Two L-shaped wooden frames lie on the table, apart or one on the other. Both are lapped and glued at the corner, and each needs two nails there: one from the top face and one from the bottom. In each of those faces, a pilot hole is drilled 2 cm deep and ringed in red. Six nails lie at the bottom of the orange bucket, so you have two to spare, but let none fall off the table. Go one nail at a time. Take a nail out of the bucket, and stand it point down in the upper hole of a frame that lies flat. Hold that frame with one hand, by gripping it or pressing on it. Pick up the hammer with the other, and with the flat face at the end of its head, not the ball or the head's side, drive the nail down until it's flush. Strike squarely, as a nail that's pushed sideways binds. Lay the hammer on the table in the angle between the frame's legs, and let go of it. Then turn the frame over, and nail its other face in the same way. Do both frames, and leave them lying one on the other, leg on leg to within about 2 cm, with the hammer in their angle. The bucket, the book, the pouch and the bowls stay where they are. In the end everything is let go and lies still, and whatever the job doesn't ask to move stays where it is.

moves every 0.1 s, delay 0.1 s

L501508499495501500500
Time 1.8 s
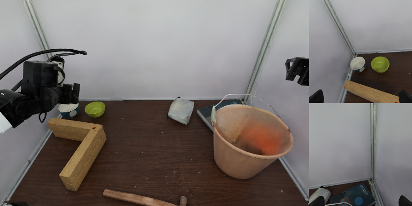C537 R613557376513509599599505486094 L414582385473533590594529517094

L502516498491502500500
L505535498480504500500
L508548499471506498500
L508557499463507496500
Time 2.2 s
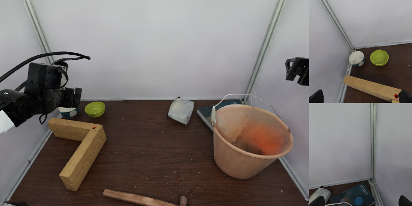C537 R613557376513509599599505486094 L415589384475543587594532511094

L508559498460507493500
L511560492458506490500
L514560487456505488500
L519559482456504487500
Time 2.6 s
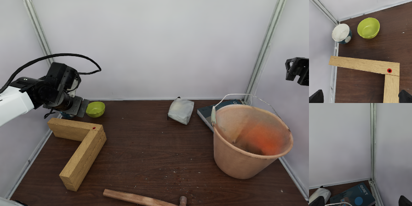C537 R613557376513509599599505486094 L417611386482578560595529491094

L521557478455503486500
L523554476457502486474
L524551476458501486474
L520539479467500489483
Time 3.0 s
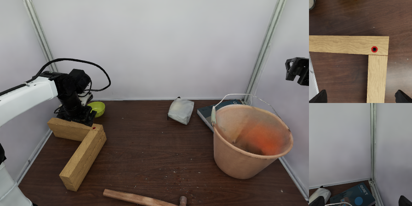C537 R613557376513509599599505486094 L422628383490596526597515480077

L516527482474499491500
L509509487485499493500
L505497491492498495500
L502492495496498496500
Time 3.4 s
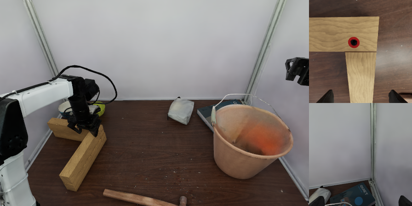C537 R613557376513509599599505486094 L427639379497600502597503477069

L500492496498498498500
L500492497
L499492498
L499493498
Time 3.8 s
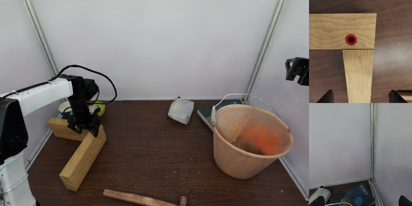C537 R613557376513509599599505486094 L427638378499600500597501478069

L499495499
L500499498
hold
hold
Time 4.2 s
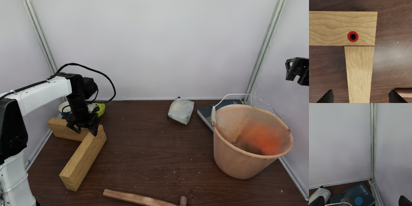C537 R613557376513509599599505486094 L427637378499600499598501479069

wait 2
L500502503
L500505505
L499514507500501500500
L499523510
L499534509
L499542507
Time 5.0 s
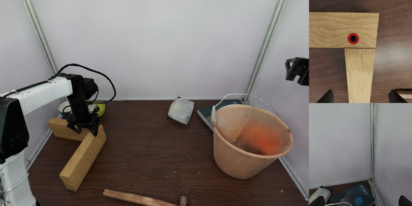C537 R613557376513509599599505486094 L427639379499600499598500479069

L499541502
L499534502
L499523503
L499516502
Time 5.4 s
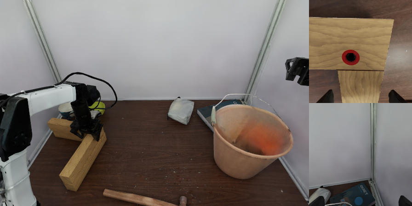C537 R613557376513509599599505486094 L427648380499600499598500480069

L498513500
L498512498
L498512496
L498512496
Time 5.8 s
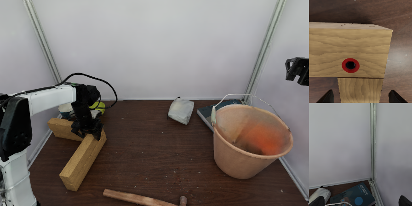C537 R613557376513509599599505486094 L427648381500600501598500480069

L498511496
L498507498
L499503500
hold
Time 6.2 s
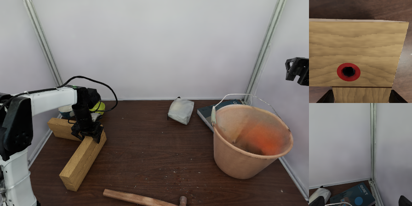C537 R613557376513509599599505486094 L427651380499600499598500479069

hold
hold
L500499499500500500460
L500499499500500500460
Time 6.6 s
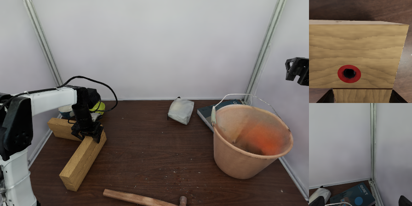C537 R613557376513509599599505486094 L427651380499600499598500478062

L500499499500500500460
L500499499500500499461
L500500499500500500461
L500500499500500500461
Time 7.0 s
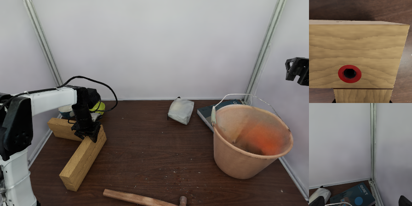C537 R613557376513509599599505486094 L427651380499600499598501478040

L500491499
L500483499
L500465499
L500447499
L500439499
L500434499
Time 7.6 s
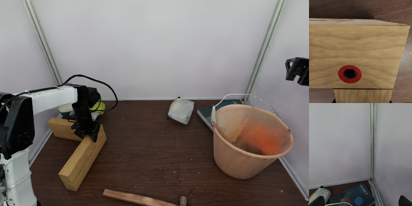C537 R613557376513509599599505486094 L428648380502600494598497478040

L497443501505500501490
L493454503507500504490
L491463504508500505490
L491465505508500505490
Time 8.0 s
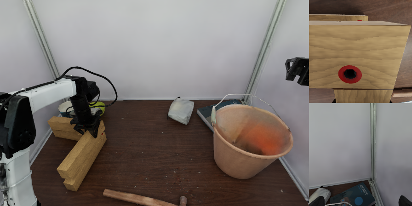C537 R613557376513509599599505486094 L429642379505599491597493479040

L491465507509500505490
L491466508509500505490
L492467508510500505490
L492471508510500505490
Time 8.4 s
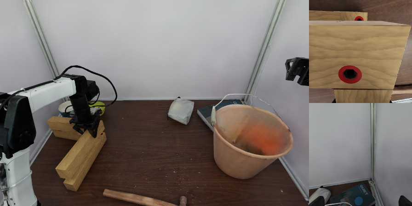C537 R613557376513509599599505486094 L429641378505599490597493479040

L492477507509500505490
L493481505508500504490
L496485504506500502490
L498491503504500501490
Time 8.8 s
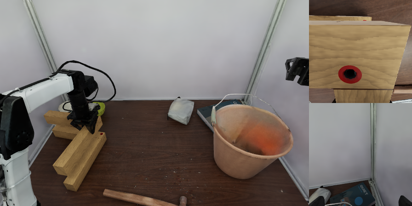C537 R613557376513509599599505486094 L427635379501600496598498478040

L500498504
L501503505
L501505505
L502505505
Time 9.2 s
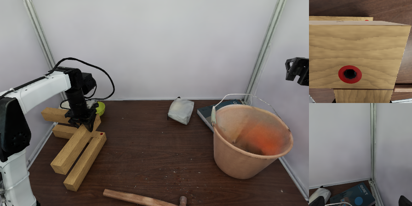C537 R613557376513509599599505486094 L427633379500600498598499478040

L504502504501498500490
L507499503501497500490
L515493502501492500490
L523487500501489499490
L535486502502485498490
L543489502501483498490
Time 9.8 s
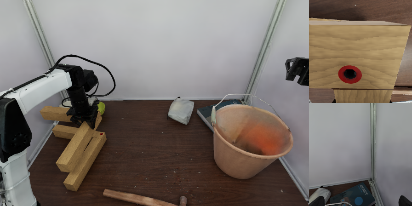C537 R613557376513509599599505486094 L430629380501600502599499485040

L548496504501480498490
L550502506500478498490
L551507504499476497490
L552508502498476497490
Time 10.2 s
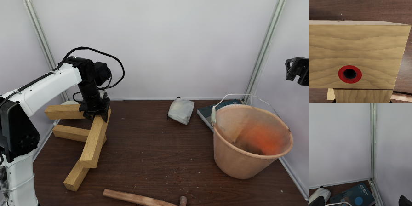C537 R613557376513509599599505486094 L446622381505599509600495500040

L554505496498476495490
L555501490498478494490
L553497482499479494490
L550494475500479496490
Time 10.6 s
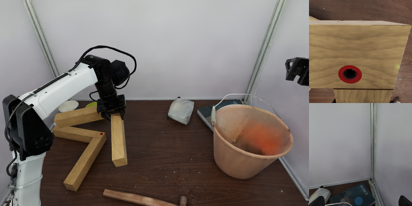C537 R613557376513509599599505486094 L465618380510598514597487522040

L545497470500479498490
L542501467501478500490
L541513468498477501490
L541522470497476501490
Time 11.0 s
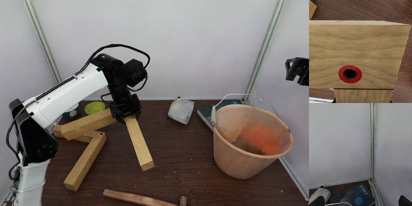C537 R613557376513509599599505486094 L477613370511597520592483535040

L538537479492477502490
L534550485487478503490
L525561495482480504490
L516567499478483505490
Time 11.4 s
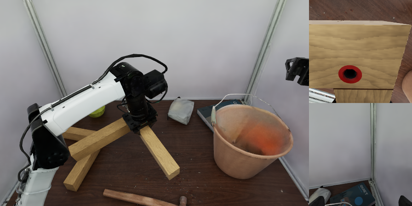C537 R613557376513509599599505486094 L489619363507598519583484553040

L507565501476486504490
L501561500474488502490
L497553496475491501490
L494548491475493501490
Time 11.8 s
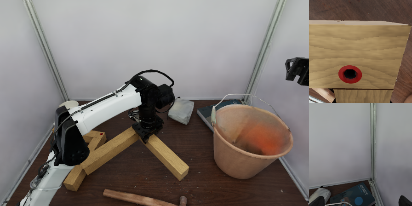C537 R613557376513509599599505486094 L492635368501600508575494566040

L495542484478496501490
L497541478480498500490
L498540474481500501490
L496541471481500501490
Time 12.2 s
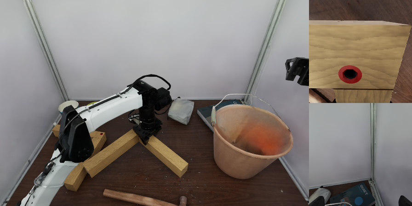C537 R613557376513509599599505486094 L492644372501600504572496570040

L495534471482500501490
L495532472483500501490
L494529472483500501490
L493527472484500501490
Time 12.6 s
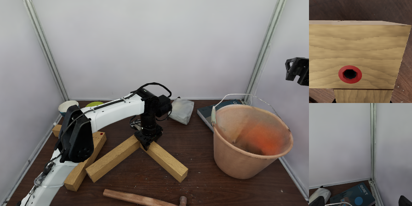C537 R613557376513509599599505486094 L493652372501600502572497570040

L493529476486500501490
L493531479488500501490
L494529483490500501490
L495527487492500501490
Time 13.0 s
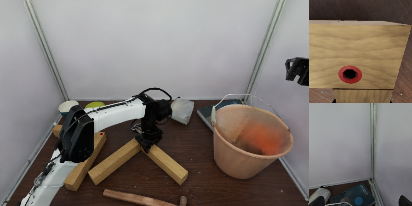C537 R613557376513509599599505486094 L493657372502600503572497570040

L495523490494500501490
L494522491494500502490
L492521487492500503490
L492520484491501502490
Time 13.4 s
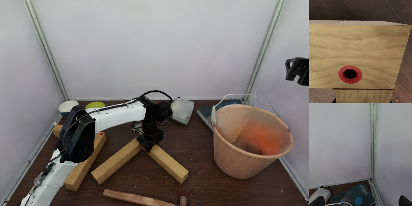C537 R613557376513509599599505486094 L494659375503600508571493570040

L493520483490501502490
L493520483489501502490
L494519483489502501490
L494519482489502501490
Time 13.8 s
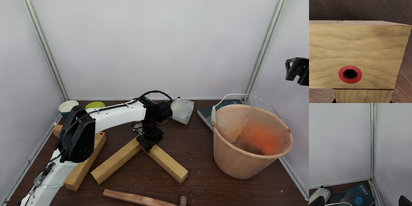C537 R613557376513509599599505486094 L494659375502600509571493570040

L494519483490502501490
L495516484490501501490
L498512487493501501490
L500508491495501500490
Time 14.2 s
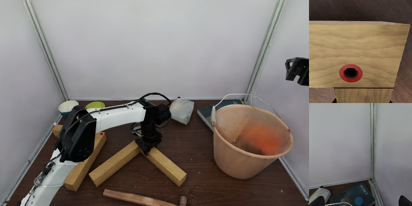C537 R613557376513509599599505486094 L492662373501600504571497570040

L500506493496500500490
L500505495
L501504497
L501503498
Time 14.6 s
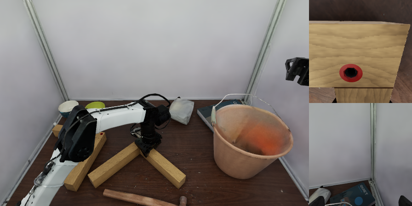C537 R613557376513509599599505486094 L492663372501600501572499569040

L501503498
L501503499499499500536
L501502499499499500536
L501502500500499500534
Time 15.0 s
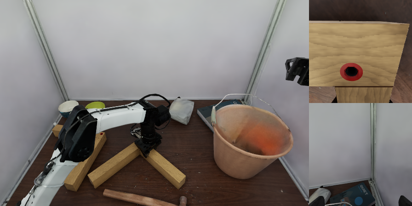C537 R613557376513509599599505486094 L491663371500600500572500569057

L502502502
L502502504
L502502504
L502502504
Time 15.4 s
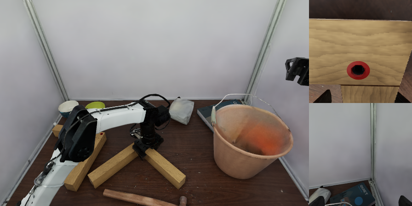C537 R613557376513509599599505486094 L491663371500600499571501570075

R498508498496499500500 L502496504
R496515497493498500500 L502490503
R490534494483496500500 L501475502
R486548491476495499500 L500463500
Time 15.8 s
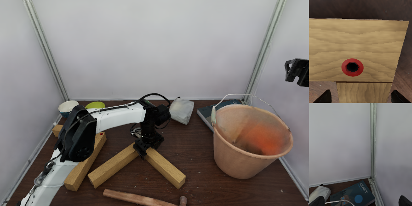C537 R613560375513512598599505486094 L492662372502600500571499570075

R479562490468492499500 L497458499500502501500
R475568489464491498500 L494459497499503502500
R474570488461490497500 L489472499502512501500
R474567486460490497500 L488482503506521499500
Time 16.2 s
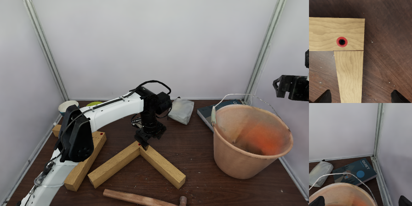C537 R607577373507540591600502492094 L495648374507600505571492570075

R476566483460490496500 L484491509513534495500
R476562480460489495500 L484489520522543489500
R475561478460489495460 L482485527531549486500
R474560477460488495460 L485483532538552483500
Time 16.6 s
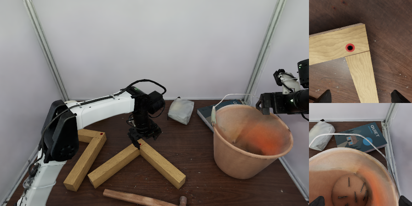C537 R599598371499573568600499502087 L488646373511599509587486547075

R476557477462489496460 L486486526544554486500
R478553476464490497465 L486490520547555490500
R483539479472492498472 L483495511550553495500
R486527481479493499488 L482495506553551498500
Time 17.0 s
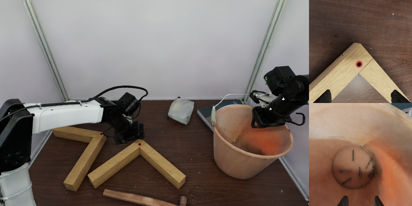C537 R592620366498595532599498514022 L475645374533589532594469488075

R491510486488495500500 L480497498553547500494
R495500490493497501500 L481497493552544502494
R496496493496498501500 L489494495545536502495
R497495495497498501500 L496492497538529502500
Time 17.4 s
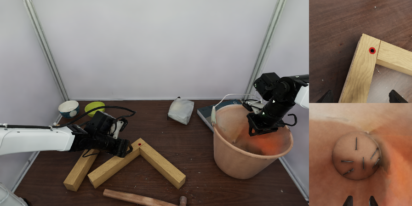C537 R590624364498597524599499516022 L466650369546576546583482447070

R497496495498498501500 L504488504527519500500
R497496496498498501500 L506489506518512499500
R497497497 L505491507512507498500
R498498497 L503495505508505498500
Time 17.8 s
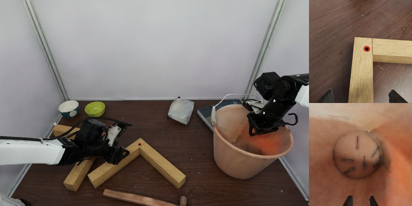C537 R590623363497597523599499517022 L465648368554566553572497431069

R499500498 L502498502505504498500
L501500501504503499500
L501501500503502499500
hold
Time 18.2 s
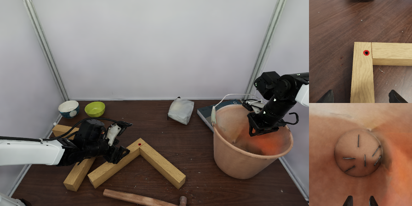C537 R590623362496598521598500518022 L465647369556563554570499429069

hold
hold
hold
L499502500
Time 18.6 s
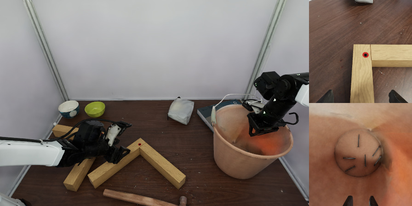C537 R589623362496598521598500518022 L466647369557561555569500428069

L499503499
L499503499
R500506503500499499500 L500505500
R500512504499498498500 L502507501
R501528508498496497500 L504515502
R502542511497494495500 L505524503
R504557510495492494500 L505531502
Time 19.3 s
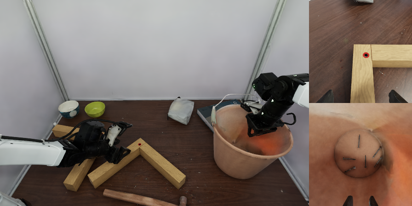C537 R589626363496598519598500520022 L466649369557561555569500428069

R505562511496490493500 L504532502
R506563509497489492500 L505523503
R508562507499489492500 L505514504502500498500
R509559507500489492500 L506503504503500497500
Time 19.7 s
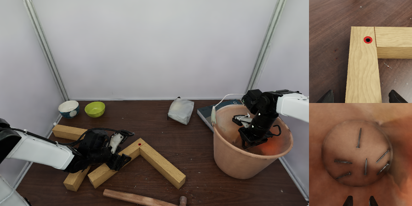C537 R590647363500600509595497531022 L466660369555564553569500428069

R510556507501489492500 L505498504503500498500
R510543508502491493500 L504498502
R509533508503493494500 L503501500
R507518507504496496500 L502502499
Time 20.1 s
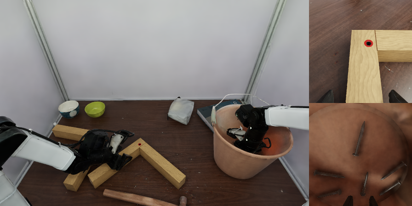C537 R591661363503600506592495539022 L467660370557561555569500428069

R506510505504498497500 L502502499
R506506501502499497500 L501503499
R507505499501500497500 L500503500
R507505497500500497500
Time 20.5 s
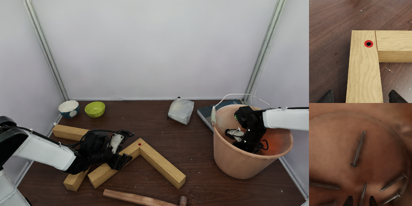C537 R591663366503599510591493542022 L467660370557561555569500428069

R507505496500500497500
R507504496500501497500
R505502498
R503500500
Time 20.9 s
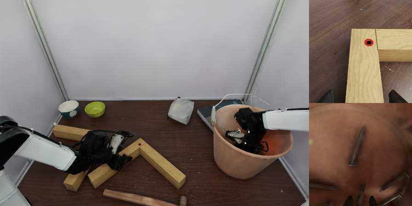C537 R592664365505599509590491542022 L467660370557562555569500428069

R501499501
hold
hold
hold
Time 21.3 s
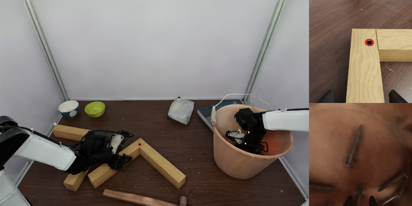C537 R592665365506599510590490542022 L467660370556562555570500428069

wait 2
R500502499
R501505498
R501507497
R501507498
R501507500
R501507501
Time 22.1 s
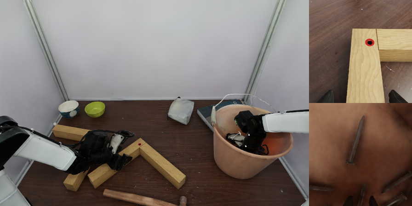C537 R593667363507599509590490542022 L467660370556562555570500428069

R501506501
R501505501
R501504501
R501504501
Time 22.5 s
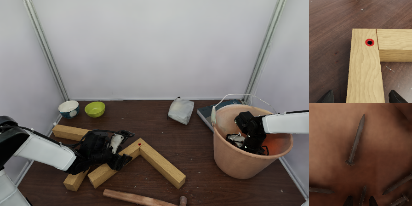C537 R593668363506599510590490542022 L467660370556562555570500428069

R501504501
R501504501
R501505501
R501504501
R501504501
R501504501500500500479 L501499500500500499460
R501504501500500500479 L501499500500500499460
R501504501500500500490 L501499500500500500460
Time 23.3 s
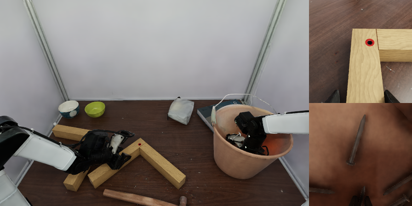C537 R593668363506599510590490542003 L467660370557562554569500428040

R501504501 L499499501500499500461
R501504501 L499499501500499500461
R501503501 L499499501500499500461
R501503501
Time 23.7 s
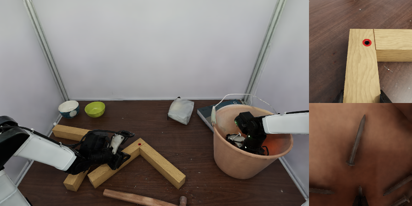C537 R593668363506599510590490542003 L467660370557562554569500428040

R501503501
R501503501
R501503501
R501503501
R501503501
R501503501
R501503501
R501499501
R500496501
R499482501501500502498
R497468501501500504498
R492447501503500508498
R486427501504499511498
R477413499506495513498
R471411492504492513498
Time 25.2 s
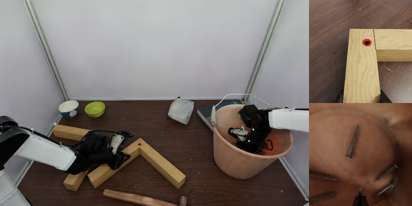C537 R592656365502599514591492540003 L467660370557562554569500428040

R467415482503487510498
R464419476502483508498
R462422468503477504498
R463422465505474502498
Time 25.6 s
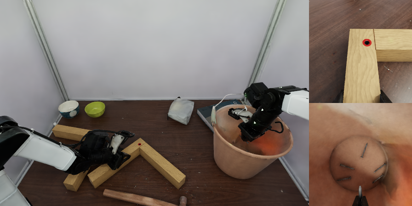C537 R584632367493597523587495549003 L467660370557562554569500428040

R465425457506471500498
R467429451507469498498
R467439443507467497498
R468448437507465495498
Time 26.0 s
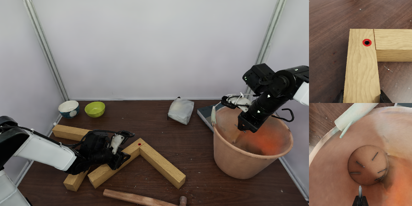C537 R572611360485594529571489570003 L467660370557562554569500428040

R469466433505462494498
R471480434504460493498
R474502440502459491498
R476519446501458489498
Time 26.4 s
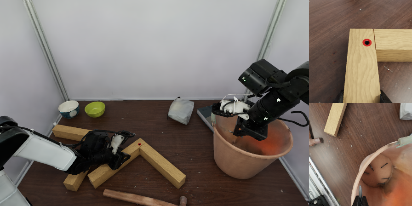C537 R559602342477593528538482591003 L467660370557562554569500428040

R480539456500457487498
R481548466501456487498
R481552478503455490498
R479551485504453493498
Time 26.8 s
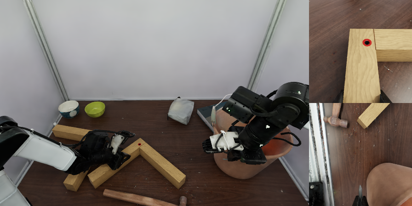C537 R553616328483597515494484598003 L467660370557562554569500428040

R478551491504451495498
R476552494503449497498
R475555496501447497498
R475556495499446498498
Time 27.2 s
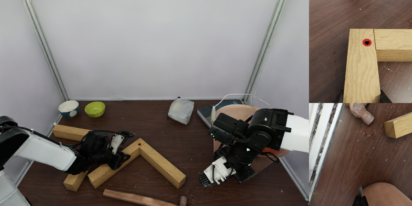C537 R551635326488599509451486586003 L467660370557562554569500428040

R477555494497446500498
R479555492496446502498
R483549491496453503498
R486542491496461504498
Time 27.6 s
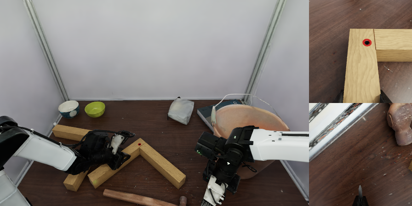C537 R548655325493600500416494554003 L467660370557562554569500428040

R488530493497473505498
R489522494497483505498
R490514494497490505498
R492509493497494504498
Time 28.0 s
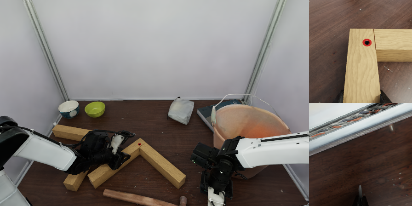C537 R546668324492600497405493531003 L467660370557562554569500428040

R494504492496496503498
R496500491496497502498
R497499491495497501498
R498499490495498501498
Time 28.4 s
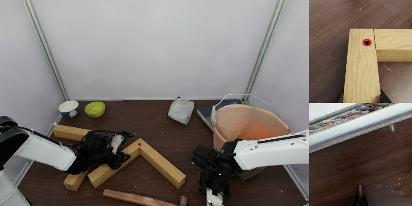C537 R545669325490600498405491529003 L467660370557562554569500428040

R499499490495498500498
R499498490495498501498
R499498491495498500498
R501498492496499500498
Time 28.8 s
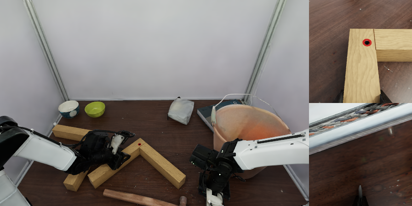C537 R544669324489599496405491529003 L467660370557562554569500428040

R501499495
R501498497
hold
hold
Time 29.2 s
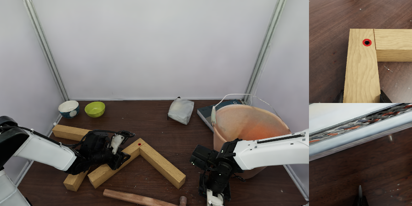C537 R545669323489599493405491529003 L467660370557562554569500428040

R499498501
R498498502
R498498502
R498498502
R498498502
R498498502
R498499502
R498499502
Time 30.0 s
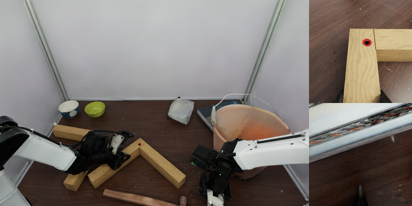C537 R545669323489599493405492529003 L467660370557562554569500428040

hold
hold
R500500501501500500524
R500500501501500500524
R500500500501500500519
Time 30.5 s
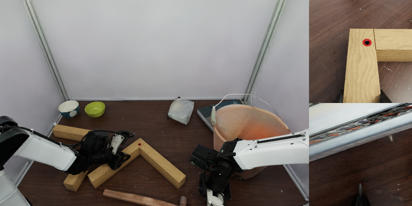C537 R545669323489599493405492529015 L467660370557562554569500428040

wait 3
R501495501
R501491501
R501482501500501499500
R500474501
R501475501498513499500
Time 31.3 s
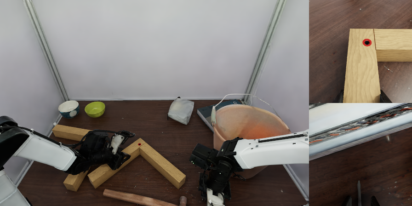C537 R544665323489599494405491528025 L467660370557562554569500428040

R504481499495524497500
R506491497490544494500
R506496498487560492500
R504498499485573491500
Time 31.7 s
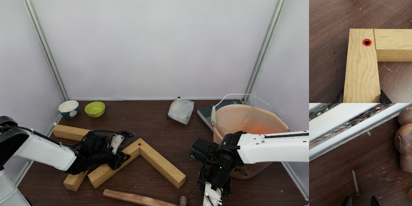C537 R543661324489599494413493549025 L467660370557562554569500428040

R502500499483580490500
R502502499482584489500
R502502498481586489500
R502502497481587488496
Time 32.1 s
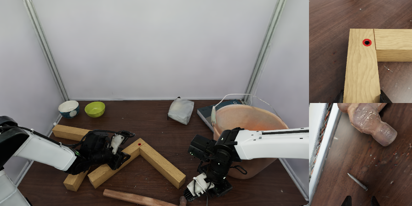C537 R543659324491599490465506594025 L467660370557562554569500428040

R501501498481587487500
R500501499481587486500
R500500499482587485500
R501502497482587483500
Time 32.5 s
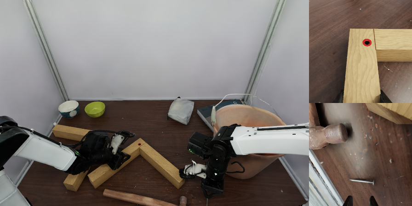C537 R544659325492598484543518588022 L467660370557562554569500428040

R502503495481587481500
R502506494481584480500
R503508494481582479500
R503511495484568481500
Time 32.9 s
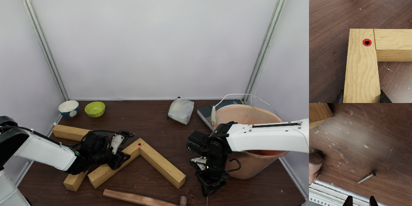C537 R544660324493597477597512520022 L467660370557562554569500428040

R503514495486555484500
R502514497490536489500
R501514498493522494500
R501511499496513497500
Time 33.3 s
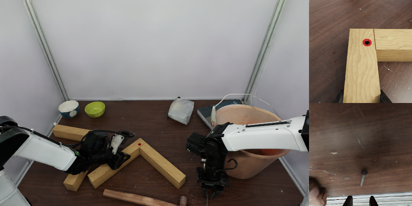C537 R544662323494596472598501481022 L467660370557562554569500428040

R501510499497508498500
R502509498497505498500
R504509497496504498500
R504509497496503498500
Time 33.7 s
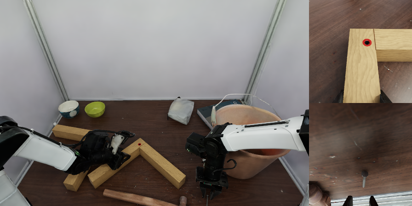C537 R544662324493596472597500475022 L467660370557562554569500428040

R504509497496503498500
R504508497497503499500
R503505497
R502502498
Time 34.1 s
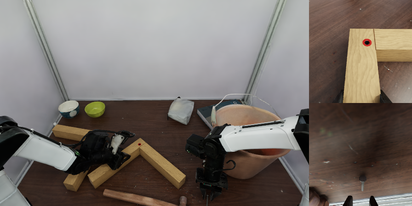C537 R545665323493595470596498472022 L467660370557562554569500428040

hold
hold
hold
hold
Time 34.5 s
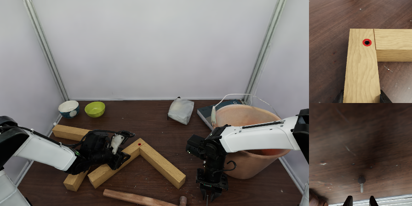C537 R544665323493595469596498472022 L467660370557562554569500428040

hold
R500502500
R500505500
R500508500
R499509500500499500500
R499510500
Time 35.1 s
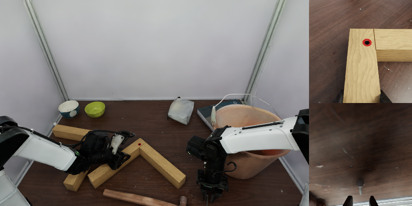C537 R545666323493595469596498472022 L467660370557562554569500428040

R499512500
R499510499
R499507499
R499504500
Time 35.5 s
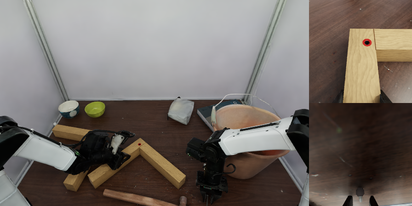C537 R545669323493595469596498472022 L467660370557562554569500428040

R499503499
R500503499
R500503499
R500503498
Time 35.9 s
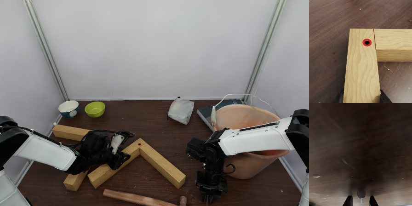C537 R545669323492595470596499472022 L467660370557562554569500428040

R500502498
hold
hold
R501501499500499499478
R501502499500499499478
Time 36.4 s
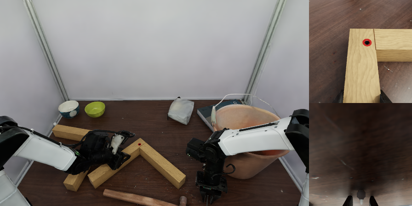C537 R544669323492595470596499472010 L467660370557562554569500428040

R502502499500499499490
R501501500
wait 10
R500498500
R499494500501499500498
R492484500506498502498
R485473500511496505498
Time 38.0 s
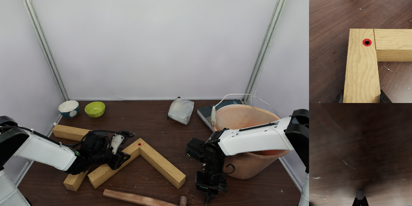C537 R544669323492595469596499472003 L467660370557562554569500428040

R472457505520492511498
R462441514528489518498
R455433528534486524498
R450431539537482527498
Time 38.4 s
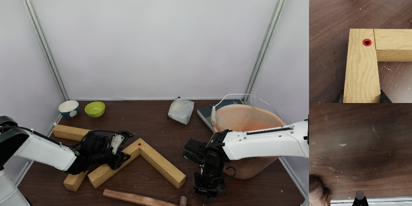C537 R539662321489598481598508483003 L467660370557562554569500428040

R446439549540480528498
R443446554542478528498
R439454559546478527498
R436456564548479528498
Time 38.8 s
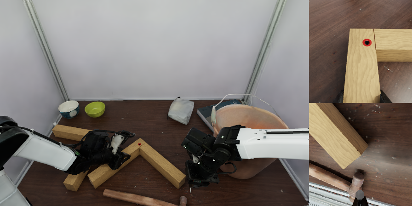C537 R527651331470595506595530508003 L467660370557562554569500428040

R434461565551479526498
R434466565553479524498
R434470567556479521498
R435469567558479519498
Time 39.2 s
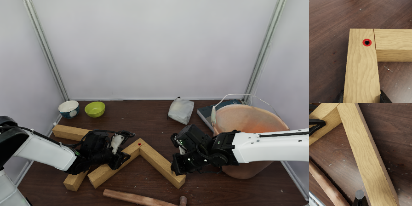C537 R511649346449580531583537542003 L467660370557562554569500428040

R443467571558479516498
R450463573557479515498
R466461566549482513498
R478459560542487511498
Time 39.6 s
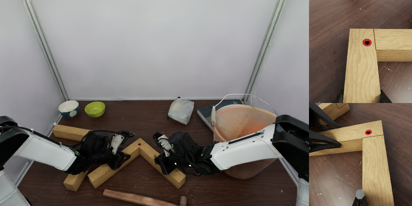C537 R496655359433560543565520573003 L467660370557562554570500428040

R489457549531494509498
R496457542523501509498
R501457538518505508498
R502458537515508509498
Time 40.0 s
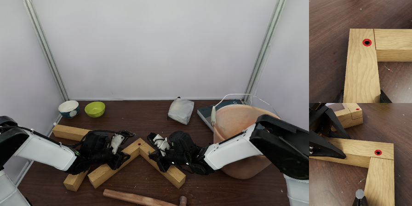C537 R491655363424550542552507585003 L467660370556562554570500428040

R503458536514508509498
R503458537513509510498
R502458535512509510498
R502458535512510510498
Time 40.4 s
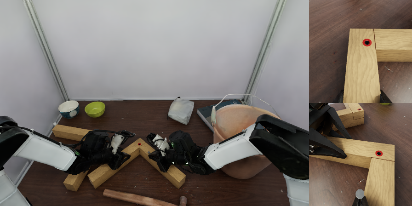C537 R491655363424550541550505586003 L467660370556562554570500428040

R502458535512510510498
R498459523512510510498
R493459511512510510498
R491456507512510510498
R490454502511509510498
R492456501508506510498
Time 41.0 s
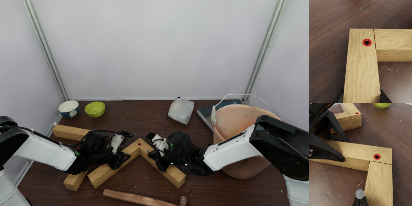C537 R491654364426548547554501584003 L467660370556562554570500428040

R493456501507504510498
R494455503506503511498
R494455502506503511498
R497457510506503511498
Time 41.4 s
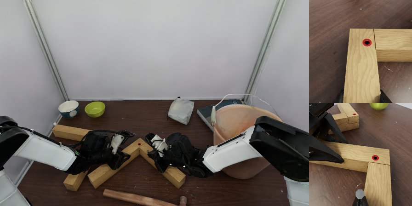C537 R491653364427548550556499583003 L467660370556562554570500428040

R499458515505502510498
R500459518505502510498
R500460521505502510498
R501461523506502510498
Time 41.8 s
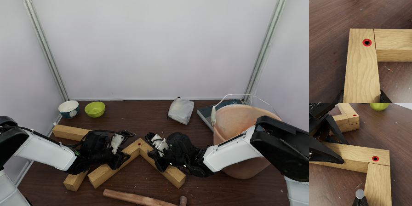C537 R491653364426547548555500584003 L467660370556562554570500428040

R502462525506504510498
R503463527507505509498
R504464530508506509498
R505464532508506509498
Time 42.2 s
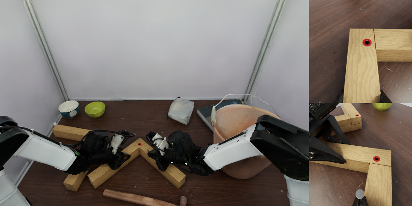C537 R491653364424547545552503585003 L467660370556562554570500428040

R506465533508507508498
R505465532509508508498
R506466531509508507498
R507469530509509507498
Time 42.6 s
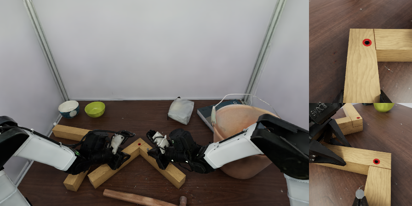C537 R490652365423546543551504586003 L467660370556562554570500428040

R507469529509509506498
R507469529509509506498
R507469529509509506498
R507469530509509506498
R506471528509508506498
R502474518507505506498
R489478495504498506498
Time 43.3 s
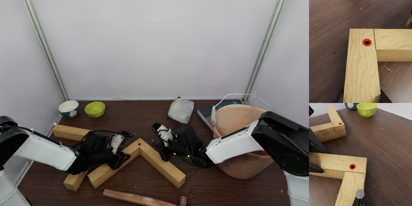C537 R496649376429543555561500579003 L467660370556562554570500428040

R482484483502493505498
R485488483500493504498
R491490490500495503498
R497492497500497502498
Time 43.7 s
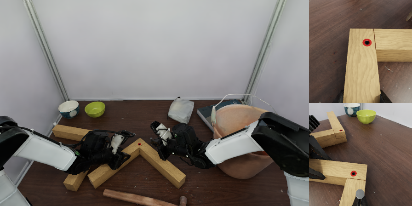C537 R493646374427539556560499580003 L467660370556562554570500428040

R499494499
R500498499
hold
R501503500
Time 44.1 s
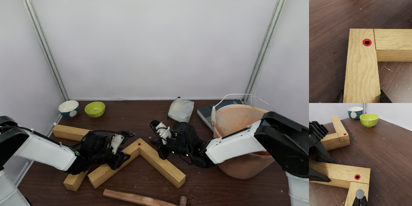C537 R492644374425537554558500581003 L467660370556562554570500428040

R501503500
R501503500
R501503500
R501503500
R501503500
R501503500
R501503500
R492504505
R482505510
R475506515
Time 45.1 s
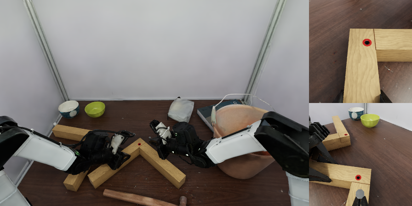C537 R491641375423535554558500582003 L467660370556562554570500428040

R476517515497501497498
R483531509495501494498
R487537505494501492498
R488535503494501493498
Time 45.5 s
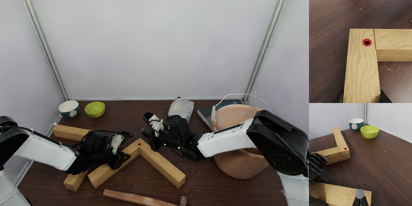C537 R484638380422531555558500582003 L467660370556562554570500428040

R489531503495501494498
R491529503496501495498
R494528502496501495498
R496531500496501495498
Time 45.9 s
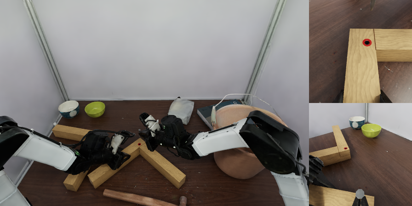C537 R481640381422532554557500582003 L467660370556562554570500428040

R498533499495501495498
R498534498496501495498
R499532499496501495498
R499527499496501496498
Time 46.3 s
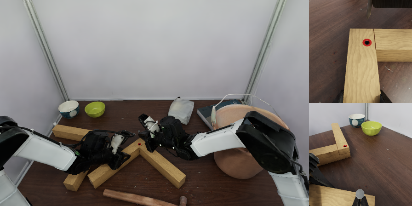C537 R480643381423534554557500582003 L467660370556562554570500428040

R499523499497501496498
R498521498497501497498
R499521499497501497498
R499522499497501497498
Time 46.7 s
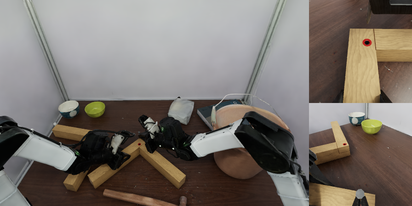C537 R480644381423535554557500582003 L467660370556562554570500428040

R499520499497501497498
R499513499498501498498
R500504500
R500498501
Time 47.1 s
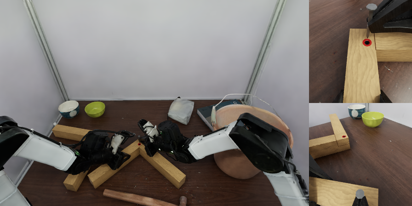C537 R480649381424538553557500582003 L467660370556562554570500428040

R501497501
R501498501
hold
hold
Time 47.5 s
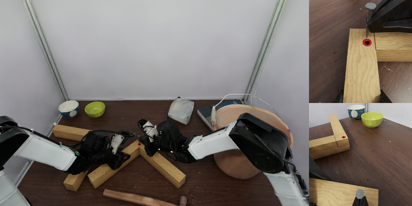C537 R480649381424538553558500582003 L467660370556562554570500428040

R500499499
R500499498
R500499498
R500499498
R500499498
R500499498
R500499497
R500499498
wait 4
R502503499500500499498
R502507499499500498498
R503511498
R503515498498500497498
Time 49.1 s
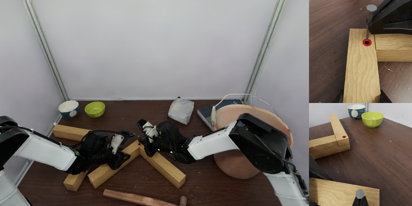C537 R480649380425538553558500582003 L467660370556562554570500428040

R503518498498500497498
R504522498497500496498
R504522498498500496498
R504522497498500496498
R503521498498500497498
R503521498498500497498
R503521498498500497498
R503521498498500497498
R503519498498500497498
R502514499
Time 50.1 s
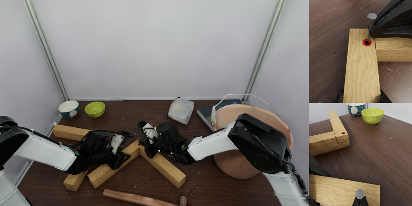C537 R480652380425540553558500582003 L467660370556562554570500428040

R502511498
R503510498
R503509498
R503508498498500498498
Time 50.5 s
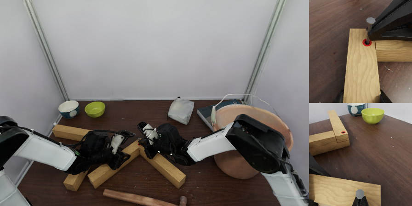C537 R480652380425539553558500582003 L467660370556562554570500428040

R503508498498500497498
R503508498498500497498
R503508498498500497498
R503508498498500497498
R502508498498500497498
R502508498498500497498
R502507498498500498498
R502507498498500498498
R501507500
R499507501498500498498
R499507501
R499507501
R499506501
R499505501
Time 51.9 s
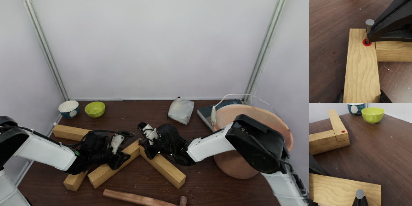C537 R480654380425541553558500582003 L467660369557562554569500427040

R498500502
R498497502 L499500502
R498497502 L499500502
R498497502 L499500502
R498497502500500500518
R498497502500500500518
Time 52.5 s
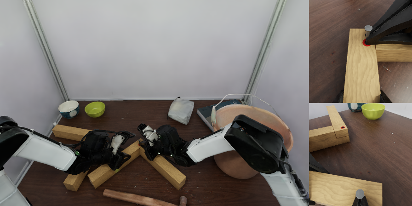C537 R480655380426542553558500582004 L467660369557562554569500427040

R497497502500500500515
R495497499
R495497499
R495497499
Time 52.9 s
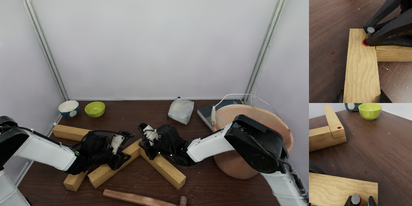C537 R481655381427542554560499580019 L467660369557562554569500427040

R500494495
R505491492
R515483478498497497533
R525476465496496493533
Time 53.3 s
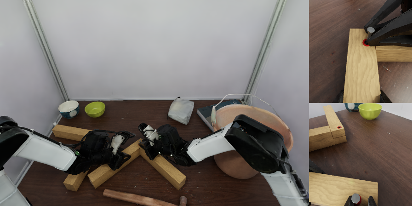C537 R483655380428543554560499580031 L467660369557562554569500427040

R521472446494491489520
R510465434495487487500
R494462430496484489500
R481468418495479490500
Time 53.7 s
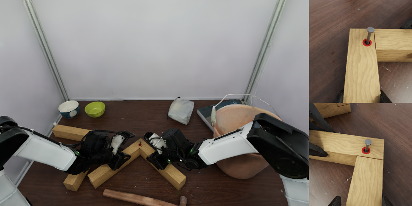C537 R494658367438563547558497581052 L468660369557562553568500427040

R480477405492474490500
R482485390487470488500 L499500502
R491487380482467487500 L496500505500496500490
R499489371477465486500 L493500508500493499490
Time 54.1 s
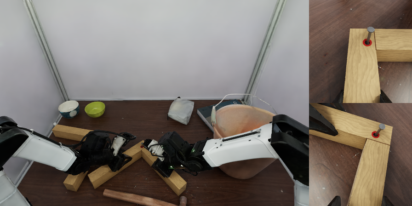C537 R497657351449576542550487585053 L469660367560562550564500423040

R513492408482476488500 L493500509500493499490
R520486456490489493500 L493500508500493499490
R508477487497496501500 L494500508500494499490
R493471496500497508500 L495500506500496500490
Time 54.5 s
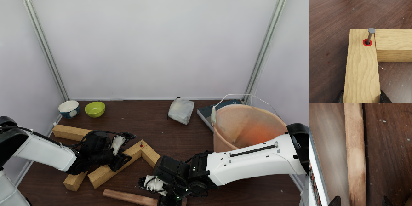C537 R504662320462592512525498597052 L469660368559562552566500425040

R482469502501498512500 L497500504
R478468504502498514500 L498500502
R476467505503498515500
R475466505503498516500
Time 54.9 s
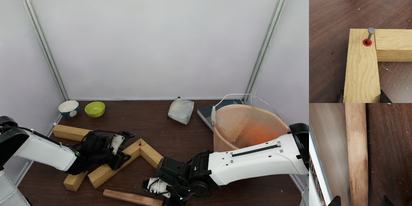C537 R507663319466594509525499597052 L468660369557562554569500428040

R475468506503498515500
R477474506503499513500
R481483506502499510500
R485490505502500507500
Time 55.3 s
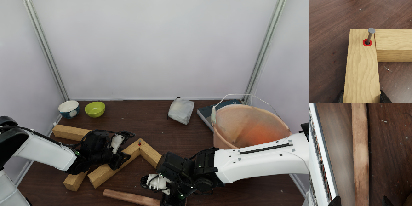C537 R504657319458590510523500597052 L467660370557562554569500428040

R489494504501500504500 L501500499
R493496503 L502500499
R497499501 L502500498
R501503500 L502500498
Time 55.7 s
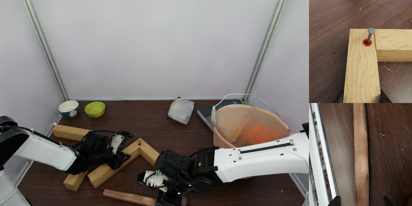C537 R500654320453588511523500597052 L467660370557562554570500428040

R503506500 L502500498
R504506499 L502500498
R503506499 L502500498
R503506499 L502500499
R503506499 L502500498
R503505500 L502500499
R503505499
R503505500
R503505500
R503503500
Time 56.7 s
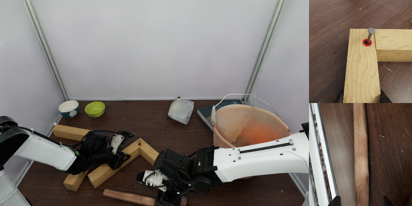C537 R499654320453588511523500597052 L467660370557562554569500428040

R503502500
R503501500
R502501500
R502501500
hold
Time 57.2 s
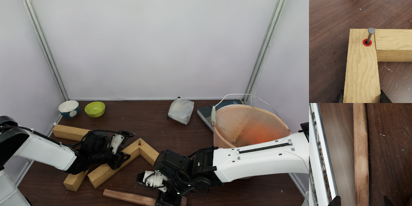C537 R500654320454588511523500597052 L467660370557562554569500428040

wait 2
R502512500500499500500
R504522501500497500500
R503522501
R500523501501497501500
R495517501501497504500
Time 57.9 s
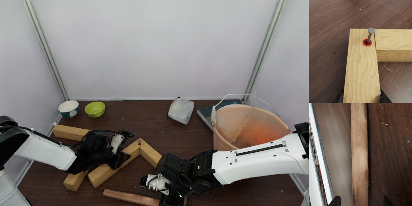C537 R503660320457590510522500597052 L467660370557562554569500428040

R493512500501497505500
R493511500501497505500
R492509501501498504500
R492509501501498504500
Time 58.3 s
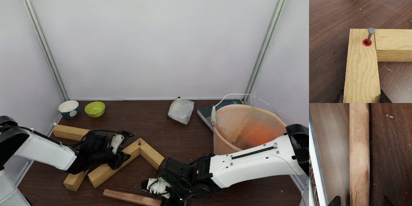C537 R503665320456590509521500598052 L467660370557562554569500428040

R493506501501498504500
R494507500501498503500
R495507500501498503500
R494508500500499503500
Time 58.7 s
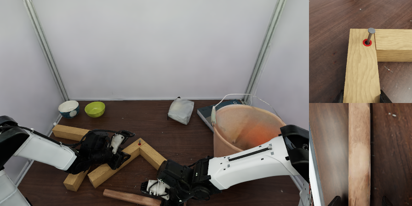C537 R503667320456589509520500598052 L467660370557562554569500428040

R496509500500499503500
R496506500500499503500
R496504500500499503500
R497504499
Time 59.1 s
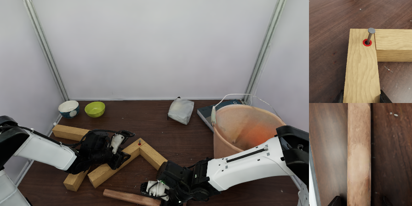C537 R502669320455589510520500598052 L467660370557562554569500428040

R498504499
R498504499
R499504499
R499504499
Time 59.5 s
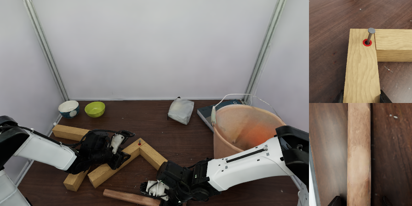C537 R502669320454588510520500598052 L467660370557562554569500428040

R500504498
R501504498
R501504498
R502504498500499499460
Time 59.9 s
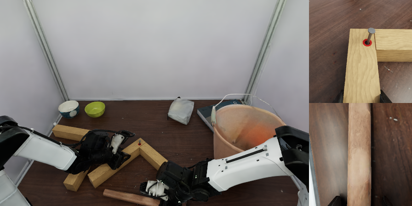C537 R501669320453588510520500598052 L467660370557562554569500428040

R502504498500499499460
R503504498499500498463
R504504500500500498475
R504504500500500498475
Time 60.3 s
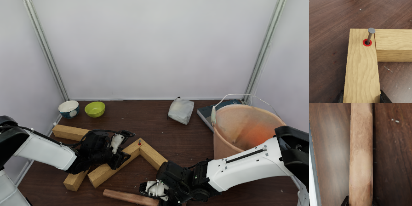C537 R500669320452587509519501598026 L467660370557562554569500428040

R504504500500500498475
R503504500
R503504500
R503503500
R503503500
R503503500
R503503500
R503504500
R503503500
R500491501501500500490
R496480502501500502490
R493457503502500504490
R490433504502500506490
R495414501501501508490
R499398499499502512490
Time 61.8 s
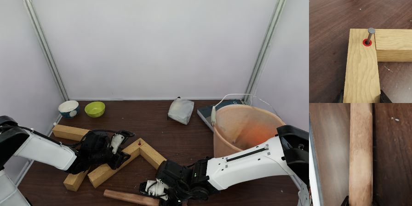C537 R502666320455589508519501598026 L467660370557562554569500428040

R507391498496506522490
R515391498493511528490
R521399503490519533490
R525410506487525534490
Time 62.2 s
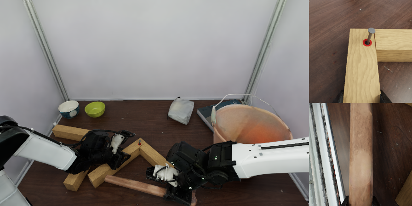C537 R507644319446584508525507597026 L467660370557562554569500428040

R518421513485529536490
R510424520484532538490
R495427530485533543490
R484426538487533547490
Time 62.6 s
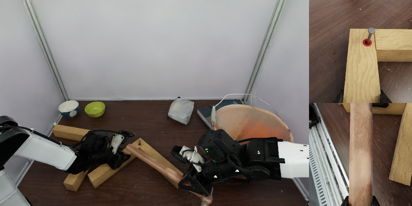C537 R519632324433572517552529581026 L467660370557562554569500428040

R473428546489533550490
R466428553492533551490
R461428559493534552490
R458431563493535553490
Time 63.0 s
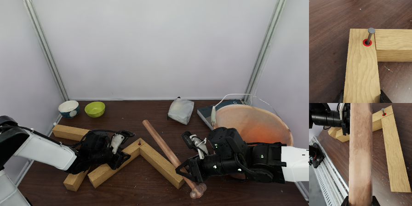C537 R515629333424558529562552559026 L467660370557562554569500428040

R460433565494535554490
R462431566495535555490
R468424569499535557490
R474415572502535559490
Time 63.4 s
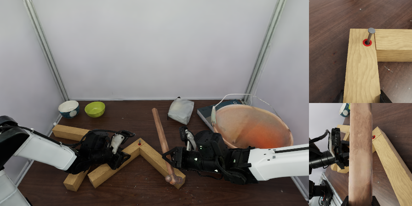C537 R506635348425545548562572529026 L467660370557562554569500428040

R478402579506533561490
R480390584509531563490
R480387587509523561490
R481392586507516557490
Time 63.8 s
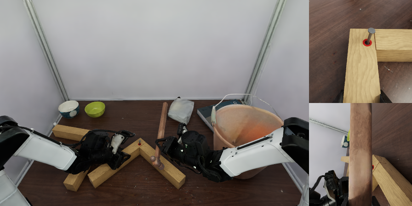C537 R500636369433529569546589508026 L467660370557562554569500428040

R481405576506506550490
R481417565505499543490
R482442542505495533490
R481462524505493525490
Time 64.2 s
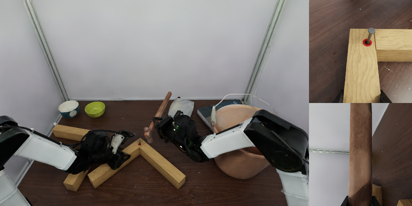C537 R496632394439515578521598498026 L467660370557562554569500428040

R484476508506494520490
R484482502507495517490
R486472502509496517490
R488462503510498517490
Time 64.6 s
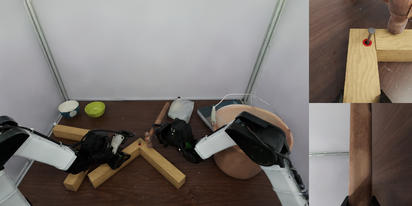C537 R495648398436520574518598489026 L467660370557562554569500428040

R489459502510498514490
R490458502509498513490
R491458502509499512490
R491459502509499511490
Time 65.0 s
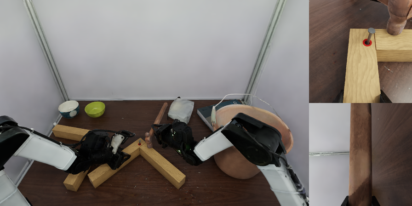C537 R495648398435518574515598490026 L467660370557562554569500428040

R491459502509499511490
R491459502509499511490
R491459502508499511490
R492460502508499510490
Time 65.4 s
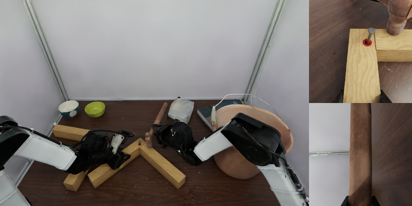C537 R495648398435517574515598491026 L467660370557562554569500428040

R492461502508499510490
R493463502508499509490
R496470501506499508490
R499479500504500505490
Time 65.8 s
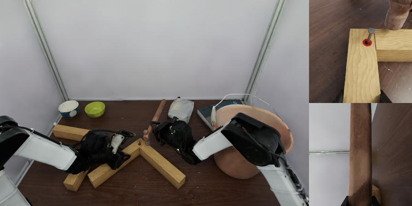C537 R493643399434510574510599495026 L467660370557562554569500428040

R501487500502500503490
R501492500
R501494500
R501494500
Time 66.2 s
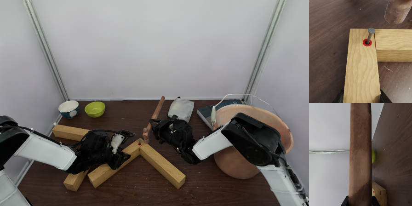C537 R492640399433507574507600497026 L467660370557562554569500428040

R501495500
R485471506
R468448511
R469440510
R480445505
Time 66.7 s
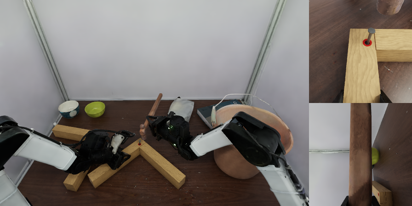C537 R487632401432504573505600499026 L467660370557562554569500428040

R497476500497502497490
R505504504494503494490
R505576506494503493490
R505636507494504493490
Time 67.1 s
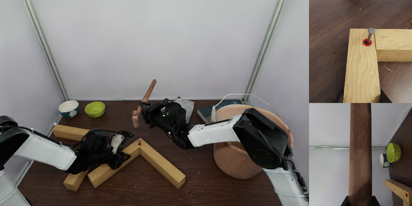C537 R482617400431498572500600503026 L467660370557562554569500428040

R505630506495503494490
R508619504492504490490
R511515502492503491490
R509412501498503494490
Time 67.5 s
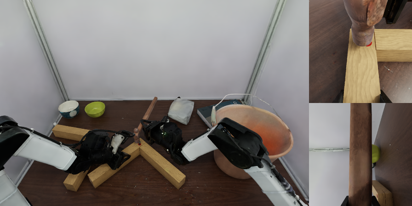C537 R482643401432501573501600500026 L467660370557562554569500428040

R509415501498502493490
R508426501501502497490
R505523503501502498490
R502635505496502491490
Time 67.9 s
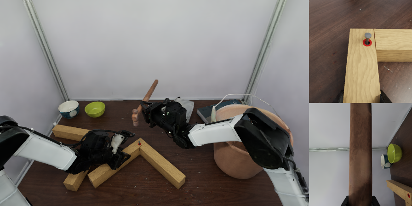C537 R483611400432494573496600504026 L467660370557562554569500428040

R501664507491502486490
R504651504488502483490
R509531500491502486490
R507400502500502496490
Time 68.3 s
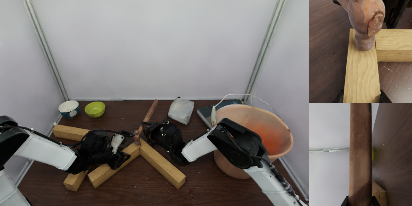C537 R482647401432504573503600497026 L467660370557562554569500428040

R507399502501502496490
R507416502503502499490
R505520503502502498490
R502639505495502491490
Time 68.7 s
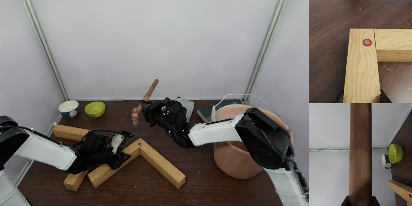C537 R483606400432490573492599507026 L467660370557562554569500428040

R500669507490502485490
R503654505488502482490
R509563500491502486490
R506460502501502497490
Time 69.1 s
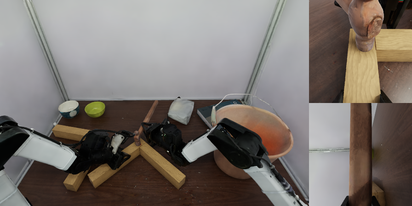C537 R483647401432504574502600497026 L467660370557562554569500428040

R506460502501502495490
R506467502501501496490
R506488502501501496490
R505515502498502493490
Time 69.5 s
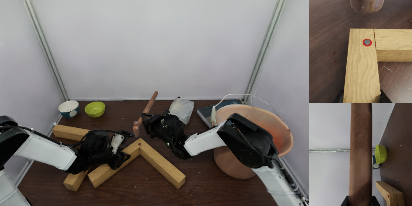C537 R483631401432499574499600501026 L467660370557562554569500428040

R504527503496502491490
R504527503496502492490
R504525503496501493490
R503520501497501495490
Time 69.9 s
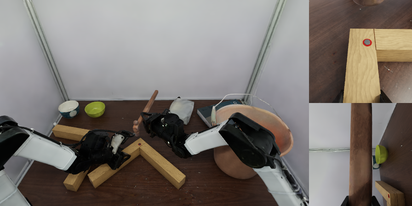C537 R483632401432502574503600500026 L467660370557562554569500428040

R502516500498501496490
R502514500
R502511500
R501508501
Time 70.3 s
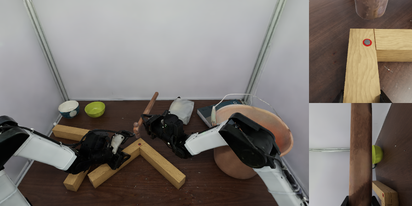C537 R483634401432505574506600498026 L467660370557562554569500428040

R501506501
R501505501
R501502501
hold
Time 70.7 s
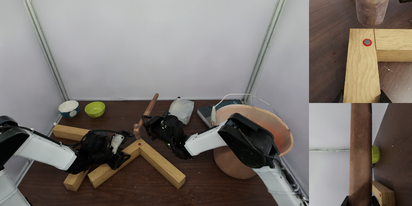C537 R483636401433506574507600498026 L467660370557562554569500428040

hold
R500498500
R500498500
R500493501
R500488501
R500478508502503495490
R500468514504506490490
R499454523507507483490
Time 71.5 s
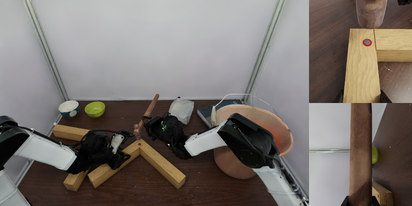C537 R484638401434509574510599497026 L467660370557562554569500428040

R498435528511507480490
R497420522514500478490
R499415514515494476490
R500418497515486475490
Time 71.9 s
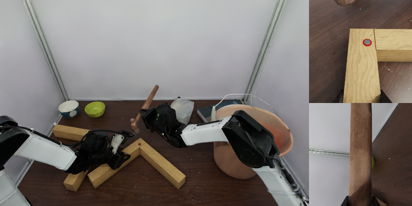C537 R481631408439517578530595503026 L467660370557562554569500428040

R498419483515479475490
R495427466516473475490
R491433455516470476490
R490443446516468476490
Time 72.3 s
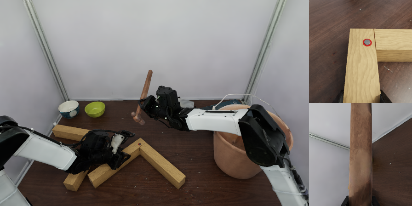C537 R481618407434526570552583518026 L467660370557562554569500428040

R489451442516467477490
R489457435514465478490
R487459428513464480490
R491459423511462482490
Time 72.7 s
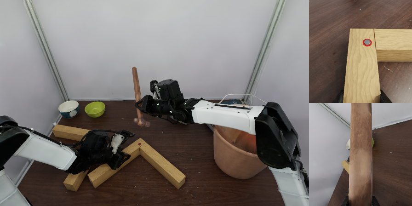C537 R479614395425539553563566541026 L467660370557562554569500428040

R497457421510462484490
R509455422509461486490
R519454424508461487490
R529456425508461488490
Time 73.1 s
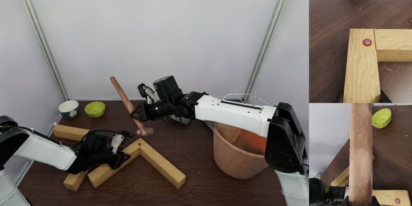C537 R477612375420553527555550567026 L467660370557562554569500428040

R536460425508461488490
R541469425509460489490
R544476425509460490490
R544485427509459491490
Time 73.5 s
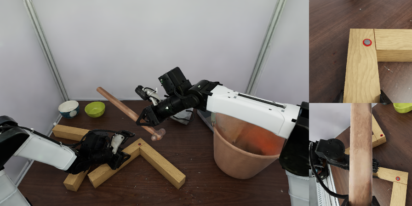C537 R485607362422561509539538584026 L467660370557562554569500428040

R544495427508459492490
R542509428507458492490
R540520428505458492490
R533528431504458492490
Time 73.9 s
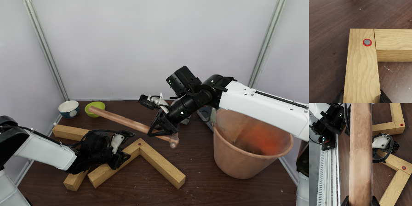C537 R494607348427568492512524596026 L467660370557562554569500428040

R527532433504458493490
R516537440504462493490
R507543447503465492490
R493550461503474490490
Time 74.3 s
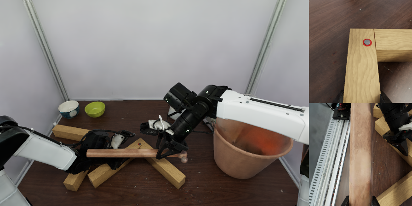C537 R499619335439576477480513597026 L467660370557562554569500428040

R482561474503481486490
R473567488504491484490
R467563498506498485490
R470549503506502491490
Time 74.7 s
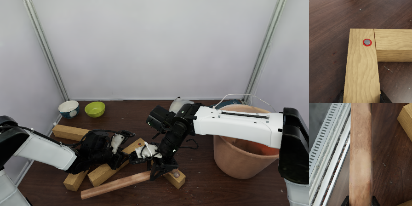C537 R490643329456586473464511593026 L467660370557562554569500428040

R475539504505504494490
R488535501502504496490
R496537498499503497490
R500536496498502498490
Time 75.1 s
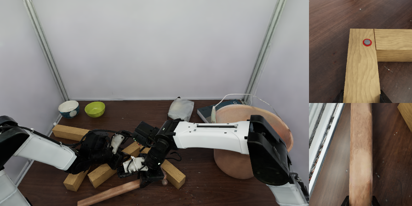C537 R483654332457588481466504594026 L467660370557562554569500428040

R503539493497501498490
R502535493497501498490
R501531494497501499490
R500521494498500499490
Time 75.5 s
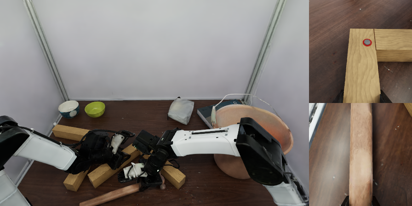C537 R482664333455588484467501595026 L467660370557562554569500428040

R499514494498500500490
R502509492497500499490
R505507490496500497490
R508508488495499495490
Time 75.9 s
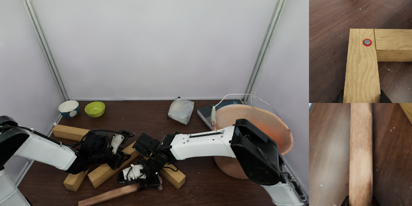C537 R480667335452587487468496595026 L467660370557562554569500428040

R509507487494499495490
R509507487494499495490
R509507487494499495490
R509507487494499495490
R509507488494499495490
R508506489495499495490
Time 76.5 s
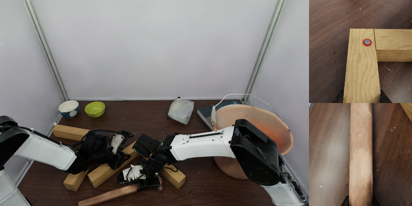C537 R480668335452587487468497595026 L467660370557562554569500428040

R506503492496500497490
R504502494497499498490
R504502495498499498490
R504502496
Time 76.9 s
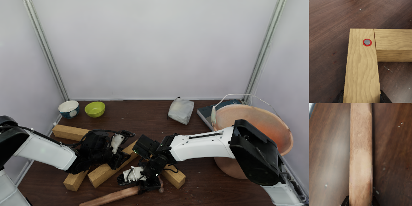C537 R481668333454587484469501595026 L467660370557562554569500428040

R503501498
R502502498
R502501499
R502501499500499499527 L504488506505500496490
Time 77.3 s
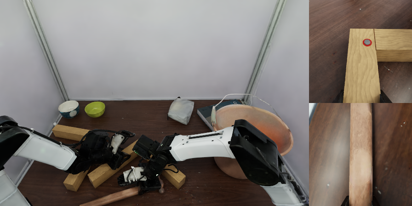C537 R481668333454587484469501595026 L467660370557562554569500428040

R502501499500499499527 L509477512510500492490
R502495499500500499525 L510475513511500491490
R499488503 L511472514512500491490
R500472505501502500500 L511473514512500491490
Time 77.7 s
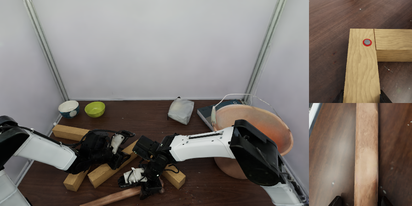C537 R482668331456588481467503594051 L467660370557562554569500428040

R500456505500503501500 L510473514512500491490
R502438511495511503540 L510473514512500491490
R506425516491519505540 L510473514512500491490
R508415526482533508527 L511473513512500491490
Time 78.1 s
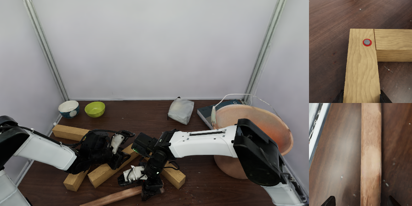C537 R484663330460589479469509595078 L467660370557562554569500428040

R508411536476544510500 L510473514512500491490
R504413544471551513500 L510465513512500491490
R499418546469553514500 L509456513512499491490
R498421543467553518500 L510438513512500491490
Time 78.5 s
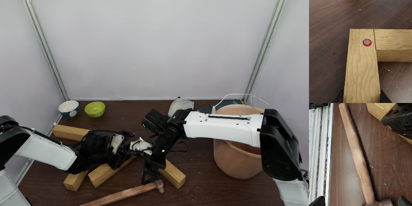C537 R488640340445581479511532594093 L467660370557562554569500428040

R498421542467552522500 L509420513512500491490
R500420543468550528500 L510413514512500491490
R503422546469549532500 L515410517513501489490
R503425551472546537500 L521416520515501485490
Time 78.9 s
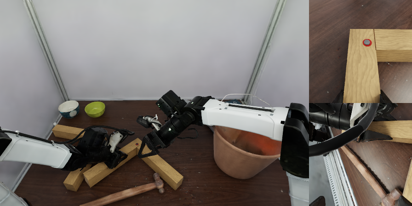C537 R490625350426566488545562564093 L464656368551568553570503429040

R501426555475544540500 L523422520515501482490
R499426560481541543500 L525425520516502481490
R498422563487540546500 L525425520517502480490
R494417567496540546500 L525425521517502480490
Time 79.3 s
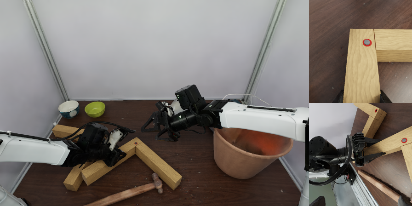C537 R491615362410543507544586526093 L463655368549570552570504429040

R492414570503542544500 L525425520517502480490
R488412571510543541500 L525426521517502480490
R487420572513543537500 L525429520517502480490
R487436561513537530500 L524436520515502480490
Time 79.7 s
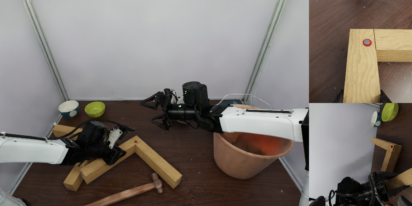C537 R488602376409520535526595515093 L463651369550568554570505429040

R493445550512532525500 L522449516513502483490
R505453536510524520500 L518465511509502486490
R511456526509518517500 L513479508507501489490
R513460519508513515500 L508486509507499492490
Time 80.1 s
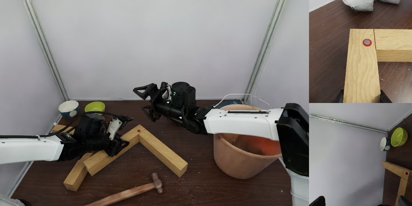C537 R482596387418506557518597516093 L468640371558559556569502427040

R511464515507510513500 L507486510508499493490
R509467513507508512500 L506486511508499494490
R509468511506507512500 L505486511509499494490
R507470510506506511500 L506486511509499494490
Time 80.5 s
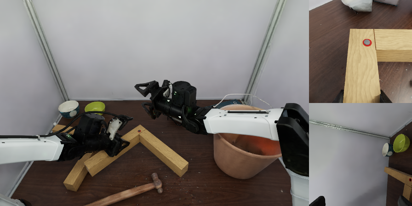C537 R483594389420503560516597517093 L468640371558559556569500427040

R506477507505504508500 L507486510509499494490
R504484505504503506500 L507485511509499494490
R503491503503501503500 L506485511509499494490
R501497501 L505485512509499494490
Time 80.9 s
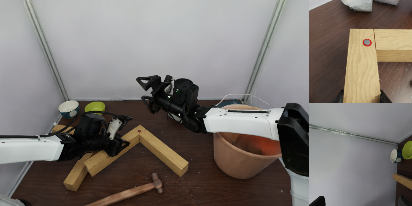C537 R484588391423494563509597521093 L468640371558559556569500428040

L506484512509499494490
R499502499 L507482512510499494490
R499503500 L509478513511500493490
R499503500 L509475514511499493490
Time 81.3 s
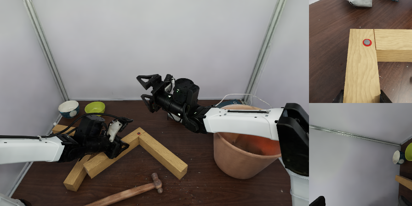C537 R484587391423492563508597522093 L467643370557562554569500428040

R499503500 L509473515512499492490
R500502499 L509473515512499492490
L509473515512499492490
L509473515511500492490
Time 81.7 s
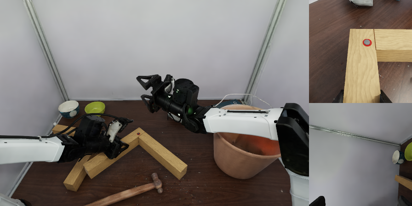C537 R484587391423492563508597522093 L467643370557562555569500428040

L510473514511500492490
L510473514511500492490
L511473513511501492490
L509468516511497489490
L508462518511494485490
L503449524512487477490
L497436532512480470490
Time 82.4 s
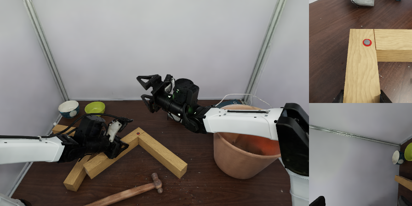C537 R484587391423492564508597522093 L467643370556562555571498430040

L492424544515474464490
L487413555517469460490
L485408566520466458490
L485406573521464457490
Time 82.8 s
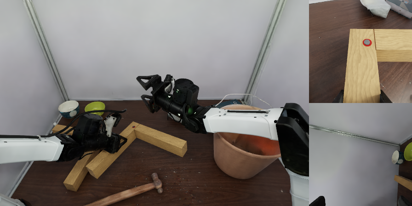C537 R484587391423493563509597522093 L463640376552557564583483447040

L488406575522465456490
L491405576523466455490
L490398567526469451490
L487389558529472448490
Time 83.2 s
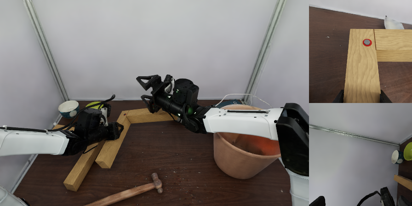C537 R484587391423493563509597522093 L458638391538550578590461481040

L487375543533478445490
L488363532536482443490
L494352517539488443490
L498344503541492442490
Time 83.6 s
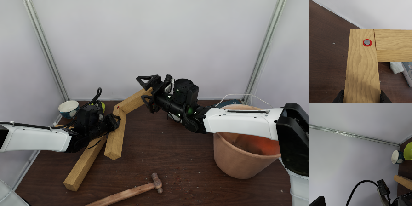C537 R484587391423493563509597522093 L455632397535539585576435498040

L498339489543496443490
L497334478545499443490
L498337468545503443490
L500344460543507443490
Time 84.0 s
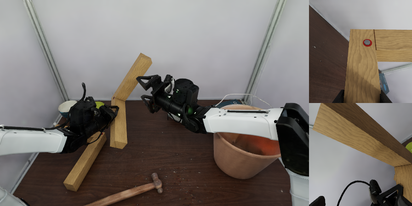C537 R484587391423493563509597522093 L456615396540519590548412497040

L503356452540511445490
L503368446536513448490
L501383448532511455490
L497395452530510461490
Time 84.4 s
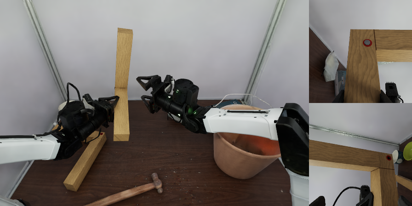C537 R484588391423493563509597521093 L464599387552496585511401488040

L489405463529504470490
L481414473528499476490
L476420479528494480490
L474422482528492482490
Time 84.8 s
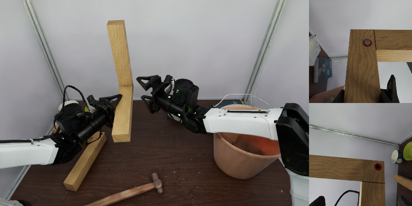C537 R484588391423493563509597521093 L468595382559489580497401489040

L474423482529492484490
L473422483530491484490
L474422483530492485490
L477425484529493485490
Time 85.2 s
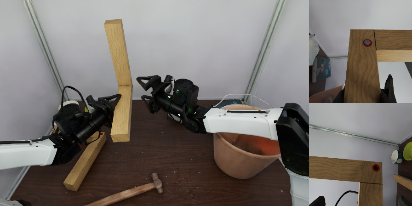C537 R484588391423493563509597521093 L466593381557487581496401487040

L481432485527494485490
L486439486524497485490
L490446487522499486490
L492450487520501486490
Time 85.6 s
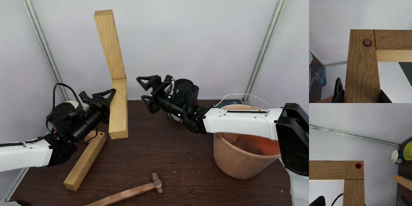C537 R484588391423493563509597521093 L463588381552481583497402480040

L493451487519501485490
L493451487519502485490
R489498500 L492451487519502485490
R478498499 L492450487519502485490
R468497500 L493450486519502485490
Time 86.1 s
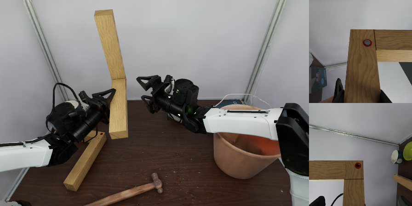C537 R484587391423493563509597521093 L463588381552481583498402479040

R459499501 L493450486519502485490
R465512502 L493450486519501485490
R467524504497502497500 L491450487519501485490
R471526506496503496500 L490450488519500485490
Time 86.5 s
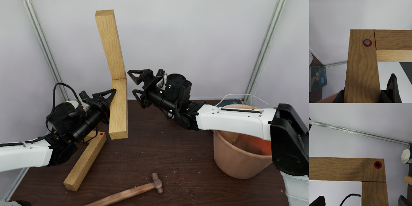C537 R476581389422489561505597524093 L464588381553481583498402479040

R471519507498504498500 L490449487519500485490
R476515505498503498500 L490447487520500485490
R478515503498502498500 L489446486520500485490
R480516504498502497500 L488446486520499485490
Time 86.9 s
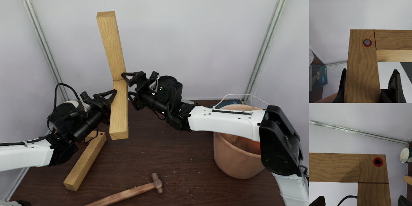C537 R470583390422490562506597523093 L464589381553482583497402480040

R480516505498502498500 L489446486520499485490
R480518505498502497500 L489446486520499485490
R479520503498502497500 L488446487520499485490
R479520503498502497500 L488446487520499485490
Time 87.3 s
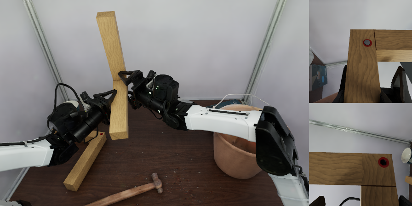C537 R467582390423489562506597523093 L464589381553482583497402481040

R480519503499502497500 L488446487520499485490
R483519503499502497500 L488446487520499485490
R487519503499502497500 L488446487520499485490
R489518504498502498500 L488446487520499485490
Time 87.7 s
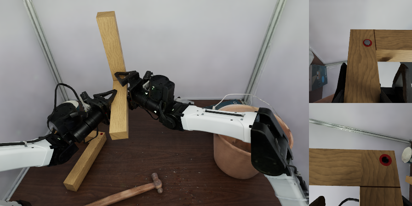C537 R465582390423490563506597524093 L464589381553482583497402481040

R489517503498502498500 L488446486520499485490
R489517503498502498500 L488446486520499485490
R489517503 L489446486520499485490
R490517502 L489446486520500485490
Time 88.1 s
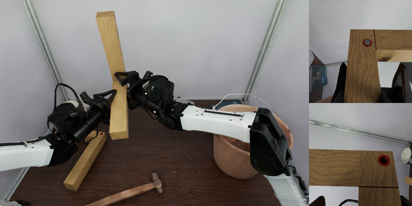C537 R465583391424490564507597523093 L464589382552482583497402481040

R491516500 L491446485521501485490
R492514497499499498500 L493446483521503485490
R493510495499498498500 L494446483521503485490
R493509495499497498500 L494446483521503485490
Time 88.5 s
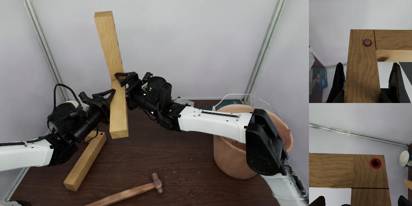C537 R464584393426490566507597523093 L463589382550482585498402481040

R493509495499497498500 L494446483521503485490
R493509495499497498460 L494446483521503485490
R493508495499497498460 L494446483521503485490
R494504493500497500460 L495448483520503486490
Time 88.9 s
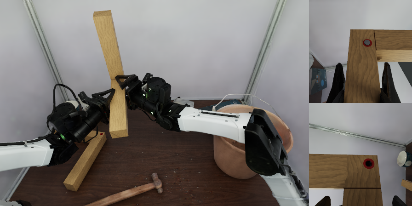C537 R464586394426492567509597522067 L462588383550481585497402480040

R494498491500497500460 L496451482520503487490
R495500491500497500460 L496450482520503488490
R494503492498497500460 L497449482521503488490
R495502492498497500460 L497449482521503488490
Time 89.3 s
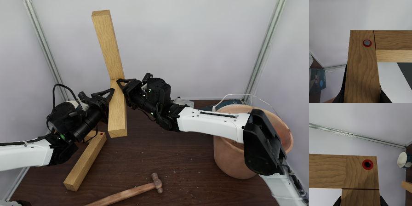C537 R464586394426491567509597524042 L462588383550481585496402481040

R495502492498497500460 L497449482521503488490
R495502492498497500490 L496449482521503488490
R495502492498497500490 L496449482521503488490
R495502492498497500490 L497449482521503488490
R495502492498497500490 L497449482521503488490
R495503492498497500490 L497449482521503488490
R495502492498497500490 L497449482521503488490
R495502492498497500490 L496449482521503488490
R494503492498497500490 L497449482521503488490
R497489490502497505490 L500462486516503491490
R499475489506497510490 L503475490511503495490
R501466487508497513490 L505485493507503498490
R503457486511497517490 L506495495503503501490
R503458486510497516490 L506495495503504501540
R503458486510497516490 L506495495503504500540
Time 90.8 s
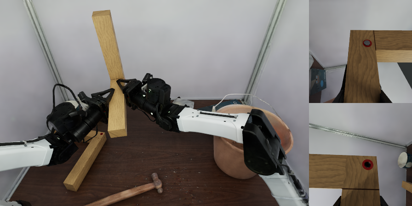C537 R464586394426490567508597523042 L462589383549482585497402481041

R504457485510497515490 L507494494503504499540
R505449483511496516490 L507502495501504500514
R506442482511496517490 L507498493503504499509
R506439481512495517490 L507497493504504498505
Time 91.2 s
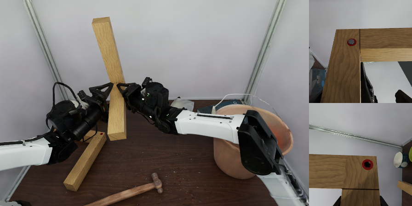C537 R463591395427493568510597522041 L462588383550483585498402481088

R506437481512495517490 L506497493504504498500
R506438481512495517490 L506497493504504498500
R506437481512495518490 L506497493504504498500
R506437481512495518490 L498497493504504498500
R506437481512495517490 L489498492504504498500
R506437481512495517490 L472499491504504498500
R506438481512495517490 L454502490503503498500
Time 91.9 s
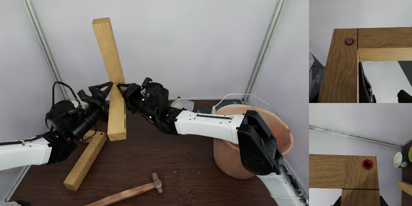C537 R463591395427492568510597522041 L462587383552482584497402481092

R507441484511496516490 L451506490503501498500
R512446491510498514490 L450509496501496498500
R518450501509502513490 L458512506500490498500
R523455509507504512490 L464514512499486498500
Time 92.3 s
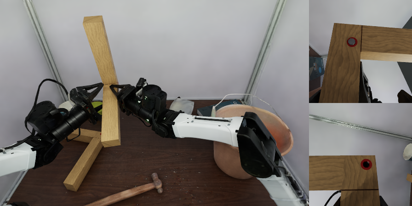C537 R458587387421486560503596526041 L456584376564479574493403478092

R523461511505506510490 L467517515498484498500
R522463511505507509490 L468519516497483498500
R522465511504507509490 L468520517497483498500
R520467510504506508490 L468521517496482498500
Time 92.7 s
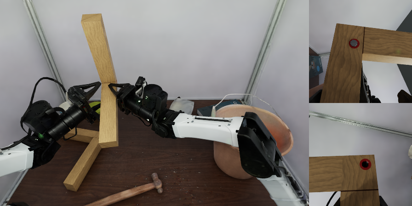C537 R458585386420483558500596528040 L455582375566477572492403476092

R519470510504506508490 L470524517495483499500
R518473510503506507490 L478527515493486499500
R516475509503506507490 L486528513491490501500
R513470504503504509490 L499542514486495504500
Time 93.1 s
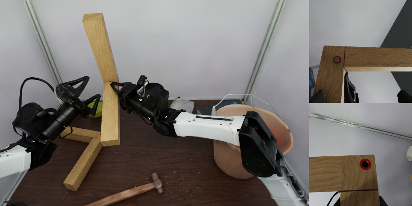C537 R460587389422487561505596527040 L446574376554463576489408463092

R507455491506500514490 L509559518479499507500
R498441476511495519490 L512558518479501508500
R491434468513491521490 L511546513482502508500
R490432466514489521490 L510533508486503506500
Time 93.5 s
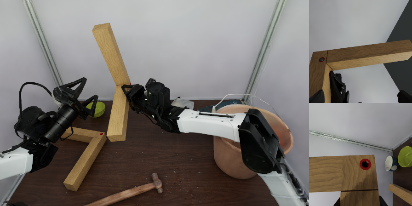C537 R466596398429499571517597519040 L444581379549467581491406468092

R493432471514491521490 L508526505489503505500
R501433481514493521490 L507521504491502504500
R511433494514498521490 L505518503492502504500
R518434503514502521490 L505514502493502503500
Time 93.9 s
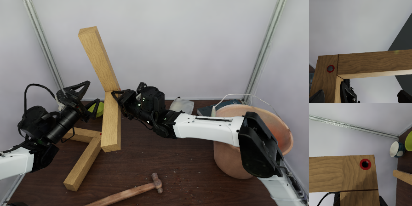C537 R458595387421499561514597520040 L445584379551473582493404473092

R523436510513505521490 L503510502495501502500
R523439510512506521490 L502504500
R519443506512505520490
R513447498512503519490 L501496499
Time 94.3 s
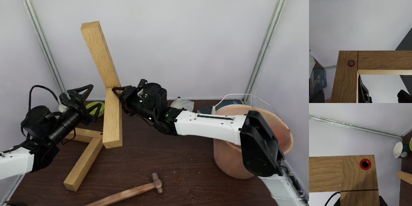C537 R462591392423495563511597521040 L446588380552480583495402479092

R507452490512501517490 L500495499
R503454486513499517490 L500494499
R501455483513497516490 L500494499
R501455484513497516490 L500495499
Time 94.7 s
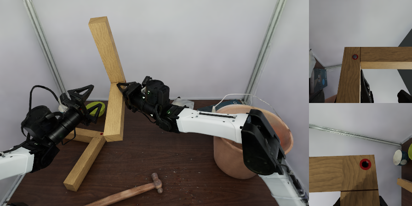C537 R463590394425495566511597520040 L446589380552480583495402479092

R503455487513497516490 L499494499
R506455491513498516490 L499495499
R509455495513499516490 L499495499
R511455498512501517490 L499495499
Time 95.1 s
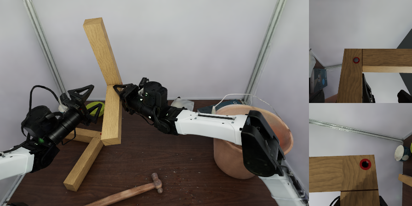C537 R461590390423495564510597521040 L446589380552480583495402479092

R512455498512501517490 L499495499
R511455497512501517490 L499495500
R510455497512501517490 L499496500
R510455496512501517490 L499497500
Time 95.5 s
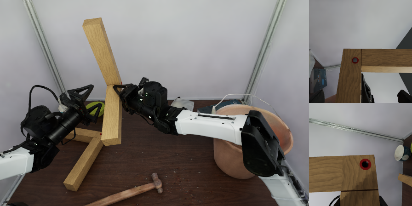C537 R461590390423495564511597521040 L446588380552479583495402479092

R510455496512500517490 L499497500
R510455496512500517490 L499498500
R510455495512500517490 L500498501
R510455495512500517490
R509455495512500517490
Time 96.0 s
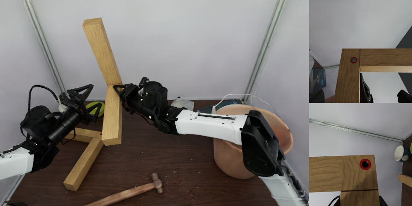C537 R461590391423495564511597521040 L446588380552478583495403478092

R508455494511500517490
R508454493511500517490
R508454493511500517490
R508454493511500517490
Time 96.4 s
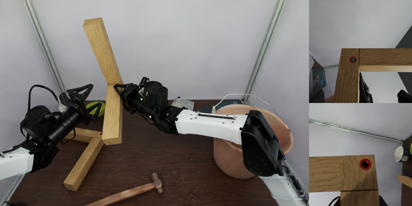C537 R461590391423495564511597521040 L446587380552478582494403478092

R508454493512500517490
R508454493512500517490
R508454493512500517490
R508454493511500517490 L494503504500497505500
R508454494512500517490 L488504507500494509500
R508454494512500517490 L478509514499488521500
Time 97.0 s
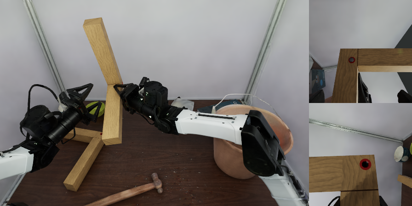C537 R461590391423495564511597521040 L446587380552478583495403477092

R509454494512500517490 L468515520497483531500
R508458497513500514490 L462524523494482543500
R508463500514499511490 L461534523491482550500
R507473505517499502490 L460546516486485556500
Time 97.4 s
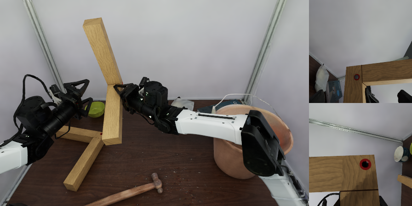C537 R461590391423495564512597522040 L438586386544488589522405477092

R505484510519498495490 L459555509482487559500
R507496514520497487490 L454557499478491560500
R509505515521496481490 L450554490476494559500
R514511513520495478490 L446549479475497558500
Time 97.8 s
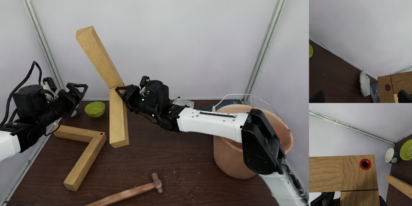C537 R463596394421504562527592529040 L426594390531517594567426492092

R519513510520493476490 L445545471473500557500
R523515505519490476490 L447542463472503553500
R526514501518487475490 L449538459471505550500
R523513497518484476490 L459534462474506540500
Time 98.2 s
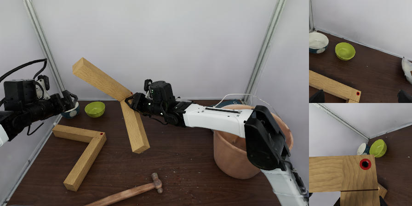C537 R472612398424529558556574537040 L411601386512545588594467504092

R518514495518482477490 L468529466477506531500
R507516485518480478490 L480523474483505520500
R496521476516478478490 L488518481488503513500
R486524465514477477490 L493514487492501508500
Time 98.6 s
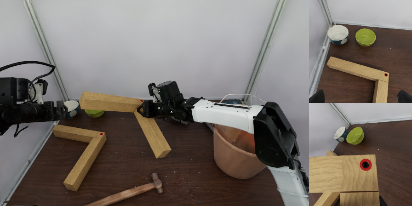C537 R484622397431549553573547550040 L403606379502561579600494502092

R477528456513476475490 L495510490494500505500
R474532454512478476490 L495508492496500504500
R473535456511480476490 L496507493496500503500
R477536469509485484490 L497505494497500502500
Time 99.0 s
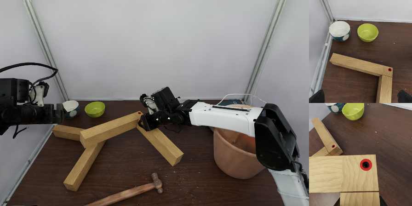C537 R484632386440565546572519567040 L402608377500564577600498501092

R483539484507490489490 L497504495
R488544498504495496490 L498502497
R493553507 L498501499
R494558510
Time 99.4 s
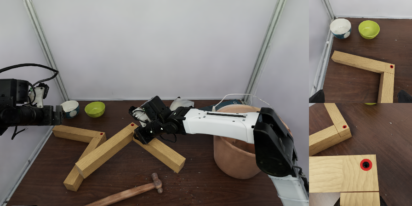C537 R480637376443570543564504577040 L401609376499565576600500501092

R492558508
R488553507499499504490
R484552507499498505490
R483550508500499505490
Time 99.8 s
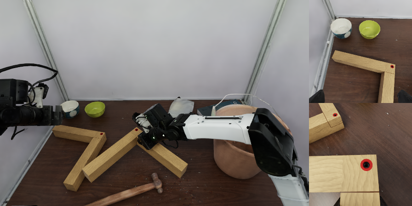C537 R483644377446571545565501576040 L401609376499565576600500502092

R484552509501499504490
R485555510501500503490
R487559510501500502490
R488558509
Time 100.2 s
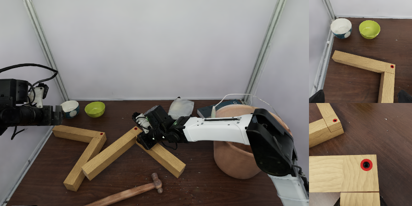C537 R482644379444567549566500575040 L401609376499565576600500502092

R489556509500500501490
R489551507
R489548507
R488545506
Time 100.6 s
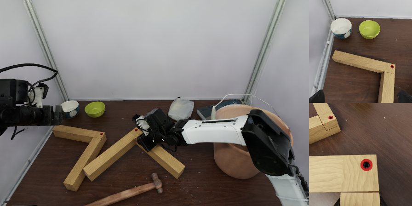C537 R482647380445567550567498575040 L401609376499565576600500502092

R488545505
R488547504
R489547504
R490546504
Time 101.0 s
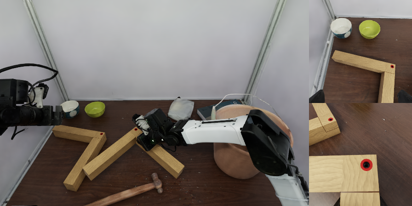C537 R482648380445566551567498574040 L401609376499566576600500502092

R491540503
R490529503499499503490
R488512504501499505490
R487498506503499507490
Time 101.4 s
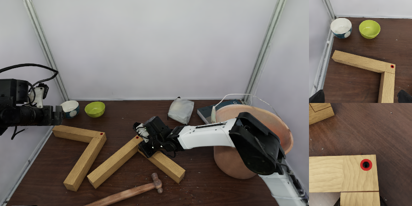C537 R483660380449572547567498575040 L401609376499566576600500502092

R486492506504499508490
R487492507504500508490
R487491507504500508490
R487490507505500507490
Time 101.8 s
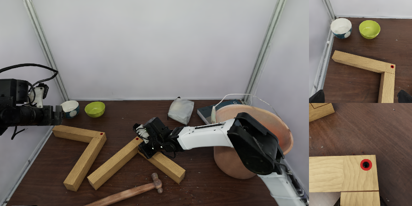C537 R483661380448572547566499575040 L401609376499565576600500502092

R488487507505500507490
R488487507505500507490
R489487508505500507536
R489487508505500507536
R489487508505500507534
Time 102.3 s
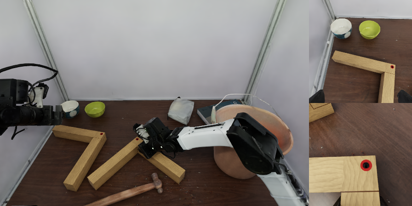C537 R481659381445569547567502574057 L401609376499565576600500502092

R500502502504499498500
R516529494499500488500
R523544490495500482500
R523544489495500482500
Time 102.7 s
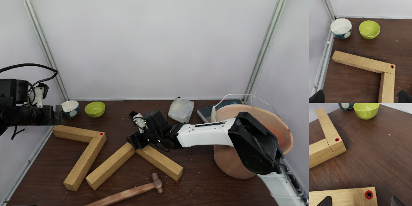C537 R473647385434553553566508575075 L401609376499565576600500502092

R528544485491500479500 L508506503500502500500
R531541482488501477500 L516511507500505500500
R527516483489501480500 L536522516500512500500
R521491487491501485500 L553531522500518500500
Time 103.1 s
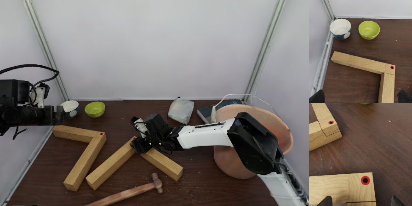C537 R478655383440563550566503575075 L402610377500565576600500500092

R515467491494501490500 L568538523501523500500
R510447495497501494500 L575538521503525499500
R521444499497502494500 L579535514505526498500
R535452500495504492500 L582532509507527497500
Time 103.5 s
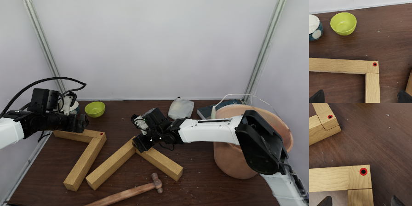C537 R480647381444568548566502575075 L421624383516568571598500479092

R559459502493507490500 L584529499508528497500
R576461505491509488500 L584528492508528496500
R590458505490511488500 L580526484508528496477
R596459499489512488500 L575525479508527496477
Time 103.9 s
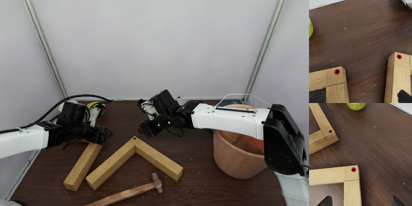C537 R494626385448569551571501570075 L448639380537566565587499451083

R595465488488511488500 L559519480507522496485
R593472479486510488500 L545513483506517497500
R594481472485510487460 L527503491505511497500
R595484469484511487460 L517497495504507497500
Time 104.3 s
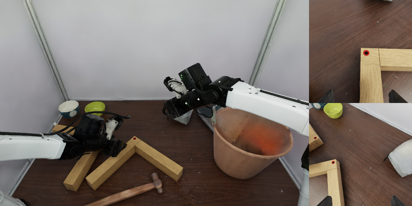C537 R517608386456569557579501561068 L461646375548564560578500438069

R597493465483512487461 L510497496502505498500
R597499463481513488485 L508499495501505499500
R596516460477515487491 L507501493500505500500
R594530457473516487500 L507501493500505500500
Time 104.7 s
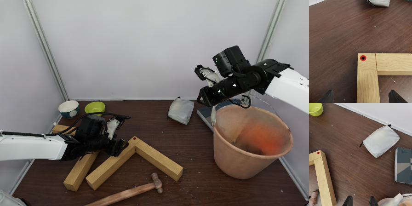C537 R548595381469574560588499547022 L463645376550561561577500436069

R587552454468516487500 L506502493500504500500
R580565453464516487500 L504501495
R569573453463514488500 L502501497
R559574453462513490500
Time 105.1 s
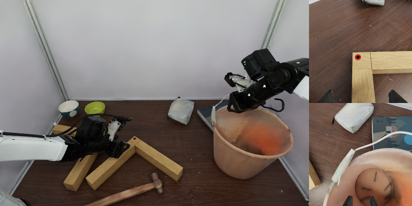C537 R571604374485586549595499531022 L465646374552562559575500434069

R544562457467510492500
R532548462472507494500
R517530470479504497500
R510521474483502498500
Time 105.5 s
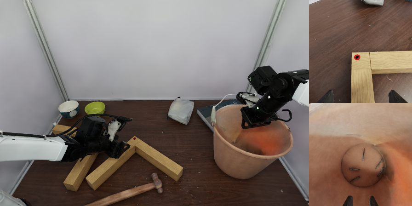C537 R584618368495595532598498520022 L465646374552562559575500434069

R506517477485501498500
R505517477485501498500
R505516477485501498500
R505516477486501498500
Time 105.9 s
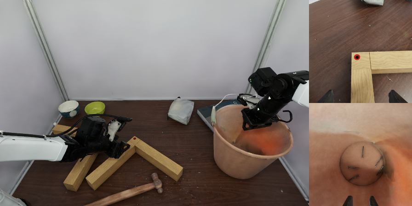C537 R584619367496595530598498520022 L465646374552562559575500434069

R505515479486501498500
R505513482488501499500
R504509486491501499500
R503504490494500499500
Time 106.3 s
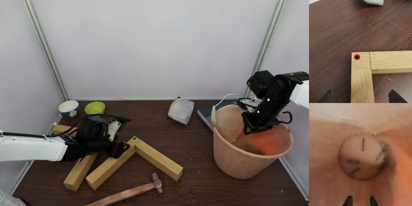C537 R585622363496597522598499520022 L465646374552562559575500434069

R501501493
R500500497
hold
R499499502
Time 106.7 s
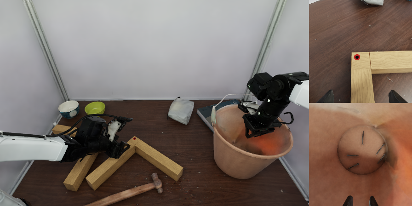C537 R586623361497598517598499519022 L465646374552562559575500434069

R499499502
R499499502
R499499502
R500498502
R500499502
R500499503
R499499502
R499499502
R499499502
R500498502
R500499502
R501505502499504501500 L500503501
R501512501497507502500 L500507501
R499528499491515504500 L501517501500498500500
R497543496485523506500 L501527501
R493557491480531508500 L502535501499497501500
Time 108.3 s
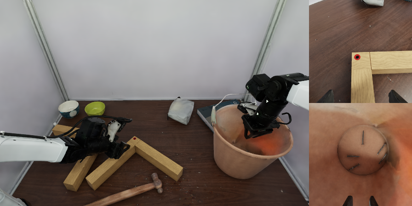C537 R586627361497599514599501514022 L465647374552561560575501434069

R489562488477537508500 L501536502499496500500
R488561485477541508500 L502526504501497499500
R489559484477544506500 L503516505502497498500
R491555484478543505500 L503507506502498498500
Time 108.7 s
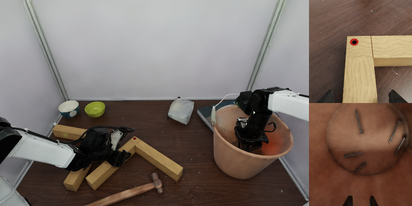C537 R583648357492599490597506477022 L465659373550563559576500435069

R492551485479542503500 L503502505
R493539488484535502500 L501502503
R494528490487528501500 L500504502
R496515492492519501500 L500506501
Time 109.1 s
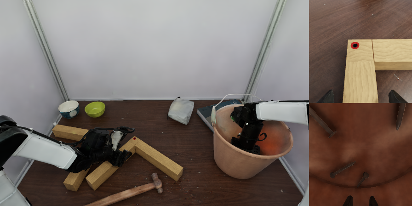C537 R581661355486597478586501449022 L466658374551561561577500436069

R498507493495512501500 L499506500
R500503491495507500500 L499506500
R501502490495505500500 L499503500
R502502490495504500500
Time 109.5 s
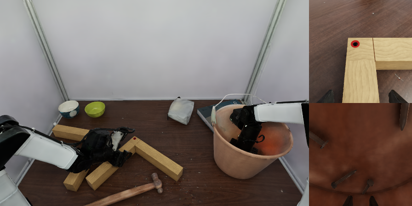C537 R580663355483596478580501440022 L466659374551561561577500436069

R502502490495504500500
R502502490496503500500
R501501491496502499500
R501500494
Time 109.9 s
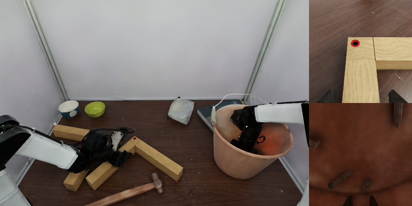C537 R581664354482596477578500438022 L465659374550561561577500436069

R500499496
R500499497
R500499498
hold
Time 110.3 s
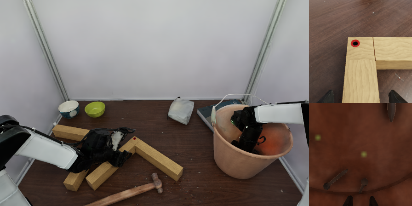C537 R581664353482595475578498437022 L465659374550561561577500436069

hold
hold
hold
hold
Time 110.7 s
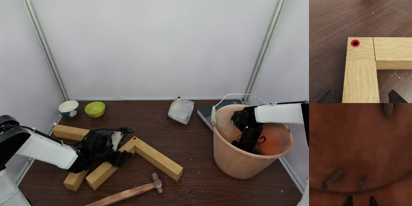C537 R581663353482595475578498437022 L465659374550561561577500436069

R500503501 L500500500500500500460
R499506501 L500500500500500500460
R499508500 L500500500500500500460
R499511500 L500500500500500500461
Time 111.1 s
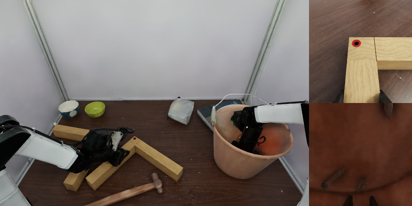C537 R581664352482595474578497437022 L465659374550561561577500437040

R498512500 L500500500500500500461
R497513501 L500500500500500500461
R497510502
R497508503
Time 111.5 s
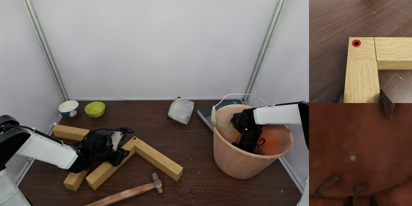C537 R581666352482595473577496437022 L465659374550561561577500437040

R497505503
R498504503
R498504502
R498504502
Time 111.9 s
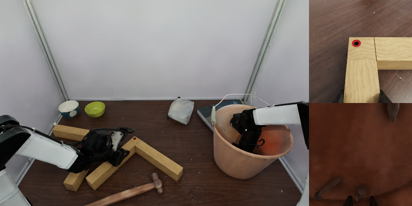C537 R581667352482595474577497437022 L465659374550561561577500437040

R498504501
R498503501
hold
hold
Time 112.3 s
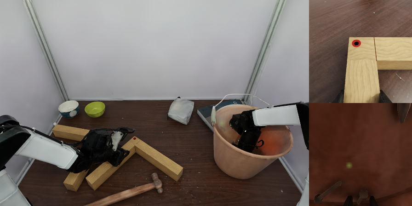C537 R580668352482595475578498437022 L465659374550561561577500437040

R500500501501500500478
R500500501500500500478
R501500499500500500490
R503500498
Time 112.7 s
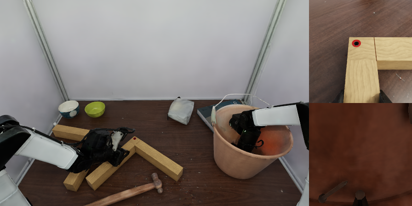C537 R580668353481595476577499437003 L465659374550561561577500437040

R503500498
R503500498
R502500498
R502500498
R502500498
R502500498
R501500498
R501500498
R501500498
R501500498
R501497498
R501493498
R501484500502496500498
R501476501504493501498
R500464504508488502498
R499454511514485504498
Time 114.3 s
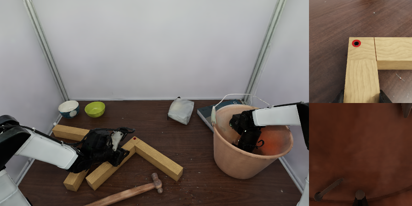C537 R580667351482595474579498439003 L465659374550561561577500437040

R498444517519480505498
R498439520523477506498
R496435521525472505498
R495432521527469504498
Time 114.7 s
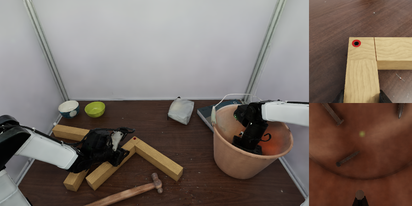C537 R580654354481597485587510452003 L465659374550561561577500437040

R492428524530466502498
R488425526532464500498
R482423527534464499498
R479422528535465498498
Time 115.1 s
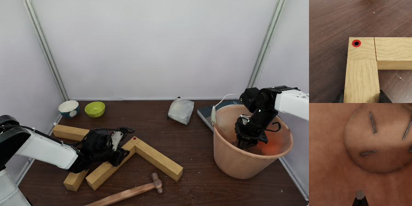C537 R578636360480598504597520484003 L465659374550561561577500437040

R474422527535468498498
R472421525536471498498
R465421522536473498498
R459421520536475499498
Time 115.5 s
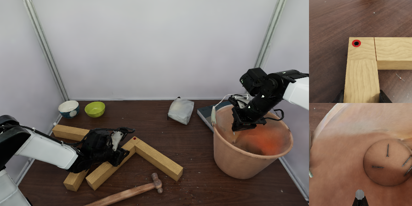C537 R571618366477594525596518519003 L465659374550561561577500437040

R448427522536477500498
R439434525535479502498
R430453529532482503498
R424468533530484505498
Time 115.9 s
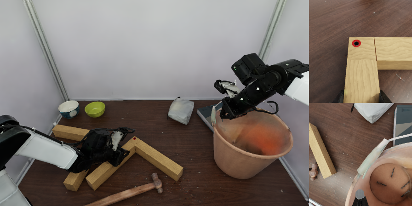C537 R555604369471586541589509545003 L465659374550561561577500437040

R420489537526487507498
R419499538525489510498
R421507536525491513498
R420510534525491517498
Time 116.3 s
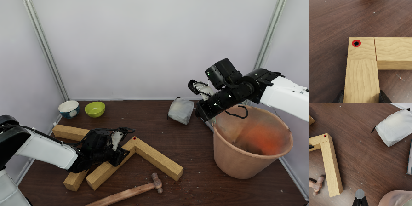C537 R534608374463579548580501560003 L465659374550561561577500437040

R420508533527493520498
R418504532529494524498
R417502528529495526498
R416501524529495527498
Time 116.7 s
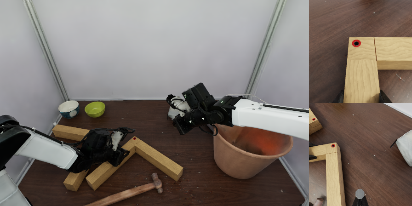C537 R514625378453570554575499567003 L465659374550561561577500437040

R419499517526495526498
R423498511523495525498
R436492508520496523498
R449487506517497521498
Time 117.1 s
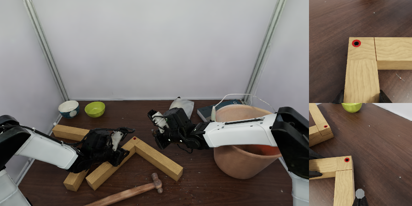C537 R494641379441556558569498572003 L465659374550561561577500437040

R466480508514499518498
R478475509512501516498
R484475509510501514498
R487479508508501512498
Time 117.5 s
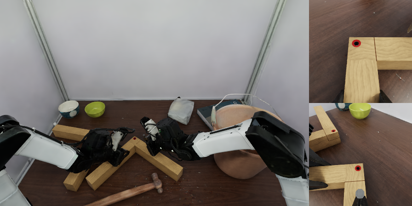C537 R486646379436548560568498573003 L465659374550561561577500437040

R488482507507501511498
R489483506506501510498
R489480505506501509498
R489477505506500509498
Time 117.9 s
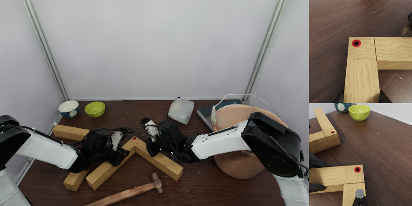C537 R486647379436546561568498573003 L465659374550561561577500437040

R489476505506500509498
R489476505506500509498
R489476505506500509498
R490477504506500509498
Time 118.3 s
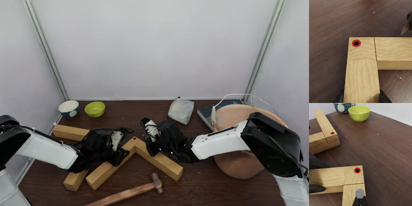C537 R485647380435544562568499573003 L465659374550561561577500437040

R491480503505500507498
R493485503504500505498
R496490502502500503498
R498493503
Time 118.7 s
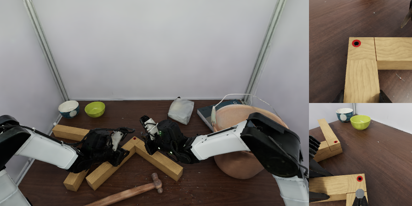C537 R483643380433538563568499573003 L465659374550561561577500437040

R499495502
R499496502
R500498502
hold
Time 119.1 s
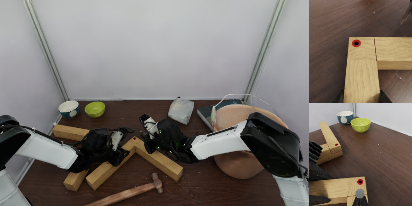C537 R483641380432537564568500573003 L465659374550561561577500437040

hold
hold
R501502500
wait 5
R492505508
R485509514
R483510515
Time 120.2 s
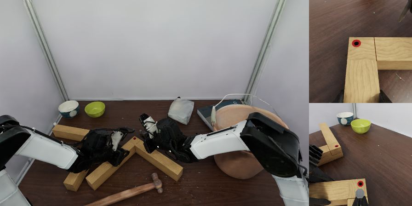C537 R481641382432536564568500573003 L465659374550561561577500437040

R486514512
R490514510
R490509510
R492508510
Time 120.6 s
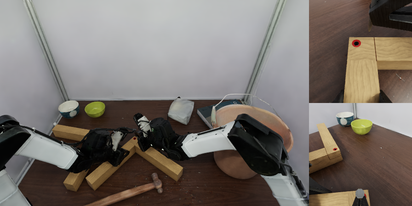C537 R475644386432536564568500573003 L465659374550561561577500437040

R494508508
R498507506
R499509504
R500510502
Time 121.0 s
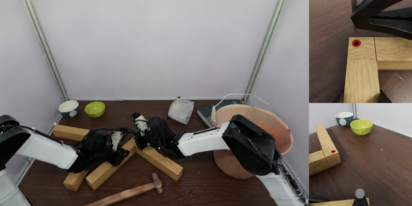C537 R473645388432536564569500573003 L465659374550561561577500437040

R500512502
R500512502
R500508502
R500503502
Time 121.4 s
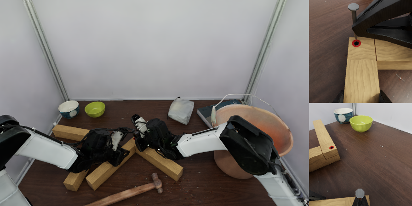C537 R473649388433538564569500573003 L465659374550561561577500437040

R500498502
R499497502
R499497502
R500497502
R500498502
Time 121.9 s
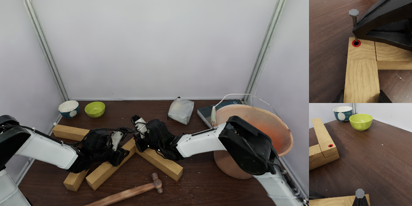C537 R473649388433538564569500573003 L465659374550561561577500437040

R500498501
R499498500
R498499499
R498499498
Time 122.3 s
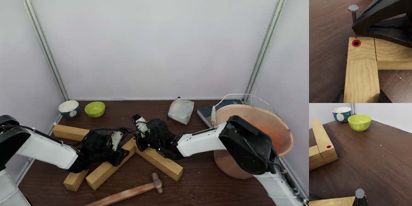C537 R474649389433538564569500572003 L465659374550561561577500437040

R499500499
R499501499
hold
hold
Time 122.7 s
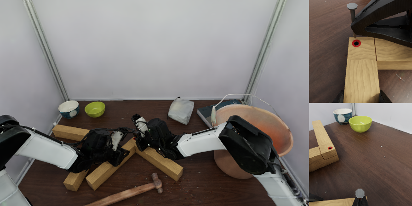C537 R473649389432537564569500573003 L465659374550561561577500437040

hold
hold
hold
hold
R500500499
R501500499
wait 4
R502504499
R502509499499500499498
R503513498
R504518497498500497498
R504523496497500496498
R505526496497500496498
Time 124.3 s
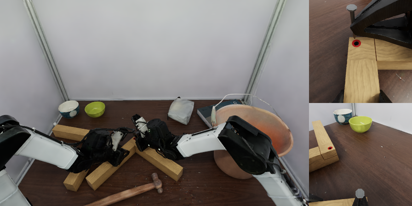C537 R473649389432537564569500573003 L465659374550561561577500437040

R505523497497500496498
R505519497498501497498
R504514497498500497498
R504511498
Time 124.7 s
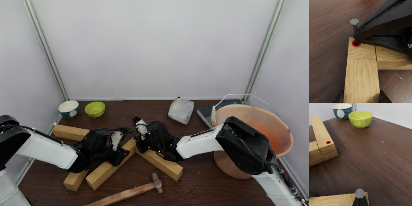C537 R474652389433539563568500573003 L465659374550561561577500437040

R505511498
R504512498
R504511497
R504510498
R503510498
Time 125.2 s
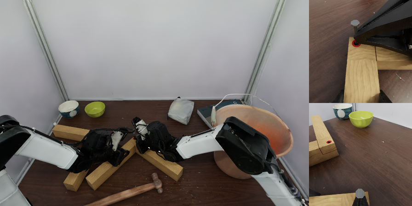C537 R474653388432538563568500573003 L465659374550561561577500437040

R503510498498501497498
R503510498498501497498
R503510499498501497498
R504509500498501498498
R504509500498501498498
R503509499
R503509499
R503509499498501497498
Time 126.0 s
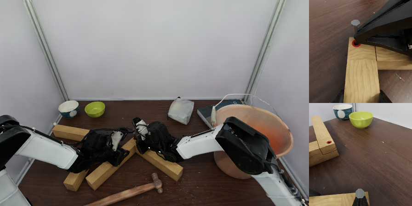C537 R474653388432538563568500573003 L465659374550561561577500437040

R503509499499501497498
R503509499
R503508500
R503508500
R503507500
R502502500
R502501501
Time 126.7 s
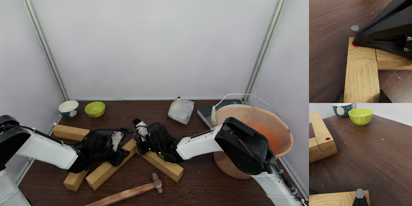C537 R474654388433540563568500573003 L466659374551561561577500436040

hold
R502501501499500499518
R501501500499500499518
R501501499499500500515
R497501495
R497501496499497500500
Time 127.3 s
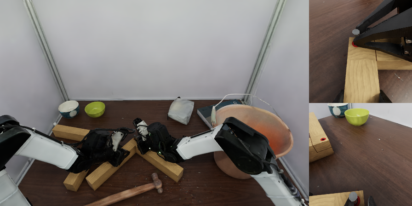C537 R475654389435539565570499571019 L466659374551561561577500436040

R497501496499497500500
R501498493
R505496489
R515489485502502495533
R523482483504506490533
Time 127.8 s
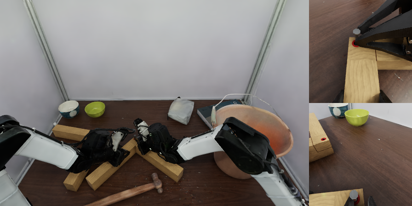C537 R478654389436539566572498570031 L466659374551561561577500436040

R528474478509509481520
R528468471513508474500
R525463463512499469500
R522459458509489467500
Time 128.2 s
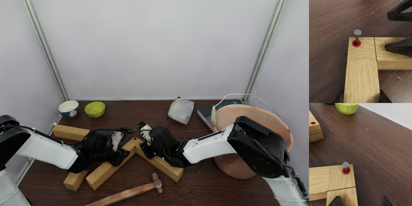C537 R486653382451548573574480564051 L466659374551561561577500436040

R516459460499478469500
R510458462490471473500
R501460462480469481500
R492461459473469487500
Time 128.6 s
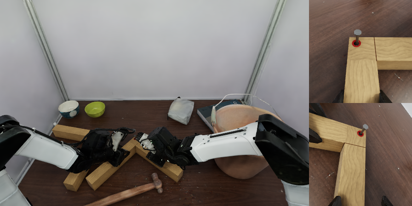C537 R496652367464573558545460580051 L466659374551561561577500436040

R485472453469471496500
R479484447467472501500
R470500438469468506500
R462510434472464510500
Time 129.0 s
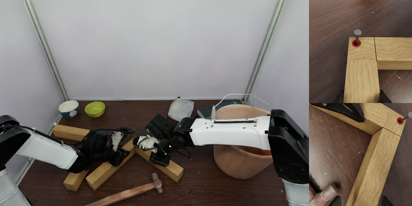C537 R497651356466590528525480595051 L466659374551561561577500436040

R451504436480460514500
R440490440487456518500
R436477453494460520500
R438468466498466520500
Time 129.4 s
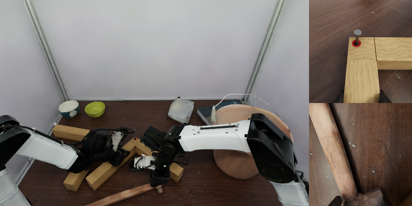C537 R493662340467594495495503600051 L466659374551561561577500436040

R452470476498476518500
R464469488499485516500
R470466496500491516500
R470465500500494517500
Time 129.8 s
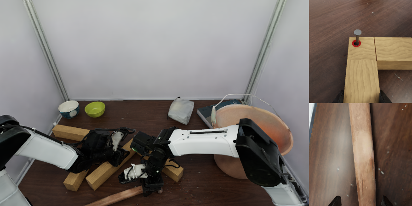C537 R486664332467593485474507596051 L466659374551561561577500436040

R469465501500495517500
R468465501500496517500
R471468502500497516500
R478476501500498513500
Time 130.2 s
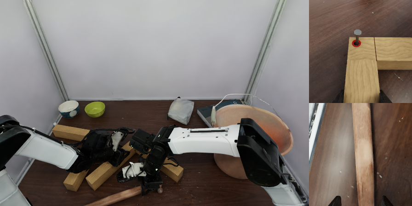C537 R482659332461591483471505595051 L466659374551561561577500436040

R486484500500498509500
R491488501501499506500
R495490502501500504500
R497492502502500503500
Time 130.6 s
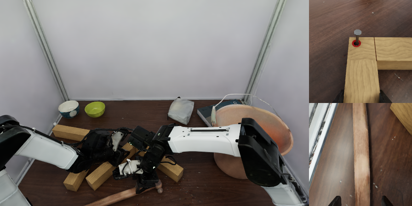C537 R479657332456588481469504595051 L466659374551561561577500436040

R499493502
R500494501
R501495501
R502497500
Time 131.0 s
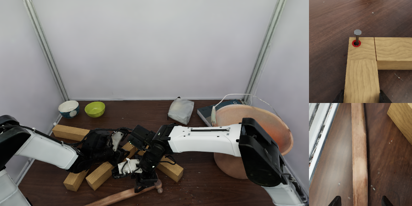C537 R478656332454587482469503595051 L466659374551561561577500436040

R503499500
R503502500
R503504500
R503506500
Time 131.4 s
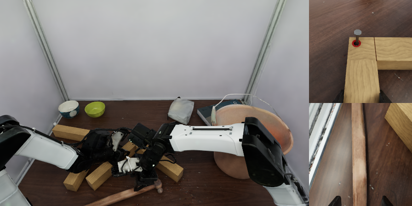C537 R478654332453586483469502595051 L466659374551561561577500436040

R503506500
R503505500
R502505500
R502504500
R502503500
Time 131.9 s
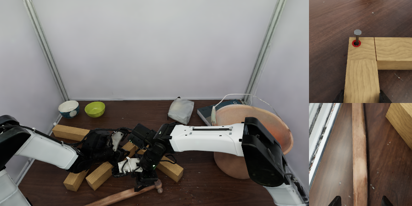C537 R478654332453587483469502595051 L466659374551561561577500436040

R501503501
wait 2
R501512502500499499500
R502522502500497499500
R502522502
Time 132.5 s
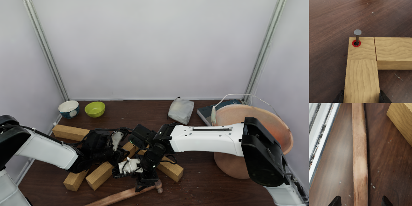C537 R479655332454587483468502595051 L466659374551561561577500436040

R502528500499497499500
R500530501
R500530501498498499500
R500531501
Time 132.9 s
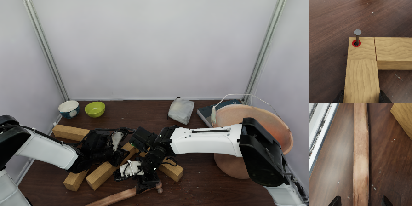C537 R479658332454587483466500594051 L466659374551561561577500436040

R501531501498499499500
R501530500497499498500
R501526499497499498500
R500525500497499498500
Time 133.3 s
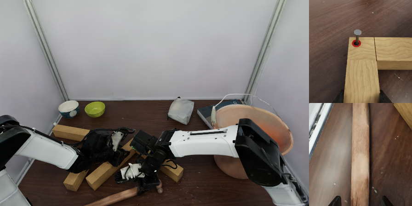C537 R479662332454587483465500594051 L466659374551561561577500436040

R500524500497500499500
R500526499497500499500
R502528499497500498500
R502525498497500498500
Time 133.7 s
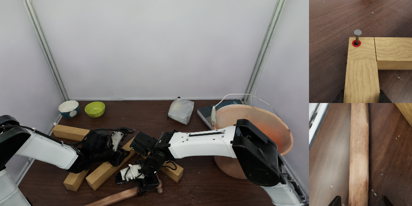C537 R479665333453587483465499594051 L466659374551561561577500436040

R502522499497500498500
R502520499497500498500
R501518499497500498500
R502519498496500497500
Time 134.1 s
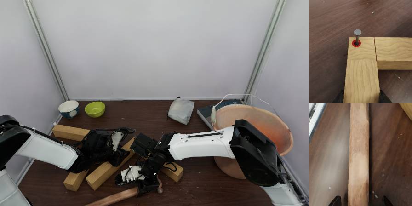C537 R479666333453587483465499594051 L466659374551561561577500436040

R502519498496500497500
R502517498496500498500
R501509499
R500500500500500500500
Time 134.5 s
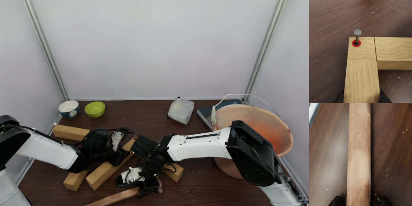C537 R479669333454587482465500594051 L466659374551561561577500436040

hold
hold
hold
R501501499500500500460
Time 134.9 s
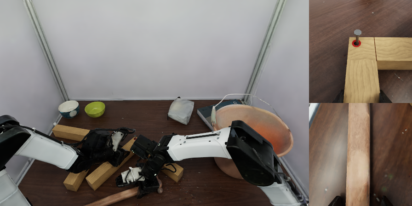C537 R479669333454587482465500594051 L466659374551561561577500436040

R501501499500500500460
R501500499500500500464
R501501499500500499475
R501500499500500499475
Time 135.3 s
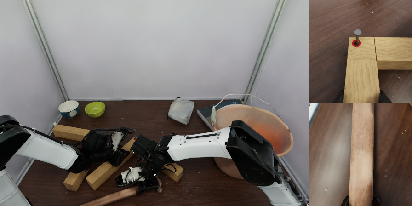C537 R479669333454587482465500594026 L466659374551561561577500436040

R501501499500500499475
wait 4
R498488501500500501490
R495475502501500503490
R493450502501499505490
R491425502502499507490
R500408501502499508490
R508394499503499511490
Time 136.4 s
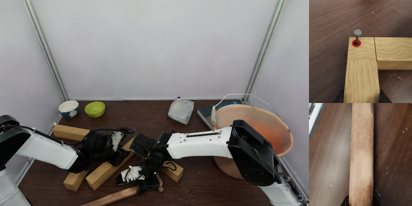C537 R480665332457588481465503594026 L466659374551561561577500436040

R532397499503503512490
R551403501503507513490
R566424505500516513490
R571445507497524512490
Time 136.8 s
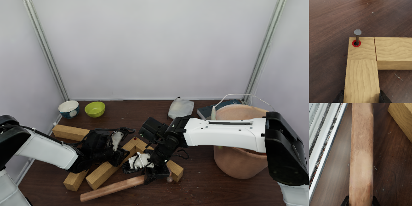C537 R491645332453587484468500595026 L466659374551561561577500436040

R559455508492531517490
R544456509491535522490
R521446515490538530490
R504436519491539536490
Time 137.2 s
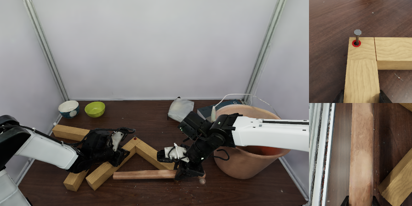C537 R517640333448585493499507600026 L466659374551561561577500436040

R484429527490539541490
R473427532490538543490
R461425537488536545490
R456424540488535547490
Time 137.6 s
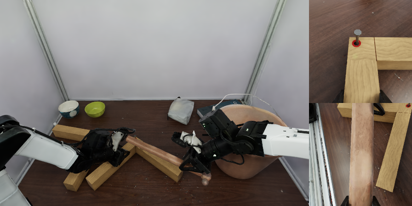C537 R518631339428569512538525589026 L466659374551561561577500436040

R453421541487534549490
R451421541486532550490
R450425536483529552490
R452427530481526553490
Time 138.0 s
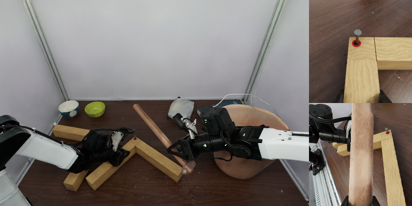C537 R509623348418550527553549570026 L466659374551561561577500436040

R460425529480525555490
R467420531480524556490
R478414542483526555490
R486410553485529554490
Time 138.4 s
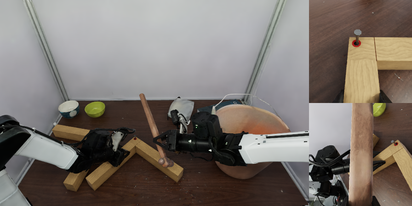C537 R498620355414532540548578540026 L466659374551561561577500436040

R492406567489531550490
R495399579494533548490
R496405586499531545490
R500418592501530541490
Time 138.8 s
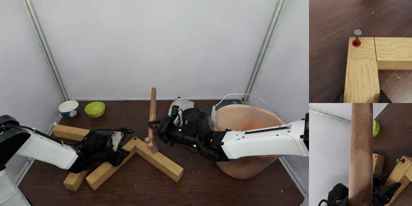C537 R492613375424518562531595510026 L466659374551561561577500436040

R497444584502522536490
R492465573503514532490
R487478551506505528490
R483481535509499526490
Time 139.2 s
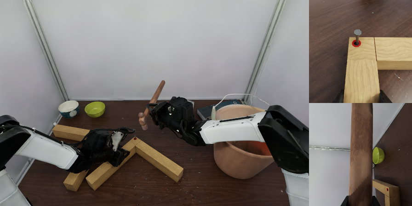C537 R490621400436515575519598497026 L466659374551561561577500436040

R485483519510496523490
R485480511511495521490
R488479506511496519490
R491480506511497518490
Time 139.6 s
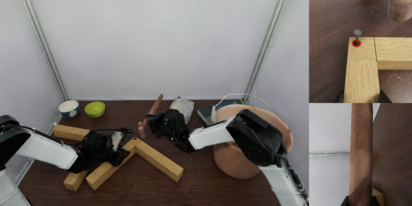C537 R488642404435520573519598490026 L466659374551561561577500436040

R493477505511499516490
R495475505510499515490
R496463505511500515490
R496463505510500513490
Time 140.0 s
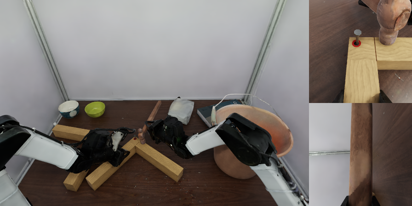C537 R487648404434519573516598490026 L466659374550561561577500436040

R497463505509500512490
R497464504509500511490
R497464504509500511490
R497464504509500511490
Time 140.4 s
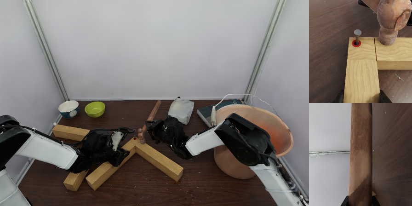C537 R487648404434517573515598490026 L465659374550561561577500436040

R497464504508500511490
R497465504508500510490
R498466504508500509490
R498468504507500509490
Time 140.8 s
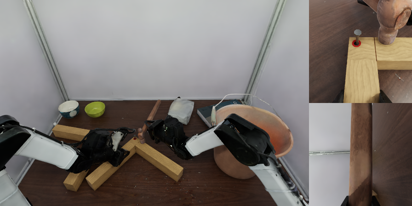C537 R487647404433515573513599492026 L465659374550561561577500436040

R498472503506500507490
R498477502505500506490
R498483501503500504490
R499489500
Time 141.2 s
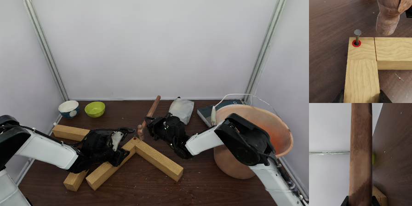C537 R486641405433507574507600497026 L465659374550561561577500436040

R499494500
R499497499
R499497499
R479476497
R459455496
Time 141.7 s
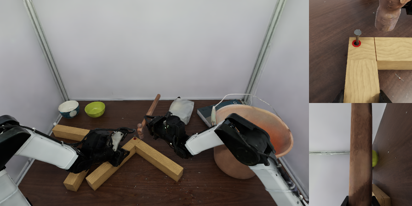C537 R486640405433506574506600498026 L465659374550561561577500436040

R463448497
R474455492
R491488492496500495490
R503508499494502492490
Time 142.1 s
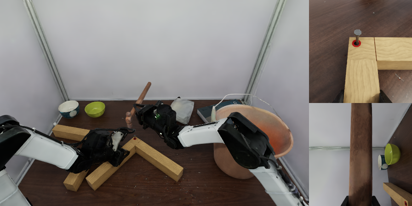C537 R474622404430498572500600503026 L465659374550561561577500436040

R506566503495503494490
R506617503497503495490
R506612503497503496490
R508605501494503493490
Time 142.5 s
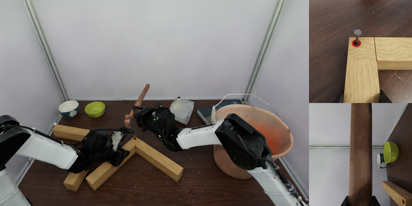C537 R473630404430497571499600504026 L465659374550561561577500436040

R510508499494503492490
R508415499497503494490
R507418498497503494490
R507423498500503498490
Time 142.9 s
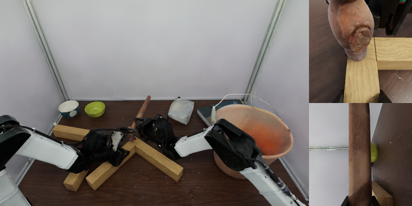C537 R474636404431508572506600496026 L465659374550561561577500437040

R505509499502502500490
R504613501498502495490
R503640501494502490490
R504633500490502487490
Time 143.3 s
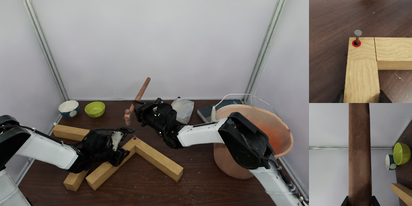C537 R473631405431493572495600505026 L465659374550561561577500437040

R508525497492502488490
R506415497497502493490
R505417497497502493490
R505421496501502497490
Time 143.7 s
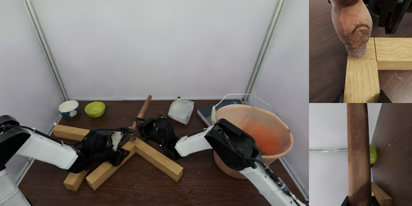C537 R475636405432508572506600495025 L465659374550561561577500437040

R504508497503502499490
R502613499499502495490
R501642500494502490490
R503635499491502486490
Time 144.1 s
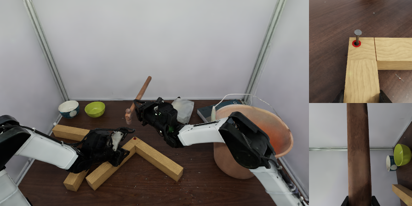C537 R474623406432492572494600506025 L465659374550561561577500437040

R506526495492502487490
R504406495499502493490
R504410495499502492490
R504419495502502497490
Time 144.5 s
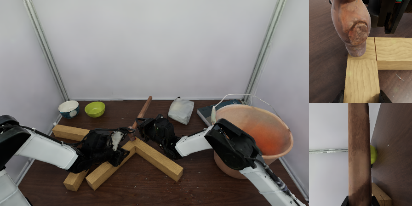C537 R475640406432507573505600495025 L465659374550561561577500437040

R502510496503502499490
R500618497498502494490
R499646498494502489490
R501637497491502485490
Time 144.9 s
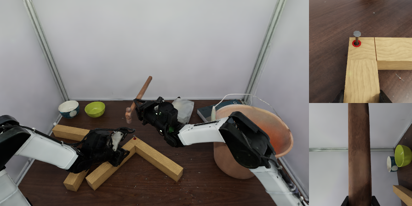C537 R475631407432493573494600505025 L465659374550561561577500437040

R505557493492501487490
R501481491497499490490
R502482491497500490490
R501483492498500492490
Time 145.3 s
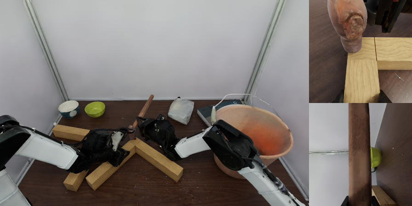C537 R476642407433503575502600498026 L465659374550561561577500436040

R500490492500499495490
R500505492498499494490
R500513492497499493490
R500512492497499493490
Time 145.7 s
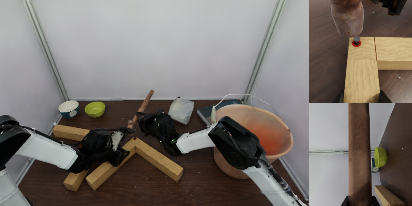C537 R476636407433501575500600500026 L465659374550561561577500436040

R500509493498500494490
R499501495500500496490
R499492498
R501488500
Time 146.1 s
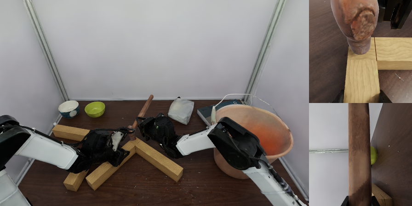C537 R476642405433508574508600496026 L465659374550561561577500436040

R502489502
R502495502
R502501502
R502505502
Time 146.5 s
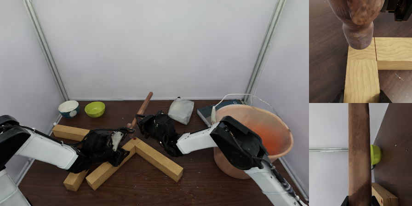C537 R476638404433506574507600498026 L465659374550561561577500436040

R502505502
R506481511
R510456520
R508447517
R506437515
R501445509502499504490
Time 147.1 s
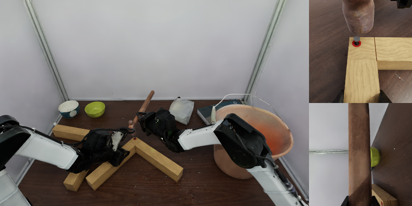C537 R478634408434509574509599496026 L465659374550561561577500436040

R496464502501498503490
R494541500
R494612499498497499490
R495612500498498498490
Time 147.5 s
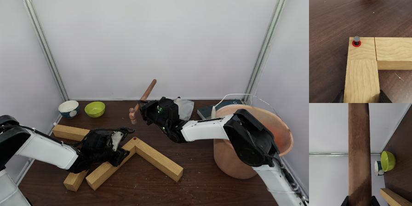C537 R479622410435501576503600501025 L465659374550561561577500436040

R496605498495498495490
R499510496494498494490
R498400498
R497402497
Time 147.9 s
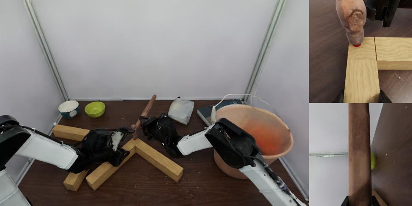C537 R479645410435507575507600496026 L465659374550561561577500436040

R497411497502498502490
R495504499504498504490
R494615500
R493646501494498493490
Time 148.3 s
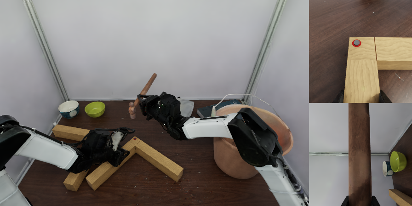C537 R479614410435492575496600507026 L465659374550561561577500436040

R495638499490498489490
R499525496491498490490
R496396497
R496400497499498496490
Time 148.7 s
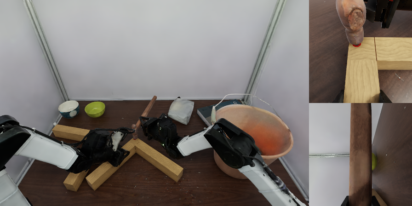C537 R480645410435506575506600496026 L465659374550561561577500436040

R496410496502498501490
R494506498503498503490
R494619499498498498490
R492649500494498492490
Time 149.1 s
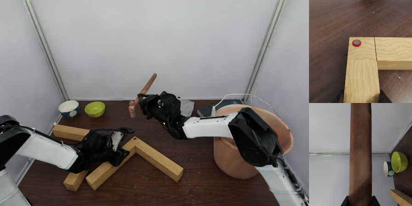C537 R480614410435492575495600507026 L465659374550561561577500436040

R494641498490498489490
R498557495492498490490
R496456497
R495460496500497496490
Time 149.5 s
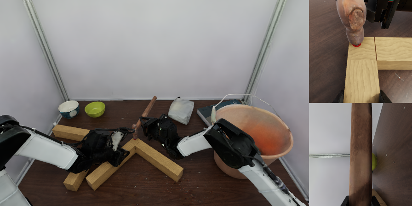C537 R480646410435504576504600497026 L465659374550561561577500436040

R495464496
R495477496
R495499497498498498490
R495512497497498497490
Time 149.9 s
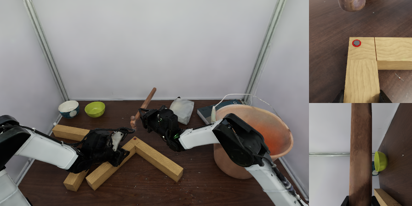C537 R480633410434502575503600500026 L465659374550561561577500436040

R495512498497498497490
R495508498498498498490
R496506498
R496503498
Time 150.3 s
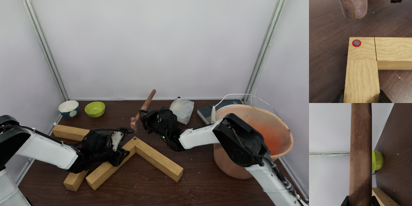C537 R479636410434506575506600498026 L465659374550561561577500436040

R497501499
R498500500
hold
R500500502
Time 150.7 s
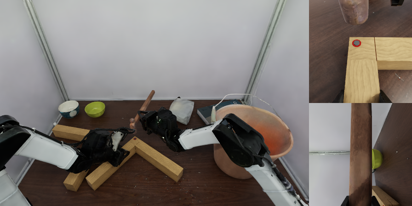C537 R478636409433506574507600497026 L465659374550561561577500436040

R500500502
R500500502 L500500500500500500536
R500501502 L500500500500500500536
R501502502 L500500500500500500534
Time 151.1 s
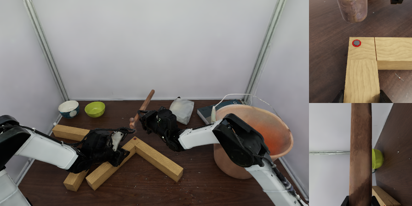C537 R478635409433506574506600498026 L465660374550562561577500436057

R501504501
R501504501
R501505501
R501504501
R501504501 L501492501
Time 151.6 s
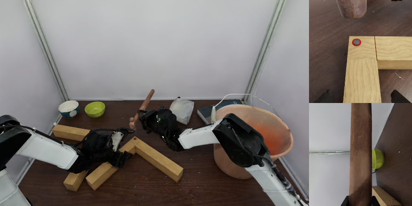C537 R478635409433506574506600498026 L465660374550562561577500436075

R501502501 L501486501
L501469501
L502450503
L502438504502500498500
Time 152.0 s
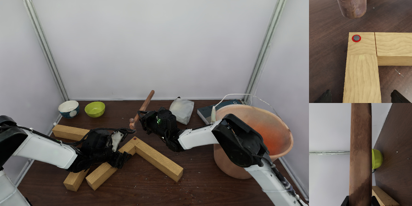C537 R478636409433506574506600497026 L465656373549563560577500436075

L499440503
L485458497491501499500
L472472492482503499500
R500494497 L453478495472507499500
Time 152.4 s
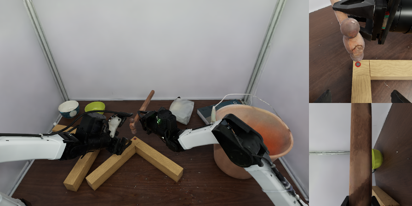C537 R478636409433506574506600497026 L465639375552560561577498436075

R500489494501499499490 L444479495466513498500
R501484479503497494490 L442487498468524503500
R503479463505494489490 L445501496471534508500
R507478440509490481490 L452523494479546516500
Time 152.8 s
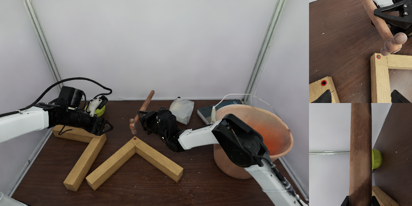C537 R479638408433508574509600498026 L445629385553572545576484436075

R508469423513486478490 L456531493487554521500
R511462417517481476490 L459532497497560523494
R514464418520478475490 L461530504503563524494
R519475424521475473490 L460530509506563524495
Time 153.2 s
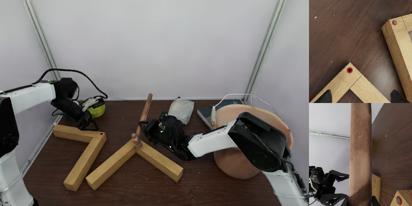C537 R482632384425518563532594512026 L429640393547588511539491409070

R523488429521474471490 L458531512506562524500
R524499433520472468490 L463527506502551520500
R524505434520470466490 L468521499500541516500
R525507437519467465490 L478511490497527510500
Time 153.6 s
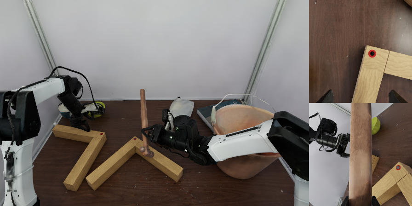C537 R487626369418524551546581536026 L421648401532595501496503400069

R529508439519465465490 L486502487496517506500
R533512444518462465490 L491498487496509503500
R537518448516460464490 L493498488495505502500
R538525453515458464490 L494500489495503502500
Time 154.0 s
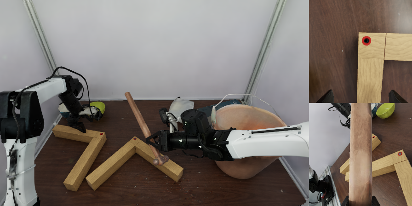C537 R493622355414539532550557565026 L418650401526596498479504402069

R538524459514457466490 L495499489495502501500
R532523459513454469490 L496500490495501501500
R527524456511452471490 L497500493496500500500
R512531452509451472490 L499501496
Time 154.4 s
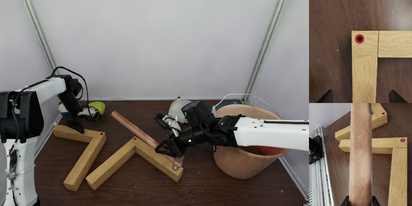C537 R500625348420560511535530589026 L417650399525597495477501403069

R502544451507452471490 L500501498
R492557451506454470490
R484560447506455471490
R485562454505461474490
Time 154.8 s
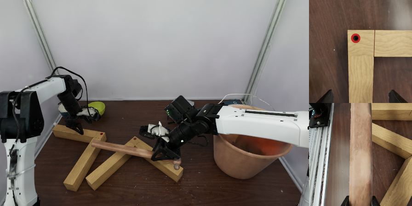C537 R493631342434575492499511599026 L416650398525597493477499403069

R490563464506467476490
R505567475503477479490
R515569482501485481490
R521564486499491486490
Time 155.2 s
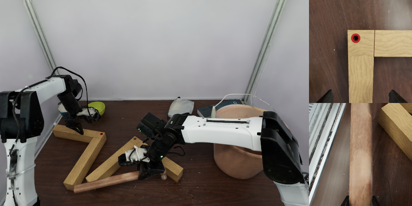C537 R483647334449584482470503596026 L416650398525597493477499403069

R519559489499495490490
R516553490498496493490
R512549491498497494490
R511539492498497495490
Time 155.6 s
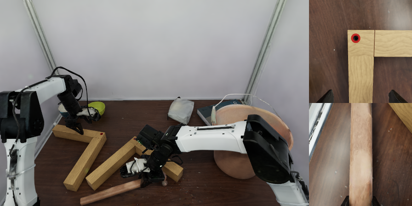C537 R483660335452586483467500594026 L416650398525597493477499403069

R511532492499498495490
R514524490498498494490
R516521488497498492490
R519521485495498491490
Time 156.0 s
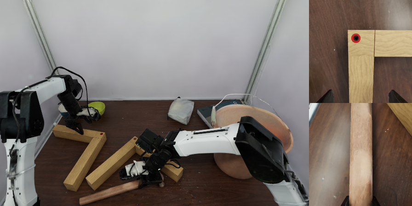C537 R481664337449585486467495594026 L416650399525597493477499403069

R521522484494498490490
R522522483494498489490
R522522483494498489490
R521521484494498490490
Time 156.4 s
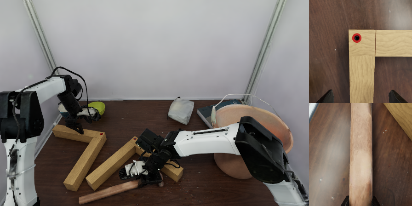C537 R481664337449585487467495594026 L416650399525597493477499403069

R519517486494498491490
R515511489495499493490
R509504493497499495490
R508503494497500496490
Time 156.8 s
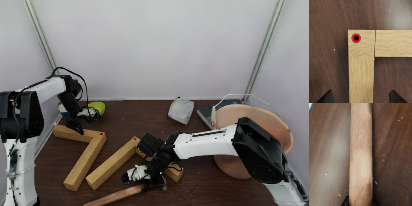C537 R484668335453587484466499594026 L416650399525597493477499403069

R508503494497500496490
R508503494497500496527
R508503494497500496527
R507503495497500497525
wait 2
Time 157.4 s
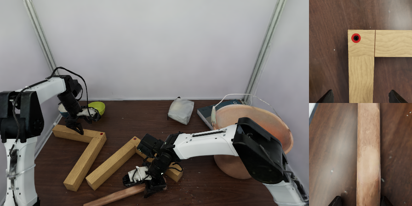C537 R485668333455588482465502594051 L416650399525597493477499403069

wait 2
R501495500 L500503500
R501488500 L500507500
R502473501 L500516500
R501457502 L500523502
R508439508501506501500 L500528503
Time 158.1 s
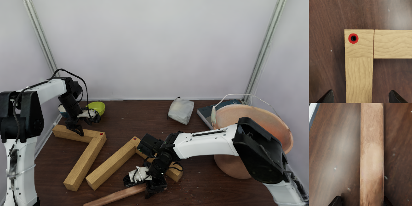C537 R487668332458589480465505594051 L416653397525596492477497403069

R513422514502511503500 L500529505
R528411524503521503500 L500526507
R539408534504529502500 L500522507502501500500
R550416543505536501500 L500515507
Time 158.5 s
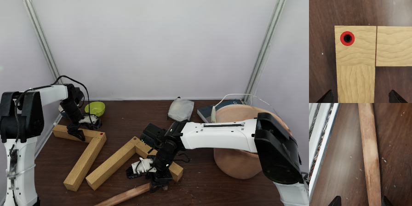C537 R493652332460590481472508596051 L416660397525597492477498403069

R558427545505539499500 L500511504
R561436541505540500500 L500508502
R563441537505541501500 L500507501
R564442534506541503469 L500507500
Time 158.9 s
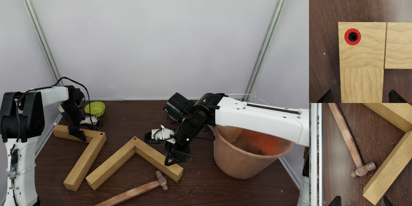C537 R509628343456590499506505600051 L416662398525597494477500403069

R564440534508541505469 L500506500
R567443534509542505481 L500506500
R570448534508543504500 L500504500
R576459533505544503500
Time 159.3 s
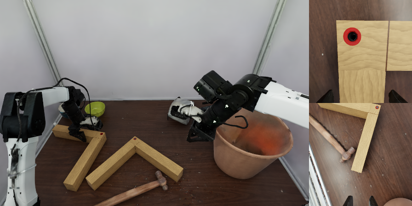C537 R532609352457587522546500589021 L416663398525597493477499403069

R579468533503544502500
R582481530500544501500
R583491526498543500500
R580510521494540497500
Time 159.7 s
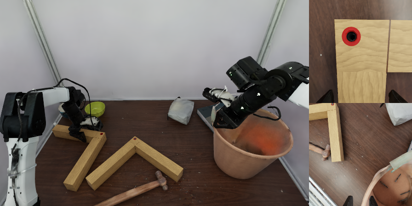C537 R553604358467588533575503567021 L416664398525597492477498403069

R576528517490537494500
R567543514486531492500
R560549513485527490500
R546542514488520491500
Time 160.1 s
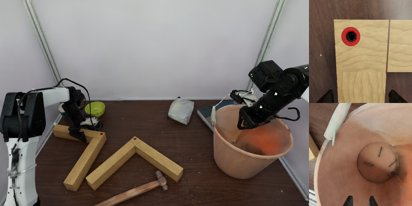C537 R576612360483594529593506536021 L416664398525597492476499403069

R535535513492515492500
R521519513498509494500
R513508512502506495500
R509501514504504496500
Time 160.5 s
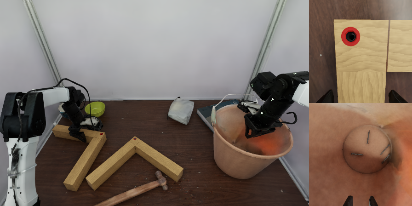C537 R585622360492598517597504524021 L416664398525597492476499403069

R508501514504504497500
R507501513504504497500
R507501513505504497500
R506500513505503497500
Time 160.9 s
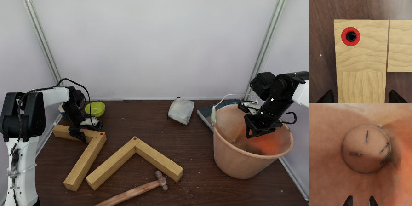C537 R586623360493598517597503523021 L416664398525597492476499403069

R504499511504502498500
R503500508503501499500
R501500505
R500499503
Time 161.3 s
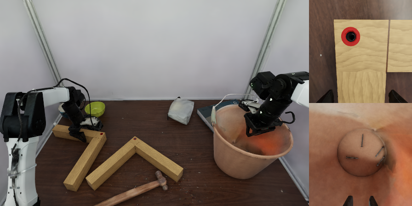C537 R587623363496598520598500521021 L416664398525597492476499403069

hold
hold
hold
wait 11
L499500500500500500460
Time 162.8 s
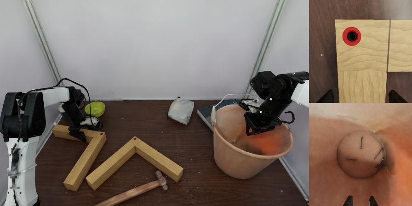C537 R587623363496598521598500521021 L416663398525597493476499403069

L500500500500500500460
L500500500500500500460
L499500499500500500461
L500500499500500500461
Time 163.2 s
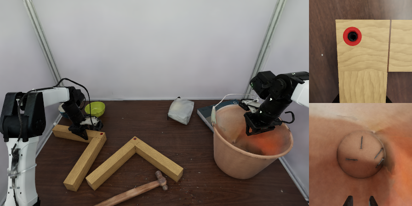C537 R587623363496598521598500521021 L416663399525597493476499403040

L500500499500500500461
L500492499
L500484499
L500465499
L499448499
L499445496
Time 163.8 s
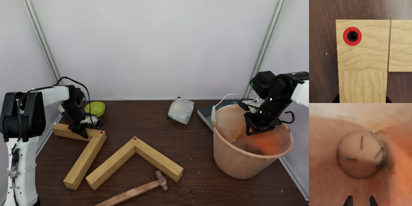C537 R587623363496598521598500521021 L416658401525597495476501403040

L499451490
L500468484495500500490
L500478483495499500490
L499483487497499500490
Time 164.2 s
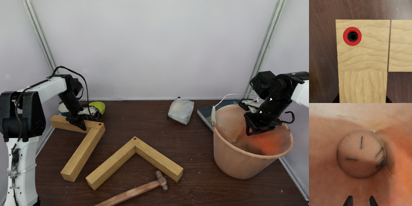C537 R587623363496598521598500521021 L416650401525597495476501403040

L500485490
L500485492
L499485493
L500485493
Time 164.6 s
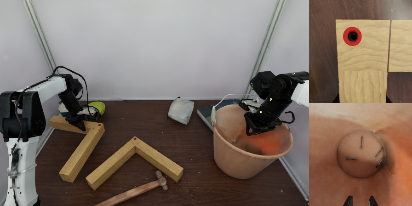C537 R587623363496598521598500521021 L416650400525597493476499403040

L500486495
L500489498
L500494500
hold
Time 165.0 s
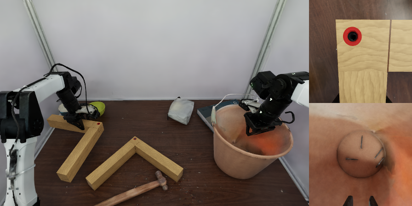C537 R587623363496598521598500521021 L416645398525597493476500403040

L500504502
L500504502
L500504502
L500504502
L500504502
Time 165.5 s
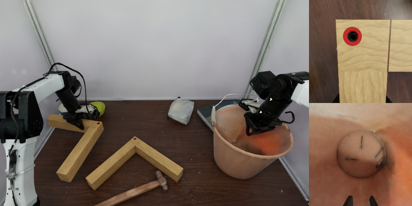C537 R587623363496598521598500521021 L416645398525597493476499403040

L500503502
L500503502
L500503502
L500503502
L500503502
L500503502
L500504501
L500504501
L500504500
L500504499
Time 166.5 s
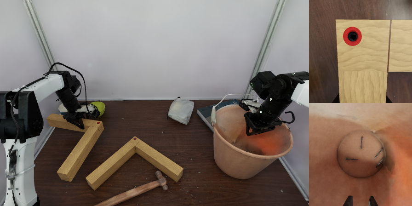C537 R587623363496598521598500521021 L416645399525597494477500403040

hold
hold
hold
hold
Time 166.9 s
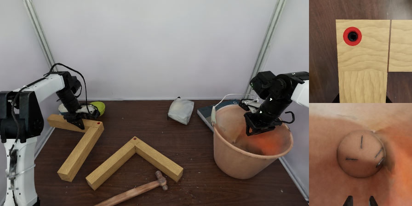C537 R587623363496598521598500521021 L416646399525597494477500403040

L499492493498499501490
L498484488497498503490
L506470477495491503490
L514457468494485504490
L530452465495476501490
L545450463497470498490
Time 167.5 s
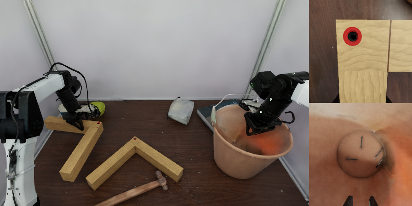C537 R587623363496598521598500521021 L417643396524597491486494401040

L557459464496465495490
L562470469495461492490
L566477481495459492490
L568480490496459493490
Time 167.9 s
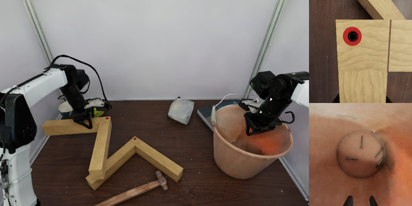C537 R587623363496598521598500521021 L432632386525597495514491401040

L569480494500459495490
L569480494503458497490
L563484492509458499490
L556490490513458500490
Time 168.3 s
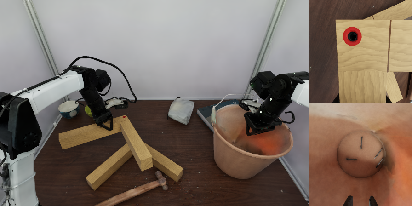C537 R587623363496598521598500521021 L456631380524597500550488415040

L540501491514464499490
L530508497515469498490
L518515508514478496490
L510518517514484495490
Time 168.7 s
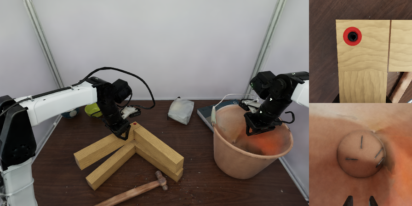C537 R587623363496598521598500521021 L466636371517598509570495428040

L507517519513491495490
L507515517512495495490
L507511514511498495490
L506511513510498495490
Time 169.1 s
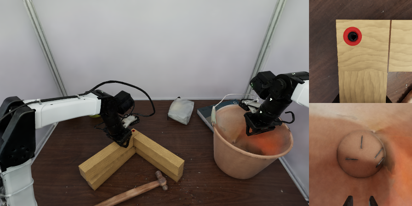C537 R587623363496598521598500521021 L465647371513598512577498436040

L505507511508499496490
L504507509507499497490
L505506509506499498490
L505506509506499498490
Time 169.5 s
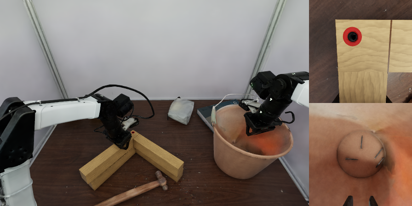C537 R587623363496598521598500521021 L464649371513598514577498436040

L505505509506499498490
L504505510506499498490
L505506510506499498490
L505505510506499498490
L505505510505500498490
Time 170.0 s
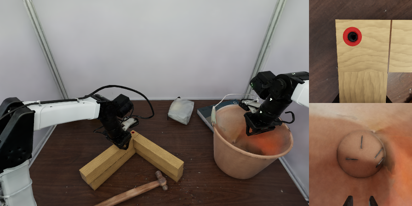C537 R587623363496598521598500521021 L464649371514598514577498436040

L504505510505499498490
L504505510505500499490
R500505499498506501500 L505500509505500499490
R501511498496512502500 L505495509505500499490
R498525497493525504500 L504494509505500499490
R494537497489537505500 L504493510505499499490
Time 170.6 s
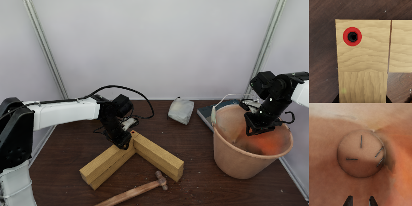C537 R587624363496598520599501516021 L464649371514598515577498436040

R487547499487549505500 L504493510505499499490
R480553503487557505500 L504493510505500499490
R479558503489562505500 L504494510505499499490
R482558503491567504500 L504495510505499499490
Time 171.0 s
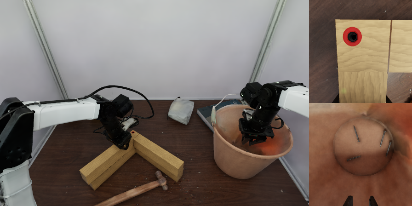C537 R584636360498600508597504474021 L464649371514598515577498436040

R488555505494570503500 L504497509505500498490
R490554508495571503500 L504499509504500498490
R490553509496568503500 L506500508504500497490
R490551510496565503500 L507502506503501497490
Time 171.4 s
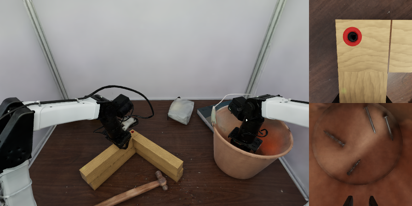C537 R581653360500600500556500417021 L464649372513598517577501437040

R490541509497552502500 L507502505503501497490
R491533507498541502500 L506502504502501497490
R493522504498526501500 L505502504
R495515500498516501500 L504503503
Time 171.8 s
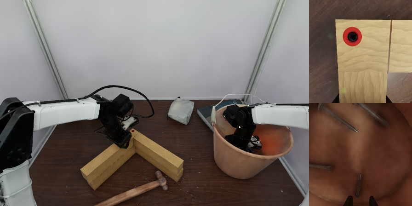C537 R580661362499600499520499402021 L464649373513598518578501437040

R496511498497508500500 L505503503
R497511496497504500500 L505503502
R498511495496502500500 L505502502
R498511495496502500500 L503501501
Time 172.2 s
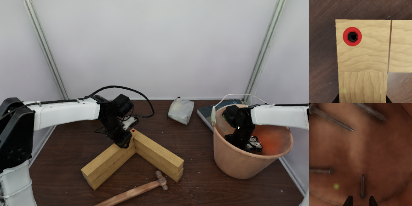C537 R579662363498600501510501401021 L465649373514597519578501437040

R499510495496501500500 L503500500
R499506496 L502500499
R499502497 L502500498
hold
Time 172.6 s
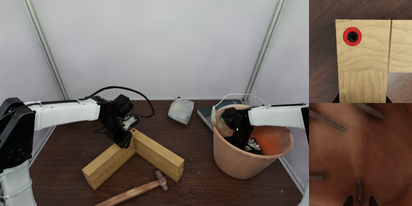C537 R579665362499600497509498400021 L465650374515597519578501437040

hold
hold
hold
hold
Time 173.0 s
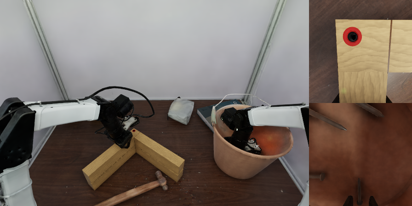C537 R579665362498600497509497400021 L465650374516597519577500437040

hold
R501503500
R501506500
R500508501
R500509502
R500510503
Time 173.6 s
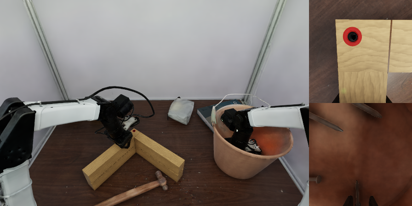C537 R579666361499600497509497400021 L465650374516597519577500436040

R500511503
R500508503
R499505503
R500503503
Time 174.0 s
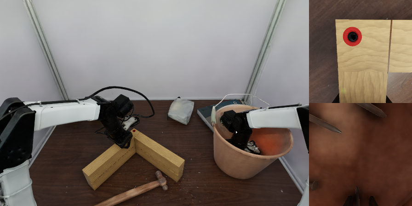C537 R579668361499600497509497400021 L465650374516597519577500436040

R500503503
R500503503
R500503503
R500504503
R500503503
R500503503501500500479 L499500500500500501529
R500503503501500500479 L499500500500500501529
R500503501500500500490 L500499500500500500528
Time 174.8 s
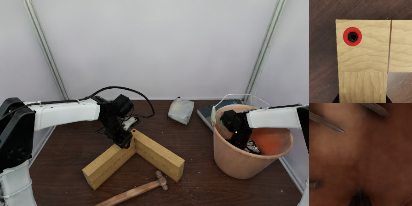C537 R579668362498600498509498400006 L465650373516597518577499436054

R500503500 L498500501
R500503500 L498500502
R500503500 L498500502
R500503500
R500503500
R500503500
R500503500
R500503500
R500503500
R500503500
R500503500
R500503500
R500498500500498500498 L500495500
R500494500500496500498 L500490500
R501480500503486501498 L498477497
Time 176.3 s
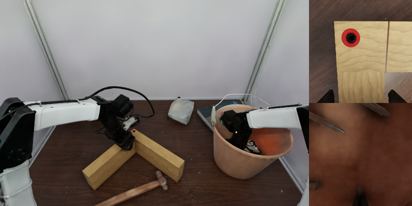C537 R579668362498600498509498400003 L466649373516597518577499436068

R501465500505475502498 L495466493501500500500
R501446500509460503498 L483456478502500500500
R500428501514448505498 L472449465504500499500
R498414503518440505498 L459448449506499497500
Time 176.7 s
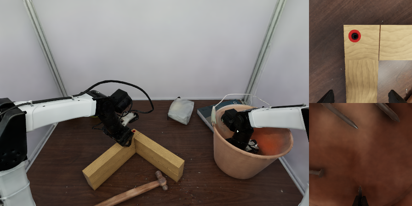C537 R578661361496600500537502407003 L464638371518596522577500436068

R497411503519435504498 L448456437506499496500
R496413499519434500498 L446473431508499493500
R495416496520433497498 L449484434510499489500
R494417490522435495498 L460498453517498484500
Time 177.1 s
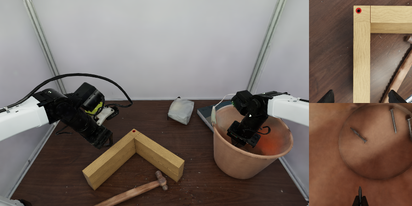C537 R576638364487598514582518445003 L448621352528589536577501437068

R493414486524436494498 L472505472522497479500
R488414477526438492498 L498507507525497478500
R483415471528440491498 L521503532525499479500
R474425460527440491498 L549501557520502484500
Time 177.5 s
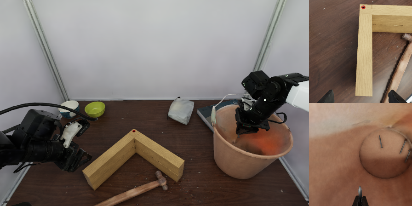C537 R573616362480594527598520503003 L440623345541571556580501440068

R470433453526441490498 L563504568515504488500
R465453447523442489498 L566513571509504491500
R462469444520443487498 L564520569506503493500
R464495446516445485498 L551511556507502492500
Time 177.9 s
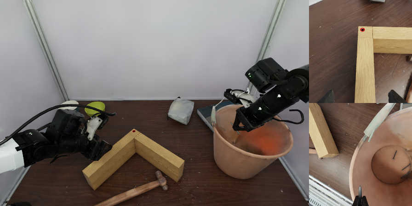C537 R561603350471591531584509554003 L453632361544569558579501439068

R468515452513447483498 L543495545510502490500
R476538462510451480498 L530483529510502490500
R478550471509452479498 L520483517508502492500
R478556483509453481498 L514485510505502494500
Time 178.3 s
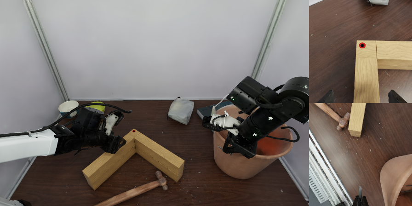C537 R550612332473595518542495591003 L462637372545566559579501438068

R476560491508453482498 L512489506504502495500
R475562497506451484498 L511492505503502496500
R474562499505450486498 L510493504502502496500
R474562500503448489498 L509495504502502497500
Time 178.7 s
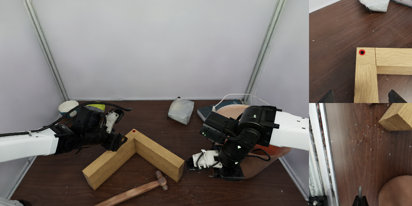C537 R545635326490599507495493600003 L463634374547564561579501438068

R474563499501447490498 L506497502
R478558499500452492498 L504498501
R480553499500457495498
R485540501501469499498
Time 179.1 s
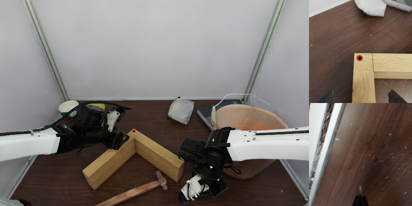C537 R541658323504600498450503587003 L465633375549561562578501437068

R488529503502479502498
R490516505503487504498
R491508505503492504498
R493501504503495503498
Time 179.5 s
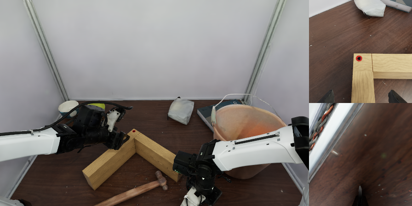C537 R539669322506600497434506575003 L465633374550561561578500437068

R494499504503496502498
R494499504503497502498
R494499504503497503498
R494499504502498503498
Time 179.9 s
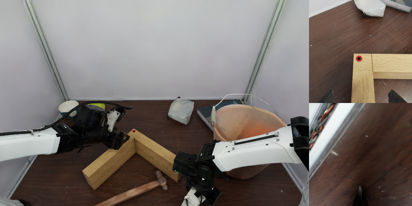C537 R539669322506600498433506574003 L465633374550561561578500437068

R494499503502498503498
R494499504503498503498
R494499504503498502498
R494499504503498502498
R494499504503498502498
R494499504503498503498
R494499504502498503498
R494499503502498503498
R494499504502498503498
R494499504503498502498
R494499504503498502524
R494499504503498502524
R493499504503498503520
R489499509504499505500
R488499509504499505500
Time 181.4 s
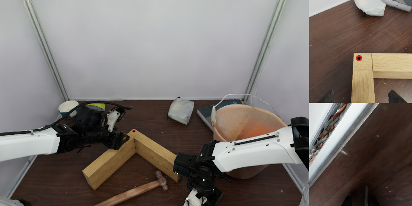C537 R540669321508600496433509573025 L465633374550562561578500437068

R488500509504499505500
R488500509504499505500
R488496509504499505500 L500504500
R488492509504499505500 L500508499
R488483509504499505500 L500517499
R488475509504499505500 L500525499
R488471506504507505500 L499533498500501499500
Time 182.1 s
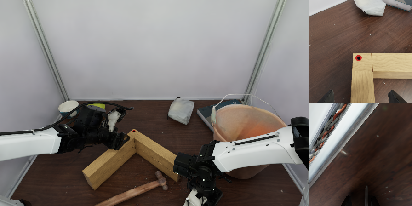C537 R540669321508600496433508573026 L466634375550561561577500437068

R489468502503515505500 L498539496
R493468495500534505500 L498532496
R496468490498549505500 L499522497
R499466488497562505500 L500512498502501498500
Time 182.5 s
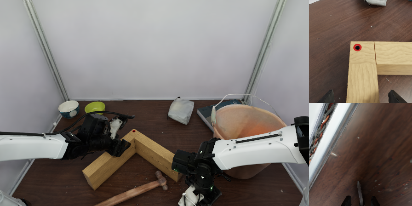C537 R538665321506600497450506587026 L465645374549563560577500437068

R502465487495570505500 L499507498
R508464488493575505500 L498507497
R514464489491578504500 L497508495
R517467492489580502500 L497509494
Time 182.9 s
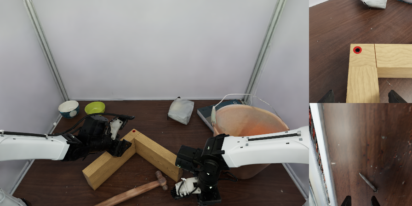C537 R538659319499600494504506600026 L466644375550561561577501436068

R517470496488580501500 L496510494
R512479499487580499495 L497509495
R508487500486579497495 L498504497
R500497502485579495500
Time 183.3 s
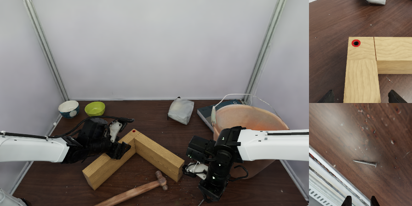C537 R543654320493599489571513570023 L465647373550562560577500436068

R494504504484579494500
R486509507483578494500
R479512511483578495500
R479510511484575497500
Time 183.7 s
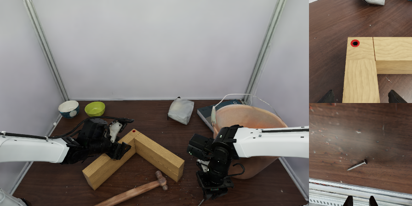C537 R543657320491598482600509503021 L466647373551561560576500436068

R479507510485571498500
R485507507488558499500
R491511503489545499500
R495510501492529499500
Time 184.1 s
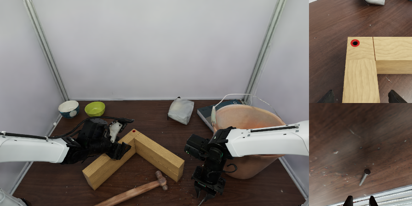C537 R539663322483596478579500439021 L466647373551562560576500436068

R495507502495517501500
R494500504498510502500
R495497503499506503500
R497495502500504502500
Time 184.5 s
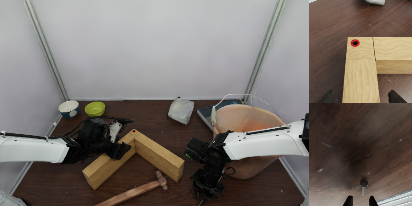C537 R538666322482596477571497430021 L466647373551562560576500435068

R498494502500503502500
R499494501
R499494501
R499494501
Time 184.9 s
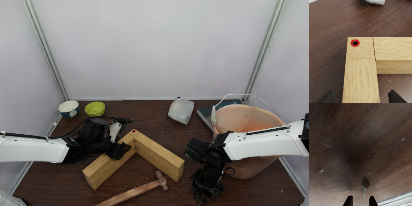C537 R538667323481596477570497428021 L466647373551562560576500435068

R499494501
R499494501
R499495501
R499495500
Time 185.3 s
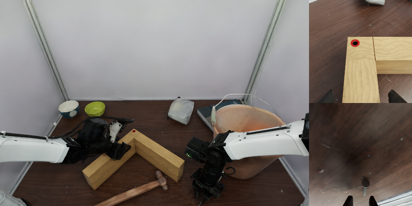C537 R538666323480595477569497428021 L466647373551561560576500435068

R499497500
hold
hold
hold
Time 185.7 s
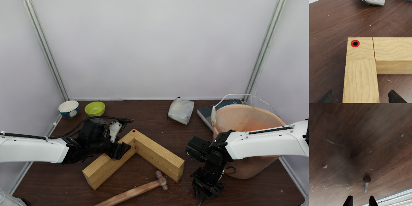C537 R537665323479595478569498427021 L466646373551561560576500435068

R502503499
R503505499
R504508498
R504510498500499501500
R503510499
R500506502
R498503503
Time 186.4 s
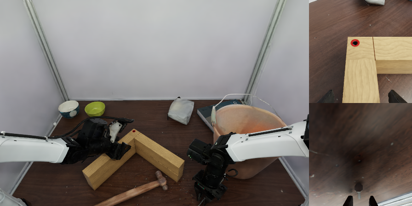C537 R539668321480595476568496427021 L466647373551562560576500435068

R497502503
R497502502
R498502502
R499502502
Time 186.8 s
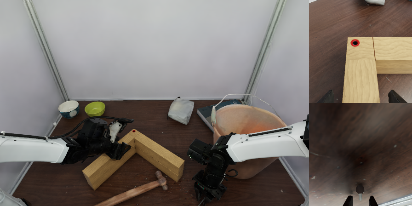C537 R539668322479595477568498427021 L466647373551562560576500435068

R499501501
hold
hold
R501502499
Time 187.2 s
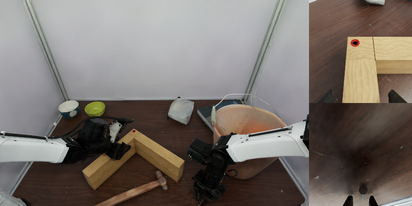C537 R539668322478595478569499428021 L466647373551562560576500435068

R501504499
R501503499
R500502500
hold
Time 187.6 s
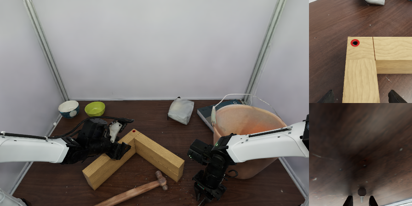C537 R539668322478595478569499428021 L466647373551562560576500435068

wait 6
R500503500
R500504500
R500504500
R500503500
R501502499
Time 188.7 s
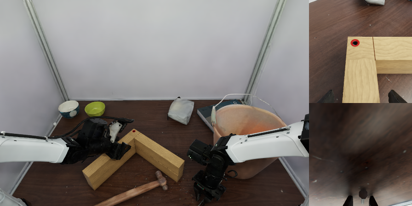C537 R539669322478595478569499428021 L466647373551562560576500435068

R501502499
R501502499
R501502499
R501502499
R501502499
R501502499
R501501499
R501501499
R501501499
R501501499
R501501499
R501501499
R501501499
R501501499
R501501499500500499479 L500500501500500500460
R501501499500500499479 L500500500500500500460
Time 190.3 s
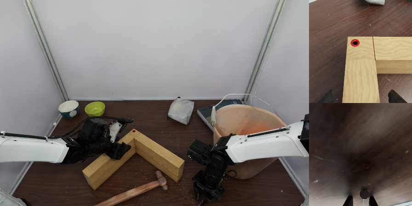C537 R538669323478595478569500428016 L466647373551562560576500435061

R502501498499500499490 L500500500500500500460
R503501499 L501500500500500500461
R503501499 L501500500500500500461
R503501499 L501500500500500500461
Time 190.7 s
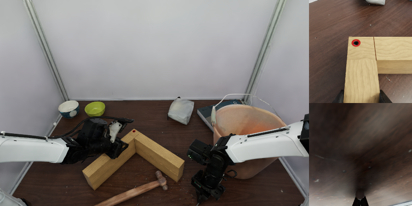C537 R538669323477595478569500428003 L465647373551562560577500436040

R502501499
R502501499
R502501499
R502501499
R502501499
R502501499
R502501499
R502501499
R502498499
R501494499501499500498
R495482500504495504498
R489470501507492508498
R479452503514484515498
R467434505521478522498
R454422508528471528498
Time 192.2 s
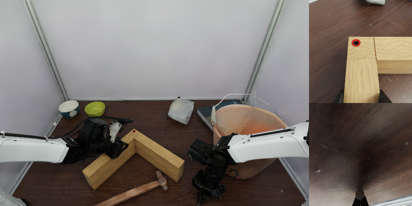C537 R537666321476595479574504433003 L465647373551562560577500436040

R447418510533468530498
R440428518537466529498
R435437525540465529498
R430449541543465527498
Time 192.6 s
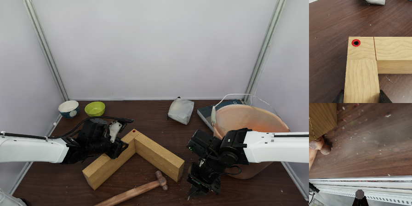C537 R525649321459590490585535462003 L465647373551562560577500436040

R426456553545466526498
R427461565548468523498
R430460573551470521498
R436449578555474520498
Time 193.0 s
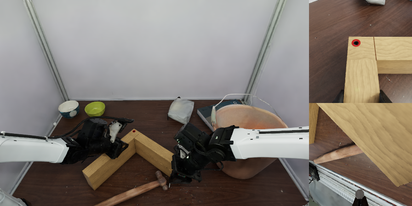C537 R509646332446584501584554504003 L465647373551562560577500436040

R440438582558477520498
R449430581561480518498
R457425581563482515498
R465425581564485511498
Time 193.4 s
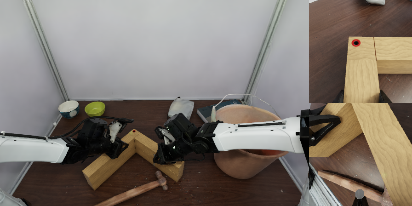C537 R496642351435573520572552546003 L465647373551562560577500436040

R470424582565488508498
R471431573560490506498
R471437563555491506498
R475447545543493506498
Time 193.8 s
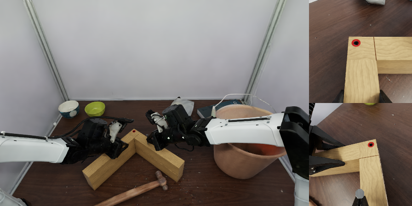C537 R489636372430557542561519577003 L465647373551562560577500436040

R480454532532495508498
R485457522524498509498
R488457518519500511498
R490459516515501511498
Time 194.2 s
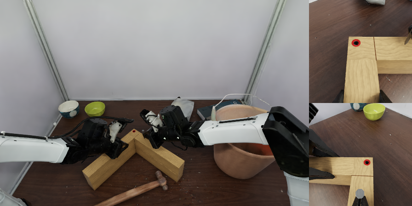C537 R486637377428552546556506582003 L465647373551562560577500436040

R492463514513501510498
R494467512511501509498
R495468511510502508498
R495468511509502508498
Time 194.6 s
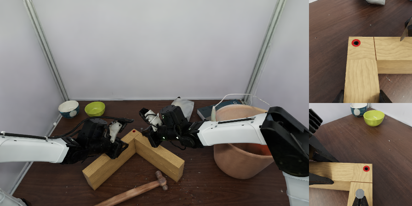C537 R484635378426548547556504583003 L465647373551562560577500436040

R495467510509502508498
R495467510509502508498
R495467510509502508498
R496468509509501508498
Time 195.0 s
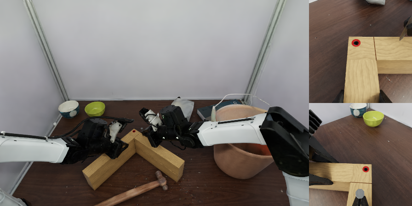C537 R484635378426547548556503583003 L465647373551562560577500436040

R496471508507501507498
R497476506506500506498
R498480504504500504498
R499484502503500503498
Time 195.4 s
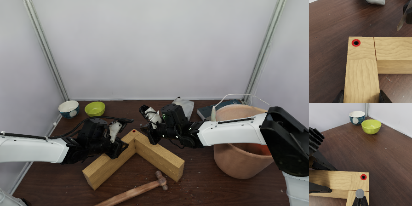C537 R483631380425542551557501582003 L465647373551562560577500436040

R499487501
R499488500
R500490500
R500491499
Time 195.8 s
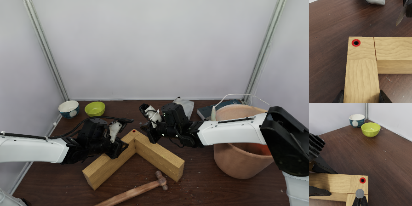C537 R483630381424540552557500582003 L465647373551562560577500436040

R500494499
R500496499
hold
R500502499
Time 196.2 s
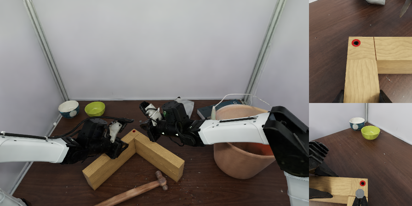C537 R483627381424538552557500582003 L465647373551562560577500436040

R500503499
R500503499
R500503499
R500503499
R500503499
R500503499
R492509506
R485513512
R483515513
R483529513497501497498
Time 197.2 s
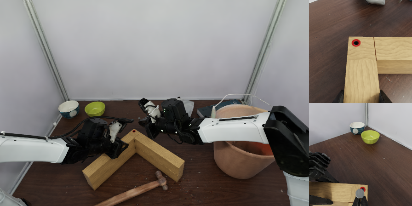C537 R481623382423535553557500582003 L465647373551562560577500436040

R486541511495501495498
R487541510495501495498
R489537509496501495498
R491534507496501496498
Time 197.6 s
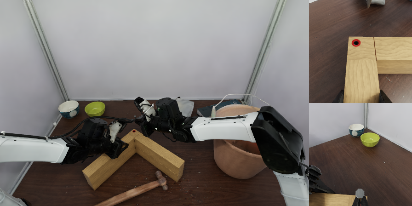C537 R477625386423534554557500582003 L465647373551562560577500436040

R494531505496500496498
R496533504496500496498
R497535503496500496498
R496537501496500496498
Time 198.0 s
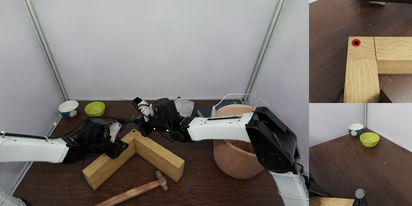C537 R475627387423535554557500582003 L465647373551562560577500436040

R496537501496500496498
R496533501496500497498
R497529502497500497498
R497526502497500498498
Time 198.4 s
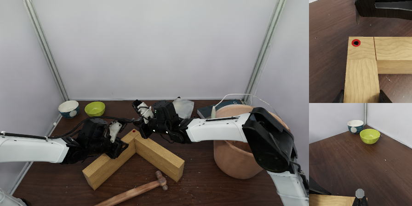C537 R475630388424536553557500582003 L465647373551562560577500436040

R498525502497500498498
R497525501497500498498
R497525501497500498498
R497522501497500498498
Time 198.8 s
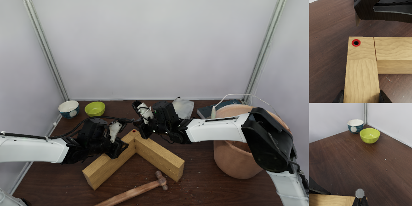C537 R475633388424538553557500582003 L465647373551562560577500436040

R499514501
R499502500
R499494500
R499493500
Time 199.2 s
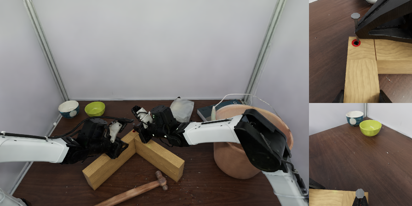C537 R475638388425541552558501582003 L465647373551562560577500436040

R499494500
R499494500
R500495500
R500496500
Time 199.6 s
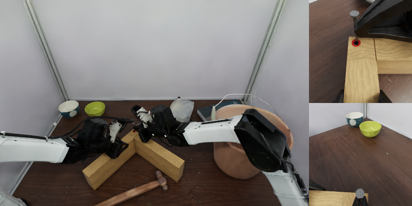C537 R474637388425540553558501582003 L465647373551562560577500436040

R500497500
R500497499
R501497500
R500497500
R501497500
R500497499
R500497500
R500497500
R501498500
R500498500
R500503500
R500507500500500499498
R500512500499500498498
R500518500498500497498
R500518500498500497498
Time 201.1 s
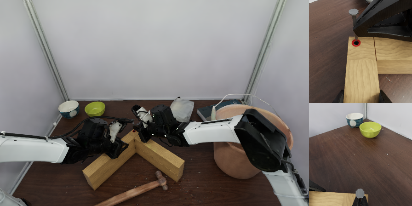C537 R474637388425540553558501582003 L465647373551562560577500436040

R500517500498500497498
R500517500498500497498
R500517500498500497498
R500517500498500497498
R500517500498500497498
R500517500498500497498
R500516500498500497498
R501514500
R501509500
R502505500
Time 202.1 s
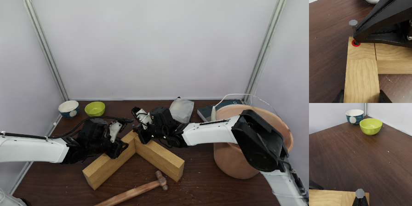C537 R474640388425541552558501582003 L465647373551562560577500436040

R501503499
R501503499
R501503499
R501503500
R501503500
R501503500
R501503499
R501503500
R501503500
R501502500
R501502499
R501502499
R501502500
R501502500
R501502500500500500518
R501502499500500500518
R501502499500500500515
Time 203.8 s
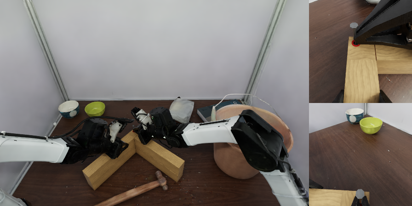C537 R474641388426542552558501582012 L465647373551562560577500436040

R499498500
R499497501
R499497500
R504495498
R509492495
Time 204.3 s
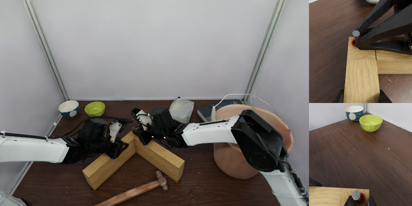C537 R474642388426543552558501582019 L465647373551562560577500436040

R523486490496499497533
R535480484491499491533
R546475475481497485520
R550469466474494482500
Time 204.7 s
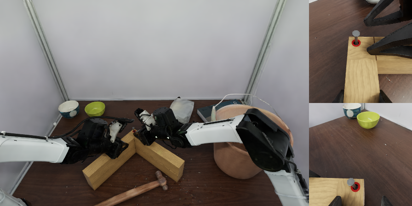C537 R480642386429548551559502581051 L465647373551562560577500436040

R539468447470491484500
R526468432469490486500
R508479415477486486500
R495491403484482485500
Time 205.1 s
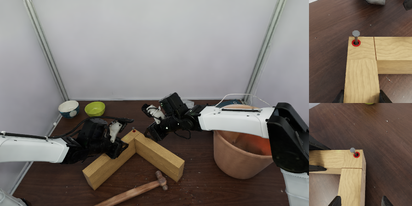C537 R491635377437570535557511581051 L465647373551562560577500436040

R488504403495472483500
R487510412503464483500
R492515433508455484500
R495522446510448485500
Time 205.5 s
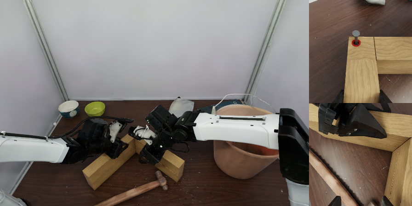C537 R486640349445582513535508593051 L465647373551562560577500436040

R493531459507445487500
R492542462504444487500
R494538467500452489500
R496527470498461493500
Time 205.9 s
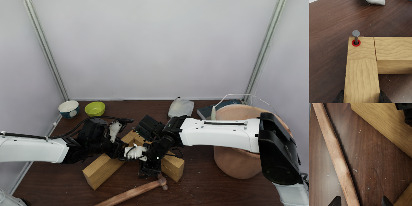C537 R483651340455589497490498600051 L465647373551562560577500436040

R500508476497474497500
R501495482497483500500
R500489486496490501500
R499489487496493502500
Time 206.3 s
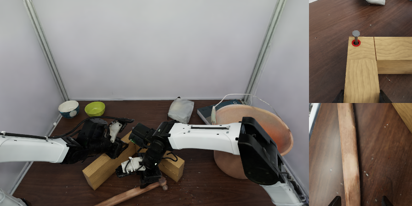C537 R483657337462592488467499594051 L465647373551562560577500436040

R499491488495495501500
R500493488495496501500
R500493489496497501500
R499495492497498501500
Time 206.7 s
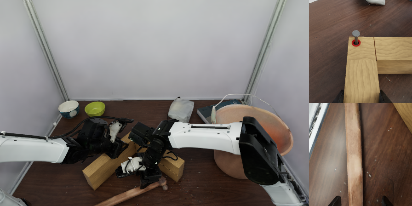C537 R483656335462591484464501593051 L465647373551562560577500436040

R499496495
R499496498
R499497500
R500498501
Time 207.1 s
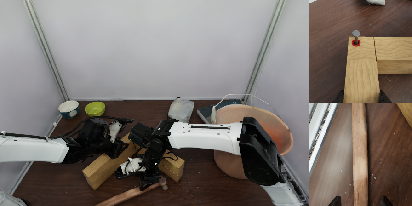C537 R482655333462590481462503593051 L465647373551562560577500436040

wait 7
R499510500501499500500
R498519498501497500500
R498520498
R499525497
R498528497
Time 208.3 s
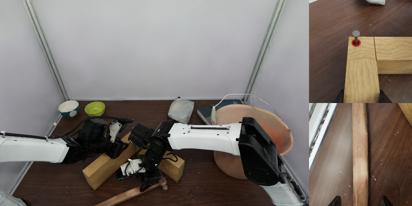C537 R482657333461590481461502592051 L465647373551562560577500436040

R499527498
R499527499
R499527500
R501529499
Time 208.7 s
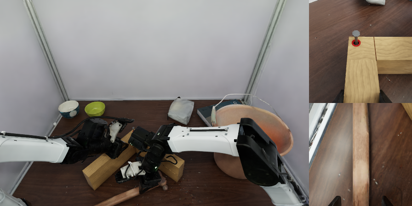C537 R481659333460590482460501592051 L465647373551562560577500436040

R502527499499498497500
R502527499499498497500
R501526499
R501526499
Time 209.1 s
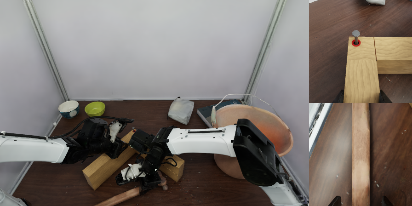C537 R482662332461590481460501592051 L465647373551562560577500436040

R501526499
R502524499
R502522498
R503520498
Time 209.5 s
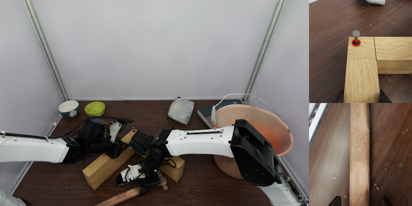C537 R481664333460590482460501591051 L465647373551562560577500436040

R503519498
R504519498
R504519498
R504518498
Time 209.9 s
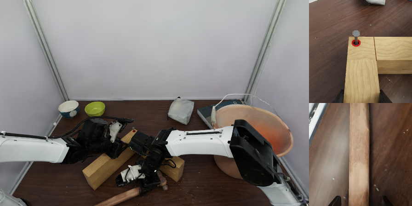C537 R481665333461590482459501591051 L465647373551562560577500436040

R502512499
R500504500
hold
hold
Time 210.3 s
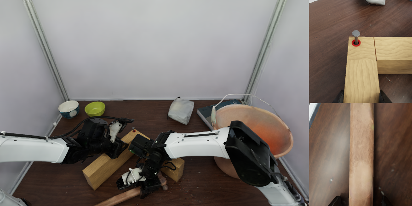C537 R482668332462591481459502591051 L465647373551562560577500436040

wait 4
R500501500500501500460
R500502500500501500460
R502502499499501499464
R502501500500501499474
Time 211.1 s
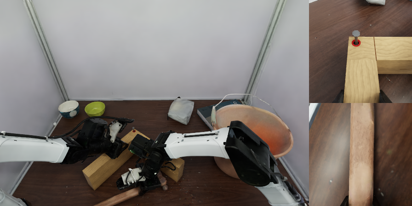C537 R482669332462590480459502591027 L465647373551562560577500436040

R502501500500501499474
R502501500500500499474
R502501500
hold
hold
R502501500
R502501499
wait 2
R502501500
R499489499500500501490
R496477499501500503490
R494453498501500504490
R492429497501499506490
R493409495501499506490
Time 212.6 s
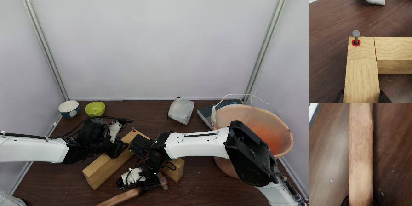C537 R482668332463591480459503591027 L465647373550562560577500436040

R491392495502500508490
R498387491500502509490
R507387486498505507490
R525395479491512505490
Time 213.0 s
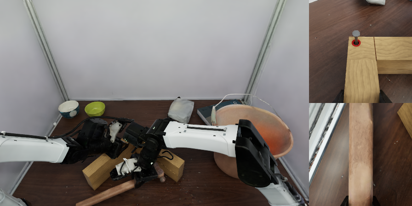C537 R479652332463590480459504591027 L465647373550562560577500436040

R537400475485519503490
R552407475482527501490
R563414478481532498490
R568420486483536497490
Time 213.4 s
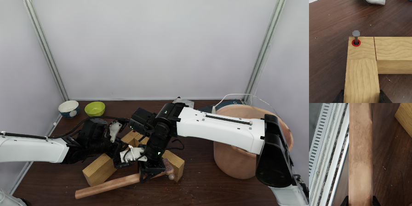C537 R490631325462589475478518596027 L465647373550562560577500436040

R569424496486540497490
R563424507489542502490
R557425512491543506490
R541426523493543513490
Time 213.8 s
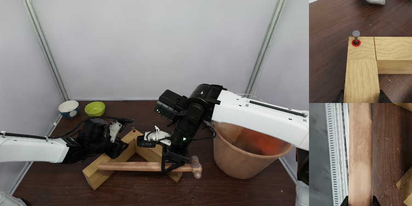C537 R508615326458588480516529594027 L465647373550562560577500436040

R527429532495543519490
R506437543496541524490
R487442552497539529490
R469446561498535534490
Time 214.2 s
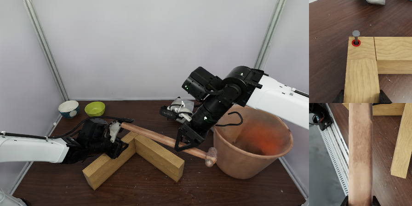C537 R514604336445583493545537581027 L465647373550562560577500436040

R458447566499532538490
R450449569499529540490
R445452572498527542490
R444455573497525543490
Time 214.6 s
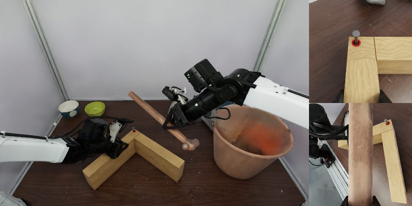C537 R503602356427567513560554559027 L465647373550562560577500436040

R447453573497524545490
R456443572498526547490
R464433572500528549490
R479427571503532549490
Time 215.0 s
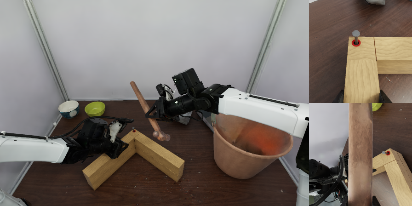C537 R490608374418552524558572538027 L465647373550562560577500436040

R492425573505536548490
R504432571504538548490
R511439569503538548490
R511447555501532550490
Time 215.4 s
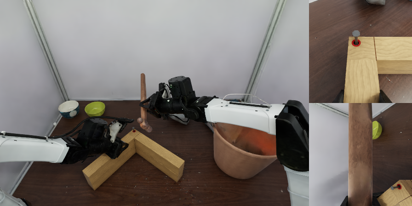C537 R485609391418533548544588516027 L465647373550562560577500436040

R510451543500526551490
R507461528502518545490
R505468518503512538490
R505474512506508529490
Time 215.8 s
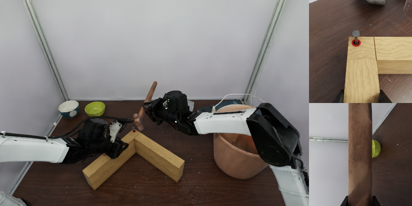C537 R485622402426521564524597496026 L465647373550562560577500436040

R506479510508506522490
R505476509509506517490
R505472508509505514490
R504457509511505514490
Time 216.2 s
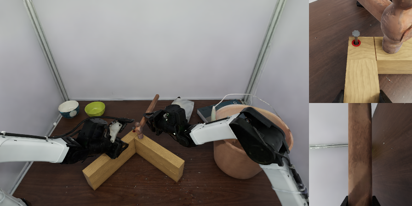C537 R486635403427519565516598489026 L465647373550562560577500436040

R505457509511505512490
R504457509510505511490
R505457508510505510490
R505458509510505510490
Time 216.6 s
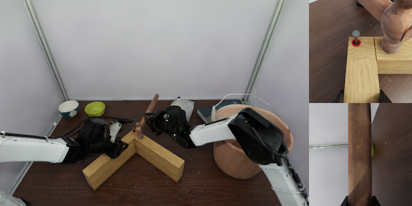C537 R485635403427518566514598489026 L465647373550562560577500436040

R504458508510505510490
R504458508510504510490
R503459507509503510490
R501462504508501509490
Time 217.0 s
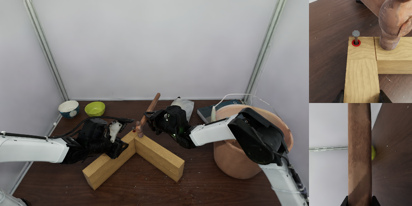C537 R486634404429516568513599491026 L465647373550562560577500436040

R499467501507500508490
R498471500506499506490
R499476500504499505490
R499480500503499503490
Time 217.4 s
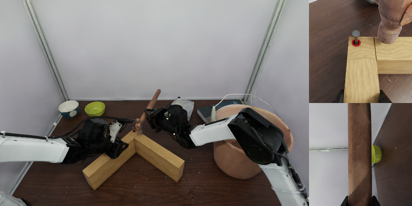C537 R486630405429510570509600495026 L465647373550562560577500436040

R499484499502499502490
R499485499
R499485499
R499486499
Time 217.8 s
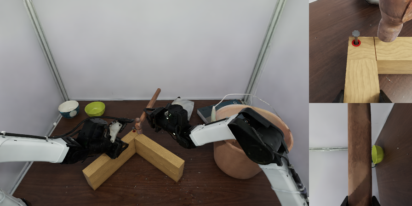C537 R486629405429508570508600496026 L465647373550562560577500436040

R499488500
R499494500
hold
R500508499
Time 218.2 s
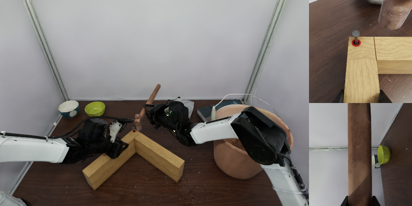C537 R486623405429504570505600499026 L465647373550562560577500436040

R500510499
R500510499
R500510499
R500510499
R500510499
R500509499
R500508500
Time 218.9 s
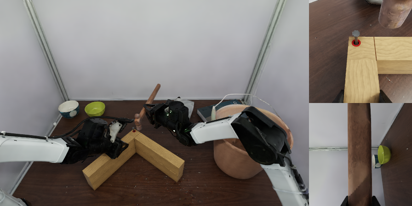C537 R486623405429505570505600499026 L465647373550562560577500436040

R500508500
R500507500
R500506499
R500506499
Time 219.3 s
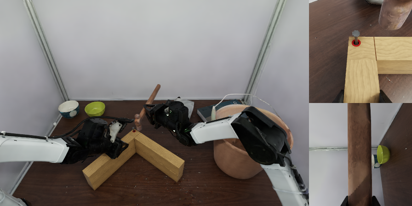C537 R486624405428505570506600498026 L465647373550562560577500436040

R487481513
R475456526
R475445525
R483449516
R495486506498500498490
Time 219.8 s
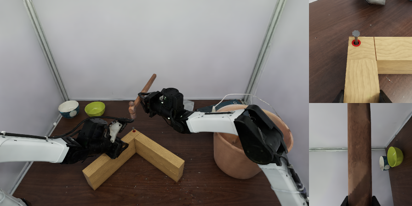C537 R480608411428501570502600501026 L465647373550562560577500436040

R498516503494500494490
R499572502495500495490
R499619502498500498490
R499613502
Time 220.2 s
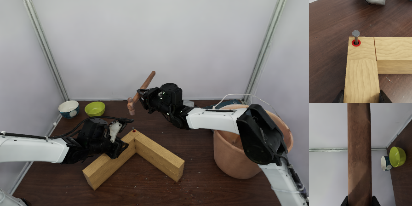C537 R480610411428503570504600500026 L465647373550562560577500436040

R497593503497501498490
R500487501
R499409498500500495490
R499412498500500495490
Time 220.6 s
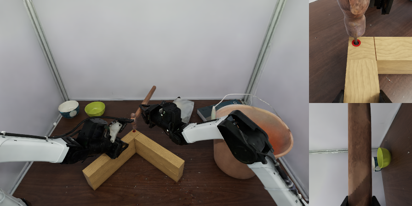C537 R480629413429505570503600495026 L465647373550562560577500436040

R500415498503500499490
R502503496506500502490
R501605497
R499627499499501496490
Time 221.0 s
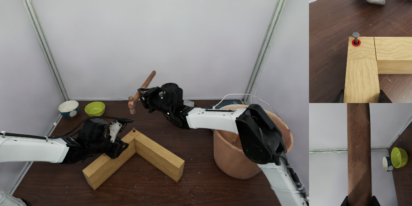C537 R480608412428501570501600500026 L465647373550562560577500436040

R497614501496501494490
R499496499498501495490
R499391498502500495490
R499395498501500494490
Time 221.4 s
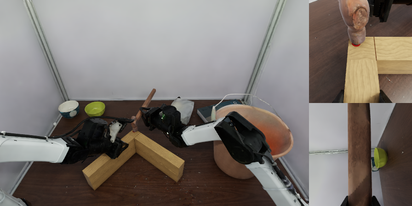C537 R480634413429507570503600494026 L465647373550562560577500436040

R500400498505500500490
R502494495507500503490
R500608497
R497637500498500495490
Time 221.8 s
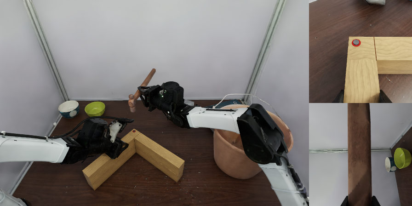C537 R481607412429496570498600503026 L465647373550562560577500436040

R496624501494500492490
R499532498496500494490
R498450496503500494490
R499454497501500494490
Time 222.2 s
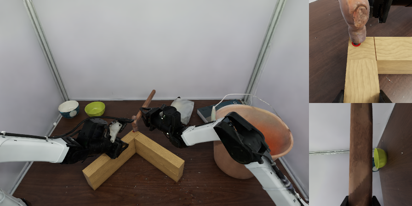C537 R481634413429504570501600495027 L465647373550562560577500436040

R498457497502500496490
R497461498504500500490
R496473499504500501490
R496479499504500500490
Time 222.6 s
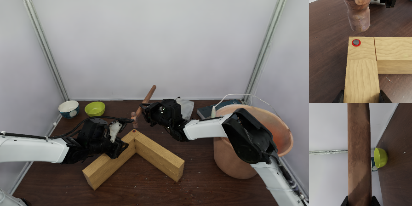C537 R481628412429509570507600493026 L465647373550562560577500436040

R497478499504500501490
R497477499504500502490
R498478499504500503490
R499482499503501503490
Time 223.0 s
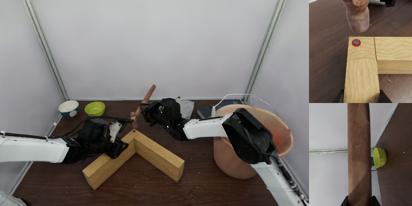C537 R480627412429509569508600495026 L465647373550562560577500436040

R500486500502501502490
R501492500
R501498501
R501502501
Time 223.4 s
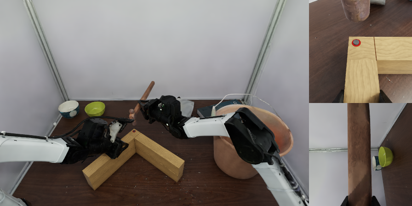C537 R480622412428506569506600497026 L465647373550562560577500436040

R501504502
R501504502
R500472501
R499440500
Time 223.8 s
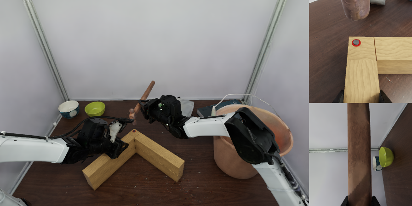C537 R480622412428507570506600497026 L465647373550562560577500436040

R499441500
R501450498
R502541496
R500637498497500497490
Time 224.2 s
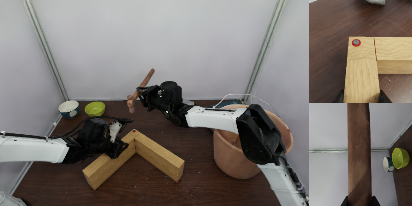C537 R479603412429501570502600501026 L465647373550562560577500436040

R498654500494500494490
R496640502491500491490
R499558499492499492490
R501459498
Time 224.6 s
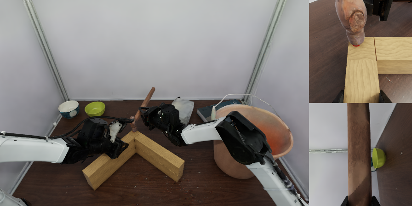C537 R480633412429505570504600497026 L465647373550562560577500436040

R500458497500499497490
R500461497
R499474498
R499499498
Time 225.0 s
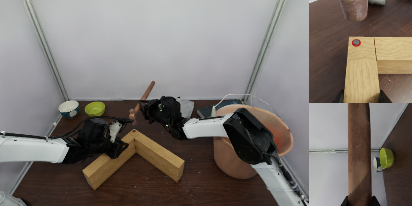C537 R480618412429501570502600500026 L465647373550562560577500436040

R498518499497499496490
R498522499496499495490
R498520499497499496490
R498517499497499497490
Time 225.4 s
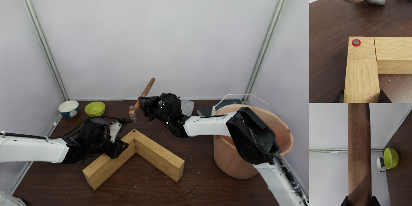C537 R480618412429503570504600499026 L465647373550562560577500436040

R498514499
R498512499
R499511500
R499510500
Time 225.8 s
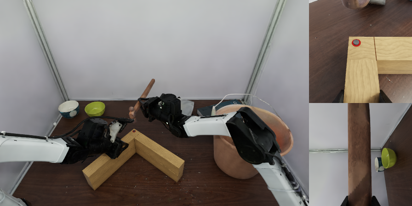C537 R480620412429505570505600498026 L465647373550562560577500436040

R500510501
R500510501
R497483499502494503490
R493456497505488507490
R494445498505488508490
R496436499505491507490
R502446502504496506490
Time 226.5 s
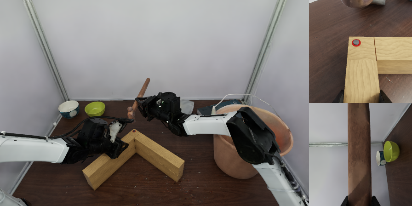C537 R476616410423503564503600500026 L465647373550562560577500436040

R505461503502499504490
R507535502502500504490
R507601502502500504490
R507597502502500505490
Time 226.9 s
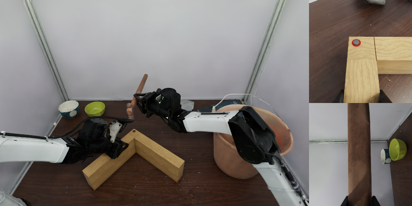C537 R476614410421499562501600502026 L465647373550562560577500436040

R505582504
R507499502
R506450501500501496490
R505452502500501495490
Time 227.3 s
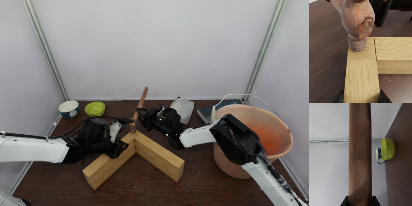C537 R476633410421496561496600501026 L465647373550562561577500436040

R506453502501501497490
R506455502503501501490
R505460502504501502490
R505461502504501503490
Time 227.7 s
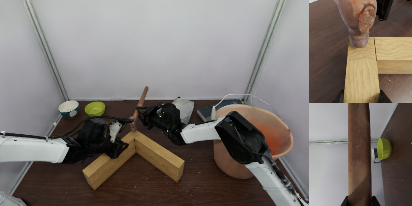C537 R476631410421502562501600498026 L465647373550562561577500436040

R505458502505501504490
R505456502505501505490
R505458502506501505490
R504468502505501504490
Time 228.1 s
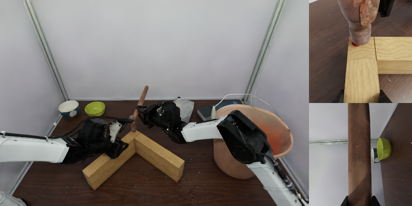C537 R477627410421502562502600499026 L465647373550562561577500436040

R502484503503500503490
R501501502
R499512501
R498514500
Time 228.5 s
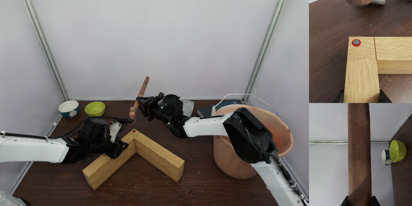C537 R478617411422496562497600503026 L465647373550562561577500436040

R498514499
R498514499
R498513499
R498514500
R498514500
R498515500
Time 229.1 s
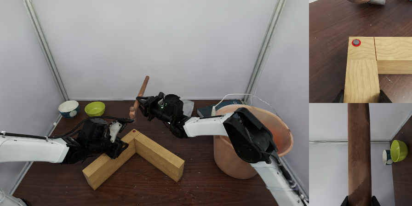C537 R478617411422495562497600504026 L465647373550562561577500436040

R499515500498500498490
R499512500
R500507500
R500503500
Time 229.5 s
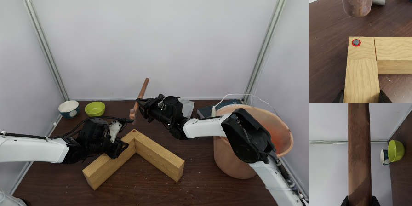C537 R477620411421496562498600503026 L465647373550562561577500436040

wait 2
R502495500500501499490
R504488501500502498490
R513471501502505495490
R522454501503507492490
R532433491507508489490
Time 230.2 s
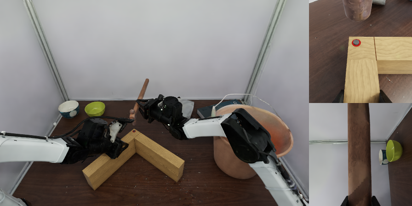C537 R478622411422499562501600502026 L465647373550562561577500436040

R541408482512509489490
R540402460518504492490
R533411443520499493490
R521444427519491491490
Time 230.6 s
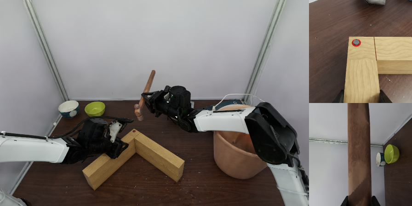C537 R487605405424503565512599509026 L465647373550562561577500436040

R508474418518485488490
R501499416518481483490
R499508417520478479490
R507504426524477476490
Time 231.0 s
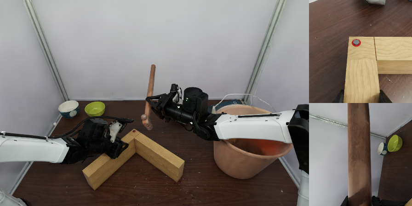C537 R491601382416506555523594525026 L465647373550562561577500436040

R514499434526478473490
R521498440528478470490
R525503443529477467490
R529514443528475465490
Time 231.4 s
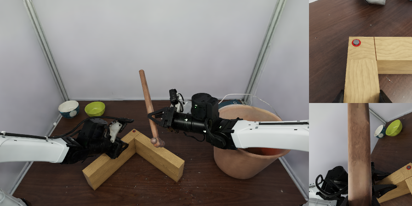C537 R494602364409517539536578551026 L465647373550562561577500436040

R532526443526474463490
R536536443524472462490
R538541442523470462490
R538543442522467463490
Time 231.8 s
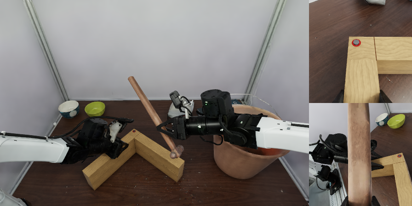C537 R502604351410536526542549577026 L465647373550562561577500436040

R538543443521465464490
R532541445520463465490
R526537447518461466490
R509529452516459468490
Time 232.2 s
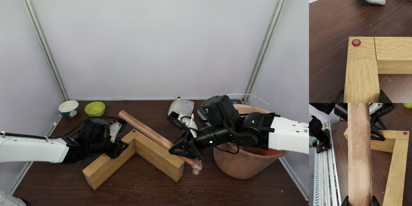C537 R511615338421560511528519594026 L465647373550562561577500436040

R494525458514458469490
R475533464511461470490
R466542467508465470490
R462552475504472472490
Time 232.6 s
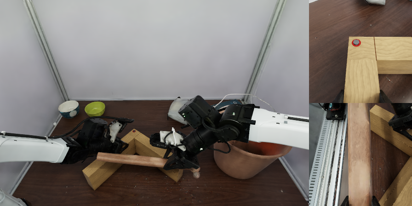C537 R502620327435576494492501600026 L465647373550562561577500436040

R461555484501477475490
R472561501499485478490
R483564512498489479490
R500563513498493482490
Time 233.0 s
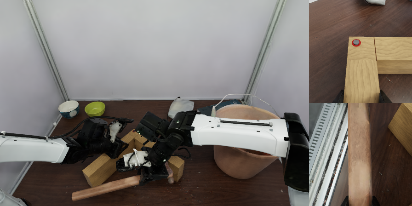C537 R484637325452586484470501596026 L465647373550562561577500436040

R509560511497495485490
R517553505497497488490
R517548502498498492490
R514544498499498494490
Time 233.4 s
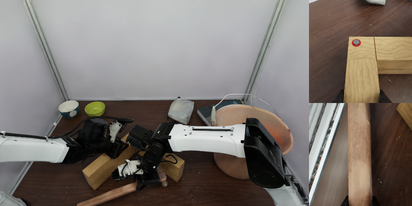C537 R481655330460590482467505594026 L465647373550562561577500436040

R512540497499498494490
R508532499500499496490
R506525500501499497490
R507518500501499497490
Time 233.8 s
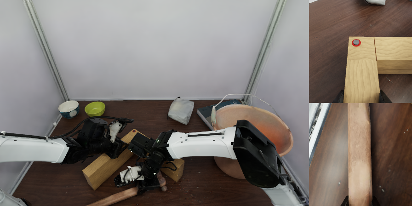C537 R480664330459589483467503594026 L465647373550562561577500436040

R507515500501499496490
R510513498499499495490
R514514496498499493490
R517515494497499491490
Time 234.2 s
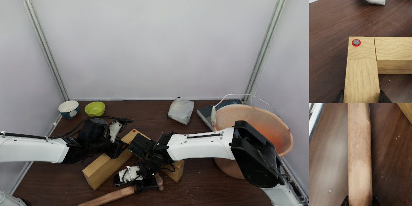C537 R478665332454588486467498594026 L465647373550562561577500436040

R518515493497499491490
R518515493497499491490
R518514493497499491490
R517513493497499491490
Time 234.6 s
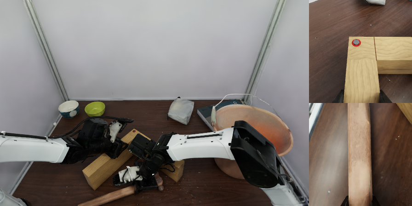C537 R478665332454588486467498594026 L465647373550562561577500436040

R516511493497499492490
R514508494497500493490
R511505495498500495490
R509503497498500496490
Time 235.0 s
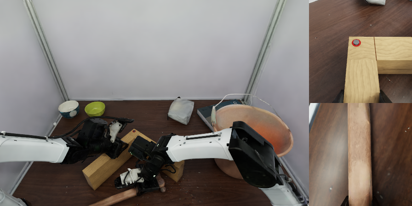C537 R480668332458589485466500594026 L465647373550562561577500436040

R508503497498500496490
R508503497498500496490
R507502497499500497490
R505502498
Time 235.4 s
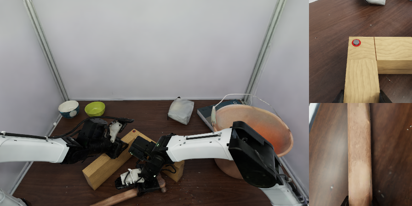C537 R480668331459590484466501594026 L465647373550562561577500436040

R504501498
R503501499
R502501499
hold
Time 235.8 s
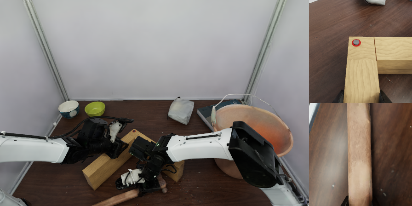C537 R481668331460590484466502594026 L465647373550562561577500436040

hold
R502500499500500499527
R502500499500500499527
R502500500500500499525
R496499503
R496499503
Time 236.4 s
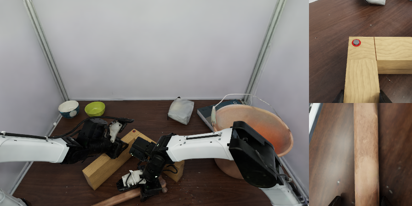C537 R483668330462591482465504594051 L465647373550562561577500436040

R496499503
R496499503
R496493503
R496487503
R496473503
R497458503501501501500
R502440506498507500540
R504425510496513501540
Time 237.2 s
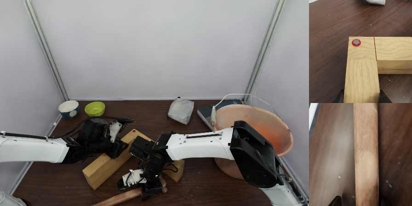C537 R484665330466593483467505594066 L465647373550562561577500436040

R513414517493525500527
R520409524491534499500
R520413531488543501500
R516418534487547504500
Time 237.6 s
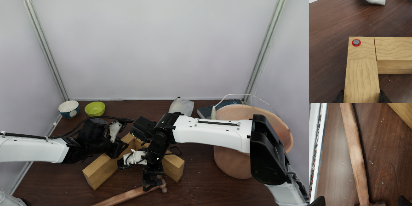C537 R488643338464592488493510599093 L465647373550562561577500436040

R504429535487549511500
R493435537488550516500
R482440538489549524500
R471438542491548532500
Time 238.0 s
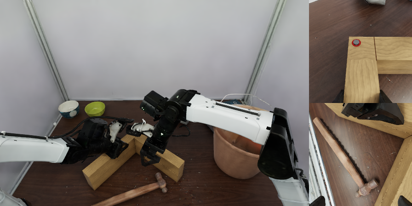C537 R491629349456590498538521590093 L465647373550562561577500436040

R468436546492546540500
R470436549492544544500
R474434552492541548500
R475429554492539551500
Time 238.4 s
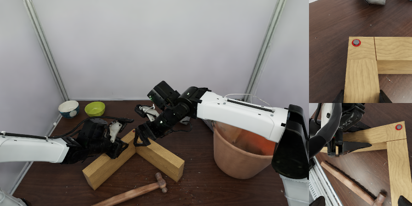C537 R487621360437576515565541564093 L465647373550562561577500436040

R479424553491537554500
R482418552491535557500
R487413551491533559500 L500492500
R492409550491532560500 L500483500
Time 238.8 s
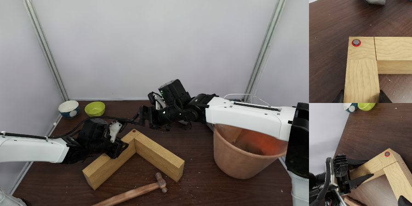C537 R484615372424556532564568535093 L465647373550562561577500436040

R497409546492529559500 L500465500
R503411542494526558500 L500448500
R505421533497520551500 L501441502
R506432525500515543500 L504438505504500496490
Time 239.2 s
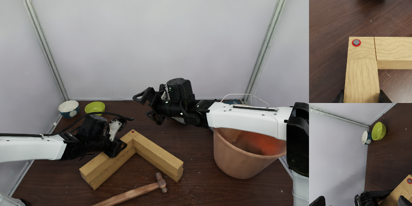C537 R483600386420523555532594507093 L464643372547568557577501436040

R505446516502509531500 L507448507506500494490
R503460509504505521500 L507460507506500494490
R501470505504502514500 L507468507506500494490
R501477504504501510500 L507468508507500493490
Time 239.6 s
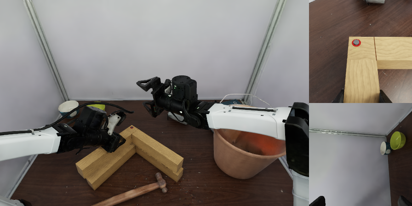C537 R484592390422509561515599504093 L463638371546569556577501436040

R500480503504500509500 L509465510509500492490
R500480502505500508500 L510463511509500491490
R500482502505500507500 L510464511509500491490
R499486501504500505500 L509469510508500492490
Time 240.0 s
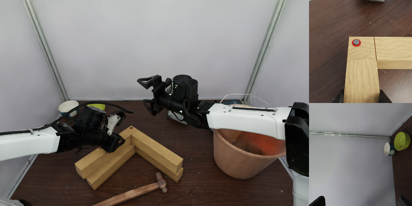C537 R484590390422505562510599504093 L463636371546568556577501436040

R499491501503500503500 L507480507506500494490
R499495501 L504493503502501497490
R499498501 L502501501
L501504499
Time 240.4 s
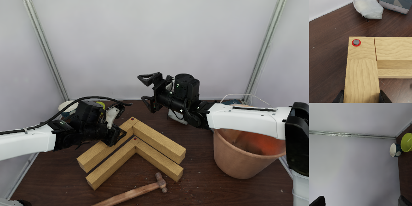C537 R484587390422500562506600507093 L465629374550561561577501436040

L502504498
L502504499
L501504499
L501504500
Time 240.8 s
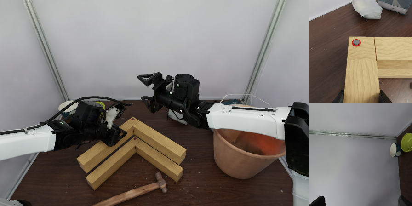C537 R484587390422500562506600507093 L466629373551561560576501435040

L500504500
L500504500
L500503500
L500503500
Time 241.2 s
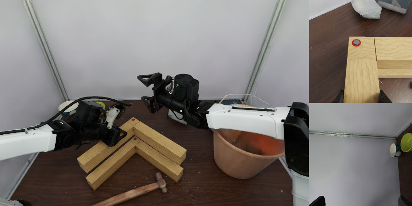C537 R484587391422500562506600507093 L466629373551562560576500435040

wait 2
R500502500
R500502500
R500502500
hold
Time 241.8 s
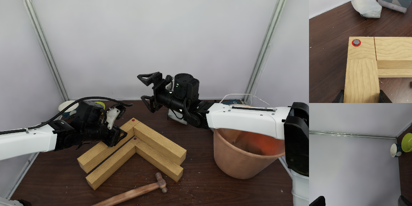C537 R484587391422500562506600508093 L466630373551562560576500435040

hold
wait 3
L496499500500496498490
L493497500500492497490
L487494506500483492490
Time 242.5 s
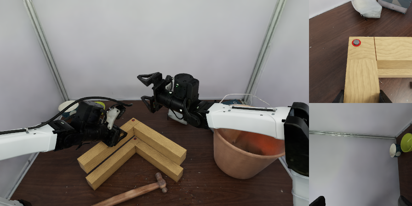C537 R484587391422501562507599508093 L466630373551562560577499436040

L480491513501474489490
L479489527501468484490
L480490538501464482490
L483495547499464479490
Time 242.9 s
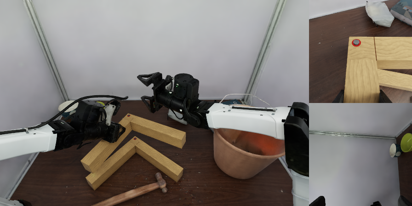C537 R484587391422501562507599508093 L463627378544558568587490452040

L487499554498464478490
L486495555498465474490
L485485552501466470490
L487476544503470465490
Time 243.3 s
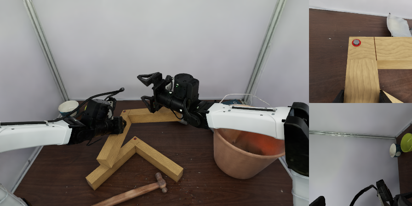C537 R484587391422501562507599508093 L462632390533558575594471481040

L490472537503474462490
L495465527504480459490
L499459519505484458490
L503449505507489457490
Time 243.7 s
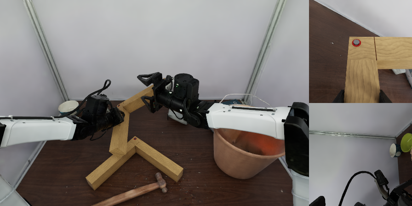C537 R484587391422501562507599508093 L459629399531549581582442504040

L505442494509492457490
L501434481511494457490
L495427472513495458490
L494424470514496459490
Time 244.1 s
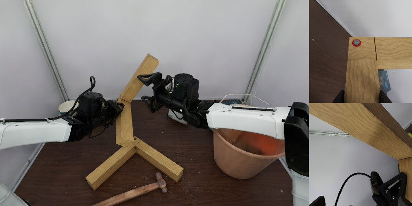C537 R484587391422501562507599508093 L461617399539534586554416509040

L496425469514498460490
L503431469513503463490
L506439469512506466490
L507454474510507474490
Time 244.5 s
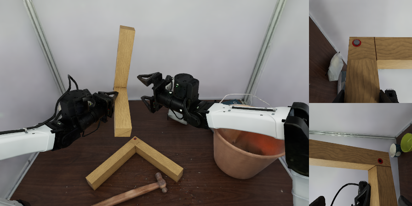C537 R484587391422501562507599508093 L461597391546508588519402499040

L507466477508506480490
L503479484506504488490
L499489488504502493490
L495494491503500497490
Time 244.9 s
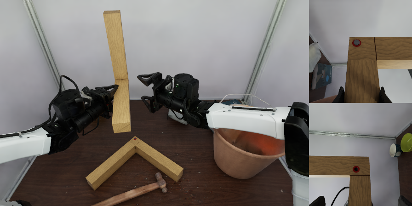C537 R484587391422501562507599508093 L465587386552495585499400494040

L494496493503499499490
L494496493504498499490
L494497493504498500490
L494496494504498500490
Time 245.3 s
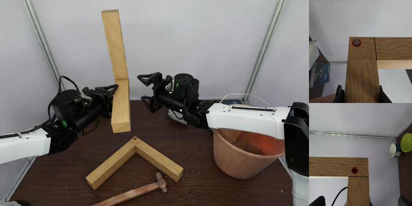C537 R484587391422501562507599508093 L465587386553494585497400495040

L495495497503498500490
L496495500503498500490
L498498501
L499502501
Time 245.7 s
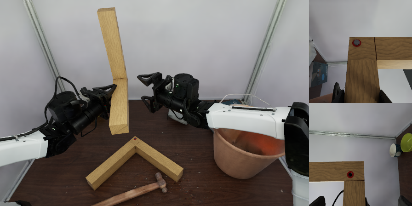C537 R484587391422501562507599508093 L464585384553490585496400491040

L499504501
L500505501
L501504501
L501503501
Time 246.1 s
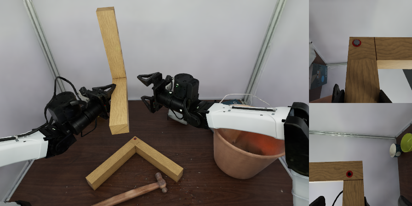C537 R484587391422501562507599508093 L463585384552490585496401490040

L501503501
L501503501
L501503501
L501503501
L501503501
L501503501
L501503501
L501503501
L501503501
L501503501
R490499499 L501502501
R480498498 L501502501
R471496498501500500500 L501502501
R466497496
R466499493501500498500
R471500494 L500498500
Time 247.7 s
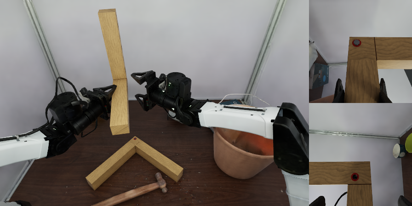C537 R477585392422499562505599509093 L463586384552491585497400491040

R477500496500501497500 L499498499
R486501498500502498500 L499497499
R488501498 L500498499
R489501497 L499498500
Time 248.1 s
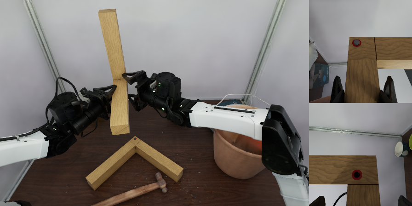C537 R471585391422499562506599510093 L464586384552491585497400491040

R487500496 L499498500
R486500495 L499498500
R486501495 L499498500
R486501495500500498500 L499498500
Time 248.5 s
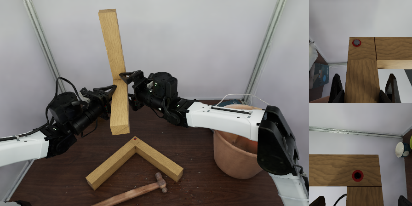C537 R468584391422498563506599510093 L464586384552491585497400491040

R489502496 L499498500
R492503496 L499498500
R494502496 L499498500
R495501496 L499498500
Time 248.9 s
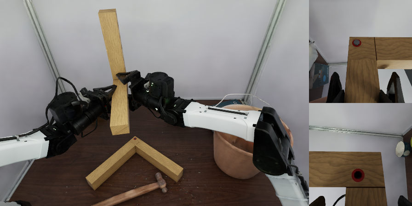C537 R466585391422499563507599510093 L464586384552491585497400491040

R495501496 L499498500
R495501496 L500498500
R496501496 L500498499
R497501497 L500498499
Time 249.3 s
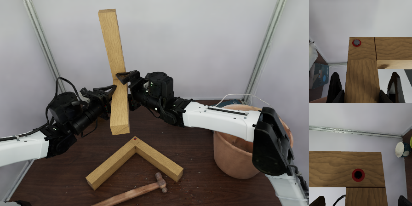C537 R465585391423499564508599510093 L463586384551491585497400492040

R497501496 L500498500
R497501496 L500498499
R497501496 L500498499
R497501496 L500498499
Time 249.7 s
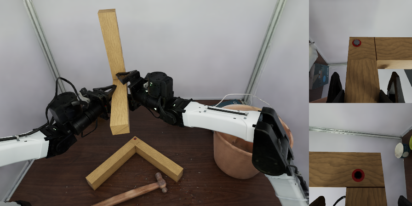C537 R466585391424500564508599510093 L463586385551491585497400492040

R497501496 L500498499
R497501497 L500498499
R497501497
R497501497
R498501497
R498501497
R498502498
R498502498
R498502498
R498502498
R498502498
R498502498
R498502498
R498502498
R499502498500499499460
R499502498500499499460
R499498498500500501460 L501502501
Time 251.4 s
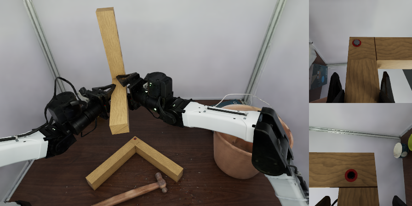C537 R465585391423501564509599510067 L463585384551490586496401491040

R501498499500500500460 L503506502
R501499500500500500460 L503505502
R501501500498500500460 L504503501
R501501500498500500460 L504503501
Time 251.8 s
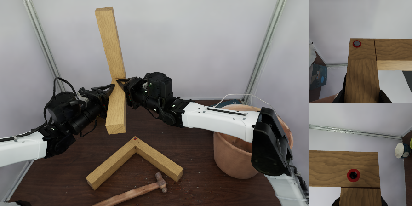C537 R465585391423499564509599512041 L462585384550490586495400492040

R501501500498500500460 L504503501
L504502501
L503502501
L503502500
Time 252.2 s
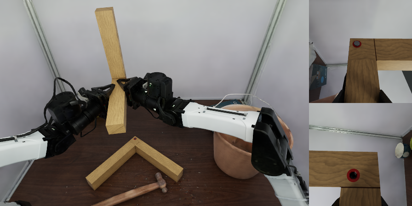C537 R465585391423499564509599512041 L462585384550490586495400492040

L503502500
L503502500
L503502501
L503502501
L503502500
L503502500500501502540
L503502500500501502540
L503502500500501502540
R504491503502501503490 L502509502497500502514
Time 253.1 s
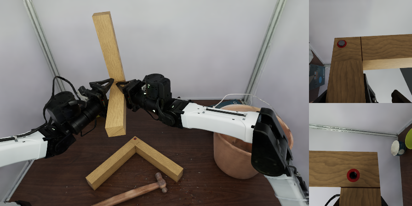C537 R464588390423504563511599508041 L463584384551487585495401488078

R505488504503501503490 L501509502496500502511
R505487504504501503490 L501510502496500501506
R505486504505502503490 L501511502495500501500
R505486504505502503490 L501511502495500501500
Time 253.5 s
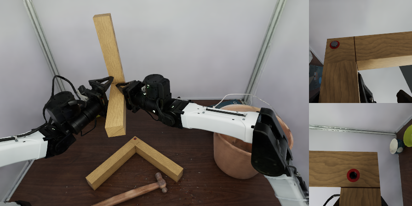C537 R464589389422505563511599506041 L463583384551486585496401487090

R504486504505502503490 L501511502495500501500
R504487504505502503490 L493511502495500501500
R504487504504501503490 L485511501496500501500
R504487503503501504490 L467511499496500502500
R504487503502501504490 L451512495497500502500
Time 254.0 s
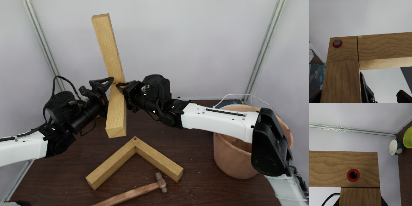C537 R464589389422505563513599508041 L462584384553488584495401488090

R504487503501502505490 L448514494497499502500
R504491504500502503490 L457518492497499502500
R504492504500502503490 L480526494494502503500
R504493503500502503490 L493534498491502504500
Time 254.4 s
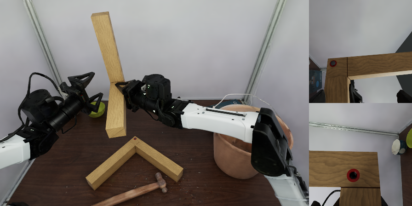C537 R463587389422503562511599510041 L448578383551482584493402483090

R504493503 L497534500491501503500
R503494502 L496531501491499503500
R503495502 L494531501492498503500
R502497501 L494530502492498503500
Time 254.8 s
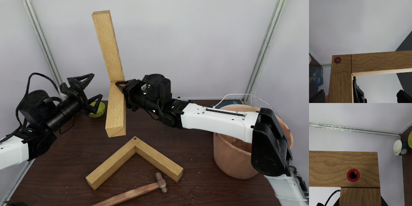C537 R464586389422501563510599511041 L448580382553484583494401485090

R501497500 L494526502493498503500
R501497500 L495514501496498502500
R501497499 L497504500
R501497500 L498499499
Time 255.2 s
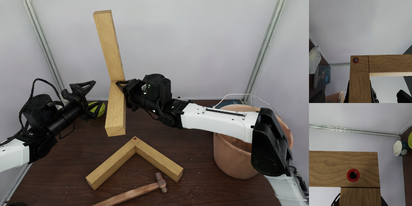C537 R464586390423501563509599510041 L447587383553491585497400492090

R501497499 L499498499
R500497499
R500498499
R501498499
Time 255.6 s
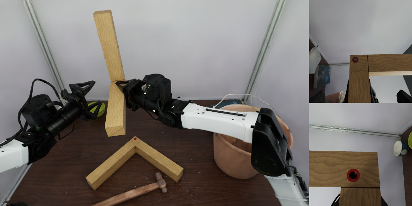C537 R464586390423501563509599510041 L447587382553491585496400491090

R501498500
R500498499 L493502503500497506500
R500498499 L487505505501494512500
R500498499 L474513511500490526500
R501498500 L465517515500487539500
R500503499502499496490 L457522516498487550500
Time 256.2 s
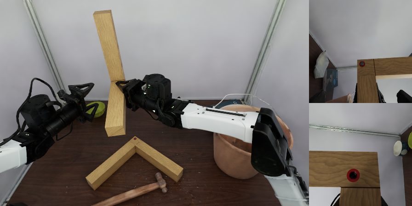C537 R464586390423501563509599510041 L442591384548498587510401493090

R499508498503499492490 L455521514496490557500
R497520496507499483490 L452523505493494561500
R495532495510498474490 L449527497490497563500
R498544498512497466490 L447529487485501563500
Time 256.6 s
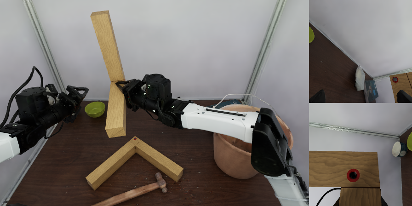C537 R464587390423502563514598514041 L428598388532523592557418500090

R501553501513497461490 L445528480482505563500
R511555503513495458490 L446522472480509559500
R519555506512493457490 L448518467479511556500
R532552507511490457490 L459514469481511545500
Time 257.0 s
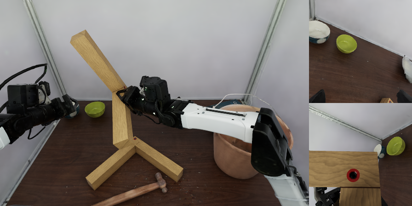C537 R465599389425521562546584528041 L409607383510553584594468509090

R545549509510488457490 L469509473484510536500
R555545507508486458490 L483502483489508523500
R559536501508483459490 L490496491494505513500
R547528489508480462490 L496491497498503507500
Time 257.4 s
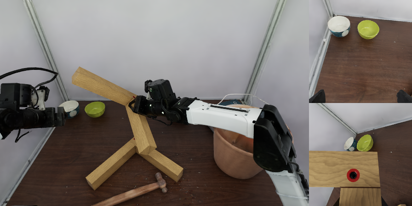C537 R478614395432543559570560537041 L402612376500565576600495504090

R534525479509476464490 L497489500501501504500
R513531466509474465490 L498488502
R496541455507472465490 L498487503
R487547448506472466490 L499488503
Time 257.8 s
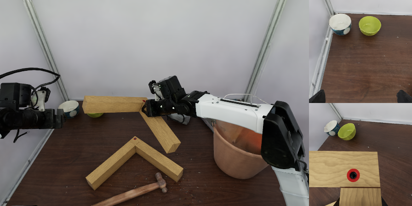C537 R488621394440559554578527557041 L401611375499566575600500502090

R483550446505473467490 L499492502
R487551458503479473490 L500498501
R495554473502485478490
R502556488500492484490
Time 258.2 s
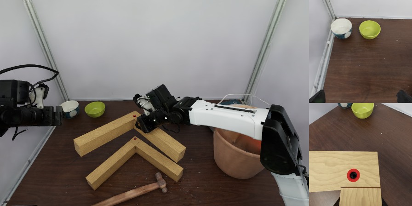C537 R480627379441567545565506576041 L401609376498565576600500502090

R507559496498496488490
R507555500498499491490
R503548500497499493490
R502536500497499495490
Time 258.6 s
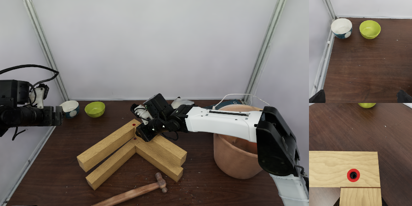C537 R482635379444569546564501577041 L401609376498565576600500502090

R501528499497499496490
R503526498496499495490
R504527497496499495490
R505528496495499494490
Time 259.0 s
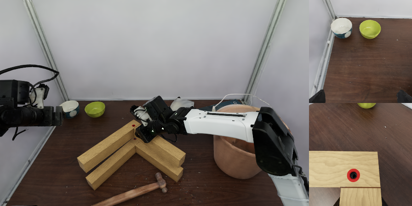C537 R481636380443568547564500577041 L401609376498565576600500502090

R505528496495499494490
R505527496495499494490
R505523496496499495490
R505516496496499496490
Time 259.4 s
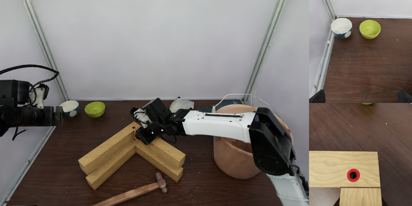C537 R481640380445570546563500577041 L401609376498565576600500502090

R503507497497499498490
R501499498
R499496498
R498496498
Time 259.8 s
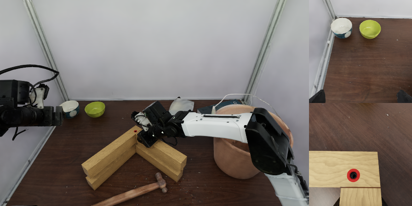C537 R483644379447573544564499577041 L401609376498565576600500502090

R498495498
R498495499
R498494500
R498494500
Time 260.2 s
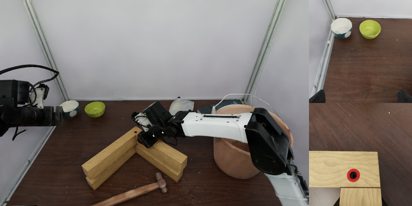C537 R483644379447573543563500578041 L401609376498565576600500502090

R498494501
R498494501
R498499501
R497503502
R497506502
R497506502
R497509502
R497512502501499501490
R497515503
R497518502
R498519502
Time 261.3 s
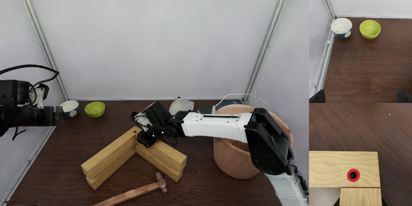C537 R482644379446572543562500578041 L401609376498565576600500502090

R500518501
R501517501
R501515501
R501515500
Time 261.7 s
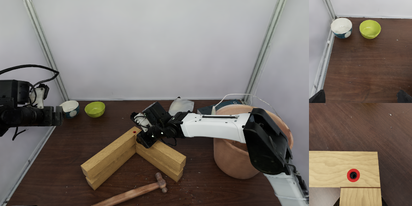C537 R482645379446572543562501578041 L401609376498565576600500502090

R501516500
R501515500
R501511501
R500505501
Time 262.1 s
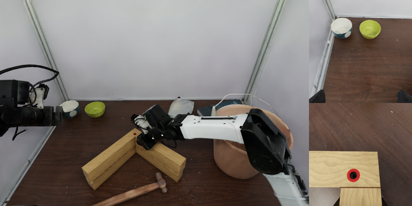C537 R482648379446573543562500578041 L401609376498565576600500502090

hold
hold
hold
R501499500500500500535
R501500500500500500535
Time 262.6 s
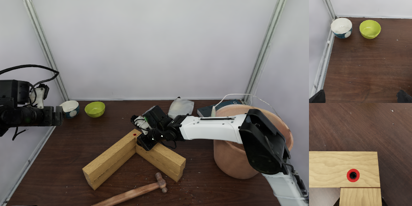C537 R482649379446572543562500578041 L401609376498565576600500502090

R501500500500500500533
R506505498499500497500
R508508496498501495500
R508508496498501495500
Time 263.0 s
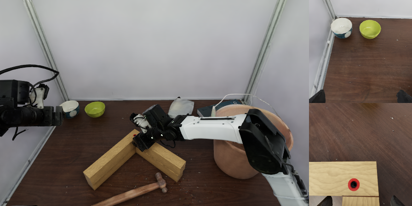C537 R480647380442569544561501579074 L401609376498565576600500502090

R508508496498501495500
R507501497498501496500 L507504503500503500500
R506493497499500497500 L515507505500506500500
R504475498 L533515510500512500500
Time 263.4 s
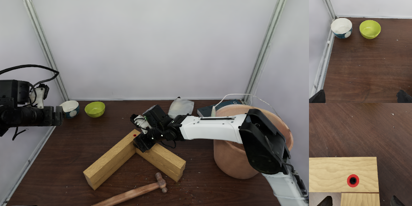C537 R481648379444572542561501579074 L401609376498565576600500502090

R501457500 L550523513500517500500
R500440501 L564532513500522500500
R499429503502500502500 L570537511500523500500
R513435498501501501500 L573535505502524499500
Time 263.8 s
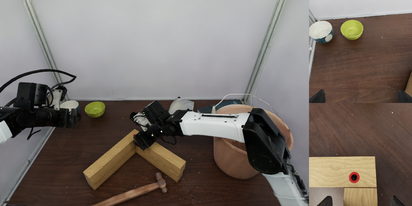C537 R481642379446574541561501579074 L417615380512565575599500484090

R526445495498502499500 L575532501504524499500
R550455490495503496500 L575529493505524498500
R565458489493505494500 L576527487505525498500
R576461487493507493500 L570526481504523498479
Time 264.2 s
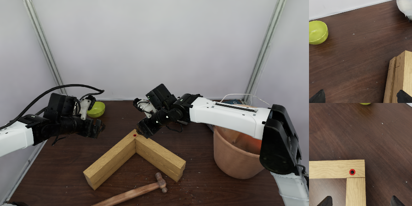C537 R489626379448574542564502577074 L440625379531565570591500460090

R580465486492508492500 L565525478504522498479
R580470486492509492500 L548522480503518498486
R579475488492510492500 L535519484502514499500
R581480489492511493500 L518512490501508499500
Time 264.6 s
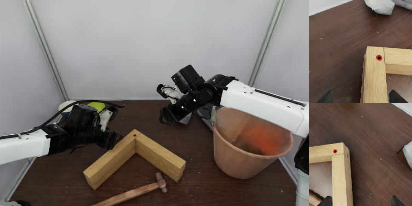C537 R512611378455578544572502570074 L459632373546562563581500441070

R581481489493512493500 L510508493501506500500
R582483488493514494460 L505507494500504500500
R581485488493515495460 L502509494500504501500
R580498488493519495465 L502510493499504501500
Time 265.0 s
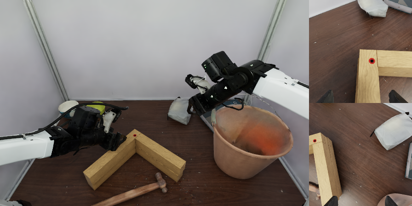C537 R541601377467581548583502555036 L462632373549560564580500439070

R578510490492522494488 L501511492499504502500
R571530490490525493493 L501509493498503502500
R565542493489527493500 L502505496
R559556494490530492500 L501502498
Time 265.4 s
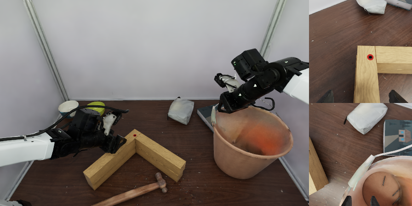C537 R562604375479585548593502538025 L462634371549561562578500438070

R554561495493531491500 L500501499
R550560500499533490500
R549555505505534490500
R549552511510536489500
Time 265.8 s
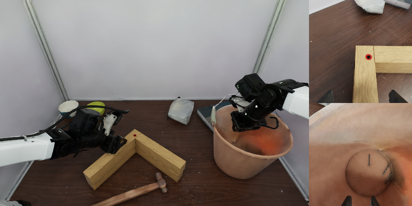C537 R580628369503592538600493507025 L463634371550561561577500437070

R549551515513538488500
R543552516514539488500
R538554515514539489500
R530557511511536490500
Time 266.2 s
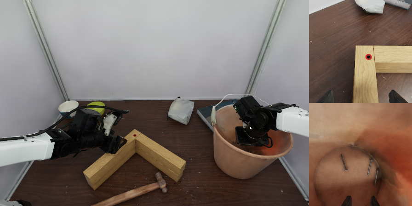C537 R592643368523589539596484478025 L463634371550561561577500437070

R525557505510533492500
R518542504509526493500
R514529503509520494500
R509513505508513495500
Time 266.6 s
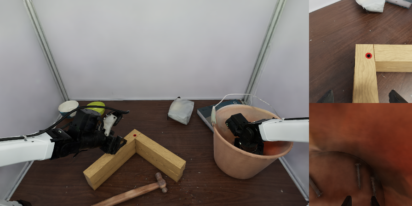C537 R598661368540585533584480449025 L463635371550562561577500437070

R507506504506508496500
R505503502503505495500
R505504500501503495500
R505504498500502494500
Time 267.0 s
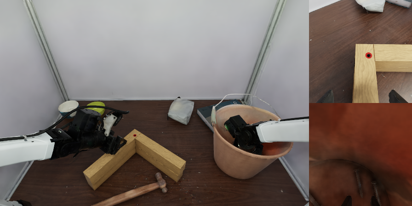C537 R599662369542584535581483444025 L463635371550562561577500437070

R505504498499501494500
R504504498499501495500
R504503498499501497500
R503502499
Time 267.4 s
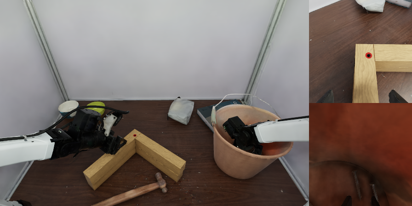C537 R600663369545582535580480443025 L463635371550562561577500437070

R501500499
hold
hold
hold
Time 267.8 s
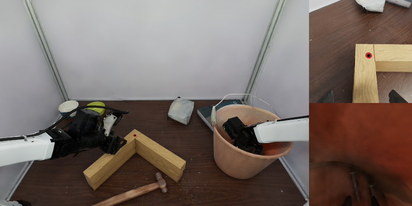C537 R600663369546582535579480442025 L463635371549562561577500437070

R500505499 L501505500
R500510500 L502510499
R500512500 L502516499
R500512501 L502520498
R499508503 L501523496501500499500
R499505504 L501520496
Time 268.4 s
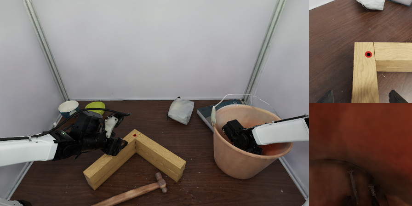C537 R601666368547582533579478443025 L463639371550563560577500436070

R499505503 L502515497
R499505502 L502508499
R500505501 L501508499
R500505500 L500510498
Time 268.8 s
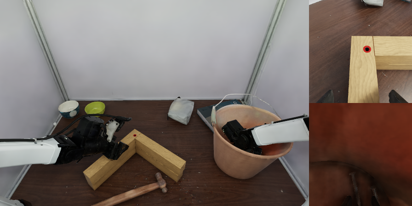C537 R601666369547581535579479442025 L464642370550562560577500436070

R499505500 L499514497
R499505500 L499515496500500500500
R499505500 L499511496
R499505500 L499507497
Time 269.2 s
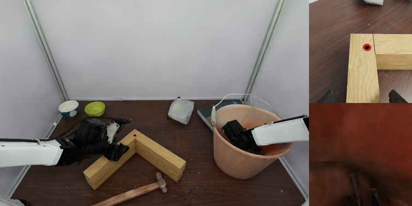C537 R601666369547581535579479442025 L464645370551562560577500436070

R499504500 L499505497
R499504499 L498506497
R499504499 L498506496
R498505499 L498507496
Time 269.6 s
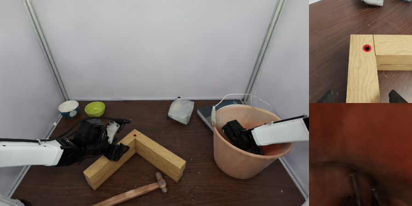C537 R601666369547581535579479442025 L464645370551561561577500436070

R498505499 L498506497
R498504499 L499502499
R499505499
R499504499499499501475 L500500500500500500460
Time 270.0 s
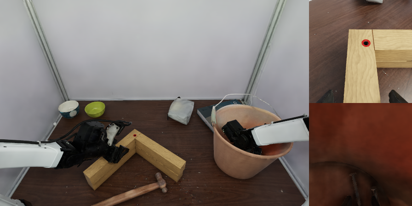C537 R601666369547581535579479442025 L464646369551562560576500435070

R499505499499499501475 L500500500500500500460
R499504498498499501488 L500501499500500501460
R499503498 L500501499500500501461
R499502498 L500501499500500500461
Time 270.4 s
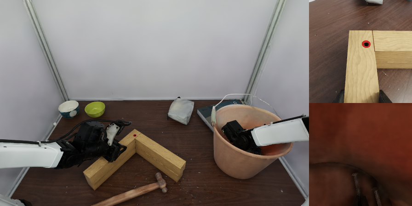C537 R600667369547581536579480442003 L464646369551561560577500436040

R498502498 L500501499500500500461
R498502498 L500501500
R498502498
R498502498
R498502498
R499502498
R499502498
R499502498
R499502498
R498499498
R497496498498499501498
R493485497495494503498
R489475496491489505498
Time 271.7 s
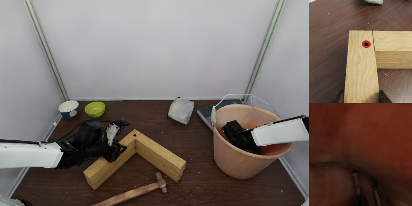C537 R600667369547581536579479443003 L464646370551561561577500436041

R482459495487481508498
R476445495485475510498
R474429498488470511498
R475421496489468510498
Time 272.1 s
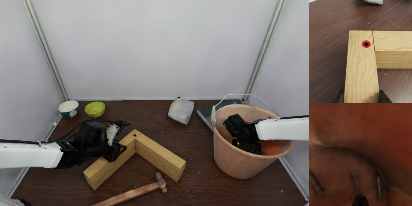C537 R595660368535589531589479460003 L464646370551561561577500436041

R477419490491466509498
R478419485492465509498
R478421478495464509498
R476421474498464509498
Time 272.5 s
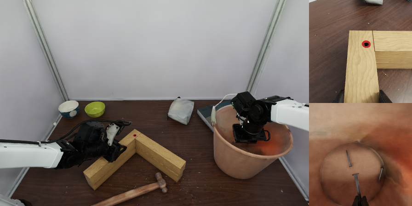C537 R586636368512594531599489495003 L464646370551561561577500436041

R473424468503464509498
R470426464507465510498
R466431459511466511498
R461434457513467513498
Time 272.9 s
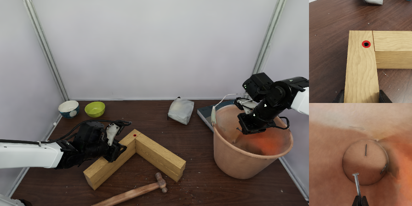C537 R578617361492594535596498526003 L464646370551561561577500436041

R456443454514467513498
R452451453515468512498
R449471452512467509498
R447487453510467506498
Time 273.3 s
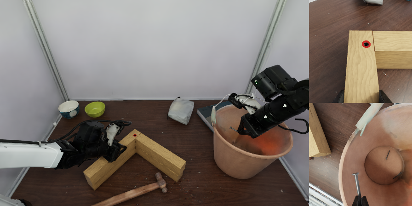C537 R566606349473588538584503553003 L464646370551561561577500436041

R451511458507469503498
R451526465507470502498
R455536472508473503498
R456537477510474505498
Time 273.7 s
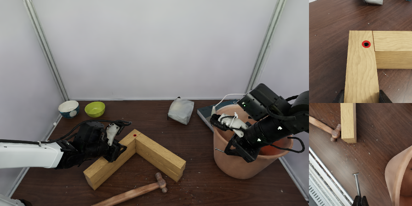C537 R551615333464590526561502579003 L464646370551561561577500436041

R461539484513476509498
R464541490516476513498
R475543497517479515498
R482542501519480516498
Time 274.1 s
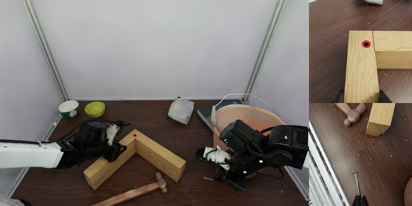C537 R545637324462591518540499592003 L464646370551561561577500436040

R490536505519482514498
R496532507519484512498
R496523509517487511498
R496517511515490510498
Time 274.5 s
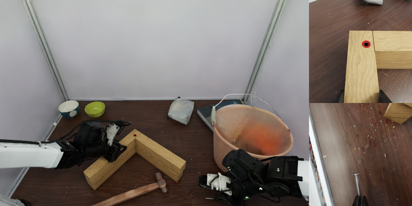C537 R551661320458589518522491597003 L464646370551561561577500436040

R489508512512493510498
R484502513510496510498
R482498512508497510498
R483497511507499509498
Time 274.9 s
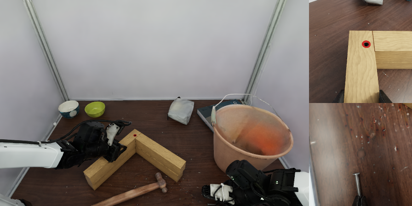C537 R552667320456587520518486598003 L464646370551561561577500436040

R486496509506499508498
R490498507505500506498
R493498506503500504498
R496499504502500503498
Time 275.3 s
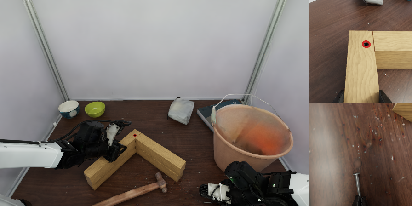C537 R549668322450584523518483597003 L464646370551561561577500436040

R497498503
R499498501
R499498501
R499498501
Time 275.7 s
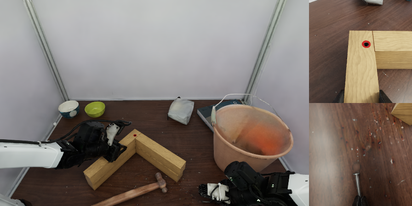C537 R548668323450583524518483597003 L464646370551561561577500436040

R499498501
R500498501
R500498501
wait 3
R499498501
R499498501
R499498501
R499499501
R499499500
R498498500
R498499500
R498499500
R498499501
R499499501
R499499501
R498499501
R498499500
R499499501
R499499501
R499499501501500500524
R499499501501500500524
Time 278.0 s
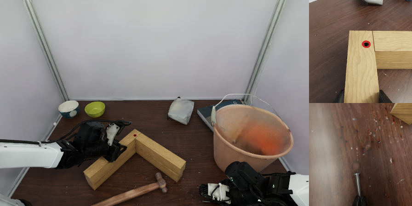C537 R549668323449583524518483597006 L464646370551561561577500436040

R499499501501500500519
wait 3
R500498500
R500495500500500498500
R499493500498499491500
R498491500495499484500
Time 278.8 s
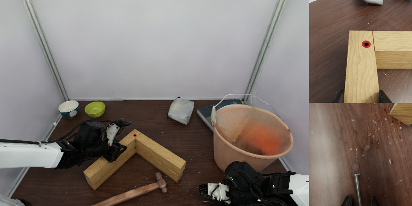C537 R548668323450584524517483597025 L464646370551561561577500436040

R497492501492498472500
R501499499489498462500
R508505496487498454500
R516507493486499450500
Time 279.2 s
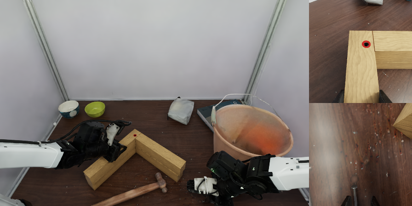C537 R541664325472595515508487599025 L464646370551561561577500436040

R522505492487500449496
R525502491487500450500
R527500490489500457500
R529497490491500464500
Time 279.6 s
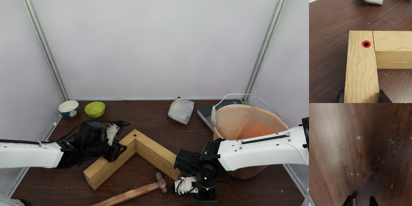C537 R538666325508600505502495600022 L464646370551561561577500436040

R529494491494501475500
R526492492496501483500
R521492494498501488500
R516493496499501491500
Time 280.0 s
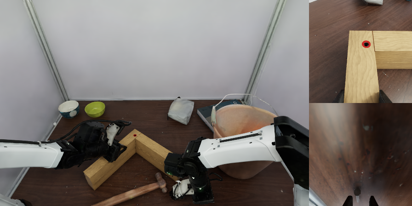C537 R542667324526596499501501600022 L464646370551561561577500436040

R513494497500501493500
R511495498500500493500
R509496498500500494500
R507497498500500496500
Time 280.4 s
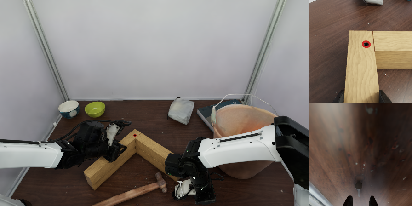C537 R544665323530595499502501600022 L464646370551561561577500436040

R505499498
R503500499
R502501499
hold
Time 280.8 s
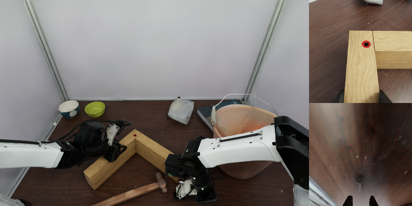C537 R545664323533594499502501600022 L464646370551561561577500436040

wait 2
R501505499
R502508499
R503511499
R503513499
R502514499
R500514500
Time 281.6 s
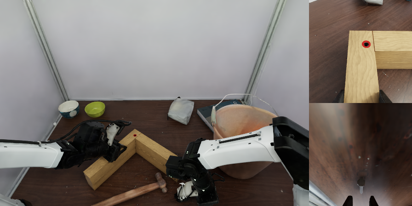C537 R547666322534594498502501600022 L464646370551561561577500436040

R499512500
R499509501
R499506501
R499505501
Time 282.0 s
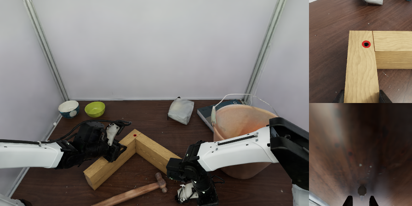C537 R547668322534594498502501600022 L464646370551561561577500436040

R499504501
R499504500
R499503500
R499502500
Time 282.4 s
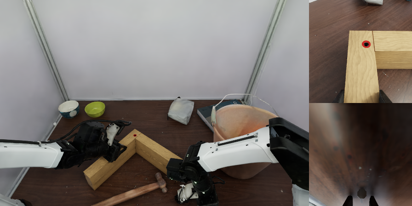C537 R547669322534594499502501600022 L464646370551561561577500436040

R499502500
R499502500
R500502500
R500502500499500500478
R500502500499500500478
R500502498498500501490
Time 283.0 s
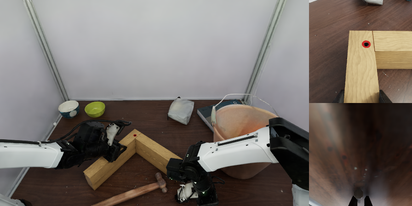C537 R547669323534594501501499600006 L464646370551561561577500436040

R500502497
R500502497
R500502497
R501501497
R501501497
R501501497
R501502497
R501502497
R501501497
R501501496
R501501496
R500498496
R499494496498501501498
R489486496500501507498
R479478495502501512498
R462468498505502522498
R447459501509503531498
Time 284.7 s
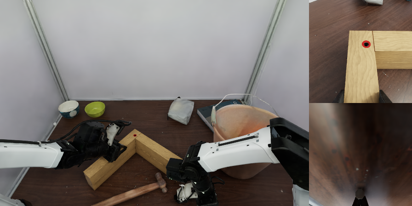C537 R544668322529596501501498600003 L464646370551561561577500436040

R433454510512506539498
R424454516513507543498
R416456521511509544498
R411456524510510544498
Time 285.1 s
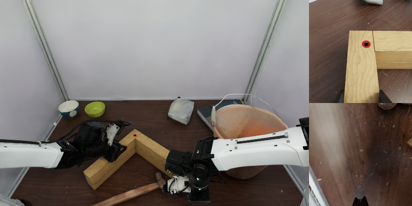C537 R528659325497599512508488599003 L464646370551561561577500436040

R409452531508511545498
R407443538508511548498
R409440547508511549498
R414440555508511549498
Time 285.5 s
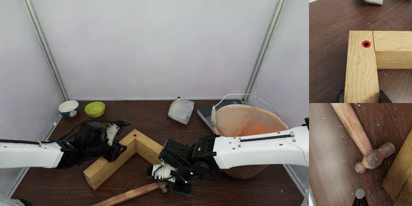C537 R510653331469593519520487597003 L464646370551561561577500436040

R427437564510513547498
R437432567512514546498
R455422570514516545498
R468414574514518544498
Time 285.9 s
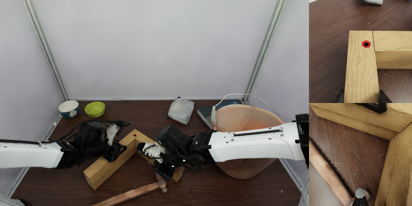C537 R494645347443576532537489592003 L464646370551561561577500436040

R476422573512517540498
R480433569510515536498
R480451552508510528498
R479463536507505523498
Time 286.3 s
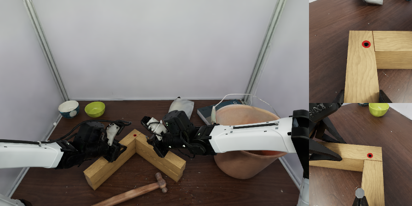C537 R490634367432555548555495583003 L464646370551561561577500436040

R482469520507501518498
R484471513507500515498
R487472509506499513498
R489476507505500511498
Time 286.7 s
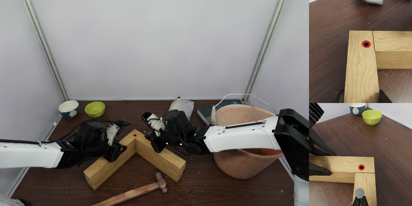C537 R488633372429547552558499581003 L464646370551561561577500436040

R492479506504500509498
R493480505504500508498
R494480506504500508498
R494480506504500507498
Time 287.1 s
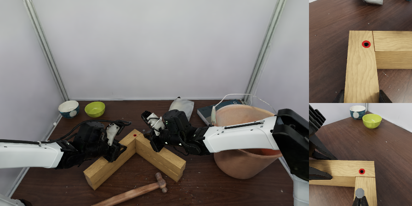C537 R487633373428545552558499581003 L464646370551561561577500436040

R494480506504500507498
R495482504503500506498
R496485503502499505498
R497488503502499504498
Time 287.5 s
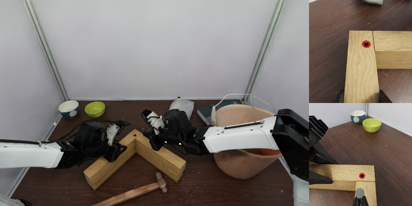C537 R486631373426542553558500581003 L464646370551561561577500436040

R498491502
R499493503
R500496502
R500497502
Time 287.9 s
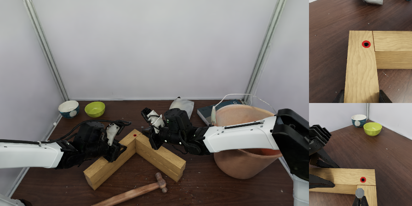C537 R485629373425539553557500582003 L464646370551561561577500436040

R500497501
R499497501
R499497500
R499498500
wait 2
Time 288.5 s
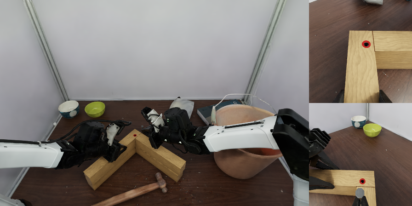C537 R485628374424539553558500582003 L464646370551561561577500436040

hold
R491505506
R483509512
R482511513
R484517512
R488517509498500497498
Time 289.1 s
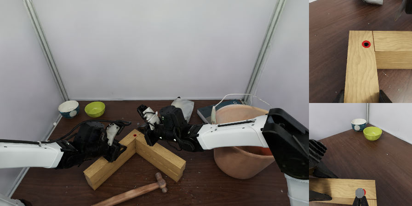C537 R480629377424537553558500582003 L464646370551561561577500436040

R488513509
R490512508
R493514505498501497498
R497516502498501497498
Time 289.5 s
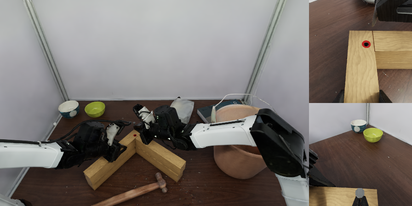C537 R476629381423536554558500582003 L464646370551561561577500436040

R499518501498501496498
R500520500498501496498
R500520501498501497498
R500519501498500497498
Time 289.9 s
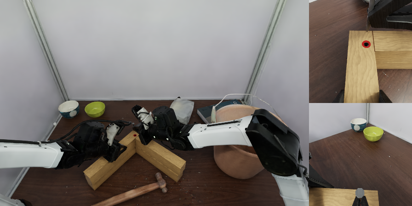C537 R475632381424537553558500582003 L464646370551561561577500436040

R500515500
R500511500
R500507500
R501507500
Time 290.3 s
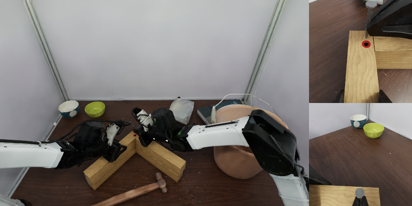C537 R475635381424539553558500582003 L464646370551561561577500436040

R500506500
R501506500
R501507500
R500505500
R501504500
R501502500
hold
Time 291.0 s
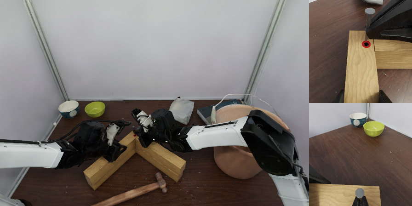C537 R475636381425539553558500582003 L464646370551561561577500436040

hold
R502501500
R502500500
R502500500
R502500500
R502500500
R502501500
R502500500
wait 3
R500498499
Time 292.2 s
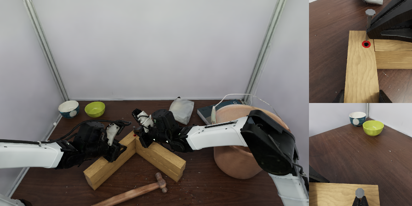C537 R476637381425540553558500582003 L464646370551561561577500436040

R500498499
R500497499
R500497499
R500497500
R499497499
R499497499
R500497500
R500497500
R500497500
R500497500
R500497500
R500497500
R500497500
R500498500
R500498500
R500498500
R500501500
R500505500500500500498
R500509500499500499498
R500513500
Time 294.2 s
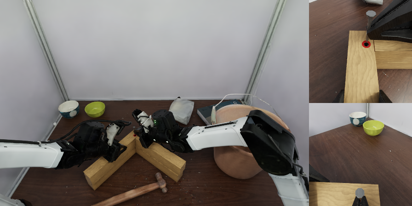C537 R476637381425540553558501582003 L464646370551561561577500436040

R500516500498500497498
R500520500498500497498
R500519500498500497498
R500519500498501497498
R500519500498501497498
R500519500498501497498
R500519500498500497498
R500519500498500497498
R500519500498500497498
R500518500498500497498
R500515500498500497498
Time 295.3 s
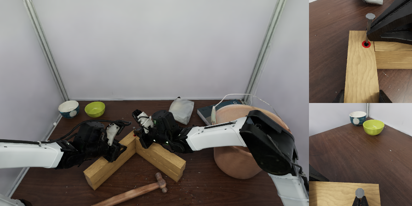C537 R476639381425540553558501582003 L464646370551561561577500436040

R500509500
R500503499
hold
R501501500
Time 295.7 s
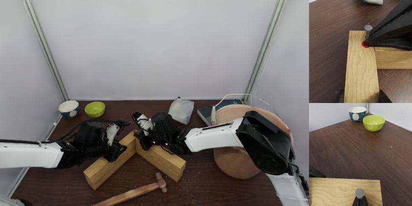C537 R476641381426542552558501582003 L464646370551561561577500436040

R501501500500500499518
R501501500500500499518
R500501499500500500515
R500501499
hold
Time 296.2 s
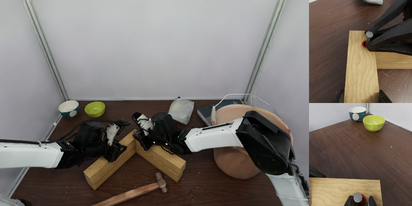C537 R476641381426542552558501582019 L464646370551561561577500436040

hold
R506498497
R510494494499500499500
R521486483497496496533
R530477472494492492533
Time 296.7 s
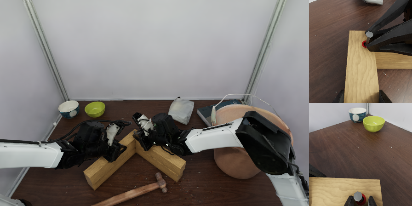C537 R476641381425541552557501582025 L464646370551561561577500436040

R533471457487486489520
R530463448482481489500
R518468436477477488500
R508479424473474487500
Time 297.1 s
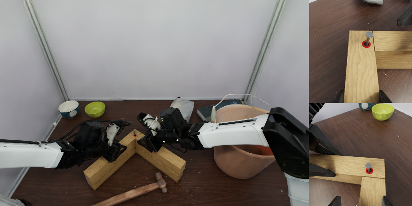C537 R485635368425556535547508588052 L464646370551561561577500436040

R499492420477471482500
R496503415483468478500
R494517418495461474500
R495533426504456472500
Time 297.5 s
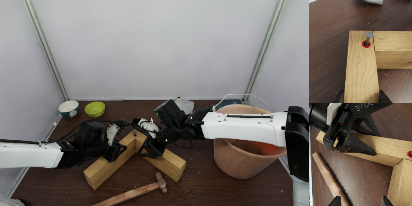C537 R482632348430572505524516596052 L464646370551561561577500436040

R498553444510454474500
R502562458513453478500
R505552474511461485500
R503536485509468492500
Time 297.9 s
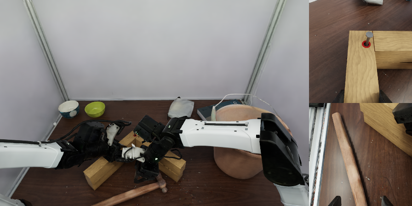C537 R480649335449585488489507599052 L464646370551561561577500436040

R501512492506479498500
R498496495504487501500
R497489495502492502500
R496488495501495502500
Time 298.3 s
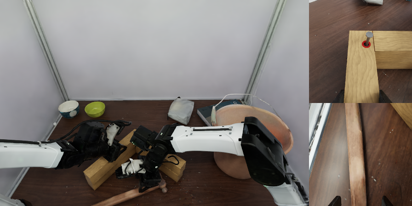C537 R482657333457589484471503596052 L464646370551561561577500436040

R497489495500497502500
R497490495499497501500
R497491495
R498492495
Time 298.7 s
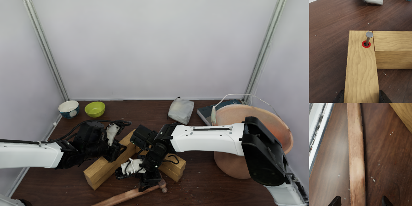C537 R481656333457589484468502595052 L464646370551561561577500436040

R500497495
R502501496
R501501498
hold
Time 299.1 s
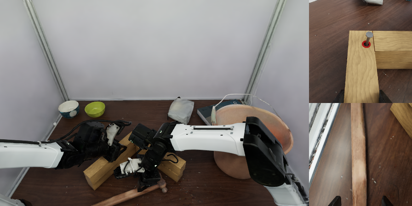C537 R481655332457588483467502594052 L464646370551561561577500436040

hold
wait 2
R509494504501500499500
R518488507502499497500
R537477515504498494500
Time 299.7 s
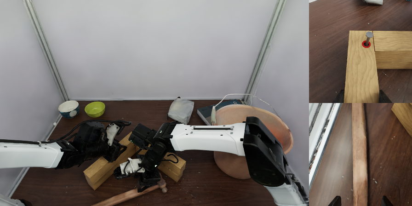C537 R481655332457589482466503594052 L464646370551561561577500436040

R553466520506497491500
R556463524506498491500
R552467523506498491500
R536481514505498493500
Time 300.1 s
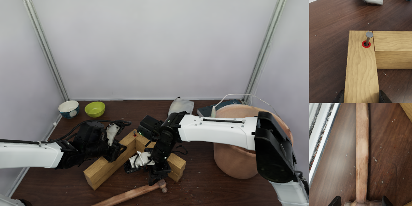C537 R492648336463591482464504593052 L464646370551561561577500436040

R523492507504498494500
R512494504504499496500
R508493504504500498500
R506493505504501499500
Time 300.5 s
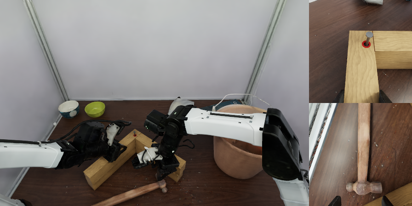C537 R498647337468593481462506592052 L464646370551561561577500436040

R505492506504501499500
R505492505504501500500
R503492504503500500500
R502493503
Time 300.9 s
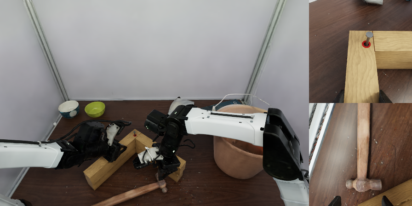C537 R499646338469594483463504593052 L464646370551561561577500436040

R501497501
hold
hold
hold
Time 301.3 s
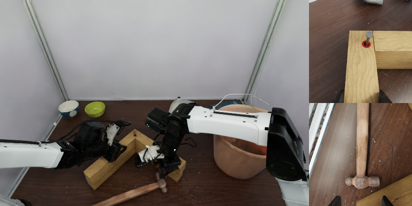C537 R500644338469594485462503593052 L464646370551561561577500436040

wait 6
R489503498500500503500
R478504496500500506500
R460515489498501510500
R443527481496502512500
R443535476494502511500
R450541476492502508500
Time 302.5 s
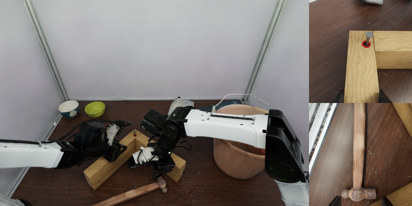C537 R491646336462592486462498592052 L464646370551561561577500436040

R468530486493503505500
R481518494494503504500
R489511498496503503500
R492510498496502502500
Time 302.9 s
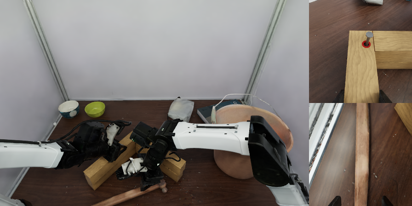C537 R483652332459590483462500593052 L464646370551561561577500436040

R493511498496501502500
R495511497496501501500
R496511497497501500500
R498511497
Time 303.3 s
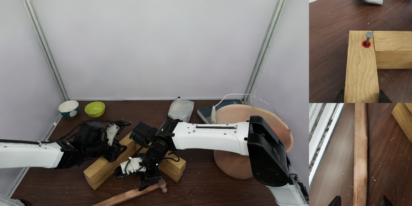C537 R481653332456588483463500593052 L464646370551561561577500436040

R500508498
R501504498
R502501498
R502501499
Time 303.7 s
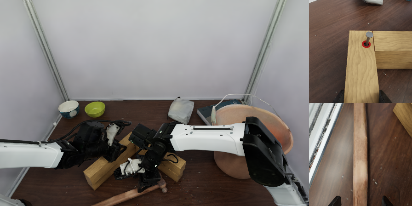C537 R481655332457588482464502593052 L464646370551561561577500436040

R502501499
hold
hold
R499510498
R498519498
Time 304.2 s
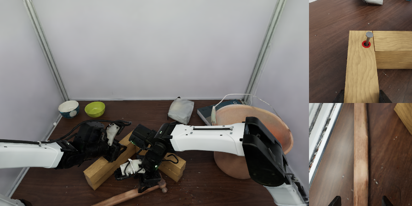C537 R481655331457588481464502593052 L464646370551561561577500436040

R497519498
R496521499
R495519499
R495515500
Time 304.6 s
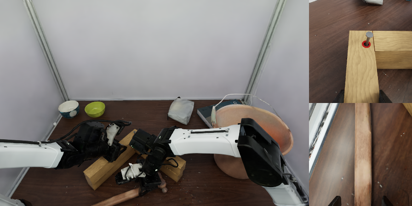C537 R481661331458589481464503593052 L464646370551561561577500436040

R496514500
R496513501
R497513501
R497510501
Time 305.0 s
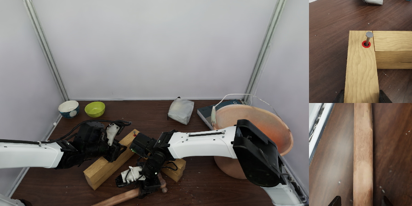C537 R481665330457588481464503593052 L464646370551561561577500436040

R498510501
R498510501
R498511500
R499512500
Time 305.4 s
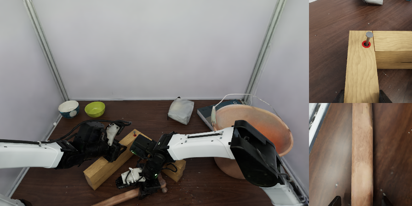C537 R481667331457588481464502593052 L464646370551561561577500436040

R499509500
R499506500
R498503500
R499503500
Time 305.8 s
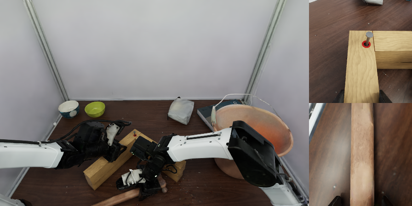C537 R481668331457588481464502593052 L464646370551561561577500436040

R499503500
R499504500
R499504500
R499503500
R500503500
R501503500
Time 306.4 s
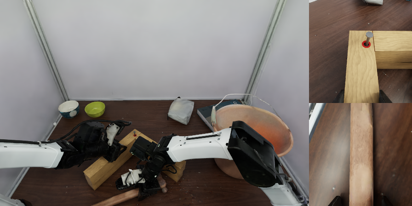C537 R480668331456588481464502593052 L464646370551561561577500436040

R501503500
R501503500
R501502500
R501503500
R501503500
R501502500
R501502500
R501502500
R501502500500499500460
R501502500500499500460
R502502499499499499463
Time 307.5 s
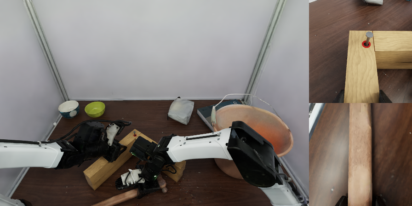C537 R480669331456588482464501593032 L464646370551561561577500436040

R503502500500500499474
R503502500500500499474
R503502500500499499474
R503502500
R503502500
R503502500
R503502500
R503502500
R503502500
R503502500
R503502500
R500490500500499501490
R497477500500499502490
R495453498501499504490
R493429497501498506490
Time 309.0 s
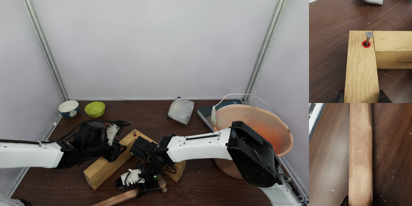C537 R480668330457588481464503593027 L464646370551561561577500436040

R493409496502498507490
R491392497503499509490
R499382498503500511490
R509378497503500511490
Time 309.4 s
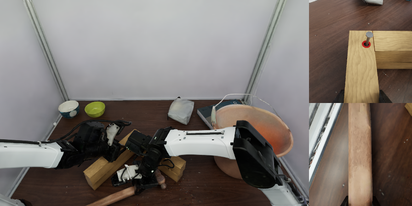C537 R478656329459589479463504593026 L464646370551561561577500436040

R533382498503502512490
R551387500504504513490
R570399504503510515490
R582410510501516516490
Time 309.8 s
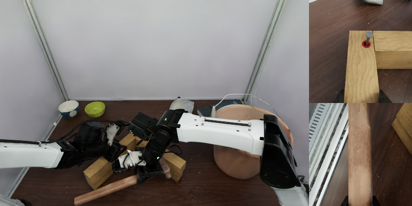C537 R485636328456588481464502593026 L464646370551561561577500436040

R577422512497524519490
R564427511495529523490
R540431507491532529490
R523431506488534533490
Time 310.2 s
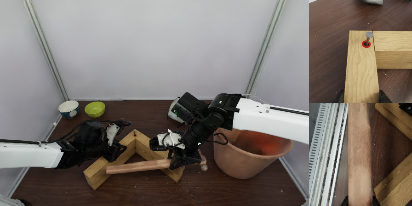C537 R511622331447584491489504599026 L464646370551561561577500436040

R501432509485534537490
R488433514483535539490
R475434522481535541490
R469434528480534542490
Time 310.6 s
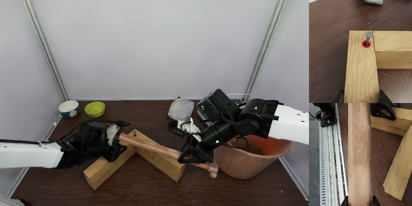C537 R516615332430572501523521595026 L464646370551561561577500436040

R464432533478532544490
R462428536479530546490
R463429539478528547490
R464433542477527548490
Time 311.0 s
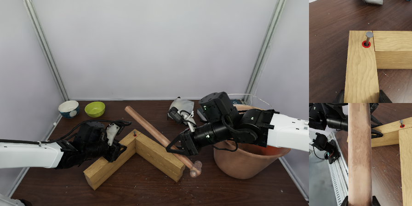C537 R505610341415551513544556570026 L464646370551561561577500436040

R471435546476525548490
R477432549477525549490
R483425555478524549490
R489419560480525549490
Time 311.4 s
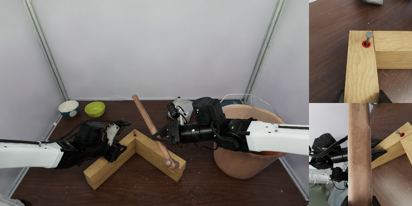C537 R497611351409536522542581540026 L464646370551561561577500436040

R489416568482524546490
R488412575485524544490
R482411582493522540490
R480413586500520537490
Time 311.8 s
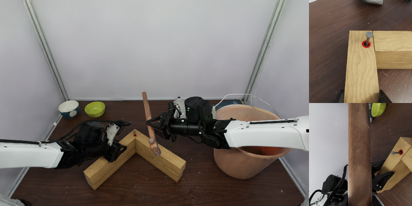C537 R490612369410525537528596504026 L464646370551561561577500436040

R483429578507515532490
R487445570511511528490
R495466550512508522490
R499476535513505518490
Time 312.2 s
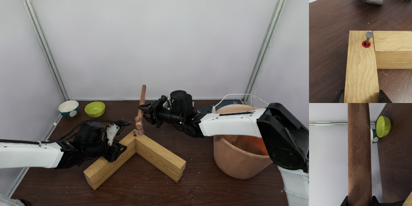C537 R481616392414516549515599493026 L464646370551561561577500436040

R503477520513504515490
R504473513513503515490
R505466509513503514490
R506465508512503513490
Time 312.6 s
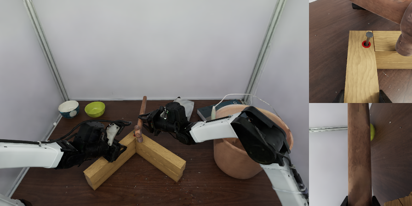C537 R480634397416521550517598488026 L464646370551561561577500436040

R506456508512503513490
R506451509513503512490
R506452509512503511490
R506452509512503511490
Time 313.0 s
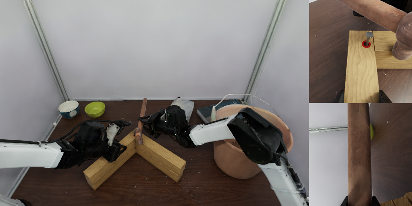C537 R480636397415519550515598488026 L464646370551561561577500436040

R506452509512502511490
R506452509512502511490
R505453508512502510490
R505455507511502510490
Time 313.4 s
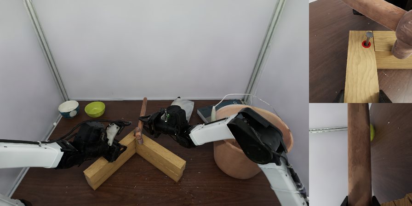C537 R481635397415517550514598489026 L464646370551561561577500436040

R503459504510502509490
R501463501509501508490
R499468499507500506490
R499474498505499504490
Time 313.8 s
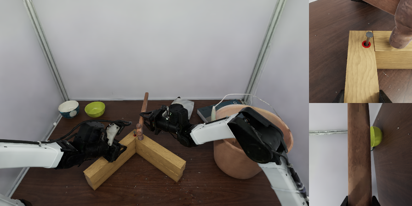C537 R482631400416510553509599494026 L464646370551561561577500436040

R500480498503500503490
R500483498502500502490
R499489498
R499497499
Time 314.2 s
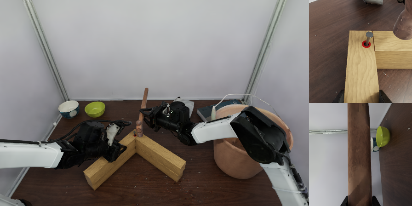C537 R482625399416505553505600498026 L464646370551561561577500436040

R499504500
R500508501
R500508501
R487483515
R473459529
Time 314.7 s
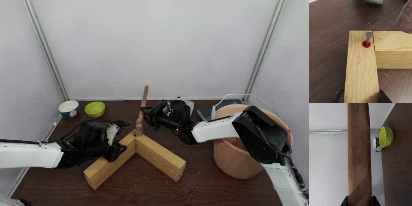C537 R482623400416505553504600499026 L464646370551561561577500436040

R474450528
R483461519
R493509507493499493490
R495542505489499489490
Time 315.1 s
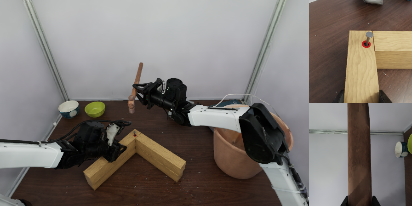C537 R476598406416493553496600507026 L464646370551561561577500436040

R496596503491499490490
R496642502494499494490
R496636502495499495490
R495615503493499493490
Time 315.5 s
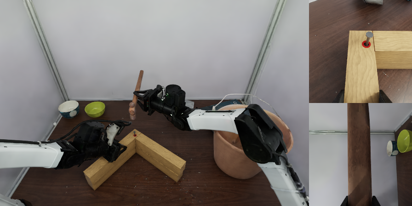C537 R475619406416499554501600503026 L464646370551561561577500436040

R498507501495499495490
R498411497500498496490
R499414498499498495490
R499419497
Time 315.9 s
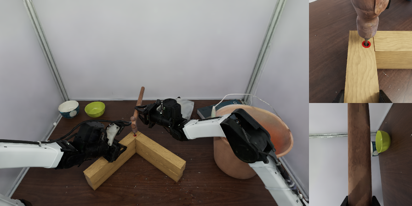C537 R475624408416508554506600496026 L464646370551561561577500436040

R502514495502499501490
R499624497498499497490
R496653500494499493490
R495640502490498490490
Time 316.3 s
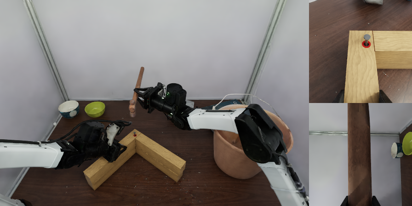C537 R476610407416494554497600506026 L464646370551561561577500436040

R498519499492498492490
R499394498501498496490
R499397497500498495490
R499404496503498500490
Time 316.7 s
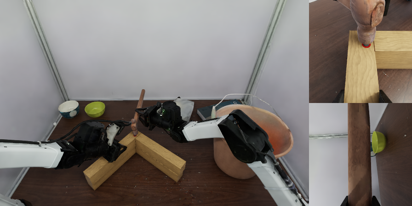C537 R475622409417509555508600495026 L464646370551561561577500436040

R502508493503498502490
R499629496497498497490
R495663501492498492490
R493650503488498488490
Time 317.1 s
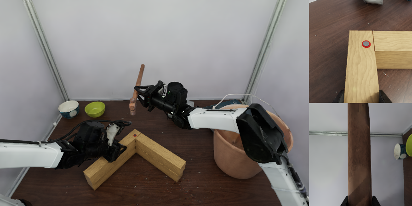C537 R476609407417492555496600508026 L464646370551561561577500436040

R497555499491498491490
R497454496501497496490
R498457496500498495490
R498461497501498497490
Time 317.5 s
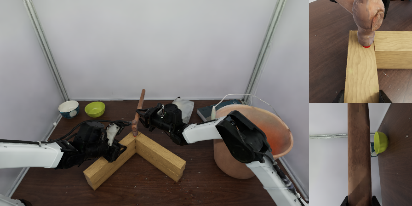C537 R476632408417505555504600496026 L464646370551561561577500436040

R497471497
R496489498
R496503498498498497490
R496504498498498497490
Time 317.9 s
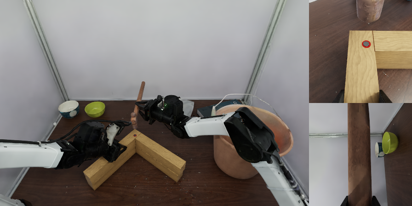C537 R477622408417504555504600499026 L464646370551561561577500436040

R496500498
R496496498
R497495498
R498497498
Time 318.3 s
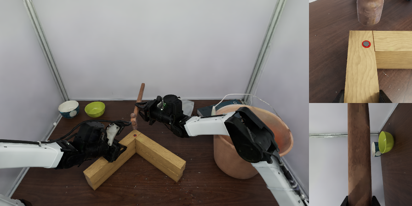C537 R476623408416506554506600498026 L464646370551561561577500436040

R499500498
hold
hold
hold
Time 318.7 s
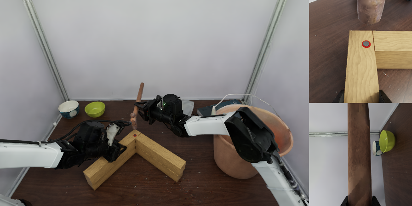C537 R476623407416506554506600498026 L464646370551561561577500436040

L500500500500500500536
L500500500500500500536
L500500500500500500534
L503490504504500497500
L506484508506500495500
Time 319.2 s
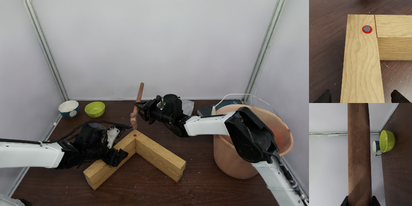C537 R476623407416506554506600498026 L462650367548567557577500436075

L506484507506500495500
L506484507506500495500
L505478507505500496500
L504473505504500497500
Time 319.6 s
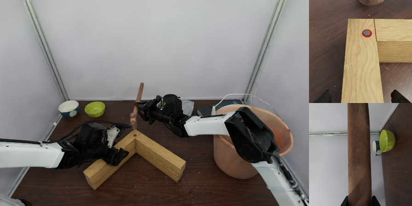C537 R476623407416506554506600498026 L463649368549564559577500436075

L499458505503499498500
L495445505502499498500
R498495497502499498490 L480435514502495498500
R496491494503498496490 L464436519501492498500
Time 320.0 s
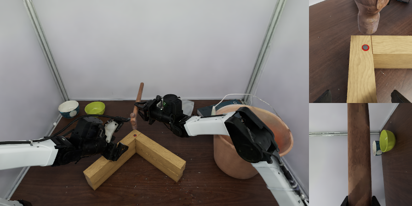C537 R476623407416506554506600498026 L463638369551561561577500436075

R489483482509493490490 L444446525499489498500
R482476470513489483490 L436453527498488498500
R475472455520484477490 L432453522499489498500
R471467445525480473490 L433449516501490498500
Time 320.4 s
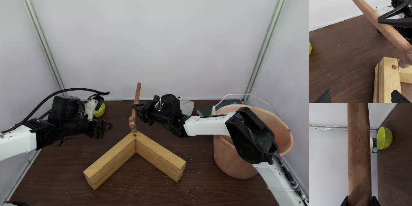C537 R472623401413513548519598507026 L441618382539556573589498454075

R471473439528477472490 L433444505504491497500
R473485438529476470490 L432441498505491497500
R478502441530477469490 L433441488506490498500
R482516444531477467490 L434442482506490499500
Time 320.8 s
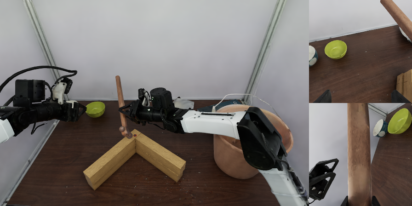C537 R462613385408520534533587537026 L419604385528551582595497469075

R486525447532477467490 L440446476506490500500
R488526448532476468490 L444450473505490500500
R491526449533474470490 L460461476504494501500
R494528451533474471490 L474470480502497501500
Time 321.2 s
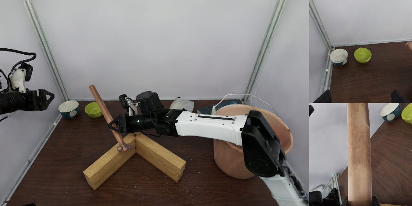C537 R455617368409537521540560569026 L395587380511543589599499488075

R502533454533472470490 L493483487
R509538456532472469490 L502490492500504500500
R520538458531469468490 L506493495500505500500
R529536459529468468490 L505493496500505500500
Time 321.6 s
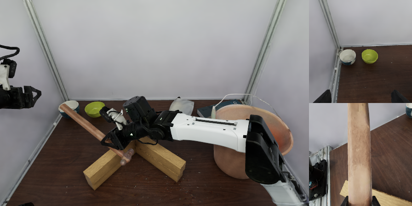C537 R452622350416553509523522595026 L390583377508543590600499492075

R539532461527465469490 L505492497501504500500
R547527462526464469490 L504492497501504500500
R553526467524463469490 L504492498501503500500
R556524471523463470490 L502494499
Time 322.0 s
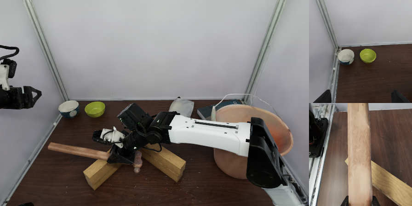C537 R459630341429570500497498600026 L391582376510543590599499490075

R552531479517468473490 L502497500
R549542486511474474490
R540555490499483476490 L499502501
R534567493490489477490 L499502501
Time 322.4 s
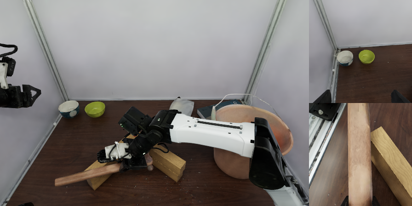C537 R468635336442581495467483593026 L391581376511542590599499488075

R530579493484494478490
R527591493479496478490
R526588493481498480490
R525578490483498482490
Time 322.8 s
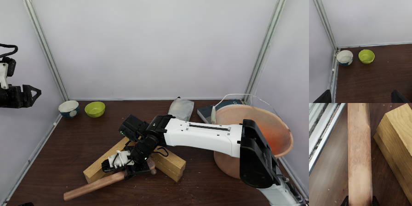C537 R470648336450586487460491591026 L391581376511542590599499488075

R521560490487498487490
R516549490490498491490
R514544492492499492490
R514544494493499492490
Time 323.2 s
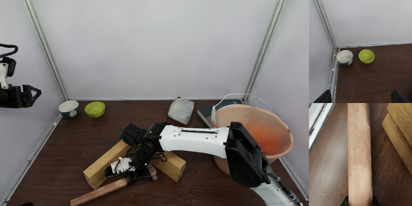C537 R471658336453587483460496592026 L391581376511542590599499488075

R514541495494499492490
R514541495494500491490
R517541494493500490490
R520540493492500489490
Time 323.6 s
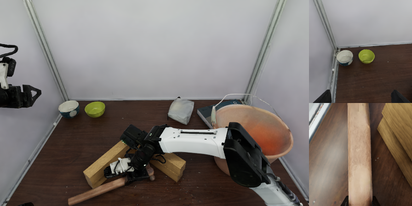C537 R468659337449584485460492591026 L391581376511542590599499488075

R522540492492500487490
R523540491492500487490
R523539491491500487490
R523539491491500487490
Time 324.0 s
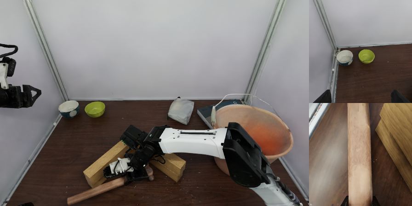C537 R468660338448584485460491591026 L391581376511542590599499488075

R523536491492500487490
R521527492493500489490
R516513493495499492490
R512504494496499494490
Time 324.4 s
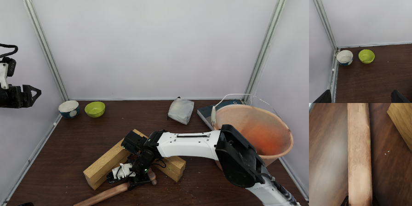C537 R470668337453587482460497592026 L391581376511542590599499488075

R512504494496500494490
R511504495497500494490
R510504496497501495490
R508503498498501496490
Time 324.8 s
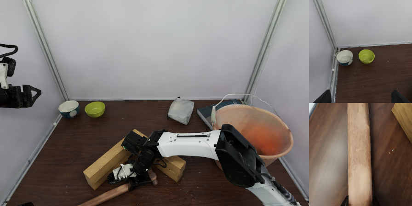C537 R472668336455587480458500591026 L391581376511542590599499488075

R503501500
R502501500
R502501500500501498527
R502501500500501498527
R502501500500501499525
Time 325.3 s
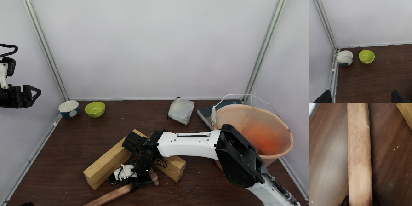C537 R473668335458588477458503591039 L391581376511542590599499488075

R497501505503501501500
R497501506503501501500
R497502505503501501500
R497501505503501501500
R497495505503501501500
R497489504
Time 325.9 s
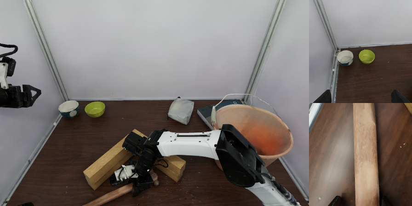C537 R474668334459588476459505591052 L391581376511542590599499488075

R497475505
R497461505
R501444512503503504500
R505434519503505506500
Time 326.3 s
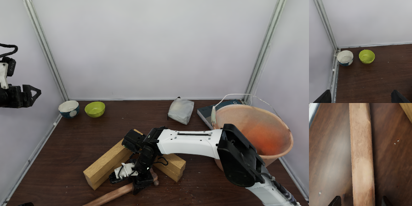C537 R475665336460589479460504592052 L391581376511542590599499488075

R517428532504509508500
R523418544507512511500
R530413552509515514500
R537416553510517514500
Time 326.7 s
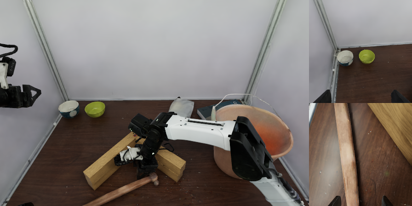C537 R480651346456589486471501596052 L391581376511542590599499488075

R545429549509518511500
R547440547508518510500
R550446545509518510500
R552447543510518510500
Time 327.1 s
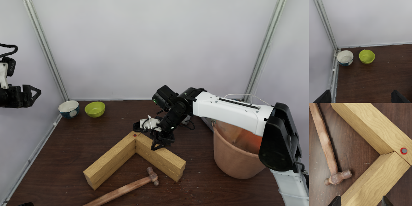C537 R499632365449586504495492600052 L391581376511542590599499488075

R554442539512519511500
R554436537514519512500
R553436531515518512500
R551439527515517511500
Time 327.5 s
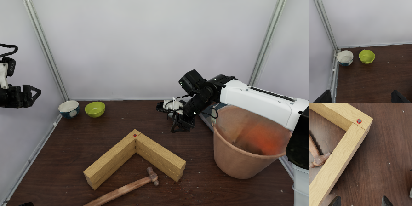C537 R517621376448583520515486598052 L391581376511542590599499488075

R539451520513513510500
R527461515511509508500
R510474508509504506500
R500482505507501505500
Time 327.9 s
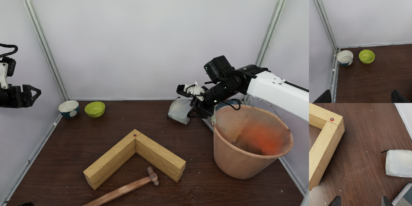C537 R532609382448578535532480593052 L391581376511542590599499488075

R494485502506499505500
R493484502506498505500
R492483502507498505500
R492483502507497505500
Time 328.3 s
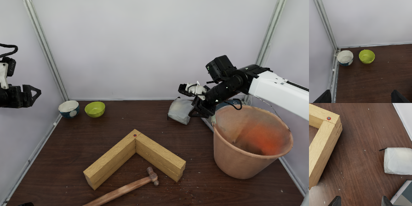C537 R533609383449578536534479592052 L391581376511542590599499488075

R493484501506498505500
R495486500505498504500
R496490499503498503500
R496496498
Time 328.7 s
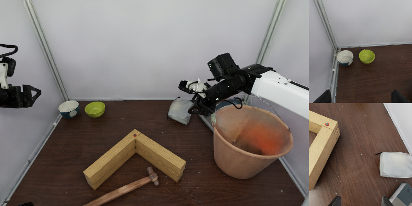C537 R532606384446574540534476591052 L391581376511542590599499488075

R497502498
R497504498
R498504498
R498503498
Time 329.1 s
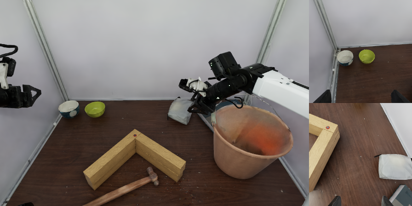C537 R532605384445573541534475591052 L391581376511542590599499488075

R499503499
R500503499
R500503500
R501503500
R501503500
R501503500
R501503500
R501503500
R501503500
R500503500
R500503500
R501503500
R501503500
R501503500
R500502500
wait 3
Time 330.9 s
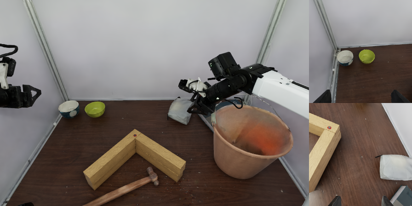C537 R532605383445573540533476591052 L391581376511542590599499488075

hold
hold
hold
hold
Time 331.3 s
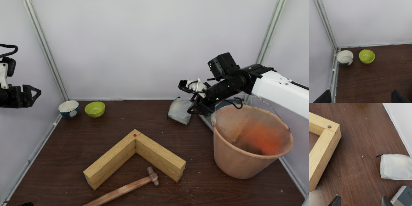C537 R532605383445574539533476591052 L391581376511542590599499488075

done
